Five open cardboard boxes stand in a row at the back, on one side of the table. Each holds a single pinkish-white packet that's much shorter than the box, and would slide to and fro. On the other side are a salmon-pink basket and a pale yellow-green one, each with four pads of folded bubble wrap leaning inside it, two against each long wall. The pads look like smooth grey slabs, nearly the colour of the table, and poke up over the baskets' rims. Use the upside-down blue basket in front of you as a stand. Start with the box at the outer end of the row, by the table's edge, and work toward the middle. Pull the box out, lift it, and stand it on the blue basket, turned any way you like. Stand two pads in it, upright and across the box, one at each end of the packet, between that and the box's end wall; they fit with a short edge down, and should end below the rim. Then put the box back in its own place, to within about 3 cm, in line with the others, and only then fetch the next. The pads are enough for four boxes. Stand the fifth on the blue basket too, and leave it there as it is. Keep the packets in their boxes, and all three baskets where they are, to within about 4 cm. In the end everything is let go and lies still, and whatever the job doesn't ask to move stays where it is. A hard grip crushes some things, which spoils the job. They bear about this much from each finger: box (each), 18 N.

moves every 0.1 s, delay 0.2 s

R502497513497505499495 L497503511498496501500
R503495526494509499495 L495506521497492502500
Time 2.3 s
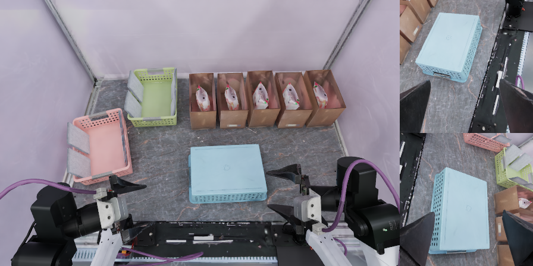C560 R539658294405529515495442581086 L465651285589527537533517407086

R506492540492514498490 L492508532495488503495
R508489549490517497490 L490508539495485503495
R509488545492517497490 L489506539496485502500
R510488544493517498490 L488507538496485502500
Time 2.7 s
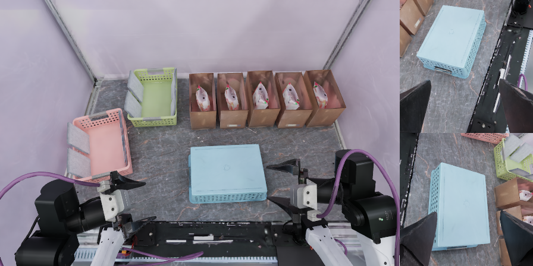C560 R540658299407531519499446584080 L464653288587530539537514408085

R512489544493518498490 L487506537497485502500
R513489543494518498490 L488505535498486502500
R514489546494518499490 L487505537498485502495
R516491547494518499490 L486505537498484501495
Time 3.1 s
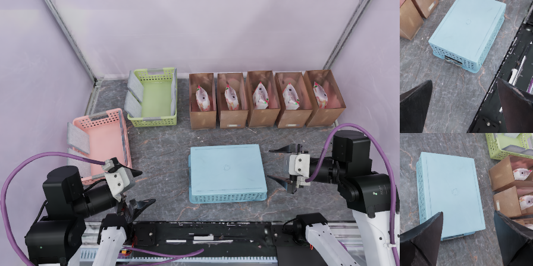C560 R542656314412537531512455589064 L461657300578536550551508415081

R516490545495518499490 L485503538499483501494
R517490546495518499490 L483503539499481501494
R518490545495519500490 L482504539499482501495
R520490545496519500490 L483503536500483500500
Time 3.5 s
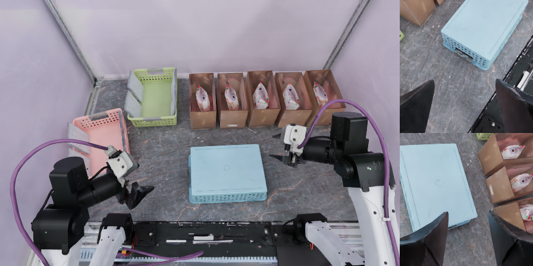C560 R546656327419542541526463589050 L458661308570542558562504421075

R522491545496520500490 L482503535501483500500
R523492546496519500490 L481503534501482500500
R523490544497519500490 L482503533502483500500
R524491545498519501490 L481502533502482500495
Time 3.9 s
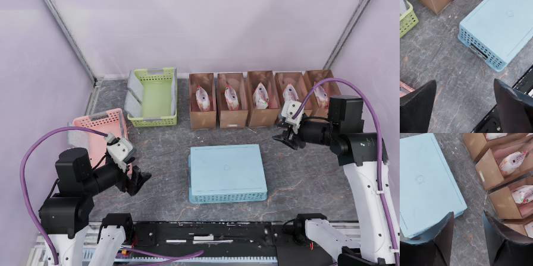C560 R551657341427548549540471587036 L453665317560546565573501432072

R525493545498520501490 L480503533502482500495
R526493545498520501492 L479501533502482500494
R528493546498520501495 L478501532503482500500
R529494546499520501500 L478501531503482500500
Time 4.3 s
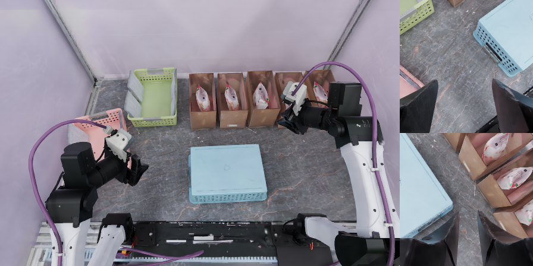C560 R557659354436552557554477581023 L449669325549550571583499444067

R531495545499520502500 L478502530504482500500
R531496544499520502500 L478501529504482499500
R532495544500520502500 L477501529505481499500
R533495544501520502500 L476500528505481499500
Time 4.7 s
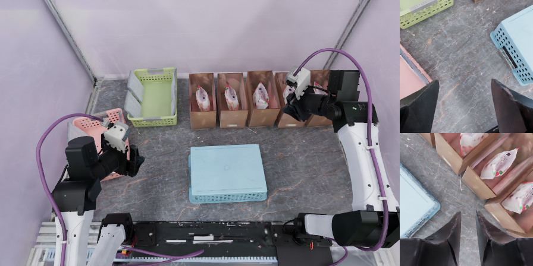C560 R564662366447556564568483572020 L443673331537553576590498457065

R534497542501520502500 L477500527505481499500
R535497542501520502500 L476499526506482500500
R536498542501520502500 L476499526506481500500
R527493531503516501500 L481495520507486500500
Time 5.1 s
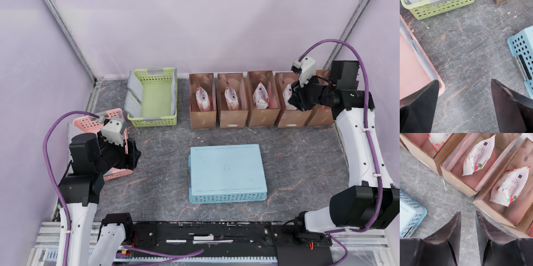C560 R573666378458559569579487560020 L438678337525555579596497472065

R528495530503516501500 L481494520507486500500
R530495530503516501500 L480495519507485499500
R536497537503519501500 L477498521507483499500
R531497530503515501500 L481495517507486499500
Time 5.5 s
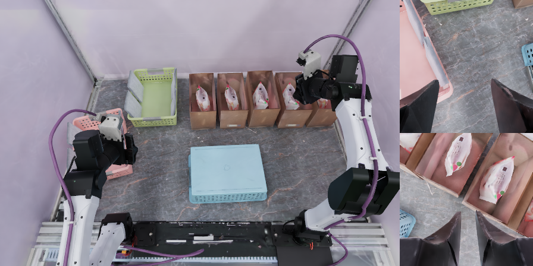C560 R580669386467561572587490548020 L434681341515557581599497484065

R531499529503516501500 L481495517507486500500
R532498528504516502500 L480494517508485500500
R538497534505519502500 L477497518508483500500
R532496528504515501500 L481496516507486500500
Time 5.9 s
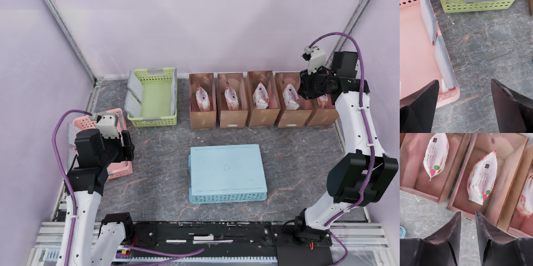C560 R587674394476563574593493536020 L429684344505557582600496496065

R533499528504516501500 L480495515508486500500
R532498526504516501500 L480493515509486500500
R534497527505516501500 L479495514508485500500
R534497526505515501500 L480495514508486500500
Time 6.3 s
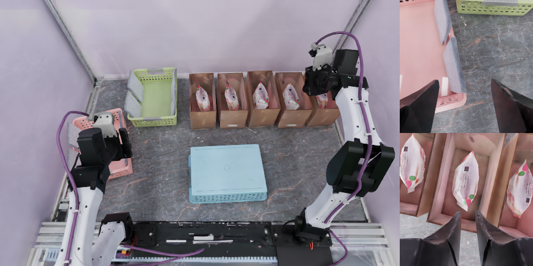C560 R595679401486564575597495523020 L425687347496557582600496508065

R526494519505512500500 L485491512508489500500
R522491516506510500500 L486490511508491501500
R520488515506509499500 L487489510508492501500
R520488516506508499500 L488490510508492501500
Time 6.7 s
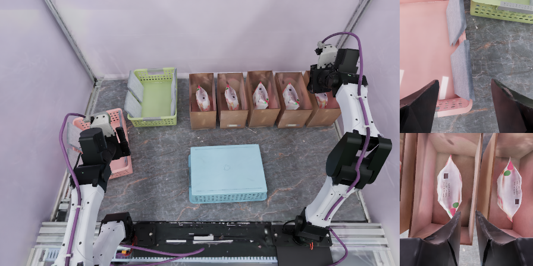C560 R602683406493565576599496512020 L421690349488557581598496518065

R520490515506508499500 L489491509507492500500
R519492513505508500500 L490491508507493500500
R518491512505507500500 L490490508507494500500
R517490512505507500500 L490490508507494501500
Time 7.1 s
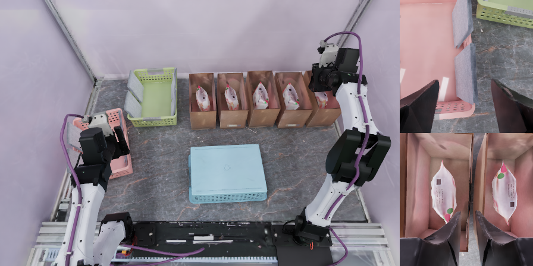C560 R605684409497564576600497507020 L419691350484557581597496522065

R518490512505507499500 L490490508507494501500
R516488511506506499500 L492490508507494501500
R514487510506505499500 L493490507507495501500
R512485509506504499500 L494489507507496501500
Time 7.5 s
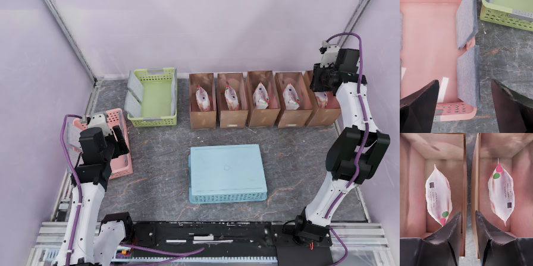C560 R607686410499565576600498503020 L418691350481556581597496525065

R511485508505504498500 L495489507507497501500
R510486507505503498500 L496488507507498501500
R510486507505503498500 L496488506506498501500
R508488506504502499500 L496489505506498500500
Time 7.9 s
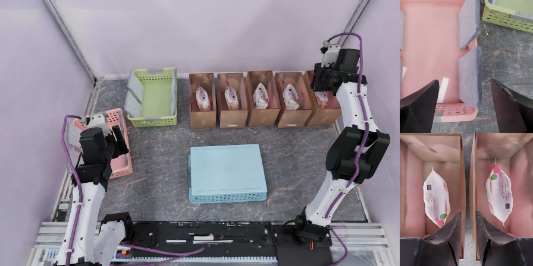C560 R608686411500564577600498502020 L417691350480556581596496527065

R506491504503502499500 L497491504504498500500
R503495502 L498493502503499500500
L499496500
L500497500
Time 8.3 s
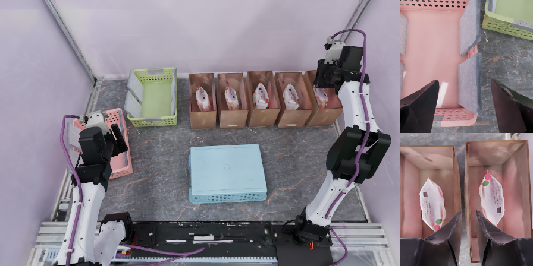C560 R610683412503561579600496499020 L417689352478552582596495528065

R499502499 L500498499
R499502499
R499502499
R499502499
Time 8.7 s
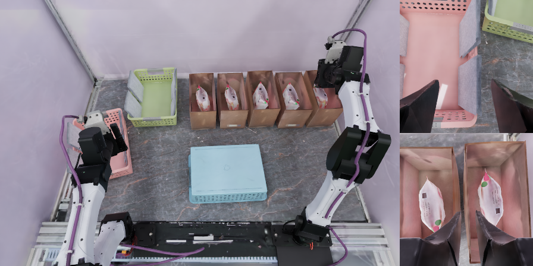C560 R610683412504561579600496499020 L416689352478551583596495529065

R499502499
R499502499
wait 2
R499515505497499501500 L504513501495502500500
R499529512495499502500 L508526503490503499500
R499529512495499502500 L508526503490503499500
R499534513495499502500 L508536502486503499500
R499530513496499502500 L509539501485503499500
R501527511496500502500 L508544499483503499500
R502530509495500502500 L506547497482502499500
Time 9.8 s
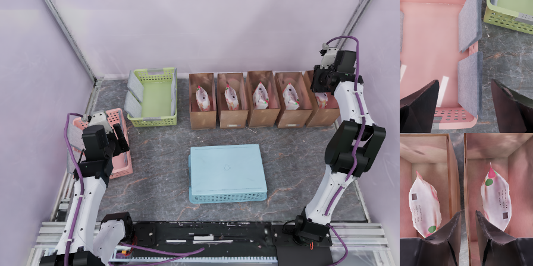C560 R611695414502567574600498499020 L417695353479558579596496528065

R501519506497500501500 L506533497486500504495
R501506504 L507521497489499510495
R500500500 L500500500500500500490
L500500500500500500490
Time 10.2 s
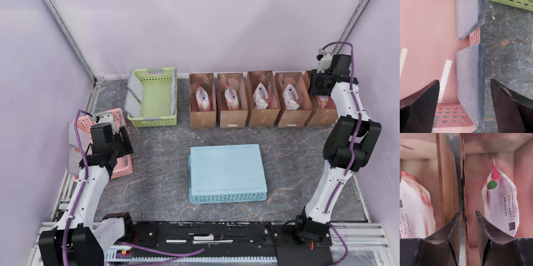C560 R612703416502571571600499498020 L419705353480569570596501527062

L496499500501499498490
L504501501500502500490
L507501501500503500490
L506501501499502500490
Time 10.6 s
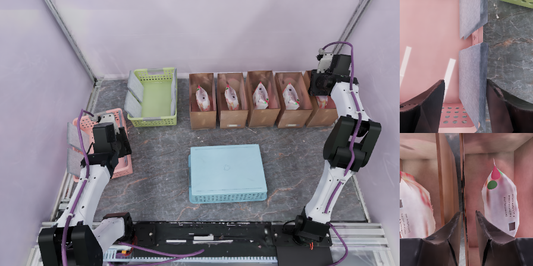C560 R612703416502571571600499498020 L418705353478569569596502528049

L506501501499502500490
L505501501499502500490
L504501500500502500490
L502501500500501500490
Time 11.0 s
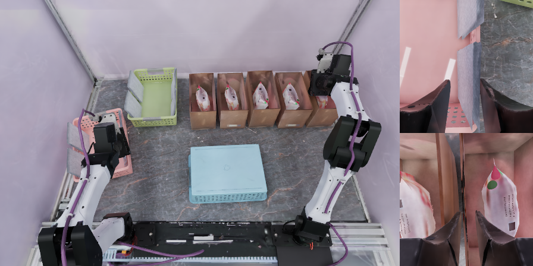C560 R612703416502571571600499498020 L418705353479569569596502527037

L501501500500501500491
L501501500500500500494
hold
hold
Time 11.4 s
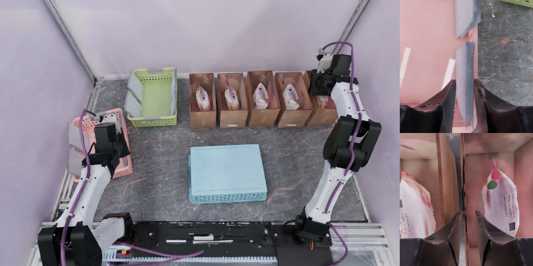C560 R612703416501571571600500499020 L419705353479569569596502526022

hold
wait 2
L500503499498499504500
L501505499497498509500
L501506498496497513500
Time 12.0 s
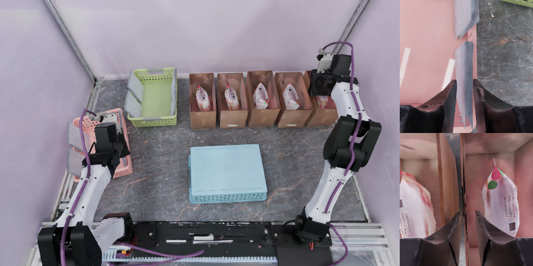C560 R612703416501570571600500499020 L420705354480569569597503526021

L499507497495495515500
R500500500500501500495 L494505497497494512495
R500500500500501500495 L491503497498494508495
R500500500500501500491 L490500498499495505491
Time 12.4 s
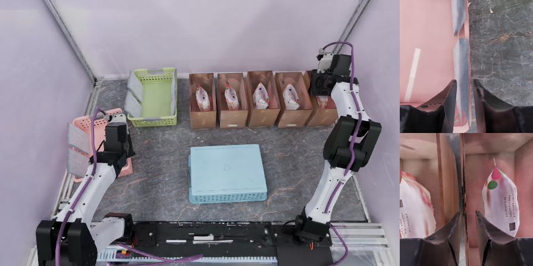C560 R612703416501570571600500499019 L423707354474569567596513524020

R500500500500500499493 L492500498500496503492
R500500500500500499494 L494501498500497502493
L495501499500497502495
L496501499499498501495
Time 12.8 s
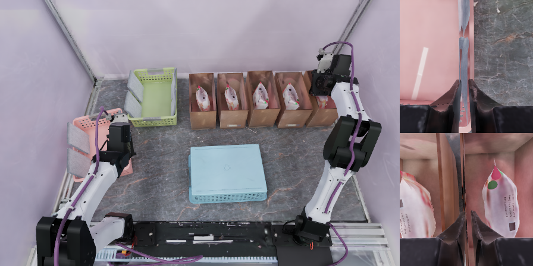C560 R612703416501570571600500499009 L422707353470568566595517526010

L497502499499498500495
L498502499
hold
R501500500500501499495 L500501499500500500505
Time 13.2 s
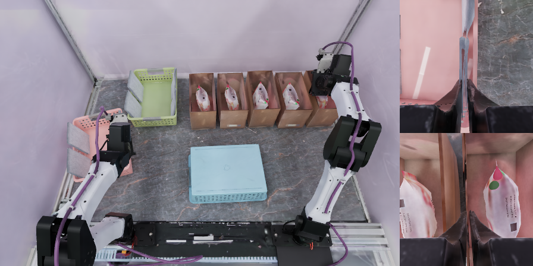C560 R611703416500570571600500499005 L421707353467568566594519528006

R501500500500501500495
hold
hold
hold
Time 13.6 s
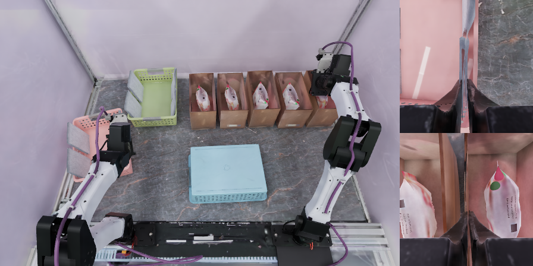C560 R611703416500570571600500499003 L421707353467568566594518528006

R500487497501501499505 L500494499
R500473495503501499500 L500488499
R499460483504500499500 L500479499
R499447471505500499500 L500470499500500499500
R500440460505500499500 L500463500
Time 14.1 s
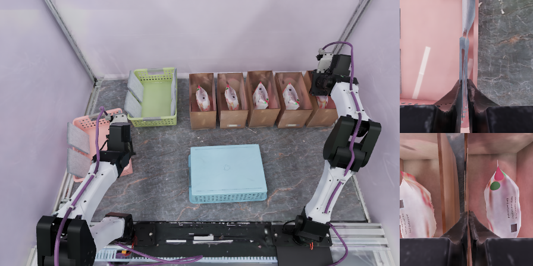C560 R612703416501570571600500499003 L421707353467568565594519528006

R502435458506500499500 L500460502
R503436460507499498500 L501462501
R501452471505498499500 L501471499
R499462469503497499500 L500471499
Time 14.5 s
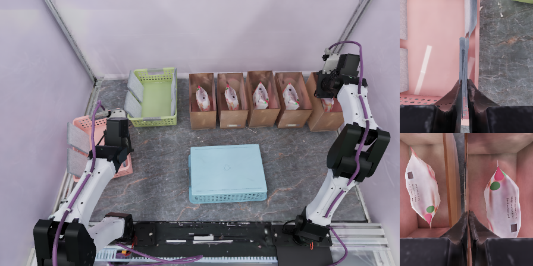C560 R612693405503571570600500496003 L421700353467569565594519528006

R498466466502496500500 L500469499
R498464460502496500500 L501464500
R498462467503496500500 L501468501
R497457467505496499500 L501470500
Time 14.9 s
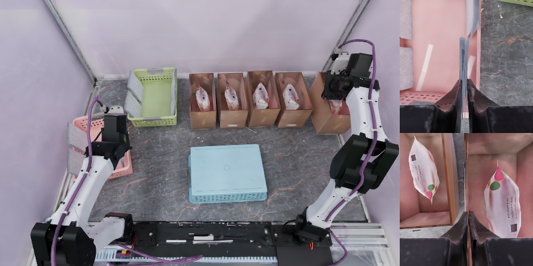C560 R613686396504572570600500494003 L420695353467569564594519528006

R495457466505495499500 L500470498
R495459461503494500500 L501466499
R495465467503495500500 L501470500
R496465466503495499500 L501472499
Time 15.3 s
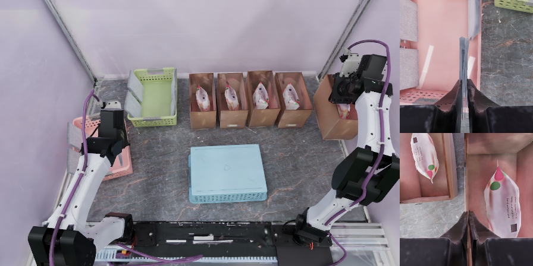C560 R614678386505572570600500494003 L420689353467569565594519528006

R494466465503494499500 L502474498
R494463459503494500500 L503471499500502499500
R494467466503495500500 L503474500
R494469463504495500500 L503475499
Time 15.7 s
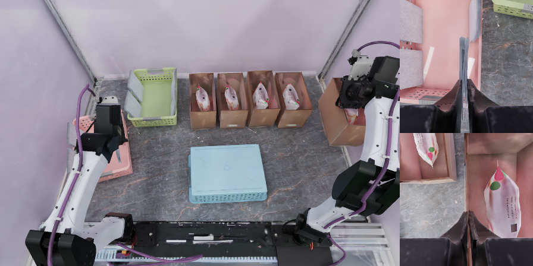C560 R615671376505573569600500493003 L420682353467568565594518528006

R493473462504494499500 L505475498500503499500
R493474456504494500500 L507471499500503499500
R493479463504494499500 L506474499501503499500
R486484463504492500500 L509475498501504499500
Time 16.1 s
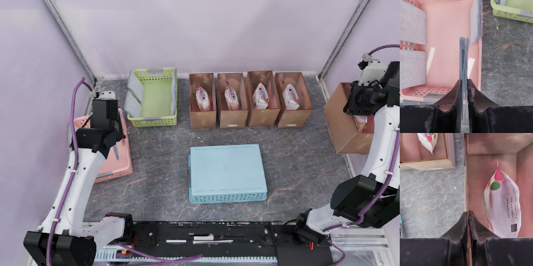C560 R615666365505573568600500493003 L420677354467568565594518528006

R480490463504491500500 L511476497501505499500
R476494459503490501500 L513472497501506499500
R480491468503491501500 L510475499501505499500
R471489476505489500500 L511476498501505499500
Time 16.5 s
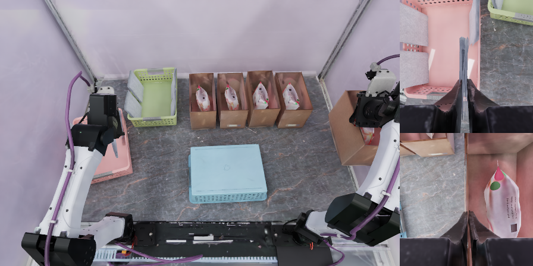C560 R614664353505573569600500493003 L422671353468568567595518527006

R462491483505487501500 L512478497501506499500
R452495482504486502500 L516475497501508499500
R459492487504487501500 L513477497501507499500
R456491490505487502500 L514477497501507499500
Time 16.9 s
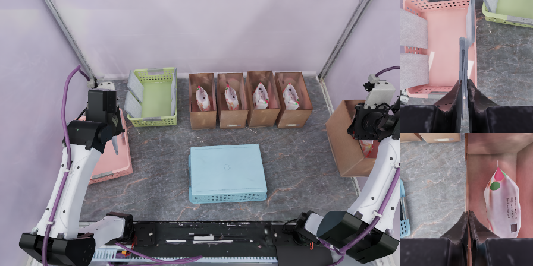C560 R608663344502572569600500497003 L424666353471567568595517524006

R455493493505488502500 L515478496501508499500
R449497493504487503500 L519476496501509499500
R458495495504490503500 L516479497502508499500
R462492495504492502500 L516479497502509499500
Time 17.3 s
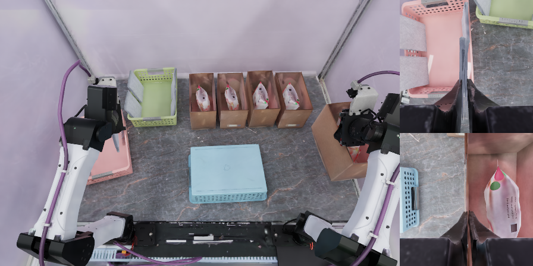C560 R596663340494571570600500509003 L427661353474566570596517520006

R462493495504493502500 L517480496502509499500
R456495494503492502500 L520477496502510498500
R464494496504494502500 L518479497502509498500
R466492497505495502500 L517480496502509498500
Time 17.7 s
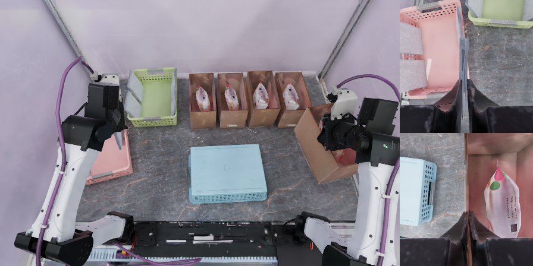C560 R583663337486571569598501519003 L431657353478565573597516515006

R465492498505496502500 L518481495501510499500
R459493498505494502500 L521478495502511499500
R466491499506495503500 L518480496502510499500
R468491500506497503500 L517481495502510499500
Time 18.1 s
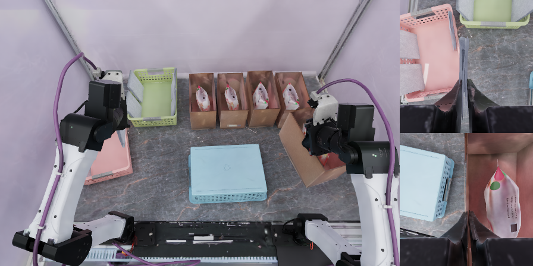C560 R570664334479571567596501528003 L435653353483564575598515510006

R467490500506498503500 L518481495502510499500
R458491499506495502500 L521478495502511499500
R465491500505496503500 L518480495502510499500
R467492502505498504500 L517480495502510499500
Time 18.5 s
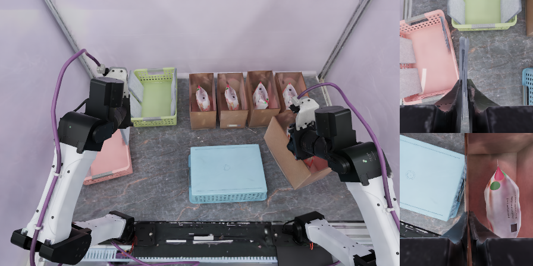C560 R559664331473570566593501536003 L439649352488563577599513504006

R466493504504498503500 L517481494502510499500
R458494502505496503500 L520478494502512499500
R463493502504496503500 L517481494502511499500
R464492503505497504500 L516482494502510500500
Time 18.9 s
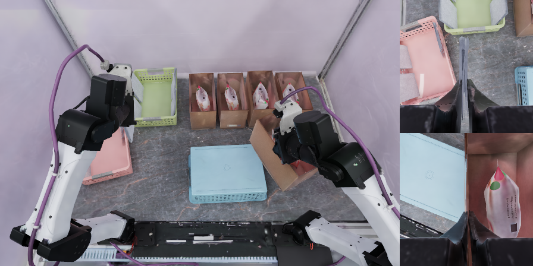C560 R548664329468569565590502543003 L444645352494561579599512498006

R463491503505497504500 L516483494502510500500
R455490501505496504500 L518481494502511500500
R461490501504496505500 L514483495502509500500
R461487502505496506500 L512484495502508499500
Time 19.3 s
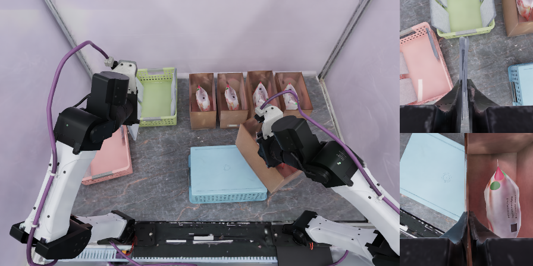C560 R537666327463569562587501550003 L448641351499560580599511492006

R460482502506496507500 L512486494501508499500
R453481500507494507500 L513485494501509499500
R457481500506495507500 L512486494502508500500
R462486502505496507500 L509489494501507500500
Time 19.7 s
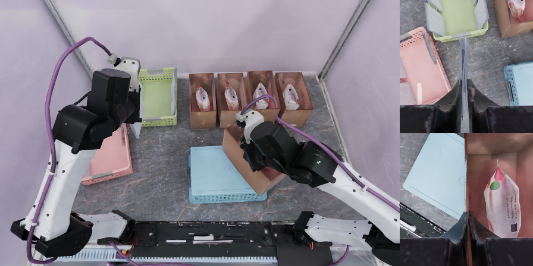C560 R526668325459570559583501556003 L451639351503559581599511489006

R469489504505498507500 L506491495501506500500
R471491503506498507500 L503491496501505500500
R472493502505497507500 L503491496501505500500
R478498502504498506500 L503491496501505500500
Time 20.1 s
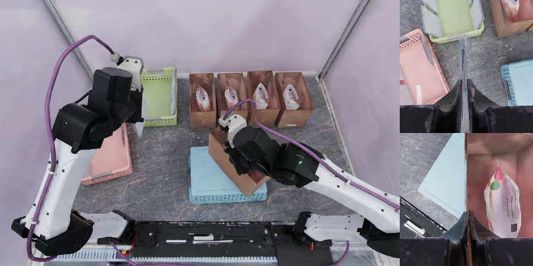C560 R516669323455569557580502560003 L453638351505559580598510486006

R486503504503499504500 L502492497501504500500
R491505504503500503500 L502496497
R492503503503500503500
R492500503503500504500
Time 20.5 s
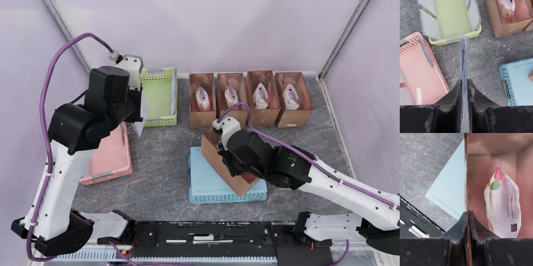C560 R512671323452567557578503562003 L453636350508558581598510483006

R492498503504500504500
R493498503504500504500
R494495503504500504500
R494491503504500505500
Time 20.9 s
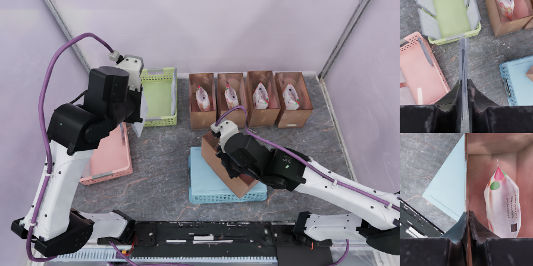C560 R511675323453567557578503562003 L453636349509559580598511482006

R495487503504500505500
R495487502504500505500
R496487502504500504500
R496487502503500504500
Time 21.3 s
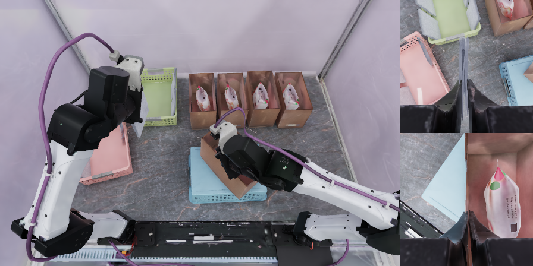C560 R511677323453567557578503562003 L453636349509559580598511481006

R497488502503500504500
R497489501502500503500
R498491501502500503500
R498494500
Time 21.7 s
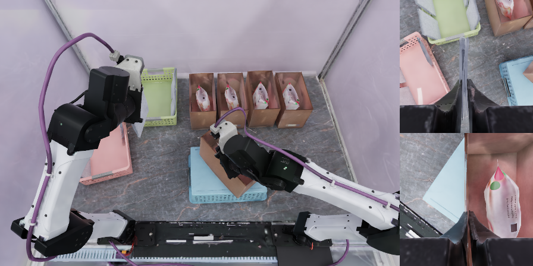C560 R510675324452565558579503562003 L453636349509559580598511481006

R498495501
R499496500
R499497500
R499498500
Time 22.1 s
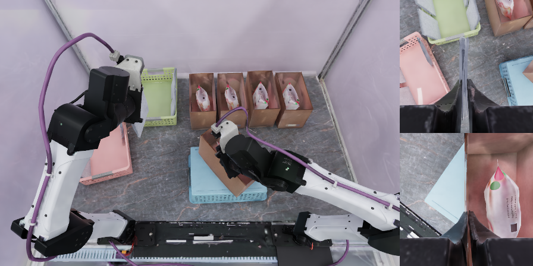C560 R510674324451564559578504562003 L453636349509559580598511481006

R499497500
R499498500
hold
hold
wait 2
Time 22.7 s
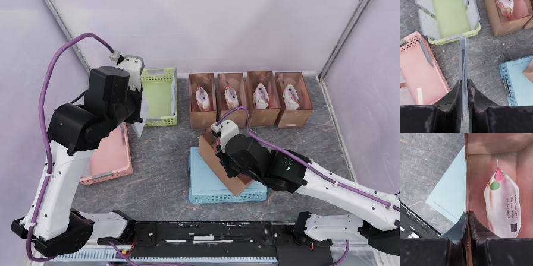C560 R510673324450563559578504562003 L453636349509559580598511481006

R499510500498499496500
R497520501497499493500
R495525502496499492500
R493530502495499490500
R495526502496499491500
R496521501497499493500
R499513500498499495518
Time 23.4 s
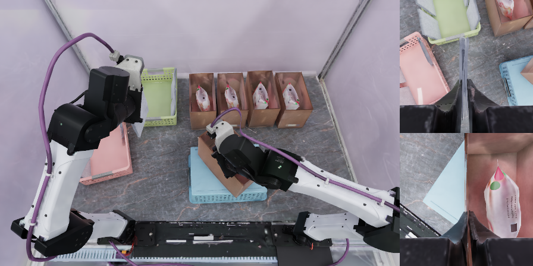C560 R508678325453567557579502562003 L453636349509559580598511481006

R500510500498499496518
R500509499498499497515
R502512498498499496500
R503515498497499495500
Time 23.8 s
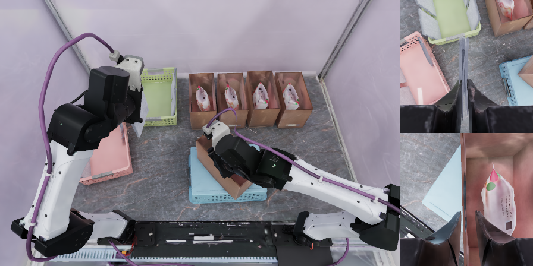C560 R507679325454568557579501562020 L453636349509559580598511482006

R504515497497499494500
R504516497497499494500
R504506497497499494500
R504496497497499495500
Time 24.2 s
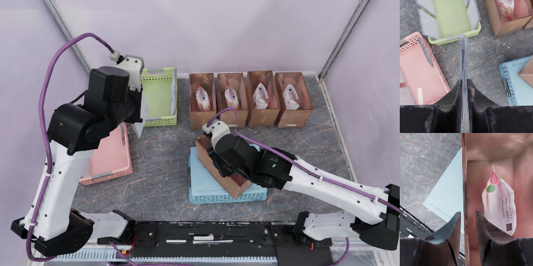C560 R507678325453567558579501562020 L453636349509559580598511482006

R504478497498499497500 L510499499502504499500
R503461498 L521498498504508498500
R504465498 L523498497504508498500
R516476506498499497500 L527501496504511498500
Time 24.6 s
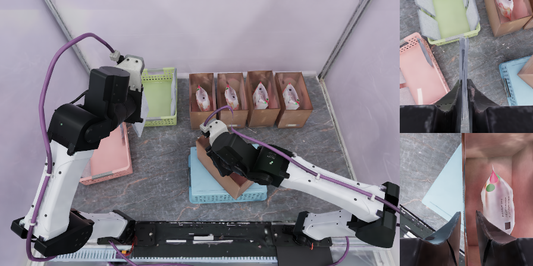C560 R507676326455569557578500562020 L455635349510558581597511480006

R529489513497499495500 L529502494503513498500
R533494517496499495500 L530503494503514498500
R536495521497499497507 L533501493503516497500
R535494520498496499507 L535502493504517496500
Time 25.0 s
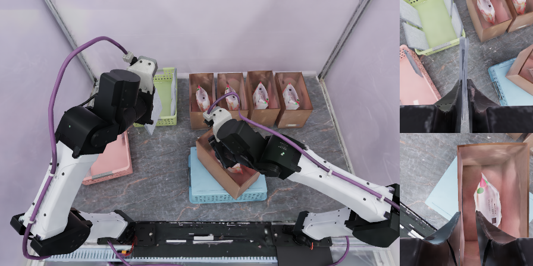C560 R510667329456569558579499561020 L464635349520554581595509470006

R536494520499495500505 L536502492504518496500
R537494520499495501500 L538501491504519496500
R536496519499494501500 L539499492504519496500
R534498518499494501500 L539499492504519496500
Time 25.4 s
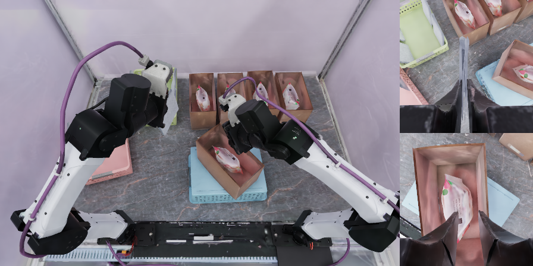C560 R521666339459571558581498559027 L474635347534551579590507457006

R533500518498493501508 L540502492503520496500
R532499518498493501508 L541504493503520496500
R531499518499493502506 L541505493502520497500
R529498520499493502500 L542508494502520497500
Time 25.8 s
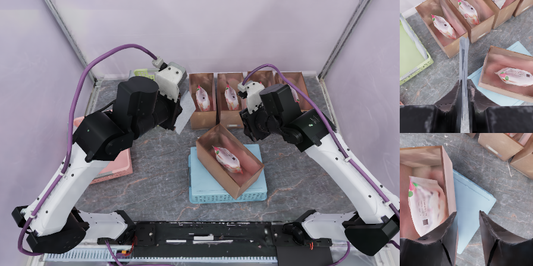C560 R534665348460571559582498558031 L484634345548546575583504444006

R525498520499492502500 L540510495501519498500
R520497518499492502500 L536512495500517499500
R516498513499493502500 L531511495500515499500
R507497505499493503500 L522509496500511500500
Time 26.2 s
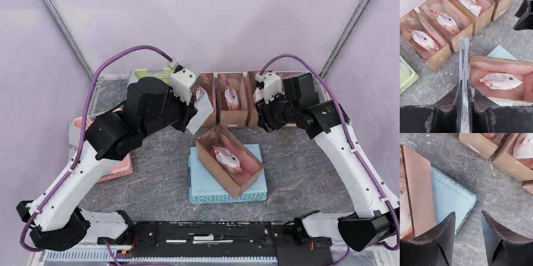C560 R546665356461571558582498558034 L495634344561542567574502432006

R505497503499494503506 L515513497499508501500
R505497503499495503506 L510516498498506502500
R506497505499496503505 L508519499498505503500
R506498504499497503500 L508520499497505504500
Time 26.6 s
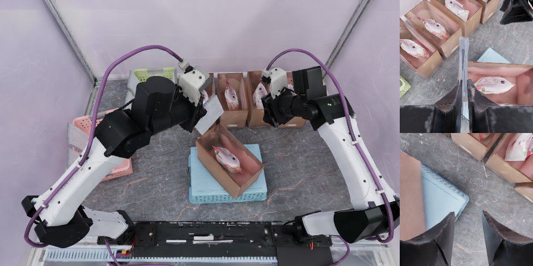C560 R550665360459571557580498560038 L500635344566541563569501427006

R505498503498497503500 L507520499497505504500
R504497502498496503500 L507519499498505504500
R504497502499497503500 L506518498498505504500
R504498502499497503500 L506518499498504504500
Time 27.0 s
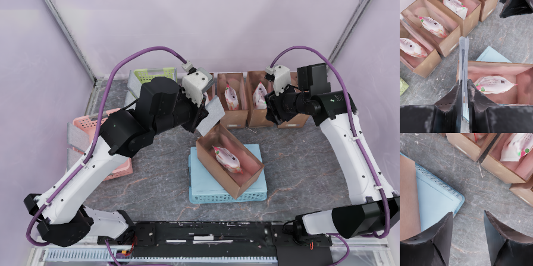C560 R553665362459571557580498560040 L501637344566543562568500427006

R502498499499497503500 L505516498498504503500
R499498499498497503500 L505515498498504503500
R498498498498497503500 L504513497498504503500
R497498497498497504500 L504512497498504502500
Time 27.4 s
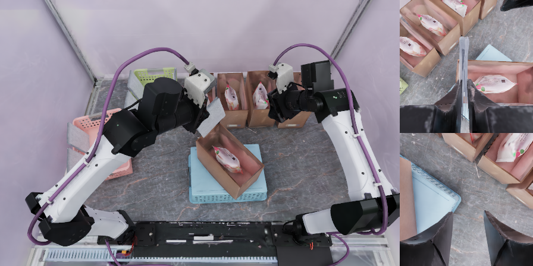C560 R555665364459571557579497561040 L502639345566544561568501426006

R497498496499498504500 L504511497499504502500
R498498496499498503500 L503511497499504502500
R498498496499498503500 L503509497499504502500
R498499497 L502505498499503501500
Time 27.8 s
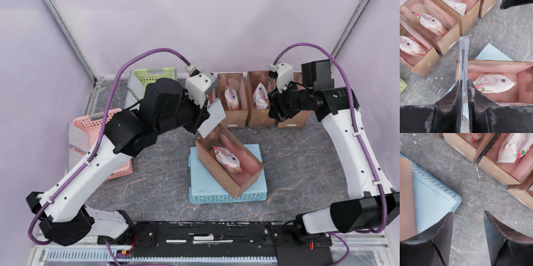C560 R555665364457571556579499562040 L502640345566545560567501426006

R499498498
R499498499
hold
L499501501
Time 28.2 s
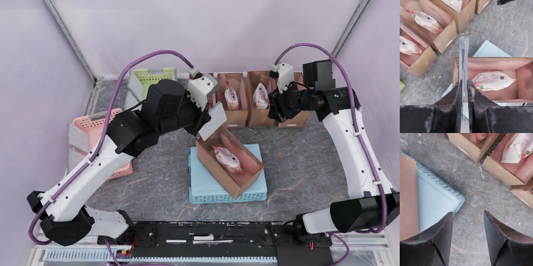C560 R554665363455571555578501563040 L503642344567546557565501424006

L498501502
L498500502
L499501501
hold
L498505503499499502500
L496510505499498503500
L496516507497498504500
L497521508496497505500
L497524508495497505500
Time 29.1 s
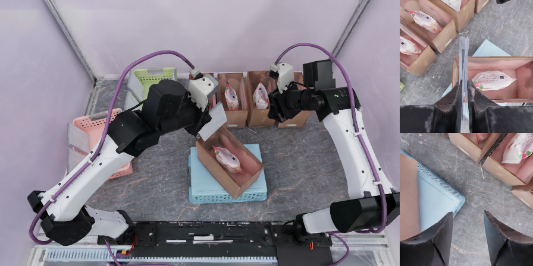C560 R554665363455570555578501563040 L503643344567547557564501423006

L498528505495498506500
L499530505494498507500
L502530507494498507500
L505535510493499508500
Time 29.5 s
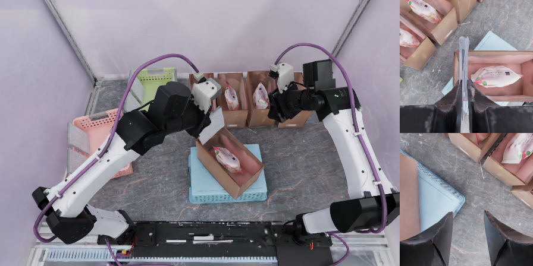C560 R554665363455570555578501563040 L503650345564554555565501424006

L506543510492499509500
L504538509493499508500
L503537507495500507500
L502531505497500505500
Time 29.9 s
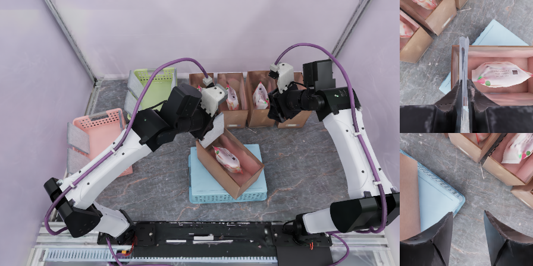C560 R554665363455570555578501563040 L505661347559563551565500424006

L501528504499500504500
L502524504499500504500
L502519504
L502515504
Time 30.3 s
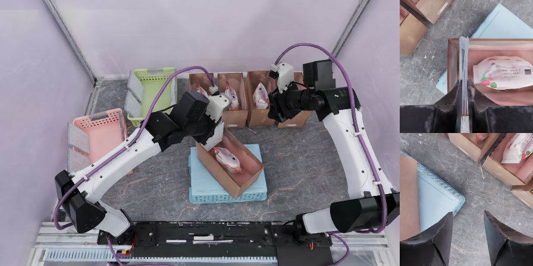C560 R554665363455570555578501563040 L506672348555569547565501424006

L500513503
L500510503
L500507502
L500506502
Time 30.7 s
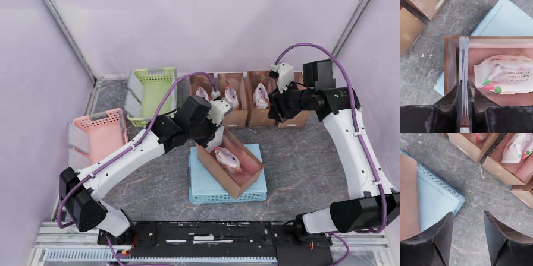C560 R554665363455570555578501563040 L506678348554571546564501423006

L500506502
L499504502
L499500502
L499497502
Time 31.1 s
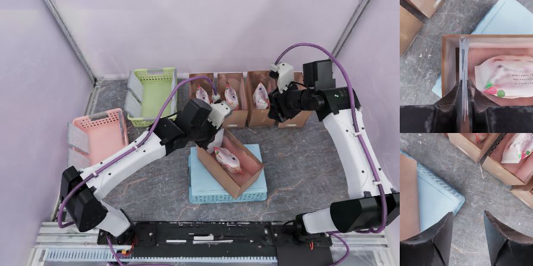C560 R554665363455570555578501563040 L507682348554571546564501423006

L499496501
L498496501
L498497500
L497497500
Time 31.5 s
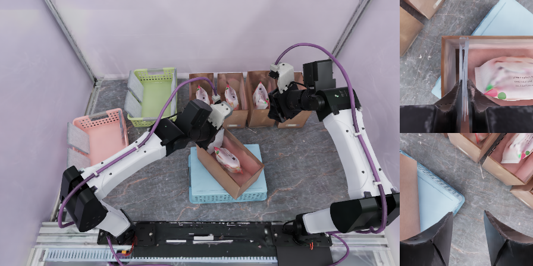C560 R554665363455570555578501563040 L507682349554570546564501423006

L498497500
L498497500
L498497500
L498497500
L499497500
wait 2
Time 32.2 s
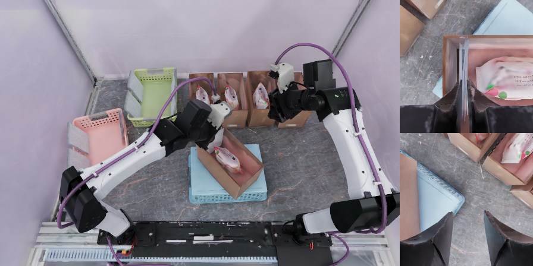C560 R554665363455570555578501563040 L506682349554570547565502424006

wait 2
L501501498
L503500496500501500500
L503500496500501500514
L502500496500501500507
L502501496500501500505
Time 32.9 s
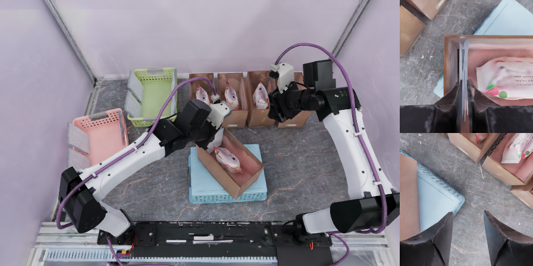C560 R554665363455570555578501563040 L506682349554570548565502424007

L501501498
hold
hold
hold
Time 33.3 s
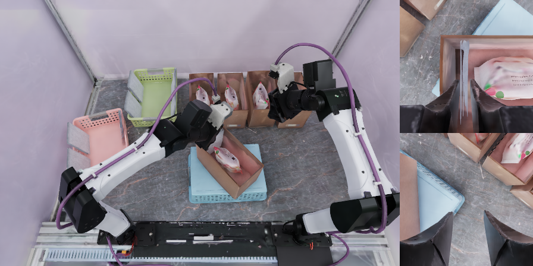C560 R554665363455570555578501563040 L507682348554569547564502423013

L501492498
L501483499
L500465499
L500447501
L487450506501495499500
L472470509499490500500
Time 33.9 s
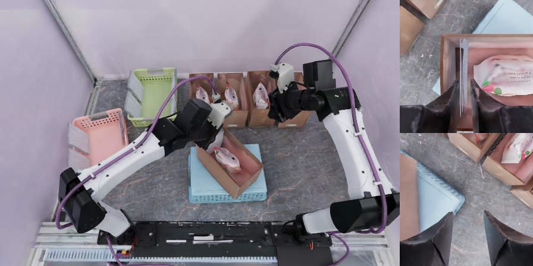C560 R554665363455570555578501563040 L506680348554570547564502423013

L461495510495487504500
L452502513495484503506
L450499514497483501506
L450499514498482499505
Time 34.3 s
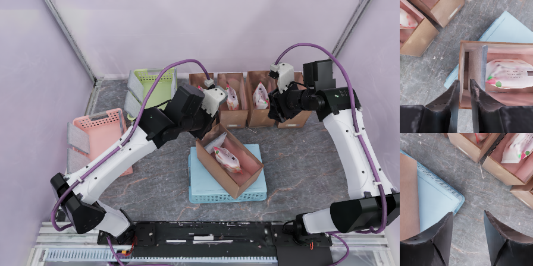C560 R554665363455570555578501563040 L501666351553567553569503427014

L449503513497482499505
L451508514497482499500
L452510515497482499500
L453512515497482499505
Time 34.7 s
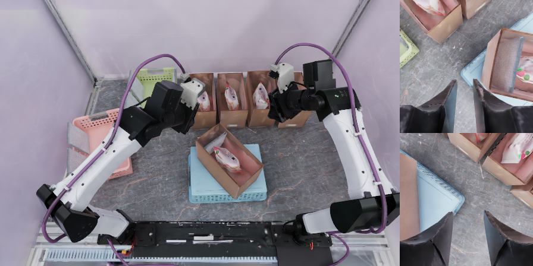C560 R554665363455570555578501563040 L487664356544566561580503440021

L455510516498482498505
L456510517500482497500
L457511519501482497507
L457512519501483496507
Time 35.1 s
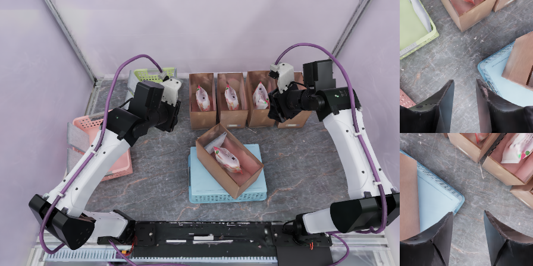C560 R554665363455570555578501563040 L472667359532567566589503454027

L458512520502483496505
L472507516502488497500
L474508515502488497507
L472508516503488497507
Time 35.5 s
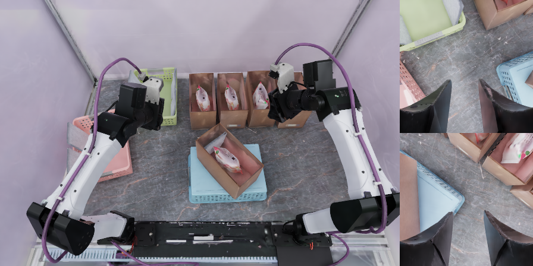C560 R554665363455570555578501563040 L458672364521567571595502470034

L462514518502485496505
L456517519502483497507
L457515520503483496507
L460514520503484496505
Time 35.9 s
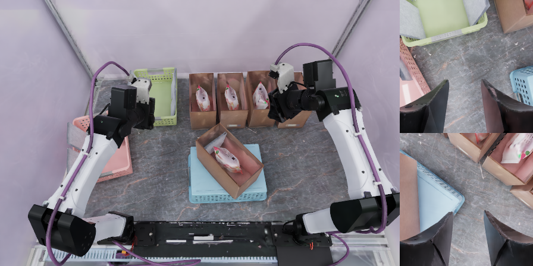C560 R554665363455570555578501563040 L450675367514566573598502479040

L459514521504484497507
L459515522503484497507
L459519522503484497505
L471516518501488497500
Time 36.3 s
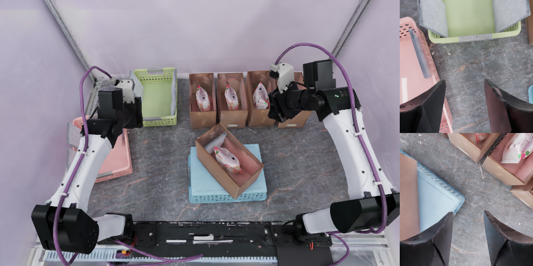C560 R554665363455570555578501563040 L435681371502564577600501497051

L470519518501488498507
L470518518501488498507
L467519518501487498505
L466520516500487498500
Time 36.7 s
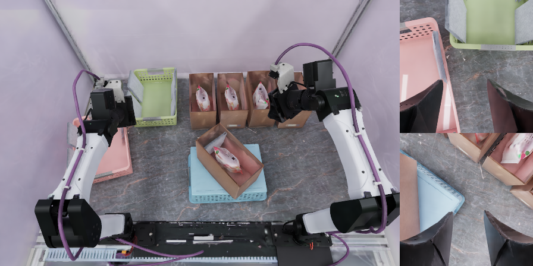C560 R554665363455570555578501563040 L426684375494563578600500508057

L478514512500490498500
L482512511501492498505
L484512510501493498505
L482513510500492498500
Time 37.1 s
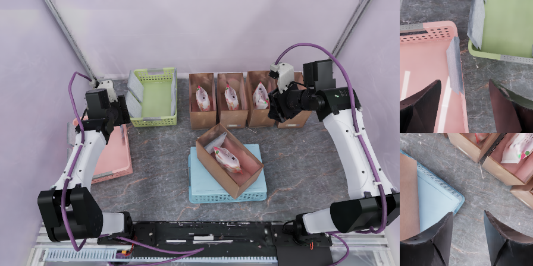C560 R554665363455570555578501563040 L418688378486562577598500518060

L483515509499493497500
L485514508499493497500
L486512507499494498500
L487512507499494498500
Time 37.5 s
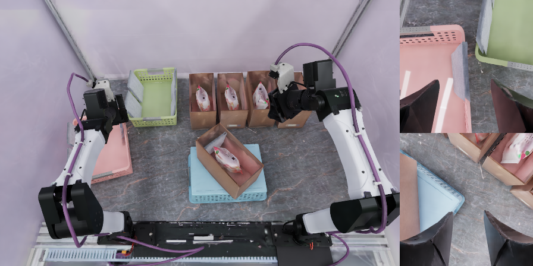C560 R554665363455570555578501563040 L415689380483561577598500522064

L487513507499494498500
L488512506499494498500
L490511505499495498500
L492510504499496498500
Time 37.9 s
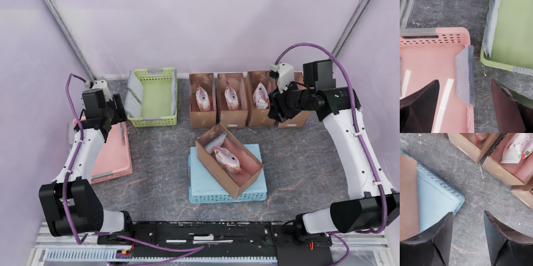C560 R554665363455570555578501563040 L412690381481561577597500525064

L494510504498497498500
L494511503498497497500
L494511503498497497500
L495509503499497498500
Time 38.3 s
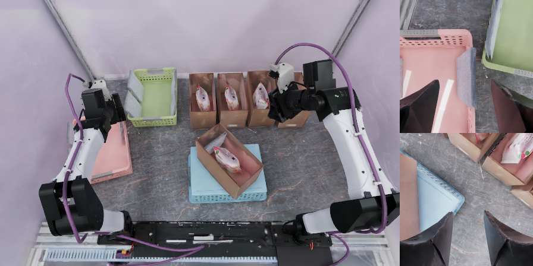C560 R554665363455570555578501563040 L411690381480560577597500526064

L498504502
hold
hold
hold
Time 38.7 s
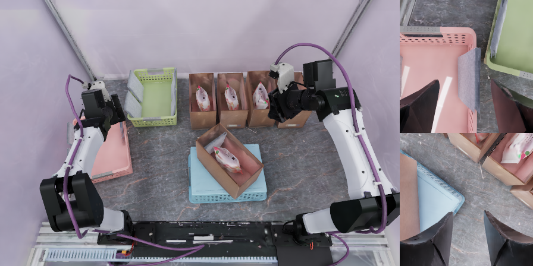C560 R554665363455570555578501563040 L410693382479562576596498528064

hold
hold
hold
hold
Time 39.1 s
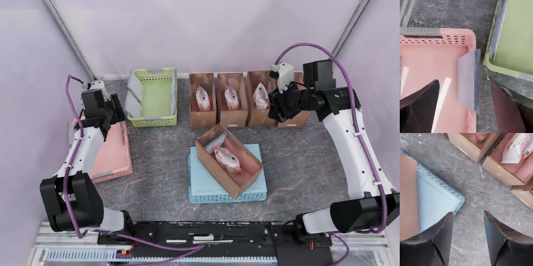C560 R554665363455570555578501563040 L410693382479561576596498529064

hold
L503510500497501500500
L505520501494502499500
L505529501491502499500
L505535500489501498500
L505534499490501498500
L505531499490501498500
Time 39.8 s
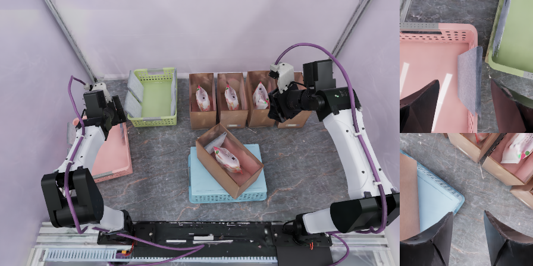C560 R554665363455570555578501563040 L410698382479565573596499529064

L506522499492501504494
L508513499492500510494
L510505500493500515488
L508501500493500518488
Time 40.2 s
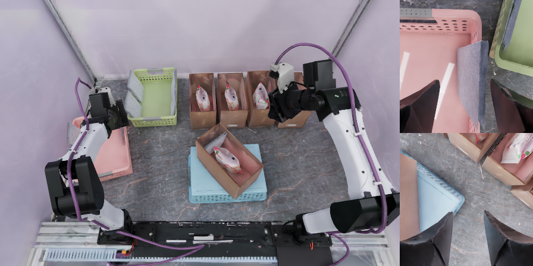C560 R554665363455570555578501563040 L410706382479571567596501529061

L501500500494499514488
L496497499496499510488
L494494500498499506488
L495492501499500504488
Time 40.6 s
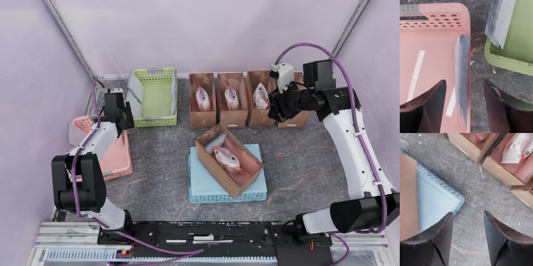C560 R554665363455570555578501563040 L414709382470571563595514528045

L498493502499501503488
L498493502499502503488
L499493502499502502488
L500494503499501501488
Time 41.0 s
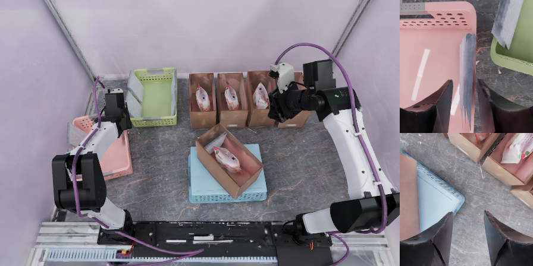C560 R554665363455570555578501563040 L413709382467571562594517530031

L501497502499501501488
L501500500499500500490
L501503499499500500493
L501503499499500500495
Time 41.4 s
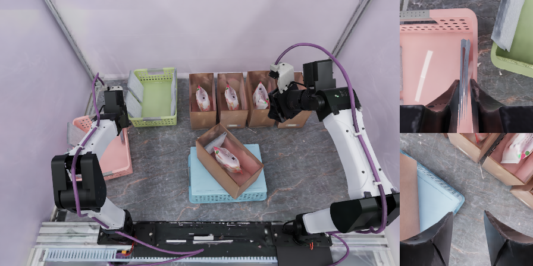C560 R554665363455570555578501563040 L412706383467571563594519529011

L502503499499500500495
L501503499500500500495
L501502499
L501487499500500498504
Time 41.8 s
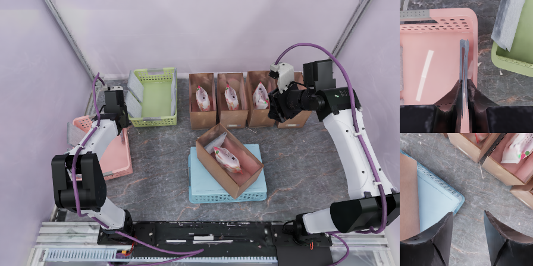C560 R554665363455570555578501563040 L413706383466571562594519529006

L501471499
L501448499
L501430500502500498500
L502422497502501497500
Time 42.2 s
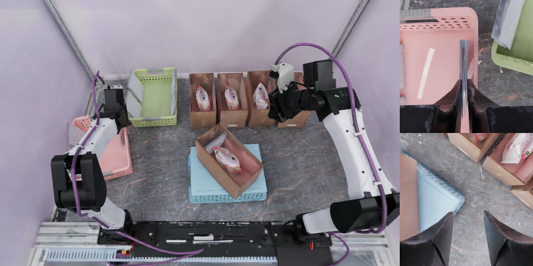C560 R554665363455570555578501563040 L413703383466572561594520528006

L504421491501501497500
L513426482500504497500
L522431475500507497500
L538445466500512496500
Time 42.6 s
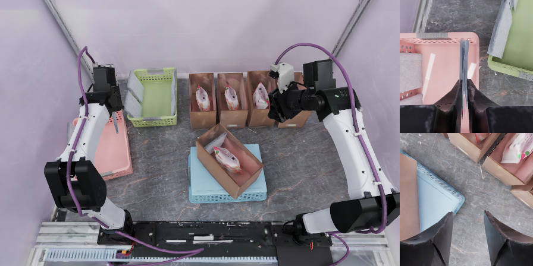C560 R554665363455570555578501563040 L413680386467569564594519529006

L548451460501515495500
L549461459502515495500
L546466462504515494500
L541473467505513494500
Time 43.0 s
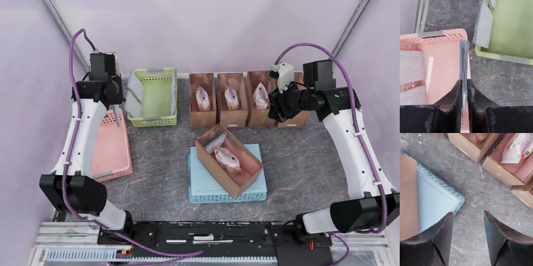C560 R554665363455570555578501563040 L423664380475570567597517518006

L528481476504509495500
L528483478504509495500
L531485477503509494500
L538483474504511493500
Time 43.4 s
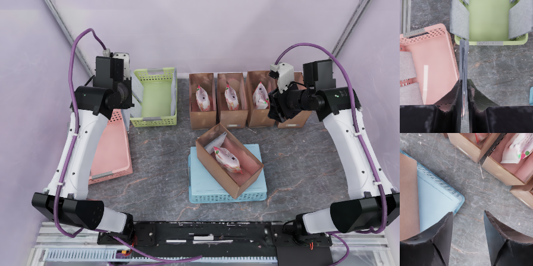C560 R554665363455570555578501563040 L435657372486568572599515505006

L530484478504508493500
L529481477504508493500
L529481477504508493500
L537479474504511493500
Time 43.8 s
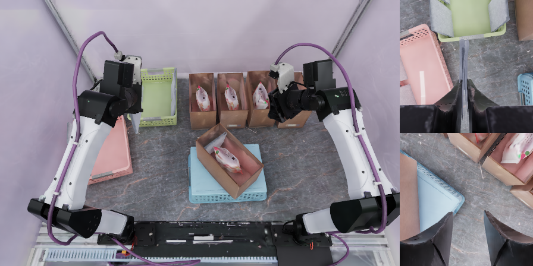C560 R554665363455570555578501563040 L445654366496567574599513494006

L528479479505508493500
L526475478506507492500
L527475477506507491500
L535474473506509491500
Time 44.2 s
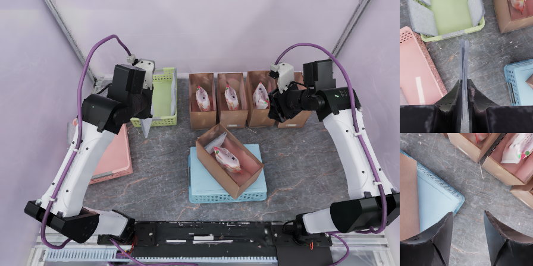C560 R554665363455570555578501563040 L455652360505567574598511483006

L527477479505507492500
L524477479505506492500
L524477479504505492500
L531476475504508492500
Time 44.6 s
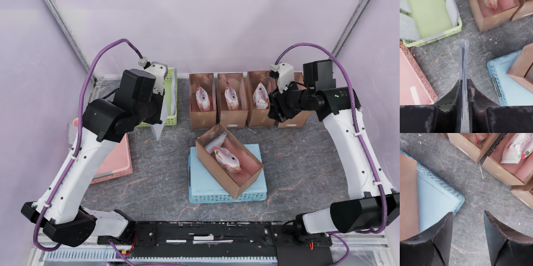C560 R554665363455570555578501563040 L466648354517565574596507472006

L524479480504506492500
L523483482503505493500
L524486482503505493500
L533484478503508492500
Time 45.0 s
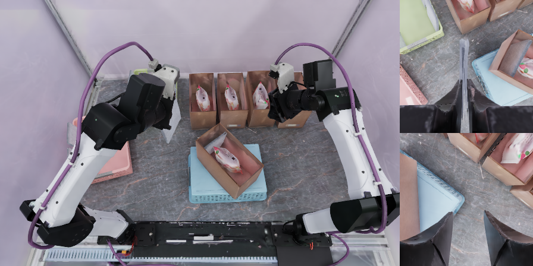C560 R554665363455570555578501563040 L475643348527562573592504462006

L527485483503506492500
L526486485502505492500
L529487486502505492500
L538487481502508491500
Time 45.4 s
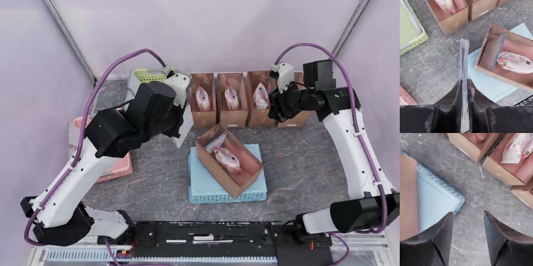C560 R554665363455570555578501563040 L484641341537561571588502453006

L530489486502506492500
L530489487502506491500
L533487488503506490500
L542487483503508489500
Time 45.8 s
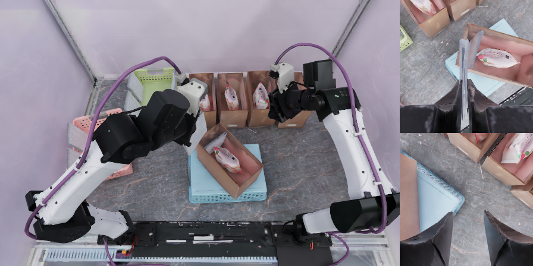C560 R554665363455570555578501563040 L493641334545560566583500444006

L534488488502506490500
L534489488502506490500
L535488487501506489500
L543487481501509488500
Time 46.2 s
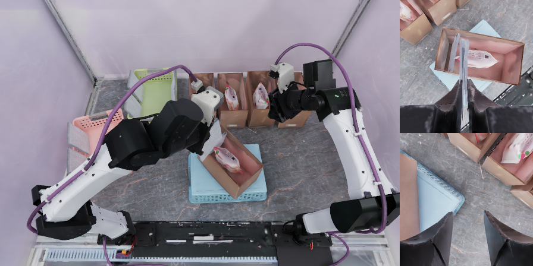C560 R554665363455570555578501563040 L502641329553558562577498436006

L536488486501507489500
L535489488500506489500
L532488488500506489500
L534489486499507489500
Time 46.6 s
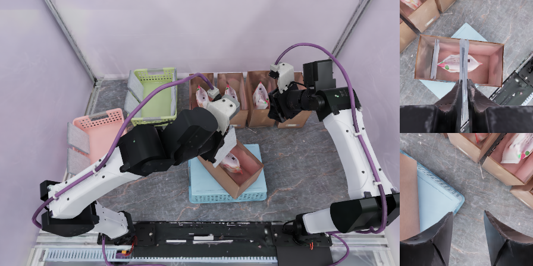C560 R554665363455570555578501563040 L512642323560556557571496430006

L532490486499507490500
L526490490499506491500
L520492494499504492500
L515493496499502493500
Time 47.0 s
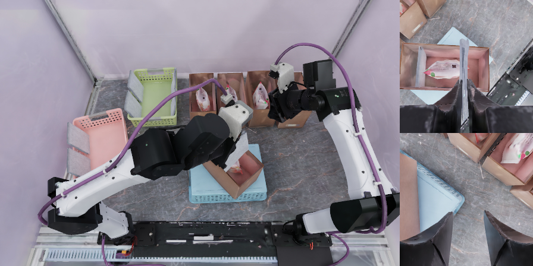C560 R554665363455570555578501563040 L519643320565555553566494425006

L513496498499501494500
L512499498498501496500
L511502499498501497500
L511503499498501497500
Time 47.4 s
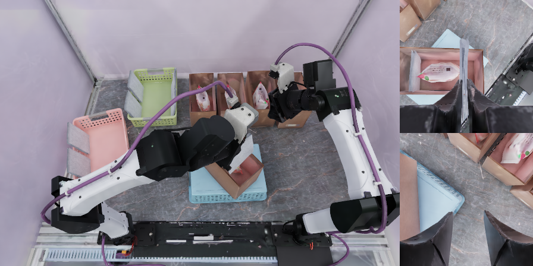C560 R554665363455570555578501563040 L522643319566554552565493424006

L510503498498501497500
L508500498498501496500
L508499498498501496500
L508499498498501496500
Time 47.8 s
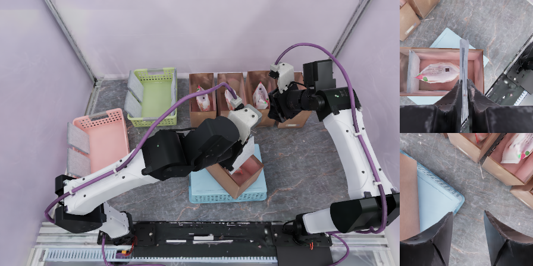C560 R554665363455570555578501563040 L523645319565556551565494424006

L507499498498501496500
L507498498498501496500
L507498498498501495500
L506498498499500496500
L504499499499500497500
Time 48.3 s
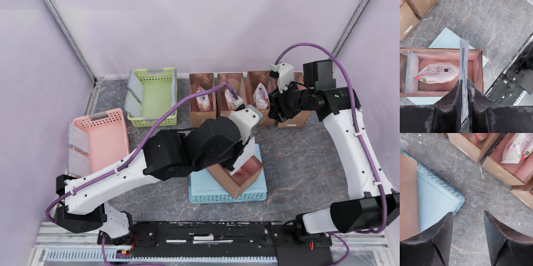C560 R554665363455570555578501563040 L524645319566556550564493423006

hold
hold
hold
L498500500
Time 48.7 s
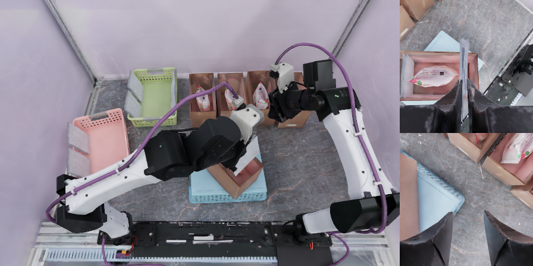C560 R554665363455570555578501563040 L526645319568554550564491423006

L498499500
L498499500
L498498500
L498498500
L498498500
L498498500
L499499497500501500500
L500499494
L502504494500502501500
L503508494499502503500
L503518496499502505500
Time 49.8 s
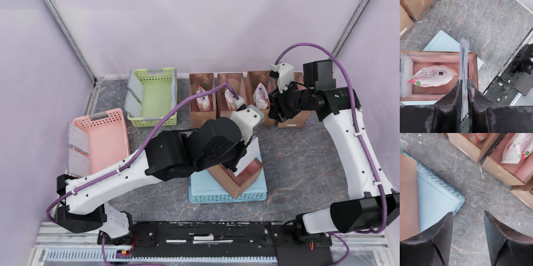C560 R554665363455570555578501563040 L526645318568555549563491423006

L503524497498501507500
L506533498497501509500
L508534500497501510500
L513542502497500512500
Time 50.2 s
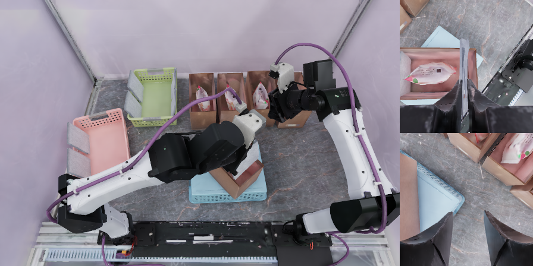C560 R554665363455570555578501563040 L526649317567557548563492422006

L516552503496500515500
L514548502496500513500
L510548503496500511500
L506543502497499508500
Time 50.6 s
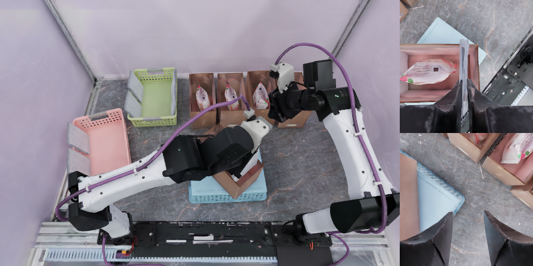C560 R554665363455570555578501563040 L529658317561564546563495422006

L506539503497499506500
L507534504497499505500
L507530504498499503500
L505528503498499503500
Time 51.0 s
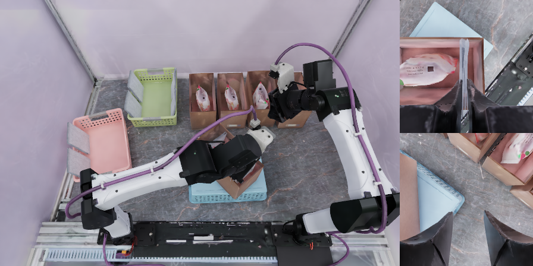C560 R554665363455570555578501563040 L530669317556570544563498423006

L504525503
L504519503
L504517503
L503517503
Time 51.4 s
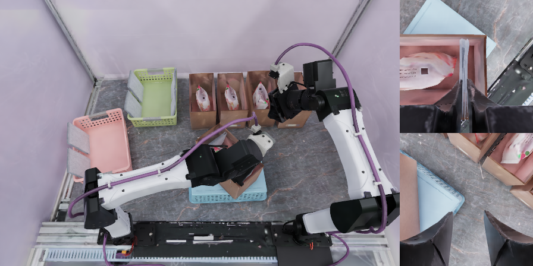C560 R554665363455570555578501563040 L530676317554572544563499423006

L502516503
L502514503
L502509503
L502505503
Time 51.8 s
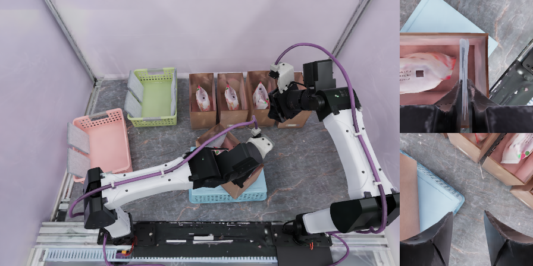C560 R554665363455570555578501563040 L531680317554572543563499423006

L501504503
L501504502
L500504502
L500504501
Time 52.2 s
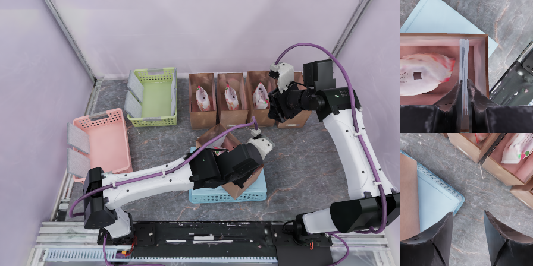C560 R554665363455570555578501563040 L531681317554572543563499422006

L500504502
L500504502
L500504502
L500503501
L500503501
L500503500
L500503500
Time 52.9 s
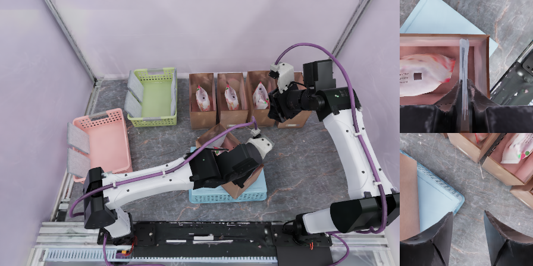C560 R554665363455570555578501563040 L531681318554572543564498423006

L500502500
hold
hold
hold
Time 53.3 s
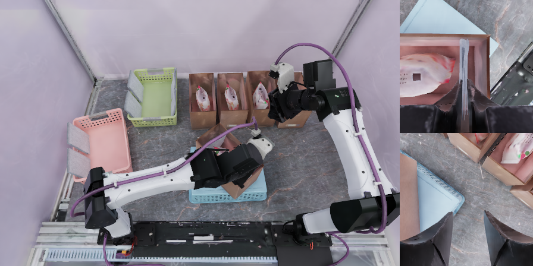C560 R554665363455570555578501563040 L531681318554572543564499423006

hold
L500500500500500499514
L500500500500500499507
L500499500500500499505
L500497500
L500496500
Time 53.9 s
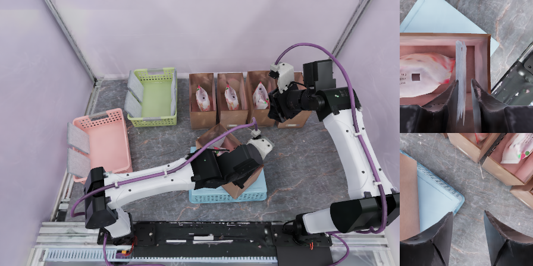C560 R554665363455570555578501563040 L531682317553573543564499423015

L500497500
L500497500
L500488500
L499479500
L498464500
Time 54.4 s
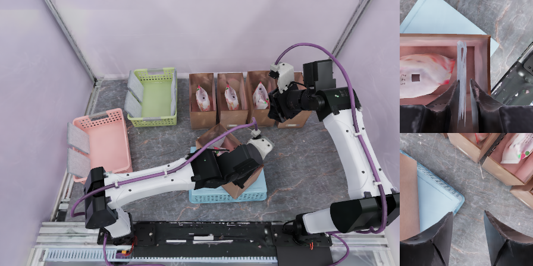C560 R554665363455570555578501563040 L531682318554572543564499423013

L498451501
L497453500
L480472501500496503500
L462491502499493506500
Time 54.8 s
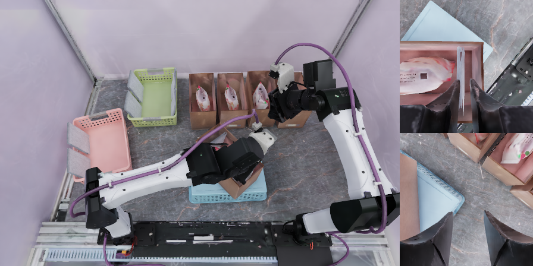C560 R554665363455570555578501563040 L532671318557569544564496423013

L450499504499491507500
L442495506501489505504
L440490507503488502500
L442492507503487502500
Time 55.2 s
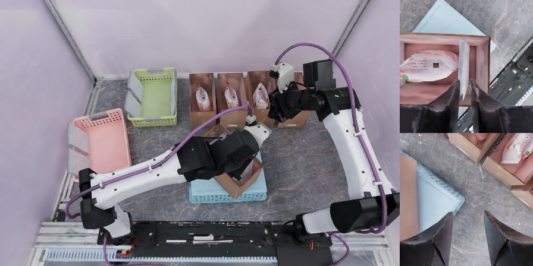C560 R554665363455570555578501563040 L528668319554571545566497425013

L456497506503490503500
L458500506503490503500
L455502506502490504500
L447503507502488504500
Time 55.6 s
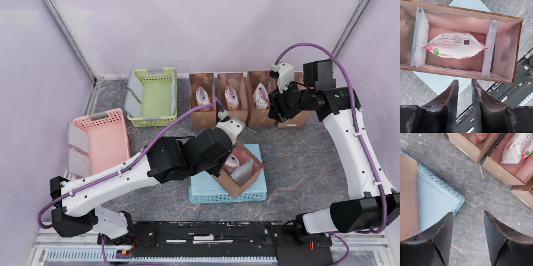C560 R554665363455570555578501563040 L511664321550570552574497433016

L457498507503490503500
L456497506503490502506
L455500506503490503506
L448504507502488505500
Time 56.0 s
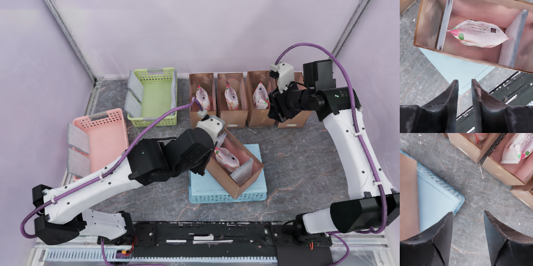C560 R554665363455570555578501563040 L500664323545569557580498440017

L457503505502490504500
L457502504502491504500
L455506505502491505500
L448508506502489506500
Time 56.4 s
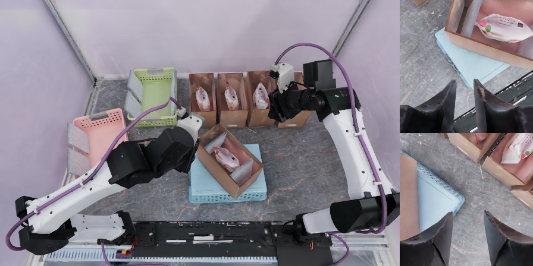C560 R554665363455570555578501563040 L488664325540568562585498448022

L458506504502492505500
L459506503502493505507
L457509504501493506507
L450512505501492507505
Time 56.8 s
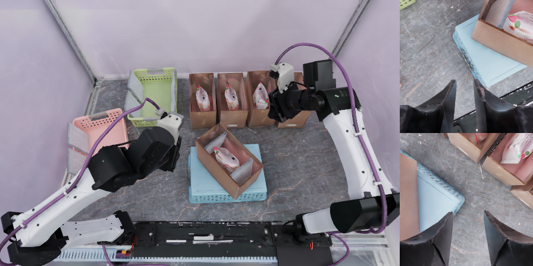C560 R554665363455570555578501563040 L476665327533566567590498457023

L462509502501495506500
R493500494 L464510499500497506505
R486501488 L464513500500497506505
R480501482 L457517502499495506500
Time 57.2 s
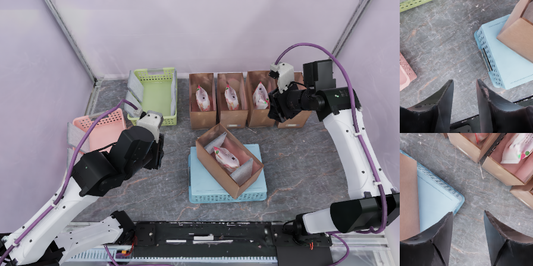C560 R554665363455570555578501563040 L463666329524565572595499469029

R484502484 L467512501500497505500
R482502482 L471509501501499504505
R479504480499504500500 L471510503501499504505
R472507475499504499500 L463514505500497504500
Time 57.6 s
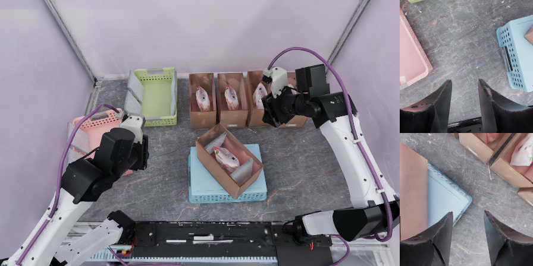C560 R548664358453570554576500565040 L450670330515566574598502479034

R477506480499504500500 L471510504501499503500
R479504482500505500500 L475508504502501503505
R480505484500506500500 L475508506502502503505
R474507479499506499500 L467511507502500503500
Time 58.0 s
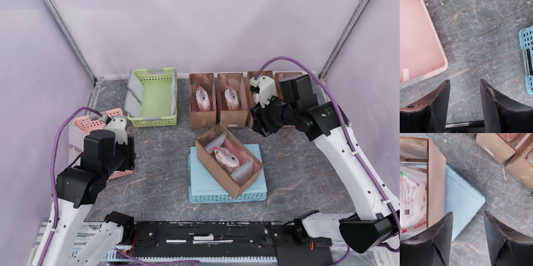C560 R540664351452570553574500567040 L439674331506566575599503490037

R478506483499505500500 L474508507502501503500
R480505484500506500500 L477508507502503503505
R480505484500507500500 L477507508503504503505
R475506479500506499500 L467509509503500503500
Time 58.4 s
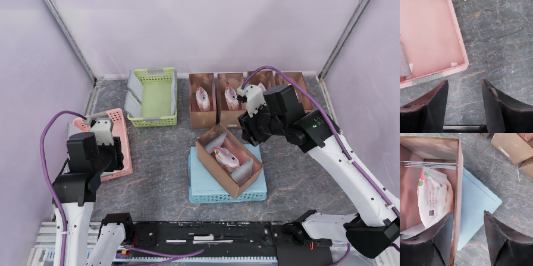C560 R530665343452570553574500567040 L426678332498566575600504499043

R479505483500505500500 L475507508502501503500
R481505485500507500500 L477507510502503503506
R481506485500508499500 L475507511503503503506
R475507481500507499500 L464512511502499502500
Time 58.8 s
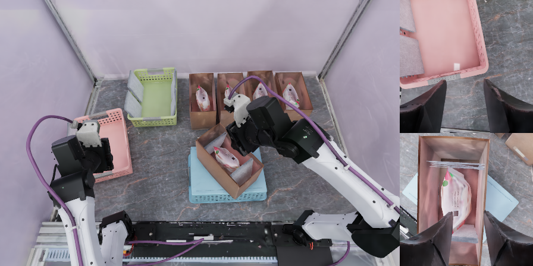C560 R522665336452570552574501568040 L416681333492564576600505507047

R479507485500505499500 L472510510
R482511490500507499500 L474508512502502503505
R482515493500508498500 L472507512503501504505
R477518489501507498500 L464508511503498504500
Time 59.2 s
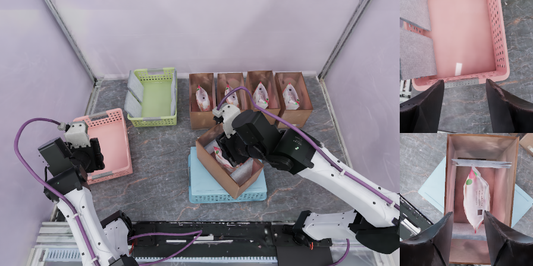C560 R514665328451570552574501568040 L405685334486565575599505514053

R481517491500505498500 L470507509502499503500
R490523499501506498500 L471507511502499503505
R498525506501507498500 L471507512503500503505
R500528507501506498500 L468509511503498503500
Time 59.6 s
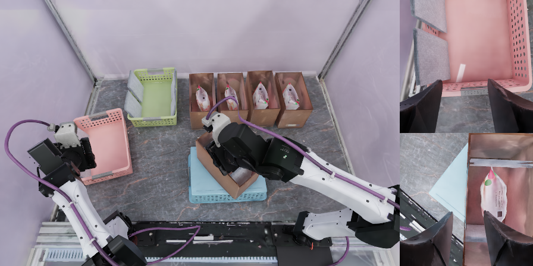C560 R508668323452570552574501567040 L395688336480564574598506520057

R500522505501505499500 L469509510502498503500
R499513505502504501500 L481504509502501503500
R500510505503504501500 L485501508502502503500
R501510505503503501500 L487501507502502503500
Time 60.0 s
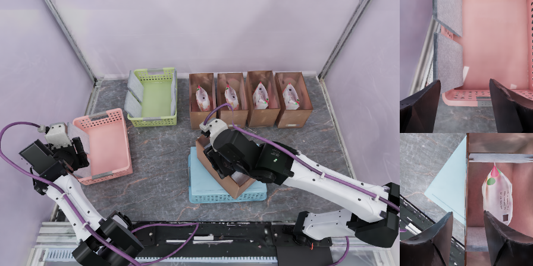C560 R508675323455572553576500565040 L386691338475563573596507527061

R502511504502503501500 L486503506501501502500
R502510504502503500500 L488504506
R501509504502503500500 L490504506501502502500
R501508503502503500500 L491503506501502502500
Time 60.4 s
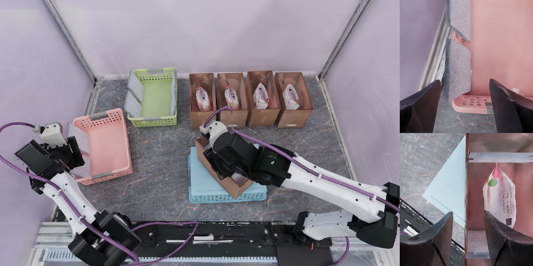C560 R507679324455571553576500564040 L381692339472562574595508529061

R502509503502503500500 L492502506
R503509503502503500500 L492504505500502501500
R503508503502503500500 L494504504
R503505503502503500500 L496502504
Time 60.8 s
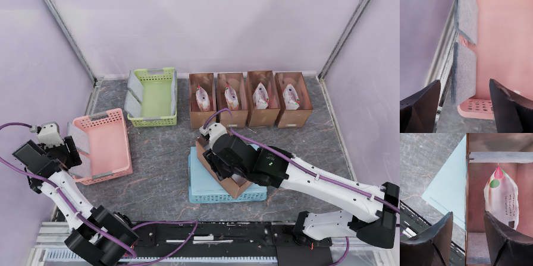C560 R507681324455571554576500564040 L378692339470561574595508531061

R503503503502503500500 L499501504
R503502503502503500500 L500500504500503502500
R503502503502503500500 L500500504500503501500
R504503503502503499500 L500500503500503501500
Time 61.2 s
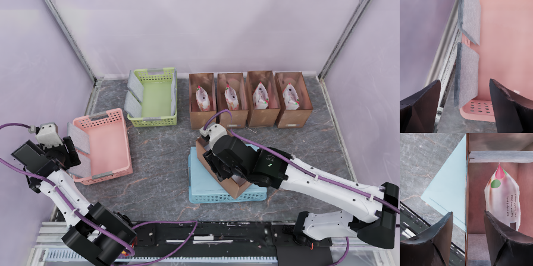C560 R507682324454571554576500564040 L377693339470561573594508532061

R503502502 L501501503
R502501501 L501500502
L501499502
L501498501
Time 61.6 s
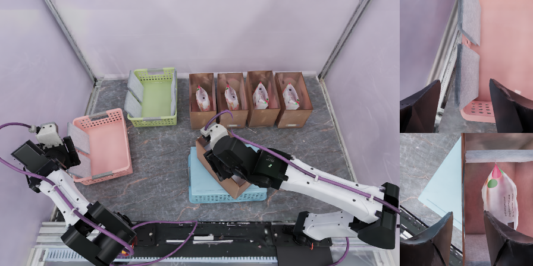C560 R508682325456570556578499563040 L376694340471561573595509531061

hold
hold
hold
R498500498499498500500
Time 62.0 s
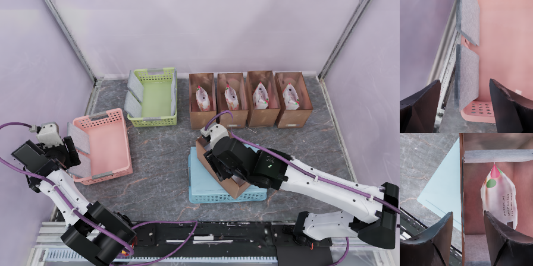C560 R508682325456570556578499562040 L377694340471561574595509530061

R495500496
R495500496499498500495
R496500496499498500495
R497500498499499500490
R498500499499499500490
R498500499499499500490
R498500500499499500490
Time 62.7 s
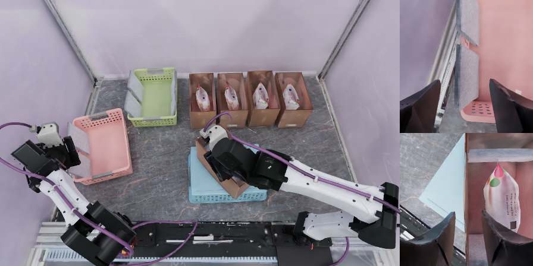C560 R507682324456570556578499563032 L377694340471561574595509529061

R498500499499499500490
R498500499499499500490
R498500499499499500491
R498500500499499500492
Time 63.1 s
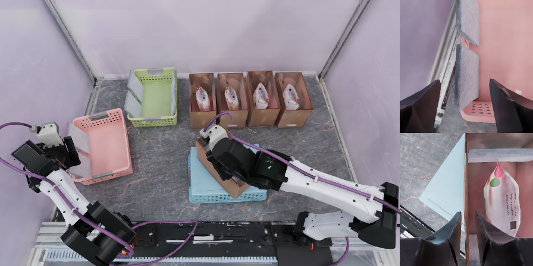C560 R507682324456570556578499563018 L377694340471561574595509529061

R498500500500499500494
hold
hold
hold
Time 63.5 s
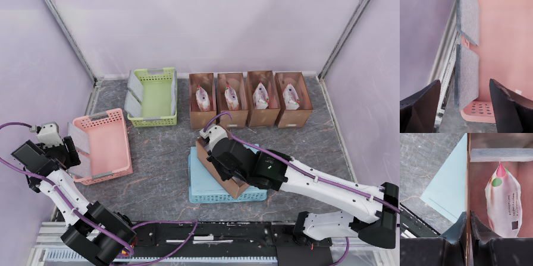C560 R507682324455570555577499564005 L377694340471561574595509529061

hold
hold
R499499501500500500496
hold
hold
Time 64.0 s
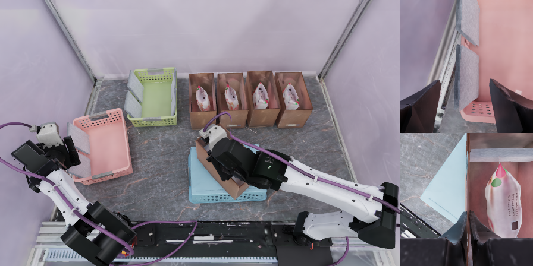C560 R507682324455571555577499564004 L376693340471561574595509529061

hold
hold
R503488498502500504505
R507477496503500508500
R510465496504500509500
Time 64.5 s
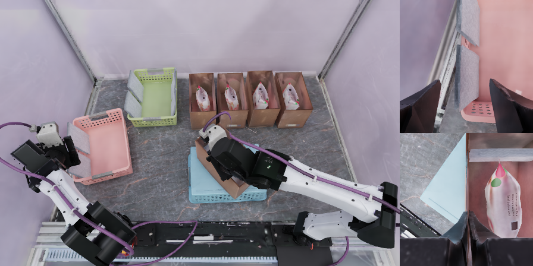C560 R507682324456571555577499564003 L376693340471561574595509529061

R513453496505501510500
R524452501505503508500
R534456506504506506500
R540468508503507503500
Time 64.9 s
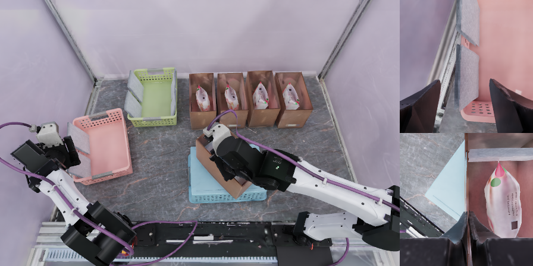C560 R508676322451568555576502565003 L377693340471561574595509529061

R548480509502509500500
R550487508502508499500
R552491509502508499500
R541493507502506500500
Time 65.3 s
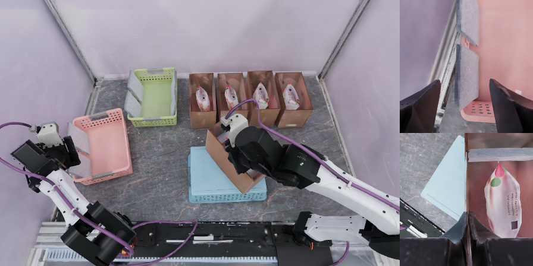C560 R518668325453566559581504559003 L377693340471561574595509529061

R541497505502506499500
R541502504501505498500
R548505507500507497500
R540504505500505497500
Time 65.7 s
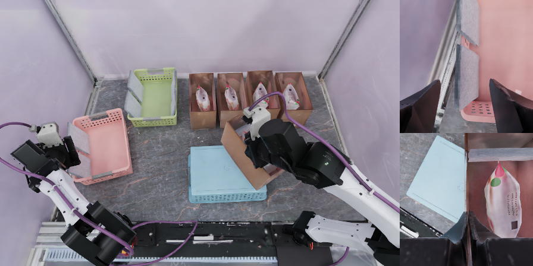C560 R530665328458565563585505552003 L377693340471561574595509529061

R539503504501505497500
R538504503500504498500
R545505505500505498500
R537504504501504498500
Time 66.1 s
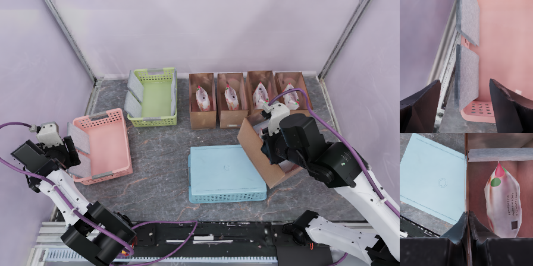C560 R542665330464566566589504544003 L377693340471561574595509529061

R534504502501502498500
R533504502500501498500
R541504505500504498500
R534503503500503498500
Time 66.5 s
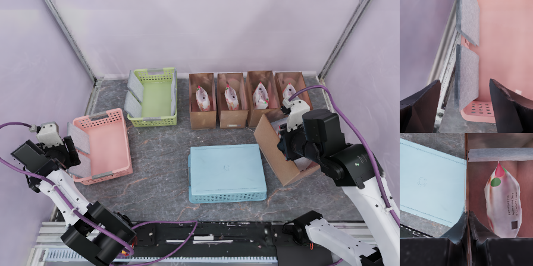C560 R554665333471567569593503537003 L377693340471561574595509529061

R530502502501501498500
R530500503501500499500
R537499506502502499500
R531498506
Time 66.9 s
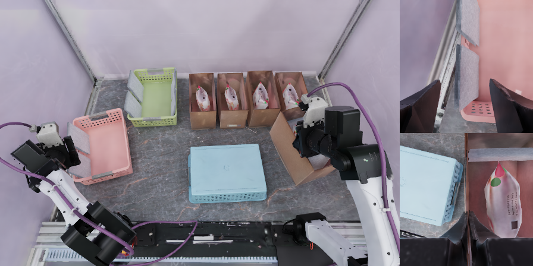C560 R567666335478569569596503528003 L377693340471561574595509529061

R528496506502500498500
R529494507503499499500
R537492509504502499500
R531493508504501498500
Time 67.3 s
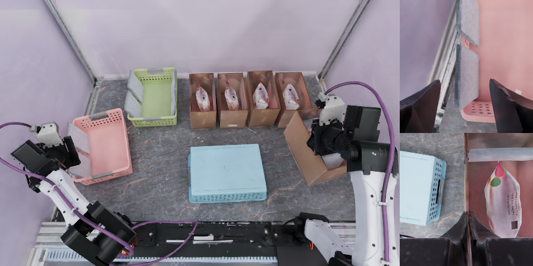C560 R579667337483571569598503520003 L377693340471561574595509529061

R528493508503500498500
R528492509503500499500
R537491510504502499500
R531493508504502498500
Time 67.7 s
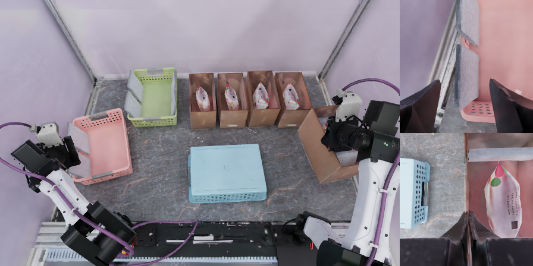C560 R591667339488571569599503514003 L377693340471561574595509529061

R528493510503501498500
R528491515504501498500
R535490520504503498500
R530492515504503498500
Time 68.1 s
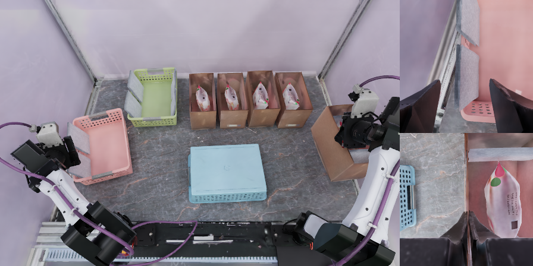C560 R602668341493572569600503507003 L377693340471561574595509529061

R523492524505502498500
R517490533506501497500
R517487542506501497500
R513490549506501497500
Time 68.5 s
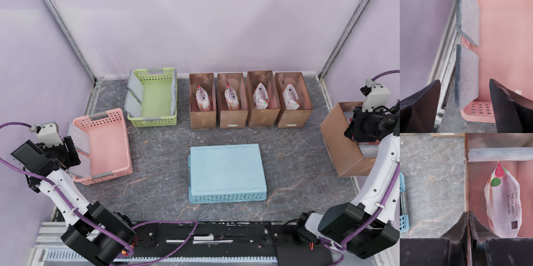C560 R611668346495574567600504503003 L377693340471561574595509529061

R507493550505502497500
R503493547506502497500
R502496547506503497500
R504498547507503497500
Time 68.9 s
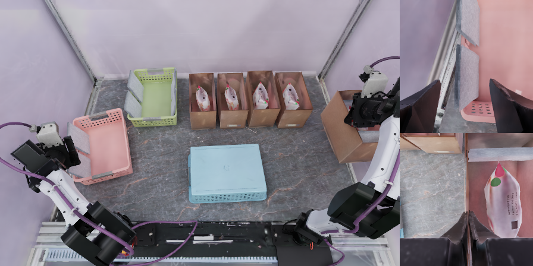C560 R614669359495574567600503504003 L377693340471561574595509529061

R504499544507503497500
R504502545507503497500
R504503545508503497500
R504501543508503497500
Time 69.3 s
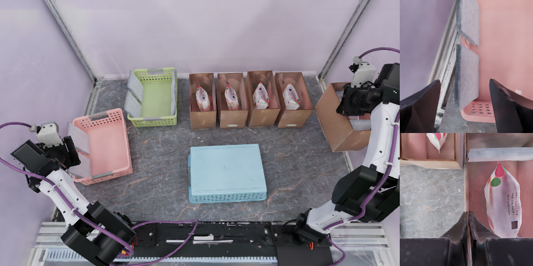C560 R613674372495574567600503504003 L377693340471561574595509529061

R504502544509503497500
R504502546509503497500
R504500544509502496500
R503501546509502497500
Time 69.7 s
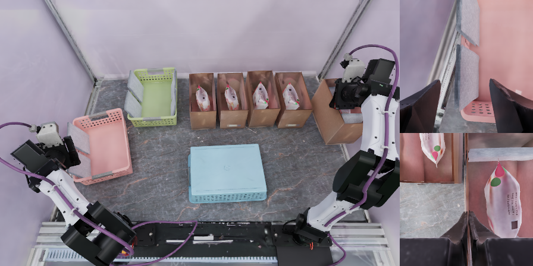C560 R613680383495574567600503503003 L377693340471561574595509529061

R503501547509502497500
R503499543509502497500
R503499544509502497500
R502498541509502497500
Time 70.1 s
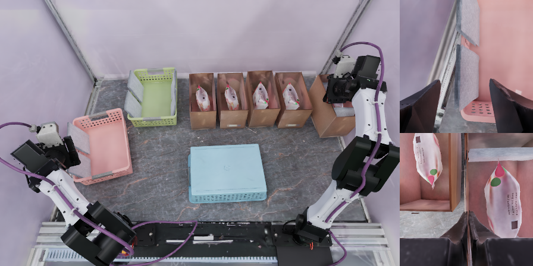C560 R613687394496573568600502504003 L377693340471561574595509529061

R502496539509503497500
R502493533509502497500
R503492528508502497500
R503490524508502498500
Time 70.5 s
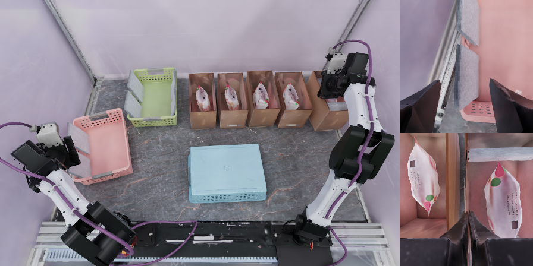C560 R612693404496572569600502504003 L377693340471561574595509529061

R504489521508502498500
R503489518508502498500
R502489517507502498500
R502488517507502498500
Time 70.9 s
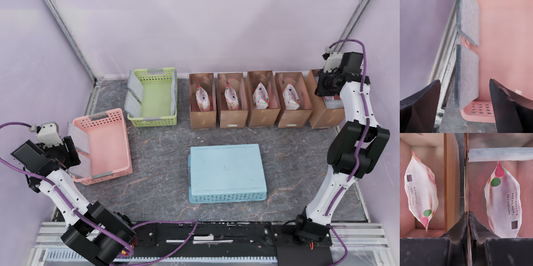C560 R613696409497572570600502503003 L377693340471561574595509529061

R501488517507501498500
R501489517507501498500
R502487514507501498500
R502484512507502498500
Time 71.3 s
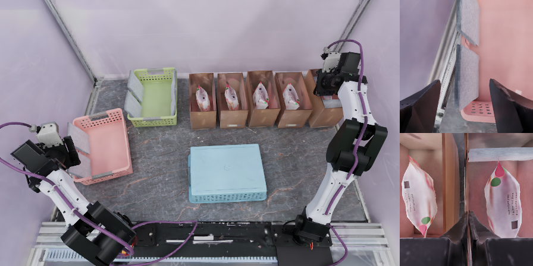C560 R612698411497572570600502503003 L377693340471561574595509529061

R502482511507502498500
R502481510507502498500
R502481510507501498500
R502482510507501498500
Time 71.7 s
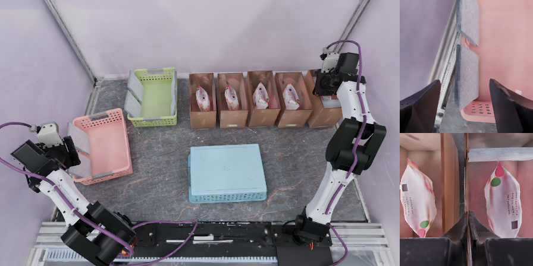C560 R612699412497572570600502503003 L377693340471561574595509529061

R502483509507501498500
R501487506505501498500
R501490503503501499500
R500493500
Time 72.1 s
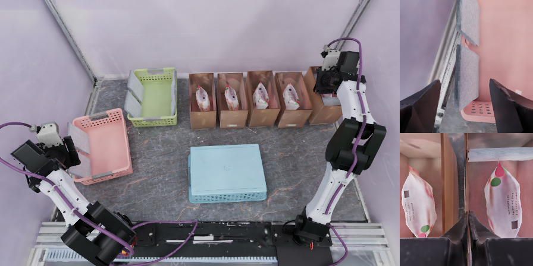C560 R613697414498569572600500502003 L377693340471561574595509529061

R500494499
R500494498
R500495498
R500495498
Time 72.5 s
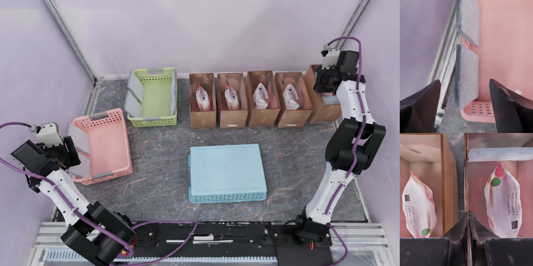C560 R613696415499568573600500501003 L377693340471561574595509529061

R500495498
R500495498
R500495499
R500495499
R500496499
R500497499
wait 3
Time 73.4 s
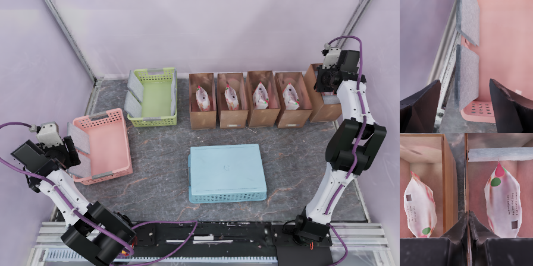C560 R613694415499567574600499501003 L377693340471561574595509529061

hold
R500502499
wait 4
R499502499
R500511501498499500500
R500520503497499501500
R501525504496500501500
R501530505495500501500
R502532505494500501500
R502533505494500502500
R501532505495500502514
R501528504495500501507
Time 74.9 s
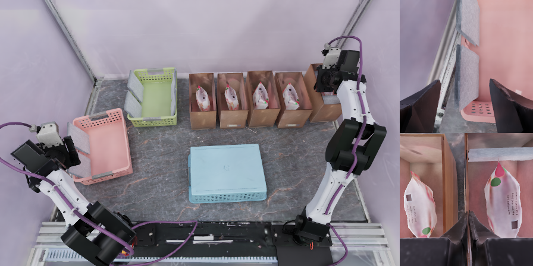C560 R613695415499567574600500501003 L377693340471561574595509529061

R501525503496499501505
R501526502495500501500
R501527502495500501500
R501528502495500501500
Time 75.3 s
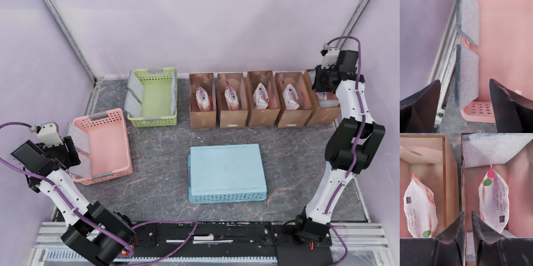C560 R612696416499567574600500502010 L377693340471561574595509529061

R501527501495500501500
R502516500495500501500
R504502498495501500500
R503475496497501500500
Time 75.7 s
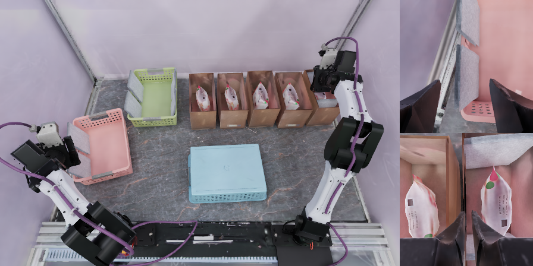C560 R611698417497568573600501503010 L377693340471561574595509529061

R502455493
R494461491499500499509
R488479487499500499509
R483504482496499500507
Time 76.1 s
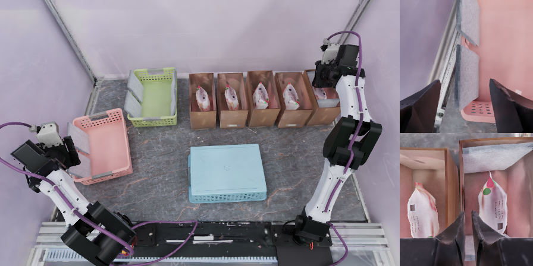C560 R613690420498566575600500502011 L377693340471561574595509529061

R482506481496499501500
R481491487501499500500
R483478491505499499500
R485474492507500499500
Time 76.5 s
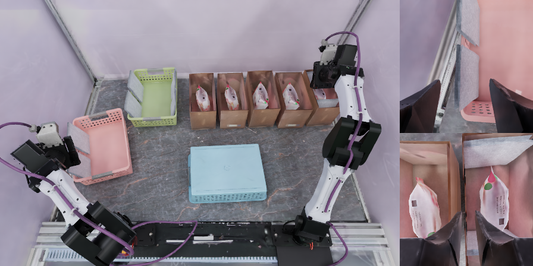C560 R611695418499570571600500502019 L377693340471561574595509529061

R485476492507500499500
R488480492505500500500
R491484492503500500500
R493485492
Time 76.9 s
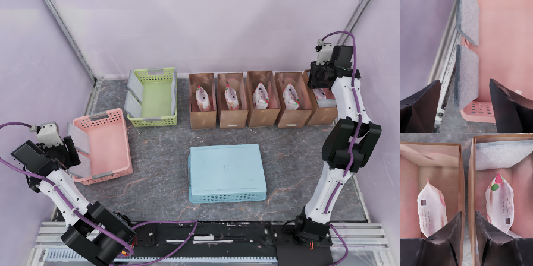C560 R608692417499567574600497503019 L377693340471561574595509529061

R494486491
R494487491
R494487491
R494487492
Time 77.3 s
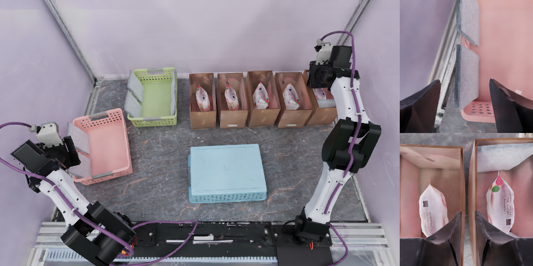C560 R607692418500567575600497503019 L377693340471561574595509529061

R495489494
R497496496
R498504497
R500509498
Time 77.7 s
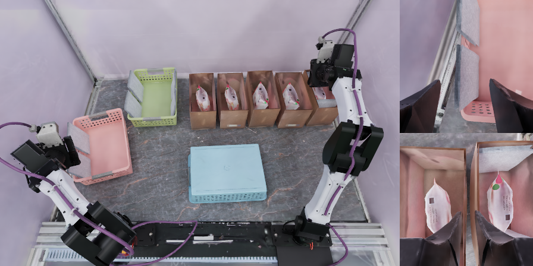C560 R606687416500564577600497503019 L377693340471561574595509529061

R500509498
R500506499
R500506500
R501505500
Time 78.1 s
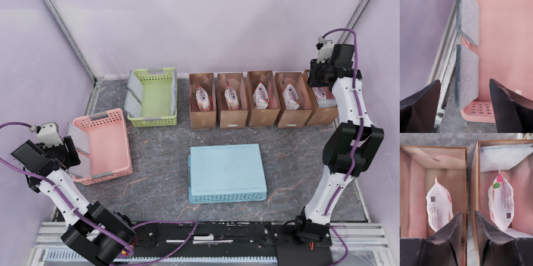C560 R606687416500565576600497503019 L377693340471561574595509529061

R501505500
R501505501
R501504501
R501504501
R498514501497500501500 L499510502498500497500
R496524501495499502500 L497519503495500494500
R495532501494499502500 L497528503493500492500
R495538500492499502500 L497534502492500490500
R494536501493499502500 L499533501492500491500
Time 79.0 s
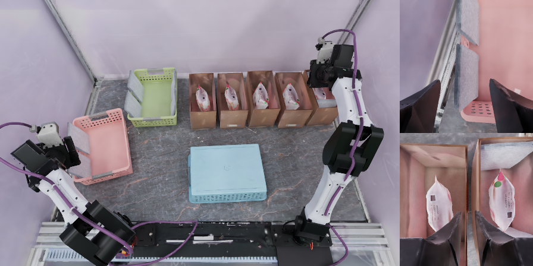C560 R605689415499566575600498503019 L376695340473563573595507529061

R493531502494499502500 L500531500493500491500
R494525502495499501500 L499523500496500489495
R494521502496499501500 L497514499500501486495
R496515502 L496507500503501484490
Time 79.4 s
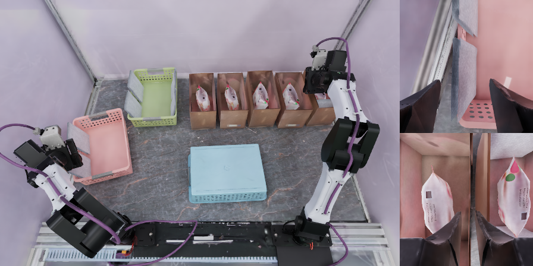C560 R604699415497572570600500504019 L376704340478571567596501529061

R497510502 L497502500505502482490
R498507502499500500495 L504503501504503485490
R498506501499500500495 L510504502503504488490
R498506501499500500492 L512504502502504492490
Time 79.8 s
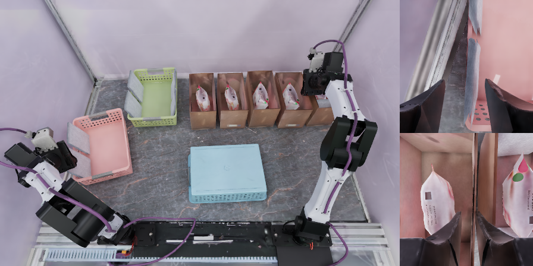C560 R603701415497573568600500504018 L372706340484572568594491532048

R497506501499499501493 L511504502501504494490
R496506501499499501494 L508504501501503495490
R495506501 L508504501500503495490
R493506501499498502500 L506504501500502496490
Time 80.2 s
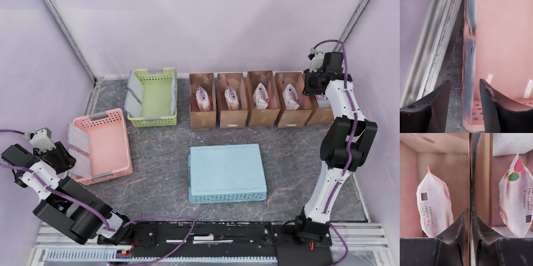C560 R605701415499573568600498503008 L373706340488571569594486530035

R493506501499498502500 L504503500500502497490
R493506501499498502500 L502501500500501499490
R493505500499498502500 L500500500500500500490
R494503499499498502500 L499499500500500500491
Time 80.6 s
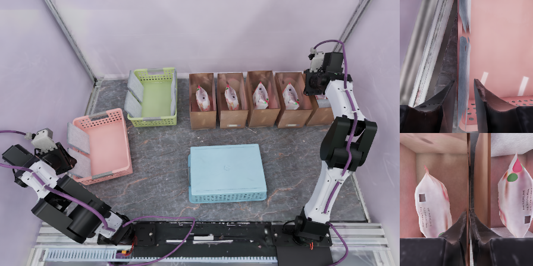C560 R605702415500573568600498502006 L375707340493572570594482528021

R494503499499498502500 L498499500500500501493
R494503499 L498499500500500501494
R494503499 L499500499500500500495
R494503499 L499501499500499500495
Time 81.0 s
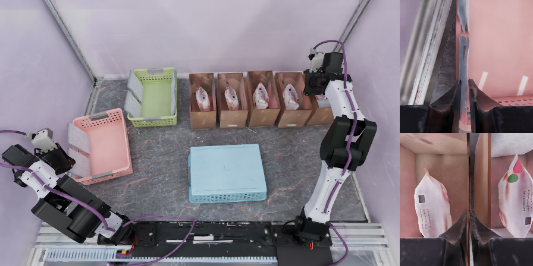C560 R605702415500573568600498502006 L375707340493571570594482528008

R495503499 L499501499500499500495
R495502499
R495503499
R495502499499498502495 L499501500500499500505
R495502499499498502495
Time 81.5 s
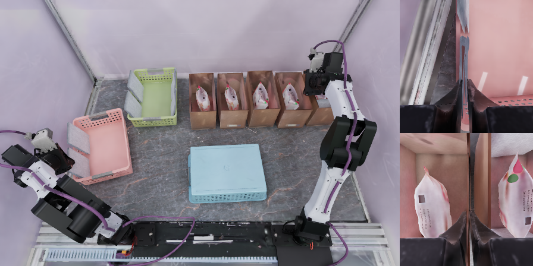C560 R605702415500573568600498502006 L375707340494571570594481528006

R495502498
R496502498
R496502498
R496488496501499501505 L499489500
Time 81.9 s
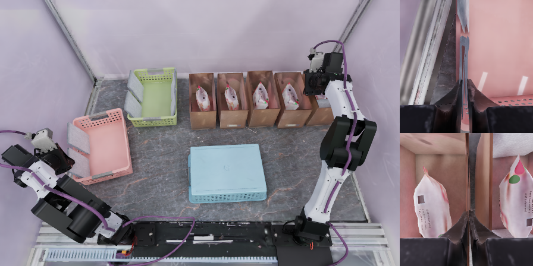C560 R605702416499573568600499503003 L375707340494571570594481528006

R495475494503499500500 L499478500
R496463484504499500500 L499460500
R497450474505499500500 L500446499
R498438455504499500500 L503439498
R506439460505503498500 L507457495
R515430454507504495500 L511459493498500497500
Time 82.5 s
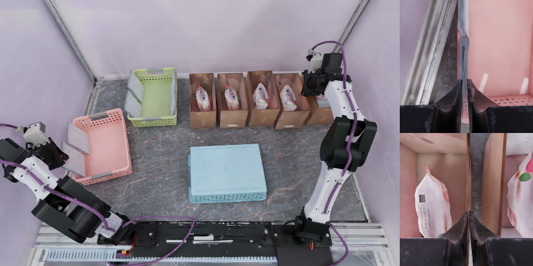C560 R601702413493574567600503507004 L372696342492570571595483528006

R520434472510505494500 L513477491497500496500
R524430463511505493500 L514465492497500497500
R523436473512505493500 L512475494498500497500
R524430461511505493505 L514465494498501498500
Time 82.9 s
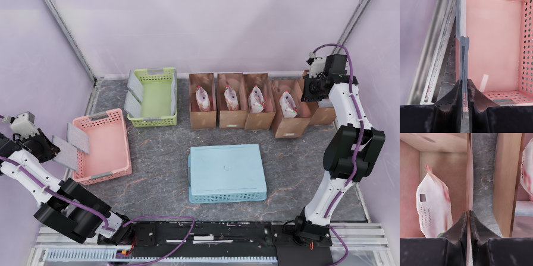C560 R597696401490578562599506508004 L372684342491570571595483528006

R523436471512505493500 L513477495498501497500
R524432461511505493500 L522469496498503497500
R525429452511505492500 L528465497498505498500
R524437460510505492500 L527473497498505497500
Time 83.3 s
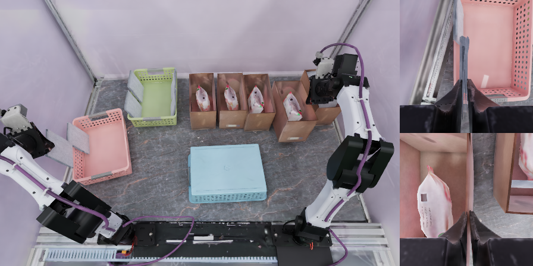C560 R598688391489578561599508508005 L373674341491569572595484527006

R524439459510505491500 L531477498498507498500
R524443461510505491500 L536484496498507497500
R525444457509505491500 L541481497499509498500
R524449465509505491500 L534481497500507500500
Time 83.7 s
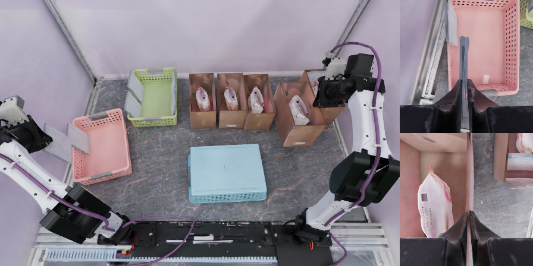C560 R598679382488578562599509509005 L376665342492568572596485525006

R523450461510505490500 L536479497502508501500
R523451459511505489500 L540481496502509501500
R523452452511505490500 L546481497502510501500
R523457460510506490500 L537483497502508501500
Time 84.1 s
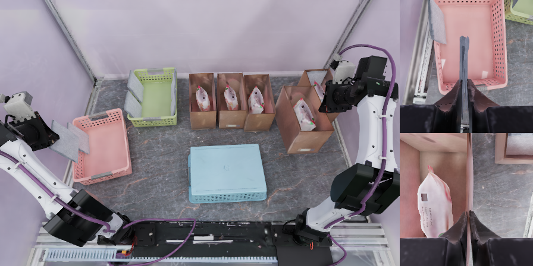C560 R599673371486579560599511509004 L385661342498569572597484518006

R520465458510505489500 L537483497503508501500
R518473457509505489500 L537484497502508501500
R518478451508505488500 L544484498502510500500
R508475454510502487500 L548483497503510500500
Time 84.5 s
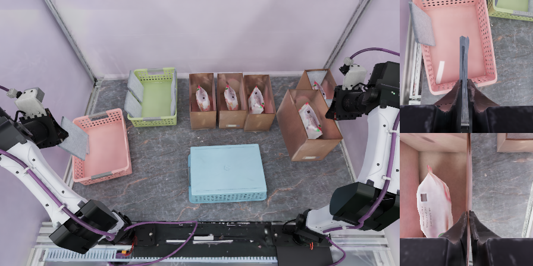C560 R598667360484577562599512510004 L394658342502568574599486509006

R496475461511499487500 L546481495503509501500
R485478468511496488500 L544482494503508501500
R479481478511496488500 L543483494502508501500
R475483487511495489500 L541485495502508501500
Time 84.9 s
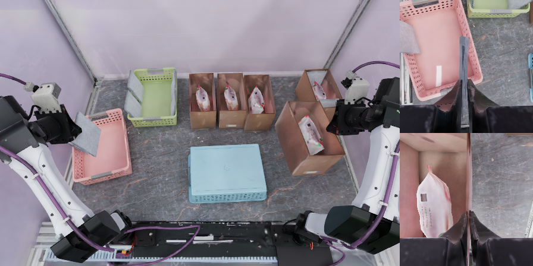C560 R594666347482576562598512513004 L406653343511565575599487497006

R475484493511496489500 L540485495502507501500
R493483498511502490500 L528488494501504501500
R496483501512504489500 L527487494502504501500
R495482504514505489500 L528486495502504501500
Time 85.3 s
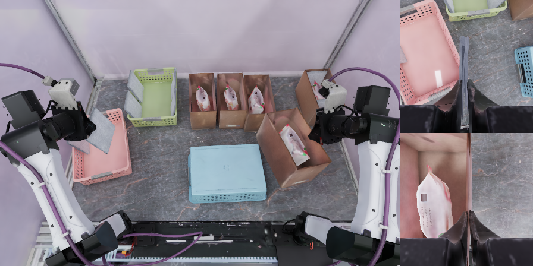C560 R578666341470575559594513531004 L419650343519563575598488485006

R486483505515503489500 L535485495502506501500
R495480507516505491500 L527486495503504501500
R497478511517507492500 L524485495504503501500
R496478514518507492500 L525485496504503501500
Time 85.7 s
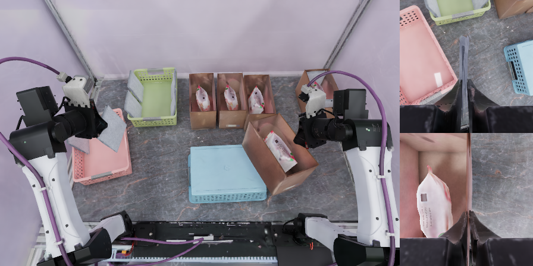C560 R566667338464576553590513542004 L428647343525563574597489477006

R486478515519504492500 L533482497505506502500
R494478515518506494500 L525483498505504501500
R496476518519508495500 L522483500505503501500
R493475521520508496500 L522483501505502501500
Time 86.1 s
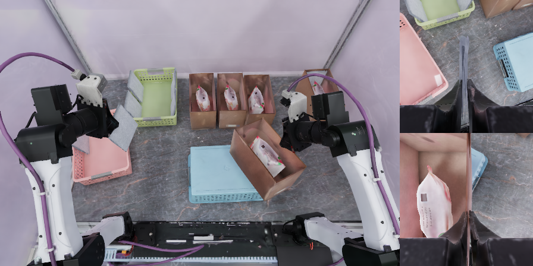C560 R555668335459577550585512551004 L438645342530562572595490469006

R483475521521505497500 L530481502506505501500
R490475521520506498500 L523484503505503501500
R491477526519508499500 L516487505505501500500
R488477528519508500500 L513488505504500500500
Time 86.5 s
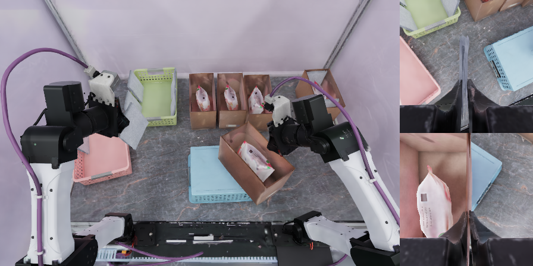C560 R545668333455576547580510559004 L446641341535560572592492462006

R479477528520506500500 L518487504505502500500
R485475527520506501500 L516487503505502500500
R491479530520509502500 L508489504504500500500
R497482532520510503500 L501491504504498500500
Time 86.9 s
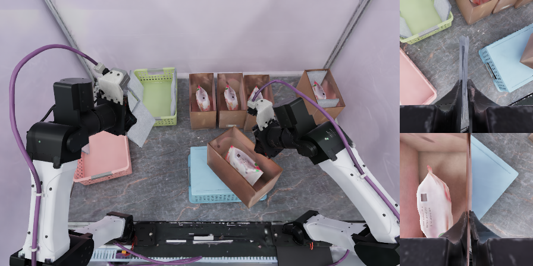C560 R535670331452576543575510566004 L452640342538559571590493458006

R496485532520510503500 L500492504503498500500
R496484531520509503500 L500493502503498500500
R501482533520511504500 L501493502503498500500
R507480534520513504500 L501493502503499500500
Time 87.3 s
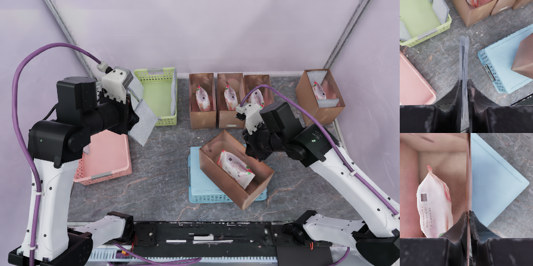C560 R530674331450576541572509569004 L453639342538559571590493458006

R510479535520514504500 L501495501
R511477533520513504500 L500497501
R511476533520513505500
R512476532520513505500
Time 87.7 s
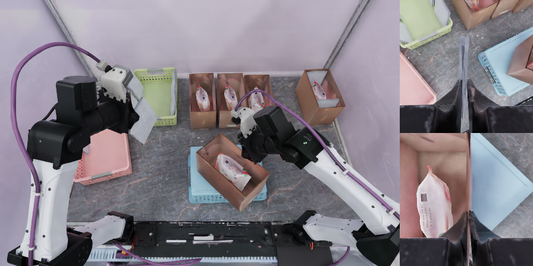C560 R528678331451577541571509570004 L453637343537557573591494458006

R512475532520513505500
R512470531520512505500
R513470531520512504500
R513469531519512504500
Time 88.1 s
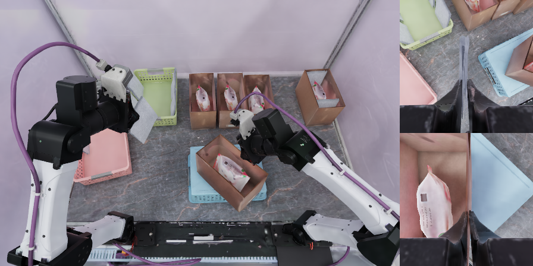C560 R528681331450576541571509569004 L453637343537557573591494459006

R513469530519512504500
R513469530519512504500
R512469530519512504500
R511470529519512504500
R510474526516511503500
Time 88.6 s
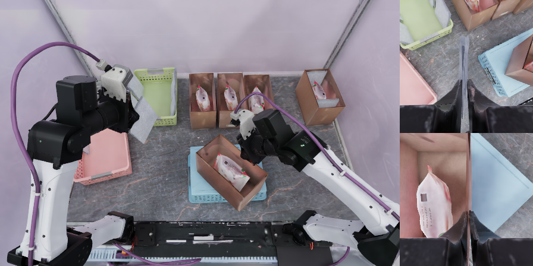C560 R528680332450575543572508569004 L453637343537557573591494459006

R508482522512509501500
R505491516507506500500
R503496511504504499500
R501498507502502499500
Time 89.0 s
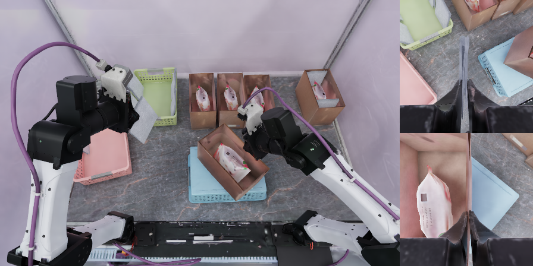C560 R530674336450567555576503565004 L453637343537557573591494458006

R500500503
hold
hold
hold
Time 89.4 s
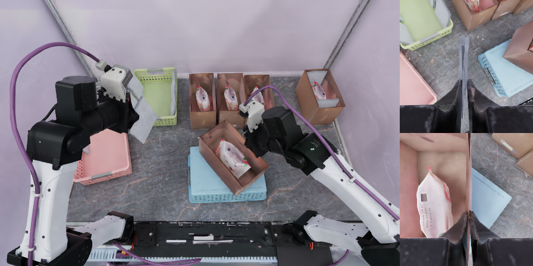C560 R531673339453566559578500563004 L453637343537557574591494458006

hold
hold
R499498499
R499498499
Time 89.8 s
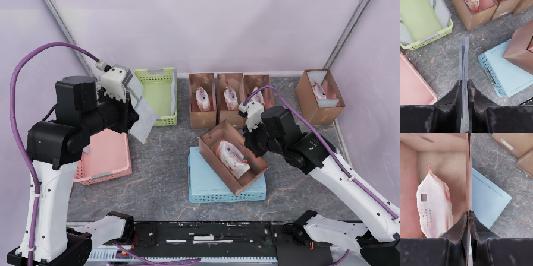C560 R530674339453566558578500563004 L453637343537557574591494458006

R499498499
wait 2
R498507502498500498500
R496516505495500496500
R495522506494500495500
R494523506493500495500
R496516503495500496500
R497510502497500498500
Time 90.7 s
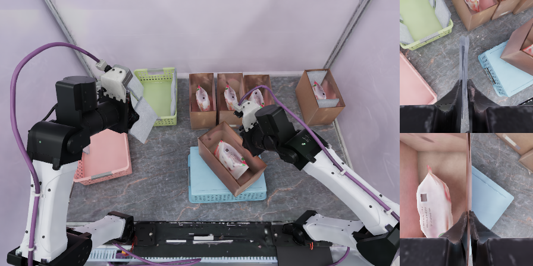C560 R529678340456571555578500563004 L453637343537557574591494458006

R499504500499500499517
R499502499499500499517
R500502498499500499514
R501506496
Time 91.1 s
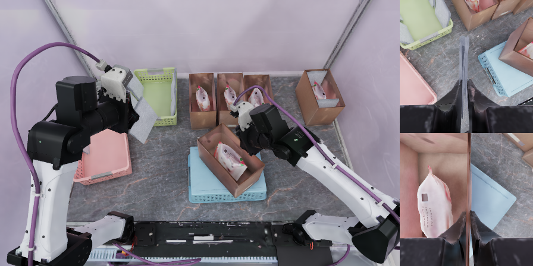C560 R528681342457573553578500563013 L453637343537557574591494458006

R503509495497500498500
R503510494497500497500
R503510495497500497500
R503502495497500498500 L514500501501504500500
R504495495497500498500 L528500501502507500500
R503483496497500498500 L541500502503510500500
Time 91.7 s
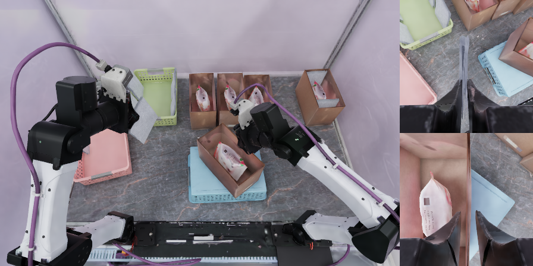C560 R528679343456571555578500563020 L453637343537557573591495458006

R502471497 L545498505504510499500
R502468497 L541498509505507498500
R512474501497500498500 L541498512505507498500
R521482506496500497505 L543497512505507498500
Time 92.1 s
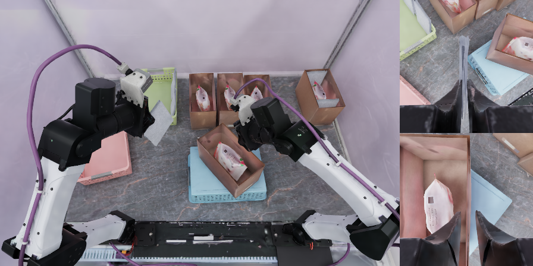C560 R528675343456572554578500563020 L464638340546556569584496446006

R526486510496500497500 L543495511505507498500
R532493516497499497509 L545495511505508497500
R534498519497497497506 L545494510506508497500
R533502520498496498505 L544492510506508496500
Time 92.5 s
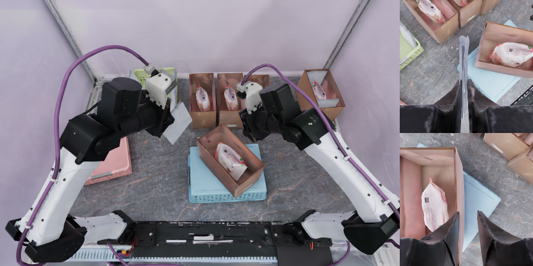C560 R532665347458571556580501560025 L479639341555554564576498436006

R532502521498495498507 L543494509506508496500
R527501518499493499507 L538495510505507497500
R523498516500493499505 L532495510505506497500
R519498512500493500500 L528495509504505498500
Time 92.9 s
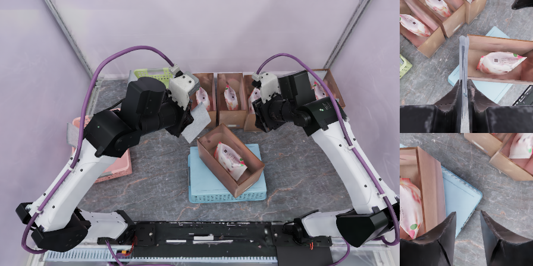C560 R543665355460573555582501558034 L492640342562552559569499428006

R511499506500494500500 L519493507504503498500
R509499504499494500500 L513494506504502498500
R508499503499495500500 L508494506503501499500
R509498504499496500500 L506496507503501499500
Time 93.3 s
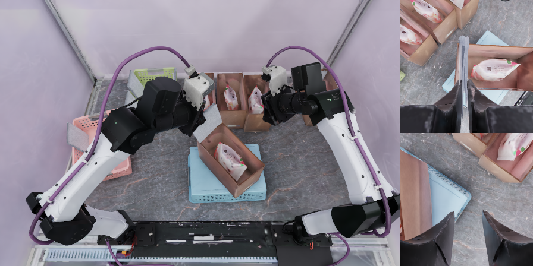C560 R550665360459573555580501559036 L499643343565552556566499425006

R509500504499497500500 L506500507
R508500503499497500500 L506502507501501501500
R507499502500497500500 L506504507
R508499503500497500500 L506507506
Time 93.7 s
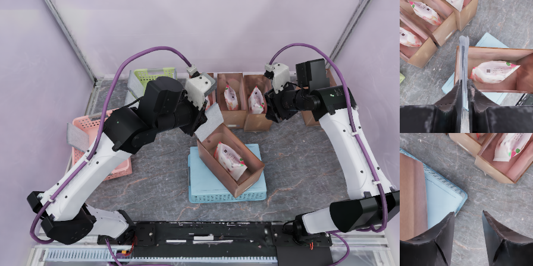C560 R552665362459573554580501560036 L500642343565551556565499424006

R507499502500497500500 L505506505500501502500
R505499501499497500500 L504504505
R502499499499497501500 L504502504
R501499497499497501500 L504501504
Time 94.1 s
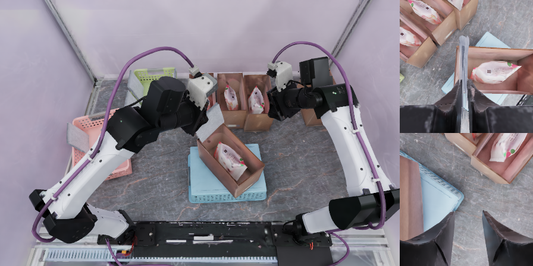C560 R554665364459573554580500560036 L501644344565552555565499424006

R501499497 L503500503
R501499497 L503500503
R501499497 L503499503
R500499498 L502498502
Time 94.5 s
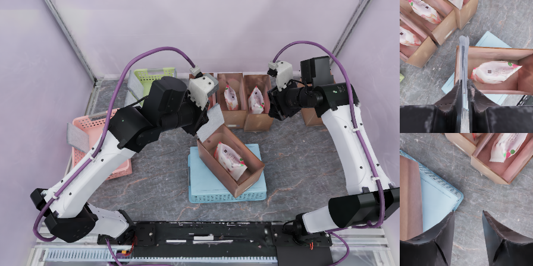C560 R555665364458573554579501561036 L501645344564553555565500424006

L501496502
L500494501
L500494500
L500494501
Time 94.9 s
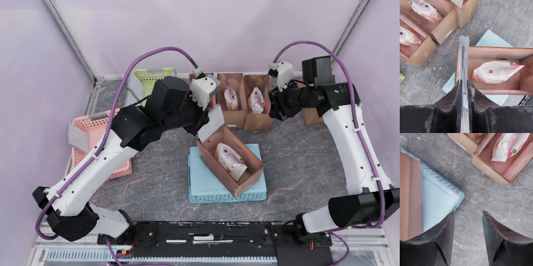C560 R555664363457573553578501563036 L502646345564554555565501424006

L500494501
L500495501
L500497501
hold
hold
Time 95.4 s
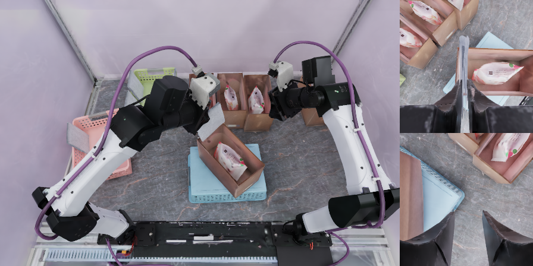C560 R555664363456573552578502563036 L502644345564553555565501424006

hold
L501501501
L504503503
L506506504499500501500
L507510505498500502500
L505519504496500504500
L504526502495500505500
L504530502494500506500
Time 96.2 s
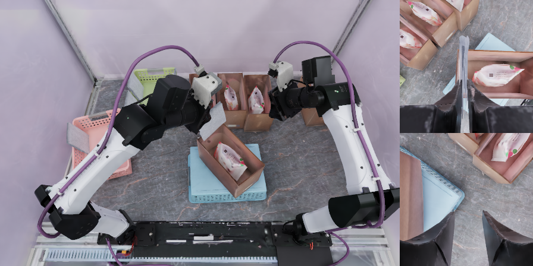C560 R555664363456573552578502563036 L503646346564554555565501424006

L505537503492500508500
L507550505490501511500
L509560506488502513500
L505552503490502511500
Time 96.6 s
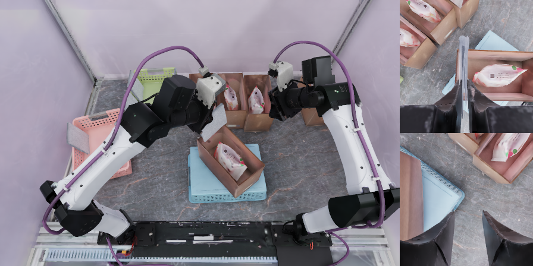C560 R555664363456573552578502563036 L505650348562557553565501424006

L503553499491502511500
L499562495490502514500
L498569493489502516500
L497568492489502516500
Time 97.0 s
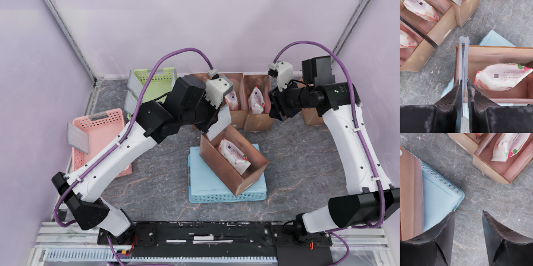C560 R555664363456573552578502563036 L509656351561559552564501423006

L495569489489502516500
L492574487487502517500
L488574485486501518500
L485574483483501519500
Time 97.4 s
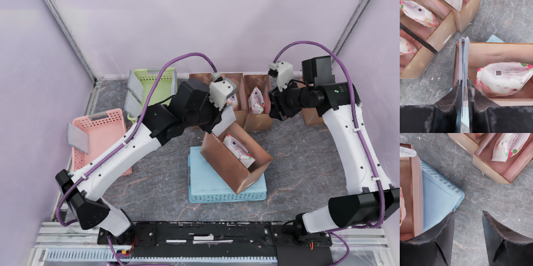C560 R555664363456573552578502563036 L512658353563556553563503422006

L483574481482500520500
L481574480481500521500
L480575479481500522500
L480575479481500522500
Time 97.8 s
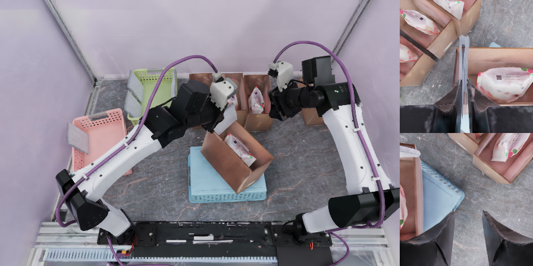C560 R555664363456573552578502563036 L514658354565552555563504422006

L480575479481500522500
L480575479481500522500
L479575479481500522500
L479575479480500522500
L479575478480500522500
L479575478480500522500
L479574479481500522500
L500500500500500500500
hold
L499503499
L499504499
L499504499
L496503496
L493502494498500502500
L490501491497500502500
L487499488497500503500
L483498485496500503500
L479496483495500504500
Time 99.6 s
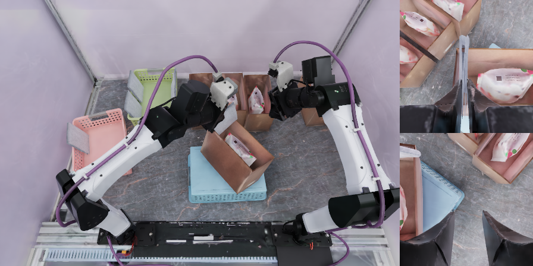C560 R555664363457573553578501563036 L514658354566552555563504422006

L477495481495500504500
L478494481495501504500
L482496483495501503500
L482494483495501503500
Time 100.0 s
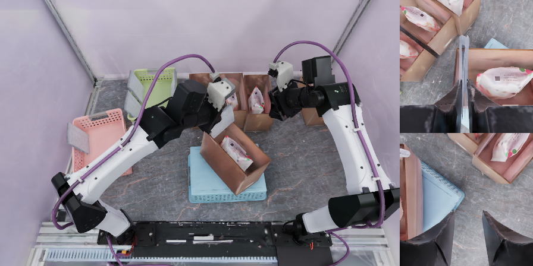C560 R555664363457573553578501563036 L511656352564554554563504422006

L482492483495501502500
L482491483496501502500
L483490483496501501500
L486492486497501501500
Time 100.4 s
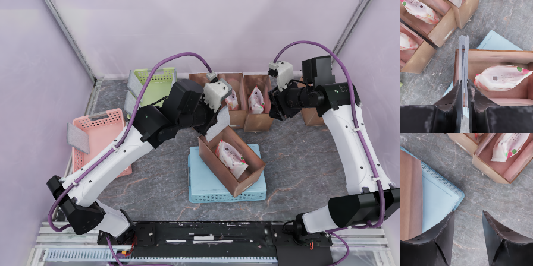C560 R555664363457573553578501563036 L508655349563557553562503422006

L488494489
L490496491
L490497492
L491496493
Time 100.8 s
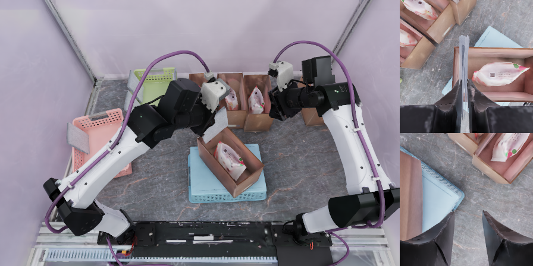C560 R555664363457573553578501563036 L506653347563558551562503421006

L491495493
L492495494
L495496496
L498499498
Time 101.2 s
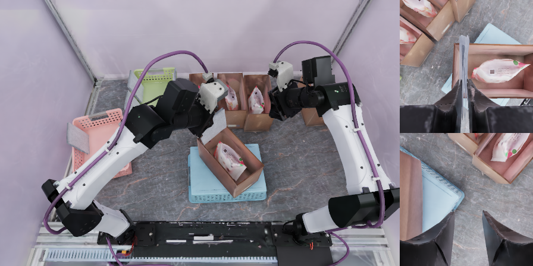C560 R555664363457573553578501563036 L504653346563559551562502421006

hold
L501503501
L501502501
L501502501
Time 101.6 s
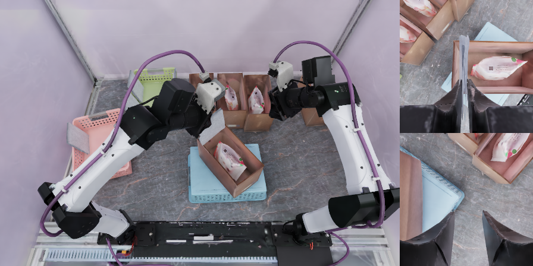C560 R555664363457573553578501563036 L503651345563559550561502421006

L501502501
L501502501
L501502501
L501502501
L501502501
L504508506498499501500
L506515511497499503500
L508524512496499504500
L510529512495500506500
L510536510493501507500
L510543510492502508500
L508539508493502507500
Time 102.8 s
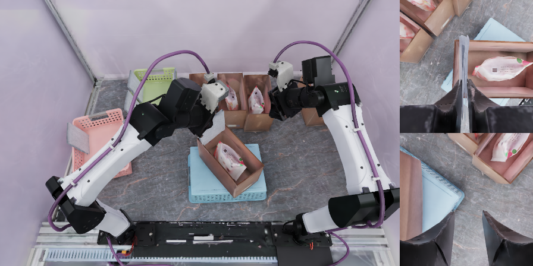C560 R555664363457573553578501563036 L505657347560564548562501422006

L506540503495502507500
L505539499498502506500
L505538498499503506500
L505533499501502505500
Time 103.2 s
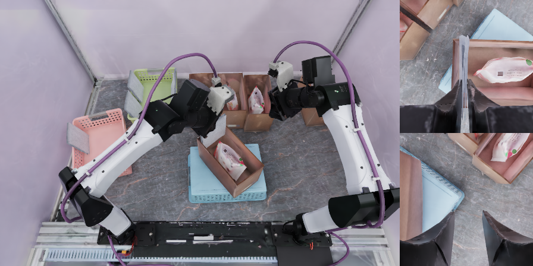C560 R555664363457573553578501563036 L507667350556570544562500421006

L506525500502502503500
L506523499502502502500
L504520499502501502500
L503517499502501502500
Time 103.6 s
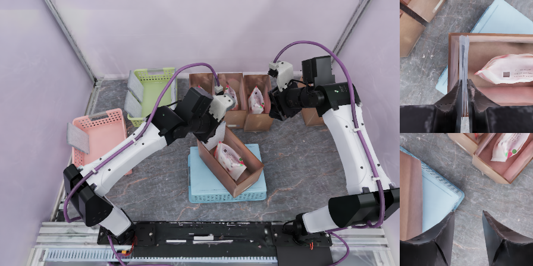C560 R555664363457573553578501563036 L507675349554573542561500421006

L503515499502501501500
L502514499
L501515498
L501511498
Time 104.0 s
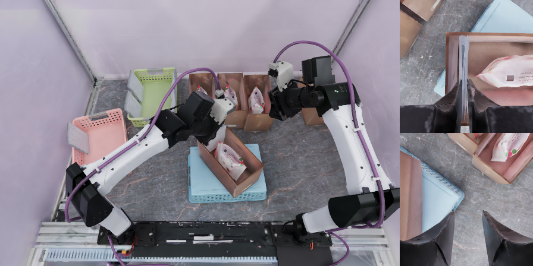C560 R555664363457573553578501563036 L508679349554573542561501421006

L501507498503501501500
L501504498503501501500
L501504498
L500504497
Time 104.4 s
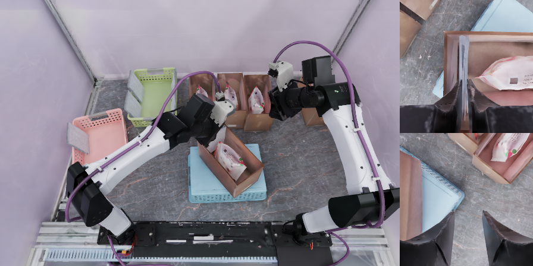C560 R555664363457573553578501563036 L508681350554573542561501421006

L500504496
L500503496
L499500498
L499497500
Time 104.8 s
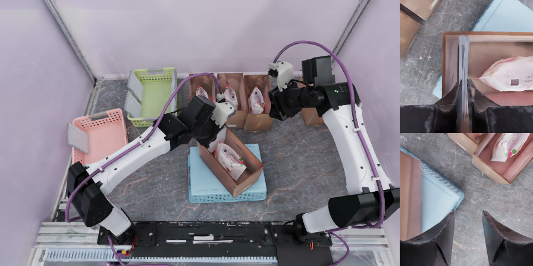C560 R555664363457573553578501563036 L508683349553574542560502420006

L499496501
hold
hold
hold
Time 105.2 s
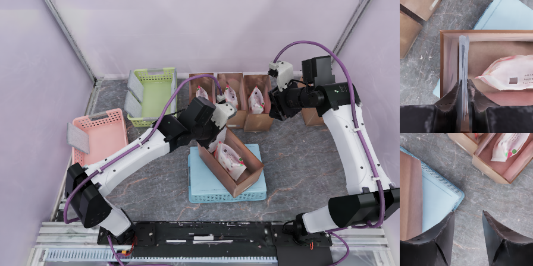C560 R555664363457573553578501563036 L508682349553573543560503420006

hold
L500501500499500500514
L500501500499500500507
L500501500499500500505
hold
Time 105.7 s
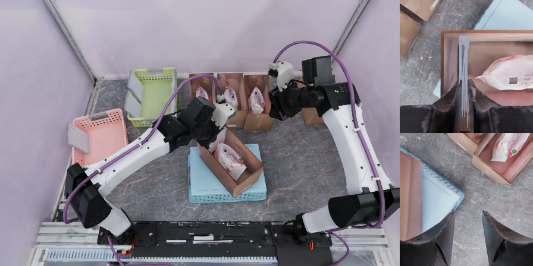C560 R555664363457573553578501563036 L508682349553573543560504420012

hold
hold
hold
L500492500
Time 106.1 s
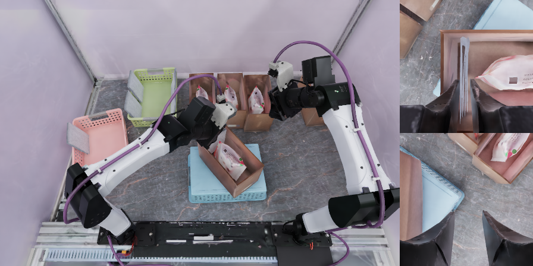C560 R555664363457573553578501563036 L508682349553573543560504420013

L500483500
L499464500
L499448501
L484458502499496500500
L468479502497493502500
L455500501495490504500
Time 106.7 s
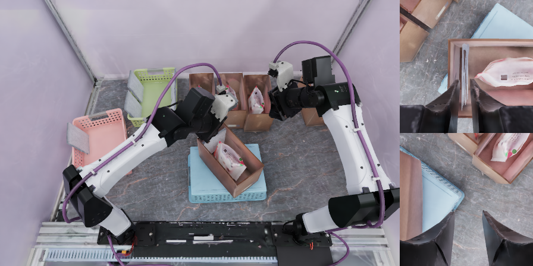C560 R555664363457573553578501563036 L509669350556569546560504420013

L448502501496488503500
L448500499498488502500
L448501500499488501500
L463503500499491501500
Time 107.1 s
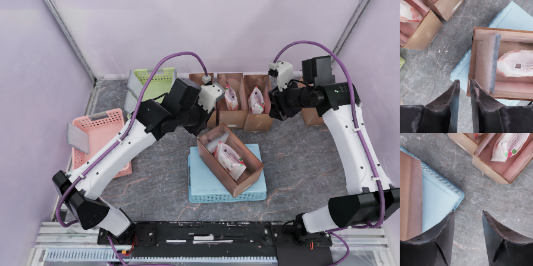C560 R555664363457573553578501563036 L497665352551571550567504426013

L464507501498491501505
L463508502498491501505
L455510503498489501500
L463506503499491500500
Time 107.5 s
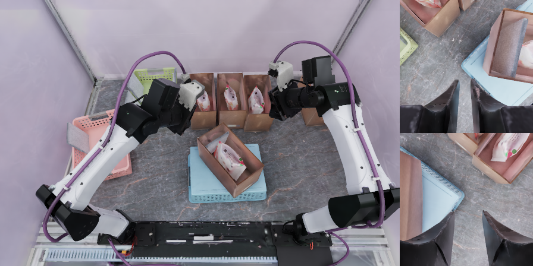C560 R555664363457573553578501563036 L485664353545570555574504433016

L465505501500492500500
L466507501500493500500
L459511503500492500500
L468508504500493500500
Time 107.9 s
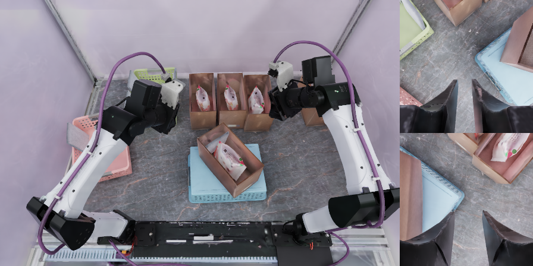C560 R555664363457573553578501563036 L473665355538570560582504443018

L470507504501494499508
L471507505502494499508
L462511505501493499506
L470508505502494499500
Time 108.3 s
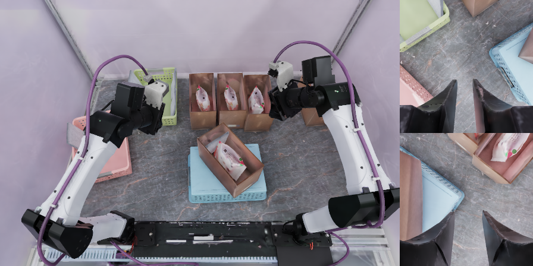C560 R555664363457573553578501563036 L461668356531571563587504452022

L472507506503495499506
L472508507503495499506
L464511508502493498500
L471508507502494499500
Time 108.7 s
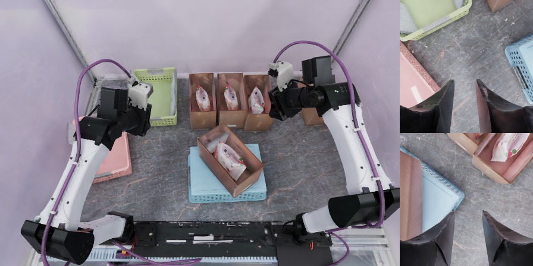C560 R555664363457573553578501563036 L449671357525570567592505461029

L473508507503495499505
L472508507503495499505
L464511507503494499500
L470508507503495499500
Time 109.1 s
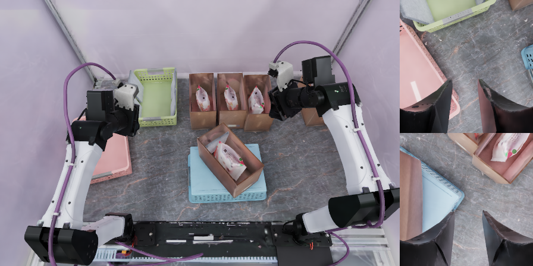C560 R555664363457573553578501563036 L439674359519570569595504470034

L472508507503496499506
L472508508503496499506
L464511509503493499500
L471510507502495499500
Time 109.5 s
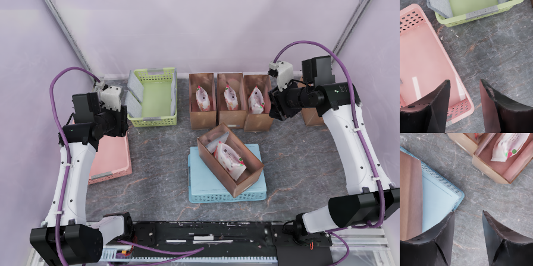C560 R555664363457573553578501563036 L427676360512569571598504479039

L472512508502495499505
L471514510501495499505
L463518511501493499500
L470517510500495499500
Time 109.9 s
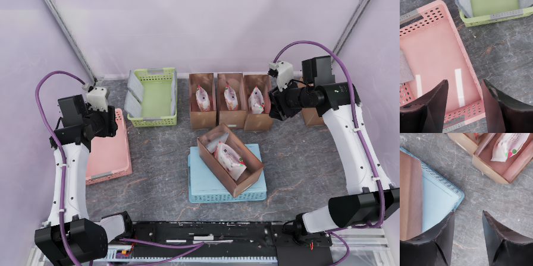C560 R555664363457573553578501563036 L417678361505567574599505489044

L471516510501495499506
L469514510502495499506
L461516511502493499500
L469516509501494499500
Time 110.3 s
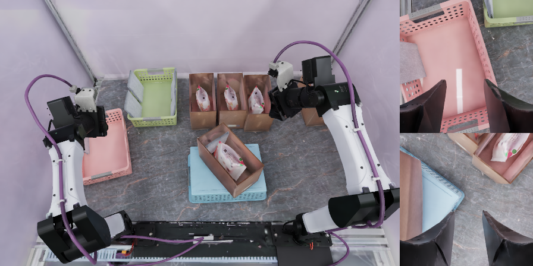C560 R555664363457573553578501563036 L406681363498566575600505498049

L470516509501495499505
L469515510501495500505
L460516511502492500500
L467515509501494500500
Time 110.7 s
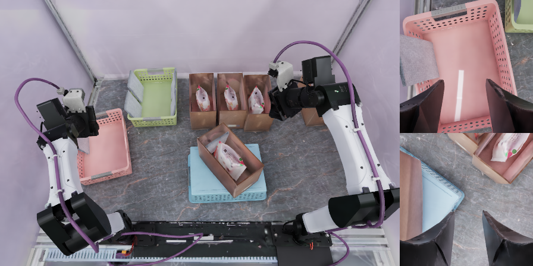C560 R555664363457573553578501563036 L395684364491566575600505507054

L467513510502494500506
L468510510503494500506
L464510510503493500500
L465509510502493500500
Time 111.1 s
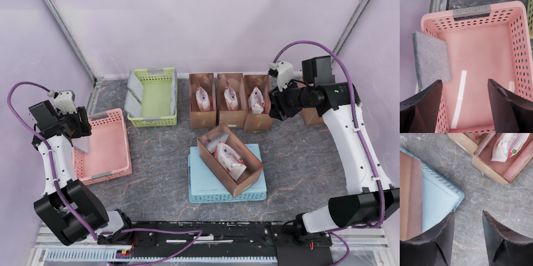C560 R555664363457573553578501563036 L385688366485566574599505515059

L477503510503496500500
L480498511504496501500
L481493511504496502500
L479494510504496502500
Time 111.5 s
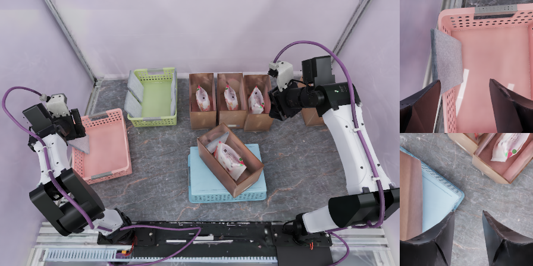C560 R555664363457573553578501563036 L377693366481567572598504522061

L479496509503496501500
L481497508503496501500
L482497508503496501500
L483496508503496501500
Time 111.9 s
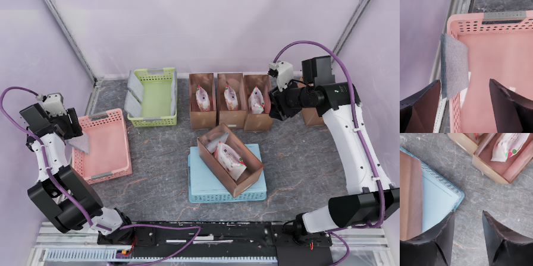C560 R555664363457573553578501563036 L373694367479566572597505524061

L483496508503496501500
L484495508503496501500
L487495507503496501500
L490494507503497500500
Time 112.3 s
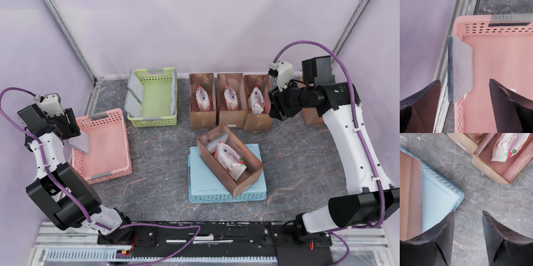C560 R555664363457573553578501563036 L370694368477566572596505526061

L491494506503497500500
L492494506502497500500
L492495506502498500500
L493495505
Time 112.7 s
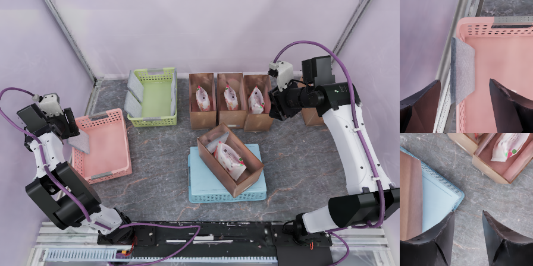C560 R555664363457573553578501563036 L370694368476565572596506527061

L495498503
L498499501
hold
hold
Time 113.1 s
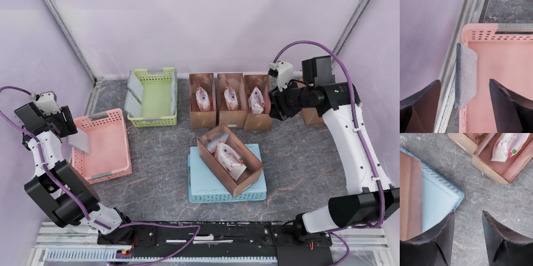C560 R555664363457573553578501563036 L367693369475564573596505529061

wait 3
L501510501498500498500
L501520503496500496500
L501529502494500495500
L502533502494501494500
L502530501494501495500
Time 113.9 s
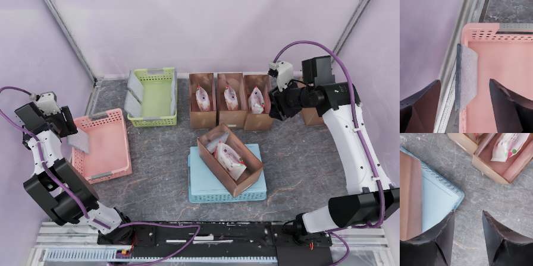C560 R555664363457573553578501563036 L367696370476566571596504529061

L503529500494501495500
L504520500497501494494
L505511500500501492494
L507503500502501491488
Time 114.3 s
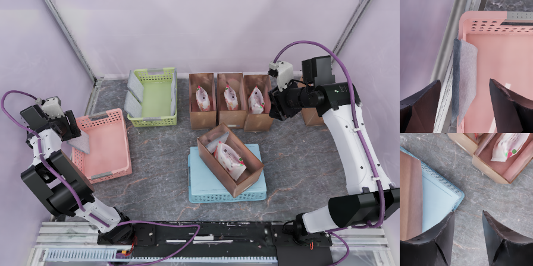C560 R555664363457573553578501563036 L367705370480572567596500529060

L507500501503501489488
L508501501502501491488
L510503499501502492488
L511505497499502494488
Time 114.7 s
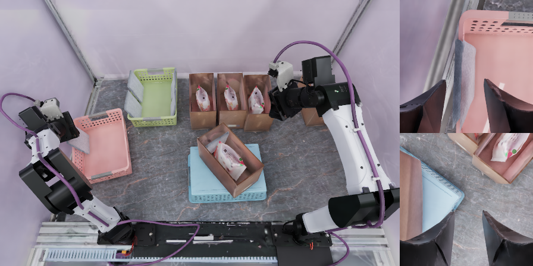C560 R555664363457573553578501563036 L366706371483571568595495530045

L510505497499502495488
L509505496498502496488
L508505496498502496488
L507505496498501496488
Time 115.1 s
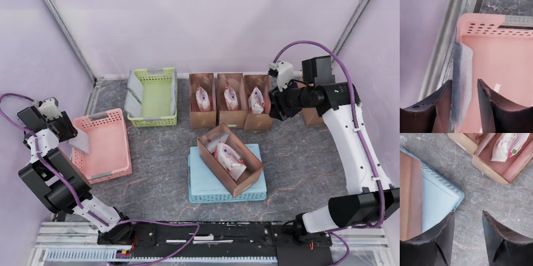C560 R555664363457573553578501563036 L367706371485571569595492529029

L505504497499501497488
L503503498499500499490
L501502499500500500492
L501502499500500500494
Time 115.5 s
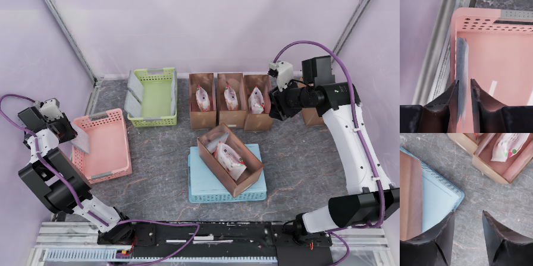C560 R555664363457573553578501563036 L368707371488572568595489528012

L501502499500500500495
L500502499499500500495
L500502499
L500502499
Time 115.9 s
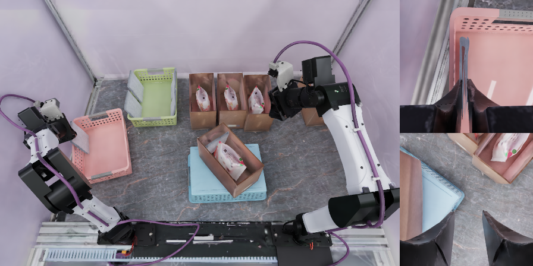C560 R555664363457573553578501563036 L369706371488572569595489528006

L500485499499500500504
L500468499
L500444500
L499424501
L503415498
L509416493500501501500
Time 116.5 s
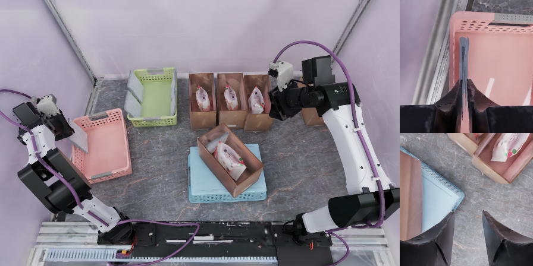C560 R555664363457573553578501563036 L368699371489573568595488528006

L526426485499504499500
L539434480498506498500
L550453477498509498500
L557462477500511499500
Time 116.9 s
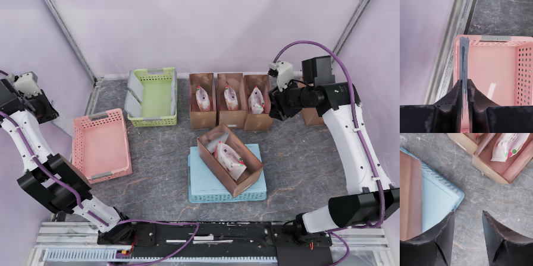C560 R555664363457573553578501563036 L367673372487570570596490527006

L559467478502513500500
L545474483502511501500
L544483484502511500500
L544491484501511500500
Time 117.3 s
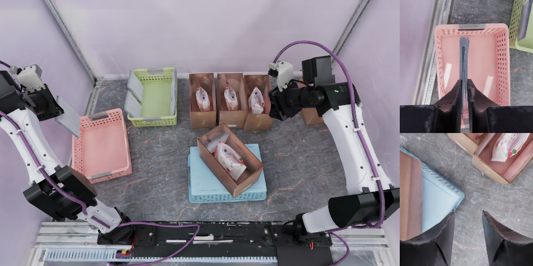C560 R555664363457573553578501563036 L381662367493570571597489520006

L550492483501513500500
L543489485502511501500
L543485485504512502500
L544487484504512502500
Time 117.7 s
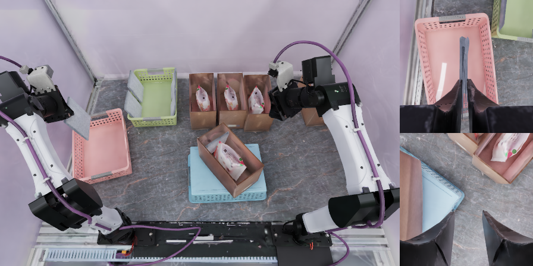C560 R555664363457573553578501563036 L392659363500570572598488512006

L549489482503513501500
L541490485502511501500
L540489485503511501500
L541491484502510500500
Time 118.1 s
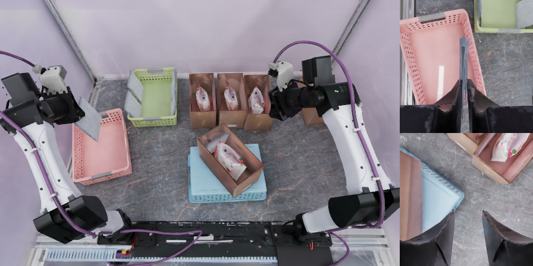C560 R555664363457573553578501563036 L404656359506567574599489502006

L547492482502512500500
L540492484502509500500
L538491483502508500500
L538492483502507499500
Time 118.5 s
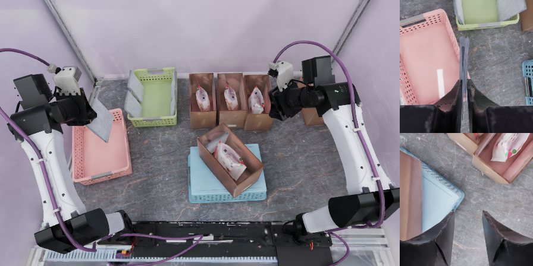C560 R555664363457573553578501563036 L416652355514565574599489490006

L543493482501508499500
L534495484501506500500
L533493484501506500500
L533494484501505500500
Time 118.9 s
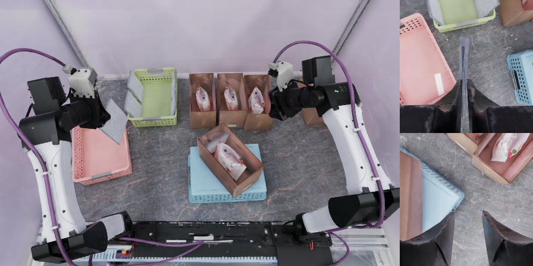C560 R555664363457573553578501563036 L428649351523563574597489479006

L539493483501507500500
L531493485501505500500
L529492485502504500500
L530491485502503500500
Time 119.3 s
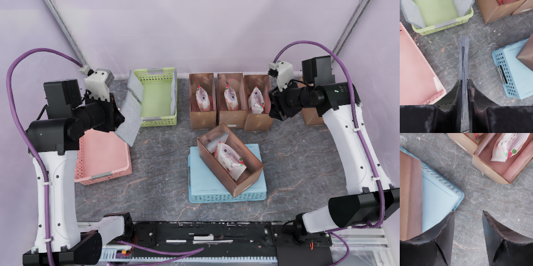C560 R555664363457573553578501563036 L441647347531562572594489469006

L538488483503505500500
L529488486504503500500
L526485488505502499500
L526482489506502499500
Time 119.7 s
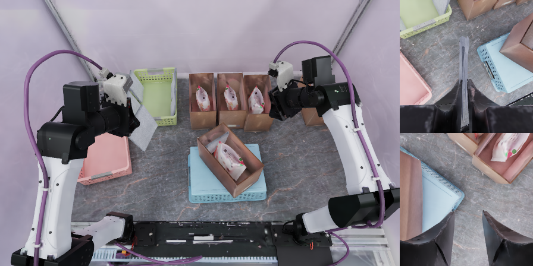C560 R555664363457573553578501563036 L453647343538562568591488460006

L534479487507504499500
L528478490507503498500
L527479493507502498500
L528482495506501498500
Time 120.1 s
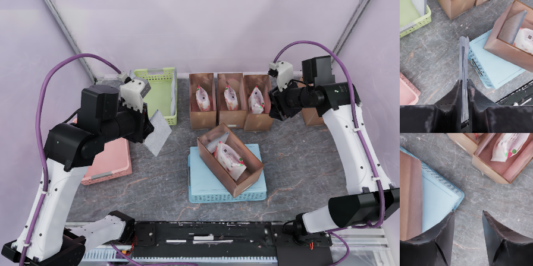C560 R555664363457573553578501563036 L464645337545562565587488451006

L537483493506504498500
L531484495506503497500
L530483497507502496500
L532481497508502495500
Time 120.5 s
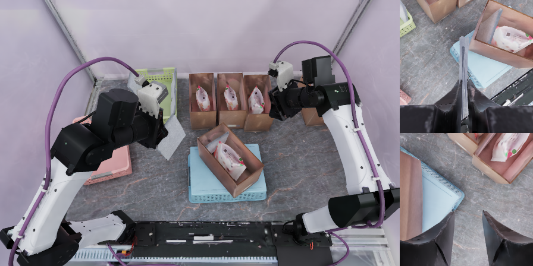C560 R555664363457573553578501563036 L473643333549561562583489445006

L542479494508505494500
L535480497508503494500
L535481499507502494500
L536481497508502493500
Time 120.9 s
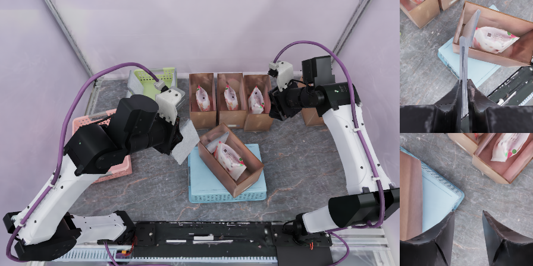C560 R555664363457573553578501563036 L485643328555560558577490437006

L543480493508505493500
L536481496507504493500
L536481497507503493500
L538480496507504492500
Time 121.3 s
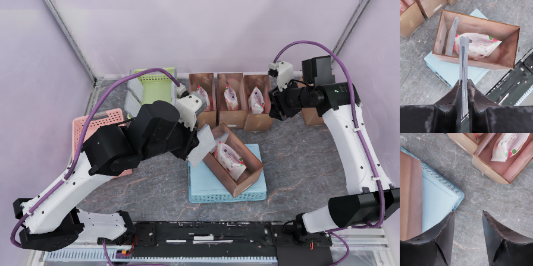C560 R555664363457573553578501563036 L496643324560559554572491431006

L545480492507506491500
L538481494506505492500
L537482495506504492500
L535482495506504492500
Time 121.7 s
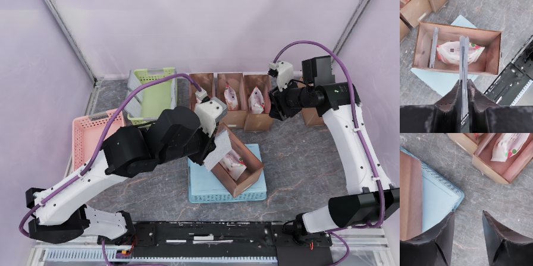C560 R555664363457573553578501563036 L507643321565557550566491425006

L536481494506504492500
L533482495505504492500
L526482498505502493500
L518486500504501494500
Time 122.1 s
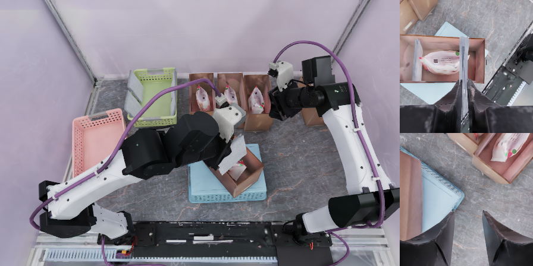C560 R555664363457573553578501563036 L517644318569556546560491421006

L513488501504500495500
L511491502504499496500
L511493502503499497500
L511496502503500498500
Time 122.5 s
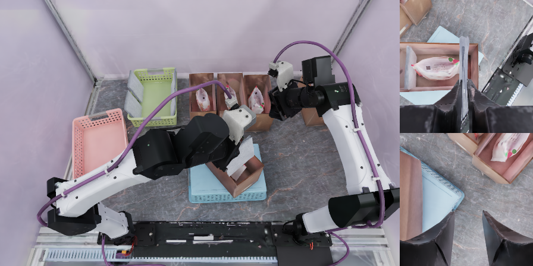C560 R555664363457573553578501563036 L521644317570555545559491420006

L510497502503499498500
L509496502503499498500
L508495502503499497500
L507494502503499497500
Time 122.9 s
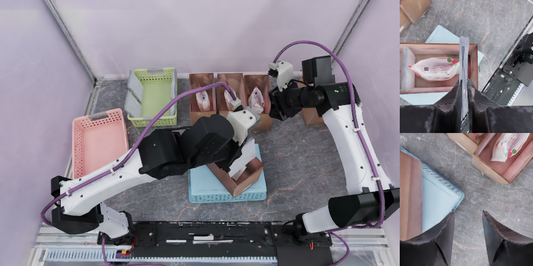C560 R555664363457573553578501563036 L523646317569557544558491419006

L507493502503499497500
L506493502503499497500
L506493502503499497500
L506493502503499497500
L505493502503499497500
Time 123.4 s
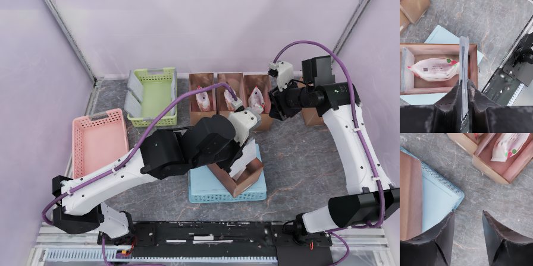C560 R555664363457573553578501563036 L523647317569557544558491419006

L503495502503499498500
L502496502
L500498501
hold
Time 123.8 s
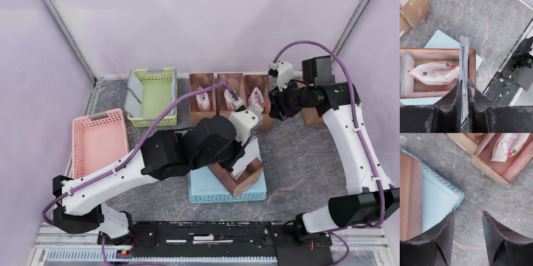C560 R555664363457573553578501563036 L525645318570554546559492420006

hold
hold
hold
L500502495499502501500
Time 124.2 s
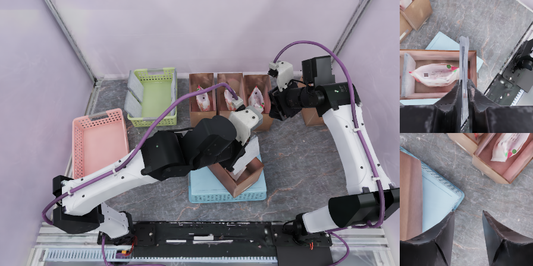C560 R555664363457573553578501563036 L525645318570554547559492420006

L501503492499503501500
L502509492499503503500
L503514493498503504500
L503523496498502507500
L503532497497502509500
L505538498496501511500
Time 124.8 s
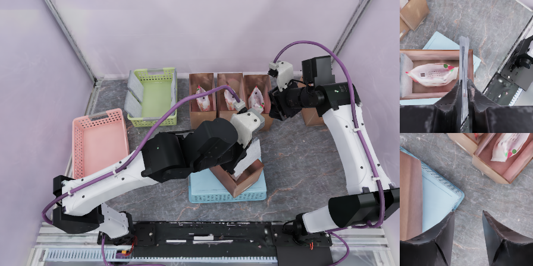C560 R555664363457573553578501563036 L526645316571554545558492419006

L506539499496501511500
L508543501496501512500
L508549502495500514500
L506541501496500511500
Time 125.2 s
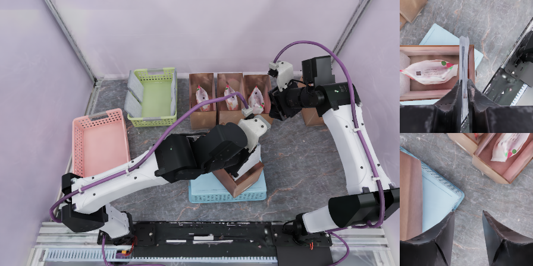C560 R555664363457573553578501563036 L528653316567560544558495419006

L504542502496499510500
L500539502496499507500
L500535502496499505500
L501532503496499504500
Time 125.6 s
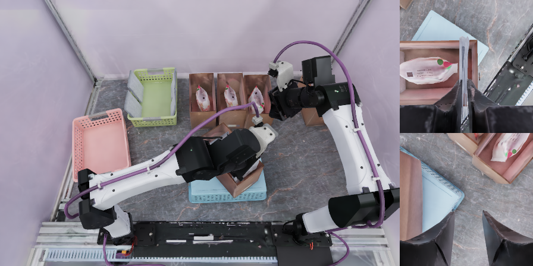C560 R555664363457573553578501563036 L530665317560569542558498419006

L501527503496499502500
L500523502497499501500
L499520501497499500500
L499516501
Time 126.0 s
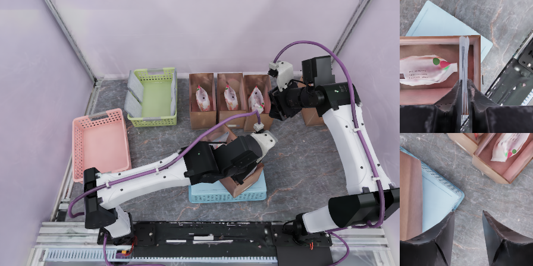C560 R555664363457573553578501563036 L531673317557572541558500419006

L499513501
L498511501497499499500
L497511501497499499500
L496510501497499499500
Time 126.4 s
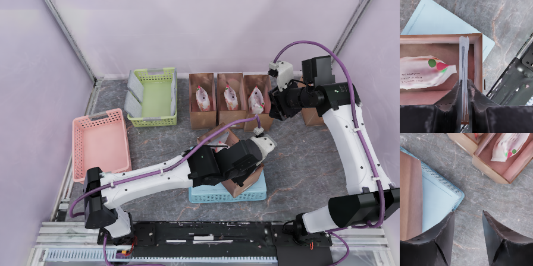C560 R555664363457573553578501563036 L531678317556572540558500419006

L496507501497499499500
L496504501497499499500
L496501501498499499500
L495501501497499499500
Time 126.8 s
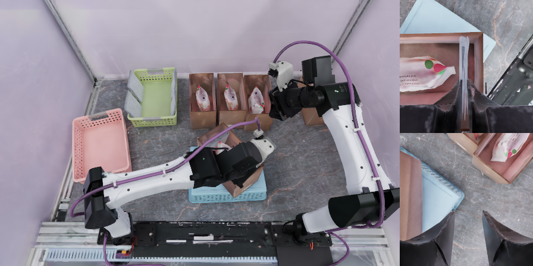C560 R555664363457573553578501563036 L532681317556572540558500419006

L494502501497499499500
L494502501
L494501500
L496497499
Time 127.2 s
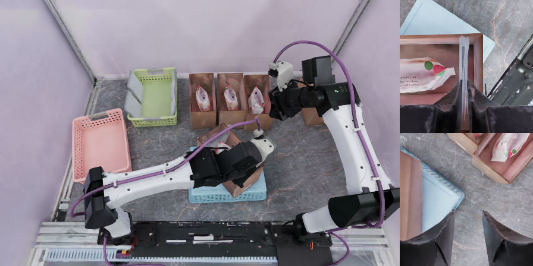C560 R555664363457573553578501563036 L532681318556573540558499419006

L498495498
L498495499
L499497500
L499501500
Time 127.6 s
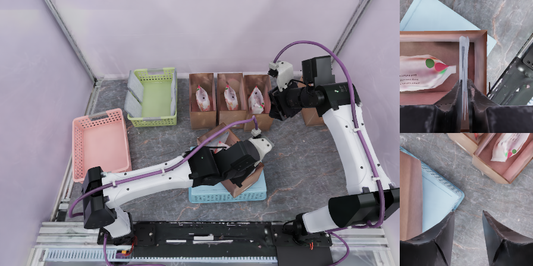C560 R555664363457573553578501563036 L531681317557573539559497419006

L499502500
L499502500
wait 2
L499502502501499501505
L497502504
L497502504501499501514
L498501504501499501507
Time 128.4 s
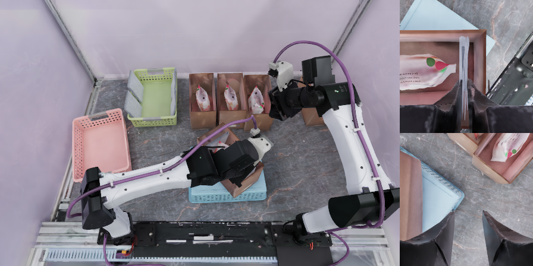C560 R555664363457573553578501563036 L531681317557572539559497419006

L499500503501499500505
L499499502
L499499502
L500499502
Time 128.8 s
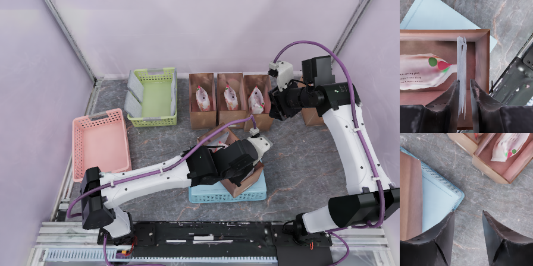C560 R555664363457573553578501563036 L530681318557573539559497419013

L500499502
L500490502
L500482502
L500467502
L500452503
L501456503
L490474514500496503500
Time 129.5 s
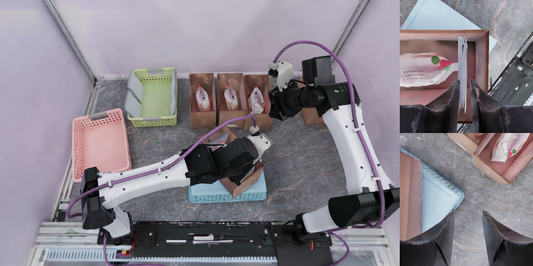C560 R555664363457573553578501563036 L530676318557572539559497420013

L480495524498492507500
L476504531498490508500
L475503535499489505507
L477501535499489503507
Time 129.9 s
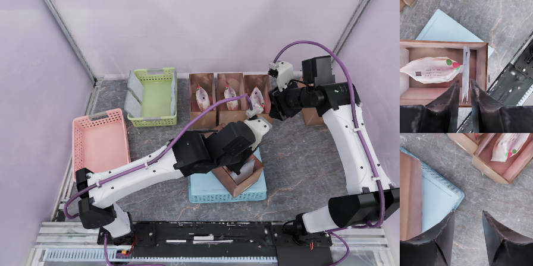C560 R555664363457573553578501563036 L527664323558569543563496423013

L476501536500489502506
L474501537500489501505
L473500536500489501505
L473500536501489500500
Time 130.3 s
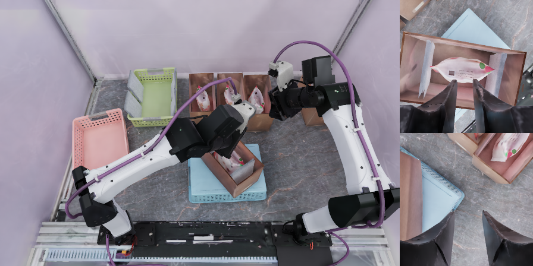C560 R555664363457573553578501563036 L519665335550571550573497432020

L473500535501490500505
L474500535501490500500
L476498536502490499500
L486498525502494499500
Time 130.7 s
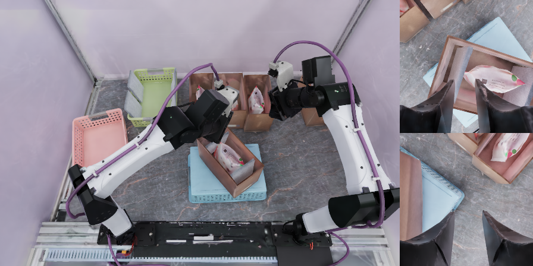C560 R555664363457573553578501563036 L510665347542571556582497443027

L487500526502494499505
L485502529502494499505
L481505536502492500500
R493501494 L477510541502490500506
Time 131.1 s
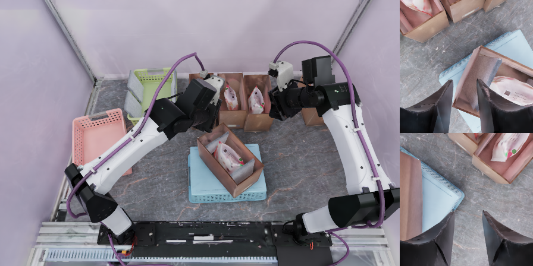C560 R555664363457573553578501563036 L503665356537570561588496452031

R486502488 L479515540501491501505
R480502483 L482520540500491501500
R473501476501501500500 L483524541500491502506
R470497473502503500500 L482527542500491502506
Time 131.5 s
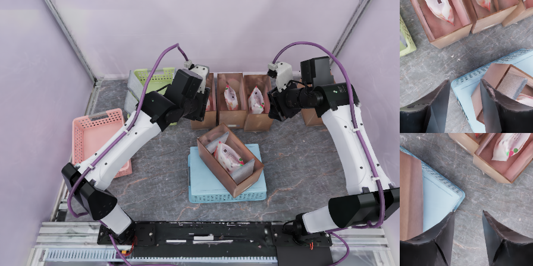C560 R553665362457574552578502563036 L494664367530568567593495464038

R469497471503504500500 L482529541500491502500
R470498472502505501500 L481530541501491501506
R471500474502506501500 L481530541501491501506
R472501475502507501500 L482530541501490501500
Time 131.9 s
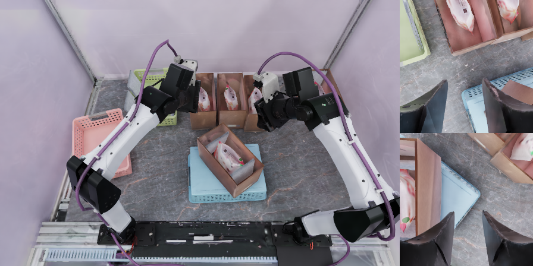C560 R543666353456574550576501565036 L486670378522568570597495475044

R475506479502507500500 L482530542501490501507
R479510482502507501500 L482531542502490501506
R483513485502507501500 L481531541501490500500
R489516492502507501500 L480531541501489500506
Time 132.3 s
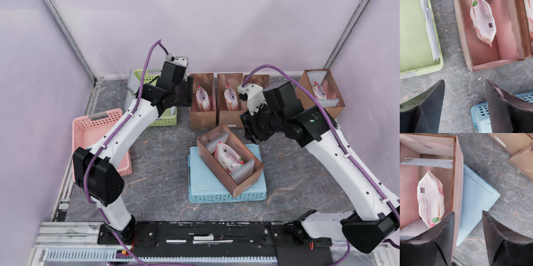C560 R532668344456575550576501565036 L479677389514567573599496485053

R494515497503506501500 L481529539501489500506
R499513502504505502500 L484525536502490500505
R500510503504504502500 L488519532502492500500
R500503503504503502500 L494510524503495499500
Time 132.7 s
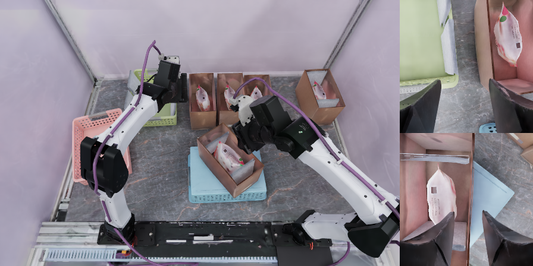C560 R529675340459576550578501562036 L471685399505568574600497496060

R499502503504502502500 L496507522503496499500
R499504503504502502500 L497503521503496499500
R500507502503502501500 L497504521503496499500
R500506501503502501500 L497505521503496499500
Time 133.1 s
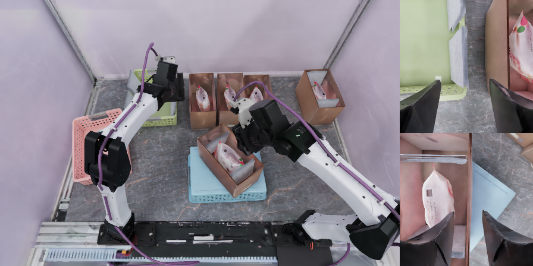C560 R529678341459575551579501561036 L468690404501567574600497501060

R500503502503502501500 L497505519503496499500
R500503501503501501500 L498503519503496499500
R500503501503501501500 L499503518503497499500
R500504501503501501500 L498503519502497500500
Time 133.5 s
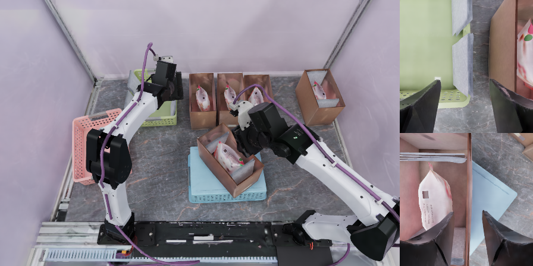C560 R529681341459575552579501561036 L466692407499567574600497504060

R500502500503501501500 L499502517502497500500
R500499501503501501500 L500500515502498500500
R500497501503501501500 L502500511
R501497501503501501500 L502499510
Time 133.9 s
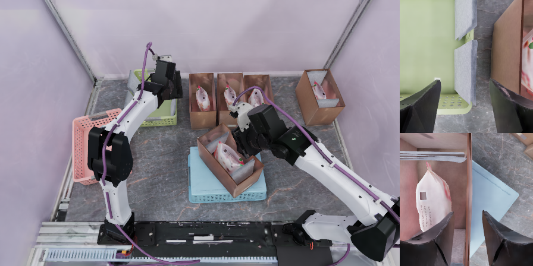C560 R529683341459575552579501561036 L465693409497567575600497507060

R501497500503501501500 L502500510
R501497500503501501500 L502500510
R501497500 L502500508
R500498500 L501501505
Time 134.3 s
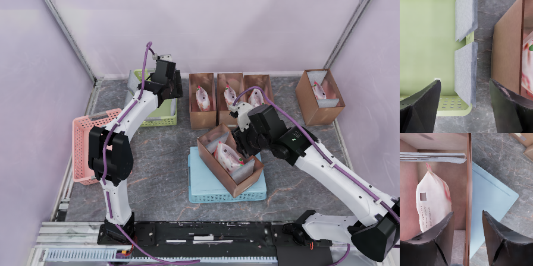C560 R529682341459575552580501561036 L465693410497566575600497507060

L501500502
R499502499 L501499501
L501498501
hold
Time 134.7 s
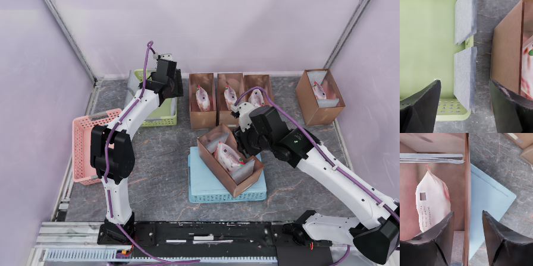C560 R529681341459573554580500560036 L465693411496566575600497508060

hold
hold
hold
hold
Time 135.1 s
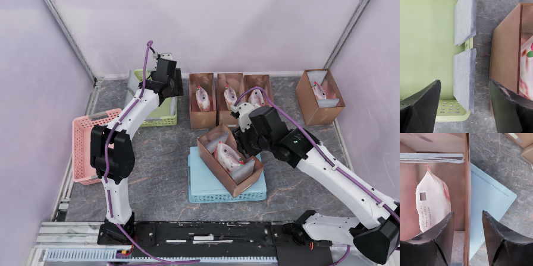C560 R529682341459573554580500560036 L465693412496565576600497508060

R500501500500500500495
R500501500500500500495
R500500500500500500490
R500499500500500500490
R500499501500500500490
R500499501500500500490
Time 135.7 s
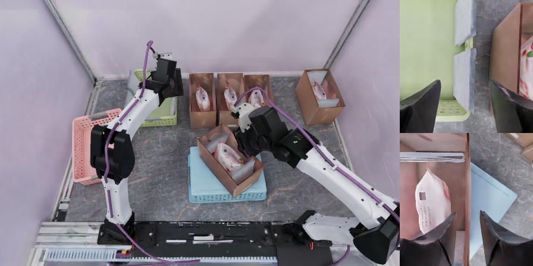C560 R529682341459573554580500560028 L465693412496565576600497508060

R500499500500500500490
R500499500500500500491
R500499501500500500493
R500499500500500500494
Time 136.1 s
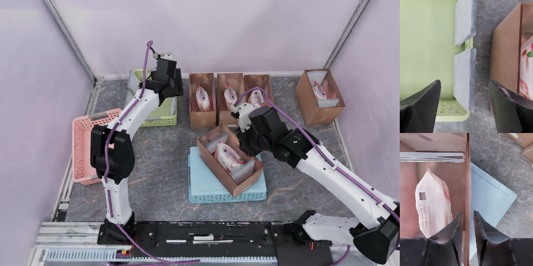C560 R529682341459573554580500560015 L465693412496565576600497508060

hold
hold
hold
hold
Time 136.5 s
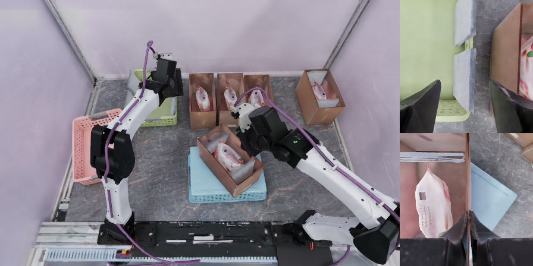C560 R529682341459573554580500560004 L465693412496565576600497508060

hold
R500499500500500500496
hold
hold
R499499500500499501505
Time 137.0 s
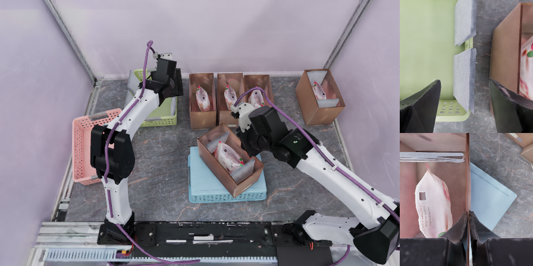C560 R529682341460573555580500559004 L465693412496565576600497508061

hold
R502488496503499503500
R505478493506499506500
R507466492508500507500
R507455492509500508500
R517456497507503506500
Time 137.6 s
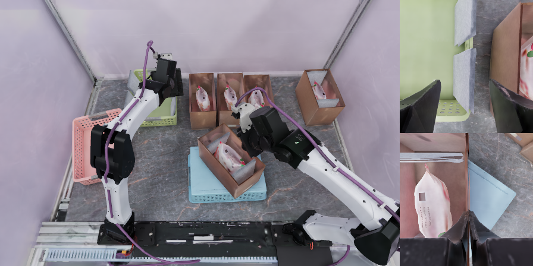C560 R530681340459573555581500559003 L465693412496565576600497508061

R527460502505506504500
R533468504503507502500
R540479503502509501500
R541485502501508501500
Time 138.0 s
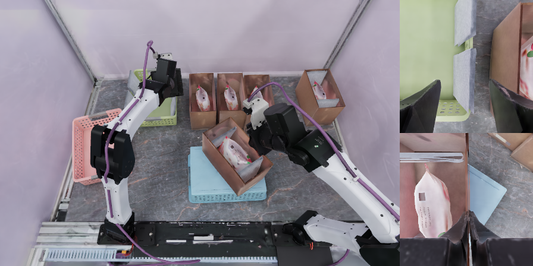C560 R535670339459568560583501556003 L465693412496565576600497508061

R544490501501508501500
R533490501502505501500
R532491501502504501500
R532491501502504501500
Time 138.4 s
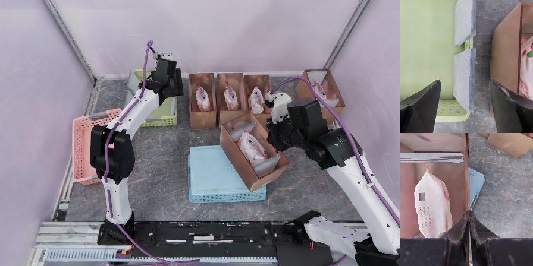C560 R550668340468570564590500544003 L465693412496565576600497508061

R540491503502506502500
R532490503503505501500
R530489502503503501500
R529489502503503501500
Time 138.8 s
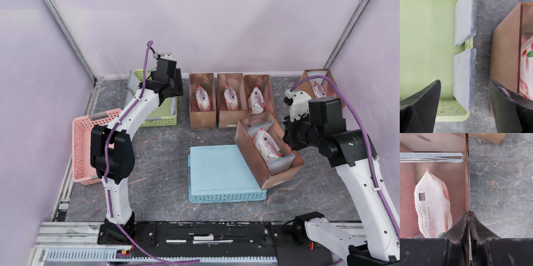C560 R563668341476572565594501534003 L465693412496565576600497508061

R536489503503504502500
R530490504504504501500
R529491504503502501500
R529492505502502501500
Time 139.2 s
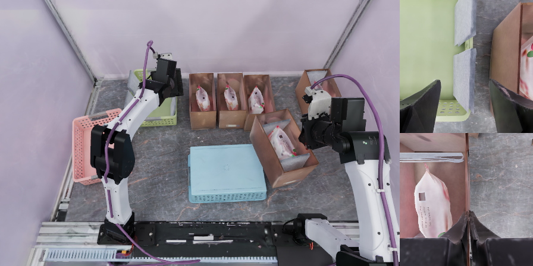C560 R575668341483573566597501524003 L465693412496565576600497508061

R536492506502504501500
R531494506502503500500
R529495508502502500500
R529494509502502501500
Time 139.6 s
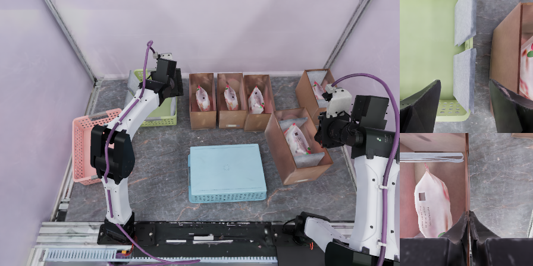C560 R587667341489573567599501515003 L465693412496565576600497508061

R537493512502504501500
R530493511502503501500
R524494521502501501500
R518494530503501501500
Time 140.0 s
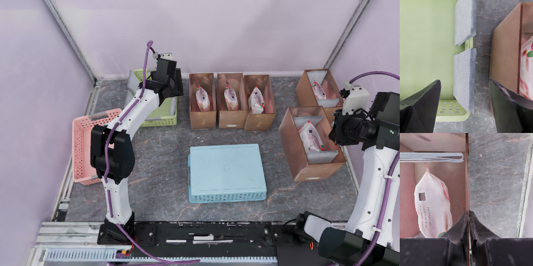C560 R598667342495574567600500506003 L465693412496565576600497508061

R520493538503501501500
R515495545504501501500
R509495550505501500500
R503494551506501499500
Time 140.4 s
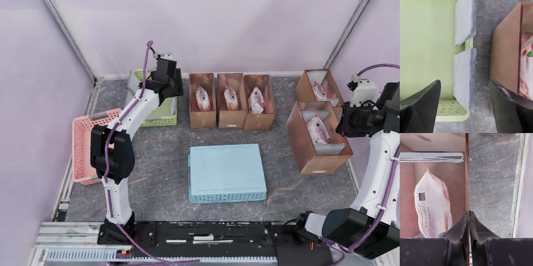C560 R605668349496576564600501504003 L465693412496565576600497508061

R499497553506501499500
R500500553507502499500
R502502550507503500500
R503506549507503500500
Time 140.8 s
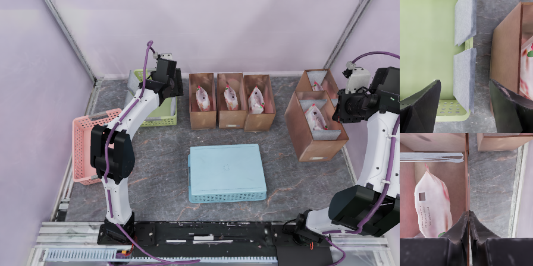C560 R605670362496577564600501505003 L465693412496565576600497508061

R503507550507502499500
R502506548508502499500
R501506549508501499500
R501506550509501499500
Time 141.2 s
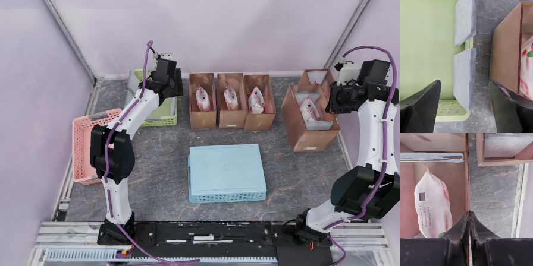C560 R605676374496577564600502504003 L465693412496565576600497508061

R501504548509502499500
R501505550509502499500
R501506551509502499500
R501504549509501499500
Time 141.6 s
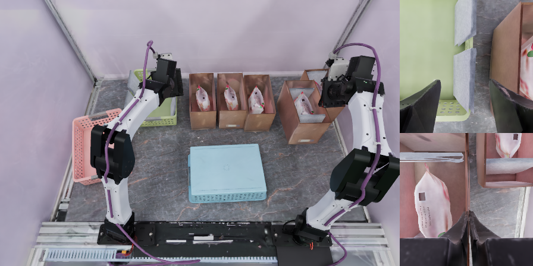C560 R605683386497577564600501504003 L465693412496565576600497508061

R501505549509501499500
R500503546509501499500
R500501544509501499500
R500498538509501499500
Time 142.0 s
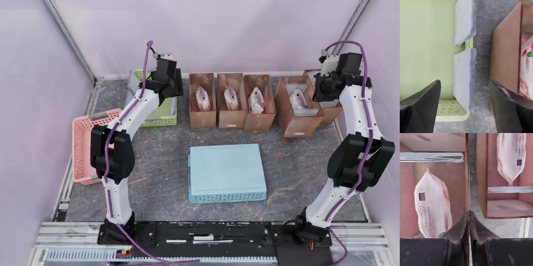C560 R604689397497576565600501504003 L465693412496565576600497508061

R501497532508501499500
R501495527508501500500
R501494524508501500500
R500494522508501500500
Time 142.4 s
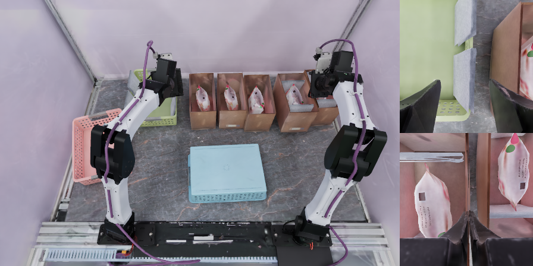C560 R604694405498575566600500504003 L465693412496565576600497508061

R500494521507501500500
R500494521507500500500
R500493521507500500500
R500494520507500500500
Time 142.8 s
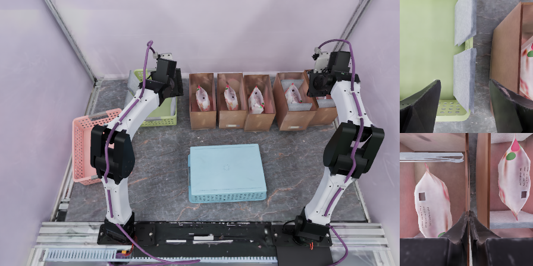C560 R604696408498575567600500503003 L465693412496565576600497508061

R500492517507501500500
R499489516507501499500
R500488514507501499500
R500487513507500500500
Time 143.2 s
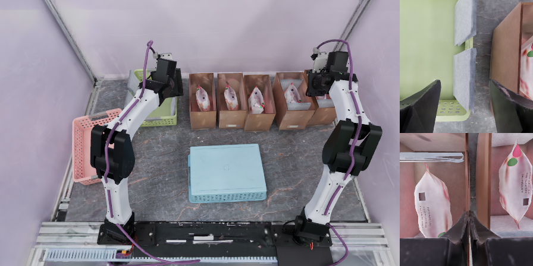C560 R604698410498575567600500503003 L465693412496565576600497508061

R500488513507500500500
R501488513507500500500
R501489511506500500500
R500491509505500500500
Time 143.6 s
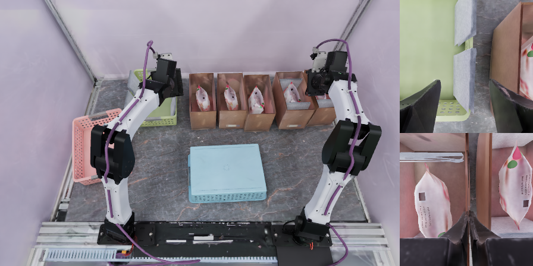C560 R604698411499574567600499503003 L465693412496565576600497508061

R499495505
R499499501
hold
R498502499
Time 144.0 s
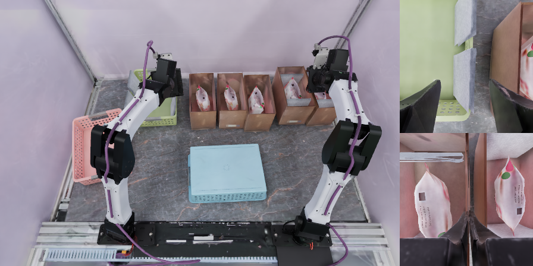C560 R605694414499570572600498502003 L465693412496565576600497508061

R498502498
R498502498
R499502498
R499502498
R499502498
R499502498
R499502498
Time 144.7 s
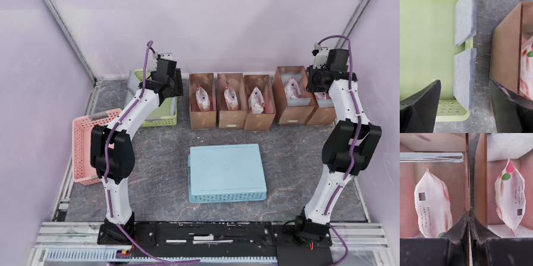C560 R604694414499570572600499503003 L465693412496565576600497508061

R500510500497500501500
R500519501496500501500
R500524503495500501500
R501527503494500501500
R501521503496500501500
R501512503
R501503503499500500514
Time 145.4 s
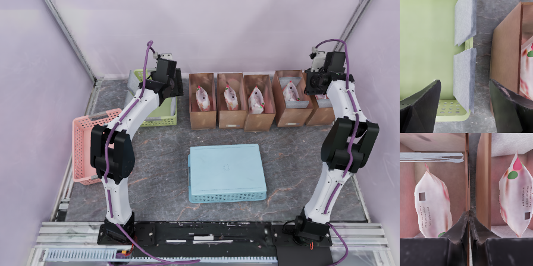C560 R604701414498573568600500503003 L465693412496565576600497508061

R501500503500500500507
R501500502500500500505
R502503500
R502506498
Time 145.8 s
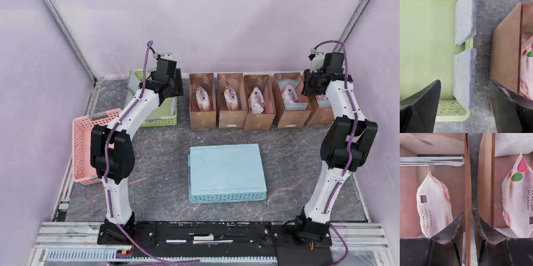C560 R604702415497573569600501503012 L465693412496565576600497508061

R503506497497501499500
R503506497497501499500
R503498497497501499500
R502491497497501499500
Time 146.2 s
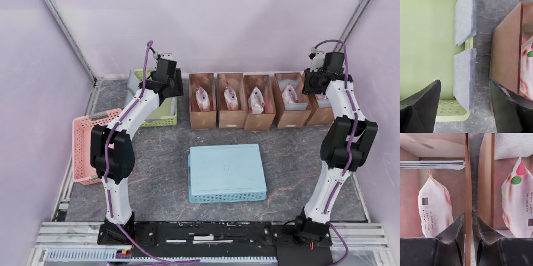C560 R604701416497572570600501503010 L465693412496565576600497508061

R502475496497501499500
R501463495497501499500
R487467492498501499500
R473478488497501500500
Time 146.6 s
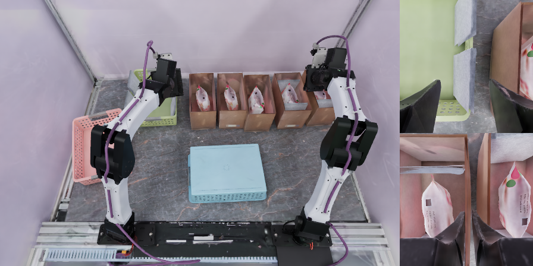C560 R604695417497571570600501503010 L465693412496565576600497508061

R467496485495501501500
R461497484497501501500
R461495484501502500500
R463492484504503500500
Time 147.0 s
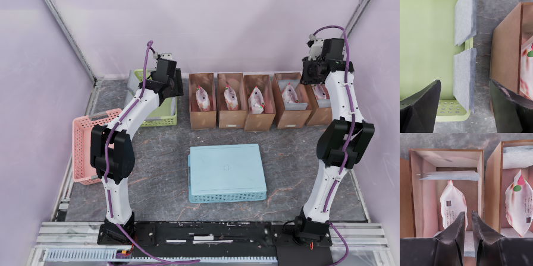C560 R596689418495571570600502505010 L465693412496565576600497508061

R462485490508503499507
R465481495510504499507
R471482497509504499506
R478485497508505499500
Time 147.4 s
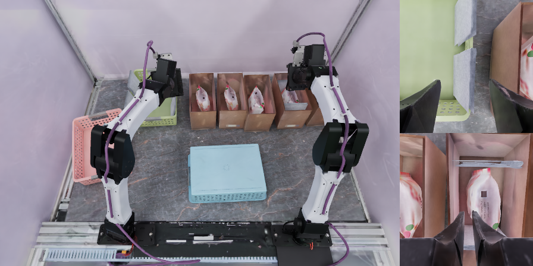C560 R582692414494573568600503506014 L465693412496565576600497508061

R490487497506505499500
R494488496506505499500
R495487496506504499500
R493487495505503499500
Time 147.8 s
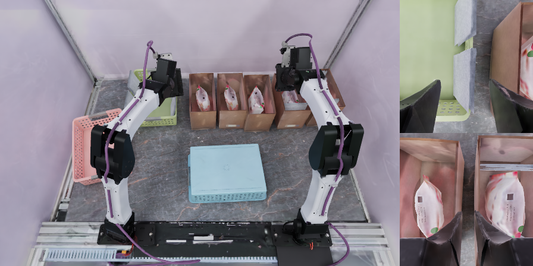C560 R573691414494570571600503506017 L465693412496565576600497508061

R492485495505502499500
R493485495505502499500
R495486494505503499500
R496487494505503499500
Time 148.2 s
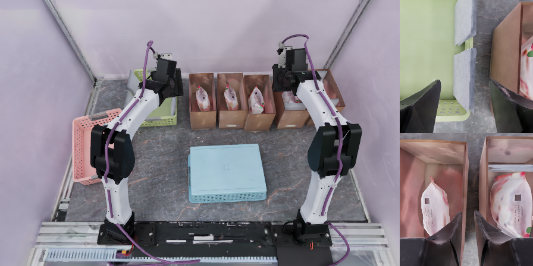C560 R570692414494569573600503505017 L465693412496565576600497508061

R496487494505503499500
R498487495504503499500
R501487495504503498500
R504487495504503498500
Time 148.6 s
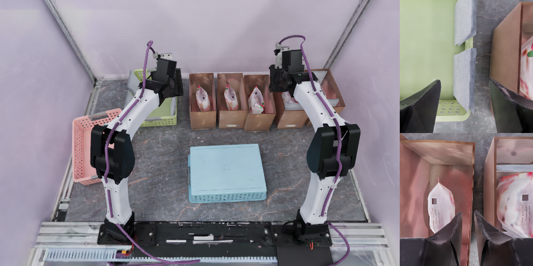C560 R567692414495568573600503505017 L465693412496565576600497508061

R505487495504502498500
R505487495503502499500
R504487495503502499500
R504487496503502499500
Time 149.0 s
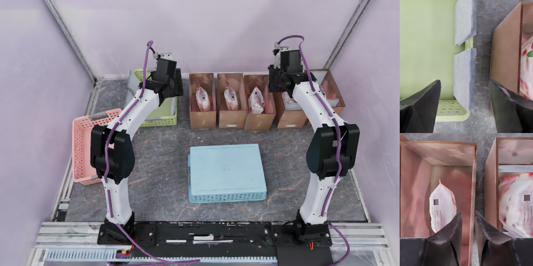C560 R567691414495567574600502504017 L465693412496565576600497508061

R503492497
R502498498
R500504500
R500506500
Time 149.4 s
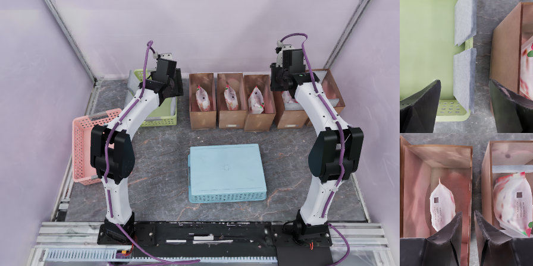C560 R568687412497564576600501503017 L465693412496565576600497508061

R499505501
R499504501
R499504501
R499504501
R499504501
R499504501
R499504501
R501513501497500500500 L499510499498500500500
R502523501495500500500 L498519498496500501500
R502530501493500499500 L498529498494500502500
R502535501492500499500 L498535499493500502500
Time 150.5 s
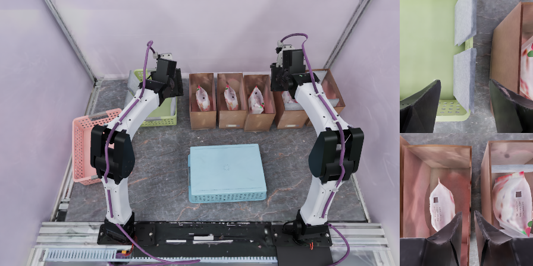C560 R568687412498564576600501502017 L465693412496565576600497508061

R502536500492500499500 L499536500493500502500
R502534498492500499500 L499535500493500502500
R502529498493500499500 L501522501495500506495
R503525498494500500500 L503512501497500511495
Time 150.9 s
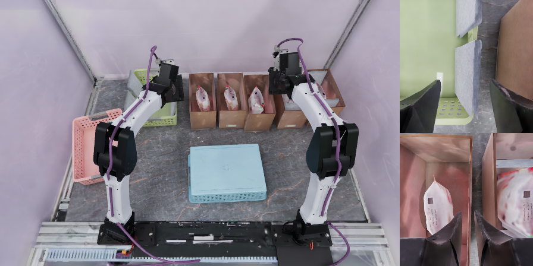C560 R568695413498569572600501502017 L465702411495571570600500508061

R503519497495500500500 L504503502499500515490
R502514497497500500500 L506494504500501518490
R501511497497500500495 L506489504502501514490
R501510497497500500495 L501489504502500510490
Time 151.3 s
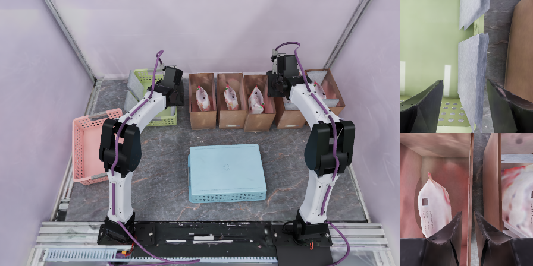C560 R568700413498572570600500502017 L465710410490574566599507508055

R502507498498500500492 L495492502501499507490
R502507498498500500494 L494492503501499505490
R502507498498500500495 L496492504502499504490
R500507498 L497492504502499503490
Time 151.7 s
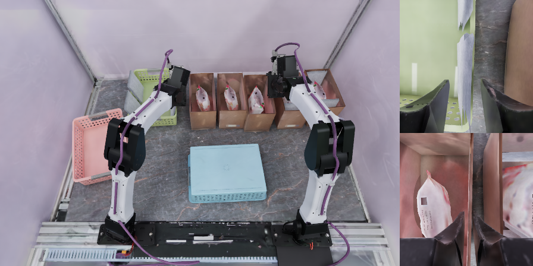C560 R568701413498572569600500502009 L467709410484573567599516506038

R499507498 L498492504502499502490
R499507498 L499495503501500501490
R499507498 L500498501500500501490
R499507498 L500501500500500501490
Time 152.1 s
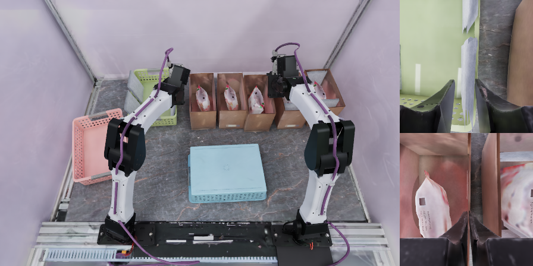C560 R569701413499572569600500501004 L466707411482571568598518508024

R499506498 L500502499499500500491
R499506498 L501502499500500500493
R499506498 L501501499500501499495
R499506498 L502500499500501499495
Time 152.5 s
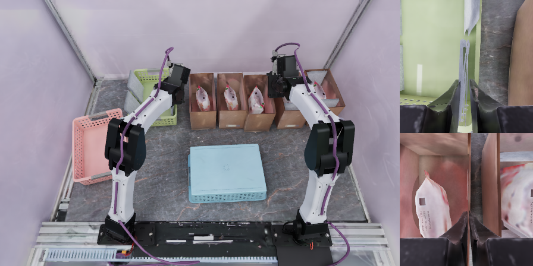C560 R569701413499572569600500501004 L466707411481571568598519508012

R499506498 L502500499500500499495
R499506498 L501501499500500499495
R499506498 L501501499
R499506498 L501501499
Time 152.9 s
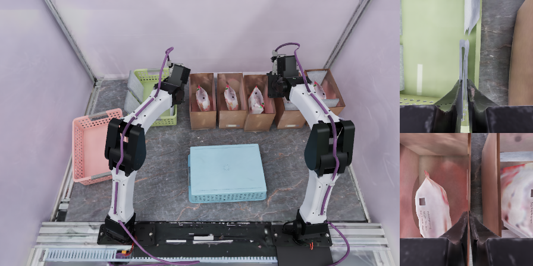C560 R569701413499572569600500501004 L466707411481571568598519508006

R499506498498499500496 L501501499500500499505
R499506498 L501501499
R499506498 L501501499
R499506498498499500505
R499506498
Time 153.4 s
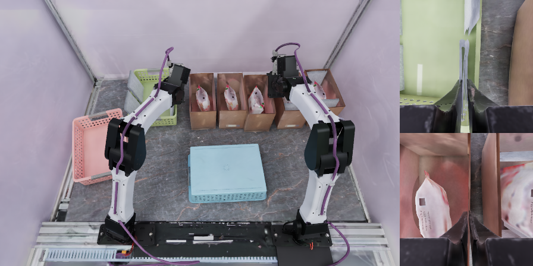C560 R569701413499572569600500501003 L466707411481571568598519508006

R503492496501499500500 L500492496
R507479494503499500500 L500483493
R509462487503499500500 L498470488
R511446480503499500500 L496458483
R511425469 L495445479
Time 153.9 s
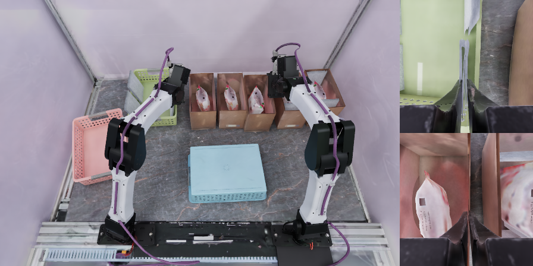C560 R569701413499572569600500501004 L466707411481571567598519508006

R510426472503499499500 L497449485
R508428483507500499500 L499457492503500498500
R506412484510500500500 L499456490503500498500
R505419490512500500500 L499466491
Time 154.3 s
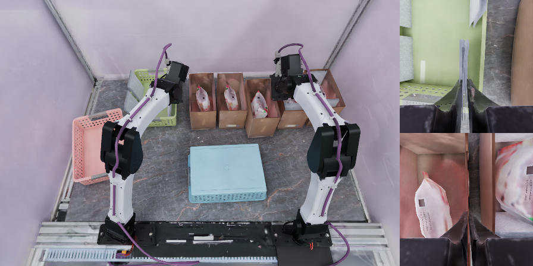C560 R570699406499578563600500502003 L464700407480573566598520507006

R505423494513500500500 L499468492
R505413485514500500500 L498456490503500498500
R505421487513500500500 L499459492504500498500
R505425490514500500500 L499462493504500497500
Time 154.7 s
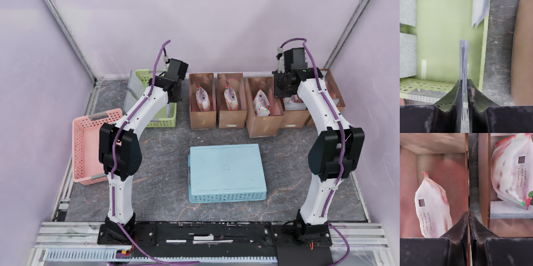C560 R570691402498580560600500502003 L464696405480573565598521506006

R504412483514500500500 L498455489504499497500
R504420485514500500500 L498461490503499498500
R504425489514501500500 L499465492503499498500
R504433479514501500500 L499463490503500498500
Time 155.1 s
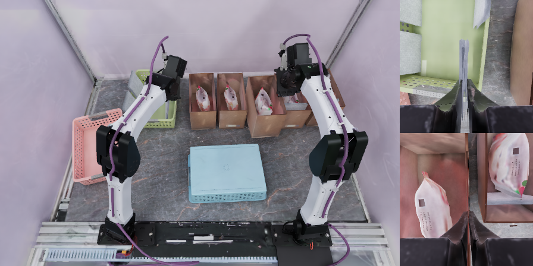C560 R571684398498581559600500502003 L464690403481573566598520506006

R505437466512501500500 L498459487503500498500
R505432456512500500500 L497452485504500498500
R504435463513500500500 L498456487504500498500
R503442474513500500500 L498462489504500498500
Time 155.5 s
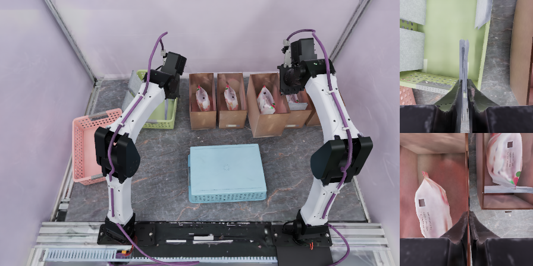C560 R571677393499581559600500502003 L463686402481573565598520506006

R502456472512500500500 L498463488504500498500
R503467463509501500500 L498462485503501498500
R503467452510501500500 L499455483504502498500
R503457461513501500500 L499455485505502498500
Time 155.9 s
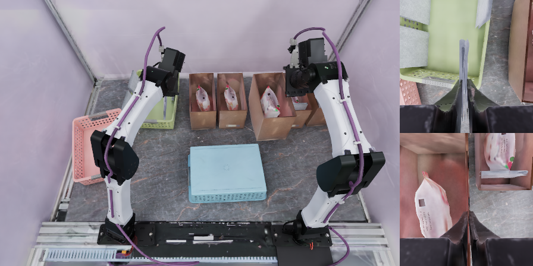C560 R572671384499580560600500503003 L463680399482573566598520505006

R503452462515501501500 L500454483505503498500
R502456462515501501500 L501456480504504498500
R501466456512501501500 L502457479504504498500
R501468464512501500500 L501461481504504498500
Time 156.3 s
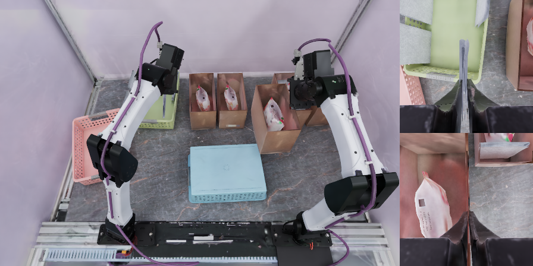C560 R573669372499580560600500503003 L464673396484572568598519504006

R500466463512501501500 L501461480504505498500
R499468461512501501500 L501460479504506499500
R499472454511501501500 L503458477504508499500
R500472461511501501500 L503462480504507499500
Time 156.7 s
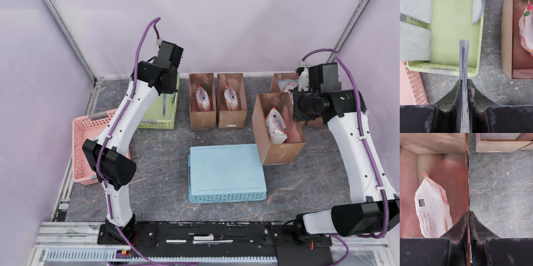C560 R572668360498579561600500504003 L465667392487571569599517501006

R491472465511497501500 L504462478505508498500
R483474469512494501500 L504462476505509498500
R475479467511490501500 L506461474505510498500
R468480473511487502500 L508459471505511498500
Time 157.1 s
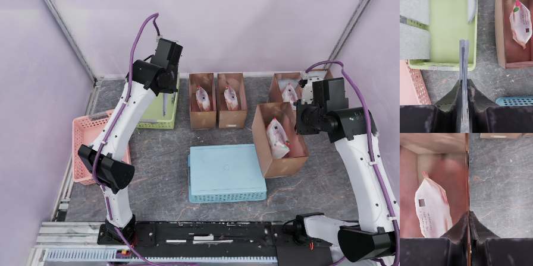C560 R570666348495578563600500508003 L467660388492570571599516495006

R464478483512486503500 L510459470505513498500
R468478494512488503500 L508462473505512498500
R465479500513487504500 L508463472506512498500
R463478505514486505500 L507462472506512497500
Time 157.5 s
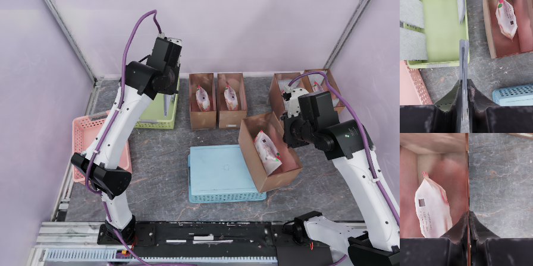C560 R560667340485577562597500523003 L470654383499568573598514488006

R464476507514487506500 L507465474505511497500
R459476508514485507500 L506467476505510498500
R457476509514483507500 L505469479504509498500
R459476508514484507500 L503473481504508498500
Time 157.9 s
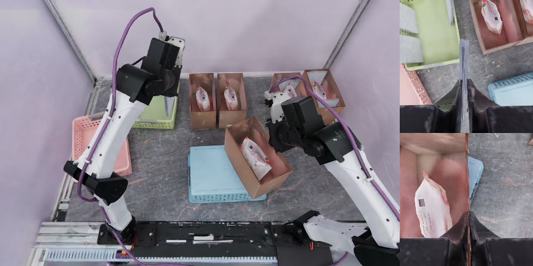C560 R548668337474576559592500540003 L474646375510566575596512477006

R462481507513485508500 L500477485503506499500
R468484508513487508500 L498484489503504499500
R472486508513489508500 L497486491502502500500
R475482508512491508500 L498488493502502499500
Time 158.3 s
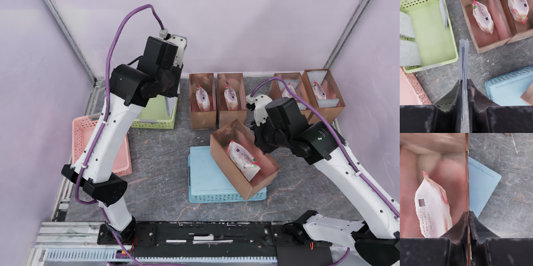C560 R537670337464575555584501554003 L476642372515564575595511471006

R481481508512494509500 L497488493502502499500
R487480509512496509500 L497488494503501499500
R491482508512498508500 L497488495503501499500
R493479507512499508500 L497489496
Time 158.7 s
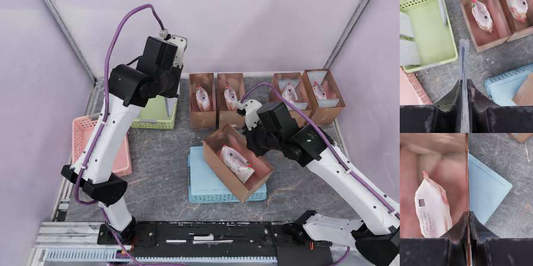C560 R532675337459574553579501561003 L476641371516565575595511470006

R494475507512499508500 L498491497
R494473507513499509500 L499496499
R494473507513499509500
R495472506513499509500 L501504501
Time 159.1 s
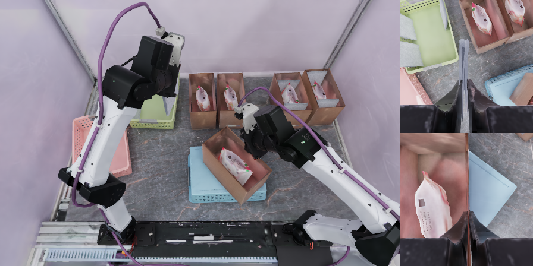C560 R531679338459575551579501561003 L475638370517562576595511470006

R495470506512499508500 L501504501
R495471506511499508500 L501503501
R495471506511499507500 L501503501
R495471506511499507500 L501503501
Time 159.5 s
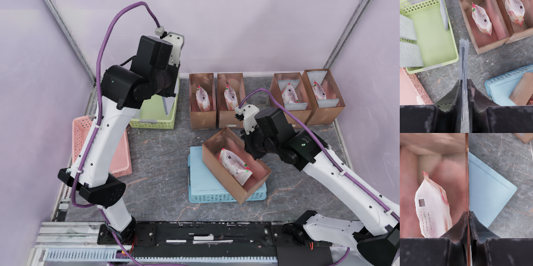C560 R531680338458574553579501561003 L475637370517562577595511470006

R495471506511499507500 L501503501
R495472506510499507500 L501503501
R496476504508500506500 L501503501
R497483503505500504500 L501503501
R497490503503500502500 L501503501
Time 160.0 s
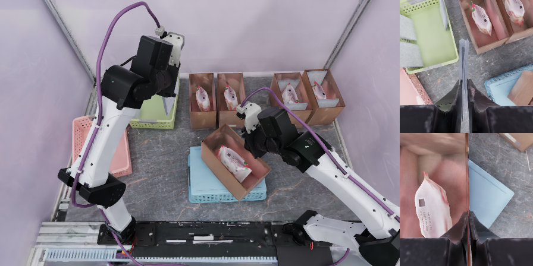C560 R531676339455569557578501562003 L475637370517562577595511470006

R498493502 L500503501
R499495502 L500503501
R499496502 L500503501
R500499501 L500503501
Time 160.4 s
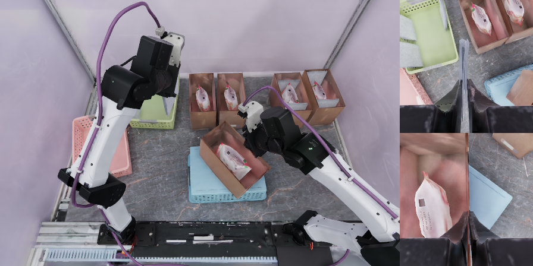C560 R530674339453566558578500562003 L475637370517562577595511470006

L500502501
hold
hold
hold
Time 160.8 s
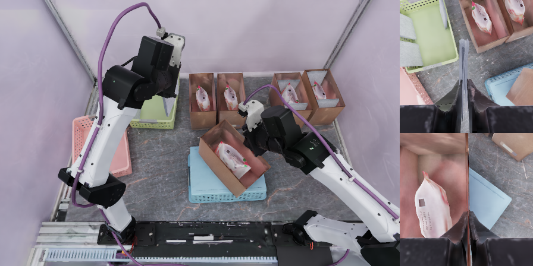C560 R530673339452565559578500563003 L475638370517563576595512470006

R498510503497500498500
R496518506495500496500
R495523507493500495500
R495523507493500494500
R496516505495500496500
R498510504497501497500
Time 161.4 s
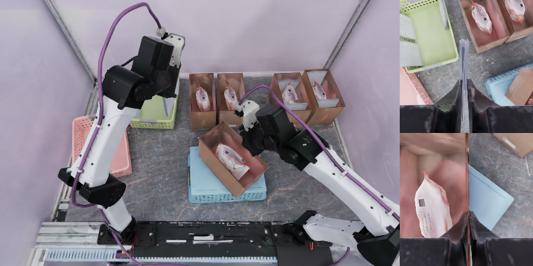C560 R529677341455570556578501562003 L475638370517563576595512470006

R499505501498500498518
R500505500498500499518
R501505499498500499514
R503511497497500497500
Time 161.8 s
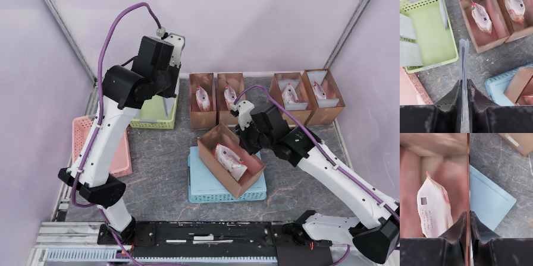C560 R527679342455571555578501563013 L475638370517563576595512470006

R505513495496501496500
R505514495495501496500
R505514495495500496500
R505506495495500496500 L508500493501505499500
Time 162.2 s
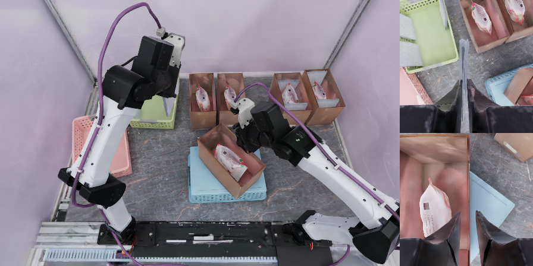C560 R526677343454569556578501563020 L475638370517563576595511470006

R505497495496500497500 L515500486502510498500
R504479496497500498500 L525498475504516496500
R503462498 L532489465507522493500
R503467498 L526481471509518492500
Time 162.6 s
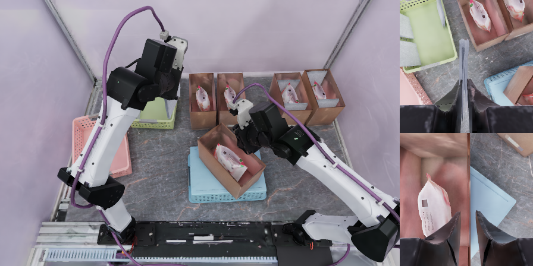C560 R527678342456572554578501563020 L477642369518564574593512466006

R514476504498500498504 L527480473509519491500
R525486509496500496500 L529483475508519491500
R526490512496500496500 L527492478505518493500
R530494517497499497507 L529492475505519493500
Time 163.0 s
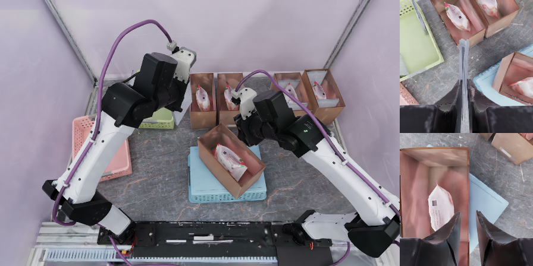C560 R527666344455570555578501563022 L484640360534559573587509452006

R531500517497497498507 L528489475505519492500
R532502519497497498505 L528488473505519492500
R532502522498496499507 L528489473505519492500
R527500519499495500506 L526490475504517492500
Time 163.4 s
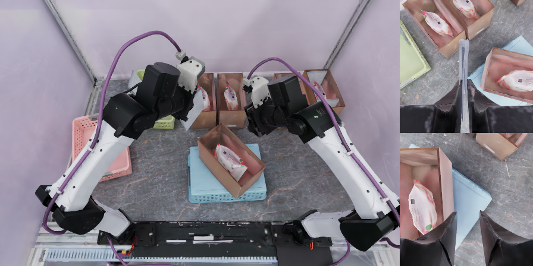C560 R537664351458572555580501559030 L491641354548556568579506439006

R524499517500495500505 L523493477503516493500
R520498513500495500500 L520492480503514494500
R511498507500495500500 L514492485503511495500
R509498505500495500500 L510495490502508497500
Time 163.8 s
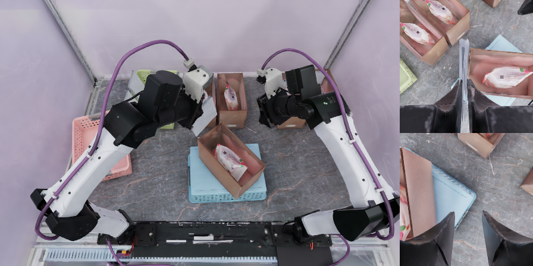C560 R547665358459573555581501559036 L498641348560552561570503429006

R508499504499496501500 L507498493501506499500
R510499505499497501500 L506501494500505500500
R510499506 L506503495500504500500
R509499504 L506506495499504501500
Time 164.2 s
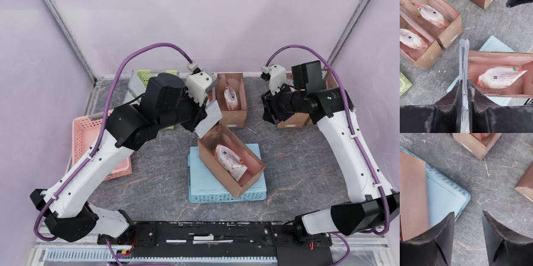C560 R550664361458573554580500561036 L500642346563551558567502426006

R508499504 L507507496499504501500
R508499503 L507506496499504501500
R507499503 L507507497499504501500
R505499501 L506506497499504501500
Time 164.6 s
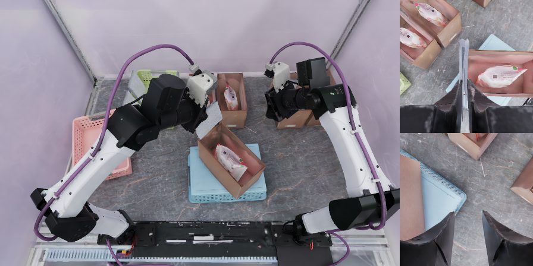C560 R552664363458573554579501561036 L501643346563552558566502425006

R503499499 L506505497499504500500
R501499498 L506503497500504500500
R501498498 L506503497500504500500
R501498498 L505501497500503500500
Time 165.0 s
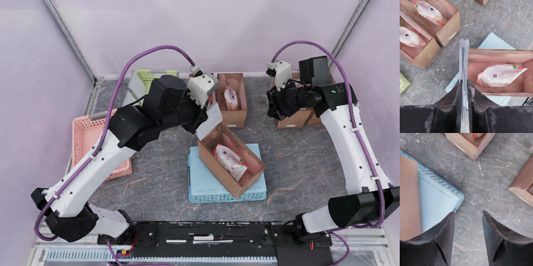C560 R554665364458573554579501561036 L501644346563553557566502425006

R501498498 L505500497500503500500
R501499498 L505500497
L504500498
L503500499
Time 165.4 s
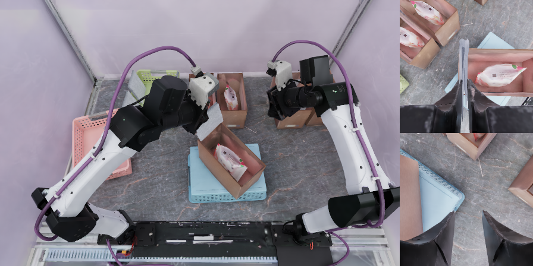C560 R554664364457573553579501562036 L501645345564553556565502424006

hold
hold
hold
hold
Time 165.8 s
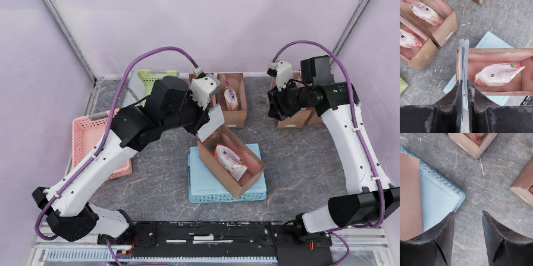C560 R554664363456573552578502562036 L502645345565553555564502423006

L499498500
L499498500
L499498500
L499498501
hold
L503506501499500501500
L506513502497501503500
L506522503495501505500
L505529503494501506500
L505533503493500507500
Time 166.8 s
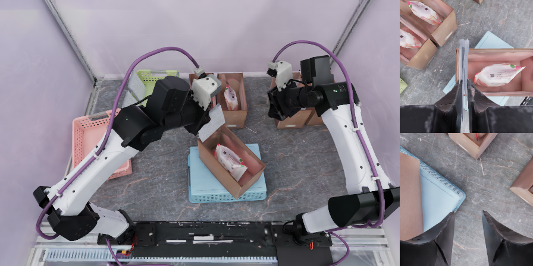C560 R554664363456573552578502562036 L503646345564554554563502423006

L505536503493500507500
L507544505491500509500
L508552506490500511500
L507546505491500510500
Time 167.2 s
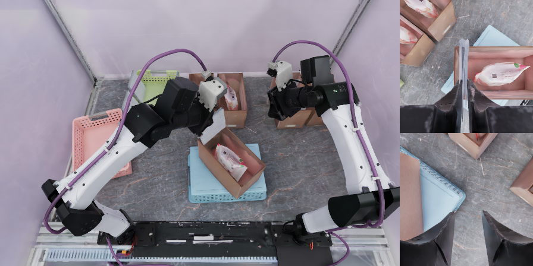C560 R554664363456573552578502562036 L505653347562560551563501422006

L505545502493499509500
L503540500495499507500
L501538499497499506500
L501533500498499505500
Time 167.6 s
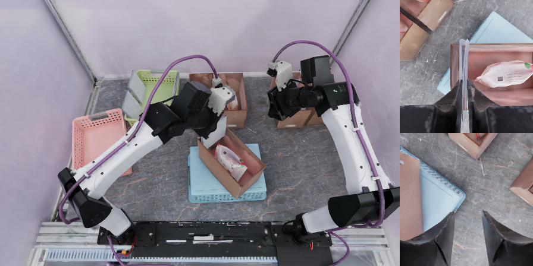C560 R554664363456573552578502562036 L508666349556569546563500422006

L500529502499498504500
L499524502499498503500
L498522502500498502500
L497520501500498502500
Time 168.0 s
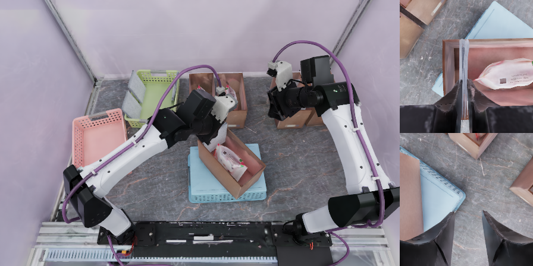C560 R554664363456573552578502562036 L509674348555571544562501421006

L497518500
L497514500
L497513500
L496512500
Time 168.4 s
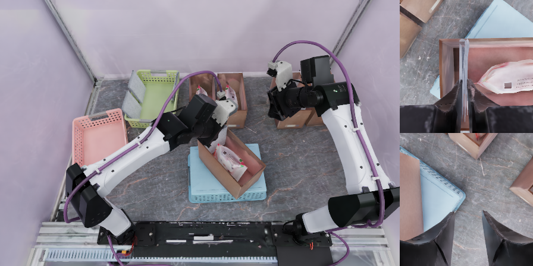C560 R554664363456573552578502562036 L509679348554572544562501422006

L495509499
L495506499
L495504499
L494505498
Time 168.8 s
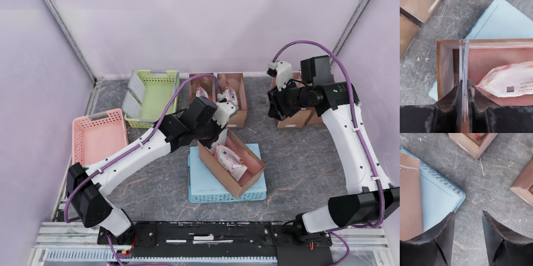C560 R554664363456573552578502562036 L510681348554572544562501422006

L494505498499498502500
L494504498
L496500498
L496500498
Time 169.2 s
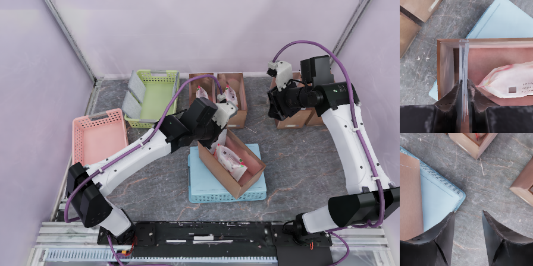C560 R554664363456573552578502562036 L509682349553572544562502422006

L497499498
L497499498
L498498498
L498498498
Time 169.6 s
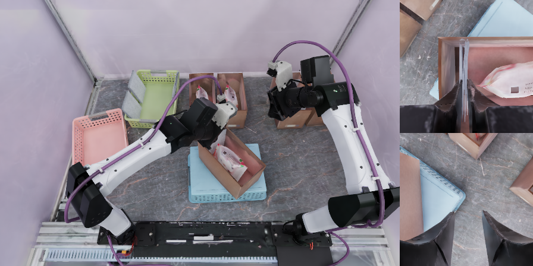C560 R554664363456573552578502562036 L509682349552573545563502422006

L499500498
hold
hold
hold
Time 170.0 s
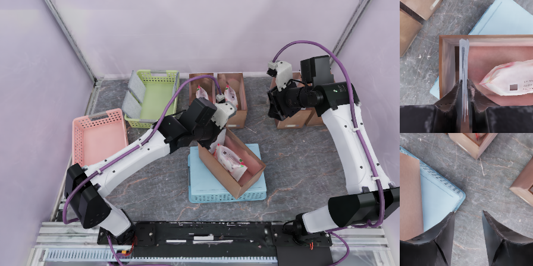C560 R554664363456573552578502562036 L508682348553572545563502422006

hold
hold
L501500500500500500514
L500500500500500500507
L500500500500500500505
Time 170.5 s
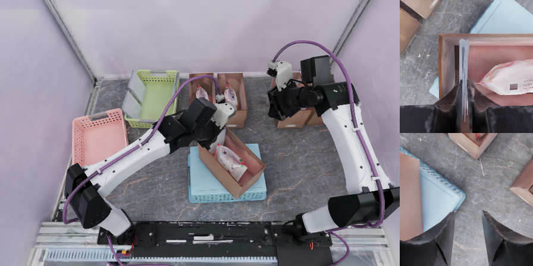C560 R554664363456573553578502562036 L508682348552573544563502423007

hold
hold
hold
hold
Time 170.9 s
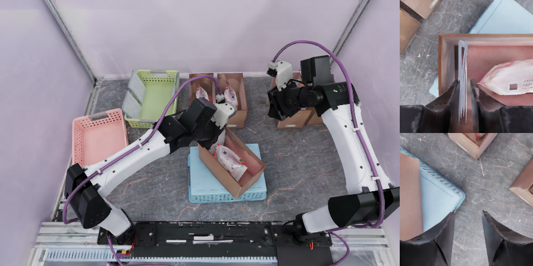C560 R554664363456573553578502562036 L508682348552573544563502423013

L500491501
L500481500
L500461503
L501442506
L495451520502496498500
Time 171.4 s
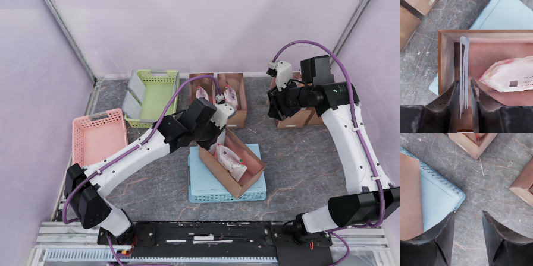C560 R554664363456573553578502562036 L507680347551574544563502423013

L486476530500492500500
L477501538497490502500
L481510534496491503500
L484505536499492501507
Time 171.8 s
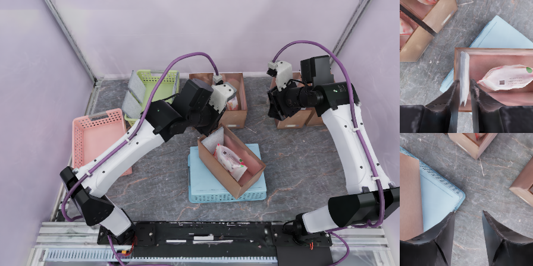C560 R554664363456573553578502562036 L507664352554569549566502425013

L487498537501492498507
L484496545503490497506
L487496541503492497500
L488498543503491496506
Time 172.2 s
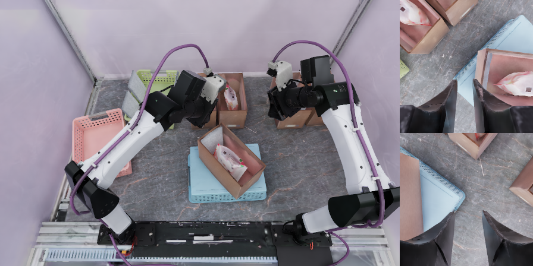C560 R554664363456573553578502562036 L501667360547572551572502431019

L490498544504492496505
L487497551505490495500
L489496545505491495500
L489498546506491495506
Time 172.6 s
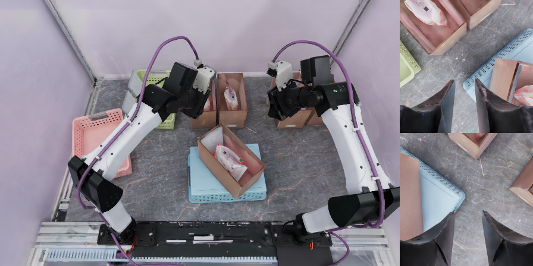C560 R554664363456573553578502562036 L495668371541571556580502439025

L489500546506491495506
L486501553507490495505
L488500547506491495500
L487502547506491495508
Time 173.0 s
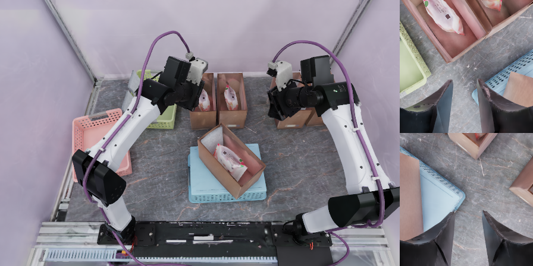C560 R554664363456573553578502562036 L490670381537570561585501447030

L488502547507490495507
L485504552508489495505
L486503547507490496500
L484505548507490497508
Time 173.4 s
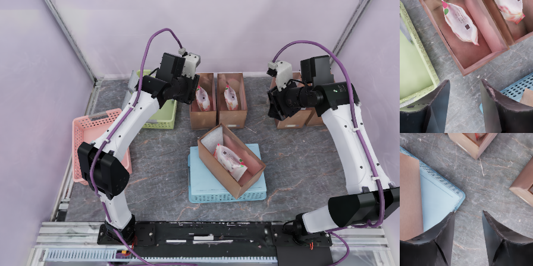C560 R554664363456573553578502562036 L486674389534569564588500453038

L484503549508490497508
L482504554509489497505
L484503546508490497500
L482505547507489497507
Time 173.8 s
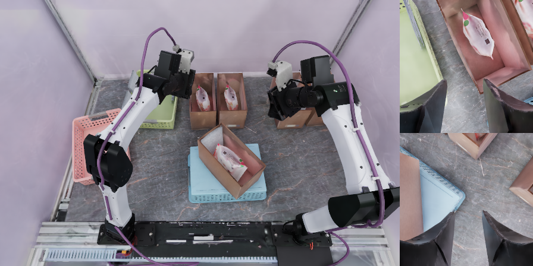C560 R554664363456573553578502562036 L481679401528567569593499462045

L482505547508489497507
L480505553509488497506
L481505546508490497500
L480506546507489498508
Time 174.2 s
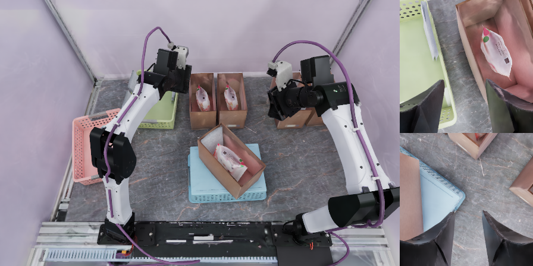C560 R554664363456573553578502562036 L477683411523565573596499471052

L480505546507489498507
L481503548508489498505
L480506544507490498500
L483504532506492499500
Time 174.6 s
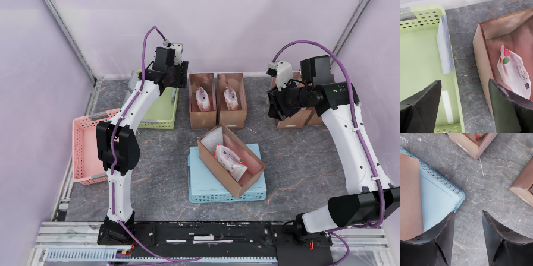C560 R554664363456573553578502562036 L472688422517563576598499479059

L485502528506493499505
L487498526506494499505
L488497528507494498500
L487499527506494498500
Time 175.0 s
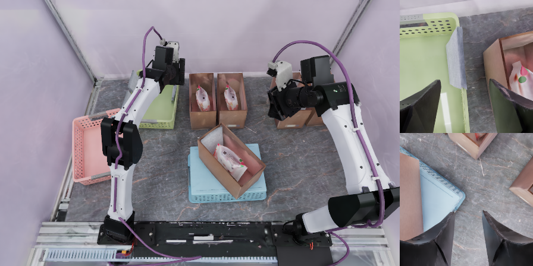C560 R554664363456573553578502562036 L469691427512562577599499485060

L486501524505494499500
L488501523505495499500
L489500521505495499500
L489500521505495499500
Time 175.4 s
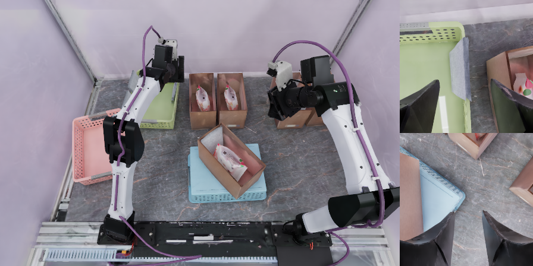C560 R554664363456573553578502562036 L468692432510560579599499489064

L488499520505495499500
L489498518505496500500
L489498515504496500500
L491496514504497500500
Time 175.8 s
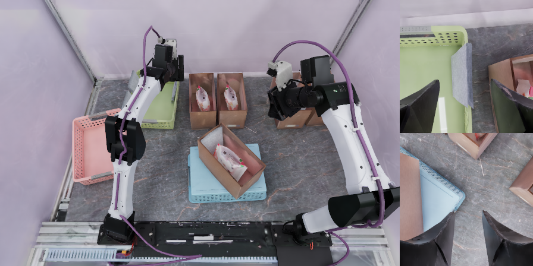C560 R554664363456573553578502562036 L467693434508559580600498491064

L492496514504497499500
L492498513504498499500
L492500512503498500500
L492501510503498500500
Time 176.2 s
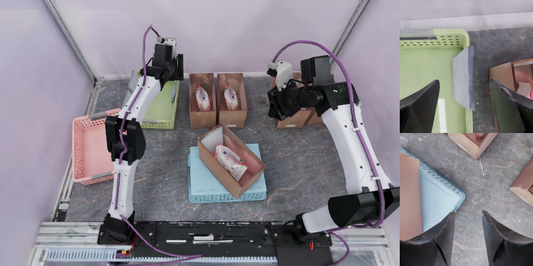C560 R554664363456573553578502562036 L467692435507558581600498492064

L495499508
L499497504
L501496502
L502497501
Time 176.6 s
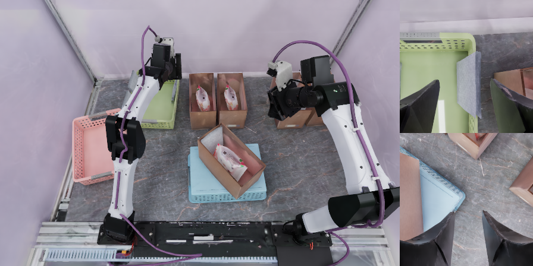C560 R554664363456573553578502562036 L464693438506557582600498494064

L501499500
L501499499
hold
hold
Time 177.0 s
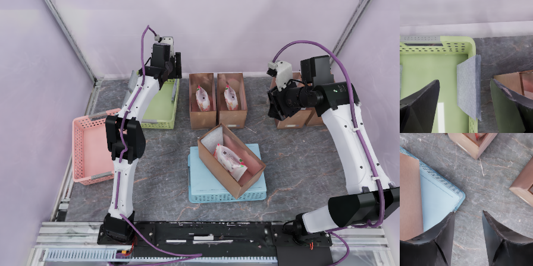C560 R554664363456573553578502562036 L464693438506556583600498494064

hold
L502510497497501501500
L504520495495501501500
L504529495493501502500
L502538495491501502500
L502544495490501502500
L502544494490500502500
L504532493493500507494
L505521493495499512494
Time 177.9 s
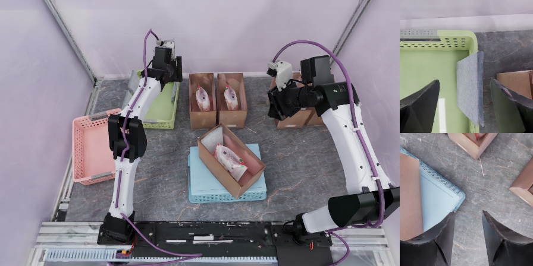C560 R554664363456573553578502562036 L464700439505560580600499494064

L507513493497499517488
L510509493497499520488
L507508493497500516488
L501508492496499511488
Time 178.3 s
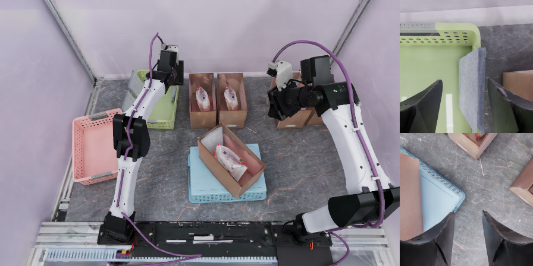C560 R554664363456573553578502562036 L466705439499561579600507496053

L494510492495499507488
L493509493496499505488
L495508494496500504488
L496508495496500504488
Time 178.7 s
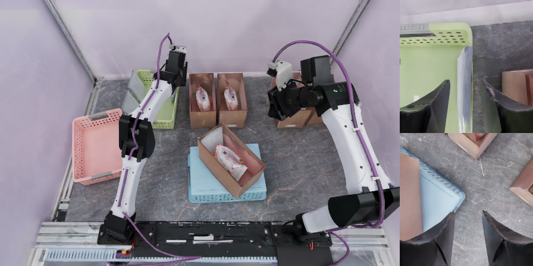C560 R554664363456573553578502562036 L468705438494561579599516496036

L497508495496500503488
L498506496497500502488
L499504498499500501489
L500501499500500500491
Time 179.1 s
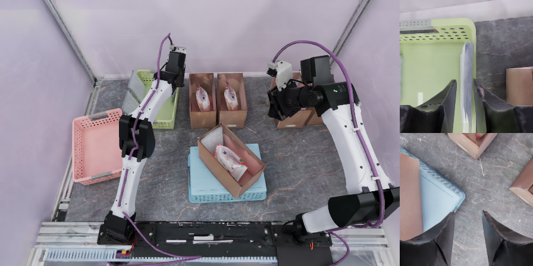C560 R554664363456573553578502562036 L467706437491562578598519496019

L500500500500500500493
L500500500500500499495
L500500500500500499495
L501500500500501499495
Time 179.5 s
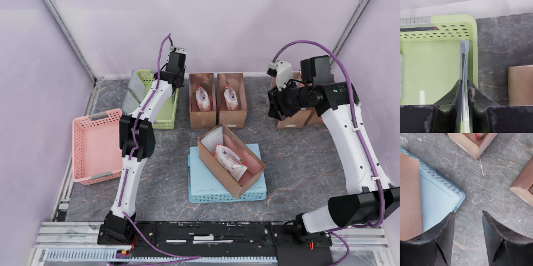C560 R554664363456573553578502562036 L467707437491563577598520496006

hold
L502487500503501499504
L502473499505501498500
L499456488505501498500
L495439476504500498500
L492422463504500498500
L493428471505500497500
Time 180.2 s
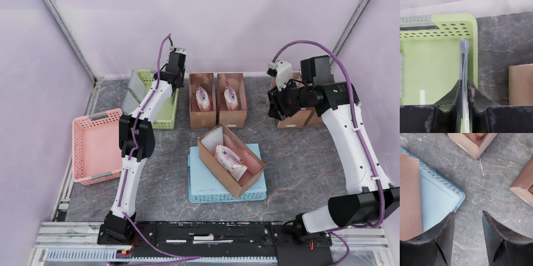C560 R554664363456573553578502562036 L466706435491564577598520496006

L493429466503500497500
L494438461
L493445451497501499500
L498441443497503499500
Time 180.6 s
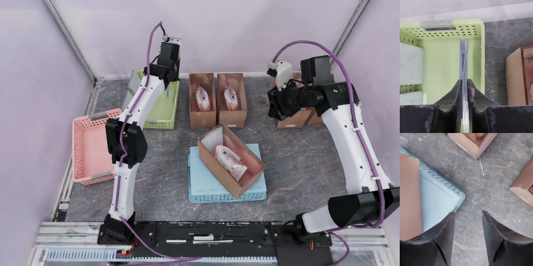C560 R554664363456573553578502562036 L464686428492560580598518497006

L505436437499505497500
L516440434501508496500
L524449431501511495500
L529463439500512494500
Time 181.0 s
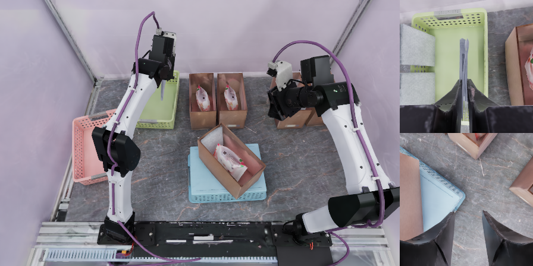C560 R554664363456573553578502562036 L462670414493561579598519494006

L530472447500512494500
L529479454500511493500
L521489467499508495500
L521487466500508494500
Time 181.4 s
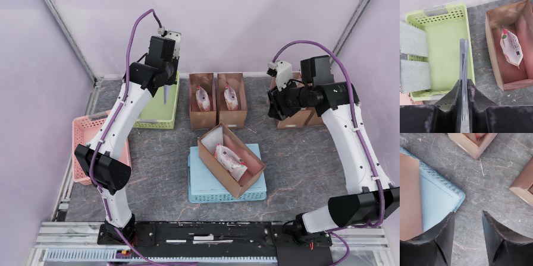C560 R554664363456573553578502562036 L470657398505559581597516483006

L522483465501508493500
L526480458502510493500
L522478466503508493500
L522477465503508492500
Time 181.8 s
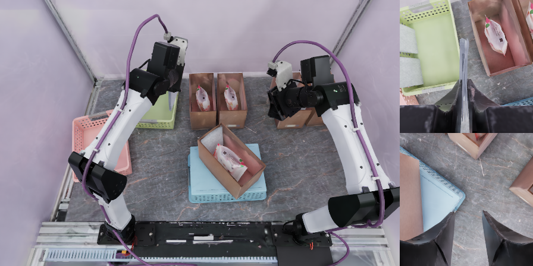C560 R554664363456573553578502562036 L476655389512560579596513475006

L522479465502508492500
L526482460501509492500
L522484467501508493500
L520483465501508493500
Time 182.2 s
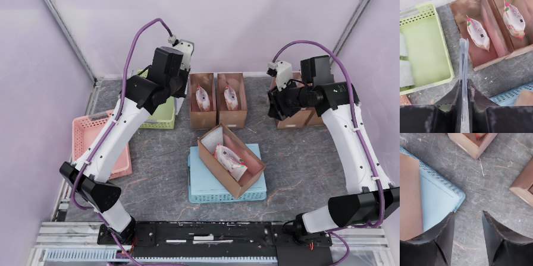C560 R554664363456573553578502562036 L482650380522557580594510467006

L519483464500508493500
L524484458500509493500
L520486465500508494500
L519487464500508494500
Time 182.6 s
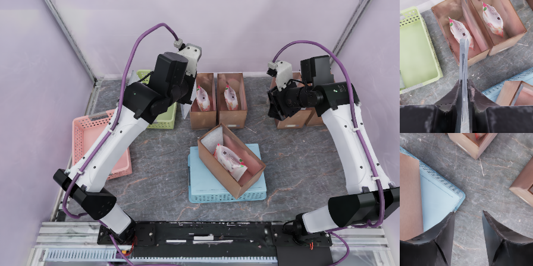C560 R554664363456573553578502562036 L489645371531554578591507459006

L518489464499508494500
L523490458499509493500
L519491465499507494500
L518491465499507493500
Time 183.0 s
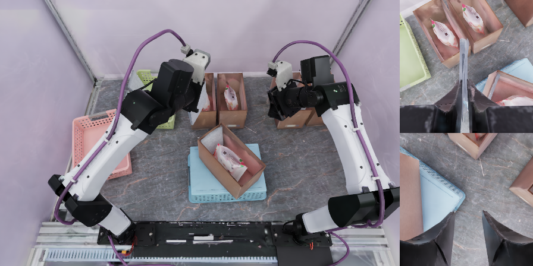C560 R554664363456573553578502562036 L496642362540552576587504451006

L518491465499507493500
L522492459499509493500
L518491467500507493500
L517491468500506493500
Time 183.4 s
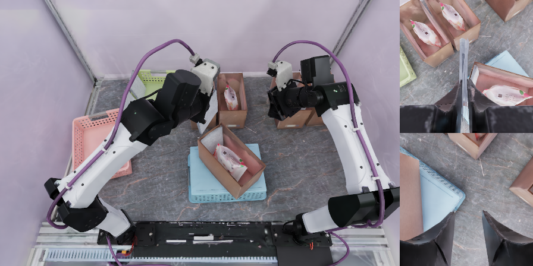C560 R554664363456573553578502562036 L503641351549551571582501443006

L518491468501505492500
L524491462501507491500
L519490470501505491500
L518488472501505490500
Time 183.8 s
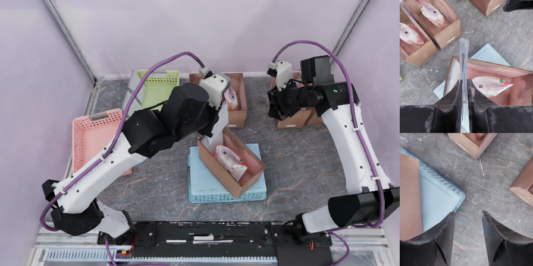C560 R554664363456573553578502562036 L509641341556550566577499436006

L519488472501505490500
L524490464500507490500
L519489470500505491500
L518490474500504491500
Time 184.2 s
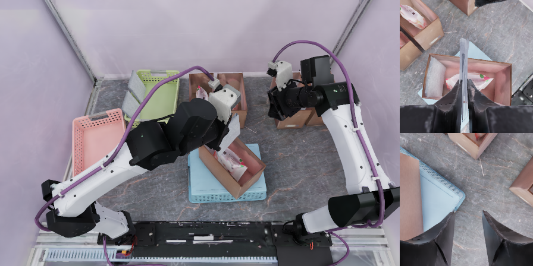C560 R554664363456573553578502562036 L516641331564548561571496429006

L515491478500503491500
L517493475500504492500
L516493476499504492500
L511490483499502492500
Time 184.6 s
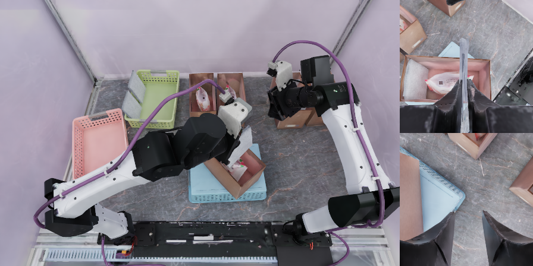C560 R554664363456573553578502562036 L522641322569546555565493424006

L508495491499500494500
L505500496499499496500
L505504497499499498500
L505505497
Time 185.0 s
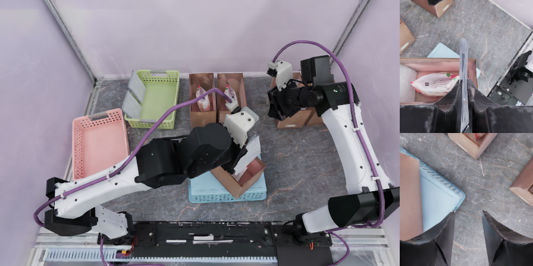C560 R554664363456573553578502562036 L526641317573544552562491422006

L505504497499500498500
L506506497499500499500
L506506497
L506504498499499499500
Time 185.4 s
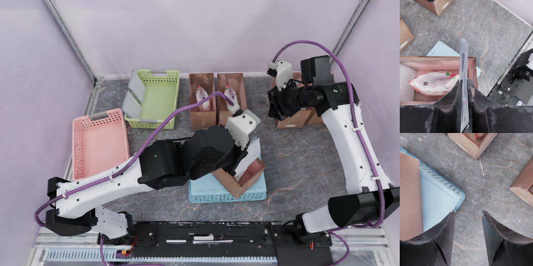C560 R554664363456573553578502562036 L526644317572545552562492422006

L506504498
L505501498
L505501498
L505501498
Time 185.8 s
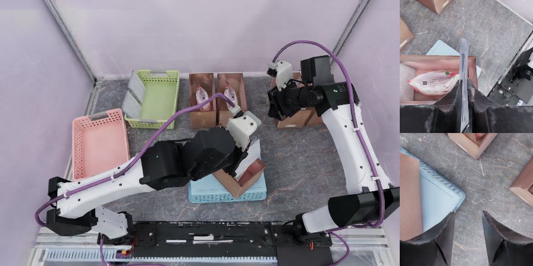C560 R554664363456573553578502562036 L526645317572546552562492422006

L505501498
L504501499
L503500500
L502499500
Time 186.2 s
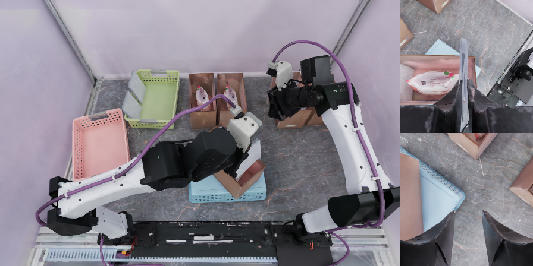C560 R554664363456573553578502562036 L527645316572546552562492422006

hold
hold
hold
hold
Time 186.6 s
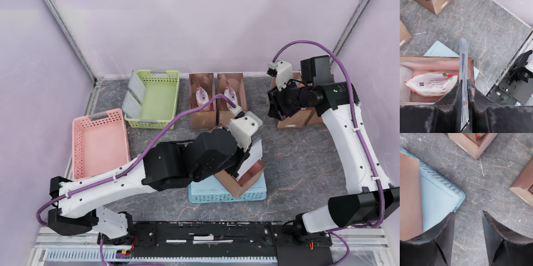C560 R554664363456573553578502562036 L528645316572545553563490423006

hold
L501510499499501503500
L502519499498501505500
L503526499498501507500
L504529499498501508500
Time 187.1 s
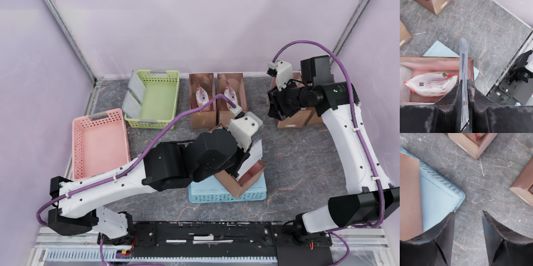C560 R554664363456573553578502562036 L528645316572546553563491423006

L506529499498501508500
L507528500498501507500
L509533501497501509500
L511539502497500510500
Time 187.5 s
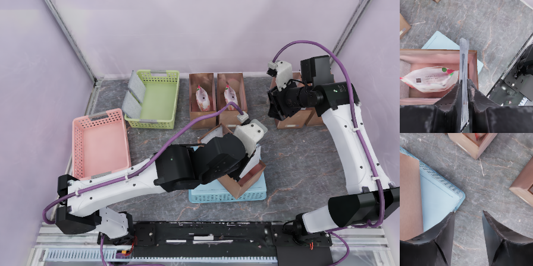C560 R554664363456573553578502562036 L529654316568553551563494423006

L509533502497500509500
L505534502497500507500
L501529503497500504500
L500527503497500501500
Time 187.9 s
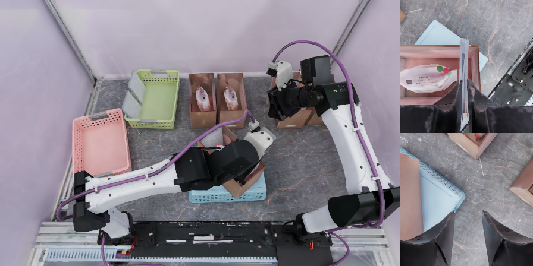C560 R554664363456573553578502562036 L532666317562561550563499423006

L501522504497500500500
L502516502497501498500
L502511503498501498500
L500510503498500498500
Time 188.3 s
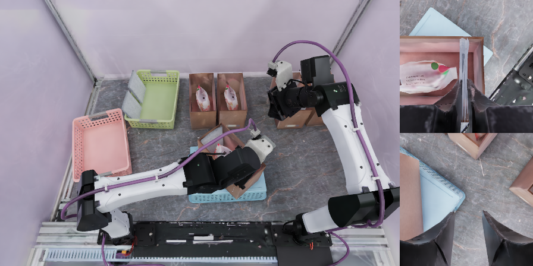C560 R554664363456573553578502562036 L532676317559564549563500422006

L500506503
L500505503498500497500
L499504503498500497500
L499504503
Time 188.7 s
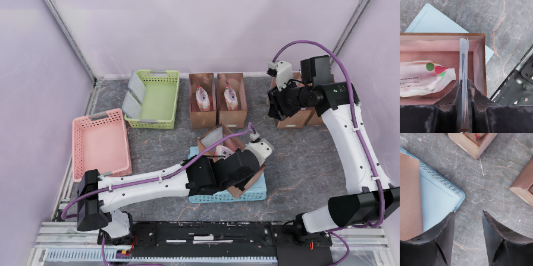C560 R554664363456573553578502562036 L533680317559565548563500422006

L499502503
L499497502
L499495502
L498494502
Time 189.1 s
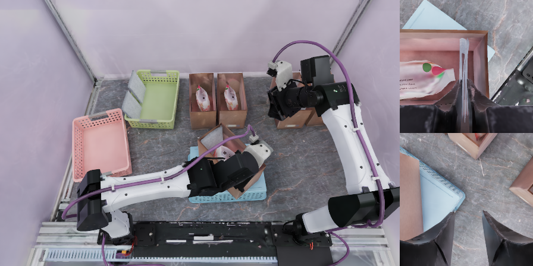C560 R554664363456573553578502562036 L533683317559565548563499422006

L497495502
L497495502
L497495502
L497494501
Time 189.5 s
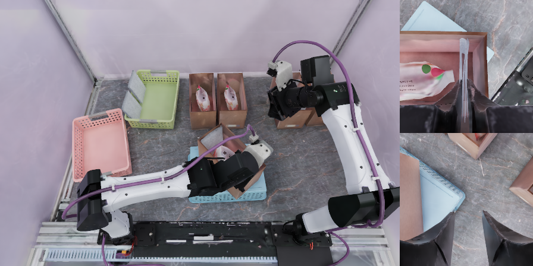C560 R554664363456573553578502562036 L533683317560565547563498422006

L498494500
L498495499
L498496499
L499499500
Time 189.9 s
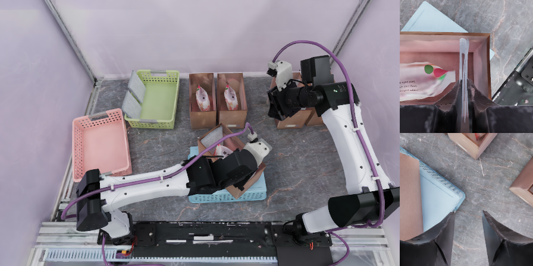C560 R554664363456573553578502562036 L533683318561564547563497422006

hold
L499502500
L500502500
L500502500
L500502500
L499502500
L500502500
L500502500
hold
L499502500500500501514
L499502500500500501507
L499502500500500501505
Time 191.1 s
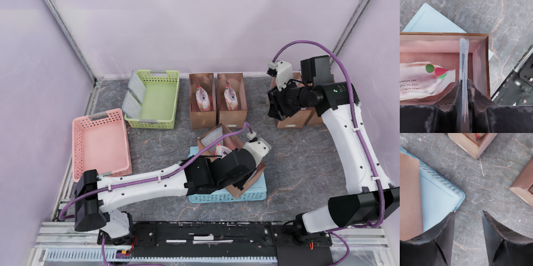C560 R554664363456573553578502562036 L533681317561564547563496422006

hold
hold
hold
hold
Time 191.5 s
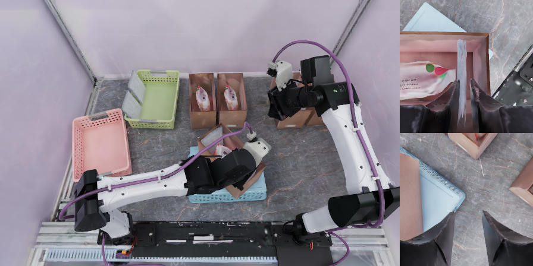C560 R554664363456573553578502562036 L533682317561564547563497422013

L500492500
L500482500
L500467501
L502450503
L503450504
L489467512501497500500
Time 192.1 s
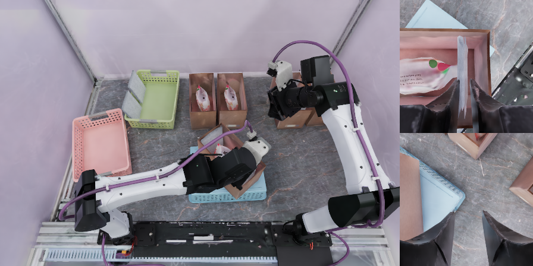C560 R554664363456573553578502562036 L531680317560566546563498422013

L475486520500495503500
L465495527500493504500
L460492529500493502505
L459489527501494500505
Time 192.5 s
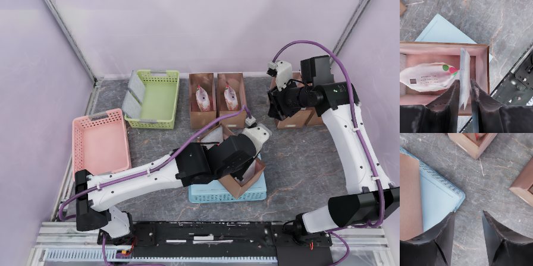C560 R554664363456573553578502562036 L529668321559564549566497425013

L459490525502495500500
L471493516
L473496516501498501500
L472497518501499501500
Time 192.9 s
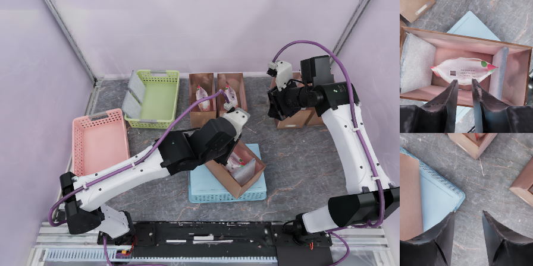C560 R554664363456573553578502562036 L517666332553564556574497433017

L466497523501497501500
L471496519
L473494517502499499506
L473495517502499500506
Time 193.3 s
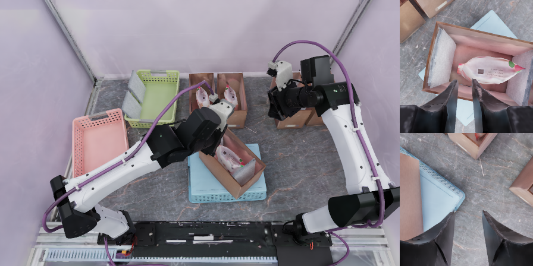C560 R554664363456573553578502562036 L507667339548565559579498439017

L468497522502498500505
L475495519502498499500
L476496518502499499500
L476496519503499499500
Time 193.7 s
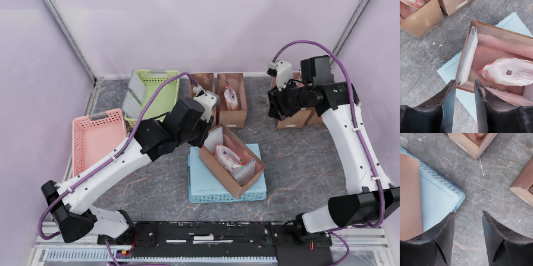C560 R554664363456573553578502562036 L497667346543566562583498444023

L471498524503498499500
L477495521503498499500
L479495521504499498508
L480496522505500498508
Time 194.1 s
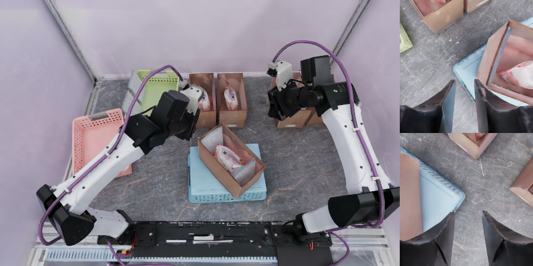C560 R554664363456573553578502562036 L487669353537567564587499450023

L474498526505499498506
L479496522505499498500
L480496523505499498505
L482498523505500498505
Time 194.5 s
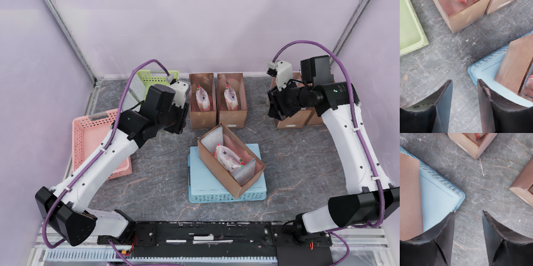C560 R554664363456573553578502562036 L478671360532568566590499457031

L476503528505499499500
L480503524504499499500
R494501495 L482505525504500500505
R487501489 L482507527504500500506
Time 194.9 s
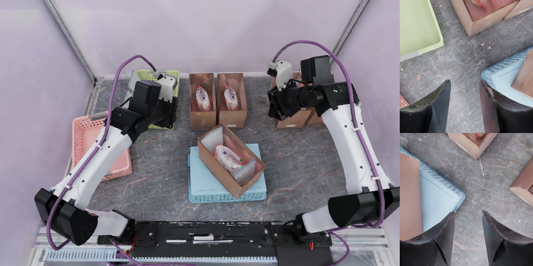C560 R554664363456573553578502562036 L469672366529567569593499463036

R481502484 L477512532503499500500
R483501485 L480510528503499500500
R480499481 L481509528503499500505
R477499480 L481508528504500500505
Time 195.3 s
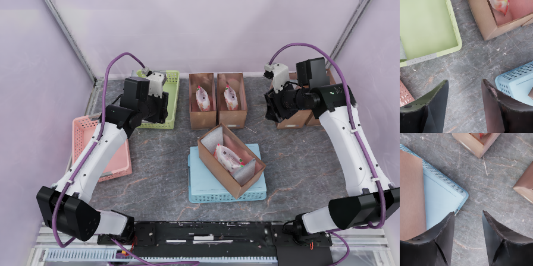C560 R551665361456574551578502563036 L460675373524566571595499468041

R471502475 L476510532504499500500
R476500480 L480509528504499500500
R478500481502503500500 L480510528503499500505
R478501481502504500500 L481509529504499500505
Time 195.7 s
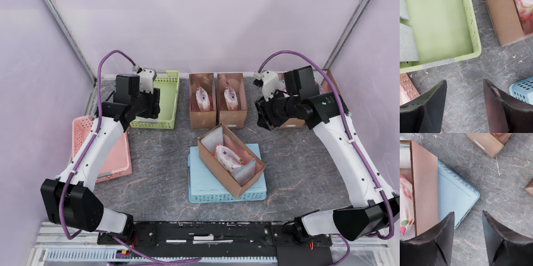C560 R543666354455574550576502565036 L451679380520567572597500474046

R473503477501504500500 L475510534504498500500
R478501481501503501500 L479506530504499500500
R483505486501504501500 L478503531505499500506
R487510489501505501500 L479499533506499500506
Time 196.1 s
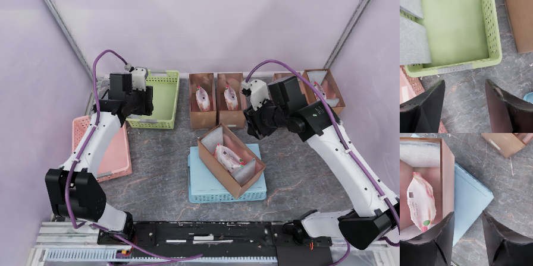C560 R534666347455574550575501566036 L443684386515568572598500480050

R484515486501505500500 L474497539507498501500
R485511488502503500500 L478493535508499501500
R491511495503503501500 L478492536508499501505
R498512501503504502500 L479492535508499501505
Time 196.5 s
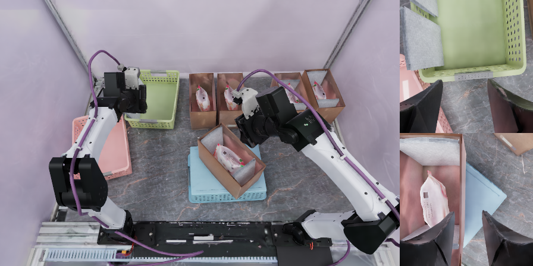C560 R529670342456575549576502565036 L435690392510570571599500486056

R501515502503504501500 L477492538508498501500
R500513502503503501500 L477494535508498501500
R499506503503502501500 L486491527507500501500
R499505503503502502500 L489488524508501501500
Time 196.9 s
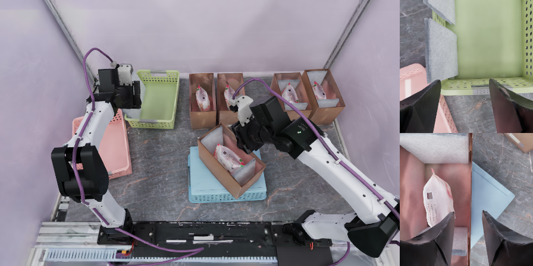C560 R528675341457575550577501564036 L427693399506569572600500492060

R499505502503502502500 L491485524508502501500
R499508500503501501500 L490486525508501501500
R499507500 L490489524507501501500
R499505501 L492490522506502501500
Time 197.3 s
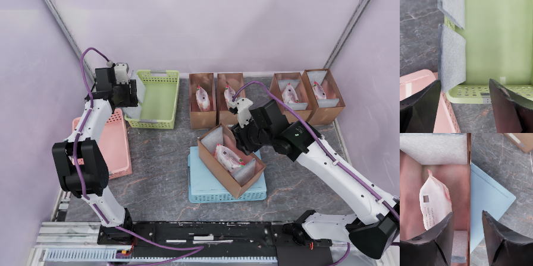C560 R528678341457575551577501564036 L423694402504569573600500495060

R500504502502501501500 L493489521506502501500
R500505501 L493488520507502501500
R500505500 L493488520507502501500
R500505499 L494488518506502501500
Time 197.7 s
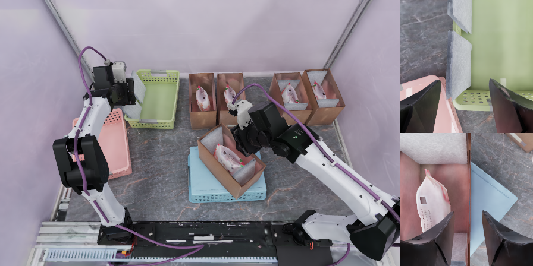C560 R528680342457574551577501563036 L420695405502569573600500497060

R500502499 L496488517506502501500
R499499500 L499487516506503501500
L500487514506503501500
L500486514506503501500
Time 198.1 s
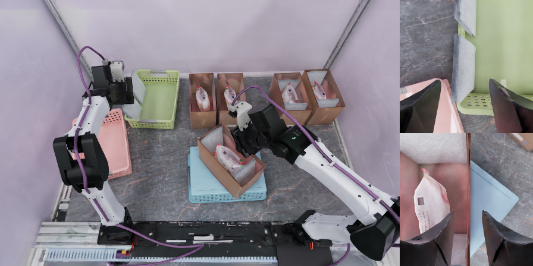C560 R528682341457575551577501563036 L418696406501568573600500498060

L500486514506503501500
L500488513506503501500
L500492508504502501500
L500497504
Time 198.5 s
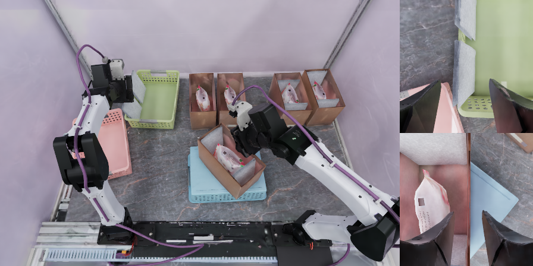C560 R528681342456574552577501563036 L418694408502566575600501497060

hold
hold
hold
hold
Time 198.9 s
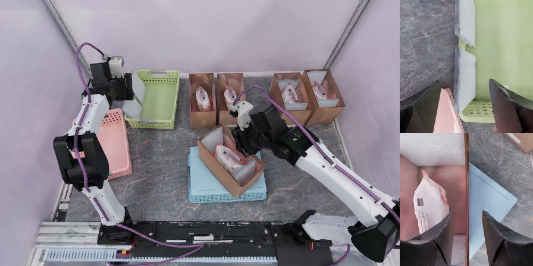C560 R528681342457573553578501563036 L418693410502564576600502495060

R500501499500500500495
R500501499500500500495
R500501500500500500490
R500499500500500500490
R500499500501500500490
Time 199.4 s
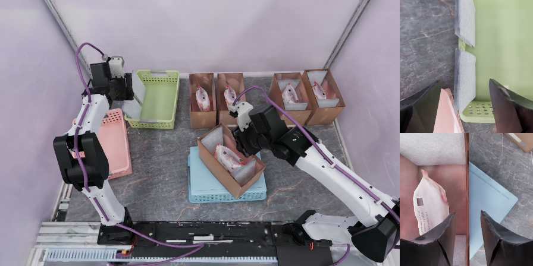C560 R528682342457573553578501563031 L418693410503564576600502495060

R500499500500500500490
R500499500500500500490
R500499500500500500491
R500499500500500500493
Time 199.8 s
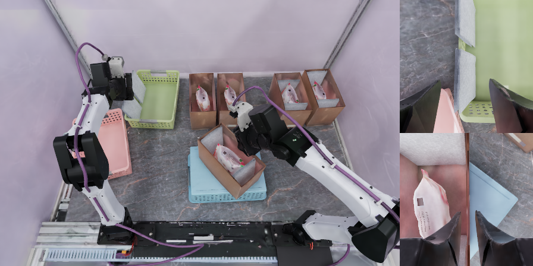C560 R528682342457573553578501563017 L418693410503564576600502495060

R500499500500500500494
hold
hold
hold
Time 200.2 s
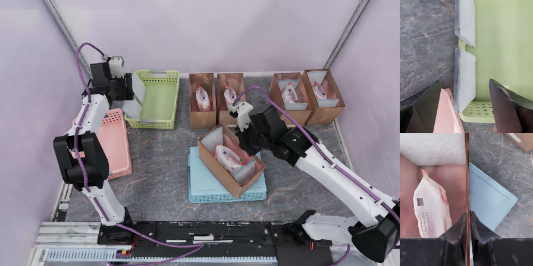C560 R528682342457573553578501563004 L418693410503564576600502495060

hold
hold
R500500500500500500496
hold
hold
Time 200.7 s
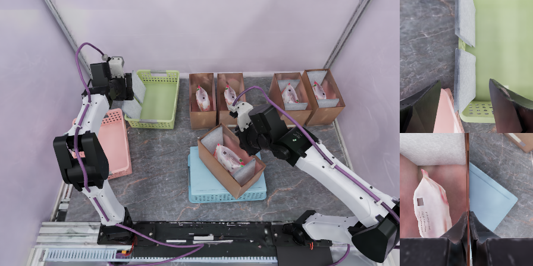C560 R528682342457573553578501563003 L418693410503564576600502495060

R500499500500500500505
hold
R502489497503500503500
R505479494506500505500
R507468492508500506500
R506458493509500508500
R516457498506506505500
R525457504503511503500
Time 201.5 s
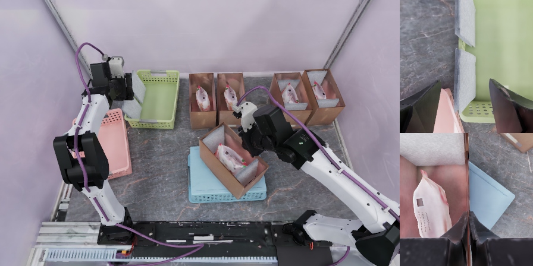C560 R530678340456571555578500562003 L418693410503564576600502495060

R537466508501517502500
R547479510500521501500
R542491507499519500500
R541493505499519500500
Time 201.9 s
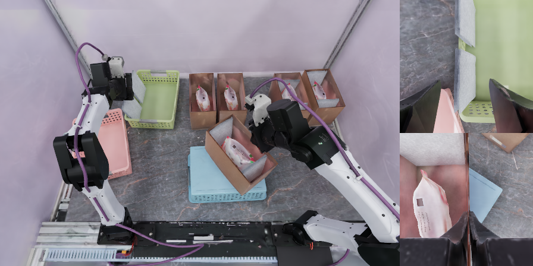C560 R537668340460568561584500555003 L418693410503564576600502495060

R541492505500519501500
R537490507501517502500
R540489508501519502500
R540489508501519502500
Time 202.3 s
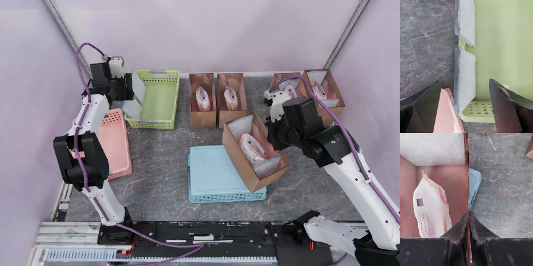C560 R550668341474572565593499538003 L418693410503565576600502495060

R535489508501517502500
R535488517502517502500
R532488525502515502500
R531489531502515502500
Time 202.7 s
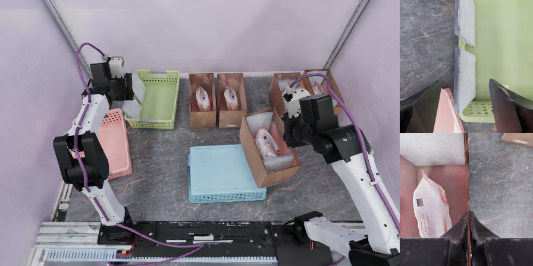C560 R562668342487574566598499520003 L418693410503565576600502495060

R521492541501511502500
R511494547502506502500
R505491551503504502500
R502490555505502502500
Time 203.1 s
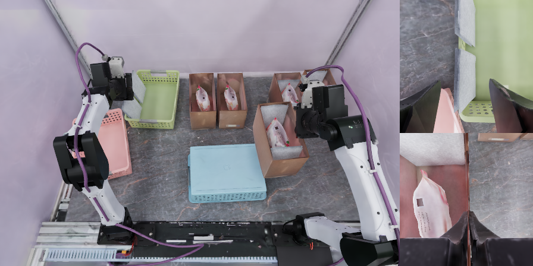C560 R572668350498576565600499505003 L418693410503565576600502495060

R500488557507501502500
R499487555508500502500
R499487556507500502500
R499487557507500501500
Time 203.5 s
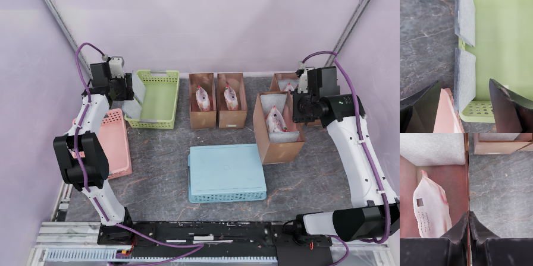C560 R573669363500577563600499502003 L418693410503565576600502495060

R500488555507500501500
R500492554506499501500
R500494554506499501500
R501494552506499501500
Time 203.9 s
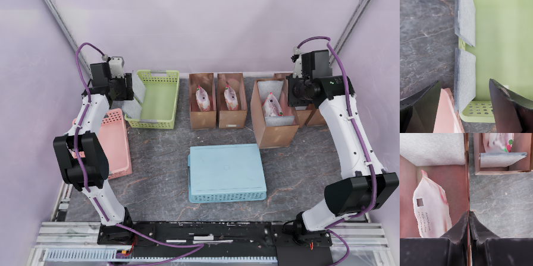C560 R572669377500577564600499502003 L418693410503565576600502495060

R501503549506499501500
R502510547506499501500
R502511542507499501500
R502514543508499502500
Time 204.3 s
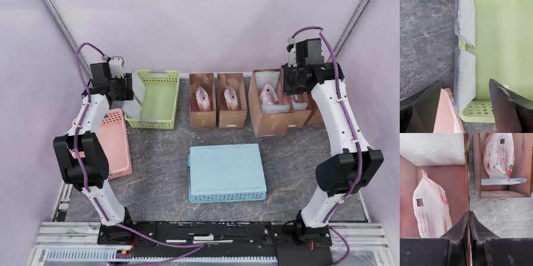C560 R571671390500577564600499501003 L418693410503565576600502495060

R501516543510499502500
R501514540510499502500
R501521539509499502500
R502525536507499501500
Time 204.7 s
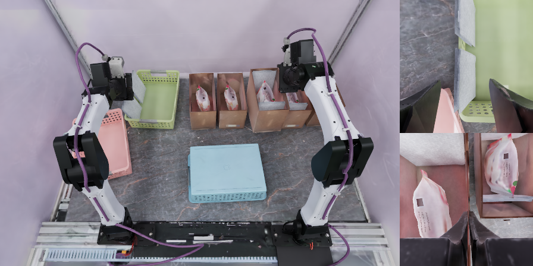C560 R571678399500576565600499501003 L418693410503565576600502495060

R502526534507499501500
R502521530506499501500
R503515526506499501500
R503510523507499501500
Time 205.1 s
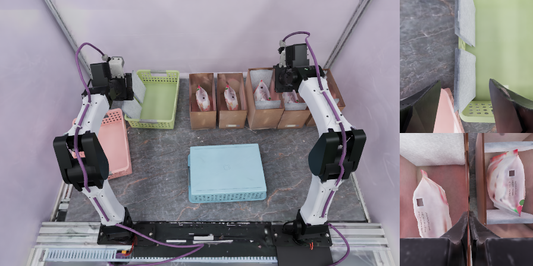C560 R571687406500574567600499501003 L418693410503565576600502495060

R504508520507499501500
R504509518506499501500
R504509516505499501500
R504509516504499501500
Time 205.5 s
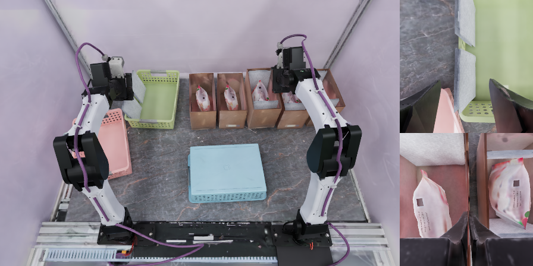C560 R570691410500573569600499501003 L418693410503565576600502495060

R504510515504499501500
R504510515504499501500
R504507514504499501500
R504504512504499501500
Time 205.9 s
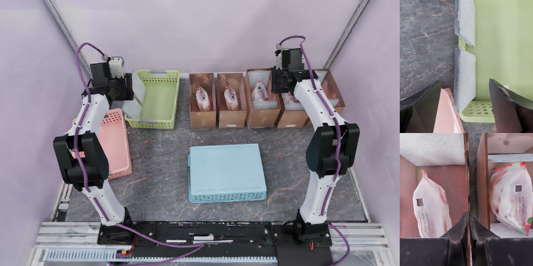C560 R570693412500572569600499501003 L418693410503565576600502495060

R504502511504499501500
R504501510504499501500
R504501509504499501500
R504501509503499501500
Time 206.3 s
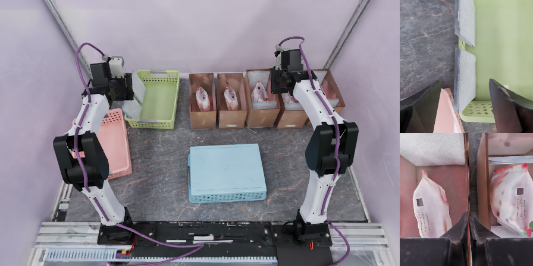C560 R570694413500572570600499501003 L418693410503565576600502495060

R503501508503499501500
R502500506
R499499504
R498499501
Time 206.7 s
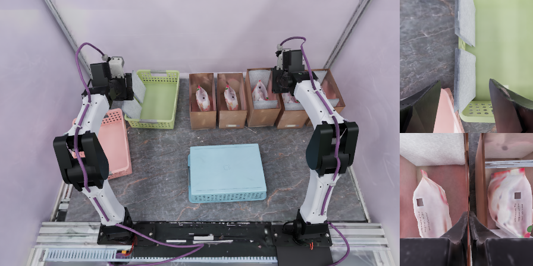C560 R572695414499571571600500501003 L418693410503565576600502495060

R498500500
hold
hold
hold
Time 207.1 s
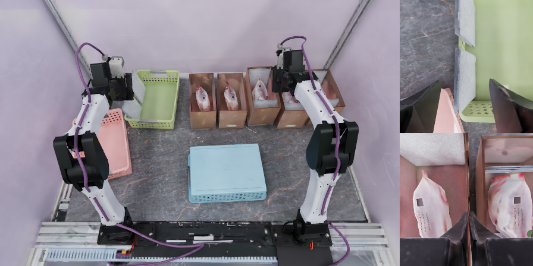C560 R572695415498569572600500502003 L418693410503565576600502495060

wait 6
R500508500498500497500
R500516502496500494500
R500522503495500494500
R501523504495500495500
R500514504497500496500
R499503504
R499501503500500497514
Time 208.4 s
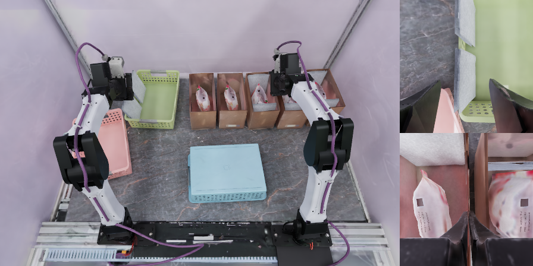C560 R572702416500573568600497502003 L418693410503565576600502495060

R499501503500500497507
R499501503499500498505
R499502502
R499503501
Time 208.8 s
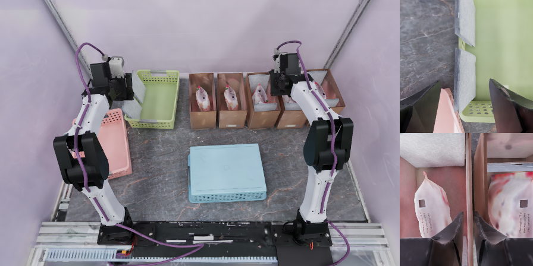C560 R572702416501572569600497502012 L418693410503565576600502495060

R499504499
R500504497
R499494497
R499485497
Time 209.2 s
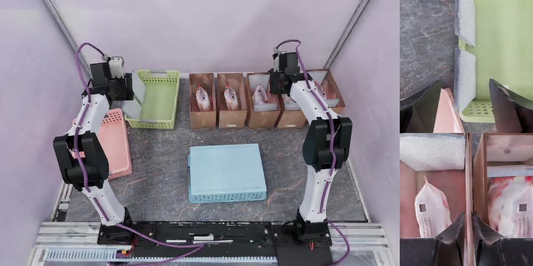C560 R572702417502572569600496502010 L418693410503565576600502495060

R498467497
R497451497
R483459495501500501500
R469477491501500502500
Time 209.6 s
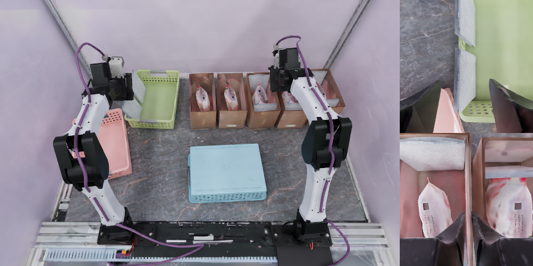C560 R572696418502572569600495502010 L418693410503565576600502495060

R460499487498500503500
R456505487499502505507
R461504490501504505507
R469504493502505505506
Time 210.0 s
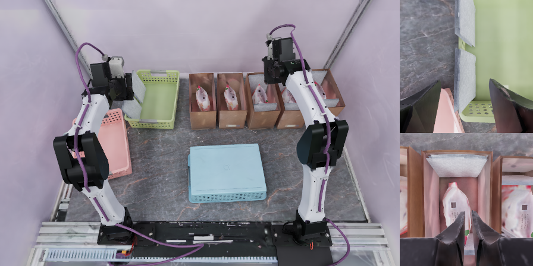C560 R561686418499570572600496506011 L418693410503565576600502495060

R476499496504506505500
R488494500505506504500
R491494501505506504500
R493493500505505504500
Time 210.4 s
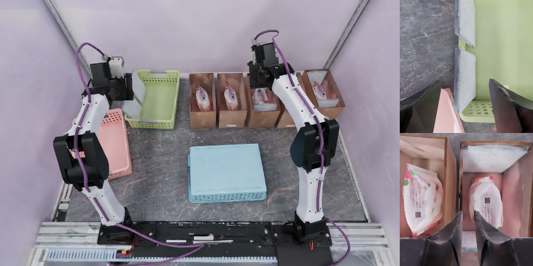C560 R549689416496571571600498507017 L418693410503565576600502495060

R491494500504505504500
R491494499504504503500
R491492499504504503500
R493493500504503503500
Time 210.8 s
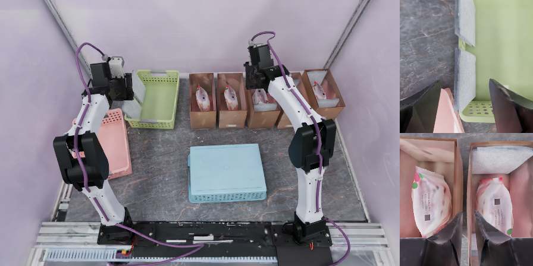C560 R546690416497569572600500505017 L418693410503565576600502495060

R495494500504504503500
R496495500504504503500
R498496500503504503500
R500496499502503502500
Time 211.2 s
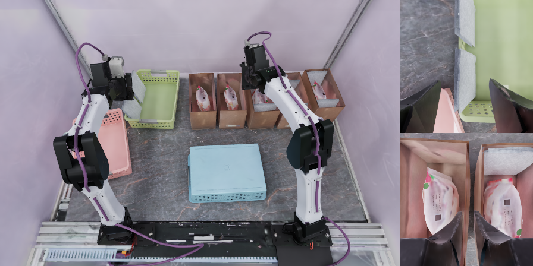C560 R541689416496568573600501505017 L418693410503565576600502495060

R502494500502503502500
R504494500502503502500
R504494500502503502500
R504494500502503502500
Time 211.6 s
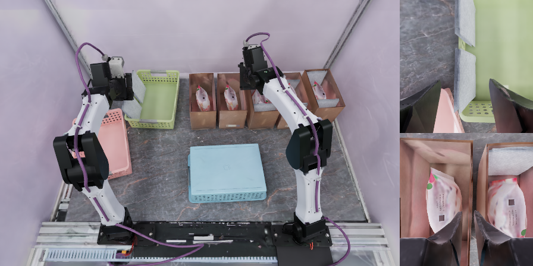C560 R540690416496567574600501504017 L418693410503565576600502495060

R503494500502503502500
R503495499502502501500
R502494499
R502492499
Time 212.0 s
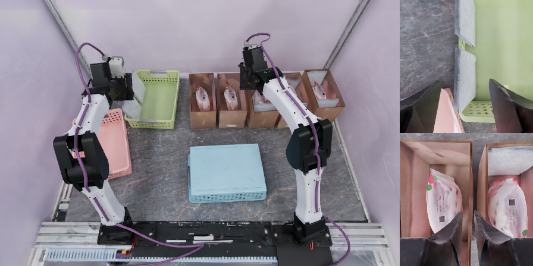C560 R540690416496567574600502503017 L418693410503565576600502495060

R501489500
R500489500
R500494500
hold
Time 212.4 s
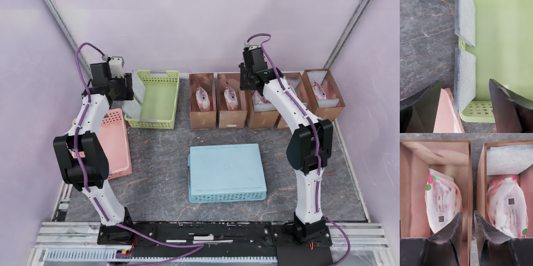C560 R540689416497566575600503502017 L418693410503565576600502495060

R500503500
R500504500
R500503500
R500503500
R500503500
R500503500
R500503500
R500503500
R499503500
R499512501498500500500 L501510499498500500500
R498521502496500499500 L501520497495500499500
R499529502494500498500 L502529497493500499500
R498537502493500498500 L501538496491500499500
R498542502492500497500 L501546496489500499500
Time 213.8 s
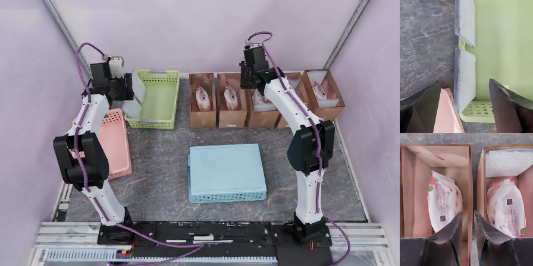C560 R540688416497565576600503502017 L418693410503565576600502495060

R498543501491500497500 L500548496489500498500
R498539500492500497500 L499539495491501493495
R498535500493500498500 L497528495493501489495
R499526499495500498500 L496519495494501484490
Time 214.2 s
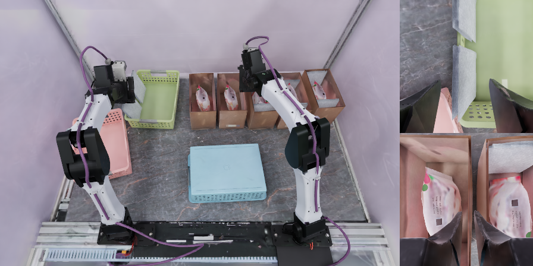C560 R540695416498569572600502502017 L418701410503569572600501495060

R499520499496500499500 L495515495495500481490
R499517498496500499495 L500512496496501484490
R499517498496500499495 L505509498497502489490
R499517499496500499493 L509507498497502492490
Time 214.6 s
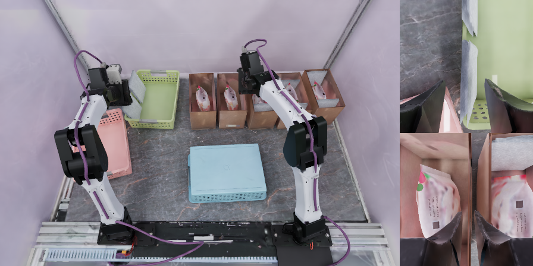C560 R540698417498571571600501502016 L415705409510571570599490496048

R499517499496500499494 L508507499497502494490
R499516498497500499500 L507508499497501495490
R498512498 L506509499497501496490
R497508498 L505509498497501497490
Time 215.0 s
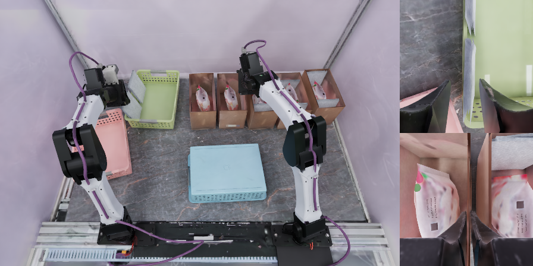C560 R541700417499571570600500501005 L415704409514571570599485496034

R497507498 L503506499498501498490
R497507498 L502501500500500499490
R497507498 L500498501501500500490
R497507498 L500498501501500500491
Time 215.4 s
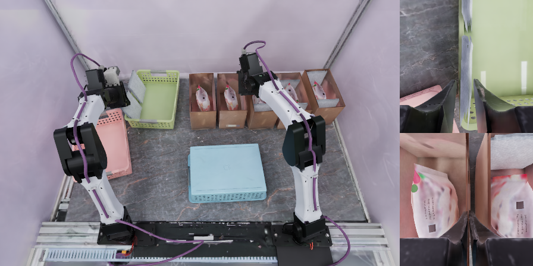C560 R541701417500572570600499501004 L416707408516572567598482496020

R498506498 L499498501501500501493
R498502499 L499498501501500501495
R498500499 L499498501501500501495
R498500499 L498498501501500501495
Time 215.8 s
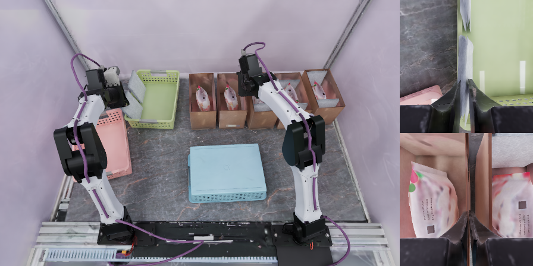C560 R541702416500572569600499500004 L417707408517572567598481496008

R498500499 L497499500501499502495
L497500500
L497500500
L498500499500500502505
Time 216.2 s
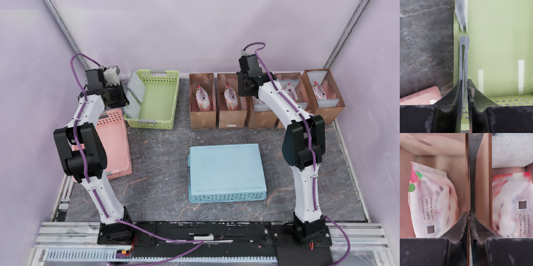C560 R541702416500572569600499500004 L417707409518571568598480495006

R498500499499499500496
hold
hold
R499500499499499500505
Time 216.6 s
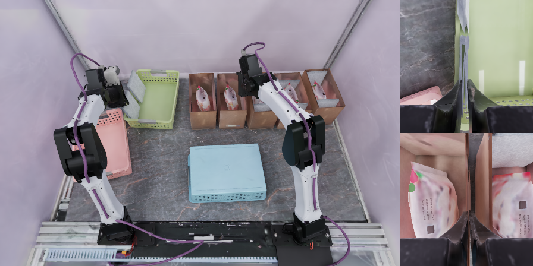C560 R541703416500572569600499501003 L416707409517572568598481496006

R499499499
R499486498501499501500 L500489499502500501500
R500472496503499502500 L500479499505500501500
R501455488504499502500 L500464497505500501500
R502440480505500502500 L502451496505500501500
R503421469505500501500 L502439493503500500500
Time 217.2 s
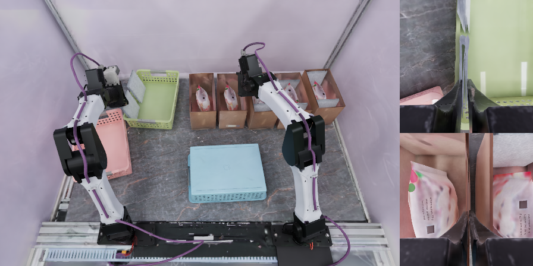C560 R541703416500573568600499501004 L416706409516571568598482496006

R504422474507501502500 L503449495
R506425486511502503500 L503464495
R510414486514504503500 L505466489
R512423493514505503500 L505476490497501498500
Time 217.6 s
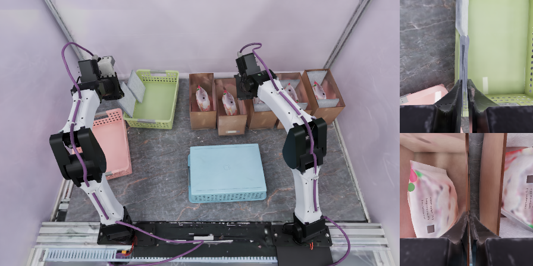C560 R538698407498579562600498506004 L415692409514568572599485495006

R512427497515505503500 L504477493
R510414489516505504500 L505466492499501498500
R511421492516505504500 L505474491498501498500
R511426495516505503500 L505475493
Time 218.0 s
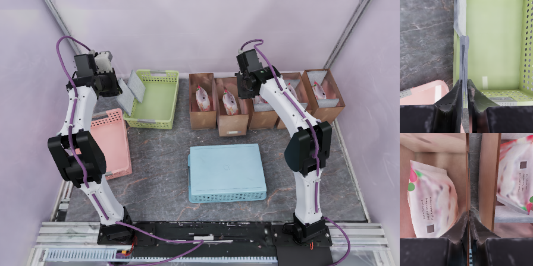C560 R538692403498580561600498506004 L415687408514569571599485495006

R511415487516505503500 L506469491498501498500
R511422491516505503500 L506478489497501498500
R511428494515505503500 L506478493
R512433485515506503500 L509482491498502498500
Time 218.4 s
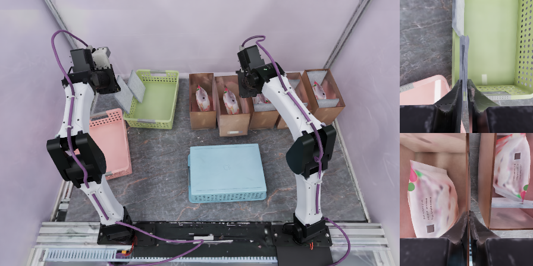C560 R538685399498580561600498507004 L416680406514569571599485495006

R513433475514506503500 L513480486496502498500
R513429465514506503500 L515467485498503498500
R514434472514505503500 L514473489499503498500
R514444482514505503500 L512485490498503498500
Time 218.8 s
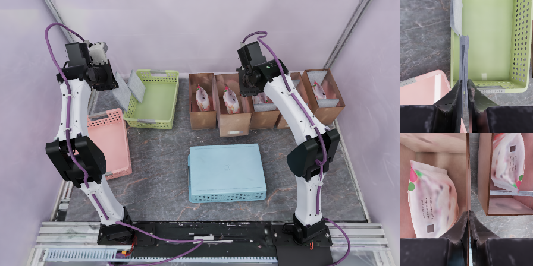C560 R537678394498579561600497506004 L416673405514570570599485495006

R515457480512506503500 L515489487496503498500
R515467471510506502500 L520482483497505498500
R515467461510506502500 L525472482500506498500
R514459470514506503500 L521476485500505498500
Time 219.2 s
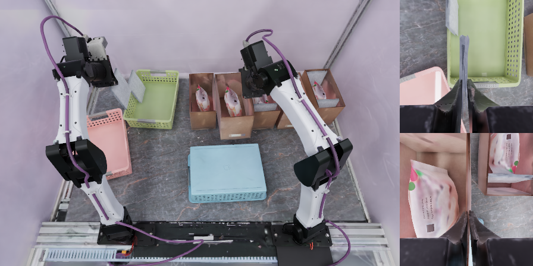C560 R538671385497578562600498507004 L418668402515570570599485493006

R515456470515507504500 L523477481501506499500
R516460470515507504500 L526474478502507499500
R516467464513508503500 L531470475503508499500
R515469474513508503500 L527474478503507499500
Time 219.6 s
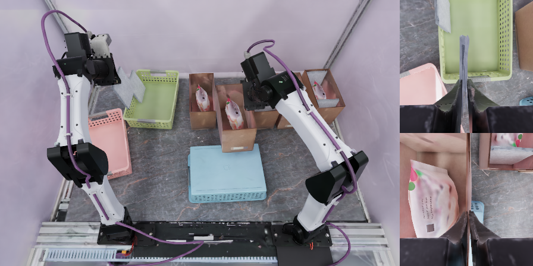C560 R538669372496579561600498509004 L423663400518570569598486489006

R515467474513508503500 L527478478502507499500
R516470473513507502500 L527482478502507499500
R517474465511507501500 L531484476501508499500
R517474472511507502500 L526488479501507498500
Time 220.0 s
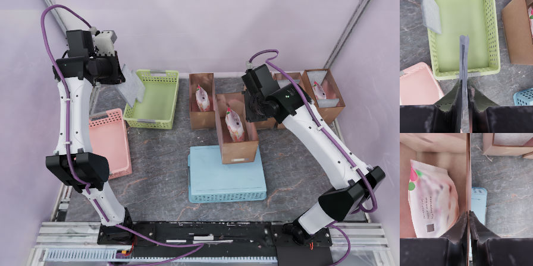C560 R537668360495579561600499509004 L430656395521568571598488482006

R514473473512502503500 L528486476501507499500
R511476474513497503500 L531487474501508499500
R510480476513496502500 L531489475500508499500
R504478485514491503500 L535487473501509499500
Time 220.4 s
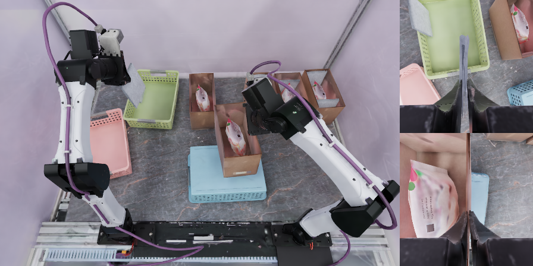C560 R537667348493579561599499513004 L438651390525565572596490475006

R500477497515488505500 L534485472501509499500
R499479505514489505500 L530489474500508499500
R495480508514486506500 L532488473500509499500
R492478509515484507500 L532487472501509499500
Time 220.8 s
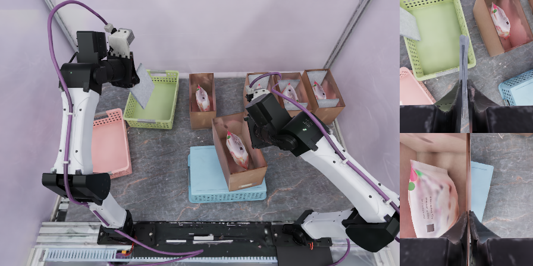C560 R536667339485578561597499526004 L448645383532562572594491466006

R493476510515486507500 L528488475500507499500
R492475509515483508500 L527486475501507499500
R490474510516481509500 L525487477501506499500
R494475510515486509500 L518489483501504499500
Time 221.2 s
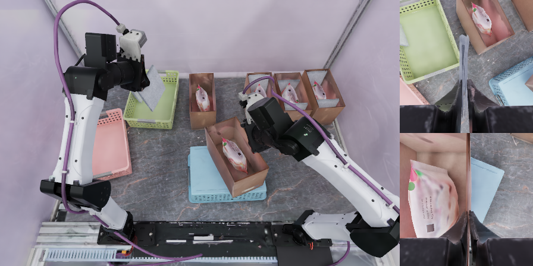C560 R533669337473577558591500542004 L457641377538560570590493457006

R494482510515487509500 L511490487501503498500
R494487511515489509500 L504491492
R496489511514491509500 L501492494
R498488513514495508500 L501493495
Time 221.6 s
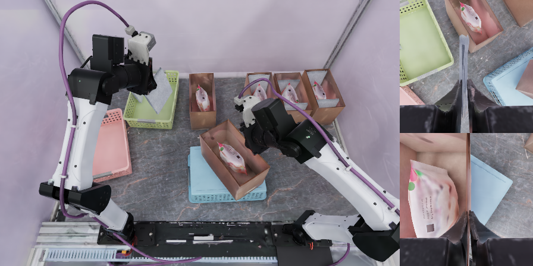C560 R530671336462575553582502557004 L462640373541560569588494452006

R498483515514498508500 L501493495
R500481516515501508500 L502494495
R502481516514502508500 L502496496
R502481516514503508500 L502498497
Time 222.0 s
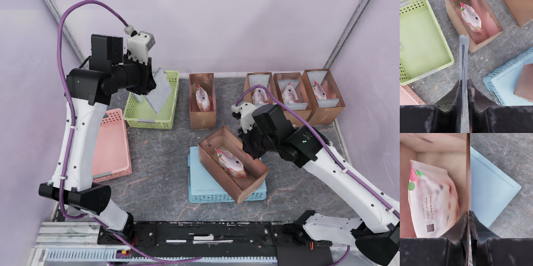C560 R529676335456575549577503564004 L462639372541560569588494453006

R503481515513503508500 L502499498
R503481516513504508500 L502499499
R503479516513504508500
R503476516513504507500
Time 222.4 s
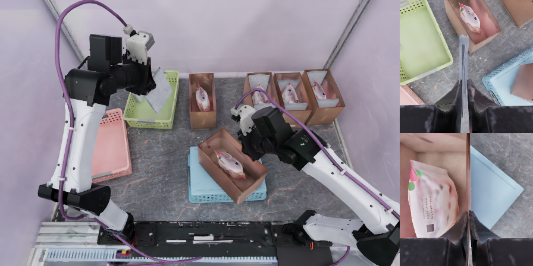C560 R529679335455575549576503565004 L462638372542559569588494452006

R503474516513504507500
R503473516513504507500
R504473516513504507500
R504473515513504507500
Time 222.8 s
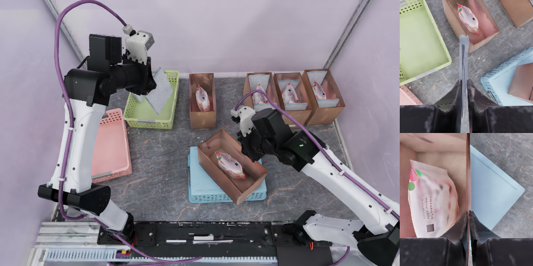C560 R529680335455574550576503565004 L462638371542559569588493452006

R503476514512504506500
R501482511509503505500
R499492509505502502500
R500499507
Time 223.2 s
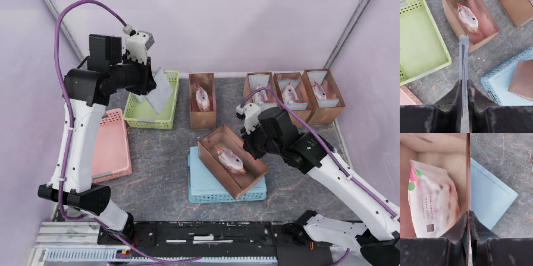C560 R529674337452568556577502564004 L462638371542559569588493452006

R500502504
R500503502
R500504501
R499504500
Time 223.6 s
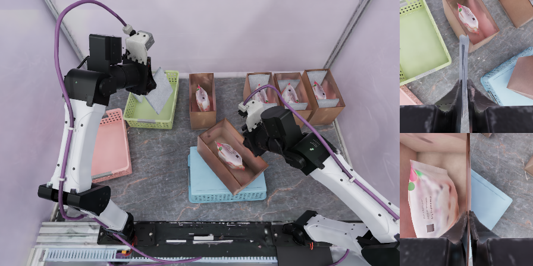C560 R529672339452564559578501563004 L462638371542559569588493452006

R499503500
R500502500
hold
hold
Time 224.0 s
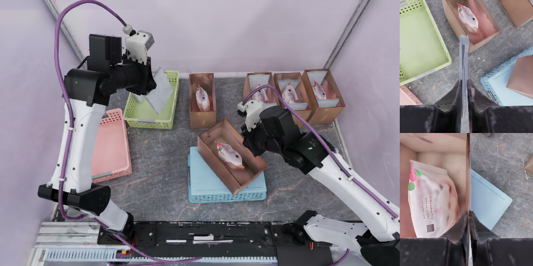C560 R529673339452565559578500563004 L462638371542559569588493452006

hold
R498509501497500498500
R496518504495500496500
R495523505493500495500
R495524506493499495500
R496517503495499496500
R497510502497500498500
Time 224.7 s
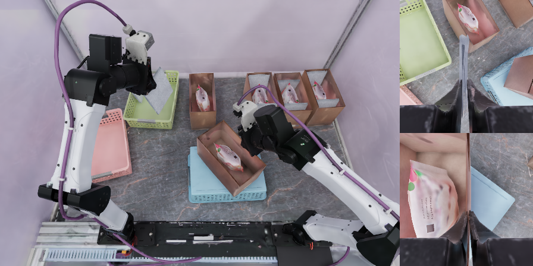C560 R528678341455570556578500563004 L462638371542559569588493452006

R499504500499500499517
R499502499499499500517
R500502498499499500514
R501504496
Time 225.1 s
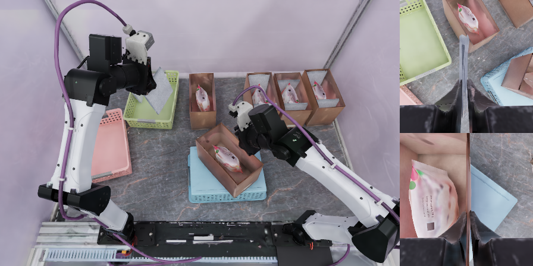C560 R527681342456572554578500562012 L462638371542559569588493452006

R502505495497500498500
R503505495497500498500
R503505495497500498500
R502498495497499498500 L511501493501503500500
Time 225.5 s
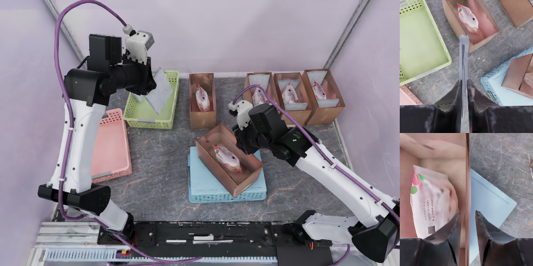C560 R527680343456571555578500562020 L462638371542559569588493452006

R502490495497500498500 L523501484503506500500
R502477497 L534501476504509500500
R500465499 L539500470505510500500
R500463499 L534497474507509500500
R509470504499500499505 L533498476507507499500
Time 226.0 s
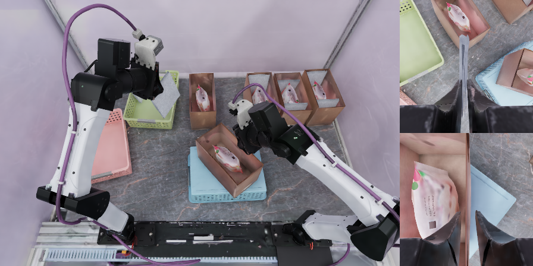C560 R527677342457573553578500562020 L470639367547559566584494446006

R518477509498500498505 L534501478506507499500
R524482513498500498500 L534502479505507499500
R529488517498498498507 L535501479505507498500
R530493519499496499506 L534501478506507498500
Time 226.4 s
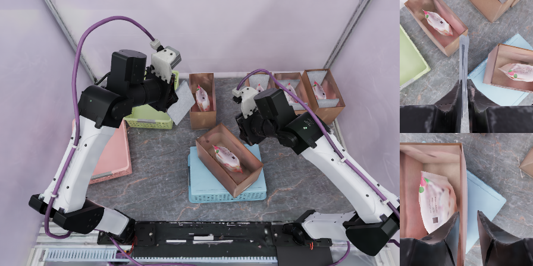C560 R530667345457572555579501561024 L481638357556555563576497435006

R529496520499495499505 L533502478506507498500
R528497521500495499507 L531503480505506498500
R523495519500494500506 L527503484504505498500
R520494517501494500500 L523505488503503499500
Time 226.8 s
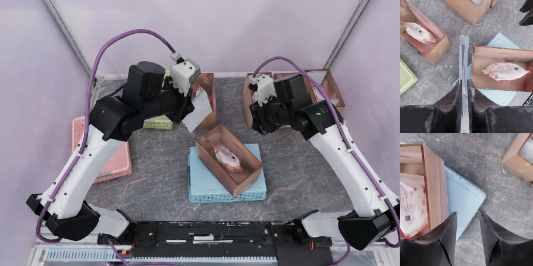C560 R541666353460573555581501558031 L493638349563552558568500427006

R516494514501494501500 L519506491503502499500
R507494508501494501500 L512506495
R505495506501494501505 L507509499500499500500
R504494505501495501505 L503510502
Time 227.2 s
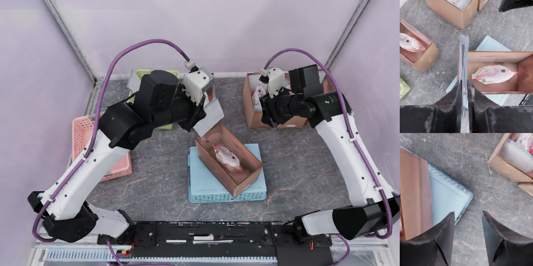C560 R549666359460573555581501559036 L500639344567550555563502422006

R506494506501496501500 L503512502499498501500
R506494506500497501500 L503514502
R504495505500497500500 L503514501498499502500
R503495505500497500500 L504514501498499502500
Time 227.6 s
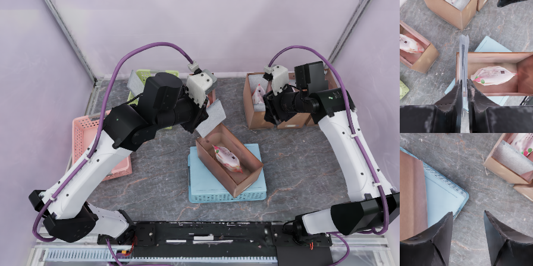C560 R552666361458573554580501560040 L501640344567550555563502422006

R504496504501497501500 L504515501497499502500
R504495504501497501500 L504516501497499502500
R502495502501497501500 L504516502497499502500
R499495501500497501500 L504516502497499502500
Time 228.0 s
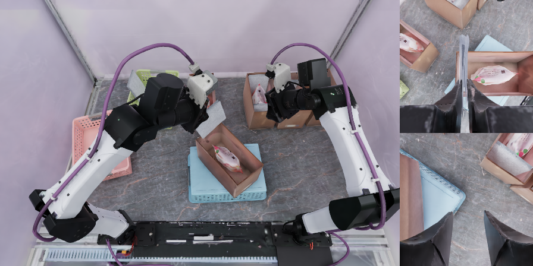C560 R554666363458573554580501560040 L501641344567550555563502422006

R497495500500497501500 L504515502497499502500
R497495500 L504515502498499502500
R498495499 L504515502498499502500
R498495499 L504513501
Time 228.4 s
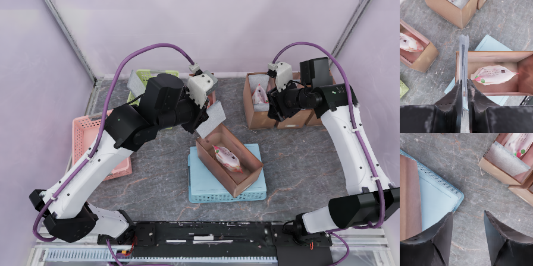C560 R554665364458573554579501561040 L501641344567551555563502422006

R498496499 L503506501
R499498499 L502501501
hold
hold
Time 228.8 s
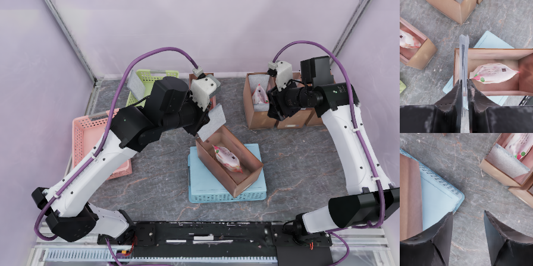C560 R554664364457573553578501562040 L502645344565553554563502422006

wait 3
L499508501498500502500
L499517503496499503500
L499524504495499505500
L500529505494499506500
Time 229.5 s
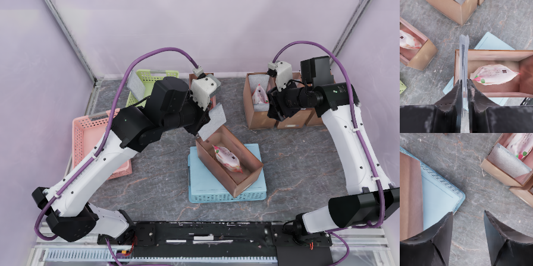C560 R554664363456573553578502563040 L502645345565553555564502423006

L502531507493500507500
L504531508493500507500
L506537509492500508500
L506543509491501509500
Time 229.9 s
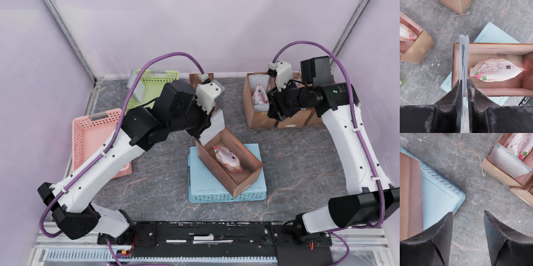C560 R554664363456573553578502563040 L504654345562560552564501423006

L504538507492501508500
L504536505495501507500
L503531503498501506500
L502528501500502505500
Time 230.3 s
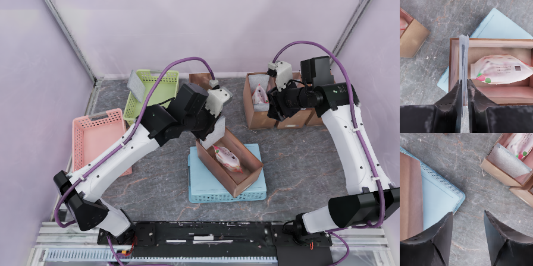C560 R554664363456573553578502563040 L506666348556569546563500423006

L503524502501502504500
L503519502501502503500
L503515503
L502512503
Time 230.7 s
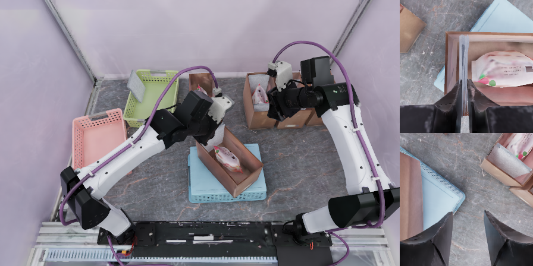C560 R554664363456573553578502563040 L506675347553573544563501423006

L501511502
L500511502
L500509501
L500509501
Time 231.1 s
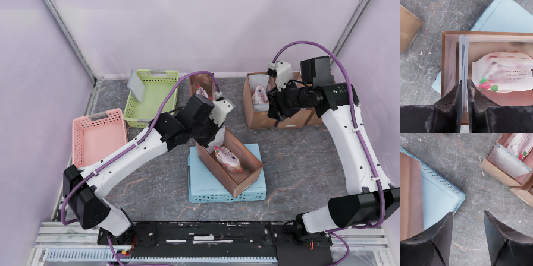C560 R554664363456573553578502563040 L507679348552573544563501423006

L500506501
L500502501503502500500
L499499501503502500500
L499497500502502500500
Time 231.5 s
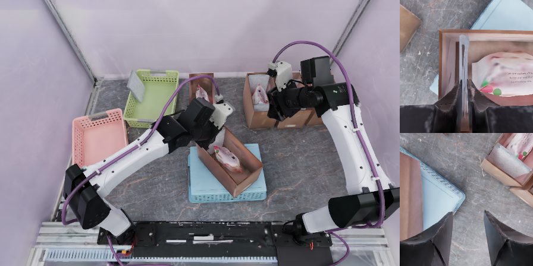C560 R554664363456573553578502563040 L507682348552573544563501423006

L498495500
L498494500
L498495500
L498495500
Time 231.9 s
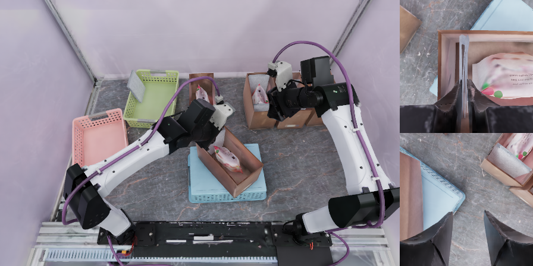C560 R554664363456573553578502563040 L507683348552573544563502422006

L499495499
L499495499
L499495499
L499496499
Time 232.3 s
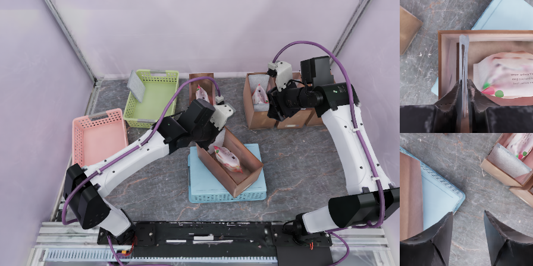C560 R554664363456573553578502563040 L507683348552573544562503422006

L499497500
hold
hold
hold
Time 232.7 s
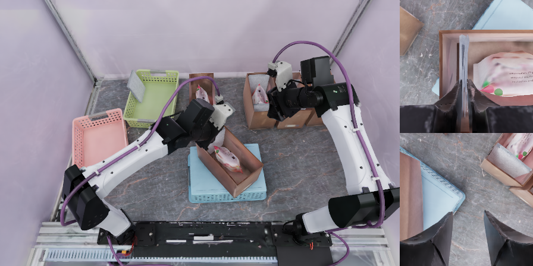C560 R554664363456573553578502563040 L507682348553572545562503422006

L500500500500499501514
L500499500500499501507
L500499500500500500505
hold
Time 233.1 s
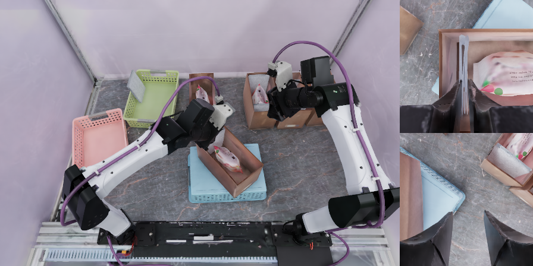C560 R554664363456573553578502563040 L507682348552573544562503422012

L501499501
L501499501
L501499501
L501489501
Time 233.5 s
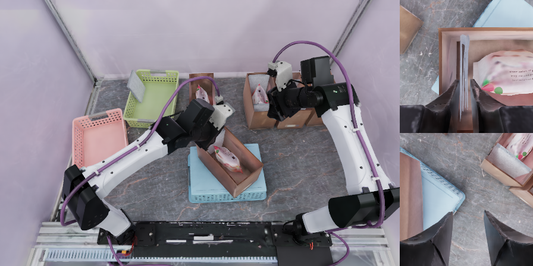C560 R554664363456573553578502563040 L507682348552573544562503422013

L501479501
L500462502
L497453503499499501500
L485470512498496503500
L474494520496494504500
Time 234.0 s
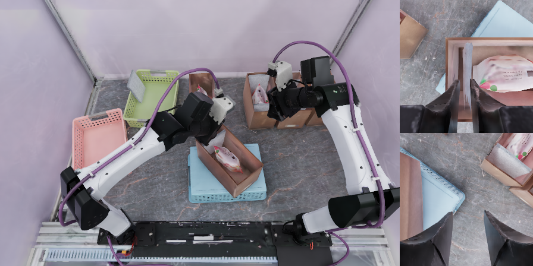C560 R554664363456573553578502563040 L508671349555569547562504422013

L463517527493492506500
L471522521493494506500
L477519521495495504504
L479516523497496502500
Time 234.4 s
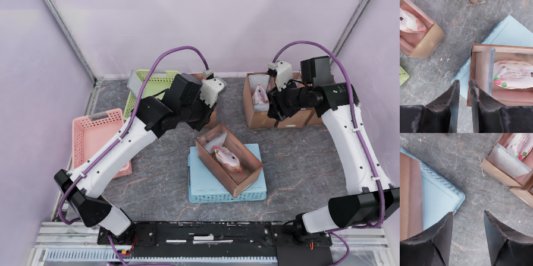C560 R554664363456573553578502563040 L502661354553567552567504426013

L475515530497495501500
L478515528498496501500
L479516529498496501500
L482515529499497500500
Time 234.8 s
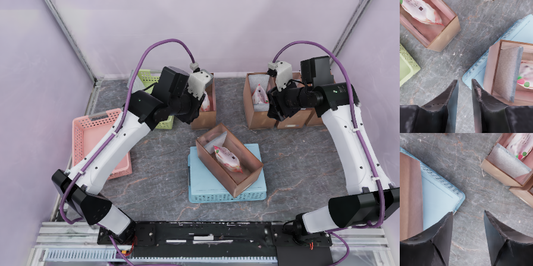C560 R554664363456573553578502563040 L491662363547569556574504433017

L478515535499495499500
L481514532500496499500
L481514533500496499509
L483514533501496498509
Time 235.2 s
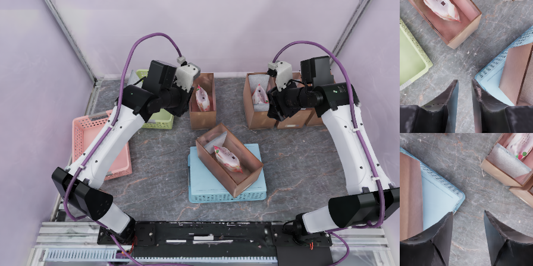C560 R554664363456573553578502563040 L483664370542569558579503438017

L479515537501495498506
L482514532501496498500
L481516533501496498506
L482516534502496498506
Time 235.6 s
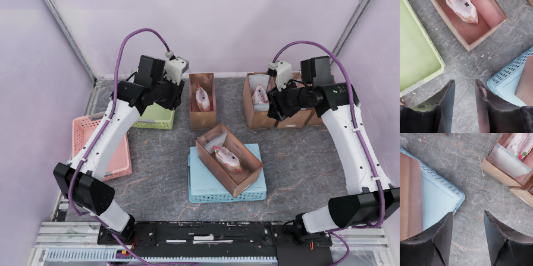C560 R554664363456573553578502563040 L476666378539569561582503444025

L477518538502495498500
L481518533501496499500
L480519533501496499506
L481518534502496498506
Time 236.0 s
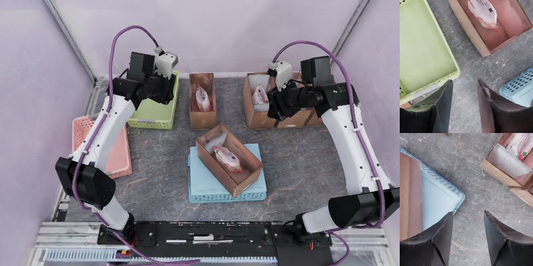C560 R554664363456573553578502563040 L467669387535567565587503451031

L476517538503495498505
L479515534503496498500
L479515534503495498506
L480515535503496498506
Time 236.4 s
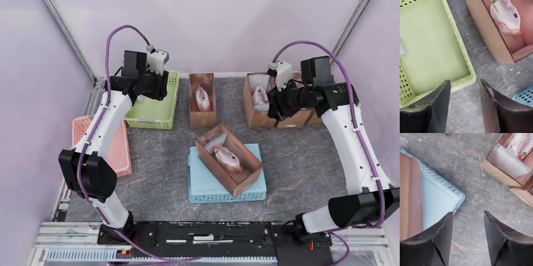C560 R554664363456573553578502563040 L459674395530567568590503457036

L476516539504495498500
L479515534503495498500
L478517533502495498506
L478516534503495498506
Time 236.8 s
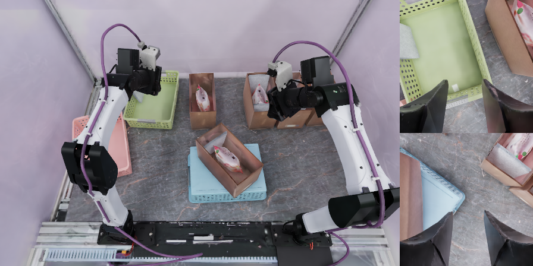C560 R554664363456573553578502563040 L452677404526565571593503464042

L474516539503494498505
L477517533502495498500
L476518533502494498507
L477518533502494498506
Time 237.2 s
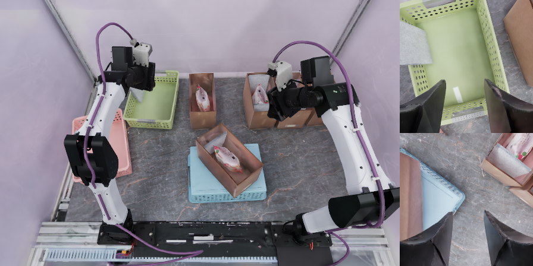C560 R554664363456573553578502563040 L444680413521564574595503470048

L473518538503493498500
L476517532502493498500
L474520531502492498506
L475520530501492497506
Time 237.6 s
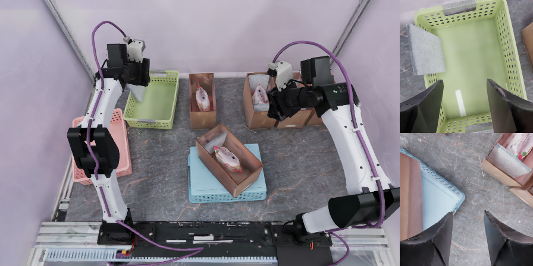C560 R554664363456573553578502563040 L437683421517562576597503475054

L474518533502492498505
L474519531502492498500
L481518521501494498500
L485517517500494498500
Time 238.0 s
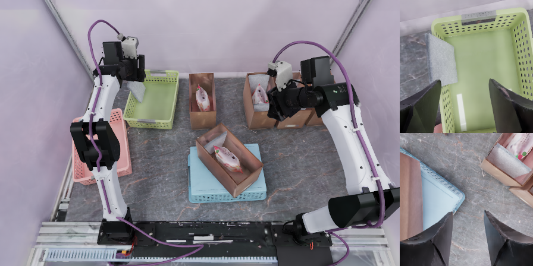C560 R554664363456573553578502563040 L430686430513561578598503481060

L487514516501495498500
L487512517501495498500
L486516515500495498500
L487517513499495498500
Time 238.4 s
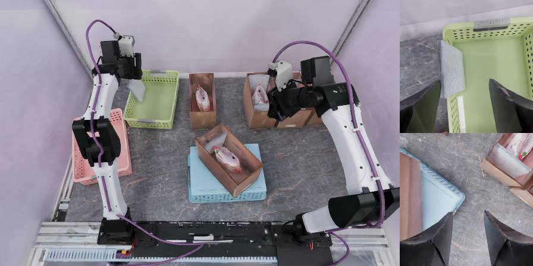C560 R554664363456573553578502563040 L426687434511559580599503485060

L488518511499496498500
L489518510498496498500
L489518509498496498500
L490518509498496498500
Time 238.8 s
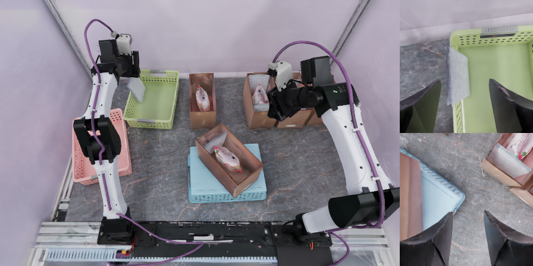C560 R554664363456573553578502563040 L423688437509558581599503487060

L492520505497496498500
L494520503497497498500
L495519502497497499500
L495518502497498499500
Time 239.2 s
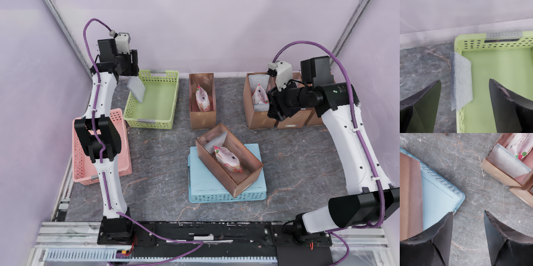C560 R554664363456573553578502563040 L422688439508557582599503489060

L495518502497498499500
L496518502497498498500
L496517502497498498500
L497512501
L498505501
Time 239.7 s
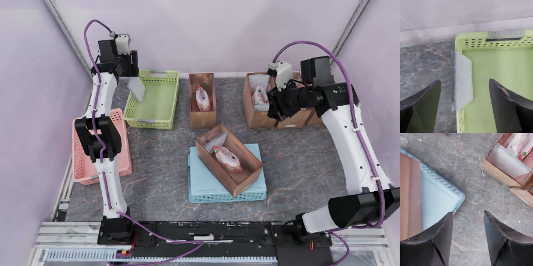C560 R554664363456573553578502563040 L421690439507558581599502490060

hold
L501497500
L501497500
L501497500
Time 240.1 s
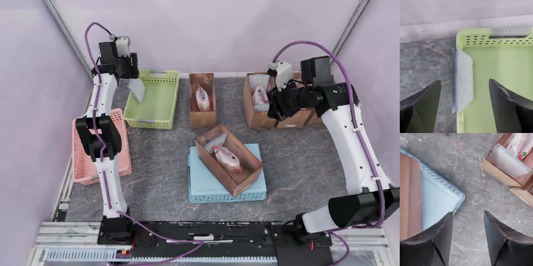C560 R554664363456573553578502563040 L420693440507560580600501491060

L501497500
L501497500
L501497500
L501497500
L501497500
L501498500
L499507501499500500500
L498517501497500500500
L498526501495500500500
L498535501494500500500
L498542501492500500500
L498544500492500500500
L496535500493499495494
L494523499495499490494
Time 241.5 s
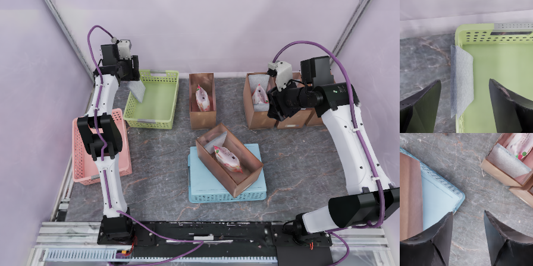C560 R554664363456573553578502563040 L420699440507563578600500491060

L492514499496498486488
L491507500497498483488
L496504500497499486488
L503507498497501490488
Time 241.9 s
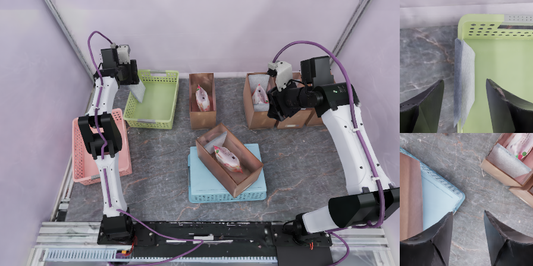C560 R554664363456573553578502563040 L418705440509565576600493494050

L508511495496502493488
L509513495495502495488
L508513495495502496488
L507513495495502497488
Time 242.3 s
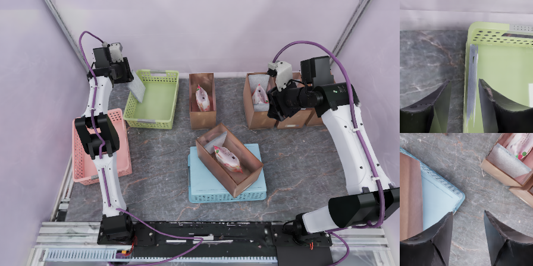C560 R554664363456573553578502563040 L415703441512563577599486496032

L506511496496502498488
L504506498498502498488
L503501499500501499490
L501497501501501500493
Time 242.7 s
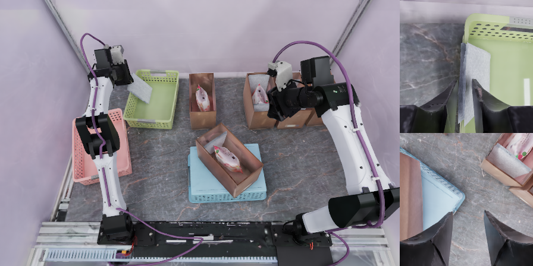C560 R554664363456573553578502563040 L416707440515566574598483496016

L500497501501500501495
L500497501
L499498501
L499498501
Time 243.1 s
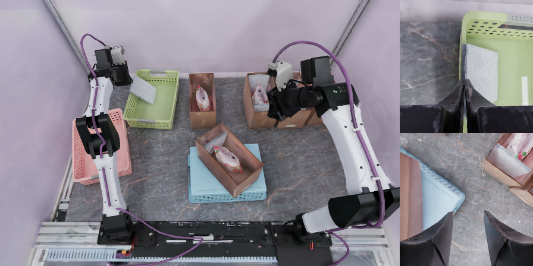C560 R554664363456573553578502563040 L417707440516566574598482495001

L500498501
L499484501503500501500
L500470500506500502500
L501453487505500501500
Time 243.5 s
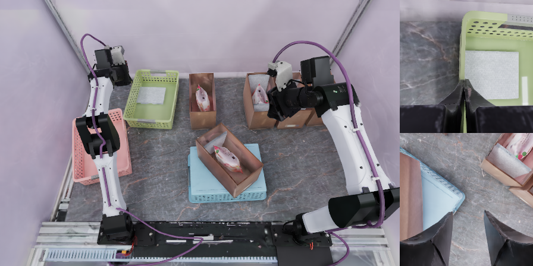C560 R554664363456573553578502563040 L417707440516566574598482495000

L502437474505500501500
L503422460504500501500
L502433466503500501500
L502437462
L503450457
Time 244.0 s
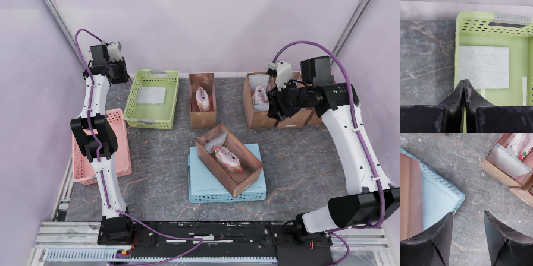C560 R554664363456573553578502563040 L418694434516564575598482494000

L504455447494500500500
L510450440495502500500
L516445437497503500500
L522453441499505500500
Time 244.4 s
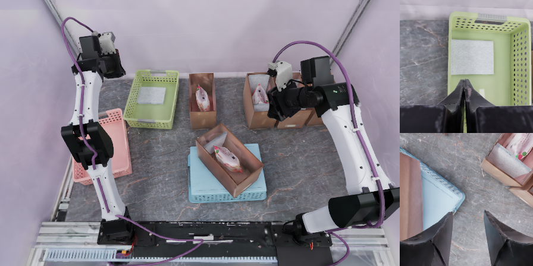C560 R554664363456573553578502563040 L419678425516563576598482494000

L528465446499506500500
L532478453498508500500
L525492466497507500500
L525495468498507500500
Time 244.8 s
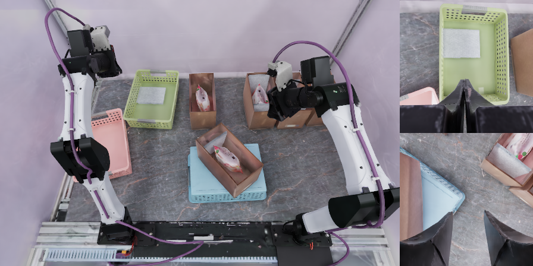C560 R554664363456573553578502563040 L424661409517561577598483491000

L527495467499508501500
L533492462500509501500
L527487470502508501500
L527485469503508501500
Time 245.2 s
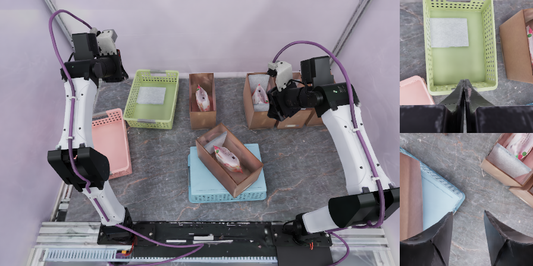C560 R554664363456573553578502563040 L432660401522563575597482486000

L526487469503507501500
L531492465502509501500
L526492472502507501500
L525489473503507500500
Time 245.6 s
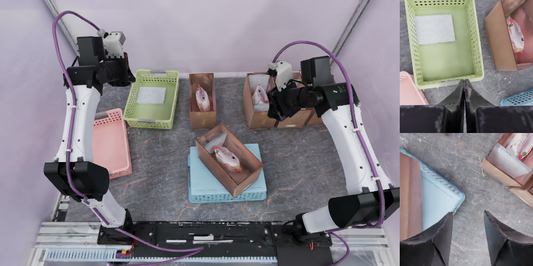C560 R554664363456573553578502563040 L441655393527561574596483479000

L524490472503506500500
L530492467502507500500
L524493473502505500500
L523491473503505500500
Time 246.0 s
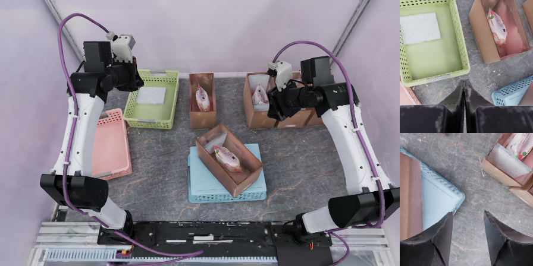C560 R554664363456573553578502563040 L450652385534559573594483470000

L522493472502504500500
L527494469501505500500
L522495475501504500500
L520494474501503500500
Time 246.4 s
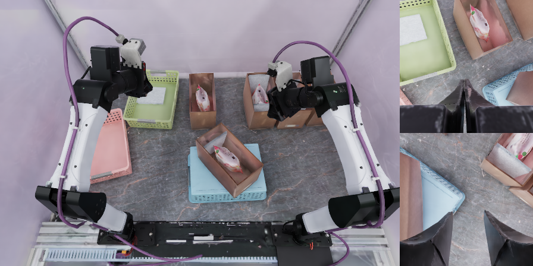C560 R554664363456573553578502563040 L459648377540556573591485462000

L520497472500503500500
L527497467500504500500
L520499473499503500500
L519498473500502500500
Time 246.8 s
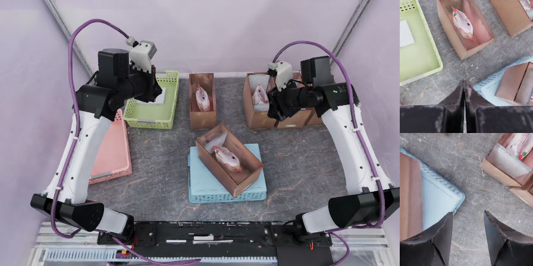C560 R554664363456573553578502563040 L468644370545553572588486455000

L518499473500502500500
L524498469500503500500
L519499474499503500500
L517499475500502500500
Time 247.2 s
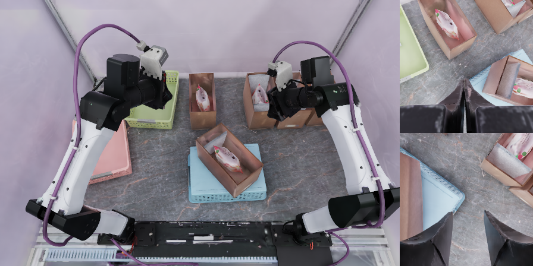C560 R554664363456573553578502563040 L477641362550551569585486449000

L518500476500502500500
L524499470501503500500
L519499475
L517500477501501499500
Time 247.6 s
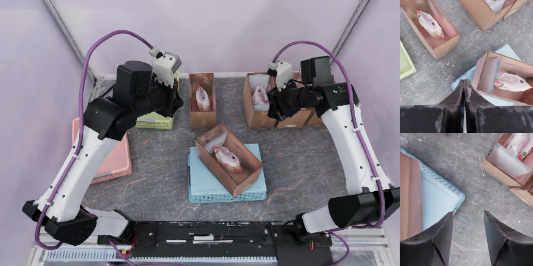C560 R554664363456573553578502563040 L485639354556550566581487442000

L517502478501501500500
L524502474501502499500
L520501478
L519501481502501499500
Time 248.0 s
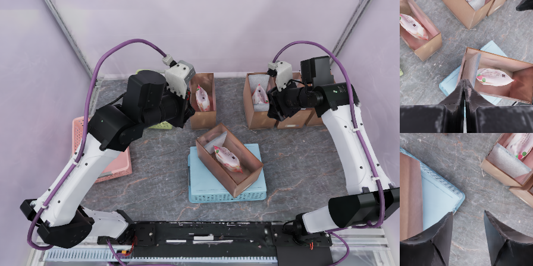C560 R554664363456573553578502563040 L494638345561549563576487436000

L520501482503501498500
L527501476503503498500
L521501481503502498500
L520499483503501497500
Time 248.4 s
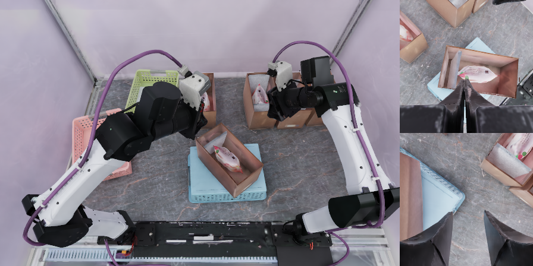C560 R554664363456573553578502563040 L502638336565548558571488431000

L523501484503500497500
L530502478503502497500
L524503483502502498500
L524507488502500499500
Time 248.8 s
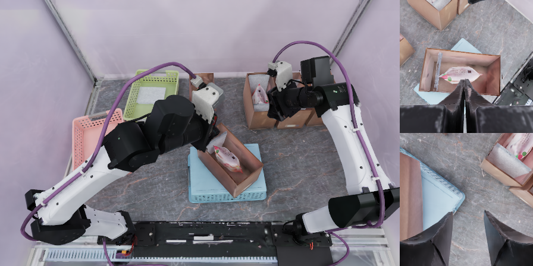C560 R554664363456573553578502563040 L509637329569546556567488427000

L524510491501499499500
L526511489502500500500
L525510488501501500500
L518510495
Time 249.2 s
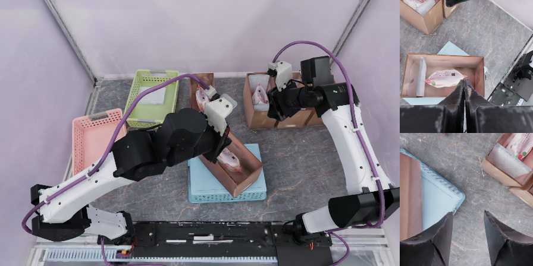C560 R554664363456573553578502563040 L516636322573543553562488423000

L512512501500498501500
L509513503
L507514505500497502500
L507517504500497503500
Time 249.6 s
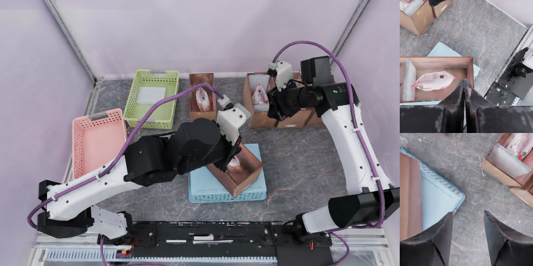C560 R554664363456573553578502563040 L522638317575543550559489420000

L507518504499498503500
L507519503499498503500
L506520504499498503500
L506517503499498503500
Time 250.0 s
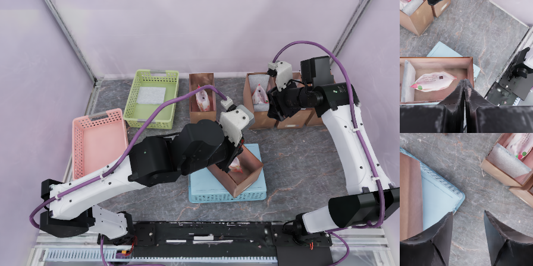C560 R554664363456573553578502563040 L523640317574544550559490420000

L505514503500498502500
L504512503
L503510503
L503510503
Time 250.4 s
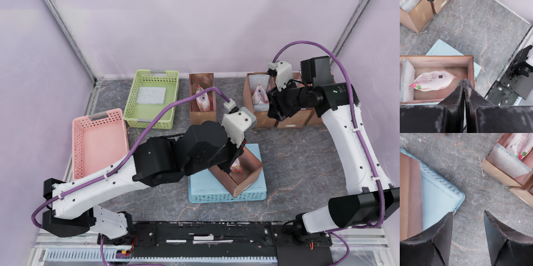C560 R554664363456573553578502563040 L524643317574546549559491420000

L502509503
L502507503
L501504502
L501500502
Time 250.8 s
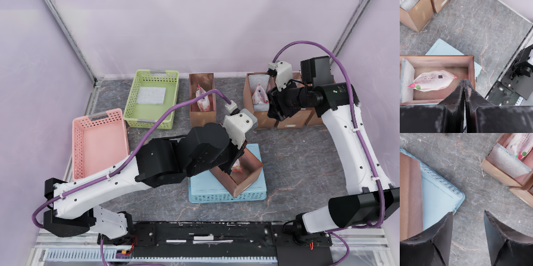C560 R554664363456573553578502563040 L524644317573547550560491421000

hold
hold
hold
hold
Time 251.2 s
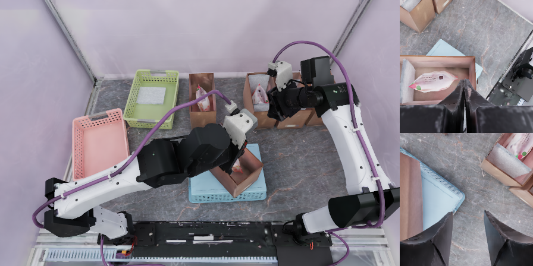C560 R554664363456573553578502563040 L525645318573546551561491421000

L491503512500498502540
L483504525500495503540
L482504525500495504540
L477504530500495504540
L474505529500496506538
L470506533501496507523
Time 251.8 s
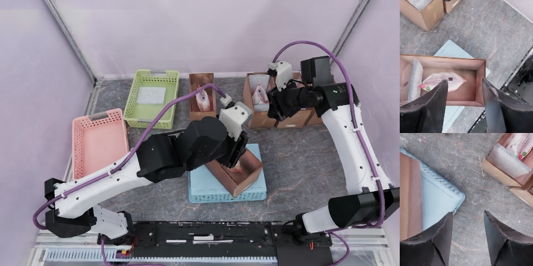C560 R554664363456573553578502563040 L522645324569546556566491425050

L473505526501497507500
L474505524501498507500
L474505525500498507500
L470505531500497507500
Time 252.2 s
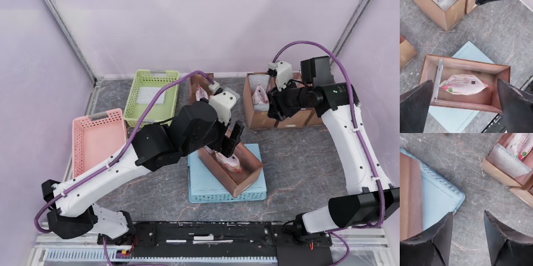C560 R554664363456573553578502563040 L515646335562548562572494431080

L474504526500498506500
L476504525500498506500
L477503525500499506500
L473503531500497507500
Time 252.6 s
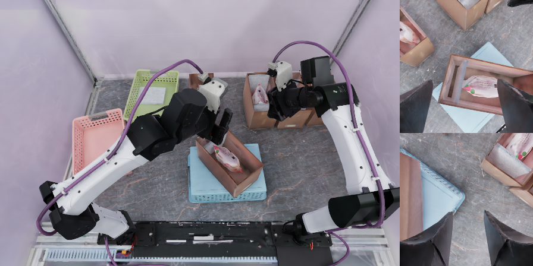C560 R554664363456573553578502563040 L508648345556551566578497437080

L477500526500498506500
L477498525501498505500
L477496525501499504500
L473497531501497504500
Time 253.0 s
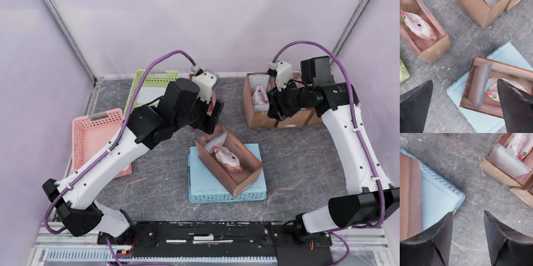C560 R554664363456573553578502563040 L501651354549554568581500442080

L478496526501498503500
L479499525501498504500
L480500525502499504500
L476501531502498504500
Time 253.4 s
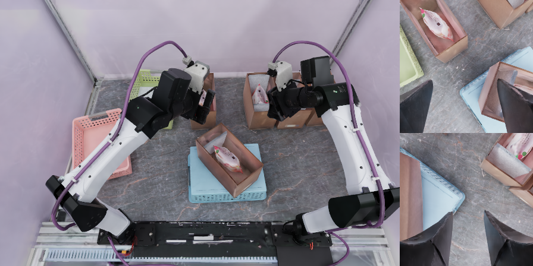C560 R554664363456573553578502563040 L494653363542556571585503447080

L479498527502498503500
L481499528503498502500
L483499528504498502500
L480501534504497502500
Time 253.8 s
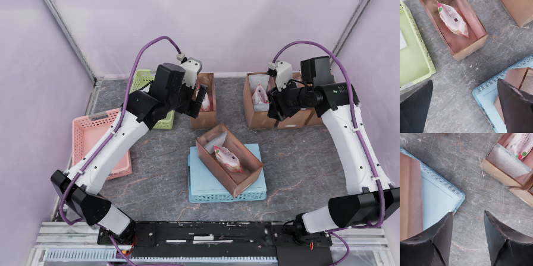C560 R554664363456573553578502563040 L487659372534561572588507453080

L482500529503498501500
L482505529503498502500
L482506529503498502500
L480509533503497502500
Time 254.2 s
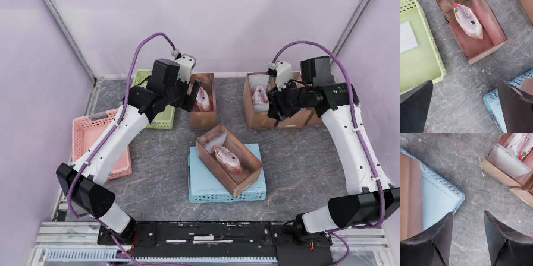C560 R554664363456573553578502563040 L481663380528562574590509458080

L482509527502498502500
L482513527501498503500
L481513528502498503500
L478515532502497504500
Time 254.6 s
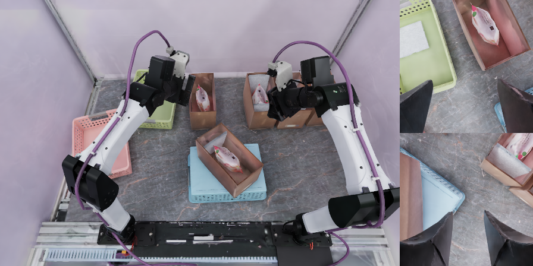C560 R554664363456573553578502563040 L476667389523562575592511463080

L481513527501497503500
L481514527500497503500
L480512529501497503500
L475511535502495504500
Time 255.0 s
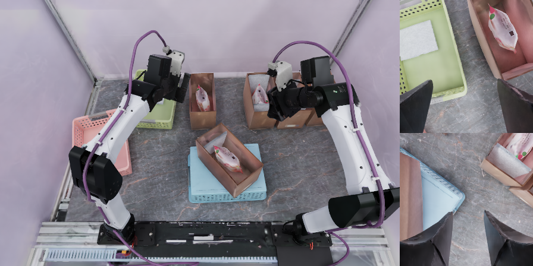C560 R554664363456573553578502563040 L471674396518563575594513468080

L478503530503496503500
L478500532504496503500
L478498532505496503500
L475499538505495504500
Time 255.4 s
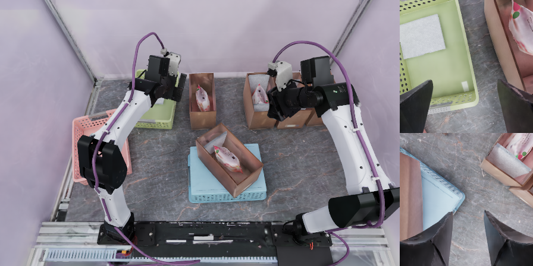C560 R554664363456573553578502563040 L465684404511567573595515472080

L477499532505495504500
L476502531503495504500
L476502532503495504500
L473502538504494504500
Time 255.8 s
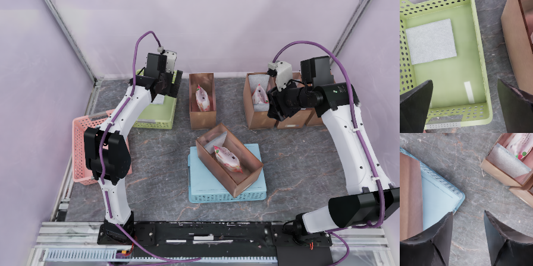C560 R554664363456573553578502563040 L460689412505567574596517477080

L475501530503495504500
L474504529502495504500
L475503529502495504500
L476501531503495504500
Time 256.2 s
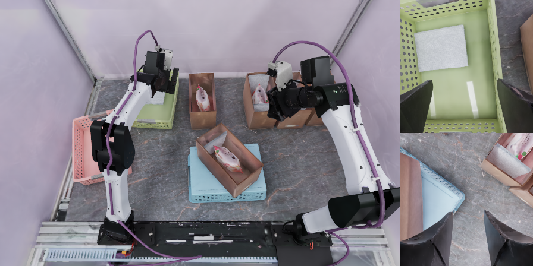C560 R554664363456573553578502563040 L454695421499567574597520483080

L474503526501495504500
L479500516500497504500
L482497513500498504500
L484495510500498503500
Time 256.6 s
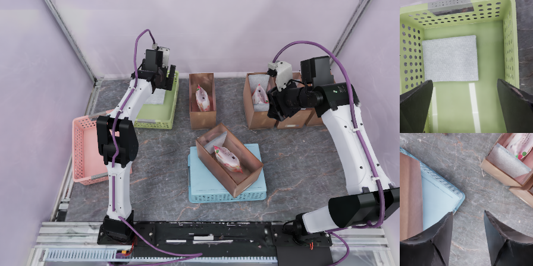C560 R554664363456573553578502563040 L450699429494566575597522489080

L484495511500498503500
L483498510499498503500
L483499507498498503500
L484498506498498503500
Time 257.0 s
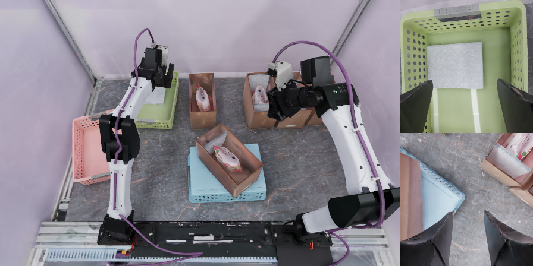C560 R554664363456573553578502563040 L448700433492566575597523491080

L485497505499499503500
L486496505499499503500
L486496504
L487494503
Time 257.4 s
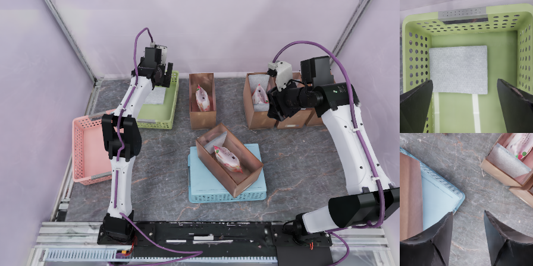C560 R554664363456573553578502563040 L446703436489566574597524493080

L488493501
L489492500
L490491500
L490491500
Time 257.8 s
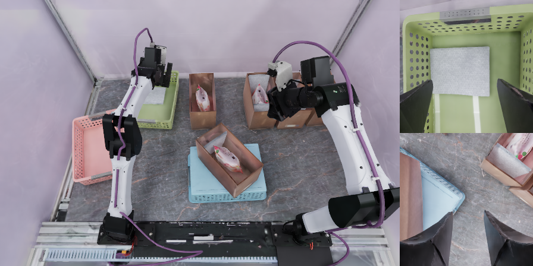C560 R554664363456573553578502563040 L445704436489567574597524493080

L490491500
L491492500
L494496500
L498500499
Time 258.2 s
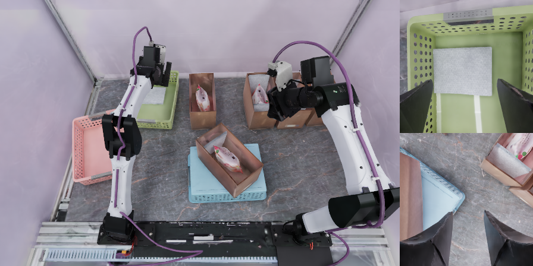C560 R554664363456573553578502563040 L444702437488566574597525493080

L501502498
L502501499
hold
L502500500
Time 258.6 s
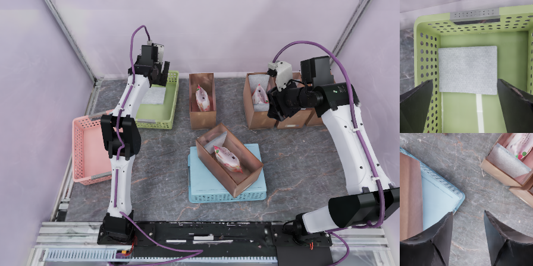C560 R554664363456573553578502563040 L442701436487567573596526493080

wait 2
L503513501499499500500
L504526502497498500500
L505540503495498500500
L506551504493498500500
L507550504494498500500
L508538504497497499500
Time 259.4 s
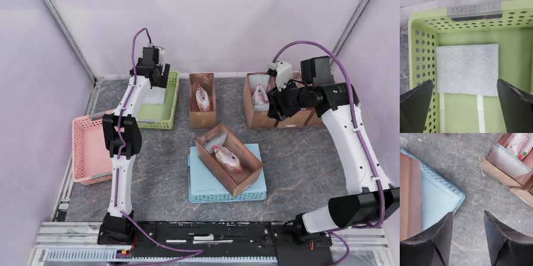C560 R554664363456573553578502563040 L442708437486569571596527493080

L508518505
L508508506502498499500
L507507507503498500500
L507508506
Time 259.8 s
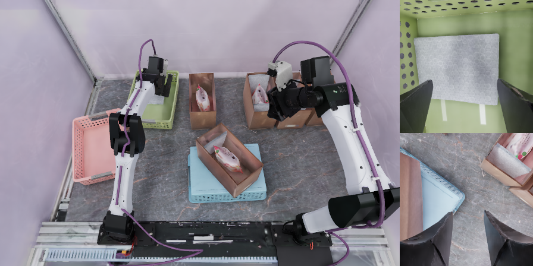C560 R554664363456573553578502563040 L442722436484575565596528491080

L506511505501498501500
L505509504
L504508505502498501500
L502503504502498502500
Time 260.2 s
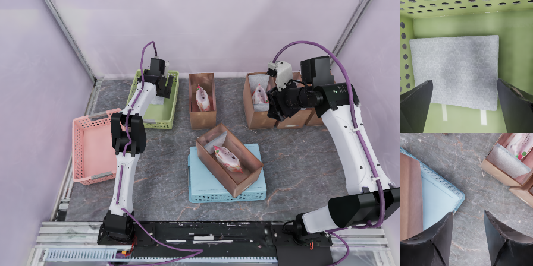C560 R554664363456573553578502563040 L442725437482575564595529492080

L499500504502499503500
L498499504502499503500
L497497504503500504500
L498497504503500503500
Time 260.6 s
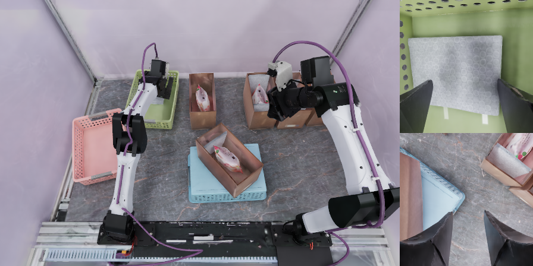C560 R554664363456573553578502563040 L441727437480575564595531493080

L499498504502500502500
hold
hold
hold
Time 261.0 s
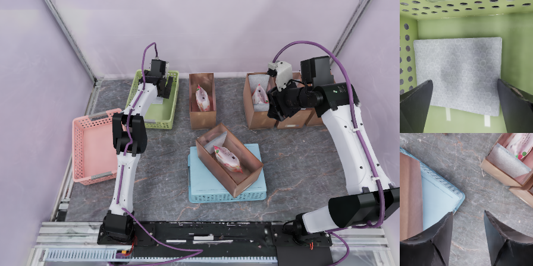C560 R554664363456573553578502563040 L440726438478573565594533494080

L505501501
L509501500
L510503500
L511505500
L506505501
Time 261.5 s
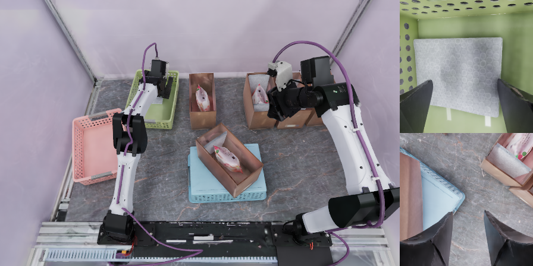C560 R554664363456573553578502563040 L440726437478573565594534494080

L501505501
L496505501
L493505501
L494506500
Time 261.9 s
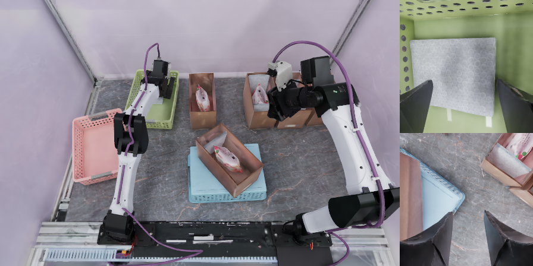C560 R554664363456573553578502563040 L442726438478573565594535493080

L496507499
L496507499
L496506498
L496506499
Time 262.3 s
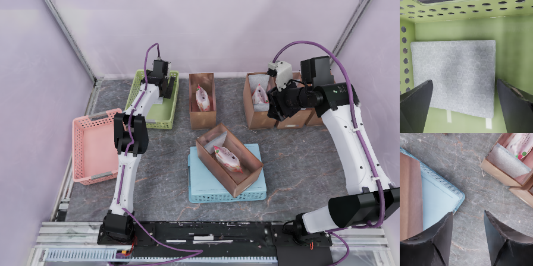C560 R554664363456573553578502563040 L442726438478572566594535494080

L496506499
L497506498
L498506498
L500506496
L500506495
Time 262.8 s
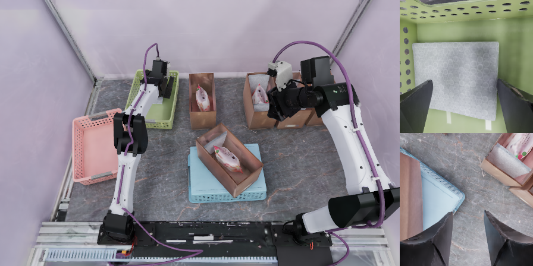C560 R554664363456573553578502563040 L441726439478571567594535495080

L500506494
L501506494497501500500
L500506493497501500500
L500505494496501500500
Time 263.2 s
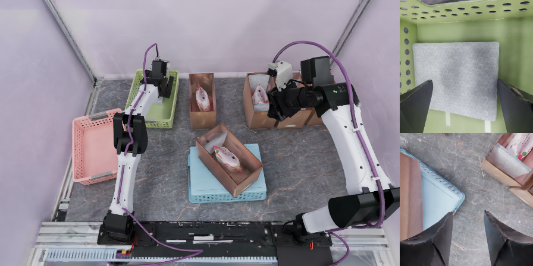C560 R554664363456573553578502563040 L441726439478570568594534495080

L500505494496500501500
L500505494496500501500
L500504495497500501500
L500504495497500501500
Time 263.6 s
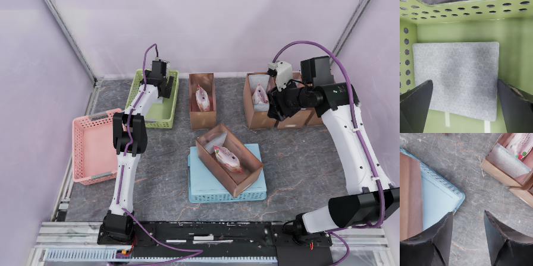C560 R554664363456573553578502563040 L441726439478570568594534495080

L500504496
L500501496
L500498498
L497498500
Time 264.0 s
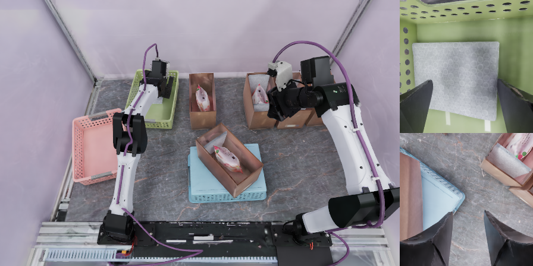C560 R554664363456573553578502563040 L441727439478571567594534494080

L495498502
L492498504
L490498505
L490498505
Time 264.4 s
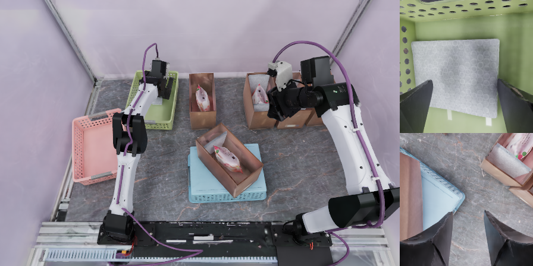C560 R554664363456573553578502563040 L440727437478573564594534493080

L490498504
L490497504
L490497504
L490497504
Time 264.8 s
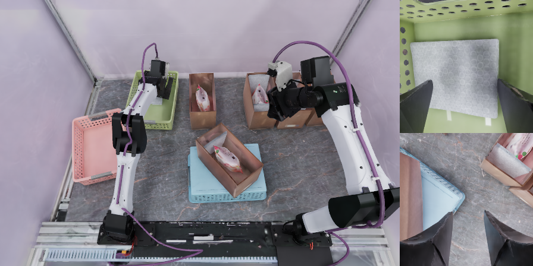C560 R554664363456573553578502563040 L440727437480574564594533492080

L490497504
L490497504
L490497504
L490497504
L491497504
L491497504502499501500
L491497504
L491497504502499501500
L491497504502499502500
L491497504502498502500
L491497504502498502500
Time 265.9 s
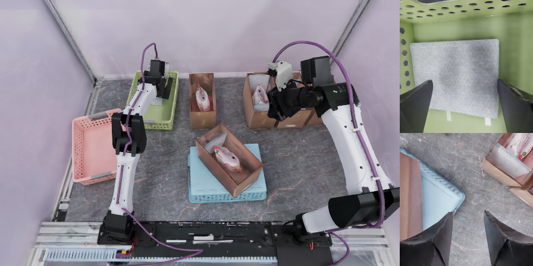C560 R554664363456573553578502563040 L440727437480574564594532491080

L491493502502498502500
L491490501501498502500
L492487501
L494483501
L496480503503499501500
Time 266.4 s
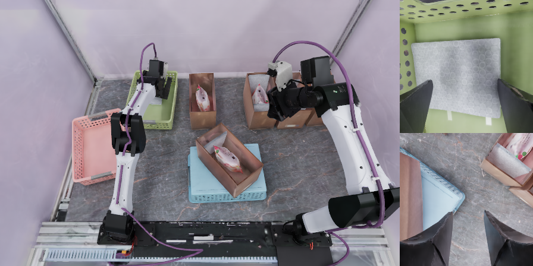C560 R554664363456573553578502563040 L439727437480574564594533491080

L498476506506499501500
L500476508507499500500
L501476508507499500500
L501476509507499500500
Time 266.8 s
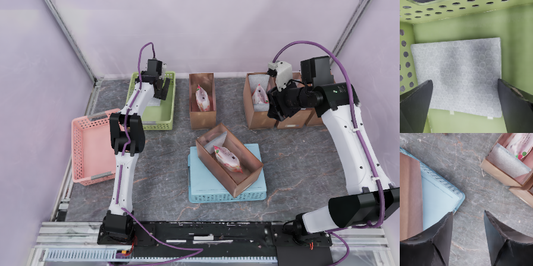C560 R554664363456573553578502563040 L437727435479576561594534490080

L501476509507499500500
L501476509507499500500
L501476509507499500500
L501476508507499500500
L501477509507499500500
L501478509507499500500
L502478509507500499500
L503479509507500499500
L503481509507500499500
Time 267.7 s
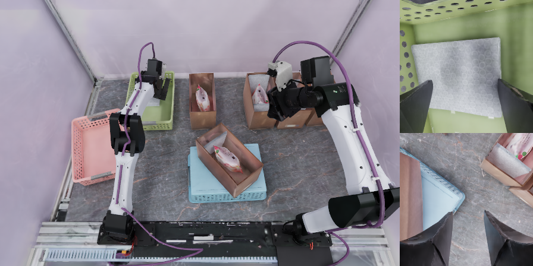C560 R554664363456573553578502563040 L436726435477576561593535491080

L503486508506500499500
L504494506504500499500
L503502504
L503506501
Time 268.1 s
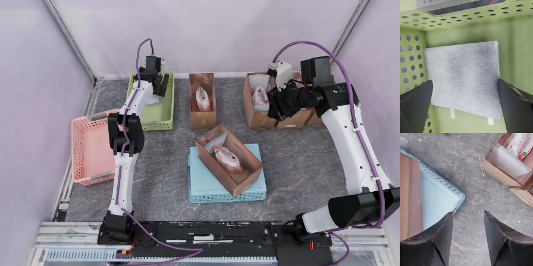C560 R554664363456573553578502563040 L436721436477573564593535493080

L502507500
L502507499
L501507499
L501507498
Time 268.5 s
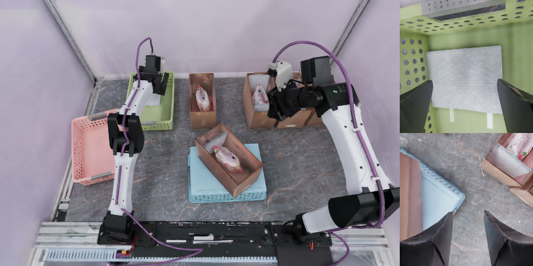C560 R554664363456573553578502563040 L436719438477572566594535494080

L501508498
L501507498
L500507498
L500507498
L504508496500500498500
L509508494502499497500
L512509492503498496500
L515498494507498495500
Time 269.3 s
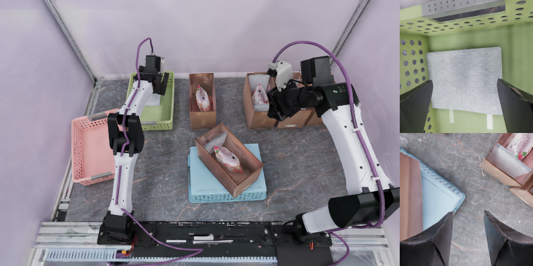C560 R554664363456573553578502563040 L436721437477572566594535494080

L515488501508499496500
L512491502506499497500
L509493504504499498500
L505498502
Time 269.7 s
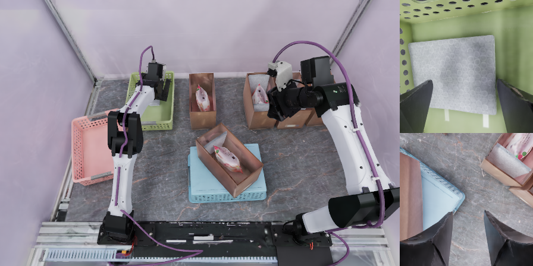C560 R554664363456573553578502563040 L438726435478572566594533496080

L505502501501499499500
L504504500
L504507500
L504509500
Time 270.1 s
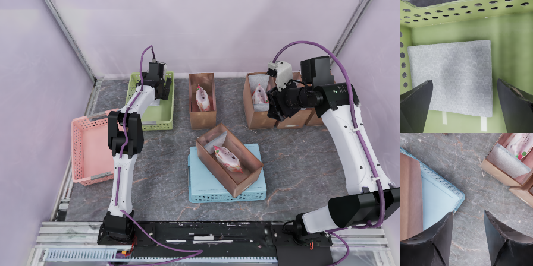C560 R554664363456573553578502563040 L439726435478571567595532497080

L504510499
L504511498
L504511497
L503512496
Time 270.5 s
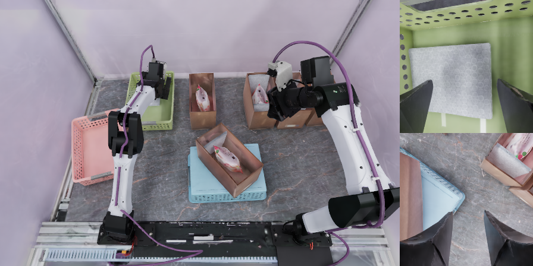C560 R554664363456573553578502563040 L439725436479570568595531498080

L504512496
L504512496
L503511496
L503508497
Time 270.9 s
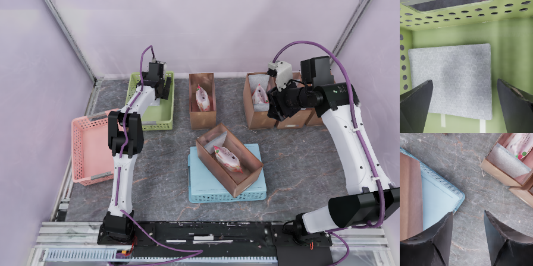C560 R554664363456573553578502563040 L439726436479570568595531498080

L501507498
L500505499
L499504499
L499504499
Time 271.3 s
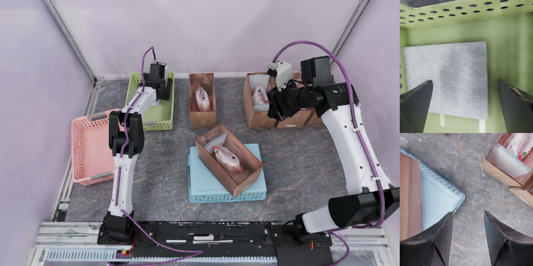C560 R554664363456573553578502563040 L440727436479570568595531498080

L499504499
L499504499
L499504499
L499504499
L499504499
L499504499
L499504498
L500506499
L501509499
L504509501
L508508503
L511509503498502500500
L513509502497502500500
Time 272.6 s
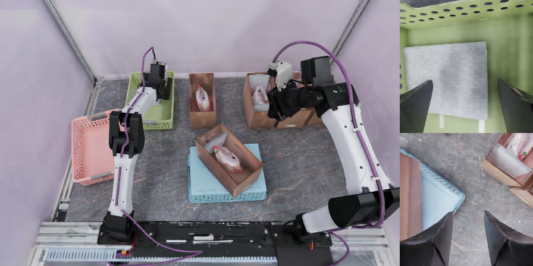C560 R554664363456573553578502563040 L440727437478569569595531499080

L513509499497502500500
L513509500496502500500
L512509497496502499500
L512509497496502499500
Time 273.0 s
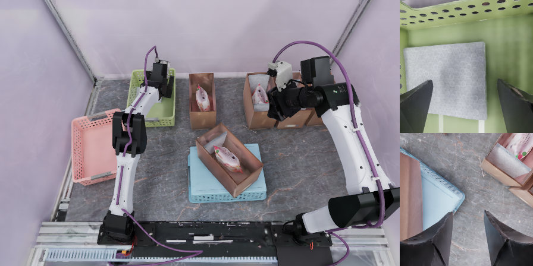C560 R554664363456573553578502563040 L442727440478567571595532500080

L512510496495502499500
L513510497496502499500
L512509496495502499500
L509510492495502499500
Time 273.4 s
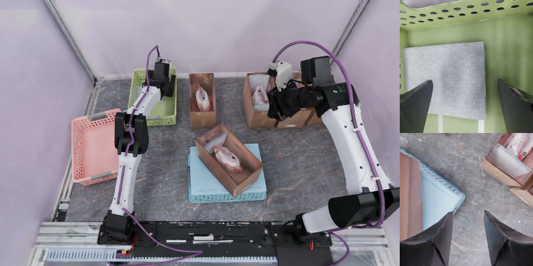C560 R554664363456573553578502563040 L444727442478566572595532500080

L507510492494502499500
L506510491494502499500
L506510491494502500500
L506510491494502500500
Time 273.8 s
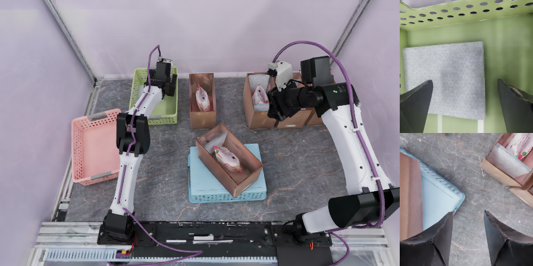C560 R554664363456573553578502563040 L445727443478565572595532501080

L506510491495503500500
L505509492495502500500
L504509492495502500500
L503509493496502500500
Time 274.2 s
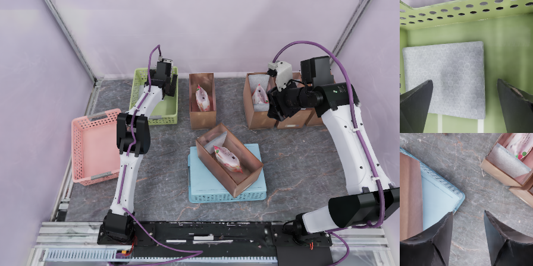C560 R554664363456573553578502563040 L445727442478566572595532500080

L503508494496502500500
L502508494496502500500
L502508494496502500500
L502508494496502500500
L502508494496502500500
L502508494496502500500
L502508494496502500500
L502508494496502500500
L502508494496502500500
L502508494496502500500
L502505495497503500500
L502502495498504501500
L501500496499505501500
L502497496500506502500
L501494497500507502500
L500492498501507503500
L496491499501506503500
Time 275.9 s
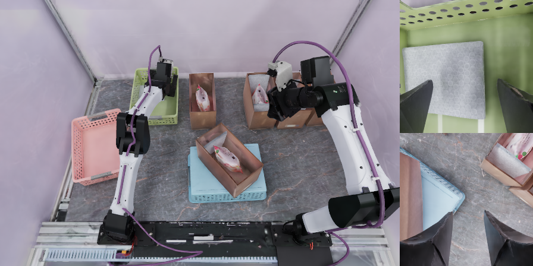C560 R554664363456573553578502563040 L446727442479565573595532499080

L493492498500504503500
L492492499500503503500
L489494498500502503500
L486494498500501502500
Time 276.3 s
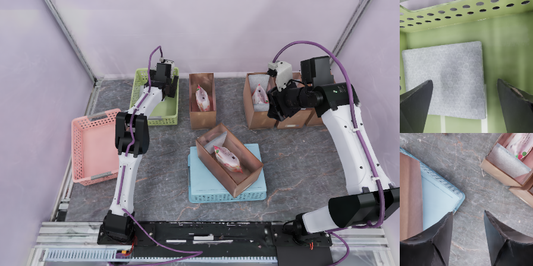C560 R554664363456573553578502563040 L447726442481565573594532496080

L485495498
L483496498499500502500
L482498498
L484498498
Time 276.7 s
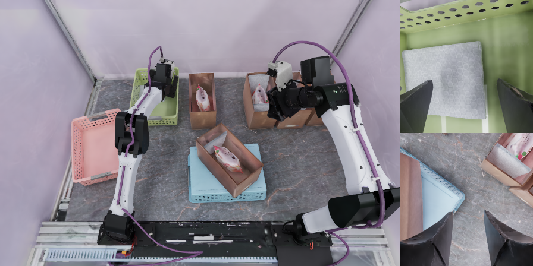C560 R554664363456573553578502563040 L447726442481565574594533495080

L485497498
L484497498
L484497498
L485497498
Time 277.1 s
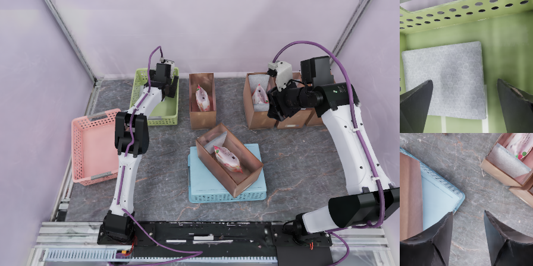C560 R554664363456573553578502563040 L447726442482565574594532494080

L484497498499499503500
L485497498
L484497498
L484496498
L484496498
L485496498
L484497498
L484497498
L490490498500500502500
L497484499501501502500
L499482499
L500480500502501502500
L498482500503501501500
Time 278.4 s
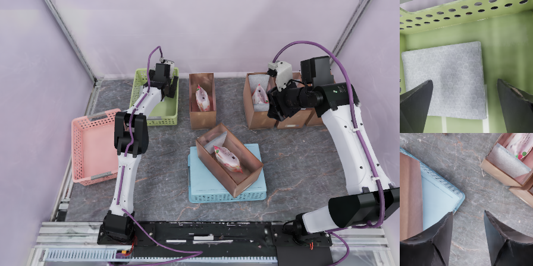C560 R554664363456573553578502563040 L446726441483565574594532493080

L495483502503500501500
L495485502
L495486504503499501500
L496486504503499501500
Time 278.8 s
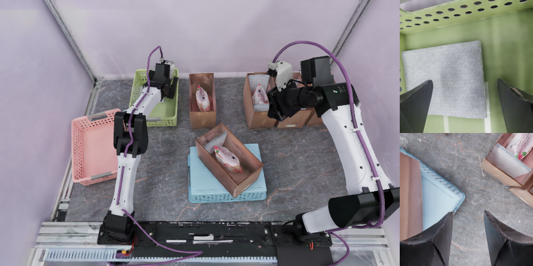C560 R554664363456573553578502563040 L446726440483567573594533492080

L496486504503499501500
L496486504503499501500
L496486504503499501500
L496486504503499501500
L497486504503499501500
L497486504503500501500
L497487504503500501500
L498487504504499500500
L498487504504499500500
L498487505504499500500
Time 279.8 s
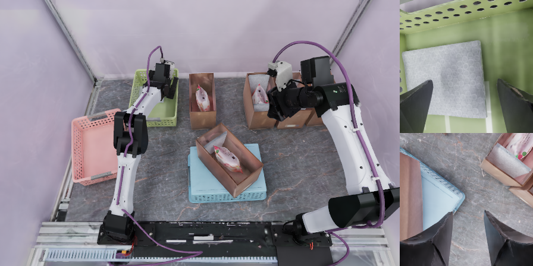C560 R554664363456573553578502563040 L446726440483567572594534491080

L499488505504499500500
L499488505504499499500
L499488505504499499500
L500488505504499499500
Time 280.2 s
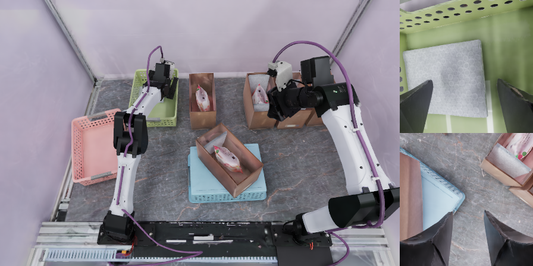C560 R554664363456573553578502563040 L446726440482567572593534491080

L500489506504499499500
L500489506504499499500
L501489506504500499500
L501489506504500498500
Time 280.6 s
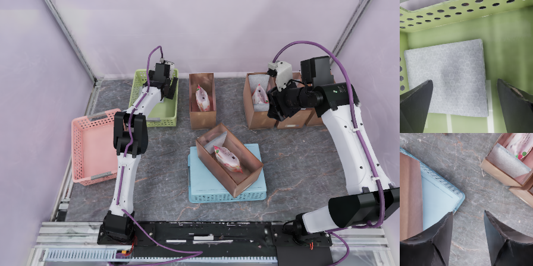C560 R554664363456573553578502563040 L445726439481567572593535491080

L501490506504500498500
L502491505504500498500
L503493505503500499500
L503497504
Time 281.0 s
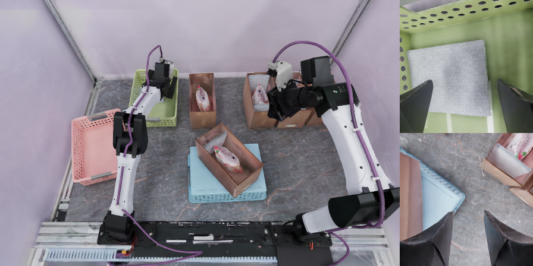C560 R554664363456573553578502563040 L445725440481567572593535492080

L503500502
L502501502
L502501502
L502501501
L502502501
L502503500
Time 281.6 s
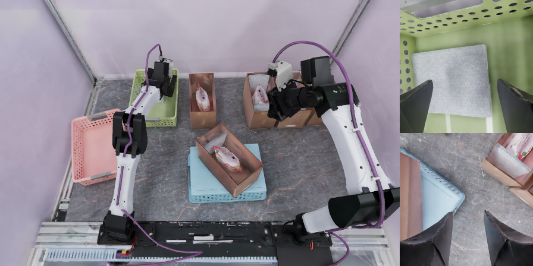C560 R554664363456573553578502563040 L445723441481565574594535493080

L501503500
L501504499
L500505499
L500506499
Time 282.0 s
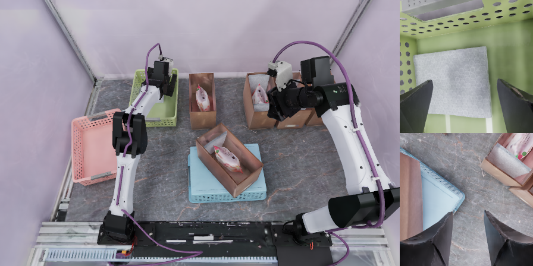C560 R554664363456573553578502563040 L445722441481564574594535493080

L500505499
L498509497
L497512495497500500500
L495514494496499500500
L494517491495499500500
L494517491495499500500
L491518491495499501500
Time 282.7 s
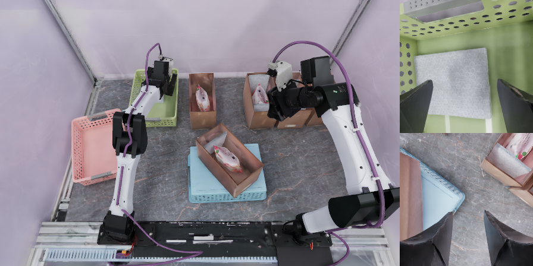C560 R554664363456573553578502563040 L445722442482564575594534494080

L489518491495499501500
L487518490495499501500
L486516491495498501500
L489513492496499501500
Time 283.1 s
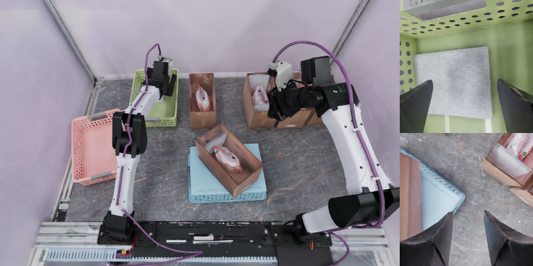C560 R554664363456573553578502563040 L444723441481564574594534494080

L492509494497499500500
L495509493497500500500
L497509493497500500500
L496509493497500500500
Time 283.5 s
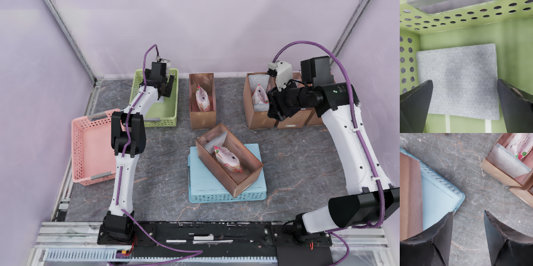C560 R554664363456573553578502563040 L442724441480565573594534495080

L496509493497500500500
L497507494
L498501497
L498501497
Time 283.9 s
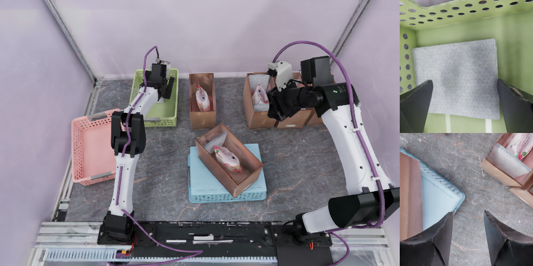C560 R554664363456573553578502563040 L441726440480566572594534495080

L498501497
L499501497
L499501498
L500501498
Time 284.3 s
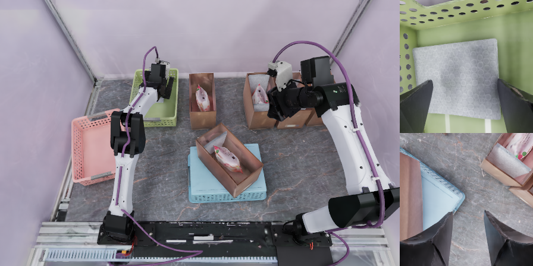C560 R554664363456573553578502563040 L441726440480566572594534495080

hold
L500501498
hold
hold
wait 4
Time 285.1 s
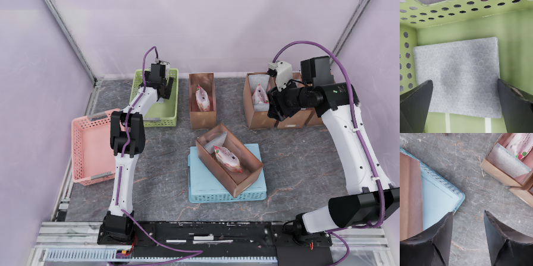C560 R554664363456573553578502563040 L441726439480567572594534495080

L498500500
L495500499
L493500499499499501500
L491500499
L492500500
L494500500
L495500501
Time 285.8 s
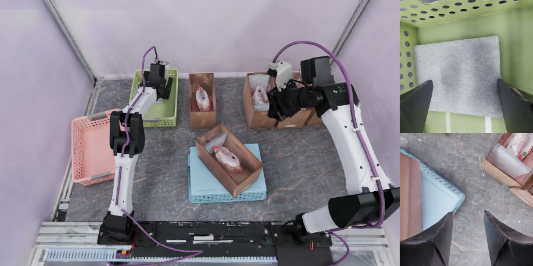C560 R554664363456573553578502563040 L440726439480567571594534495080

L497500501
L497500501
L497500501
L497500501
L498500501
L498500501
hold
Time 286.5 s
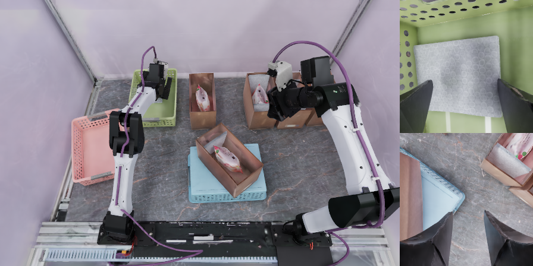C560 R554664363456573553578502563040 L439726439479568571594534495080

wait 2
L499499501
L497499500
L496497500501499500500
L495495500
L496492500
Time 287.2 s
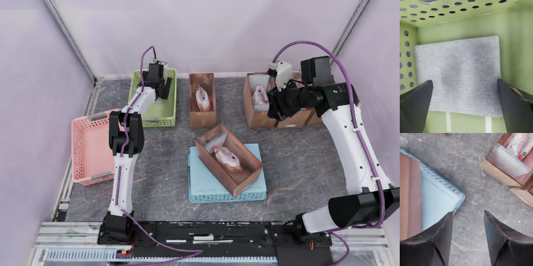C560 R554664363456573553578502563040 L438726439479568571594534495080

L497489499
L498484499503499500500
L498480499503499499500
L497475500505499499500
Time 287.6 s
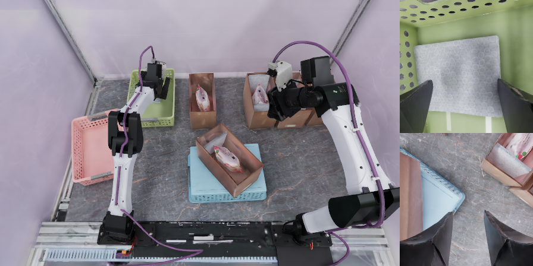C560 R554664363456573553578502563040 L437726438478568570594535496080

L496472501506499499500
L495471501506498499500
L494471502506498499500
L494473503506498499500
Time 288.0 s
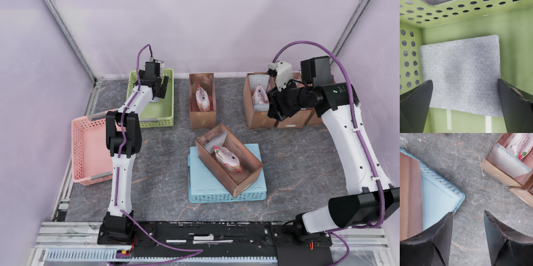C560 R554664363456573553578502563040 L435723438478567570594535497080

L493475502506498499500
L493475501505498499500
L493476500505498499500
L495478501505498499500
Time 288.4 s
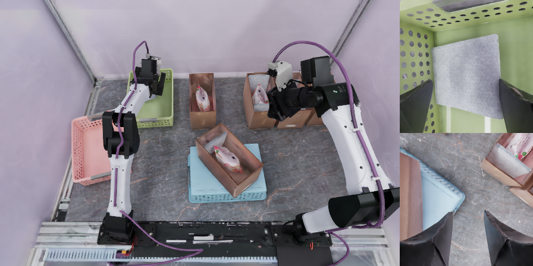C560 R554664363456573553578502563040 L433718438477566572594534499080

L496481501505499499500
L498485501504499499500
L500488501504499499500
L501489502504499499500
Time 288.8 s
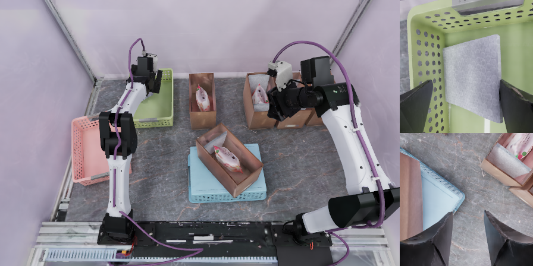C560 R554664363456573553578502563040 L430714438476564573594534501080

L503489502504500499500
L503489502504500499500
L503488502504500499500
L503488503504500499500
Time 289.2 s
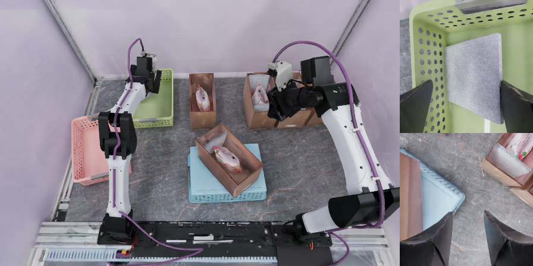C560 R554664363456573553578502563040 L429714437475564572594534502080

L503487504504500499500
L503490504504500499500
L503494503503500499500
L503498503
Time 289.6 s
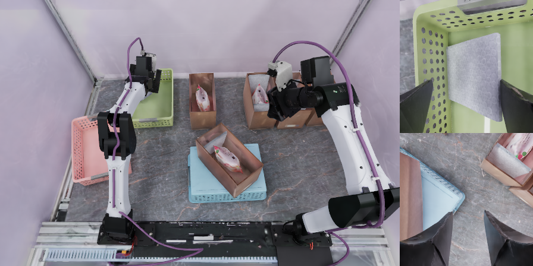C560 R554664363456573553578502563040 L429712437475564573594534502080

L502501501
L502502501
L501503500
L501503500
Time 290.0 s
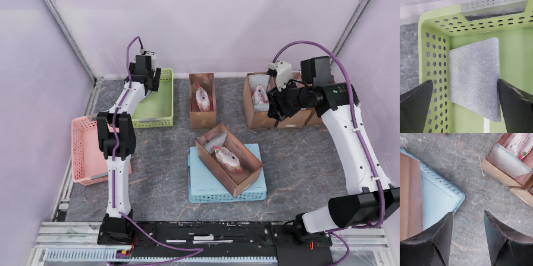C560 R554664363456573553578502563040 L429711438476562575594534503080

L500503500
L500503500
L500503500
L501503500
L501503500
L500503500
L495500500499499498500
L490498500499499496500
L487496500499499495500
L483494500499499494500
L486492500500499495500
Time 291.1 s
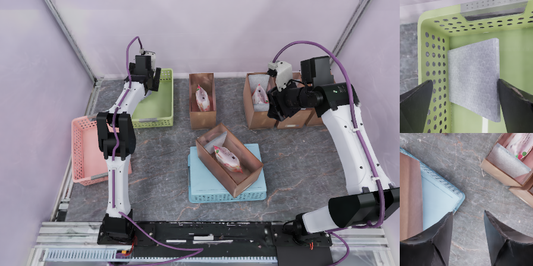C560 R554664363456573553578502563040 L429711438476562575595532503080

L489490501500500495500
L493489501500500495500
L494487501501501495500
L495488502501501496500
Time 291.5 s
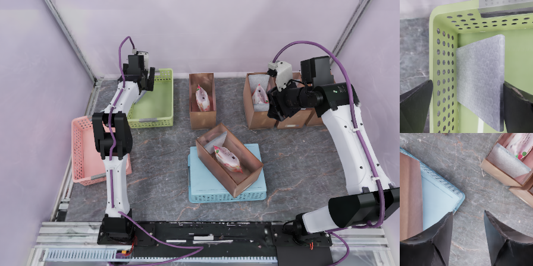C560 R554664363456573553578502563040 L424711438477564573596528505080

L493490501500500496500
L493489501500500496500
L492487501501500496500
L492490501500500496500
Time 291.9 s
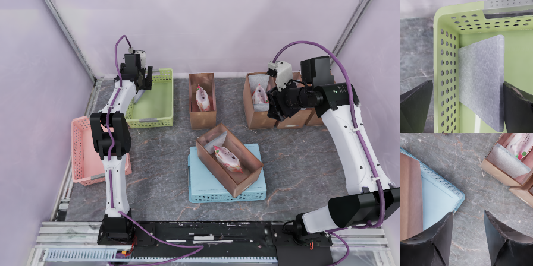C560 R554664363456573553578502563040 L422710438479565573597525506080

L494493500500501497494
L497493500500501498494
L500494500500501499488
L501494500500501499488
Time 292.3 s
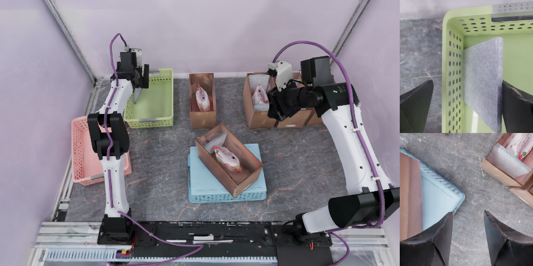C560 R554664363456573553578502563040 L420708438480565574597522507077

L501494500500501499488
L501494501500501499488
L500494501501500499488
L499497501500500500491
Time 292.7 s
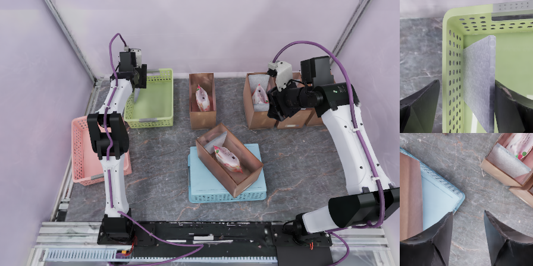C560 R554664363456573553578502563040 L420708438481565573597522506063

hold
L498501499
hold
L499502500
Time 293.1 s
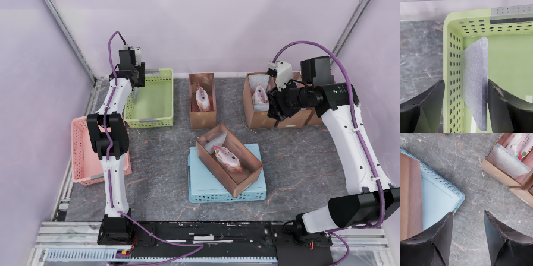C560 R554664363456573553578502563040 L420706438482565574598521506051

L499502500500500500494
L500502500500500500494
L500502500500500500488
L500502500500500500488
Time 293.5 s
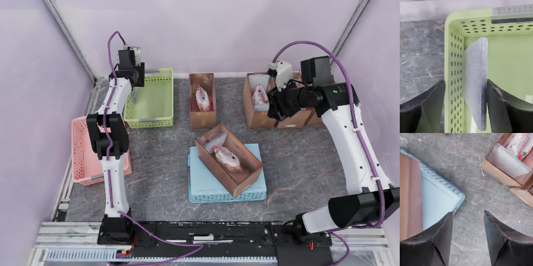C560 R554664363456573553578502563040 L420706438481565574598521506047

L500502500500500500488
L500502500500500500488
L500502500500500500491
L500502500500500500495
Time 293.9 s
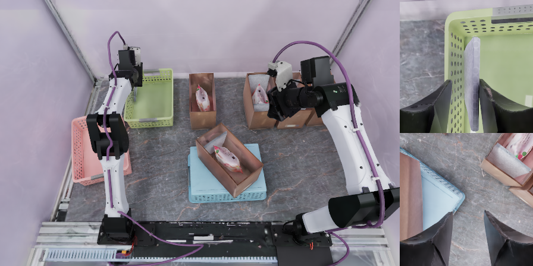C560 R554664363456573553578502563040 L420706438481565574598521506032

hold
L500502500
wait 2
L500502500
L500502500
L500503500
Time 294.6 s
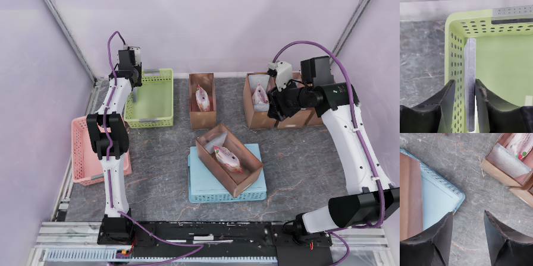C560 R554664363456573553578502563040 L420706438481565574598521506025

L500503499
L500503499
L500502499
hold
hold
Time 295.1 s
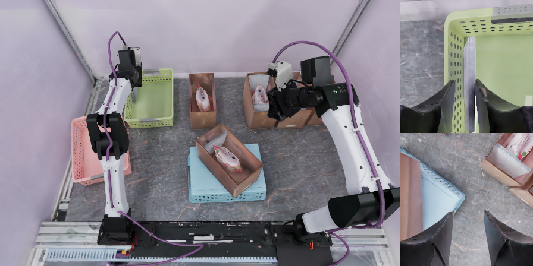C560 R554664363456573553578502563040 L420707438481565574598521506025

hold
L500499501500500500494
L500499501500500500494
L500499501500500500488
L500499500500500500489
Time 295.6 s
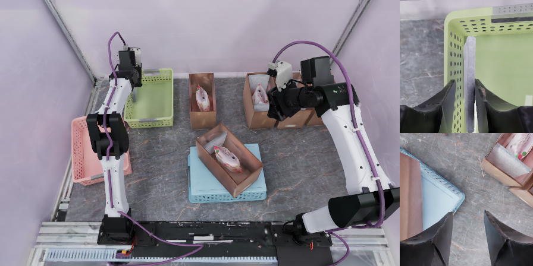C560 R554664363456573553578502563040 L420707438481565574598521506022

L500499501500500500491
L500499501500500500494
L500499501500500500495
L500499500500500500495
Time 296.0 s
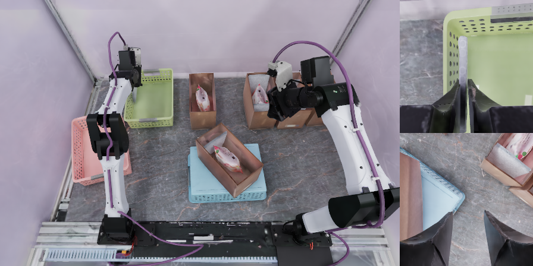C560 R554664363456573553578502563040 L420707438482565574598521506007

hold
hold
L501486500502500500504
L503472500505500500500
L504455489505500500500
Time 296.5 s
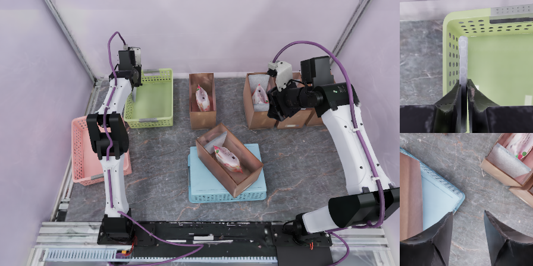C560 R554664363456573553578502563040 L420707438482565574598521506006

L504441477504500499500
L505425464503500499500
L504435469503500499500
L506441463
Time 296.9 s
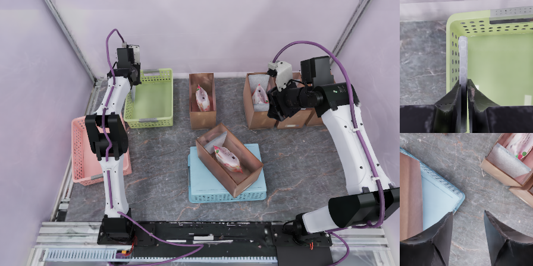C560 R554664363456573553578502563040 L420700436482564574598520506006

L507455458497501498500
L510459451493501498500
L516454444494503497500
L523447441497505497500
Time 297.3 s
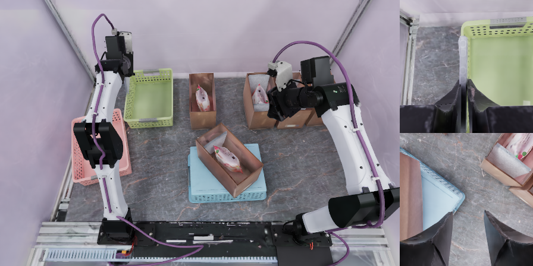C560 R554664363456573553578502563040 L420679428482561577598520507006

L530450445500508496500
L537460450501509496500
L539478454499510496500
L530497469496508497500
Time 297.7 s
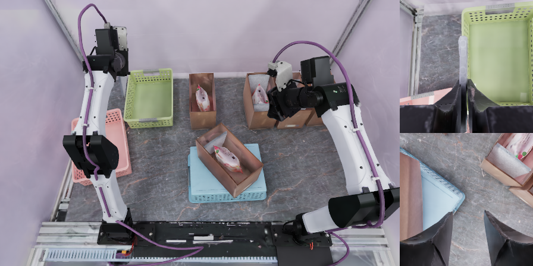C560 R554664363456573553578502563040 L424663413486561578598518504006

L530504471496508497500
L531502471498509497500
L538498464499511497500
L532490471502509497500
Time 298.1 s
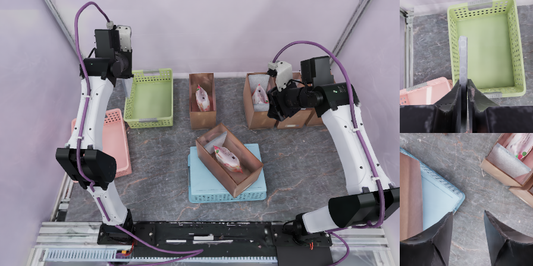C560 R554664363456573553578502563040 L432658404493562578599515497006

L533485472504509496500
L532489471503509496500
L537494468501510496500
L532495476501509497500
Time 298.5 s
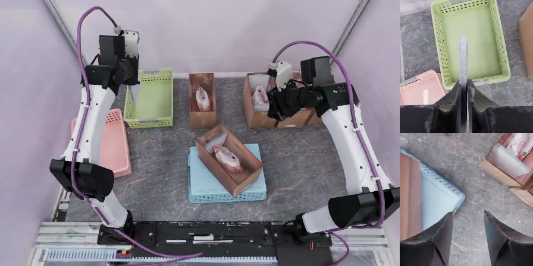C560 R554664363456573553578502563040 L440655395501561579599513489006

L532493475502509496500
L531495472501509496500
L536496466500510496500
L530495473501508496500
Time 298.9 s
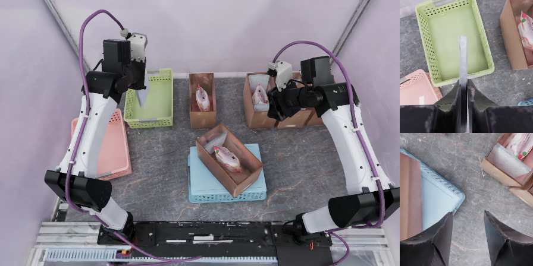C560 R554664363456573553578502563040 L448651389508559580598511482006

L530495471501508496500
L529498470499508497500
L536499466499510497500
L529500472499508497500
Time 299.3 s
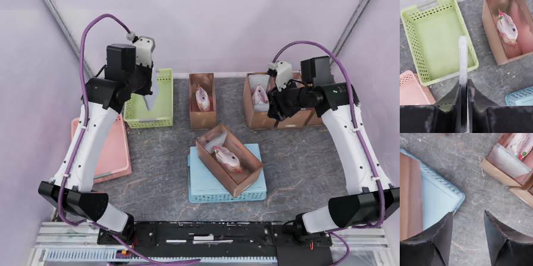C560 R554664363456573553578502563040 L457647381518556581596508473006

L527500471499508497500
L526500470499507497500
L533500465498509497500
L527502471498508498500
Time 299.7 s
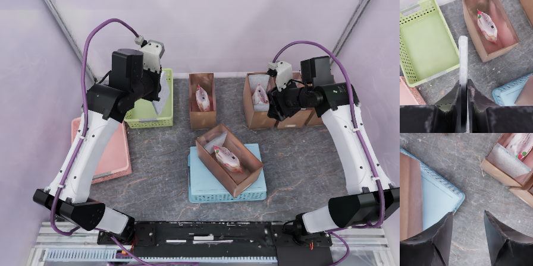C560 R554664363456573553578502563040 L465644373526554580594505465006

L525502471498507498500
L525501471499507498500
L532500466499508498500
L525501472499507498500
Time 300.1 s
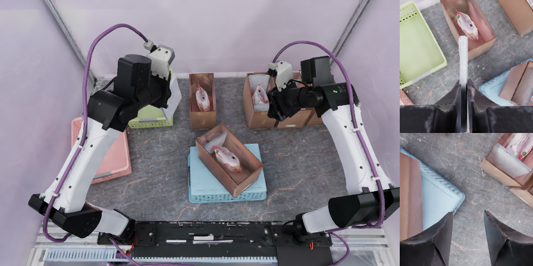C560 R554664363456573553578502563040 L474641365536552577590502457006

L522503473499505498500
L522503473499505498500
L528503468499506498500
L524504474499506499500
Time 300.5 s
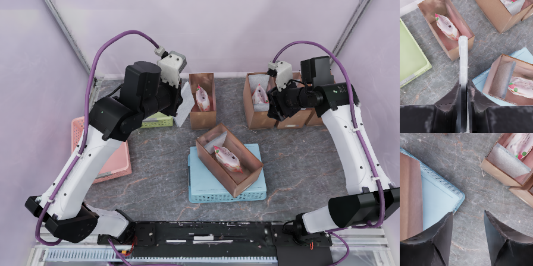C560 R554664363456573553578502563040 L483639357544550574586500449006

L522505475499505499500
L522506475499505498500
L528505469499506498500
L523505474499505498500
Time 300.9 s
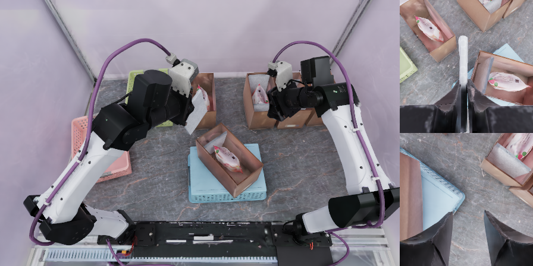C560 R554664363456573553578502563040 L492637349552549570581497442006

L523504476500504497500
L524504477501504497500
L531504471501506496500
L525502477501505496500
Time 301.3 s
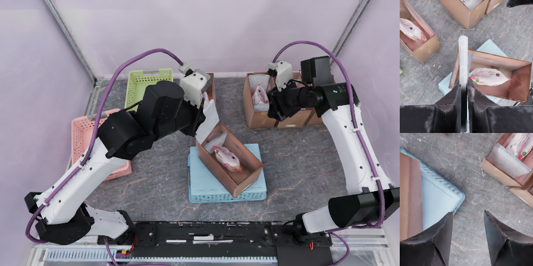C560 R554664363456573553578502563040 L500638340558549565576495435006

L525502479501504496500
L526502479501504495500
L533503472501506495500
L528505478501506496500
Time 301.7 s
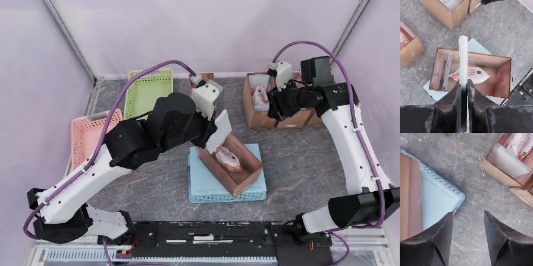C560 R554664363456573553578502563040 L507637332565547560571493430006

L527507481500504497500
L526510485500503498500
L529512482500504499500
L529514483500504499500
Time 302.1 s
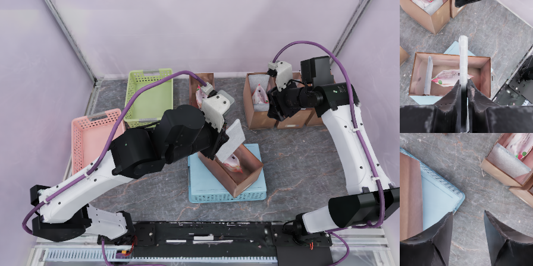C560 R554664363456573553578502563040 L514636324571543555565490424006

L523514489
L517517495500500501500
L514519499499500503500
L512522501499499504500
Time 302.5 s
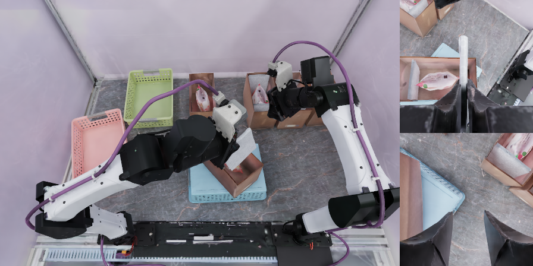C560 R554664363456573553578502563040 L520637318575542551560489421006

L512524501499500504500
L511523500499500504500
L510522499499500504500
L510521499499500504500
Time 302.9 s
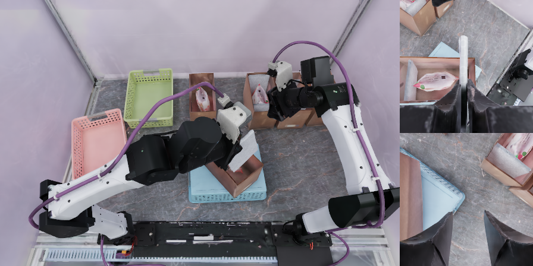C560 R554664363456573553578502563040 L522639318574544551561489421006

L510520499499500503500
L509518499
L508516498
L508514498
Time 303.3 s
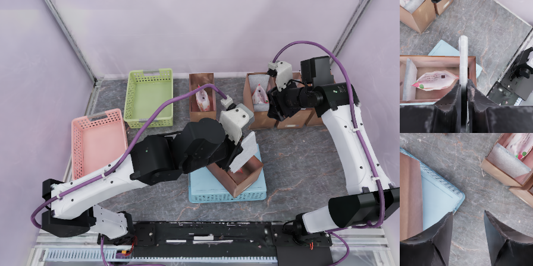C560 R554664363456573553578502563040 L523641318573546551561490421006

L508514498
L507514498
L506512499
L504507500
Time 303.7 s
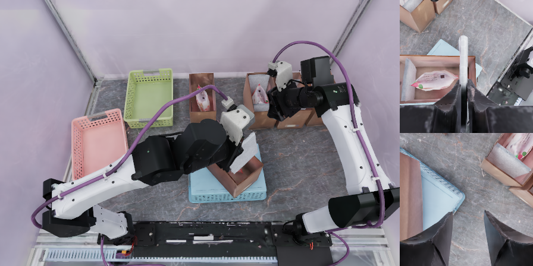C560 R554664363456573553578502563040 L524643318573546550561490421006

L502501501
hold
hold
hold
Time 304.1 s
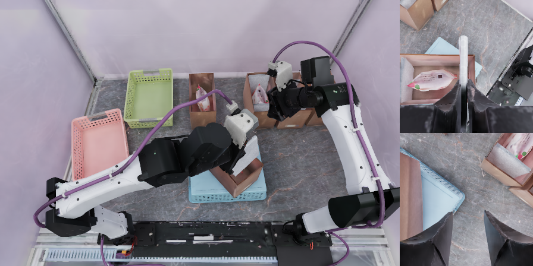C560 R554664363456573553578502563040 L525645318572548550561491421006

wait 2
L498501497
L498502495500501501500
L499508495500501503500
L500512496499501504500
L500519498499501505500
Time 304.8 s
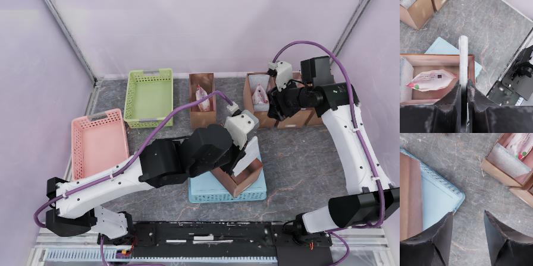C560 R554664363456573553578502563040 L525646317572548550561491421006

L501525499498501507500
L504530500498501508500
L507528502498501508500
L510536502497500510500
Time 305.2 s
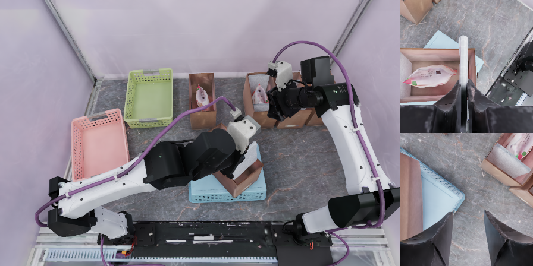C560 R554664363456573553578502563040 L525651317570552549561493421006

L512541503497500512500
L510536502497500510500
L506536503497500508500
L502532503497500505500
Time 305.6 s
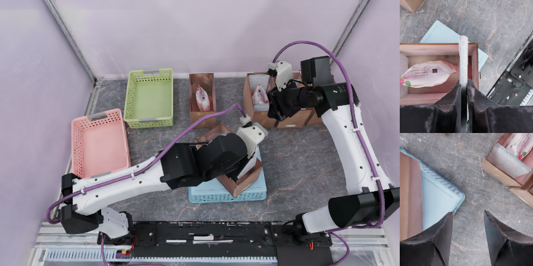C560 R554664363456573553578502563040 L528662317565560548561497421006

L502529504497500503500
L503525505497499501500
L503522503497500501500
L502519502497500500500
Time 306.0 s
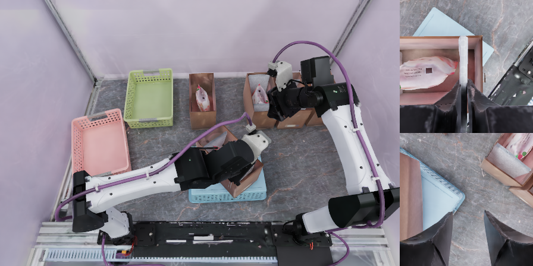C560 R554664363456573553578502563040 L529672317560565546561499421006

L501516502
L500513503
L500511503
L500509503
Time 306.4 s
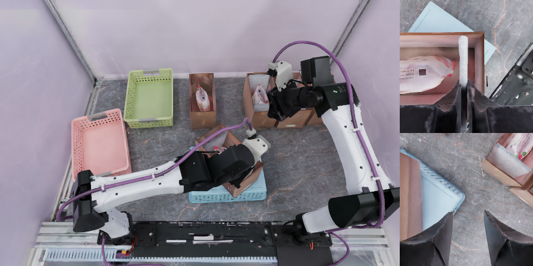C560 R554664363456573553578502563040 L530678317560566546561499421006

L499509502
L499508502
L499504502
L499501502
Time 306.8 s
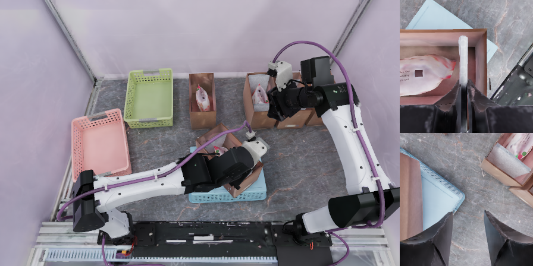C560 R554664363456573553578502563040 L530681318560566546562499421006

L499498502
L498499502
L498499502
L498499502
L498499502
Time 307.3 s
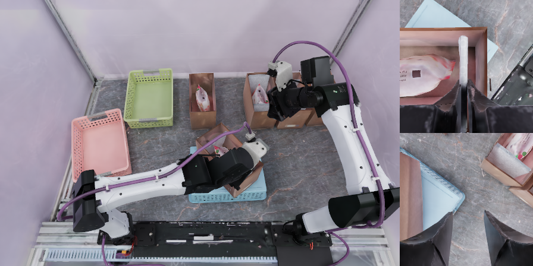C560 R554664363456573553578502563040 L530682318560566546561499421006

L499498501
L499498500
L499498499
L499498500
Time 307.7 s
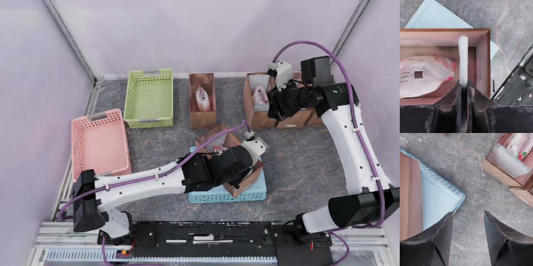C560 R554664363456573553578502563040 L530682318560566545562497421006

L499498500
L499498500
L499498500
L499498500
L499498500
hold
L499498500500500500514
L499498500500500500507
L499499500500500500505
hold
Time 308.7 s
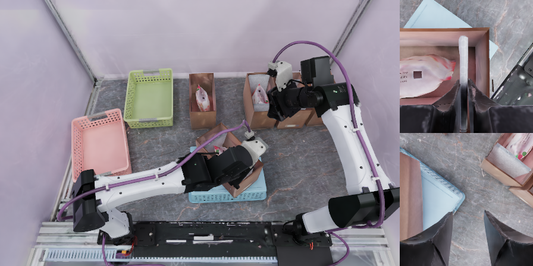C560 R554664363456573553578502563040 L530682318560566544561497421012

hold
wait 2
L500490500
L500480500
L500465501
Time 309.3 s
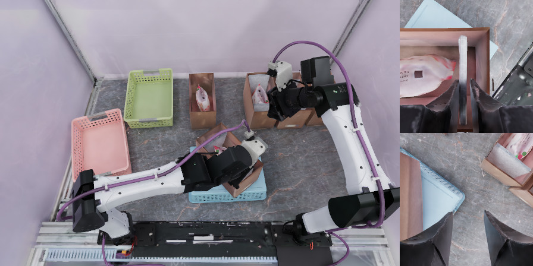C560 R554664363456573553578502563040 L530682318560566544561497421013

L501452503
L500455503500499499500
L485474508499496502500
L472493513498494504500
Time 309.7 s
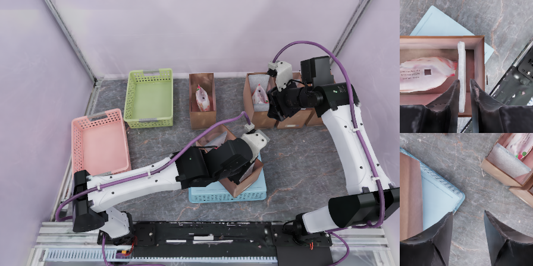C560 R554664363456573553578502563040 L529670319562564545562496421013

L461504519498491506500
L468502514499493504500
L468501513500493502505
L468504514500493502505
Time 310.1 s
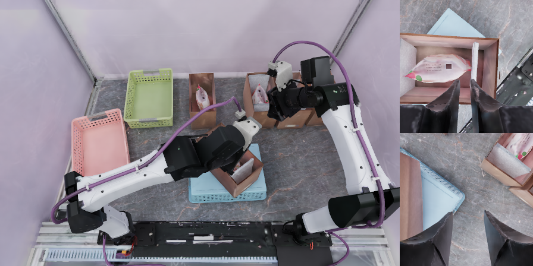C560 R554664363456573553578502563040 L522665324558565549567496426013

L461509519499491503500
L468508518500492503500
R493501495 L469506516500493503500
R487501490 L469507515500494503500
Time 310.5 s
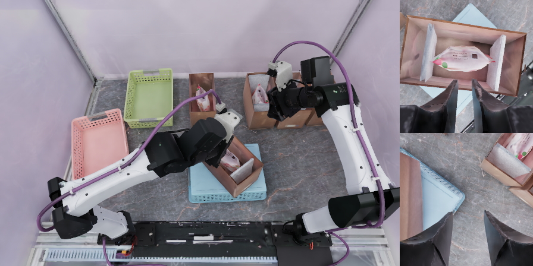C560 R554664363456573553578502563040 L511664329553565554573496432017

R481502485 L464509519499492503500
R483500485 L470508516500494503500
R481498482 L471506515500495503506
R478497481503503500500 L470507514500496504506
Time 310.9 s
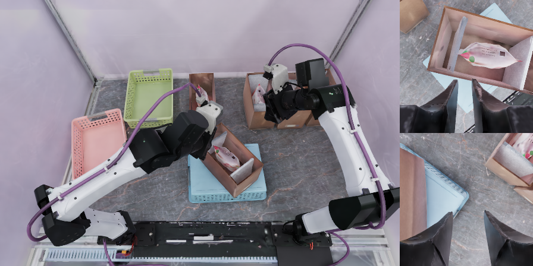C560 R550666361456574551577502564040 L500663335547565560580496441017

R473500477502503500500 L464509518499494504500
R477499481502502500500 L470509515499496504500
R480499483502504501500 L472508514500496504500
R479500483502505500500 L472508514499497504500
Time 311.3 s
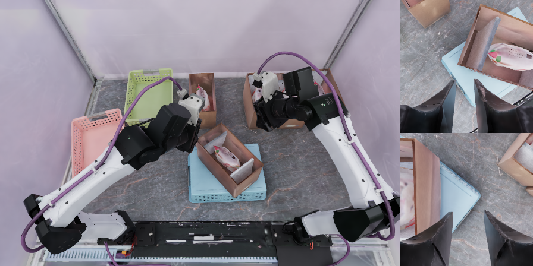C560 R542666354455574550576502565040 L489663341541565564586496449023

R475502479501505500500 L466509518499495504500
R478500483501503501500 L471508516499496504500
R484504487502505501500 L472508515499497504509
R487510490502506501500 L472508515499497504509
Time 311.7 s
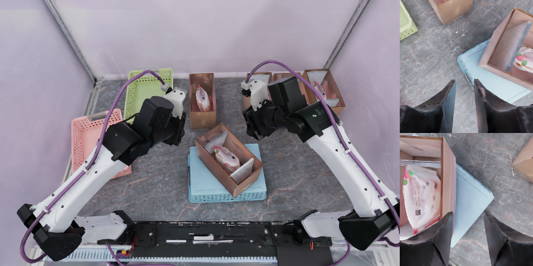C560 R534667347455574550575502566040 L479663346535565568591496458023

R485514488502505500500 L466509518499496504506
R485509490502503501500 L472509515499497504500
R492509497503504501500 L474508515499498503505
R498511503504505502500 L475507515499498503505
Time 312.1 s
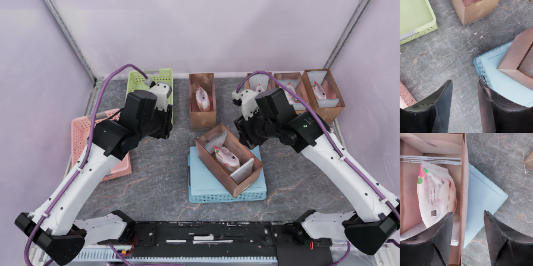C560 R529671342456575549576502565040 L467663352527565571594497466031

R501514503504504501500 L473507517499498503500
R500512503503503501500 L474507517499497503500
R499504504504502502500 L487507512
R498504504504502502500 L492507511499502502500
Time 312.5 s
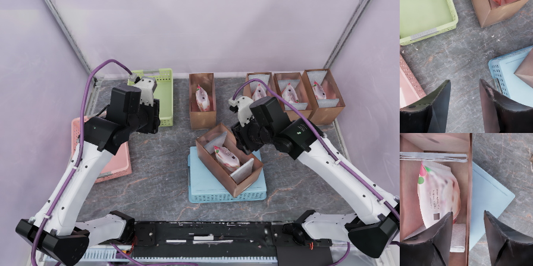C560 R528676341457575550577501564040 L457663356521565573597498474036

R499505503504502502500 L493507512499502502500
R500506503503502501500 L491507513499501502500
R499505503503502501500 L492507513499500502500
R499504503503502501500 L496507513
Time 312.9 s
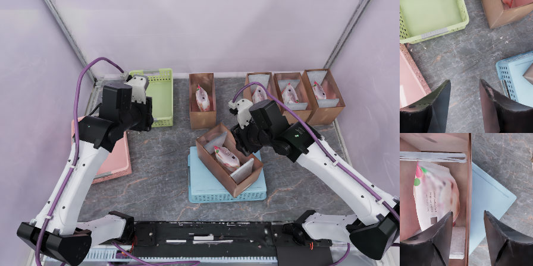C560 R528679341457574551577501564040 L452663358518565574597499477036

R499504502503502501500 L497506513
R500504501502502501500 L497506514499502502500
R500503501503501501500 L496504514500501502500
R500502501503501501500 L498503513
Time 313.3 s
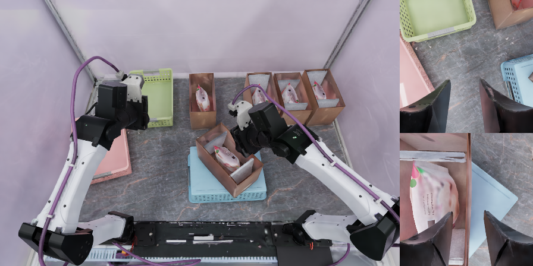C560 R528681341457574551577501563040 L449664359516566573598499480036

R500501501503501501500 L500502512
R499499502503501501500 L502502511
R499498502 L503502511501503501500
R500498501 L504502511501503501500
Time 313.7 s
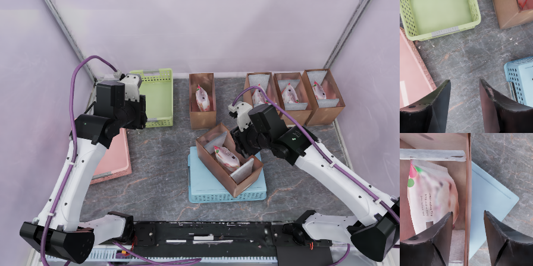C560 R528682341457574551577501563040 L447665360514567573598499481036

L504501511501503501500
L504501510
L503499507
L502496504
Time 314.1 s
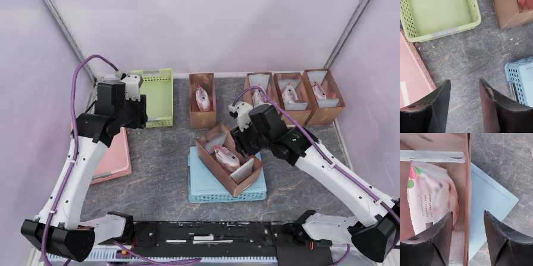C560 R528682342456573552578501563040 L447666361515567573598500480036

L501495502
L500496501
L500496500
L500497500
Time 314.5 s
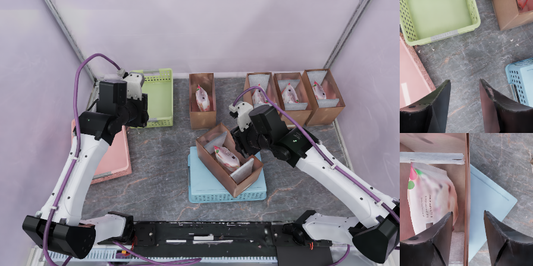C560 R528682342457572554578500563040 L448666363516567573598500479036

L500498499
hold
hold
hold
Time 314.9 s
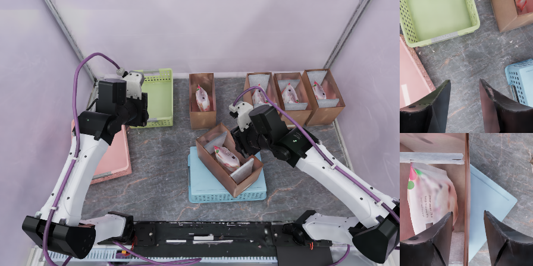C560 R528682342457572554578500563040 L448665363516566574598500479036

R500500500499500500495
R500501500499500500495
R500500500499500500490
R500501500499500500490
R500501500499500500490
R500500500499500500490
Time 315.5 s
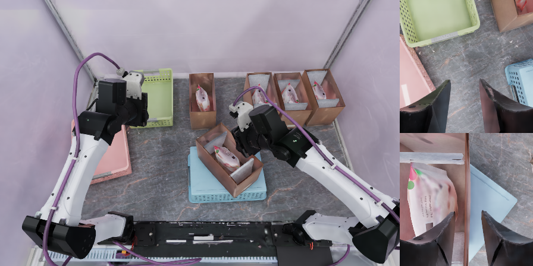C560 R528682342457572554578500563032 L448665363516566574598500479036

R499500500499500500490
R499500499500500500490
R499500499500500500491
R500500500500500500492
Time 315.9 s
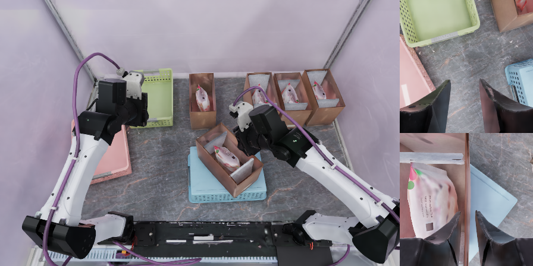C560 R528682342457572554578500562018 L448665363516566574598500479036

R500500500500500500494
hold
hold
hold
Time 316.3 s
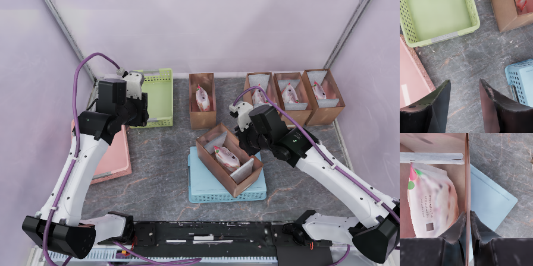C560 R528682342457572554578501562006 L448665363516566574598500479036

hold
hold
R500500500500500500496
hold
hold
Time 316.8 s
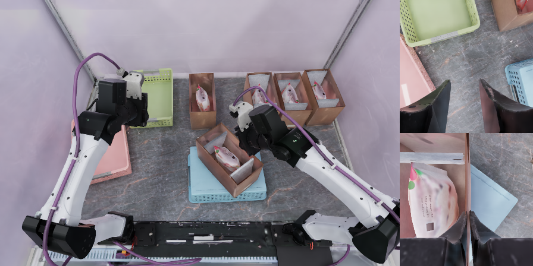C560 R528682342457572554578501562004 L448665363516566573598500479036

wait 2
R502490497503500502505
R505480494506500504500
R506469492507500506500
R507458491509500507500
R508452497508506506500
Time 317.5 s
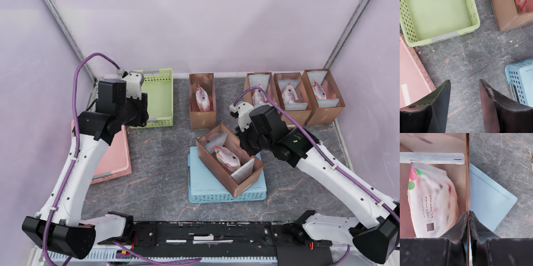C560 R528681342457573554578501562004 L448665363516566573598500479036

R509449503506511504500
R511457508504518503500
R515473509502524502500
R518489509499527500500
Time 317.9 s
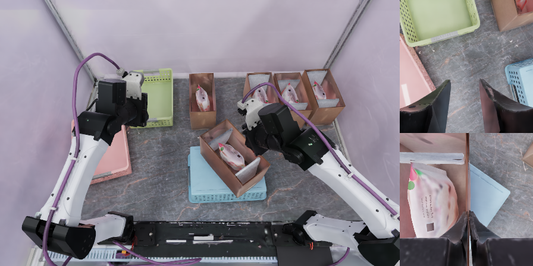C560 R531671339457569559581500559004 L448665363516566573598500479036

R521495509498529499500
R521490512499530500500
R521486514501531501500
R520485526502531502500
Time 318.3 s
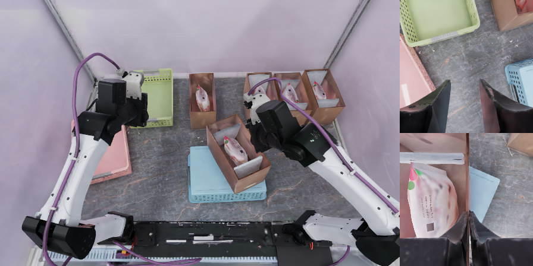C560 R535669340471572563590499543004 L448665363516566573598500479036

R520487537502530502500
R515489548503523502500
R513489554504518501500
R509488552505512501500
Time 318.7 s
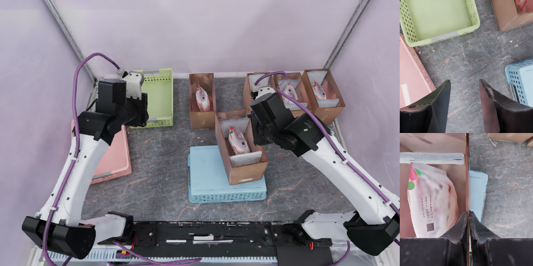C560 R539668344488575565598499519004 L448665363516566573598500479036

R503485552506507502500
R501484553507504502500
R499483552507501503500
R497484553508500503500
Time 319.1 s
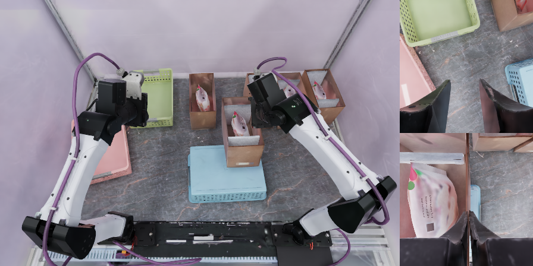C560 R542670360500577564600497503004 L448665363516566573598500479036

R497484554508499503500
R496483552508499503500
R497485553507499502500
R498487554507499502500
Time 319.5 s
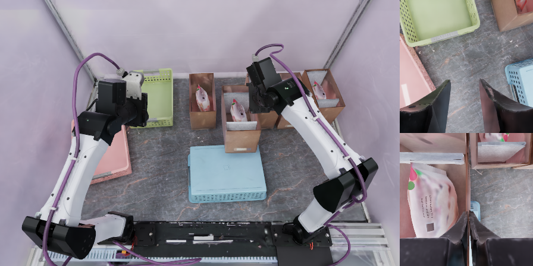C560 R542670373501577564600498502004 L448665363516566573598500479036

R499489549507499502500
R501498545506499502500
R502506542506499501500
R501505539507498502500
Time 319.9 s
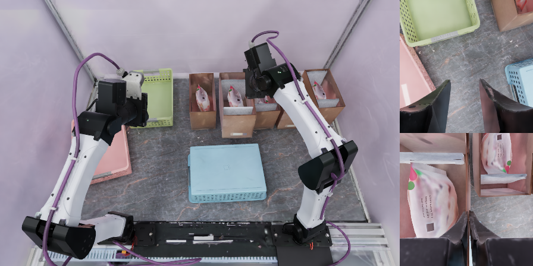C560 R541671388500576565600499501004 L448665363516566573598500479036

R499508541509499503500
R499509543511499503500
R499506540512499503500
R499513539511499503500
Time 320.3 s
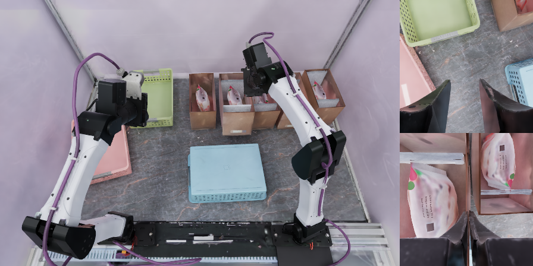C560 R541679396500577563600498502004 L448665363516566573598500479036

R500517536509499502500
R500517535508500502500
R501511531508500502500
R501506527508500502500
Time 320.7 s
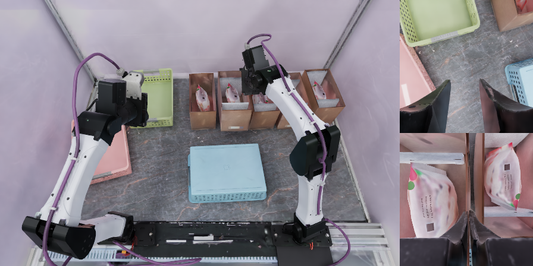C560 R541686404499575566600499503004 L448665363516566573598500479036

R502502523508500502500
R502500521508500502500
R502501520507500502500
R503502518507500502500
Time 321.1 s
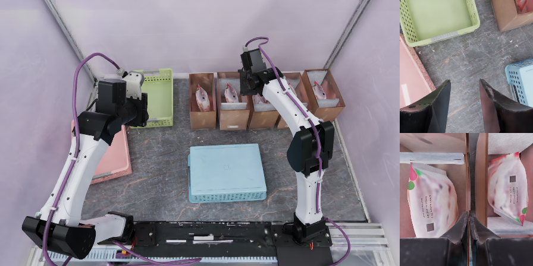C560 R540692408499574567600500502004 L448665363516566573598500479036

R503502517506500502500
R503501517506500502500
R503499517506500501500
R503496516507500501500
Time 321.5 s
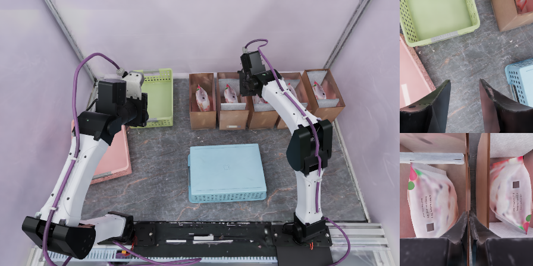C560 R540695410498574568600500502004 L448665363516566573598500479036

R503494514506500501500
R503492513506500501500
R503491512506500501500
R503491512506500501500
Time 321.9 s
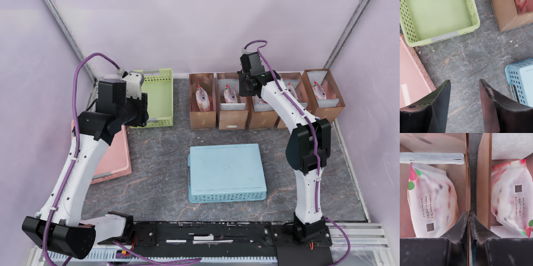C560 R540697411498573568600500503004 L448665363516566573598500479036

R504491512506500501500
R503491511506500501500
R502493508504500501500
R501496504
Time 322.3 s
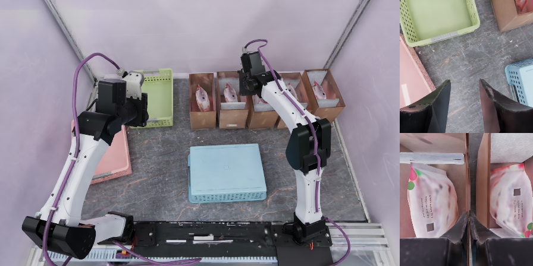C560 R541696413498572570600500503004 L448665363516566573598500479036

R499498500
hold
hold
hold
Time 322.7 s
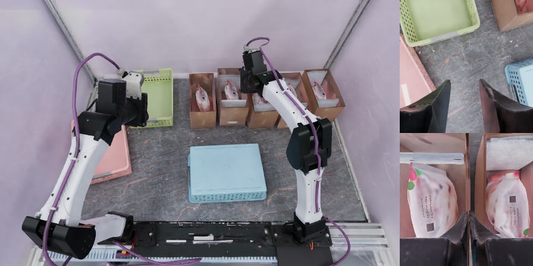C560 R541695415497569572600501503004 L448665363516566573598500479036

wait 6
R499507501499500499500
R499515502497500498500
R498521503496500498500
R498526504495500498500
R498525504496500498500
R498518504497500498500
R498509504499500499514
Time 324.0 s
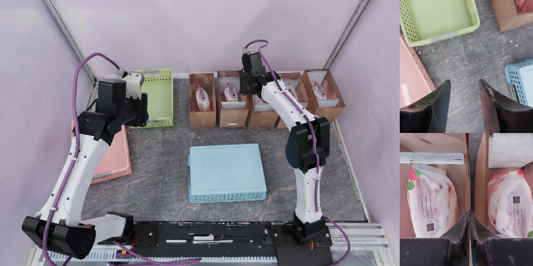C560 R541699415498572570600500503004 L448665363516566573598500479036

R498504504500500499507
R498503503500500499505
R499505502
R499505501
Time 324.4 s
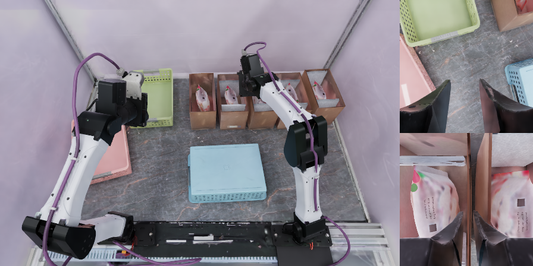C560 R541701416498572569600500503012 L448665363516566573598500479036

R499506500
R499506500
R501498499497500498500
R502489499497501498500
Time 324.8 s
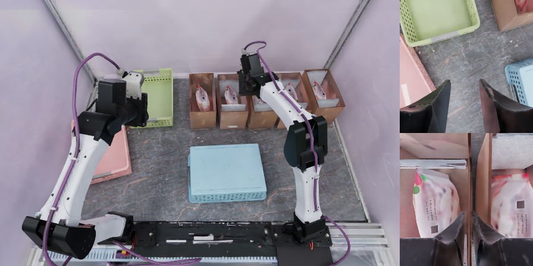C560 R541700416498571570600500503011 L448665363516566573598500479036

R501470498
R499453496499500499500
R485462494502500500500
R471482490503500500500
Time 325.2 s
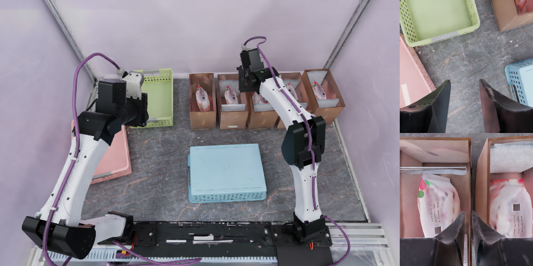C560 R540694418498571571600500503011 L448665363516566573598500479036

R459505486503500500500
R467510488
R469506494505502501506
R472496500510504503506
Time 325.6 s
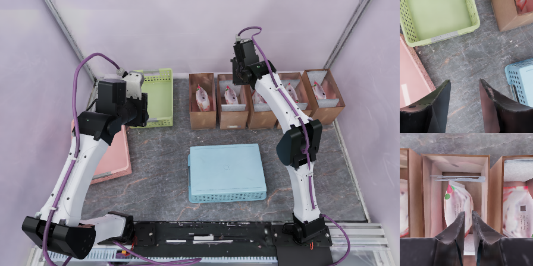C560 R531687417495567574600501506011 L448665363516566573598500479036

R473493504512505504505
R474495502511505504500
R479489501509504503500
R484488502509504503500
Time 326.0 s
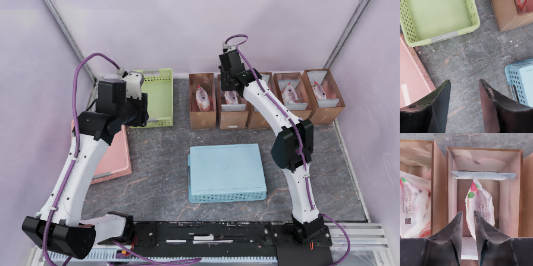C560 R521690417495563577600501506016 L448665363516566573598500479036

R489491502507504503500
R490494502506504502500
R491498501505504502500
R492501499504503501500
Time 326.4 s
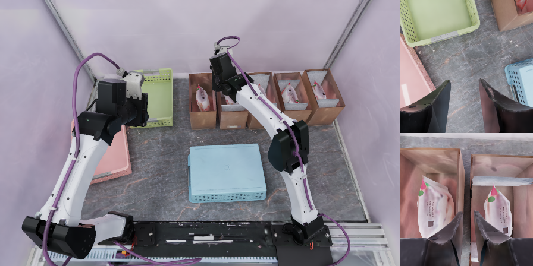C560 R514688417493557582600503506016 L448665363516566573598500479036

R490503499503502501500
R492506498503502501500
R493505499503503501500
R494507499502503501500
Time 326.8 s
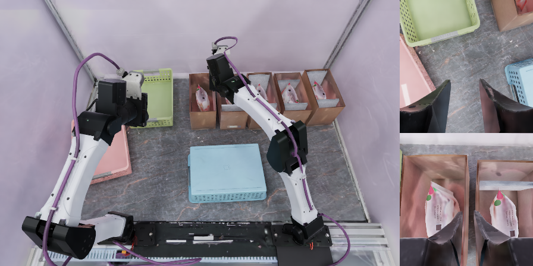C560 R511686417493553584600504506016 L448665363516566573598500479036

R497503499501503500500
R499504500
R501505500
R501505500
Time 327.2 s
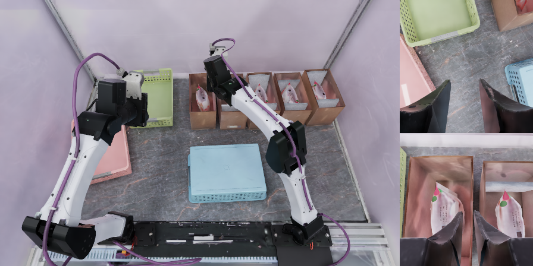C560 R508686417493552585600505505016 L448665363516566573598500479036

R501504500
R501504500
R500504500
R500503500
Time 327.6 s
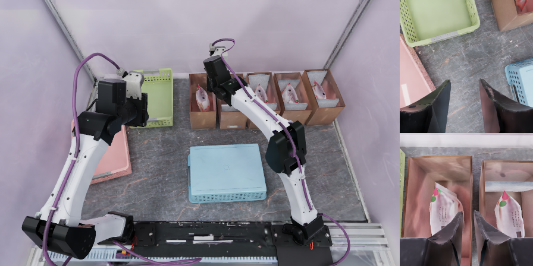C560 R509687417494552585600504504016 L448665363516566573598500479036

R499502499
hold
hold
hold
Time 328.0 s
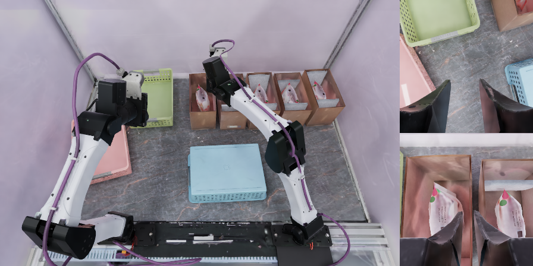C560 R509688417495552585600504503016 L448665363516566573598500479036

hold
R501508500499500499500
R501516500498500499500
R500524500496499498500
R499532499495499497500
R498535499494499496500
R497536498494499496500
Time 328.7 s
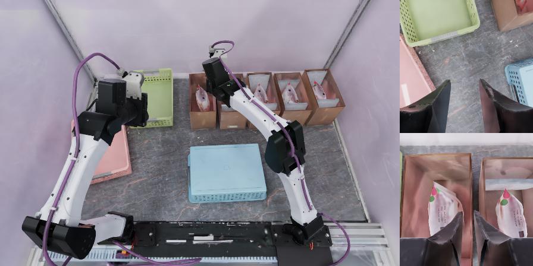C560 R508689417495552585600504503016 L448665363516566573598500479036

R496530498495499497500
R496524498496499497500
R498516498497499498500
R499510498
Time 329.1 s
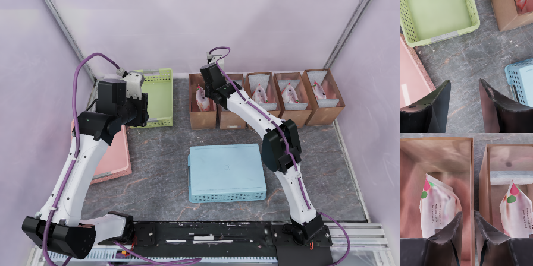C560 R508698417497557582600501503016 L448665363516566573598500479036

R499506498498499499495
R499504498499499500495
R499504498499499500495
R497505497498498500494
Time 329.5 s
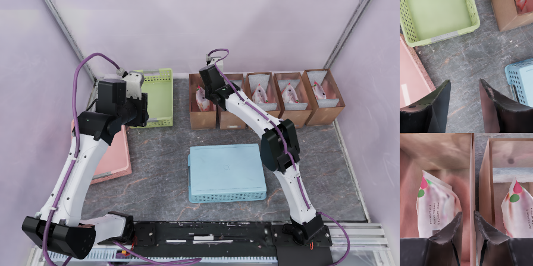C560 R508701417498557582600500503014 L448665363516566573598500479036

R497505497498498500495
R497505497
R496505497498498501500
R496505497
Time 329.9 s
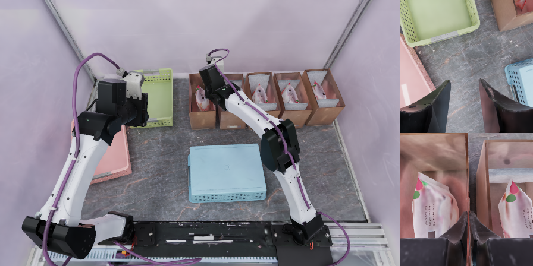C560 R509700418500557582600499501004 L448665363516566573598500479036

R496504497
R497504497498498501496
R497504498
R497504498
R497504498
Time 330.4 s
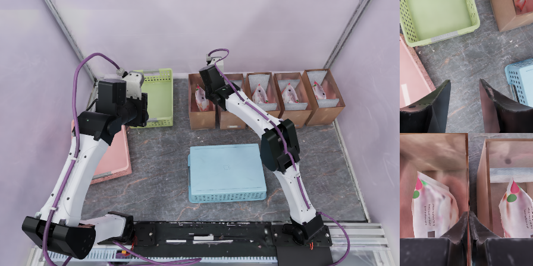C560 R508701418499557582600499502003 L448665363516566573598500479036

R497503498
R496490496500498501505
R494476495502498502500
R494460487503499503500
R494445479504499503500
R494427466504499502500
R495427469506499502500
R500428480509501503500
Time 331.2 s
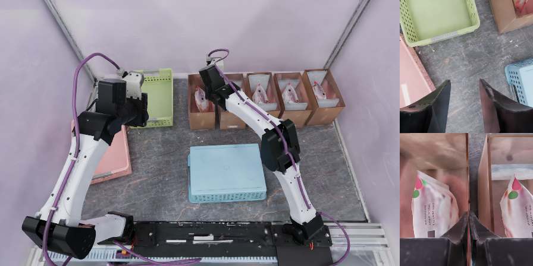C560 R507701415498560580600499503003 L448665363516566573598500479036

R509414482513504503500
R517420494514507504500
R522425500514509503500
R520431506515510504500
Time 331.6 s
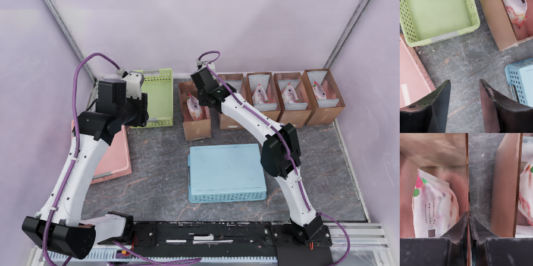C560 R501696404491565576599499512003 L448665363516566573598500479036

R519420495515510503500
R518421497516510503500
R517420499517509504500
R517422504518509505500
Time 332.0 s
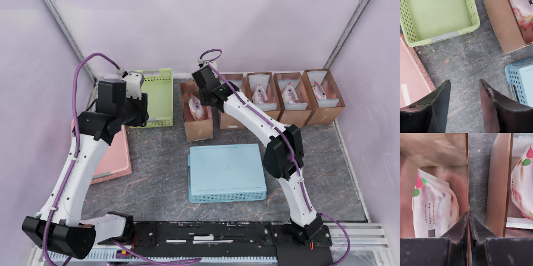C560 R502693401492566575599498512003 L448665363516566573598500479036

R519426509518510505500
R520432511517510505500
R520416497517510504500
R518419496517510504500
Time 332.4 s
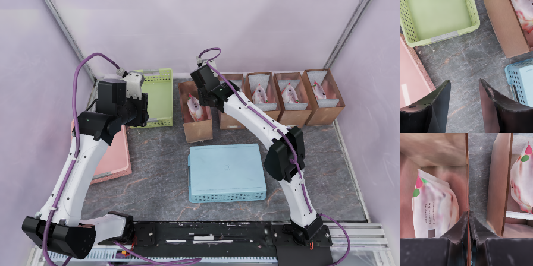C560 R501689399491566575599498513003 L448665363516566573598500479036

R516430496515509503500
R515441479511507501500
R514453462507506499500
R514466450504506497500
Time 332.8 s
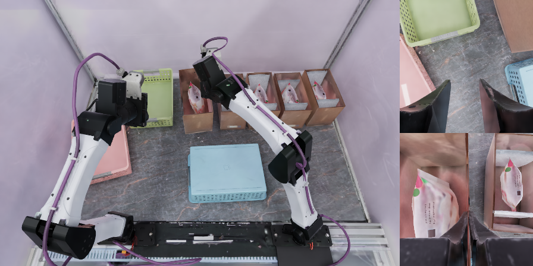C560 R503673397492557582600502509003 L448665363516566573598500479036

R515472446503506498500
R517479451503507498500
R519487470503508498500
R519494473503509497500
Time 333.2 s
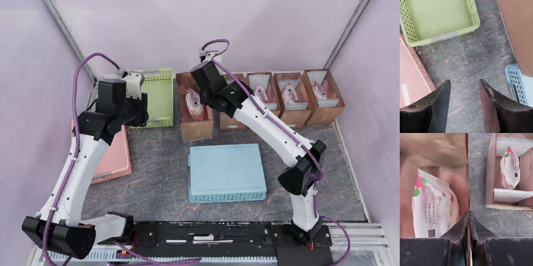C560 R502664382490557582599502512003 L448665363516566573598500479036

R518498471503509497500
R518498463502508496500
R515493469503507497500
R516489469504507499500
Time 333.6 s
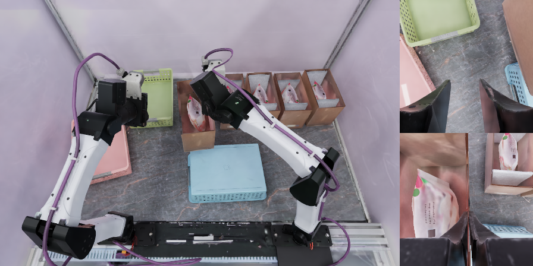C560 R504664371491559580599501510003 L448665363516566573598500479036

R519491469505507499500
R522496464504507497500
R521495473504507496500
R523494474505502497500
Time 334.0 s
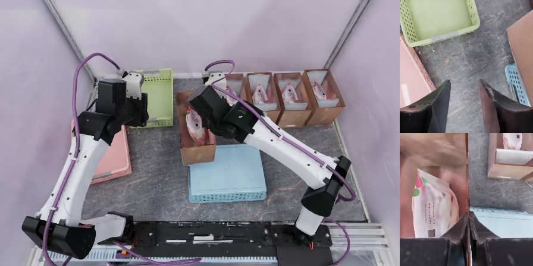C560 R504663358489560579599503511003 L448665363516566573598500479036

R529497475506498497500
R532499476506496496500
R531493483509490499500
R526491492510483501500
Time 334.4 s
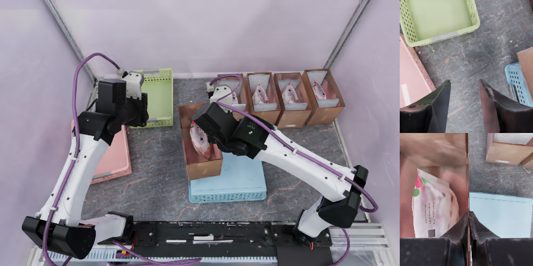C560 R507663348487561578599502514003 L448665363516566573598500479036

R527497499510478501500
R527497504510476500500
R524496507510474501500
R519496506510472501500
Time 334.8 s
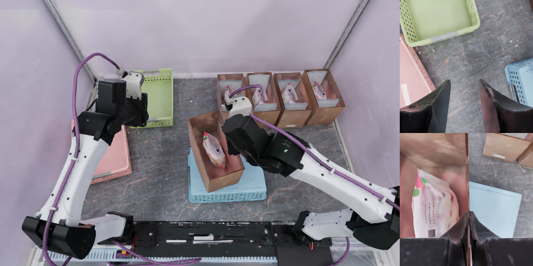C560 R519663339473558577595503531003 L448665363516566573598500479036

R513504505509474501500
R507510504509477501500
R501514504508481500500
R496509505507486500500
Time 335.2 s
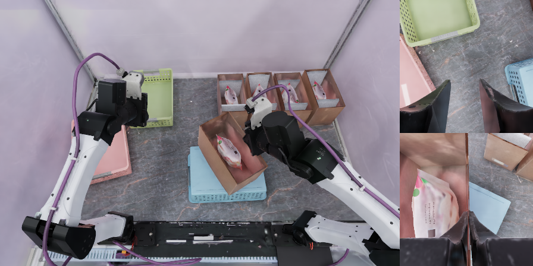C560 R529664339456554572586504551003 L448665363516566573598500479036

R494506508506492501500
R494504510506496501500
R497506511506499501500
R499507512506500500500
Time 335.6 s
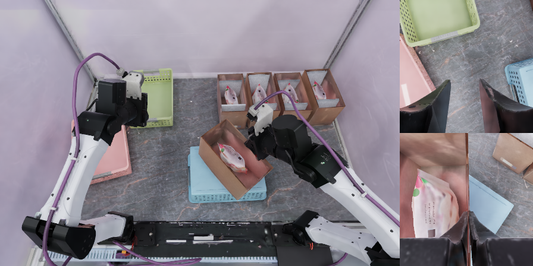C560 R530668337446553565578503562003 L448665363516566573598500479036

R500507512506501500500
R500506512506502500500
R501506512505502501500
R501503512505502501500
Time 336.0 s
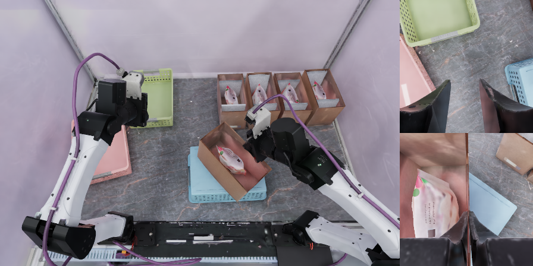C560 R529672337445553564577503564003 L448665363516566573598500479036

R501500512505502501500
R500497512505502500500
R501497512505502500500
R501498512505502500500
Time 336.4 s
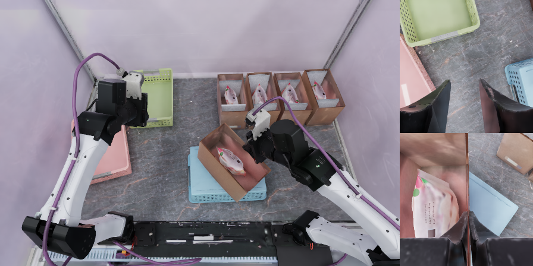C560 R529673337444553564577503564003 L448665363516566573598500479036

R501499511504502500500
R501500508503502500500
R500500505
R500501503
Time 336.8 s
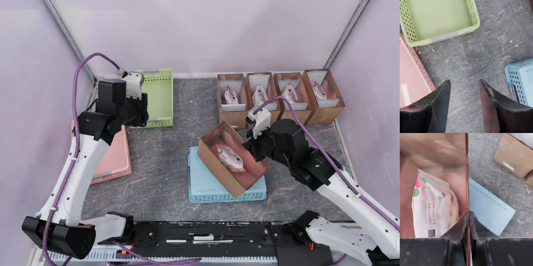C560 R529672338444550566577502564003 L448665363516566573598500479036

R501502502
R501503501
R501503500
R501503500
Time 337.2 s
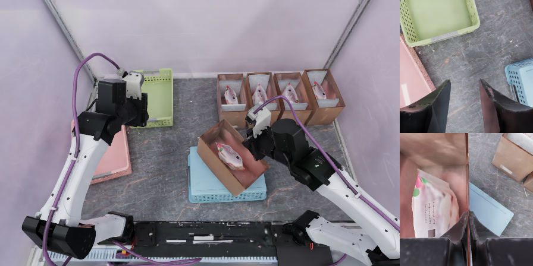C560 R529672339444548567577501563003 L448665363516566573598500479036

R500503500
R500502499
hold
hold
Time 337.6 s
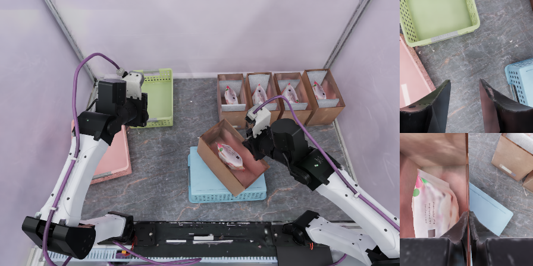C560 R529672340445549567578501563003 L448665363516566573598500479036

hold
R498509502497500498500
R496518504495500496500
R495523506493500494500
R495523506493500494500
R496515503495500496500
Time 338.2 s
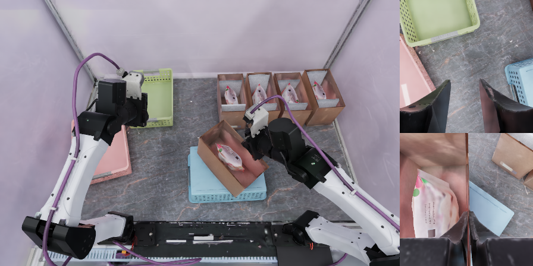C560 R528675341446552566578501563003 L448665363516566573598500479036

R498509501497499497500
R500507498497499498518
R500506498498499498518
R501505497498500498515
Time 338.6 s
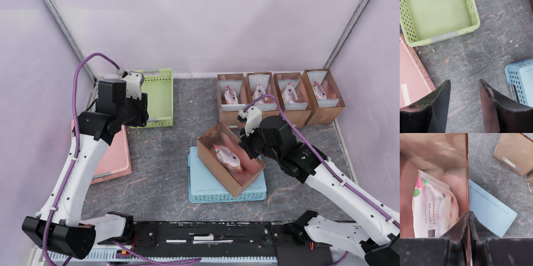C560 R527679343448556564578501563004 L448665363516566573598500479036

R501505497497500498500
R501506496497499497500
R502507496497499497500
R502506496497499497500
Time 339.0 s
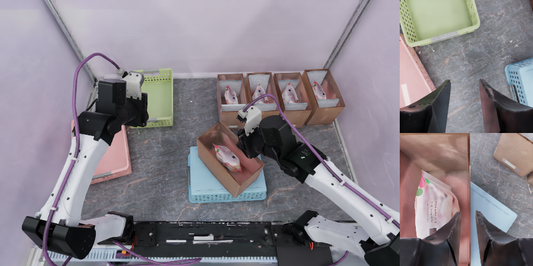C560 R527679343448555565578501563020 L448665363516566573598500479036

R502497496497500498500
R501489496
R500472498
R500459499
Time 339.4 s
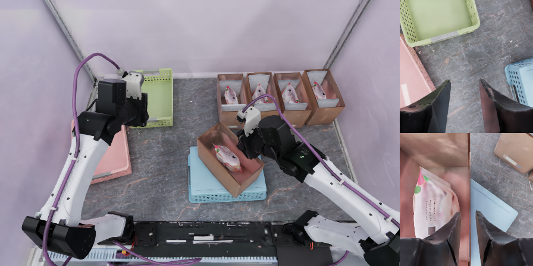C560 R527680342449558563578501563020 L448665363516566573598500479036

R510455506500500500505
R520459511499500499505
R530476517498499498513
R531490517497498497510
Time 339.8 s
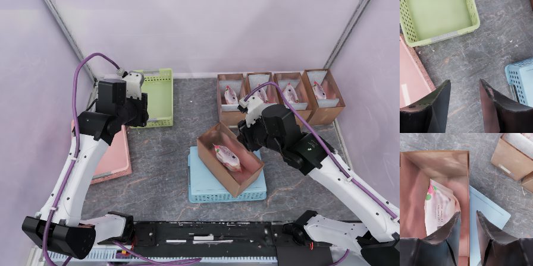C560 R527667344448556565578501562023 L448665363516566573598500479036

R525500512497496498507
R517500508497494499500
R508497503499494500500
R505493503500494500506
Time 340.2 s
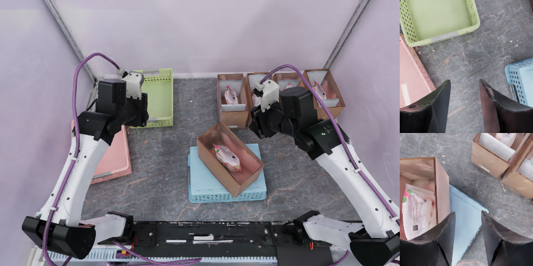C560 R538663352452558566581501558034 L448665363516566573598500479036

R504493503501495501506
R506493504501496501505
R507494505501497501500
R506494504501497501500
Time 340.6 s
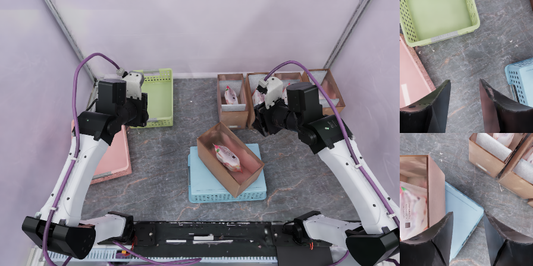C560 R540663354451559564580501560039 L448665363516566573598500479036

R505493504501496501500
R505494504500497501500
R504494503500497501500
R501495501500497501500
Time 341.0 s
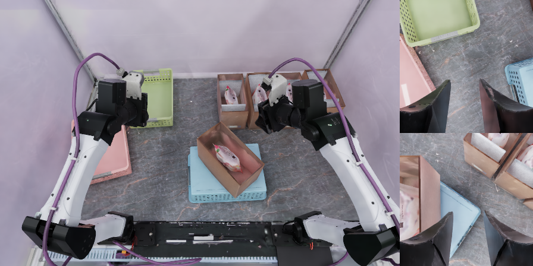C560 R543663356451558564580501560040 L448665363516566573598500479036

R500495499501497501500
R499495498501497501500
R499495498
R499495498
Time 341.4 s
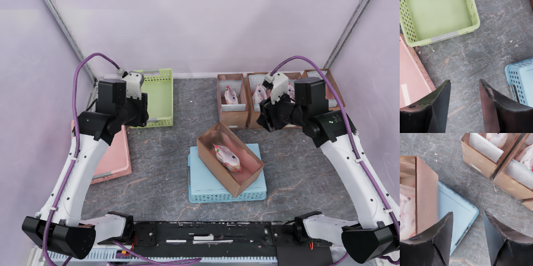C560 R544663357450559564579501561040 L448665363516566573598500479036

R499495498
R500495498
R500496499
R500497499
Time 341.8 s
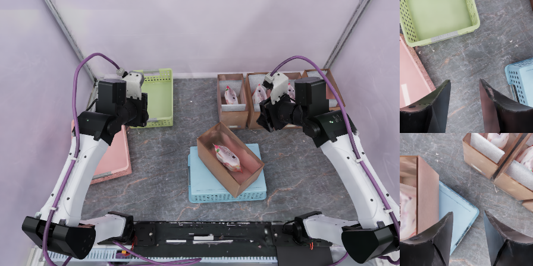C560 R544662356449559563579501562040 L448665363516566573598500479036

R500498499
hold
hold
hold
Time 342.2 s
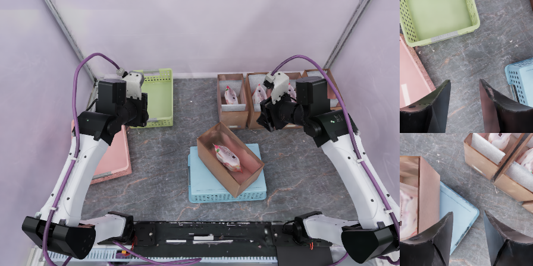C560 R544662356448558563578502563040 L448665363516566573598500479036

hold
hold
hold
hold
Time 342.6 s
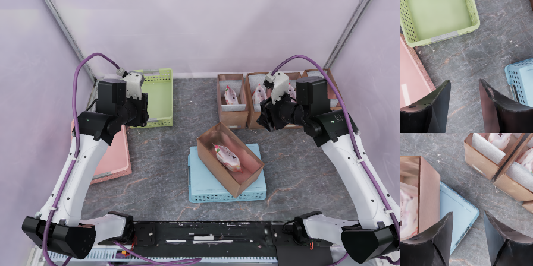C560 R544662356448558563578502563040 L448665363516566573598500479036

hold
hold
hold
hold
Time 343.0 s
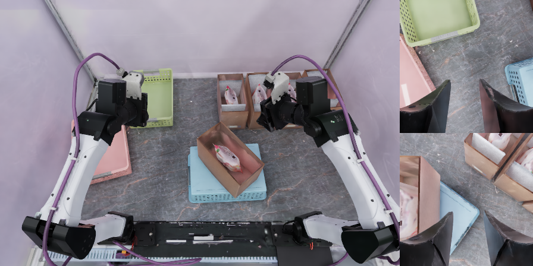C560 R544662356448558563578502563040 L448665363516566573598500479036

hold
hold
hold
hold
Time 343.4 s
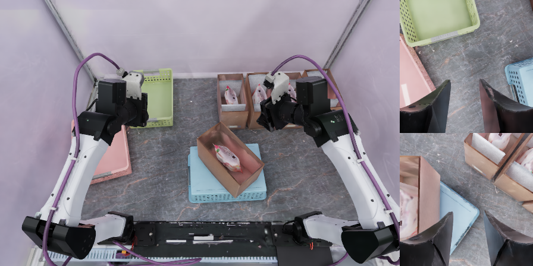C560 R544662356448558563578502563040 L448665363516566573598500479036

done
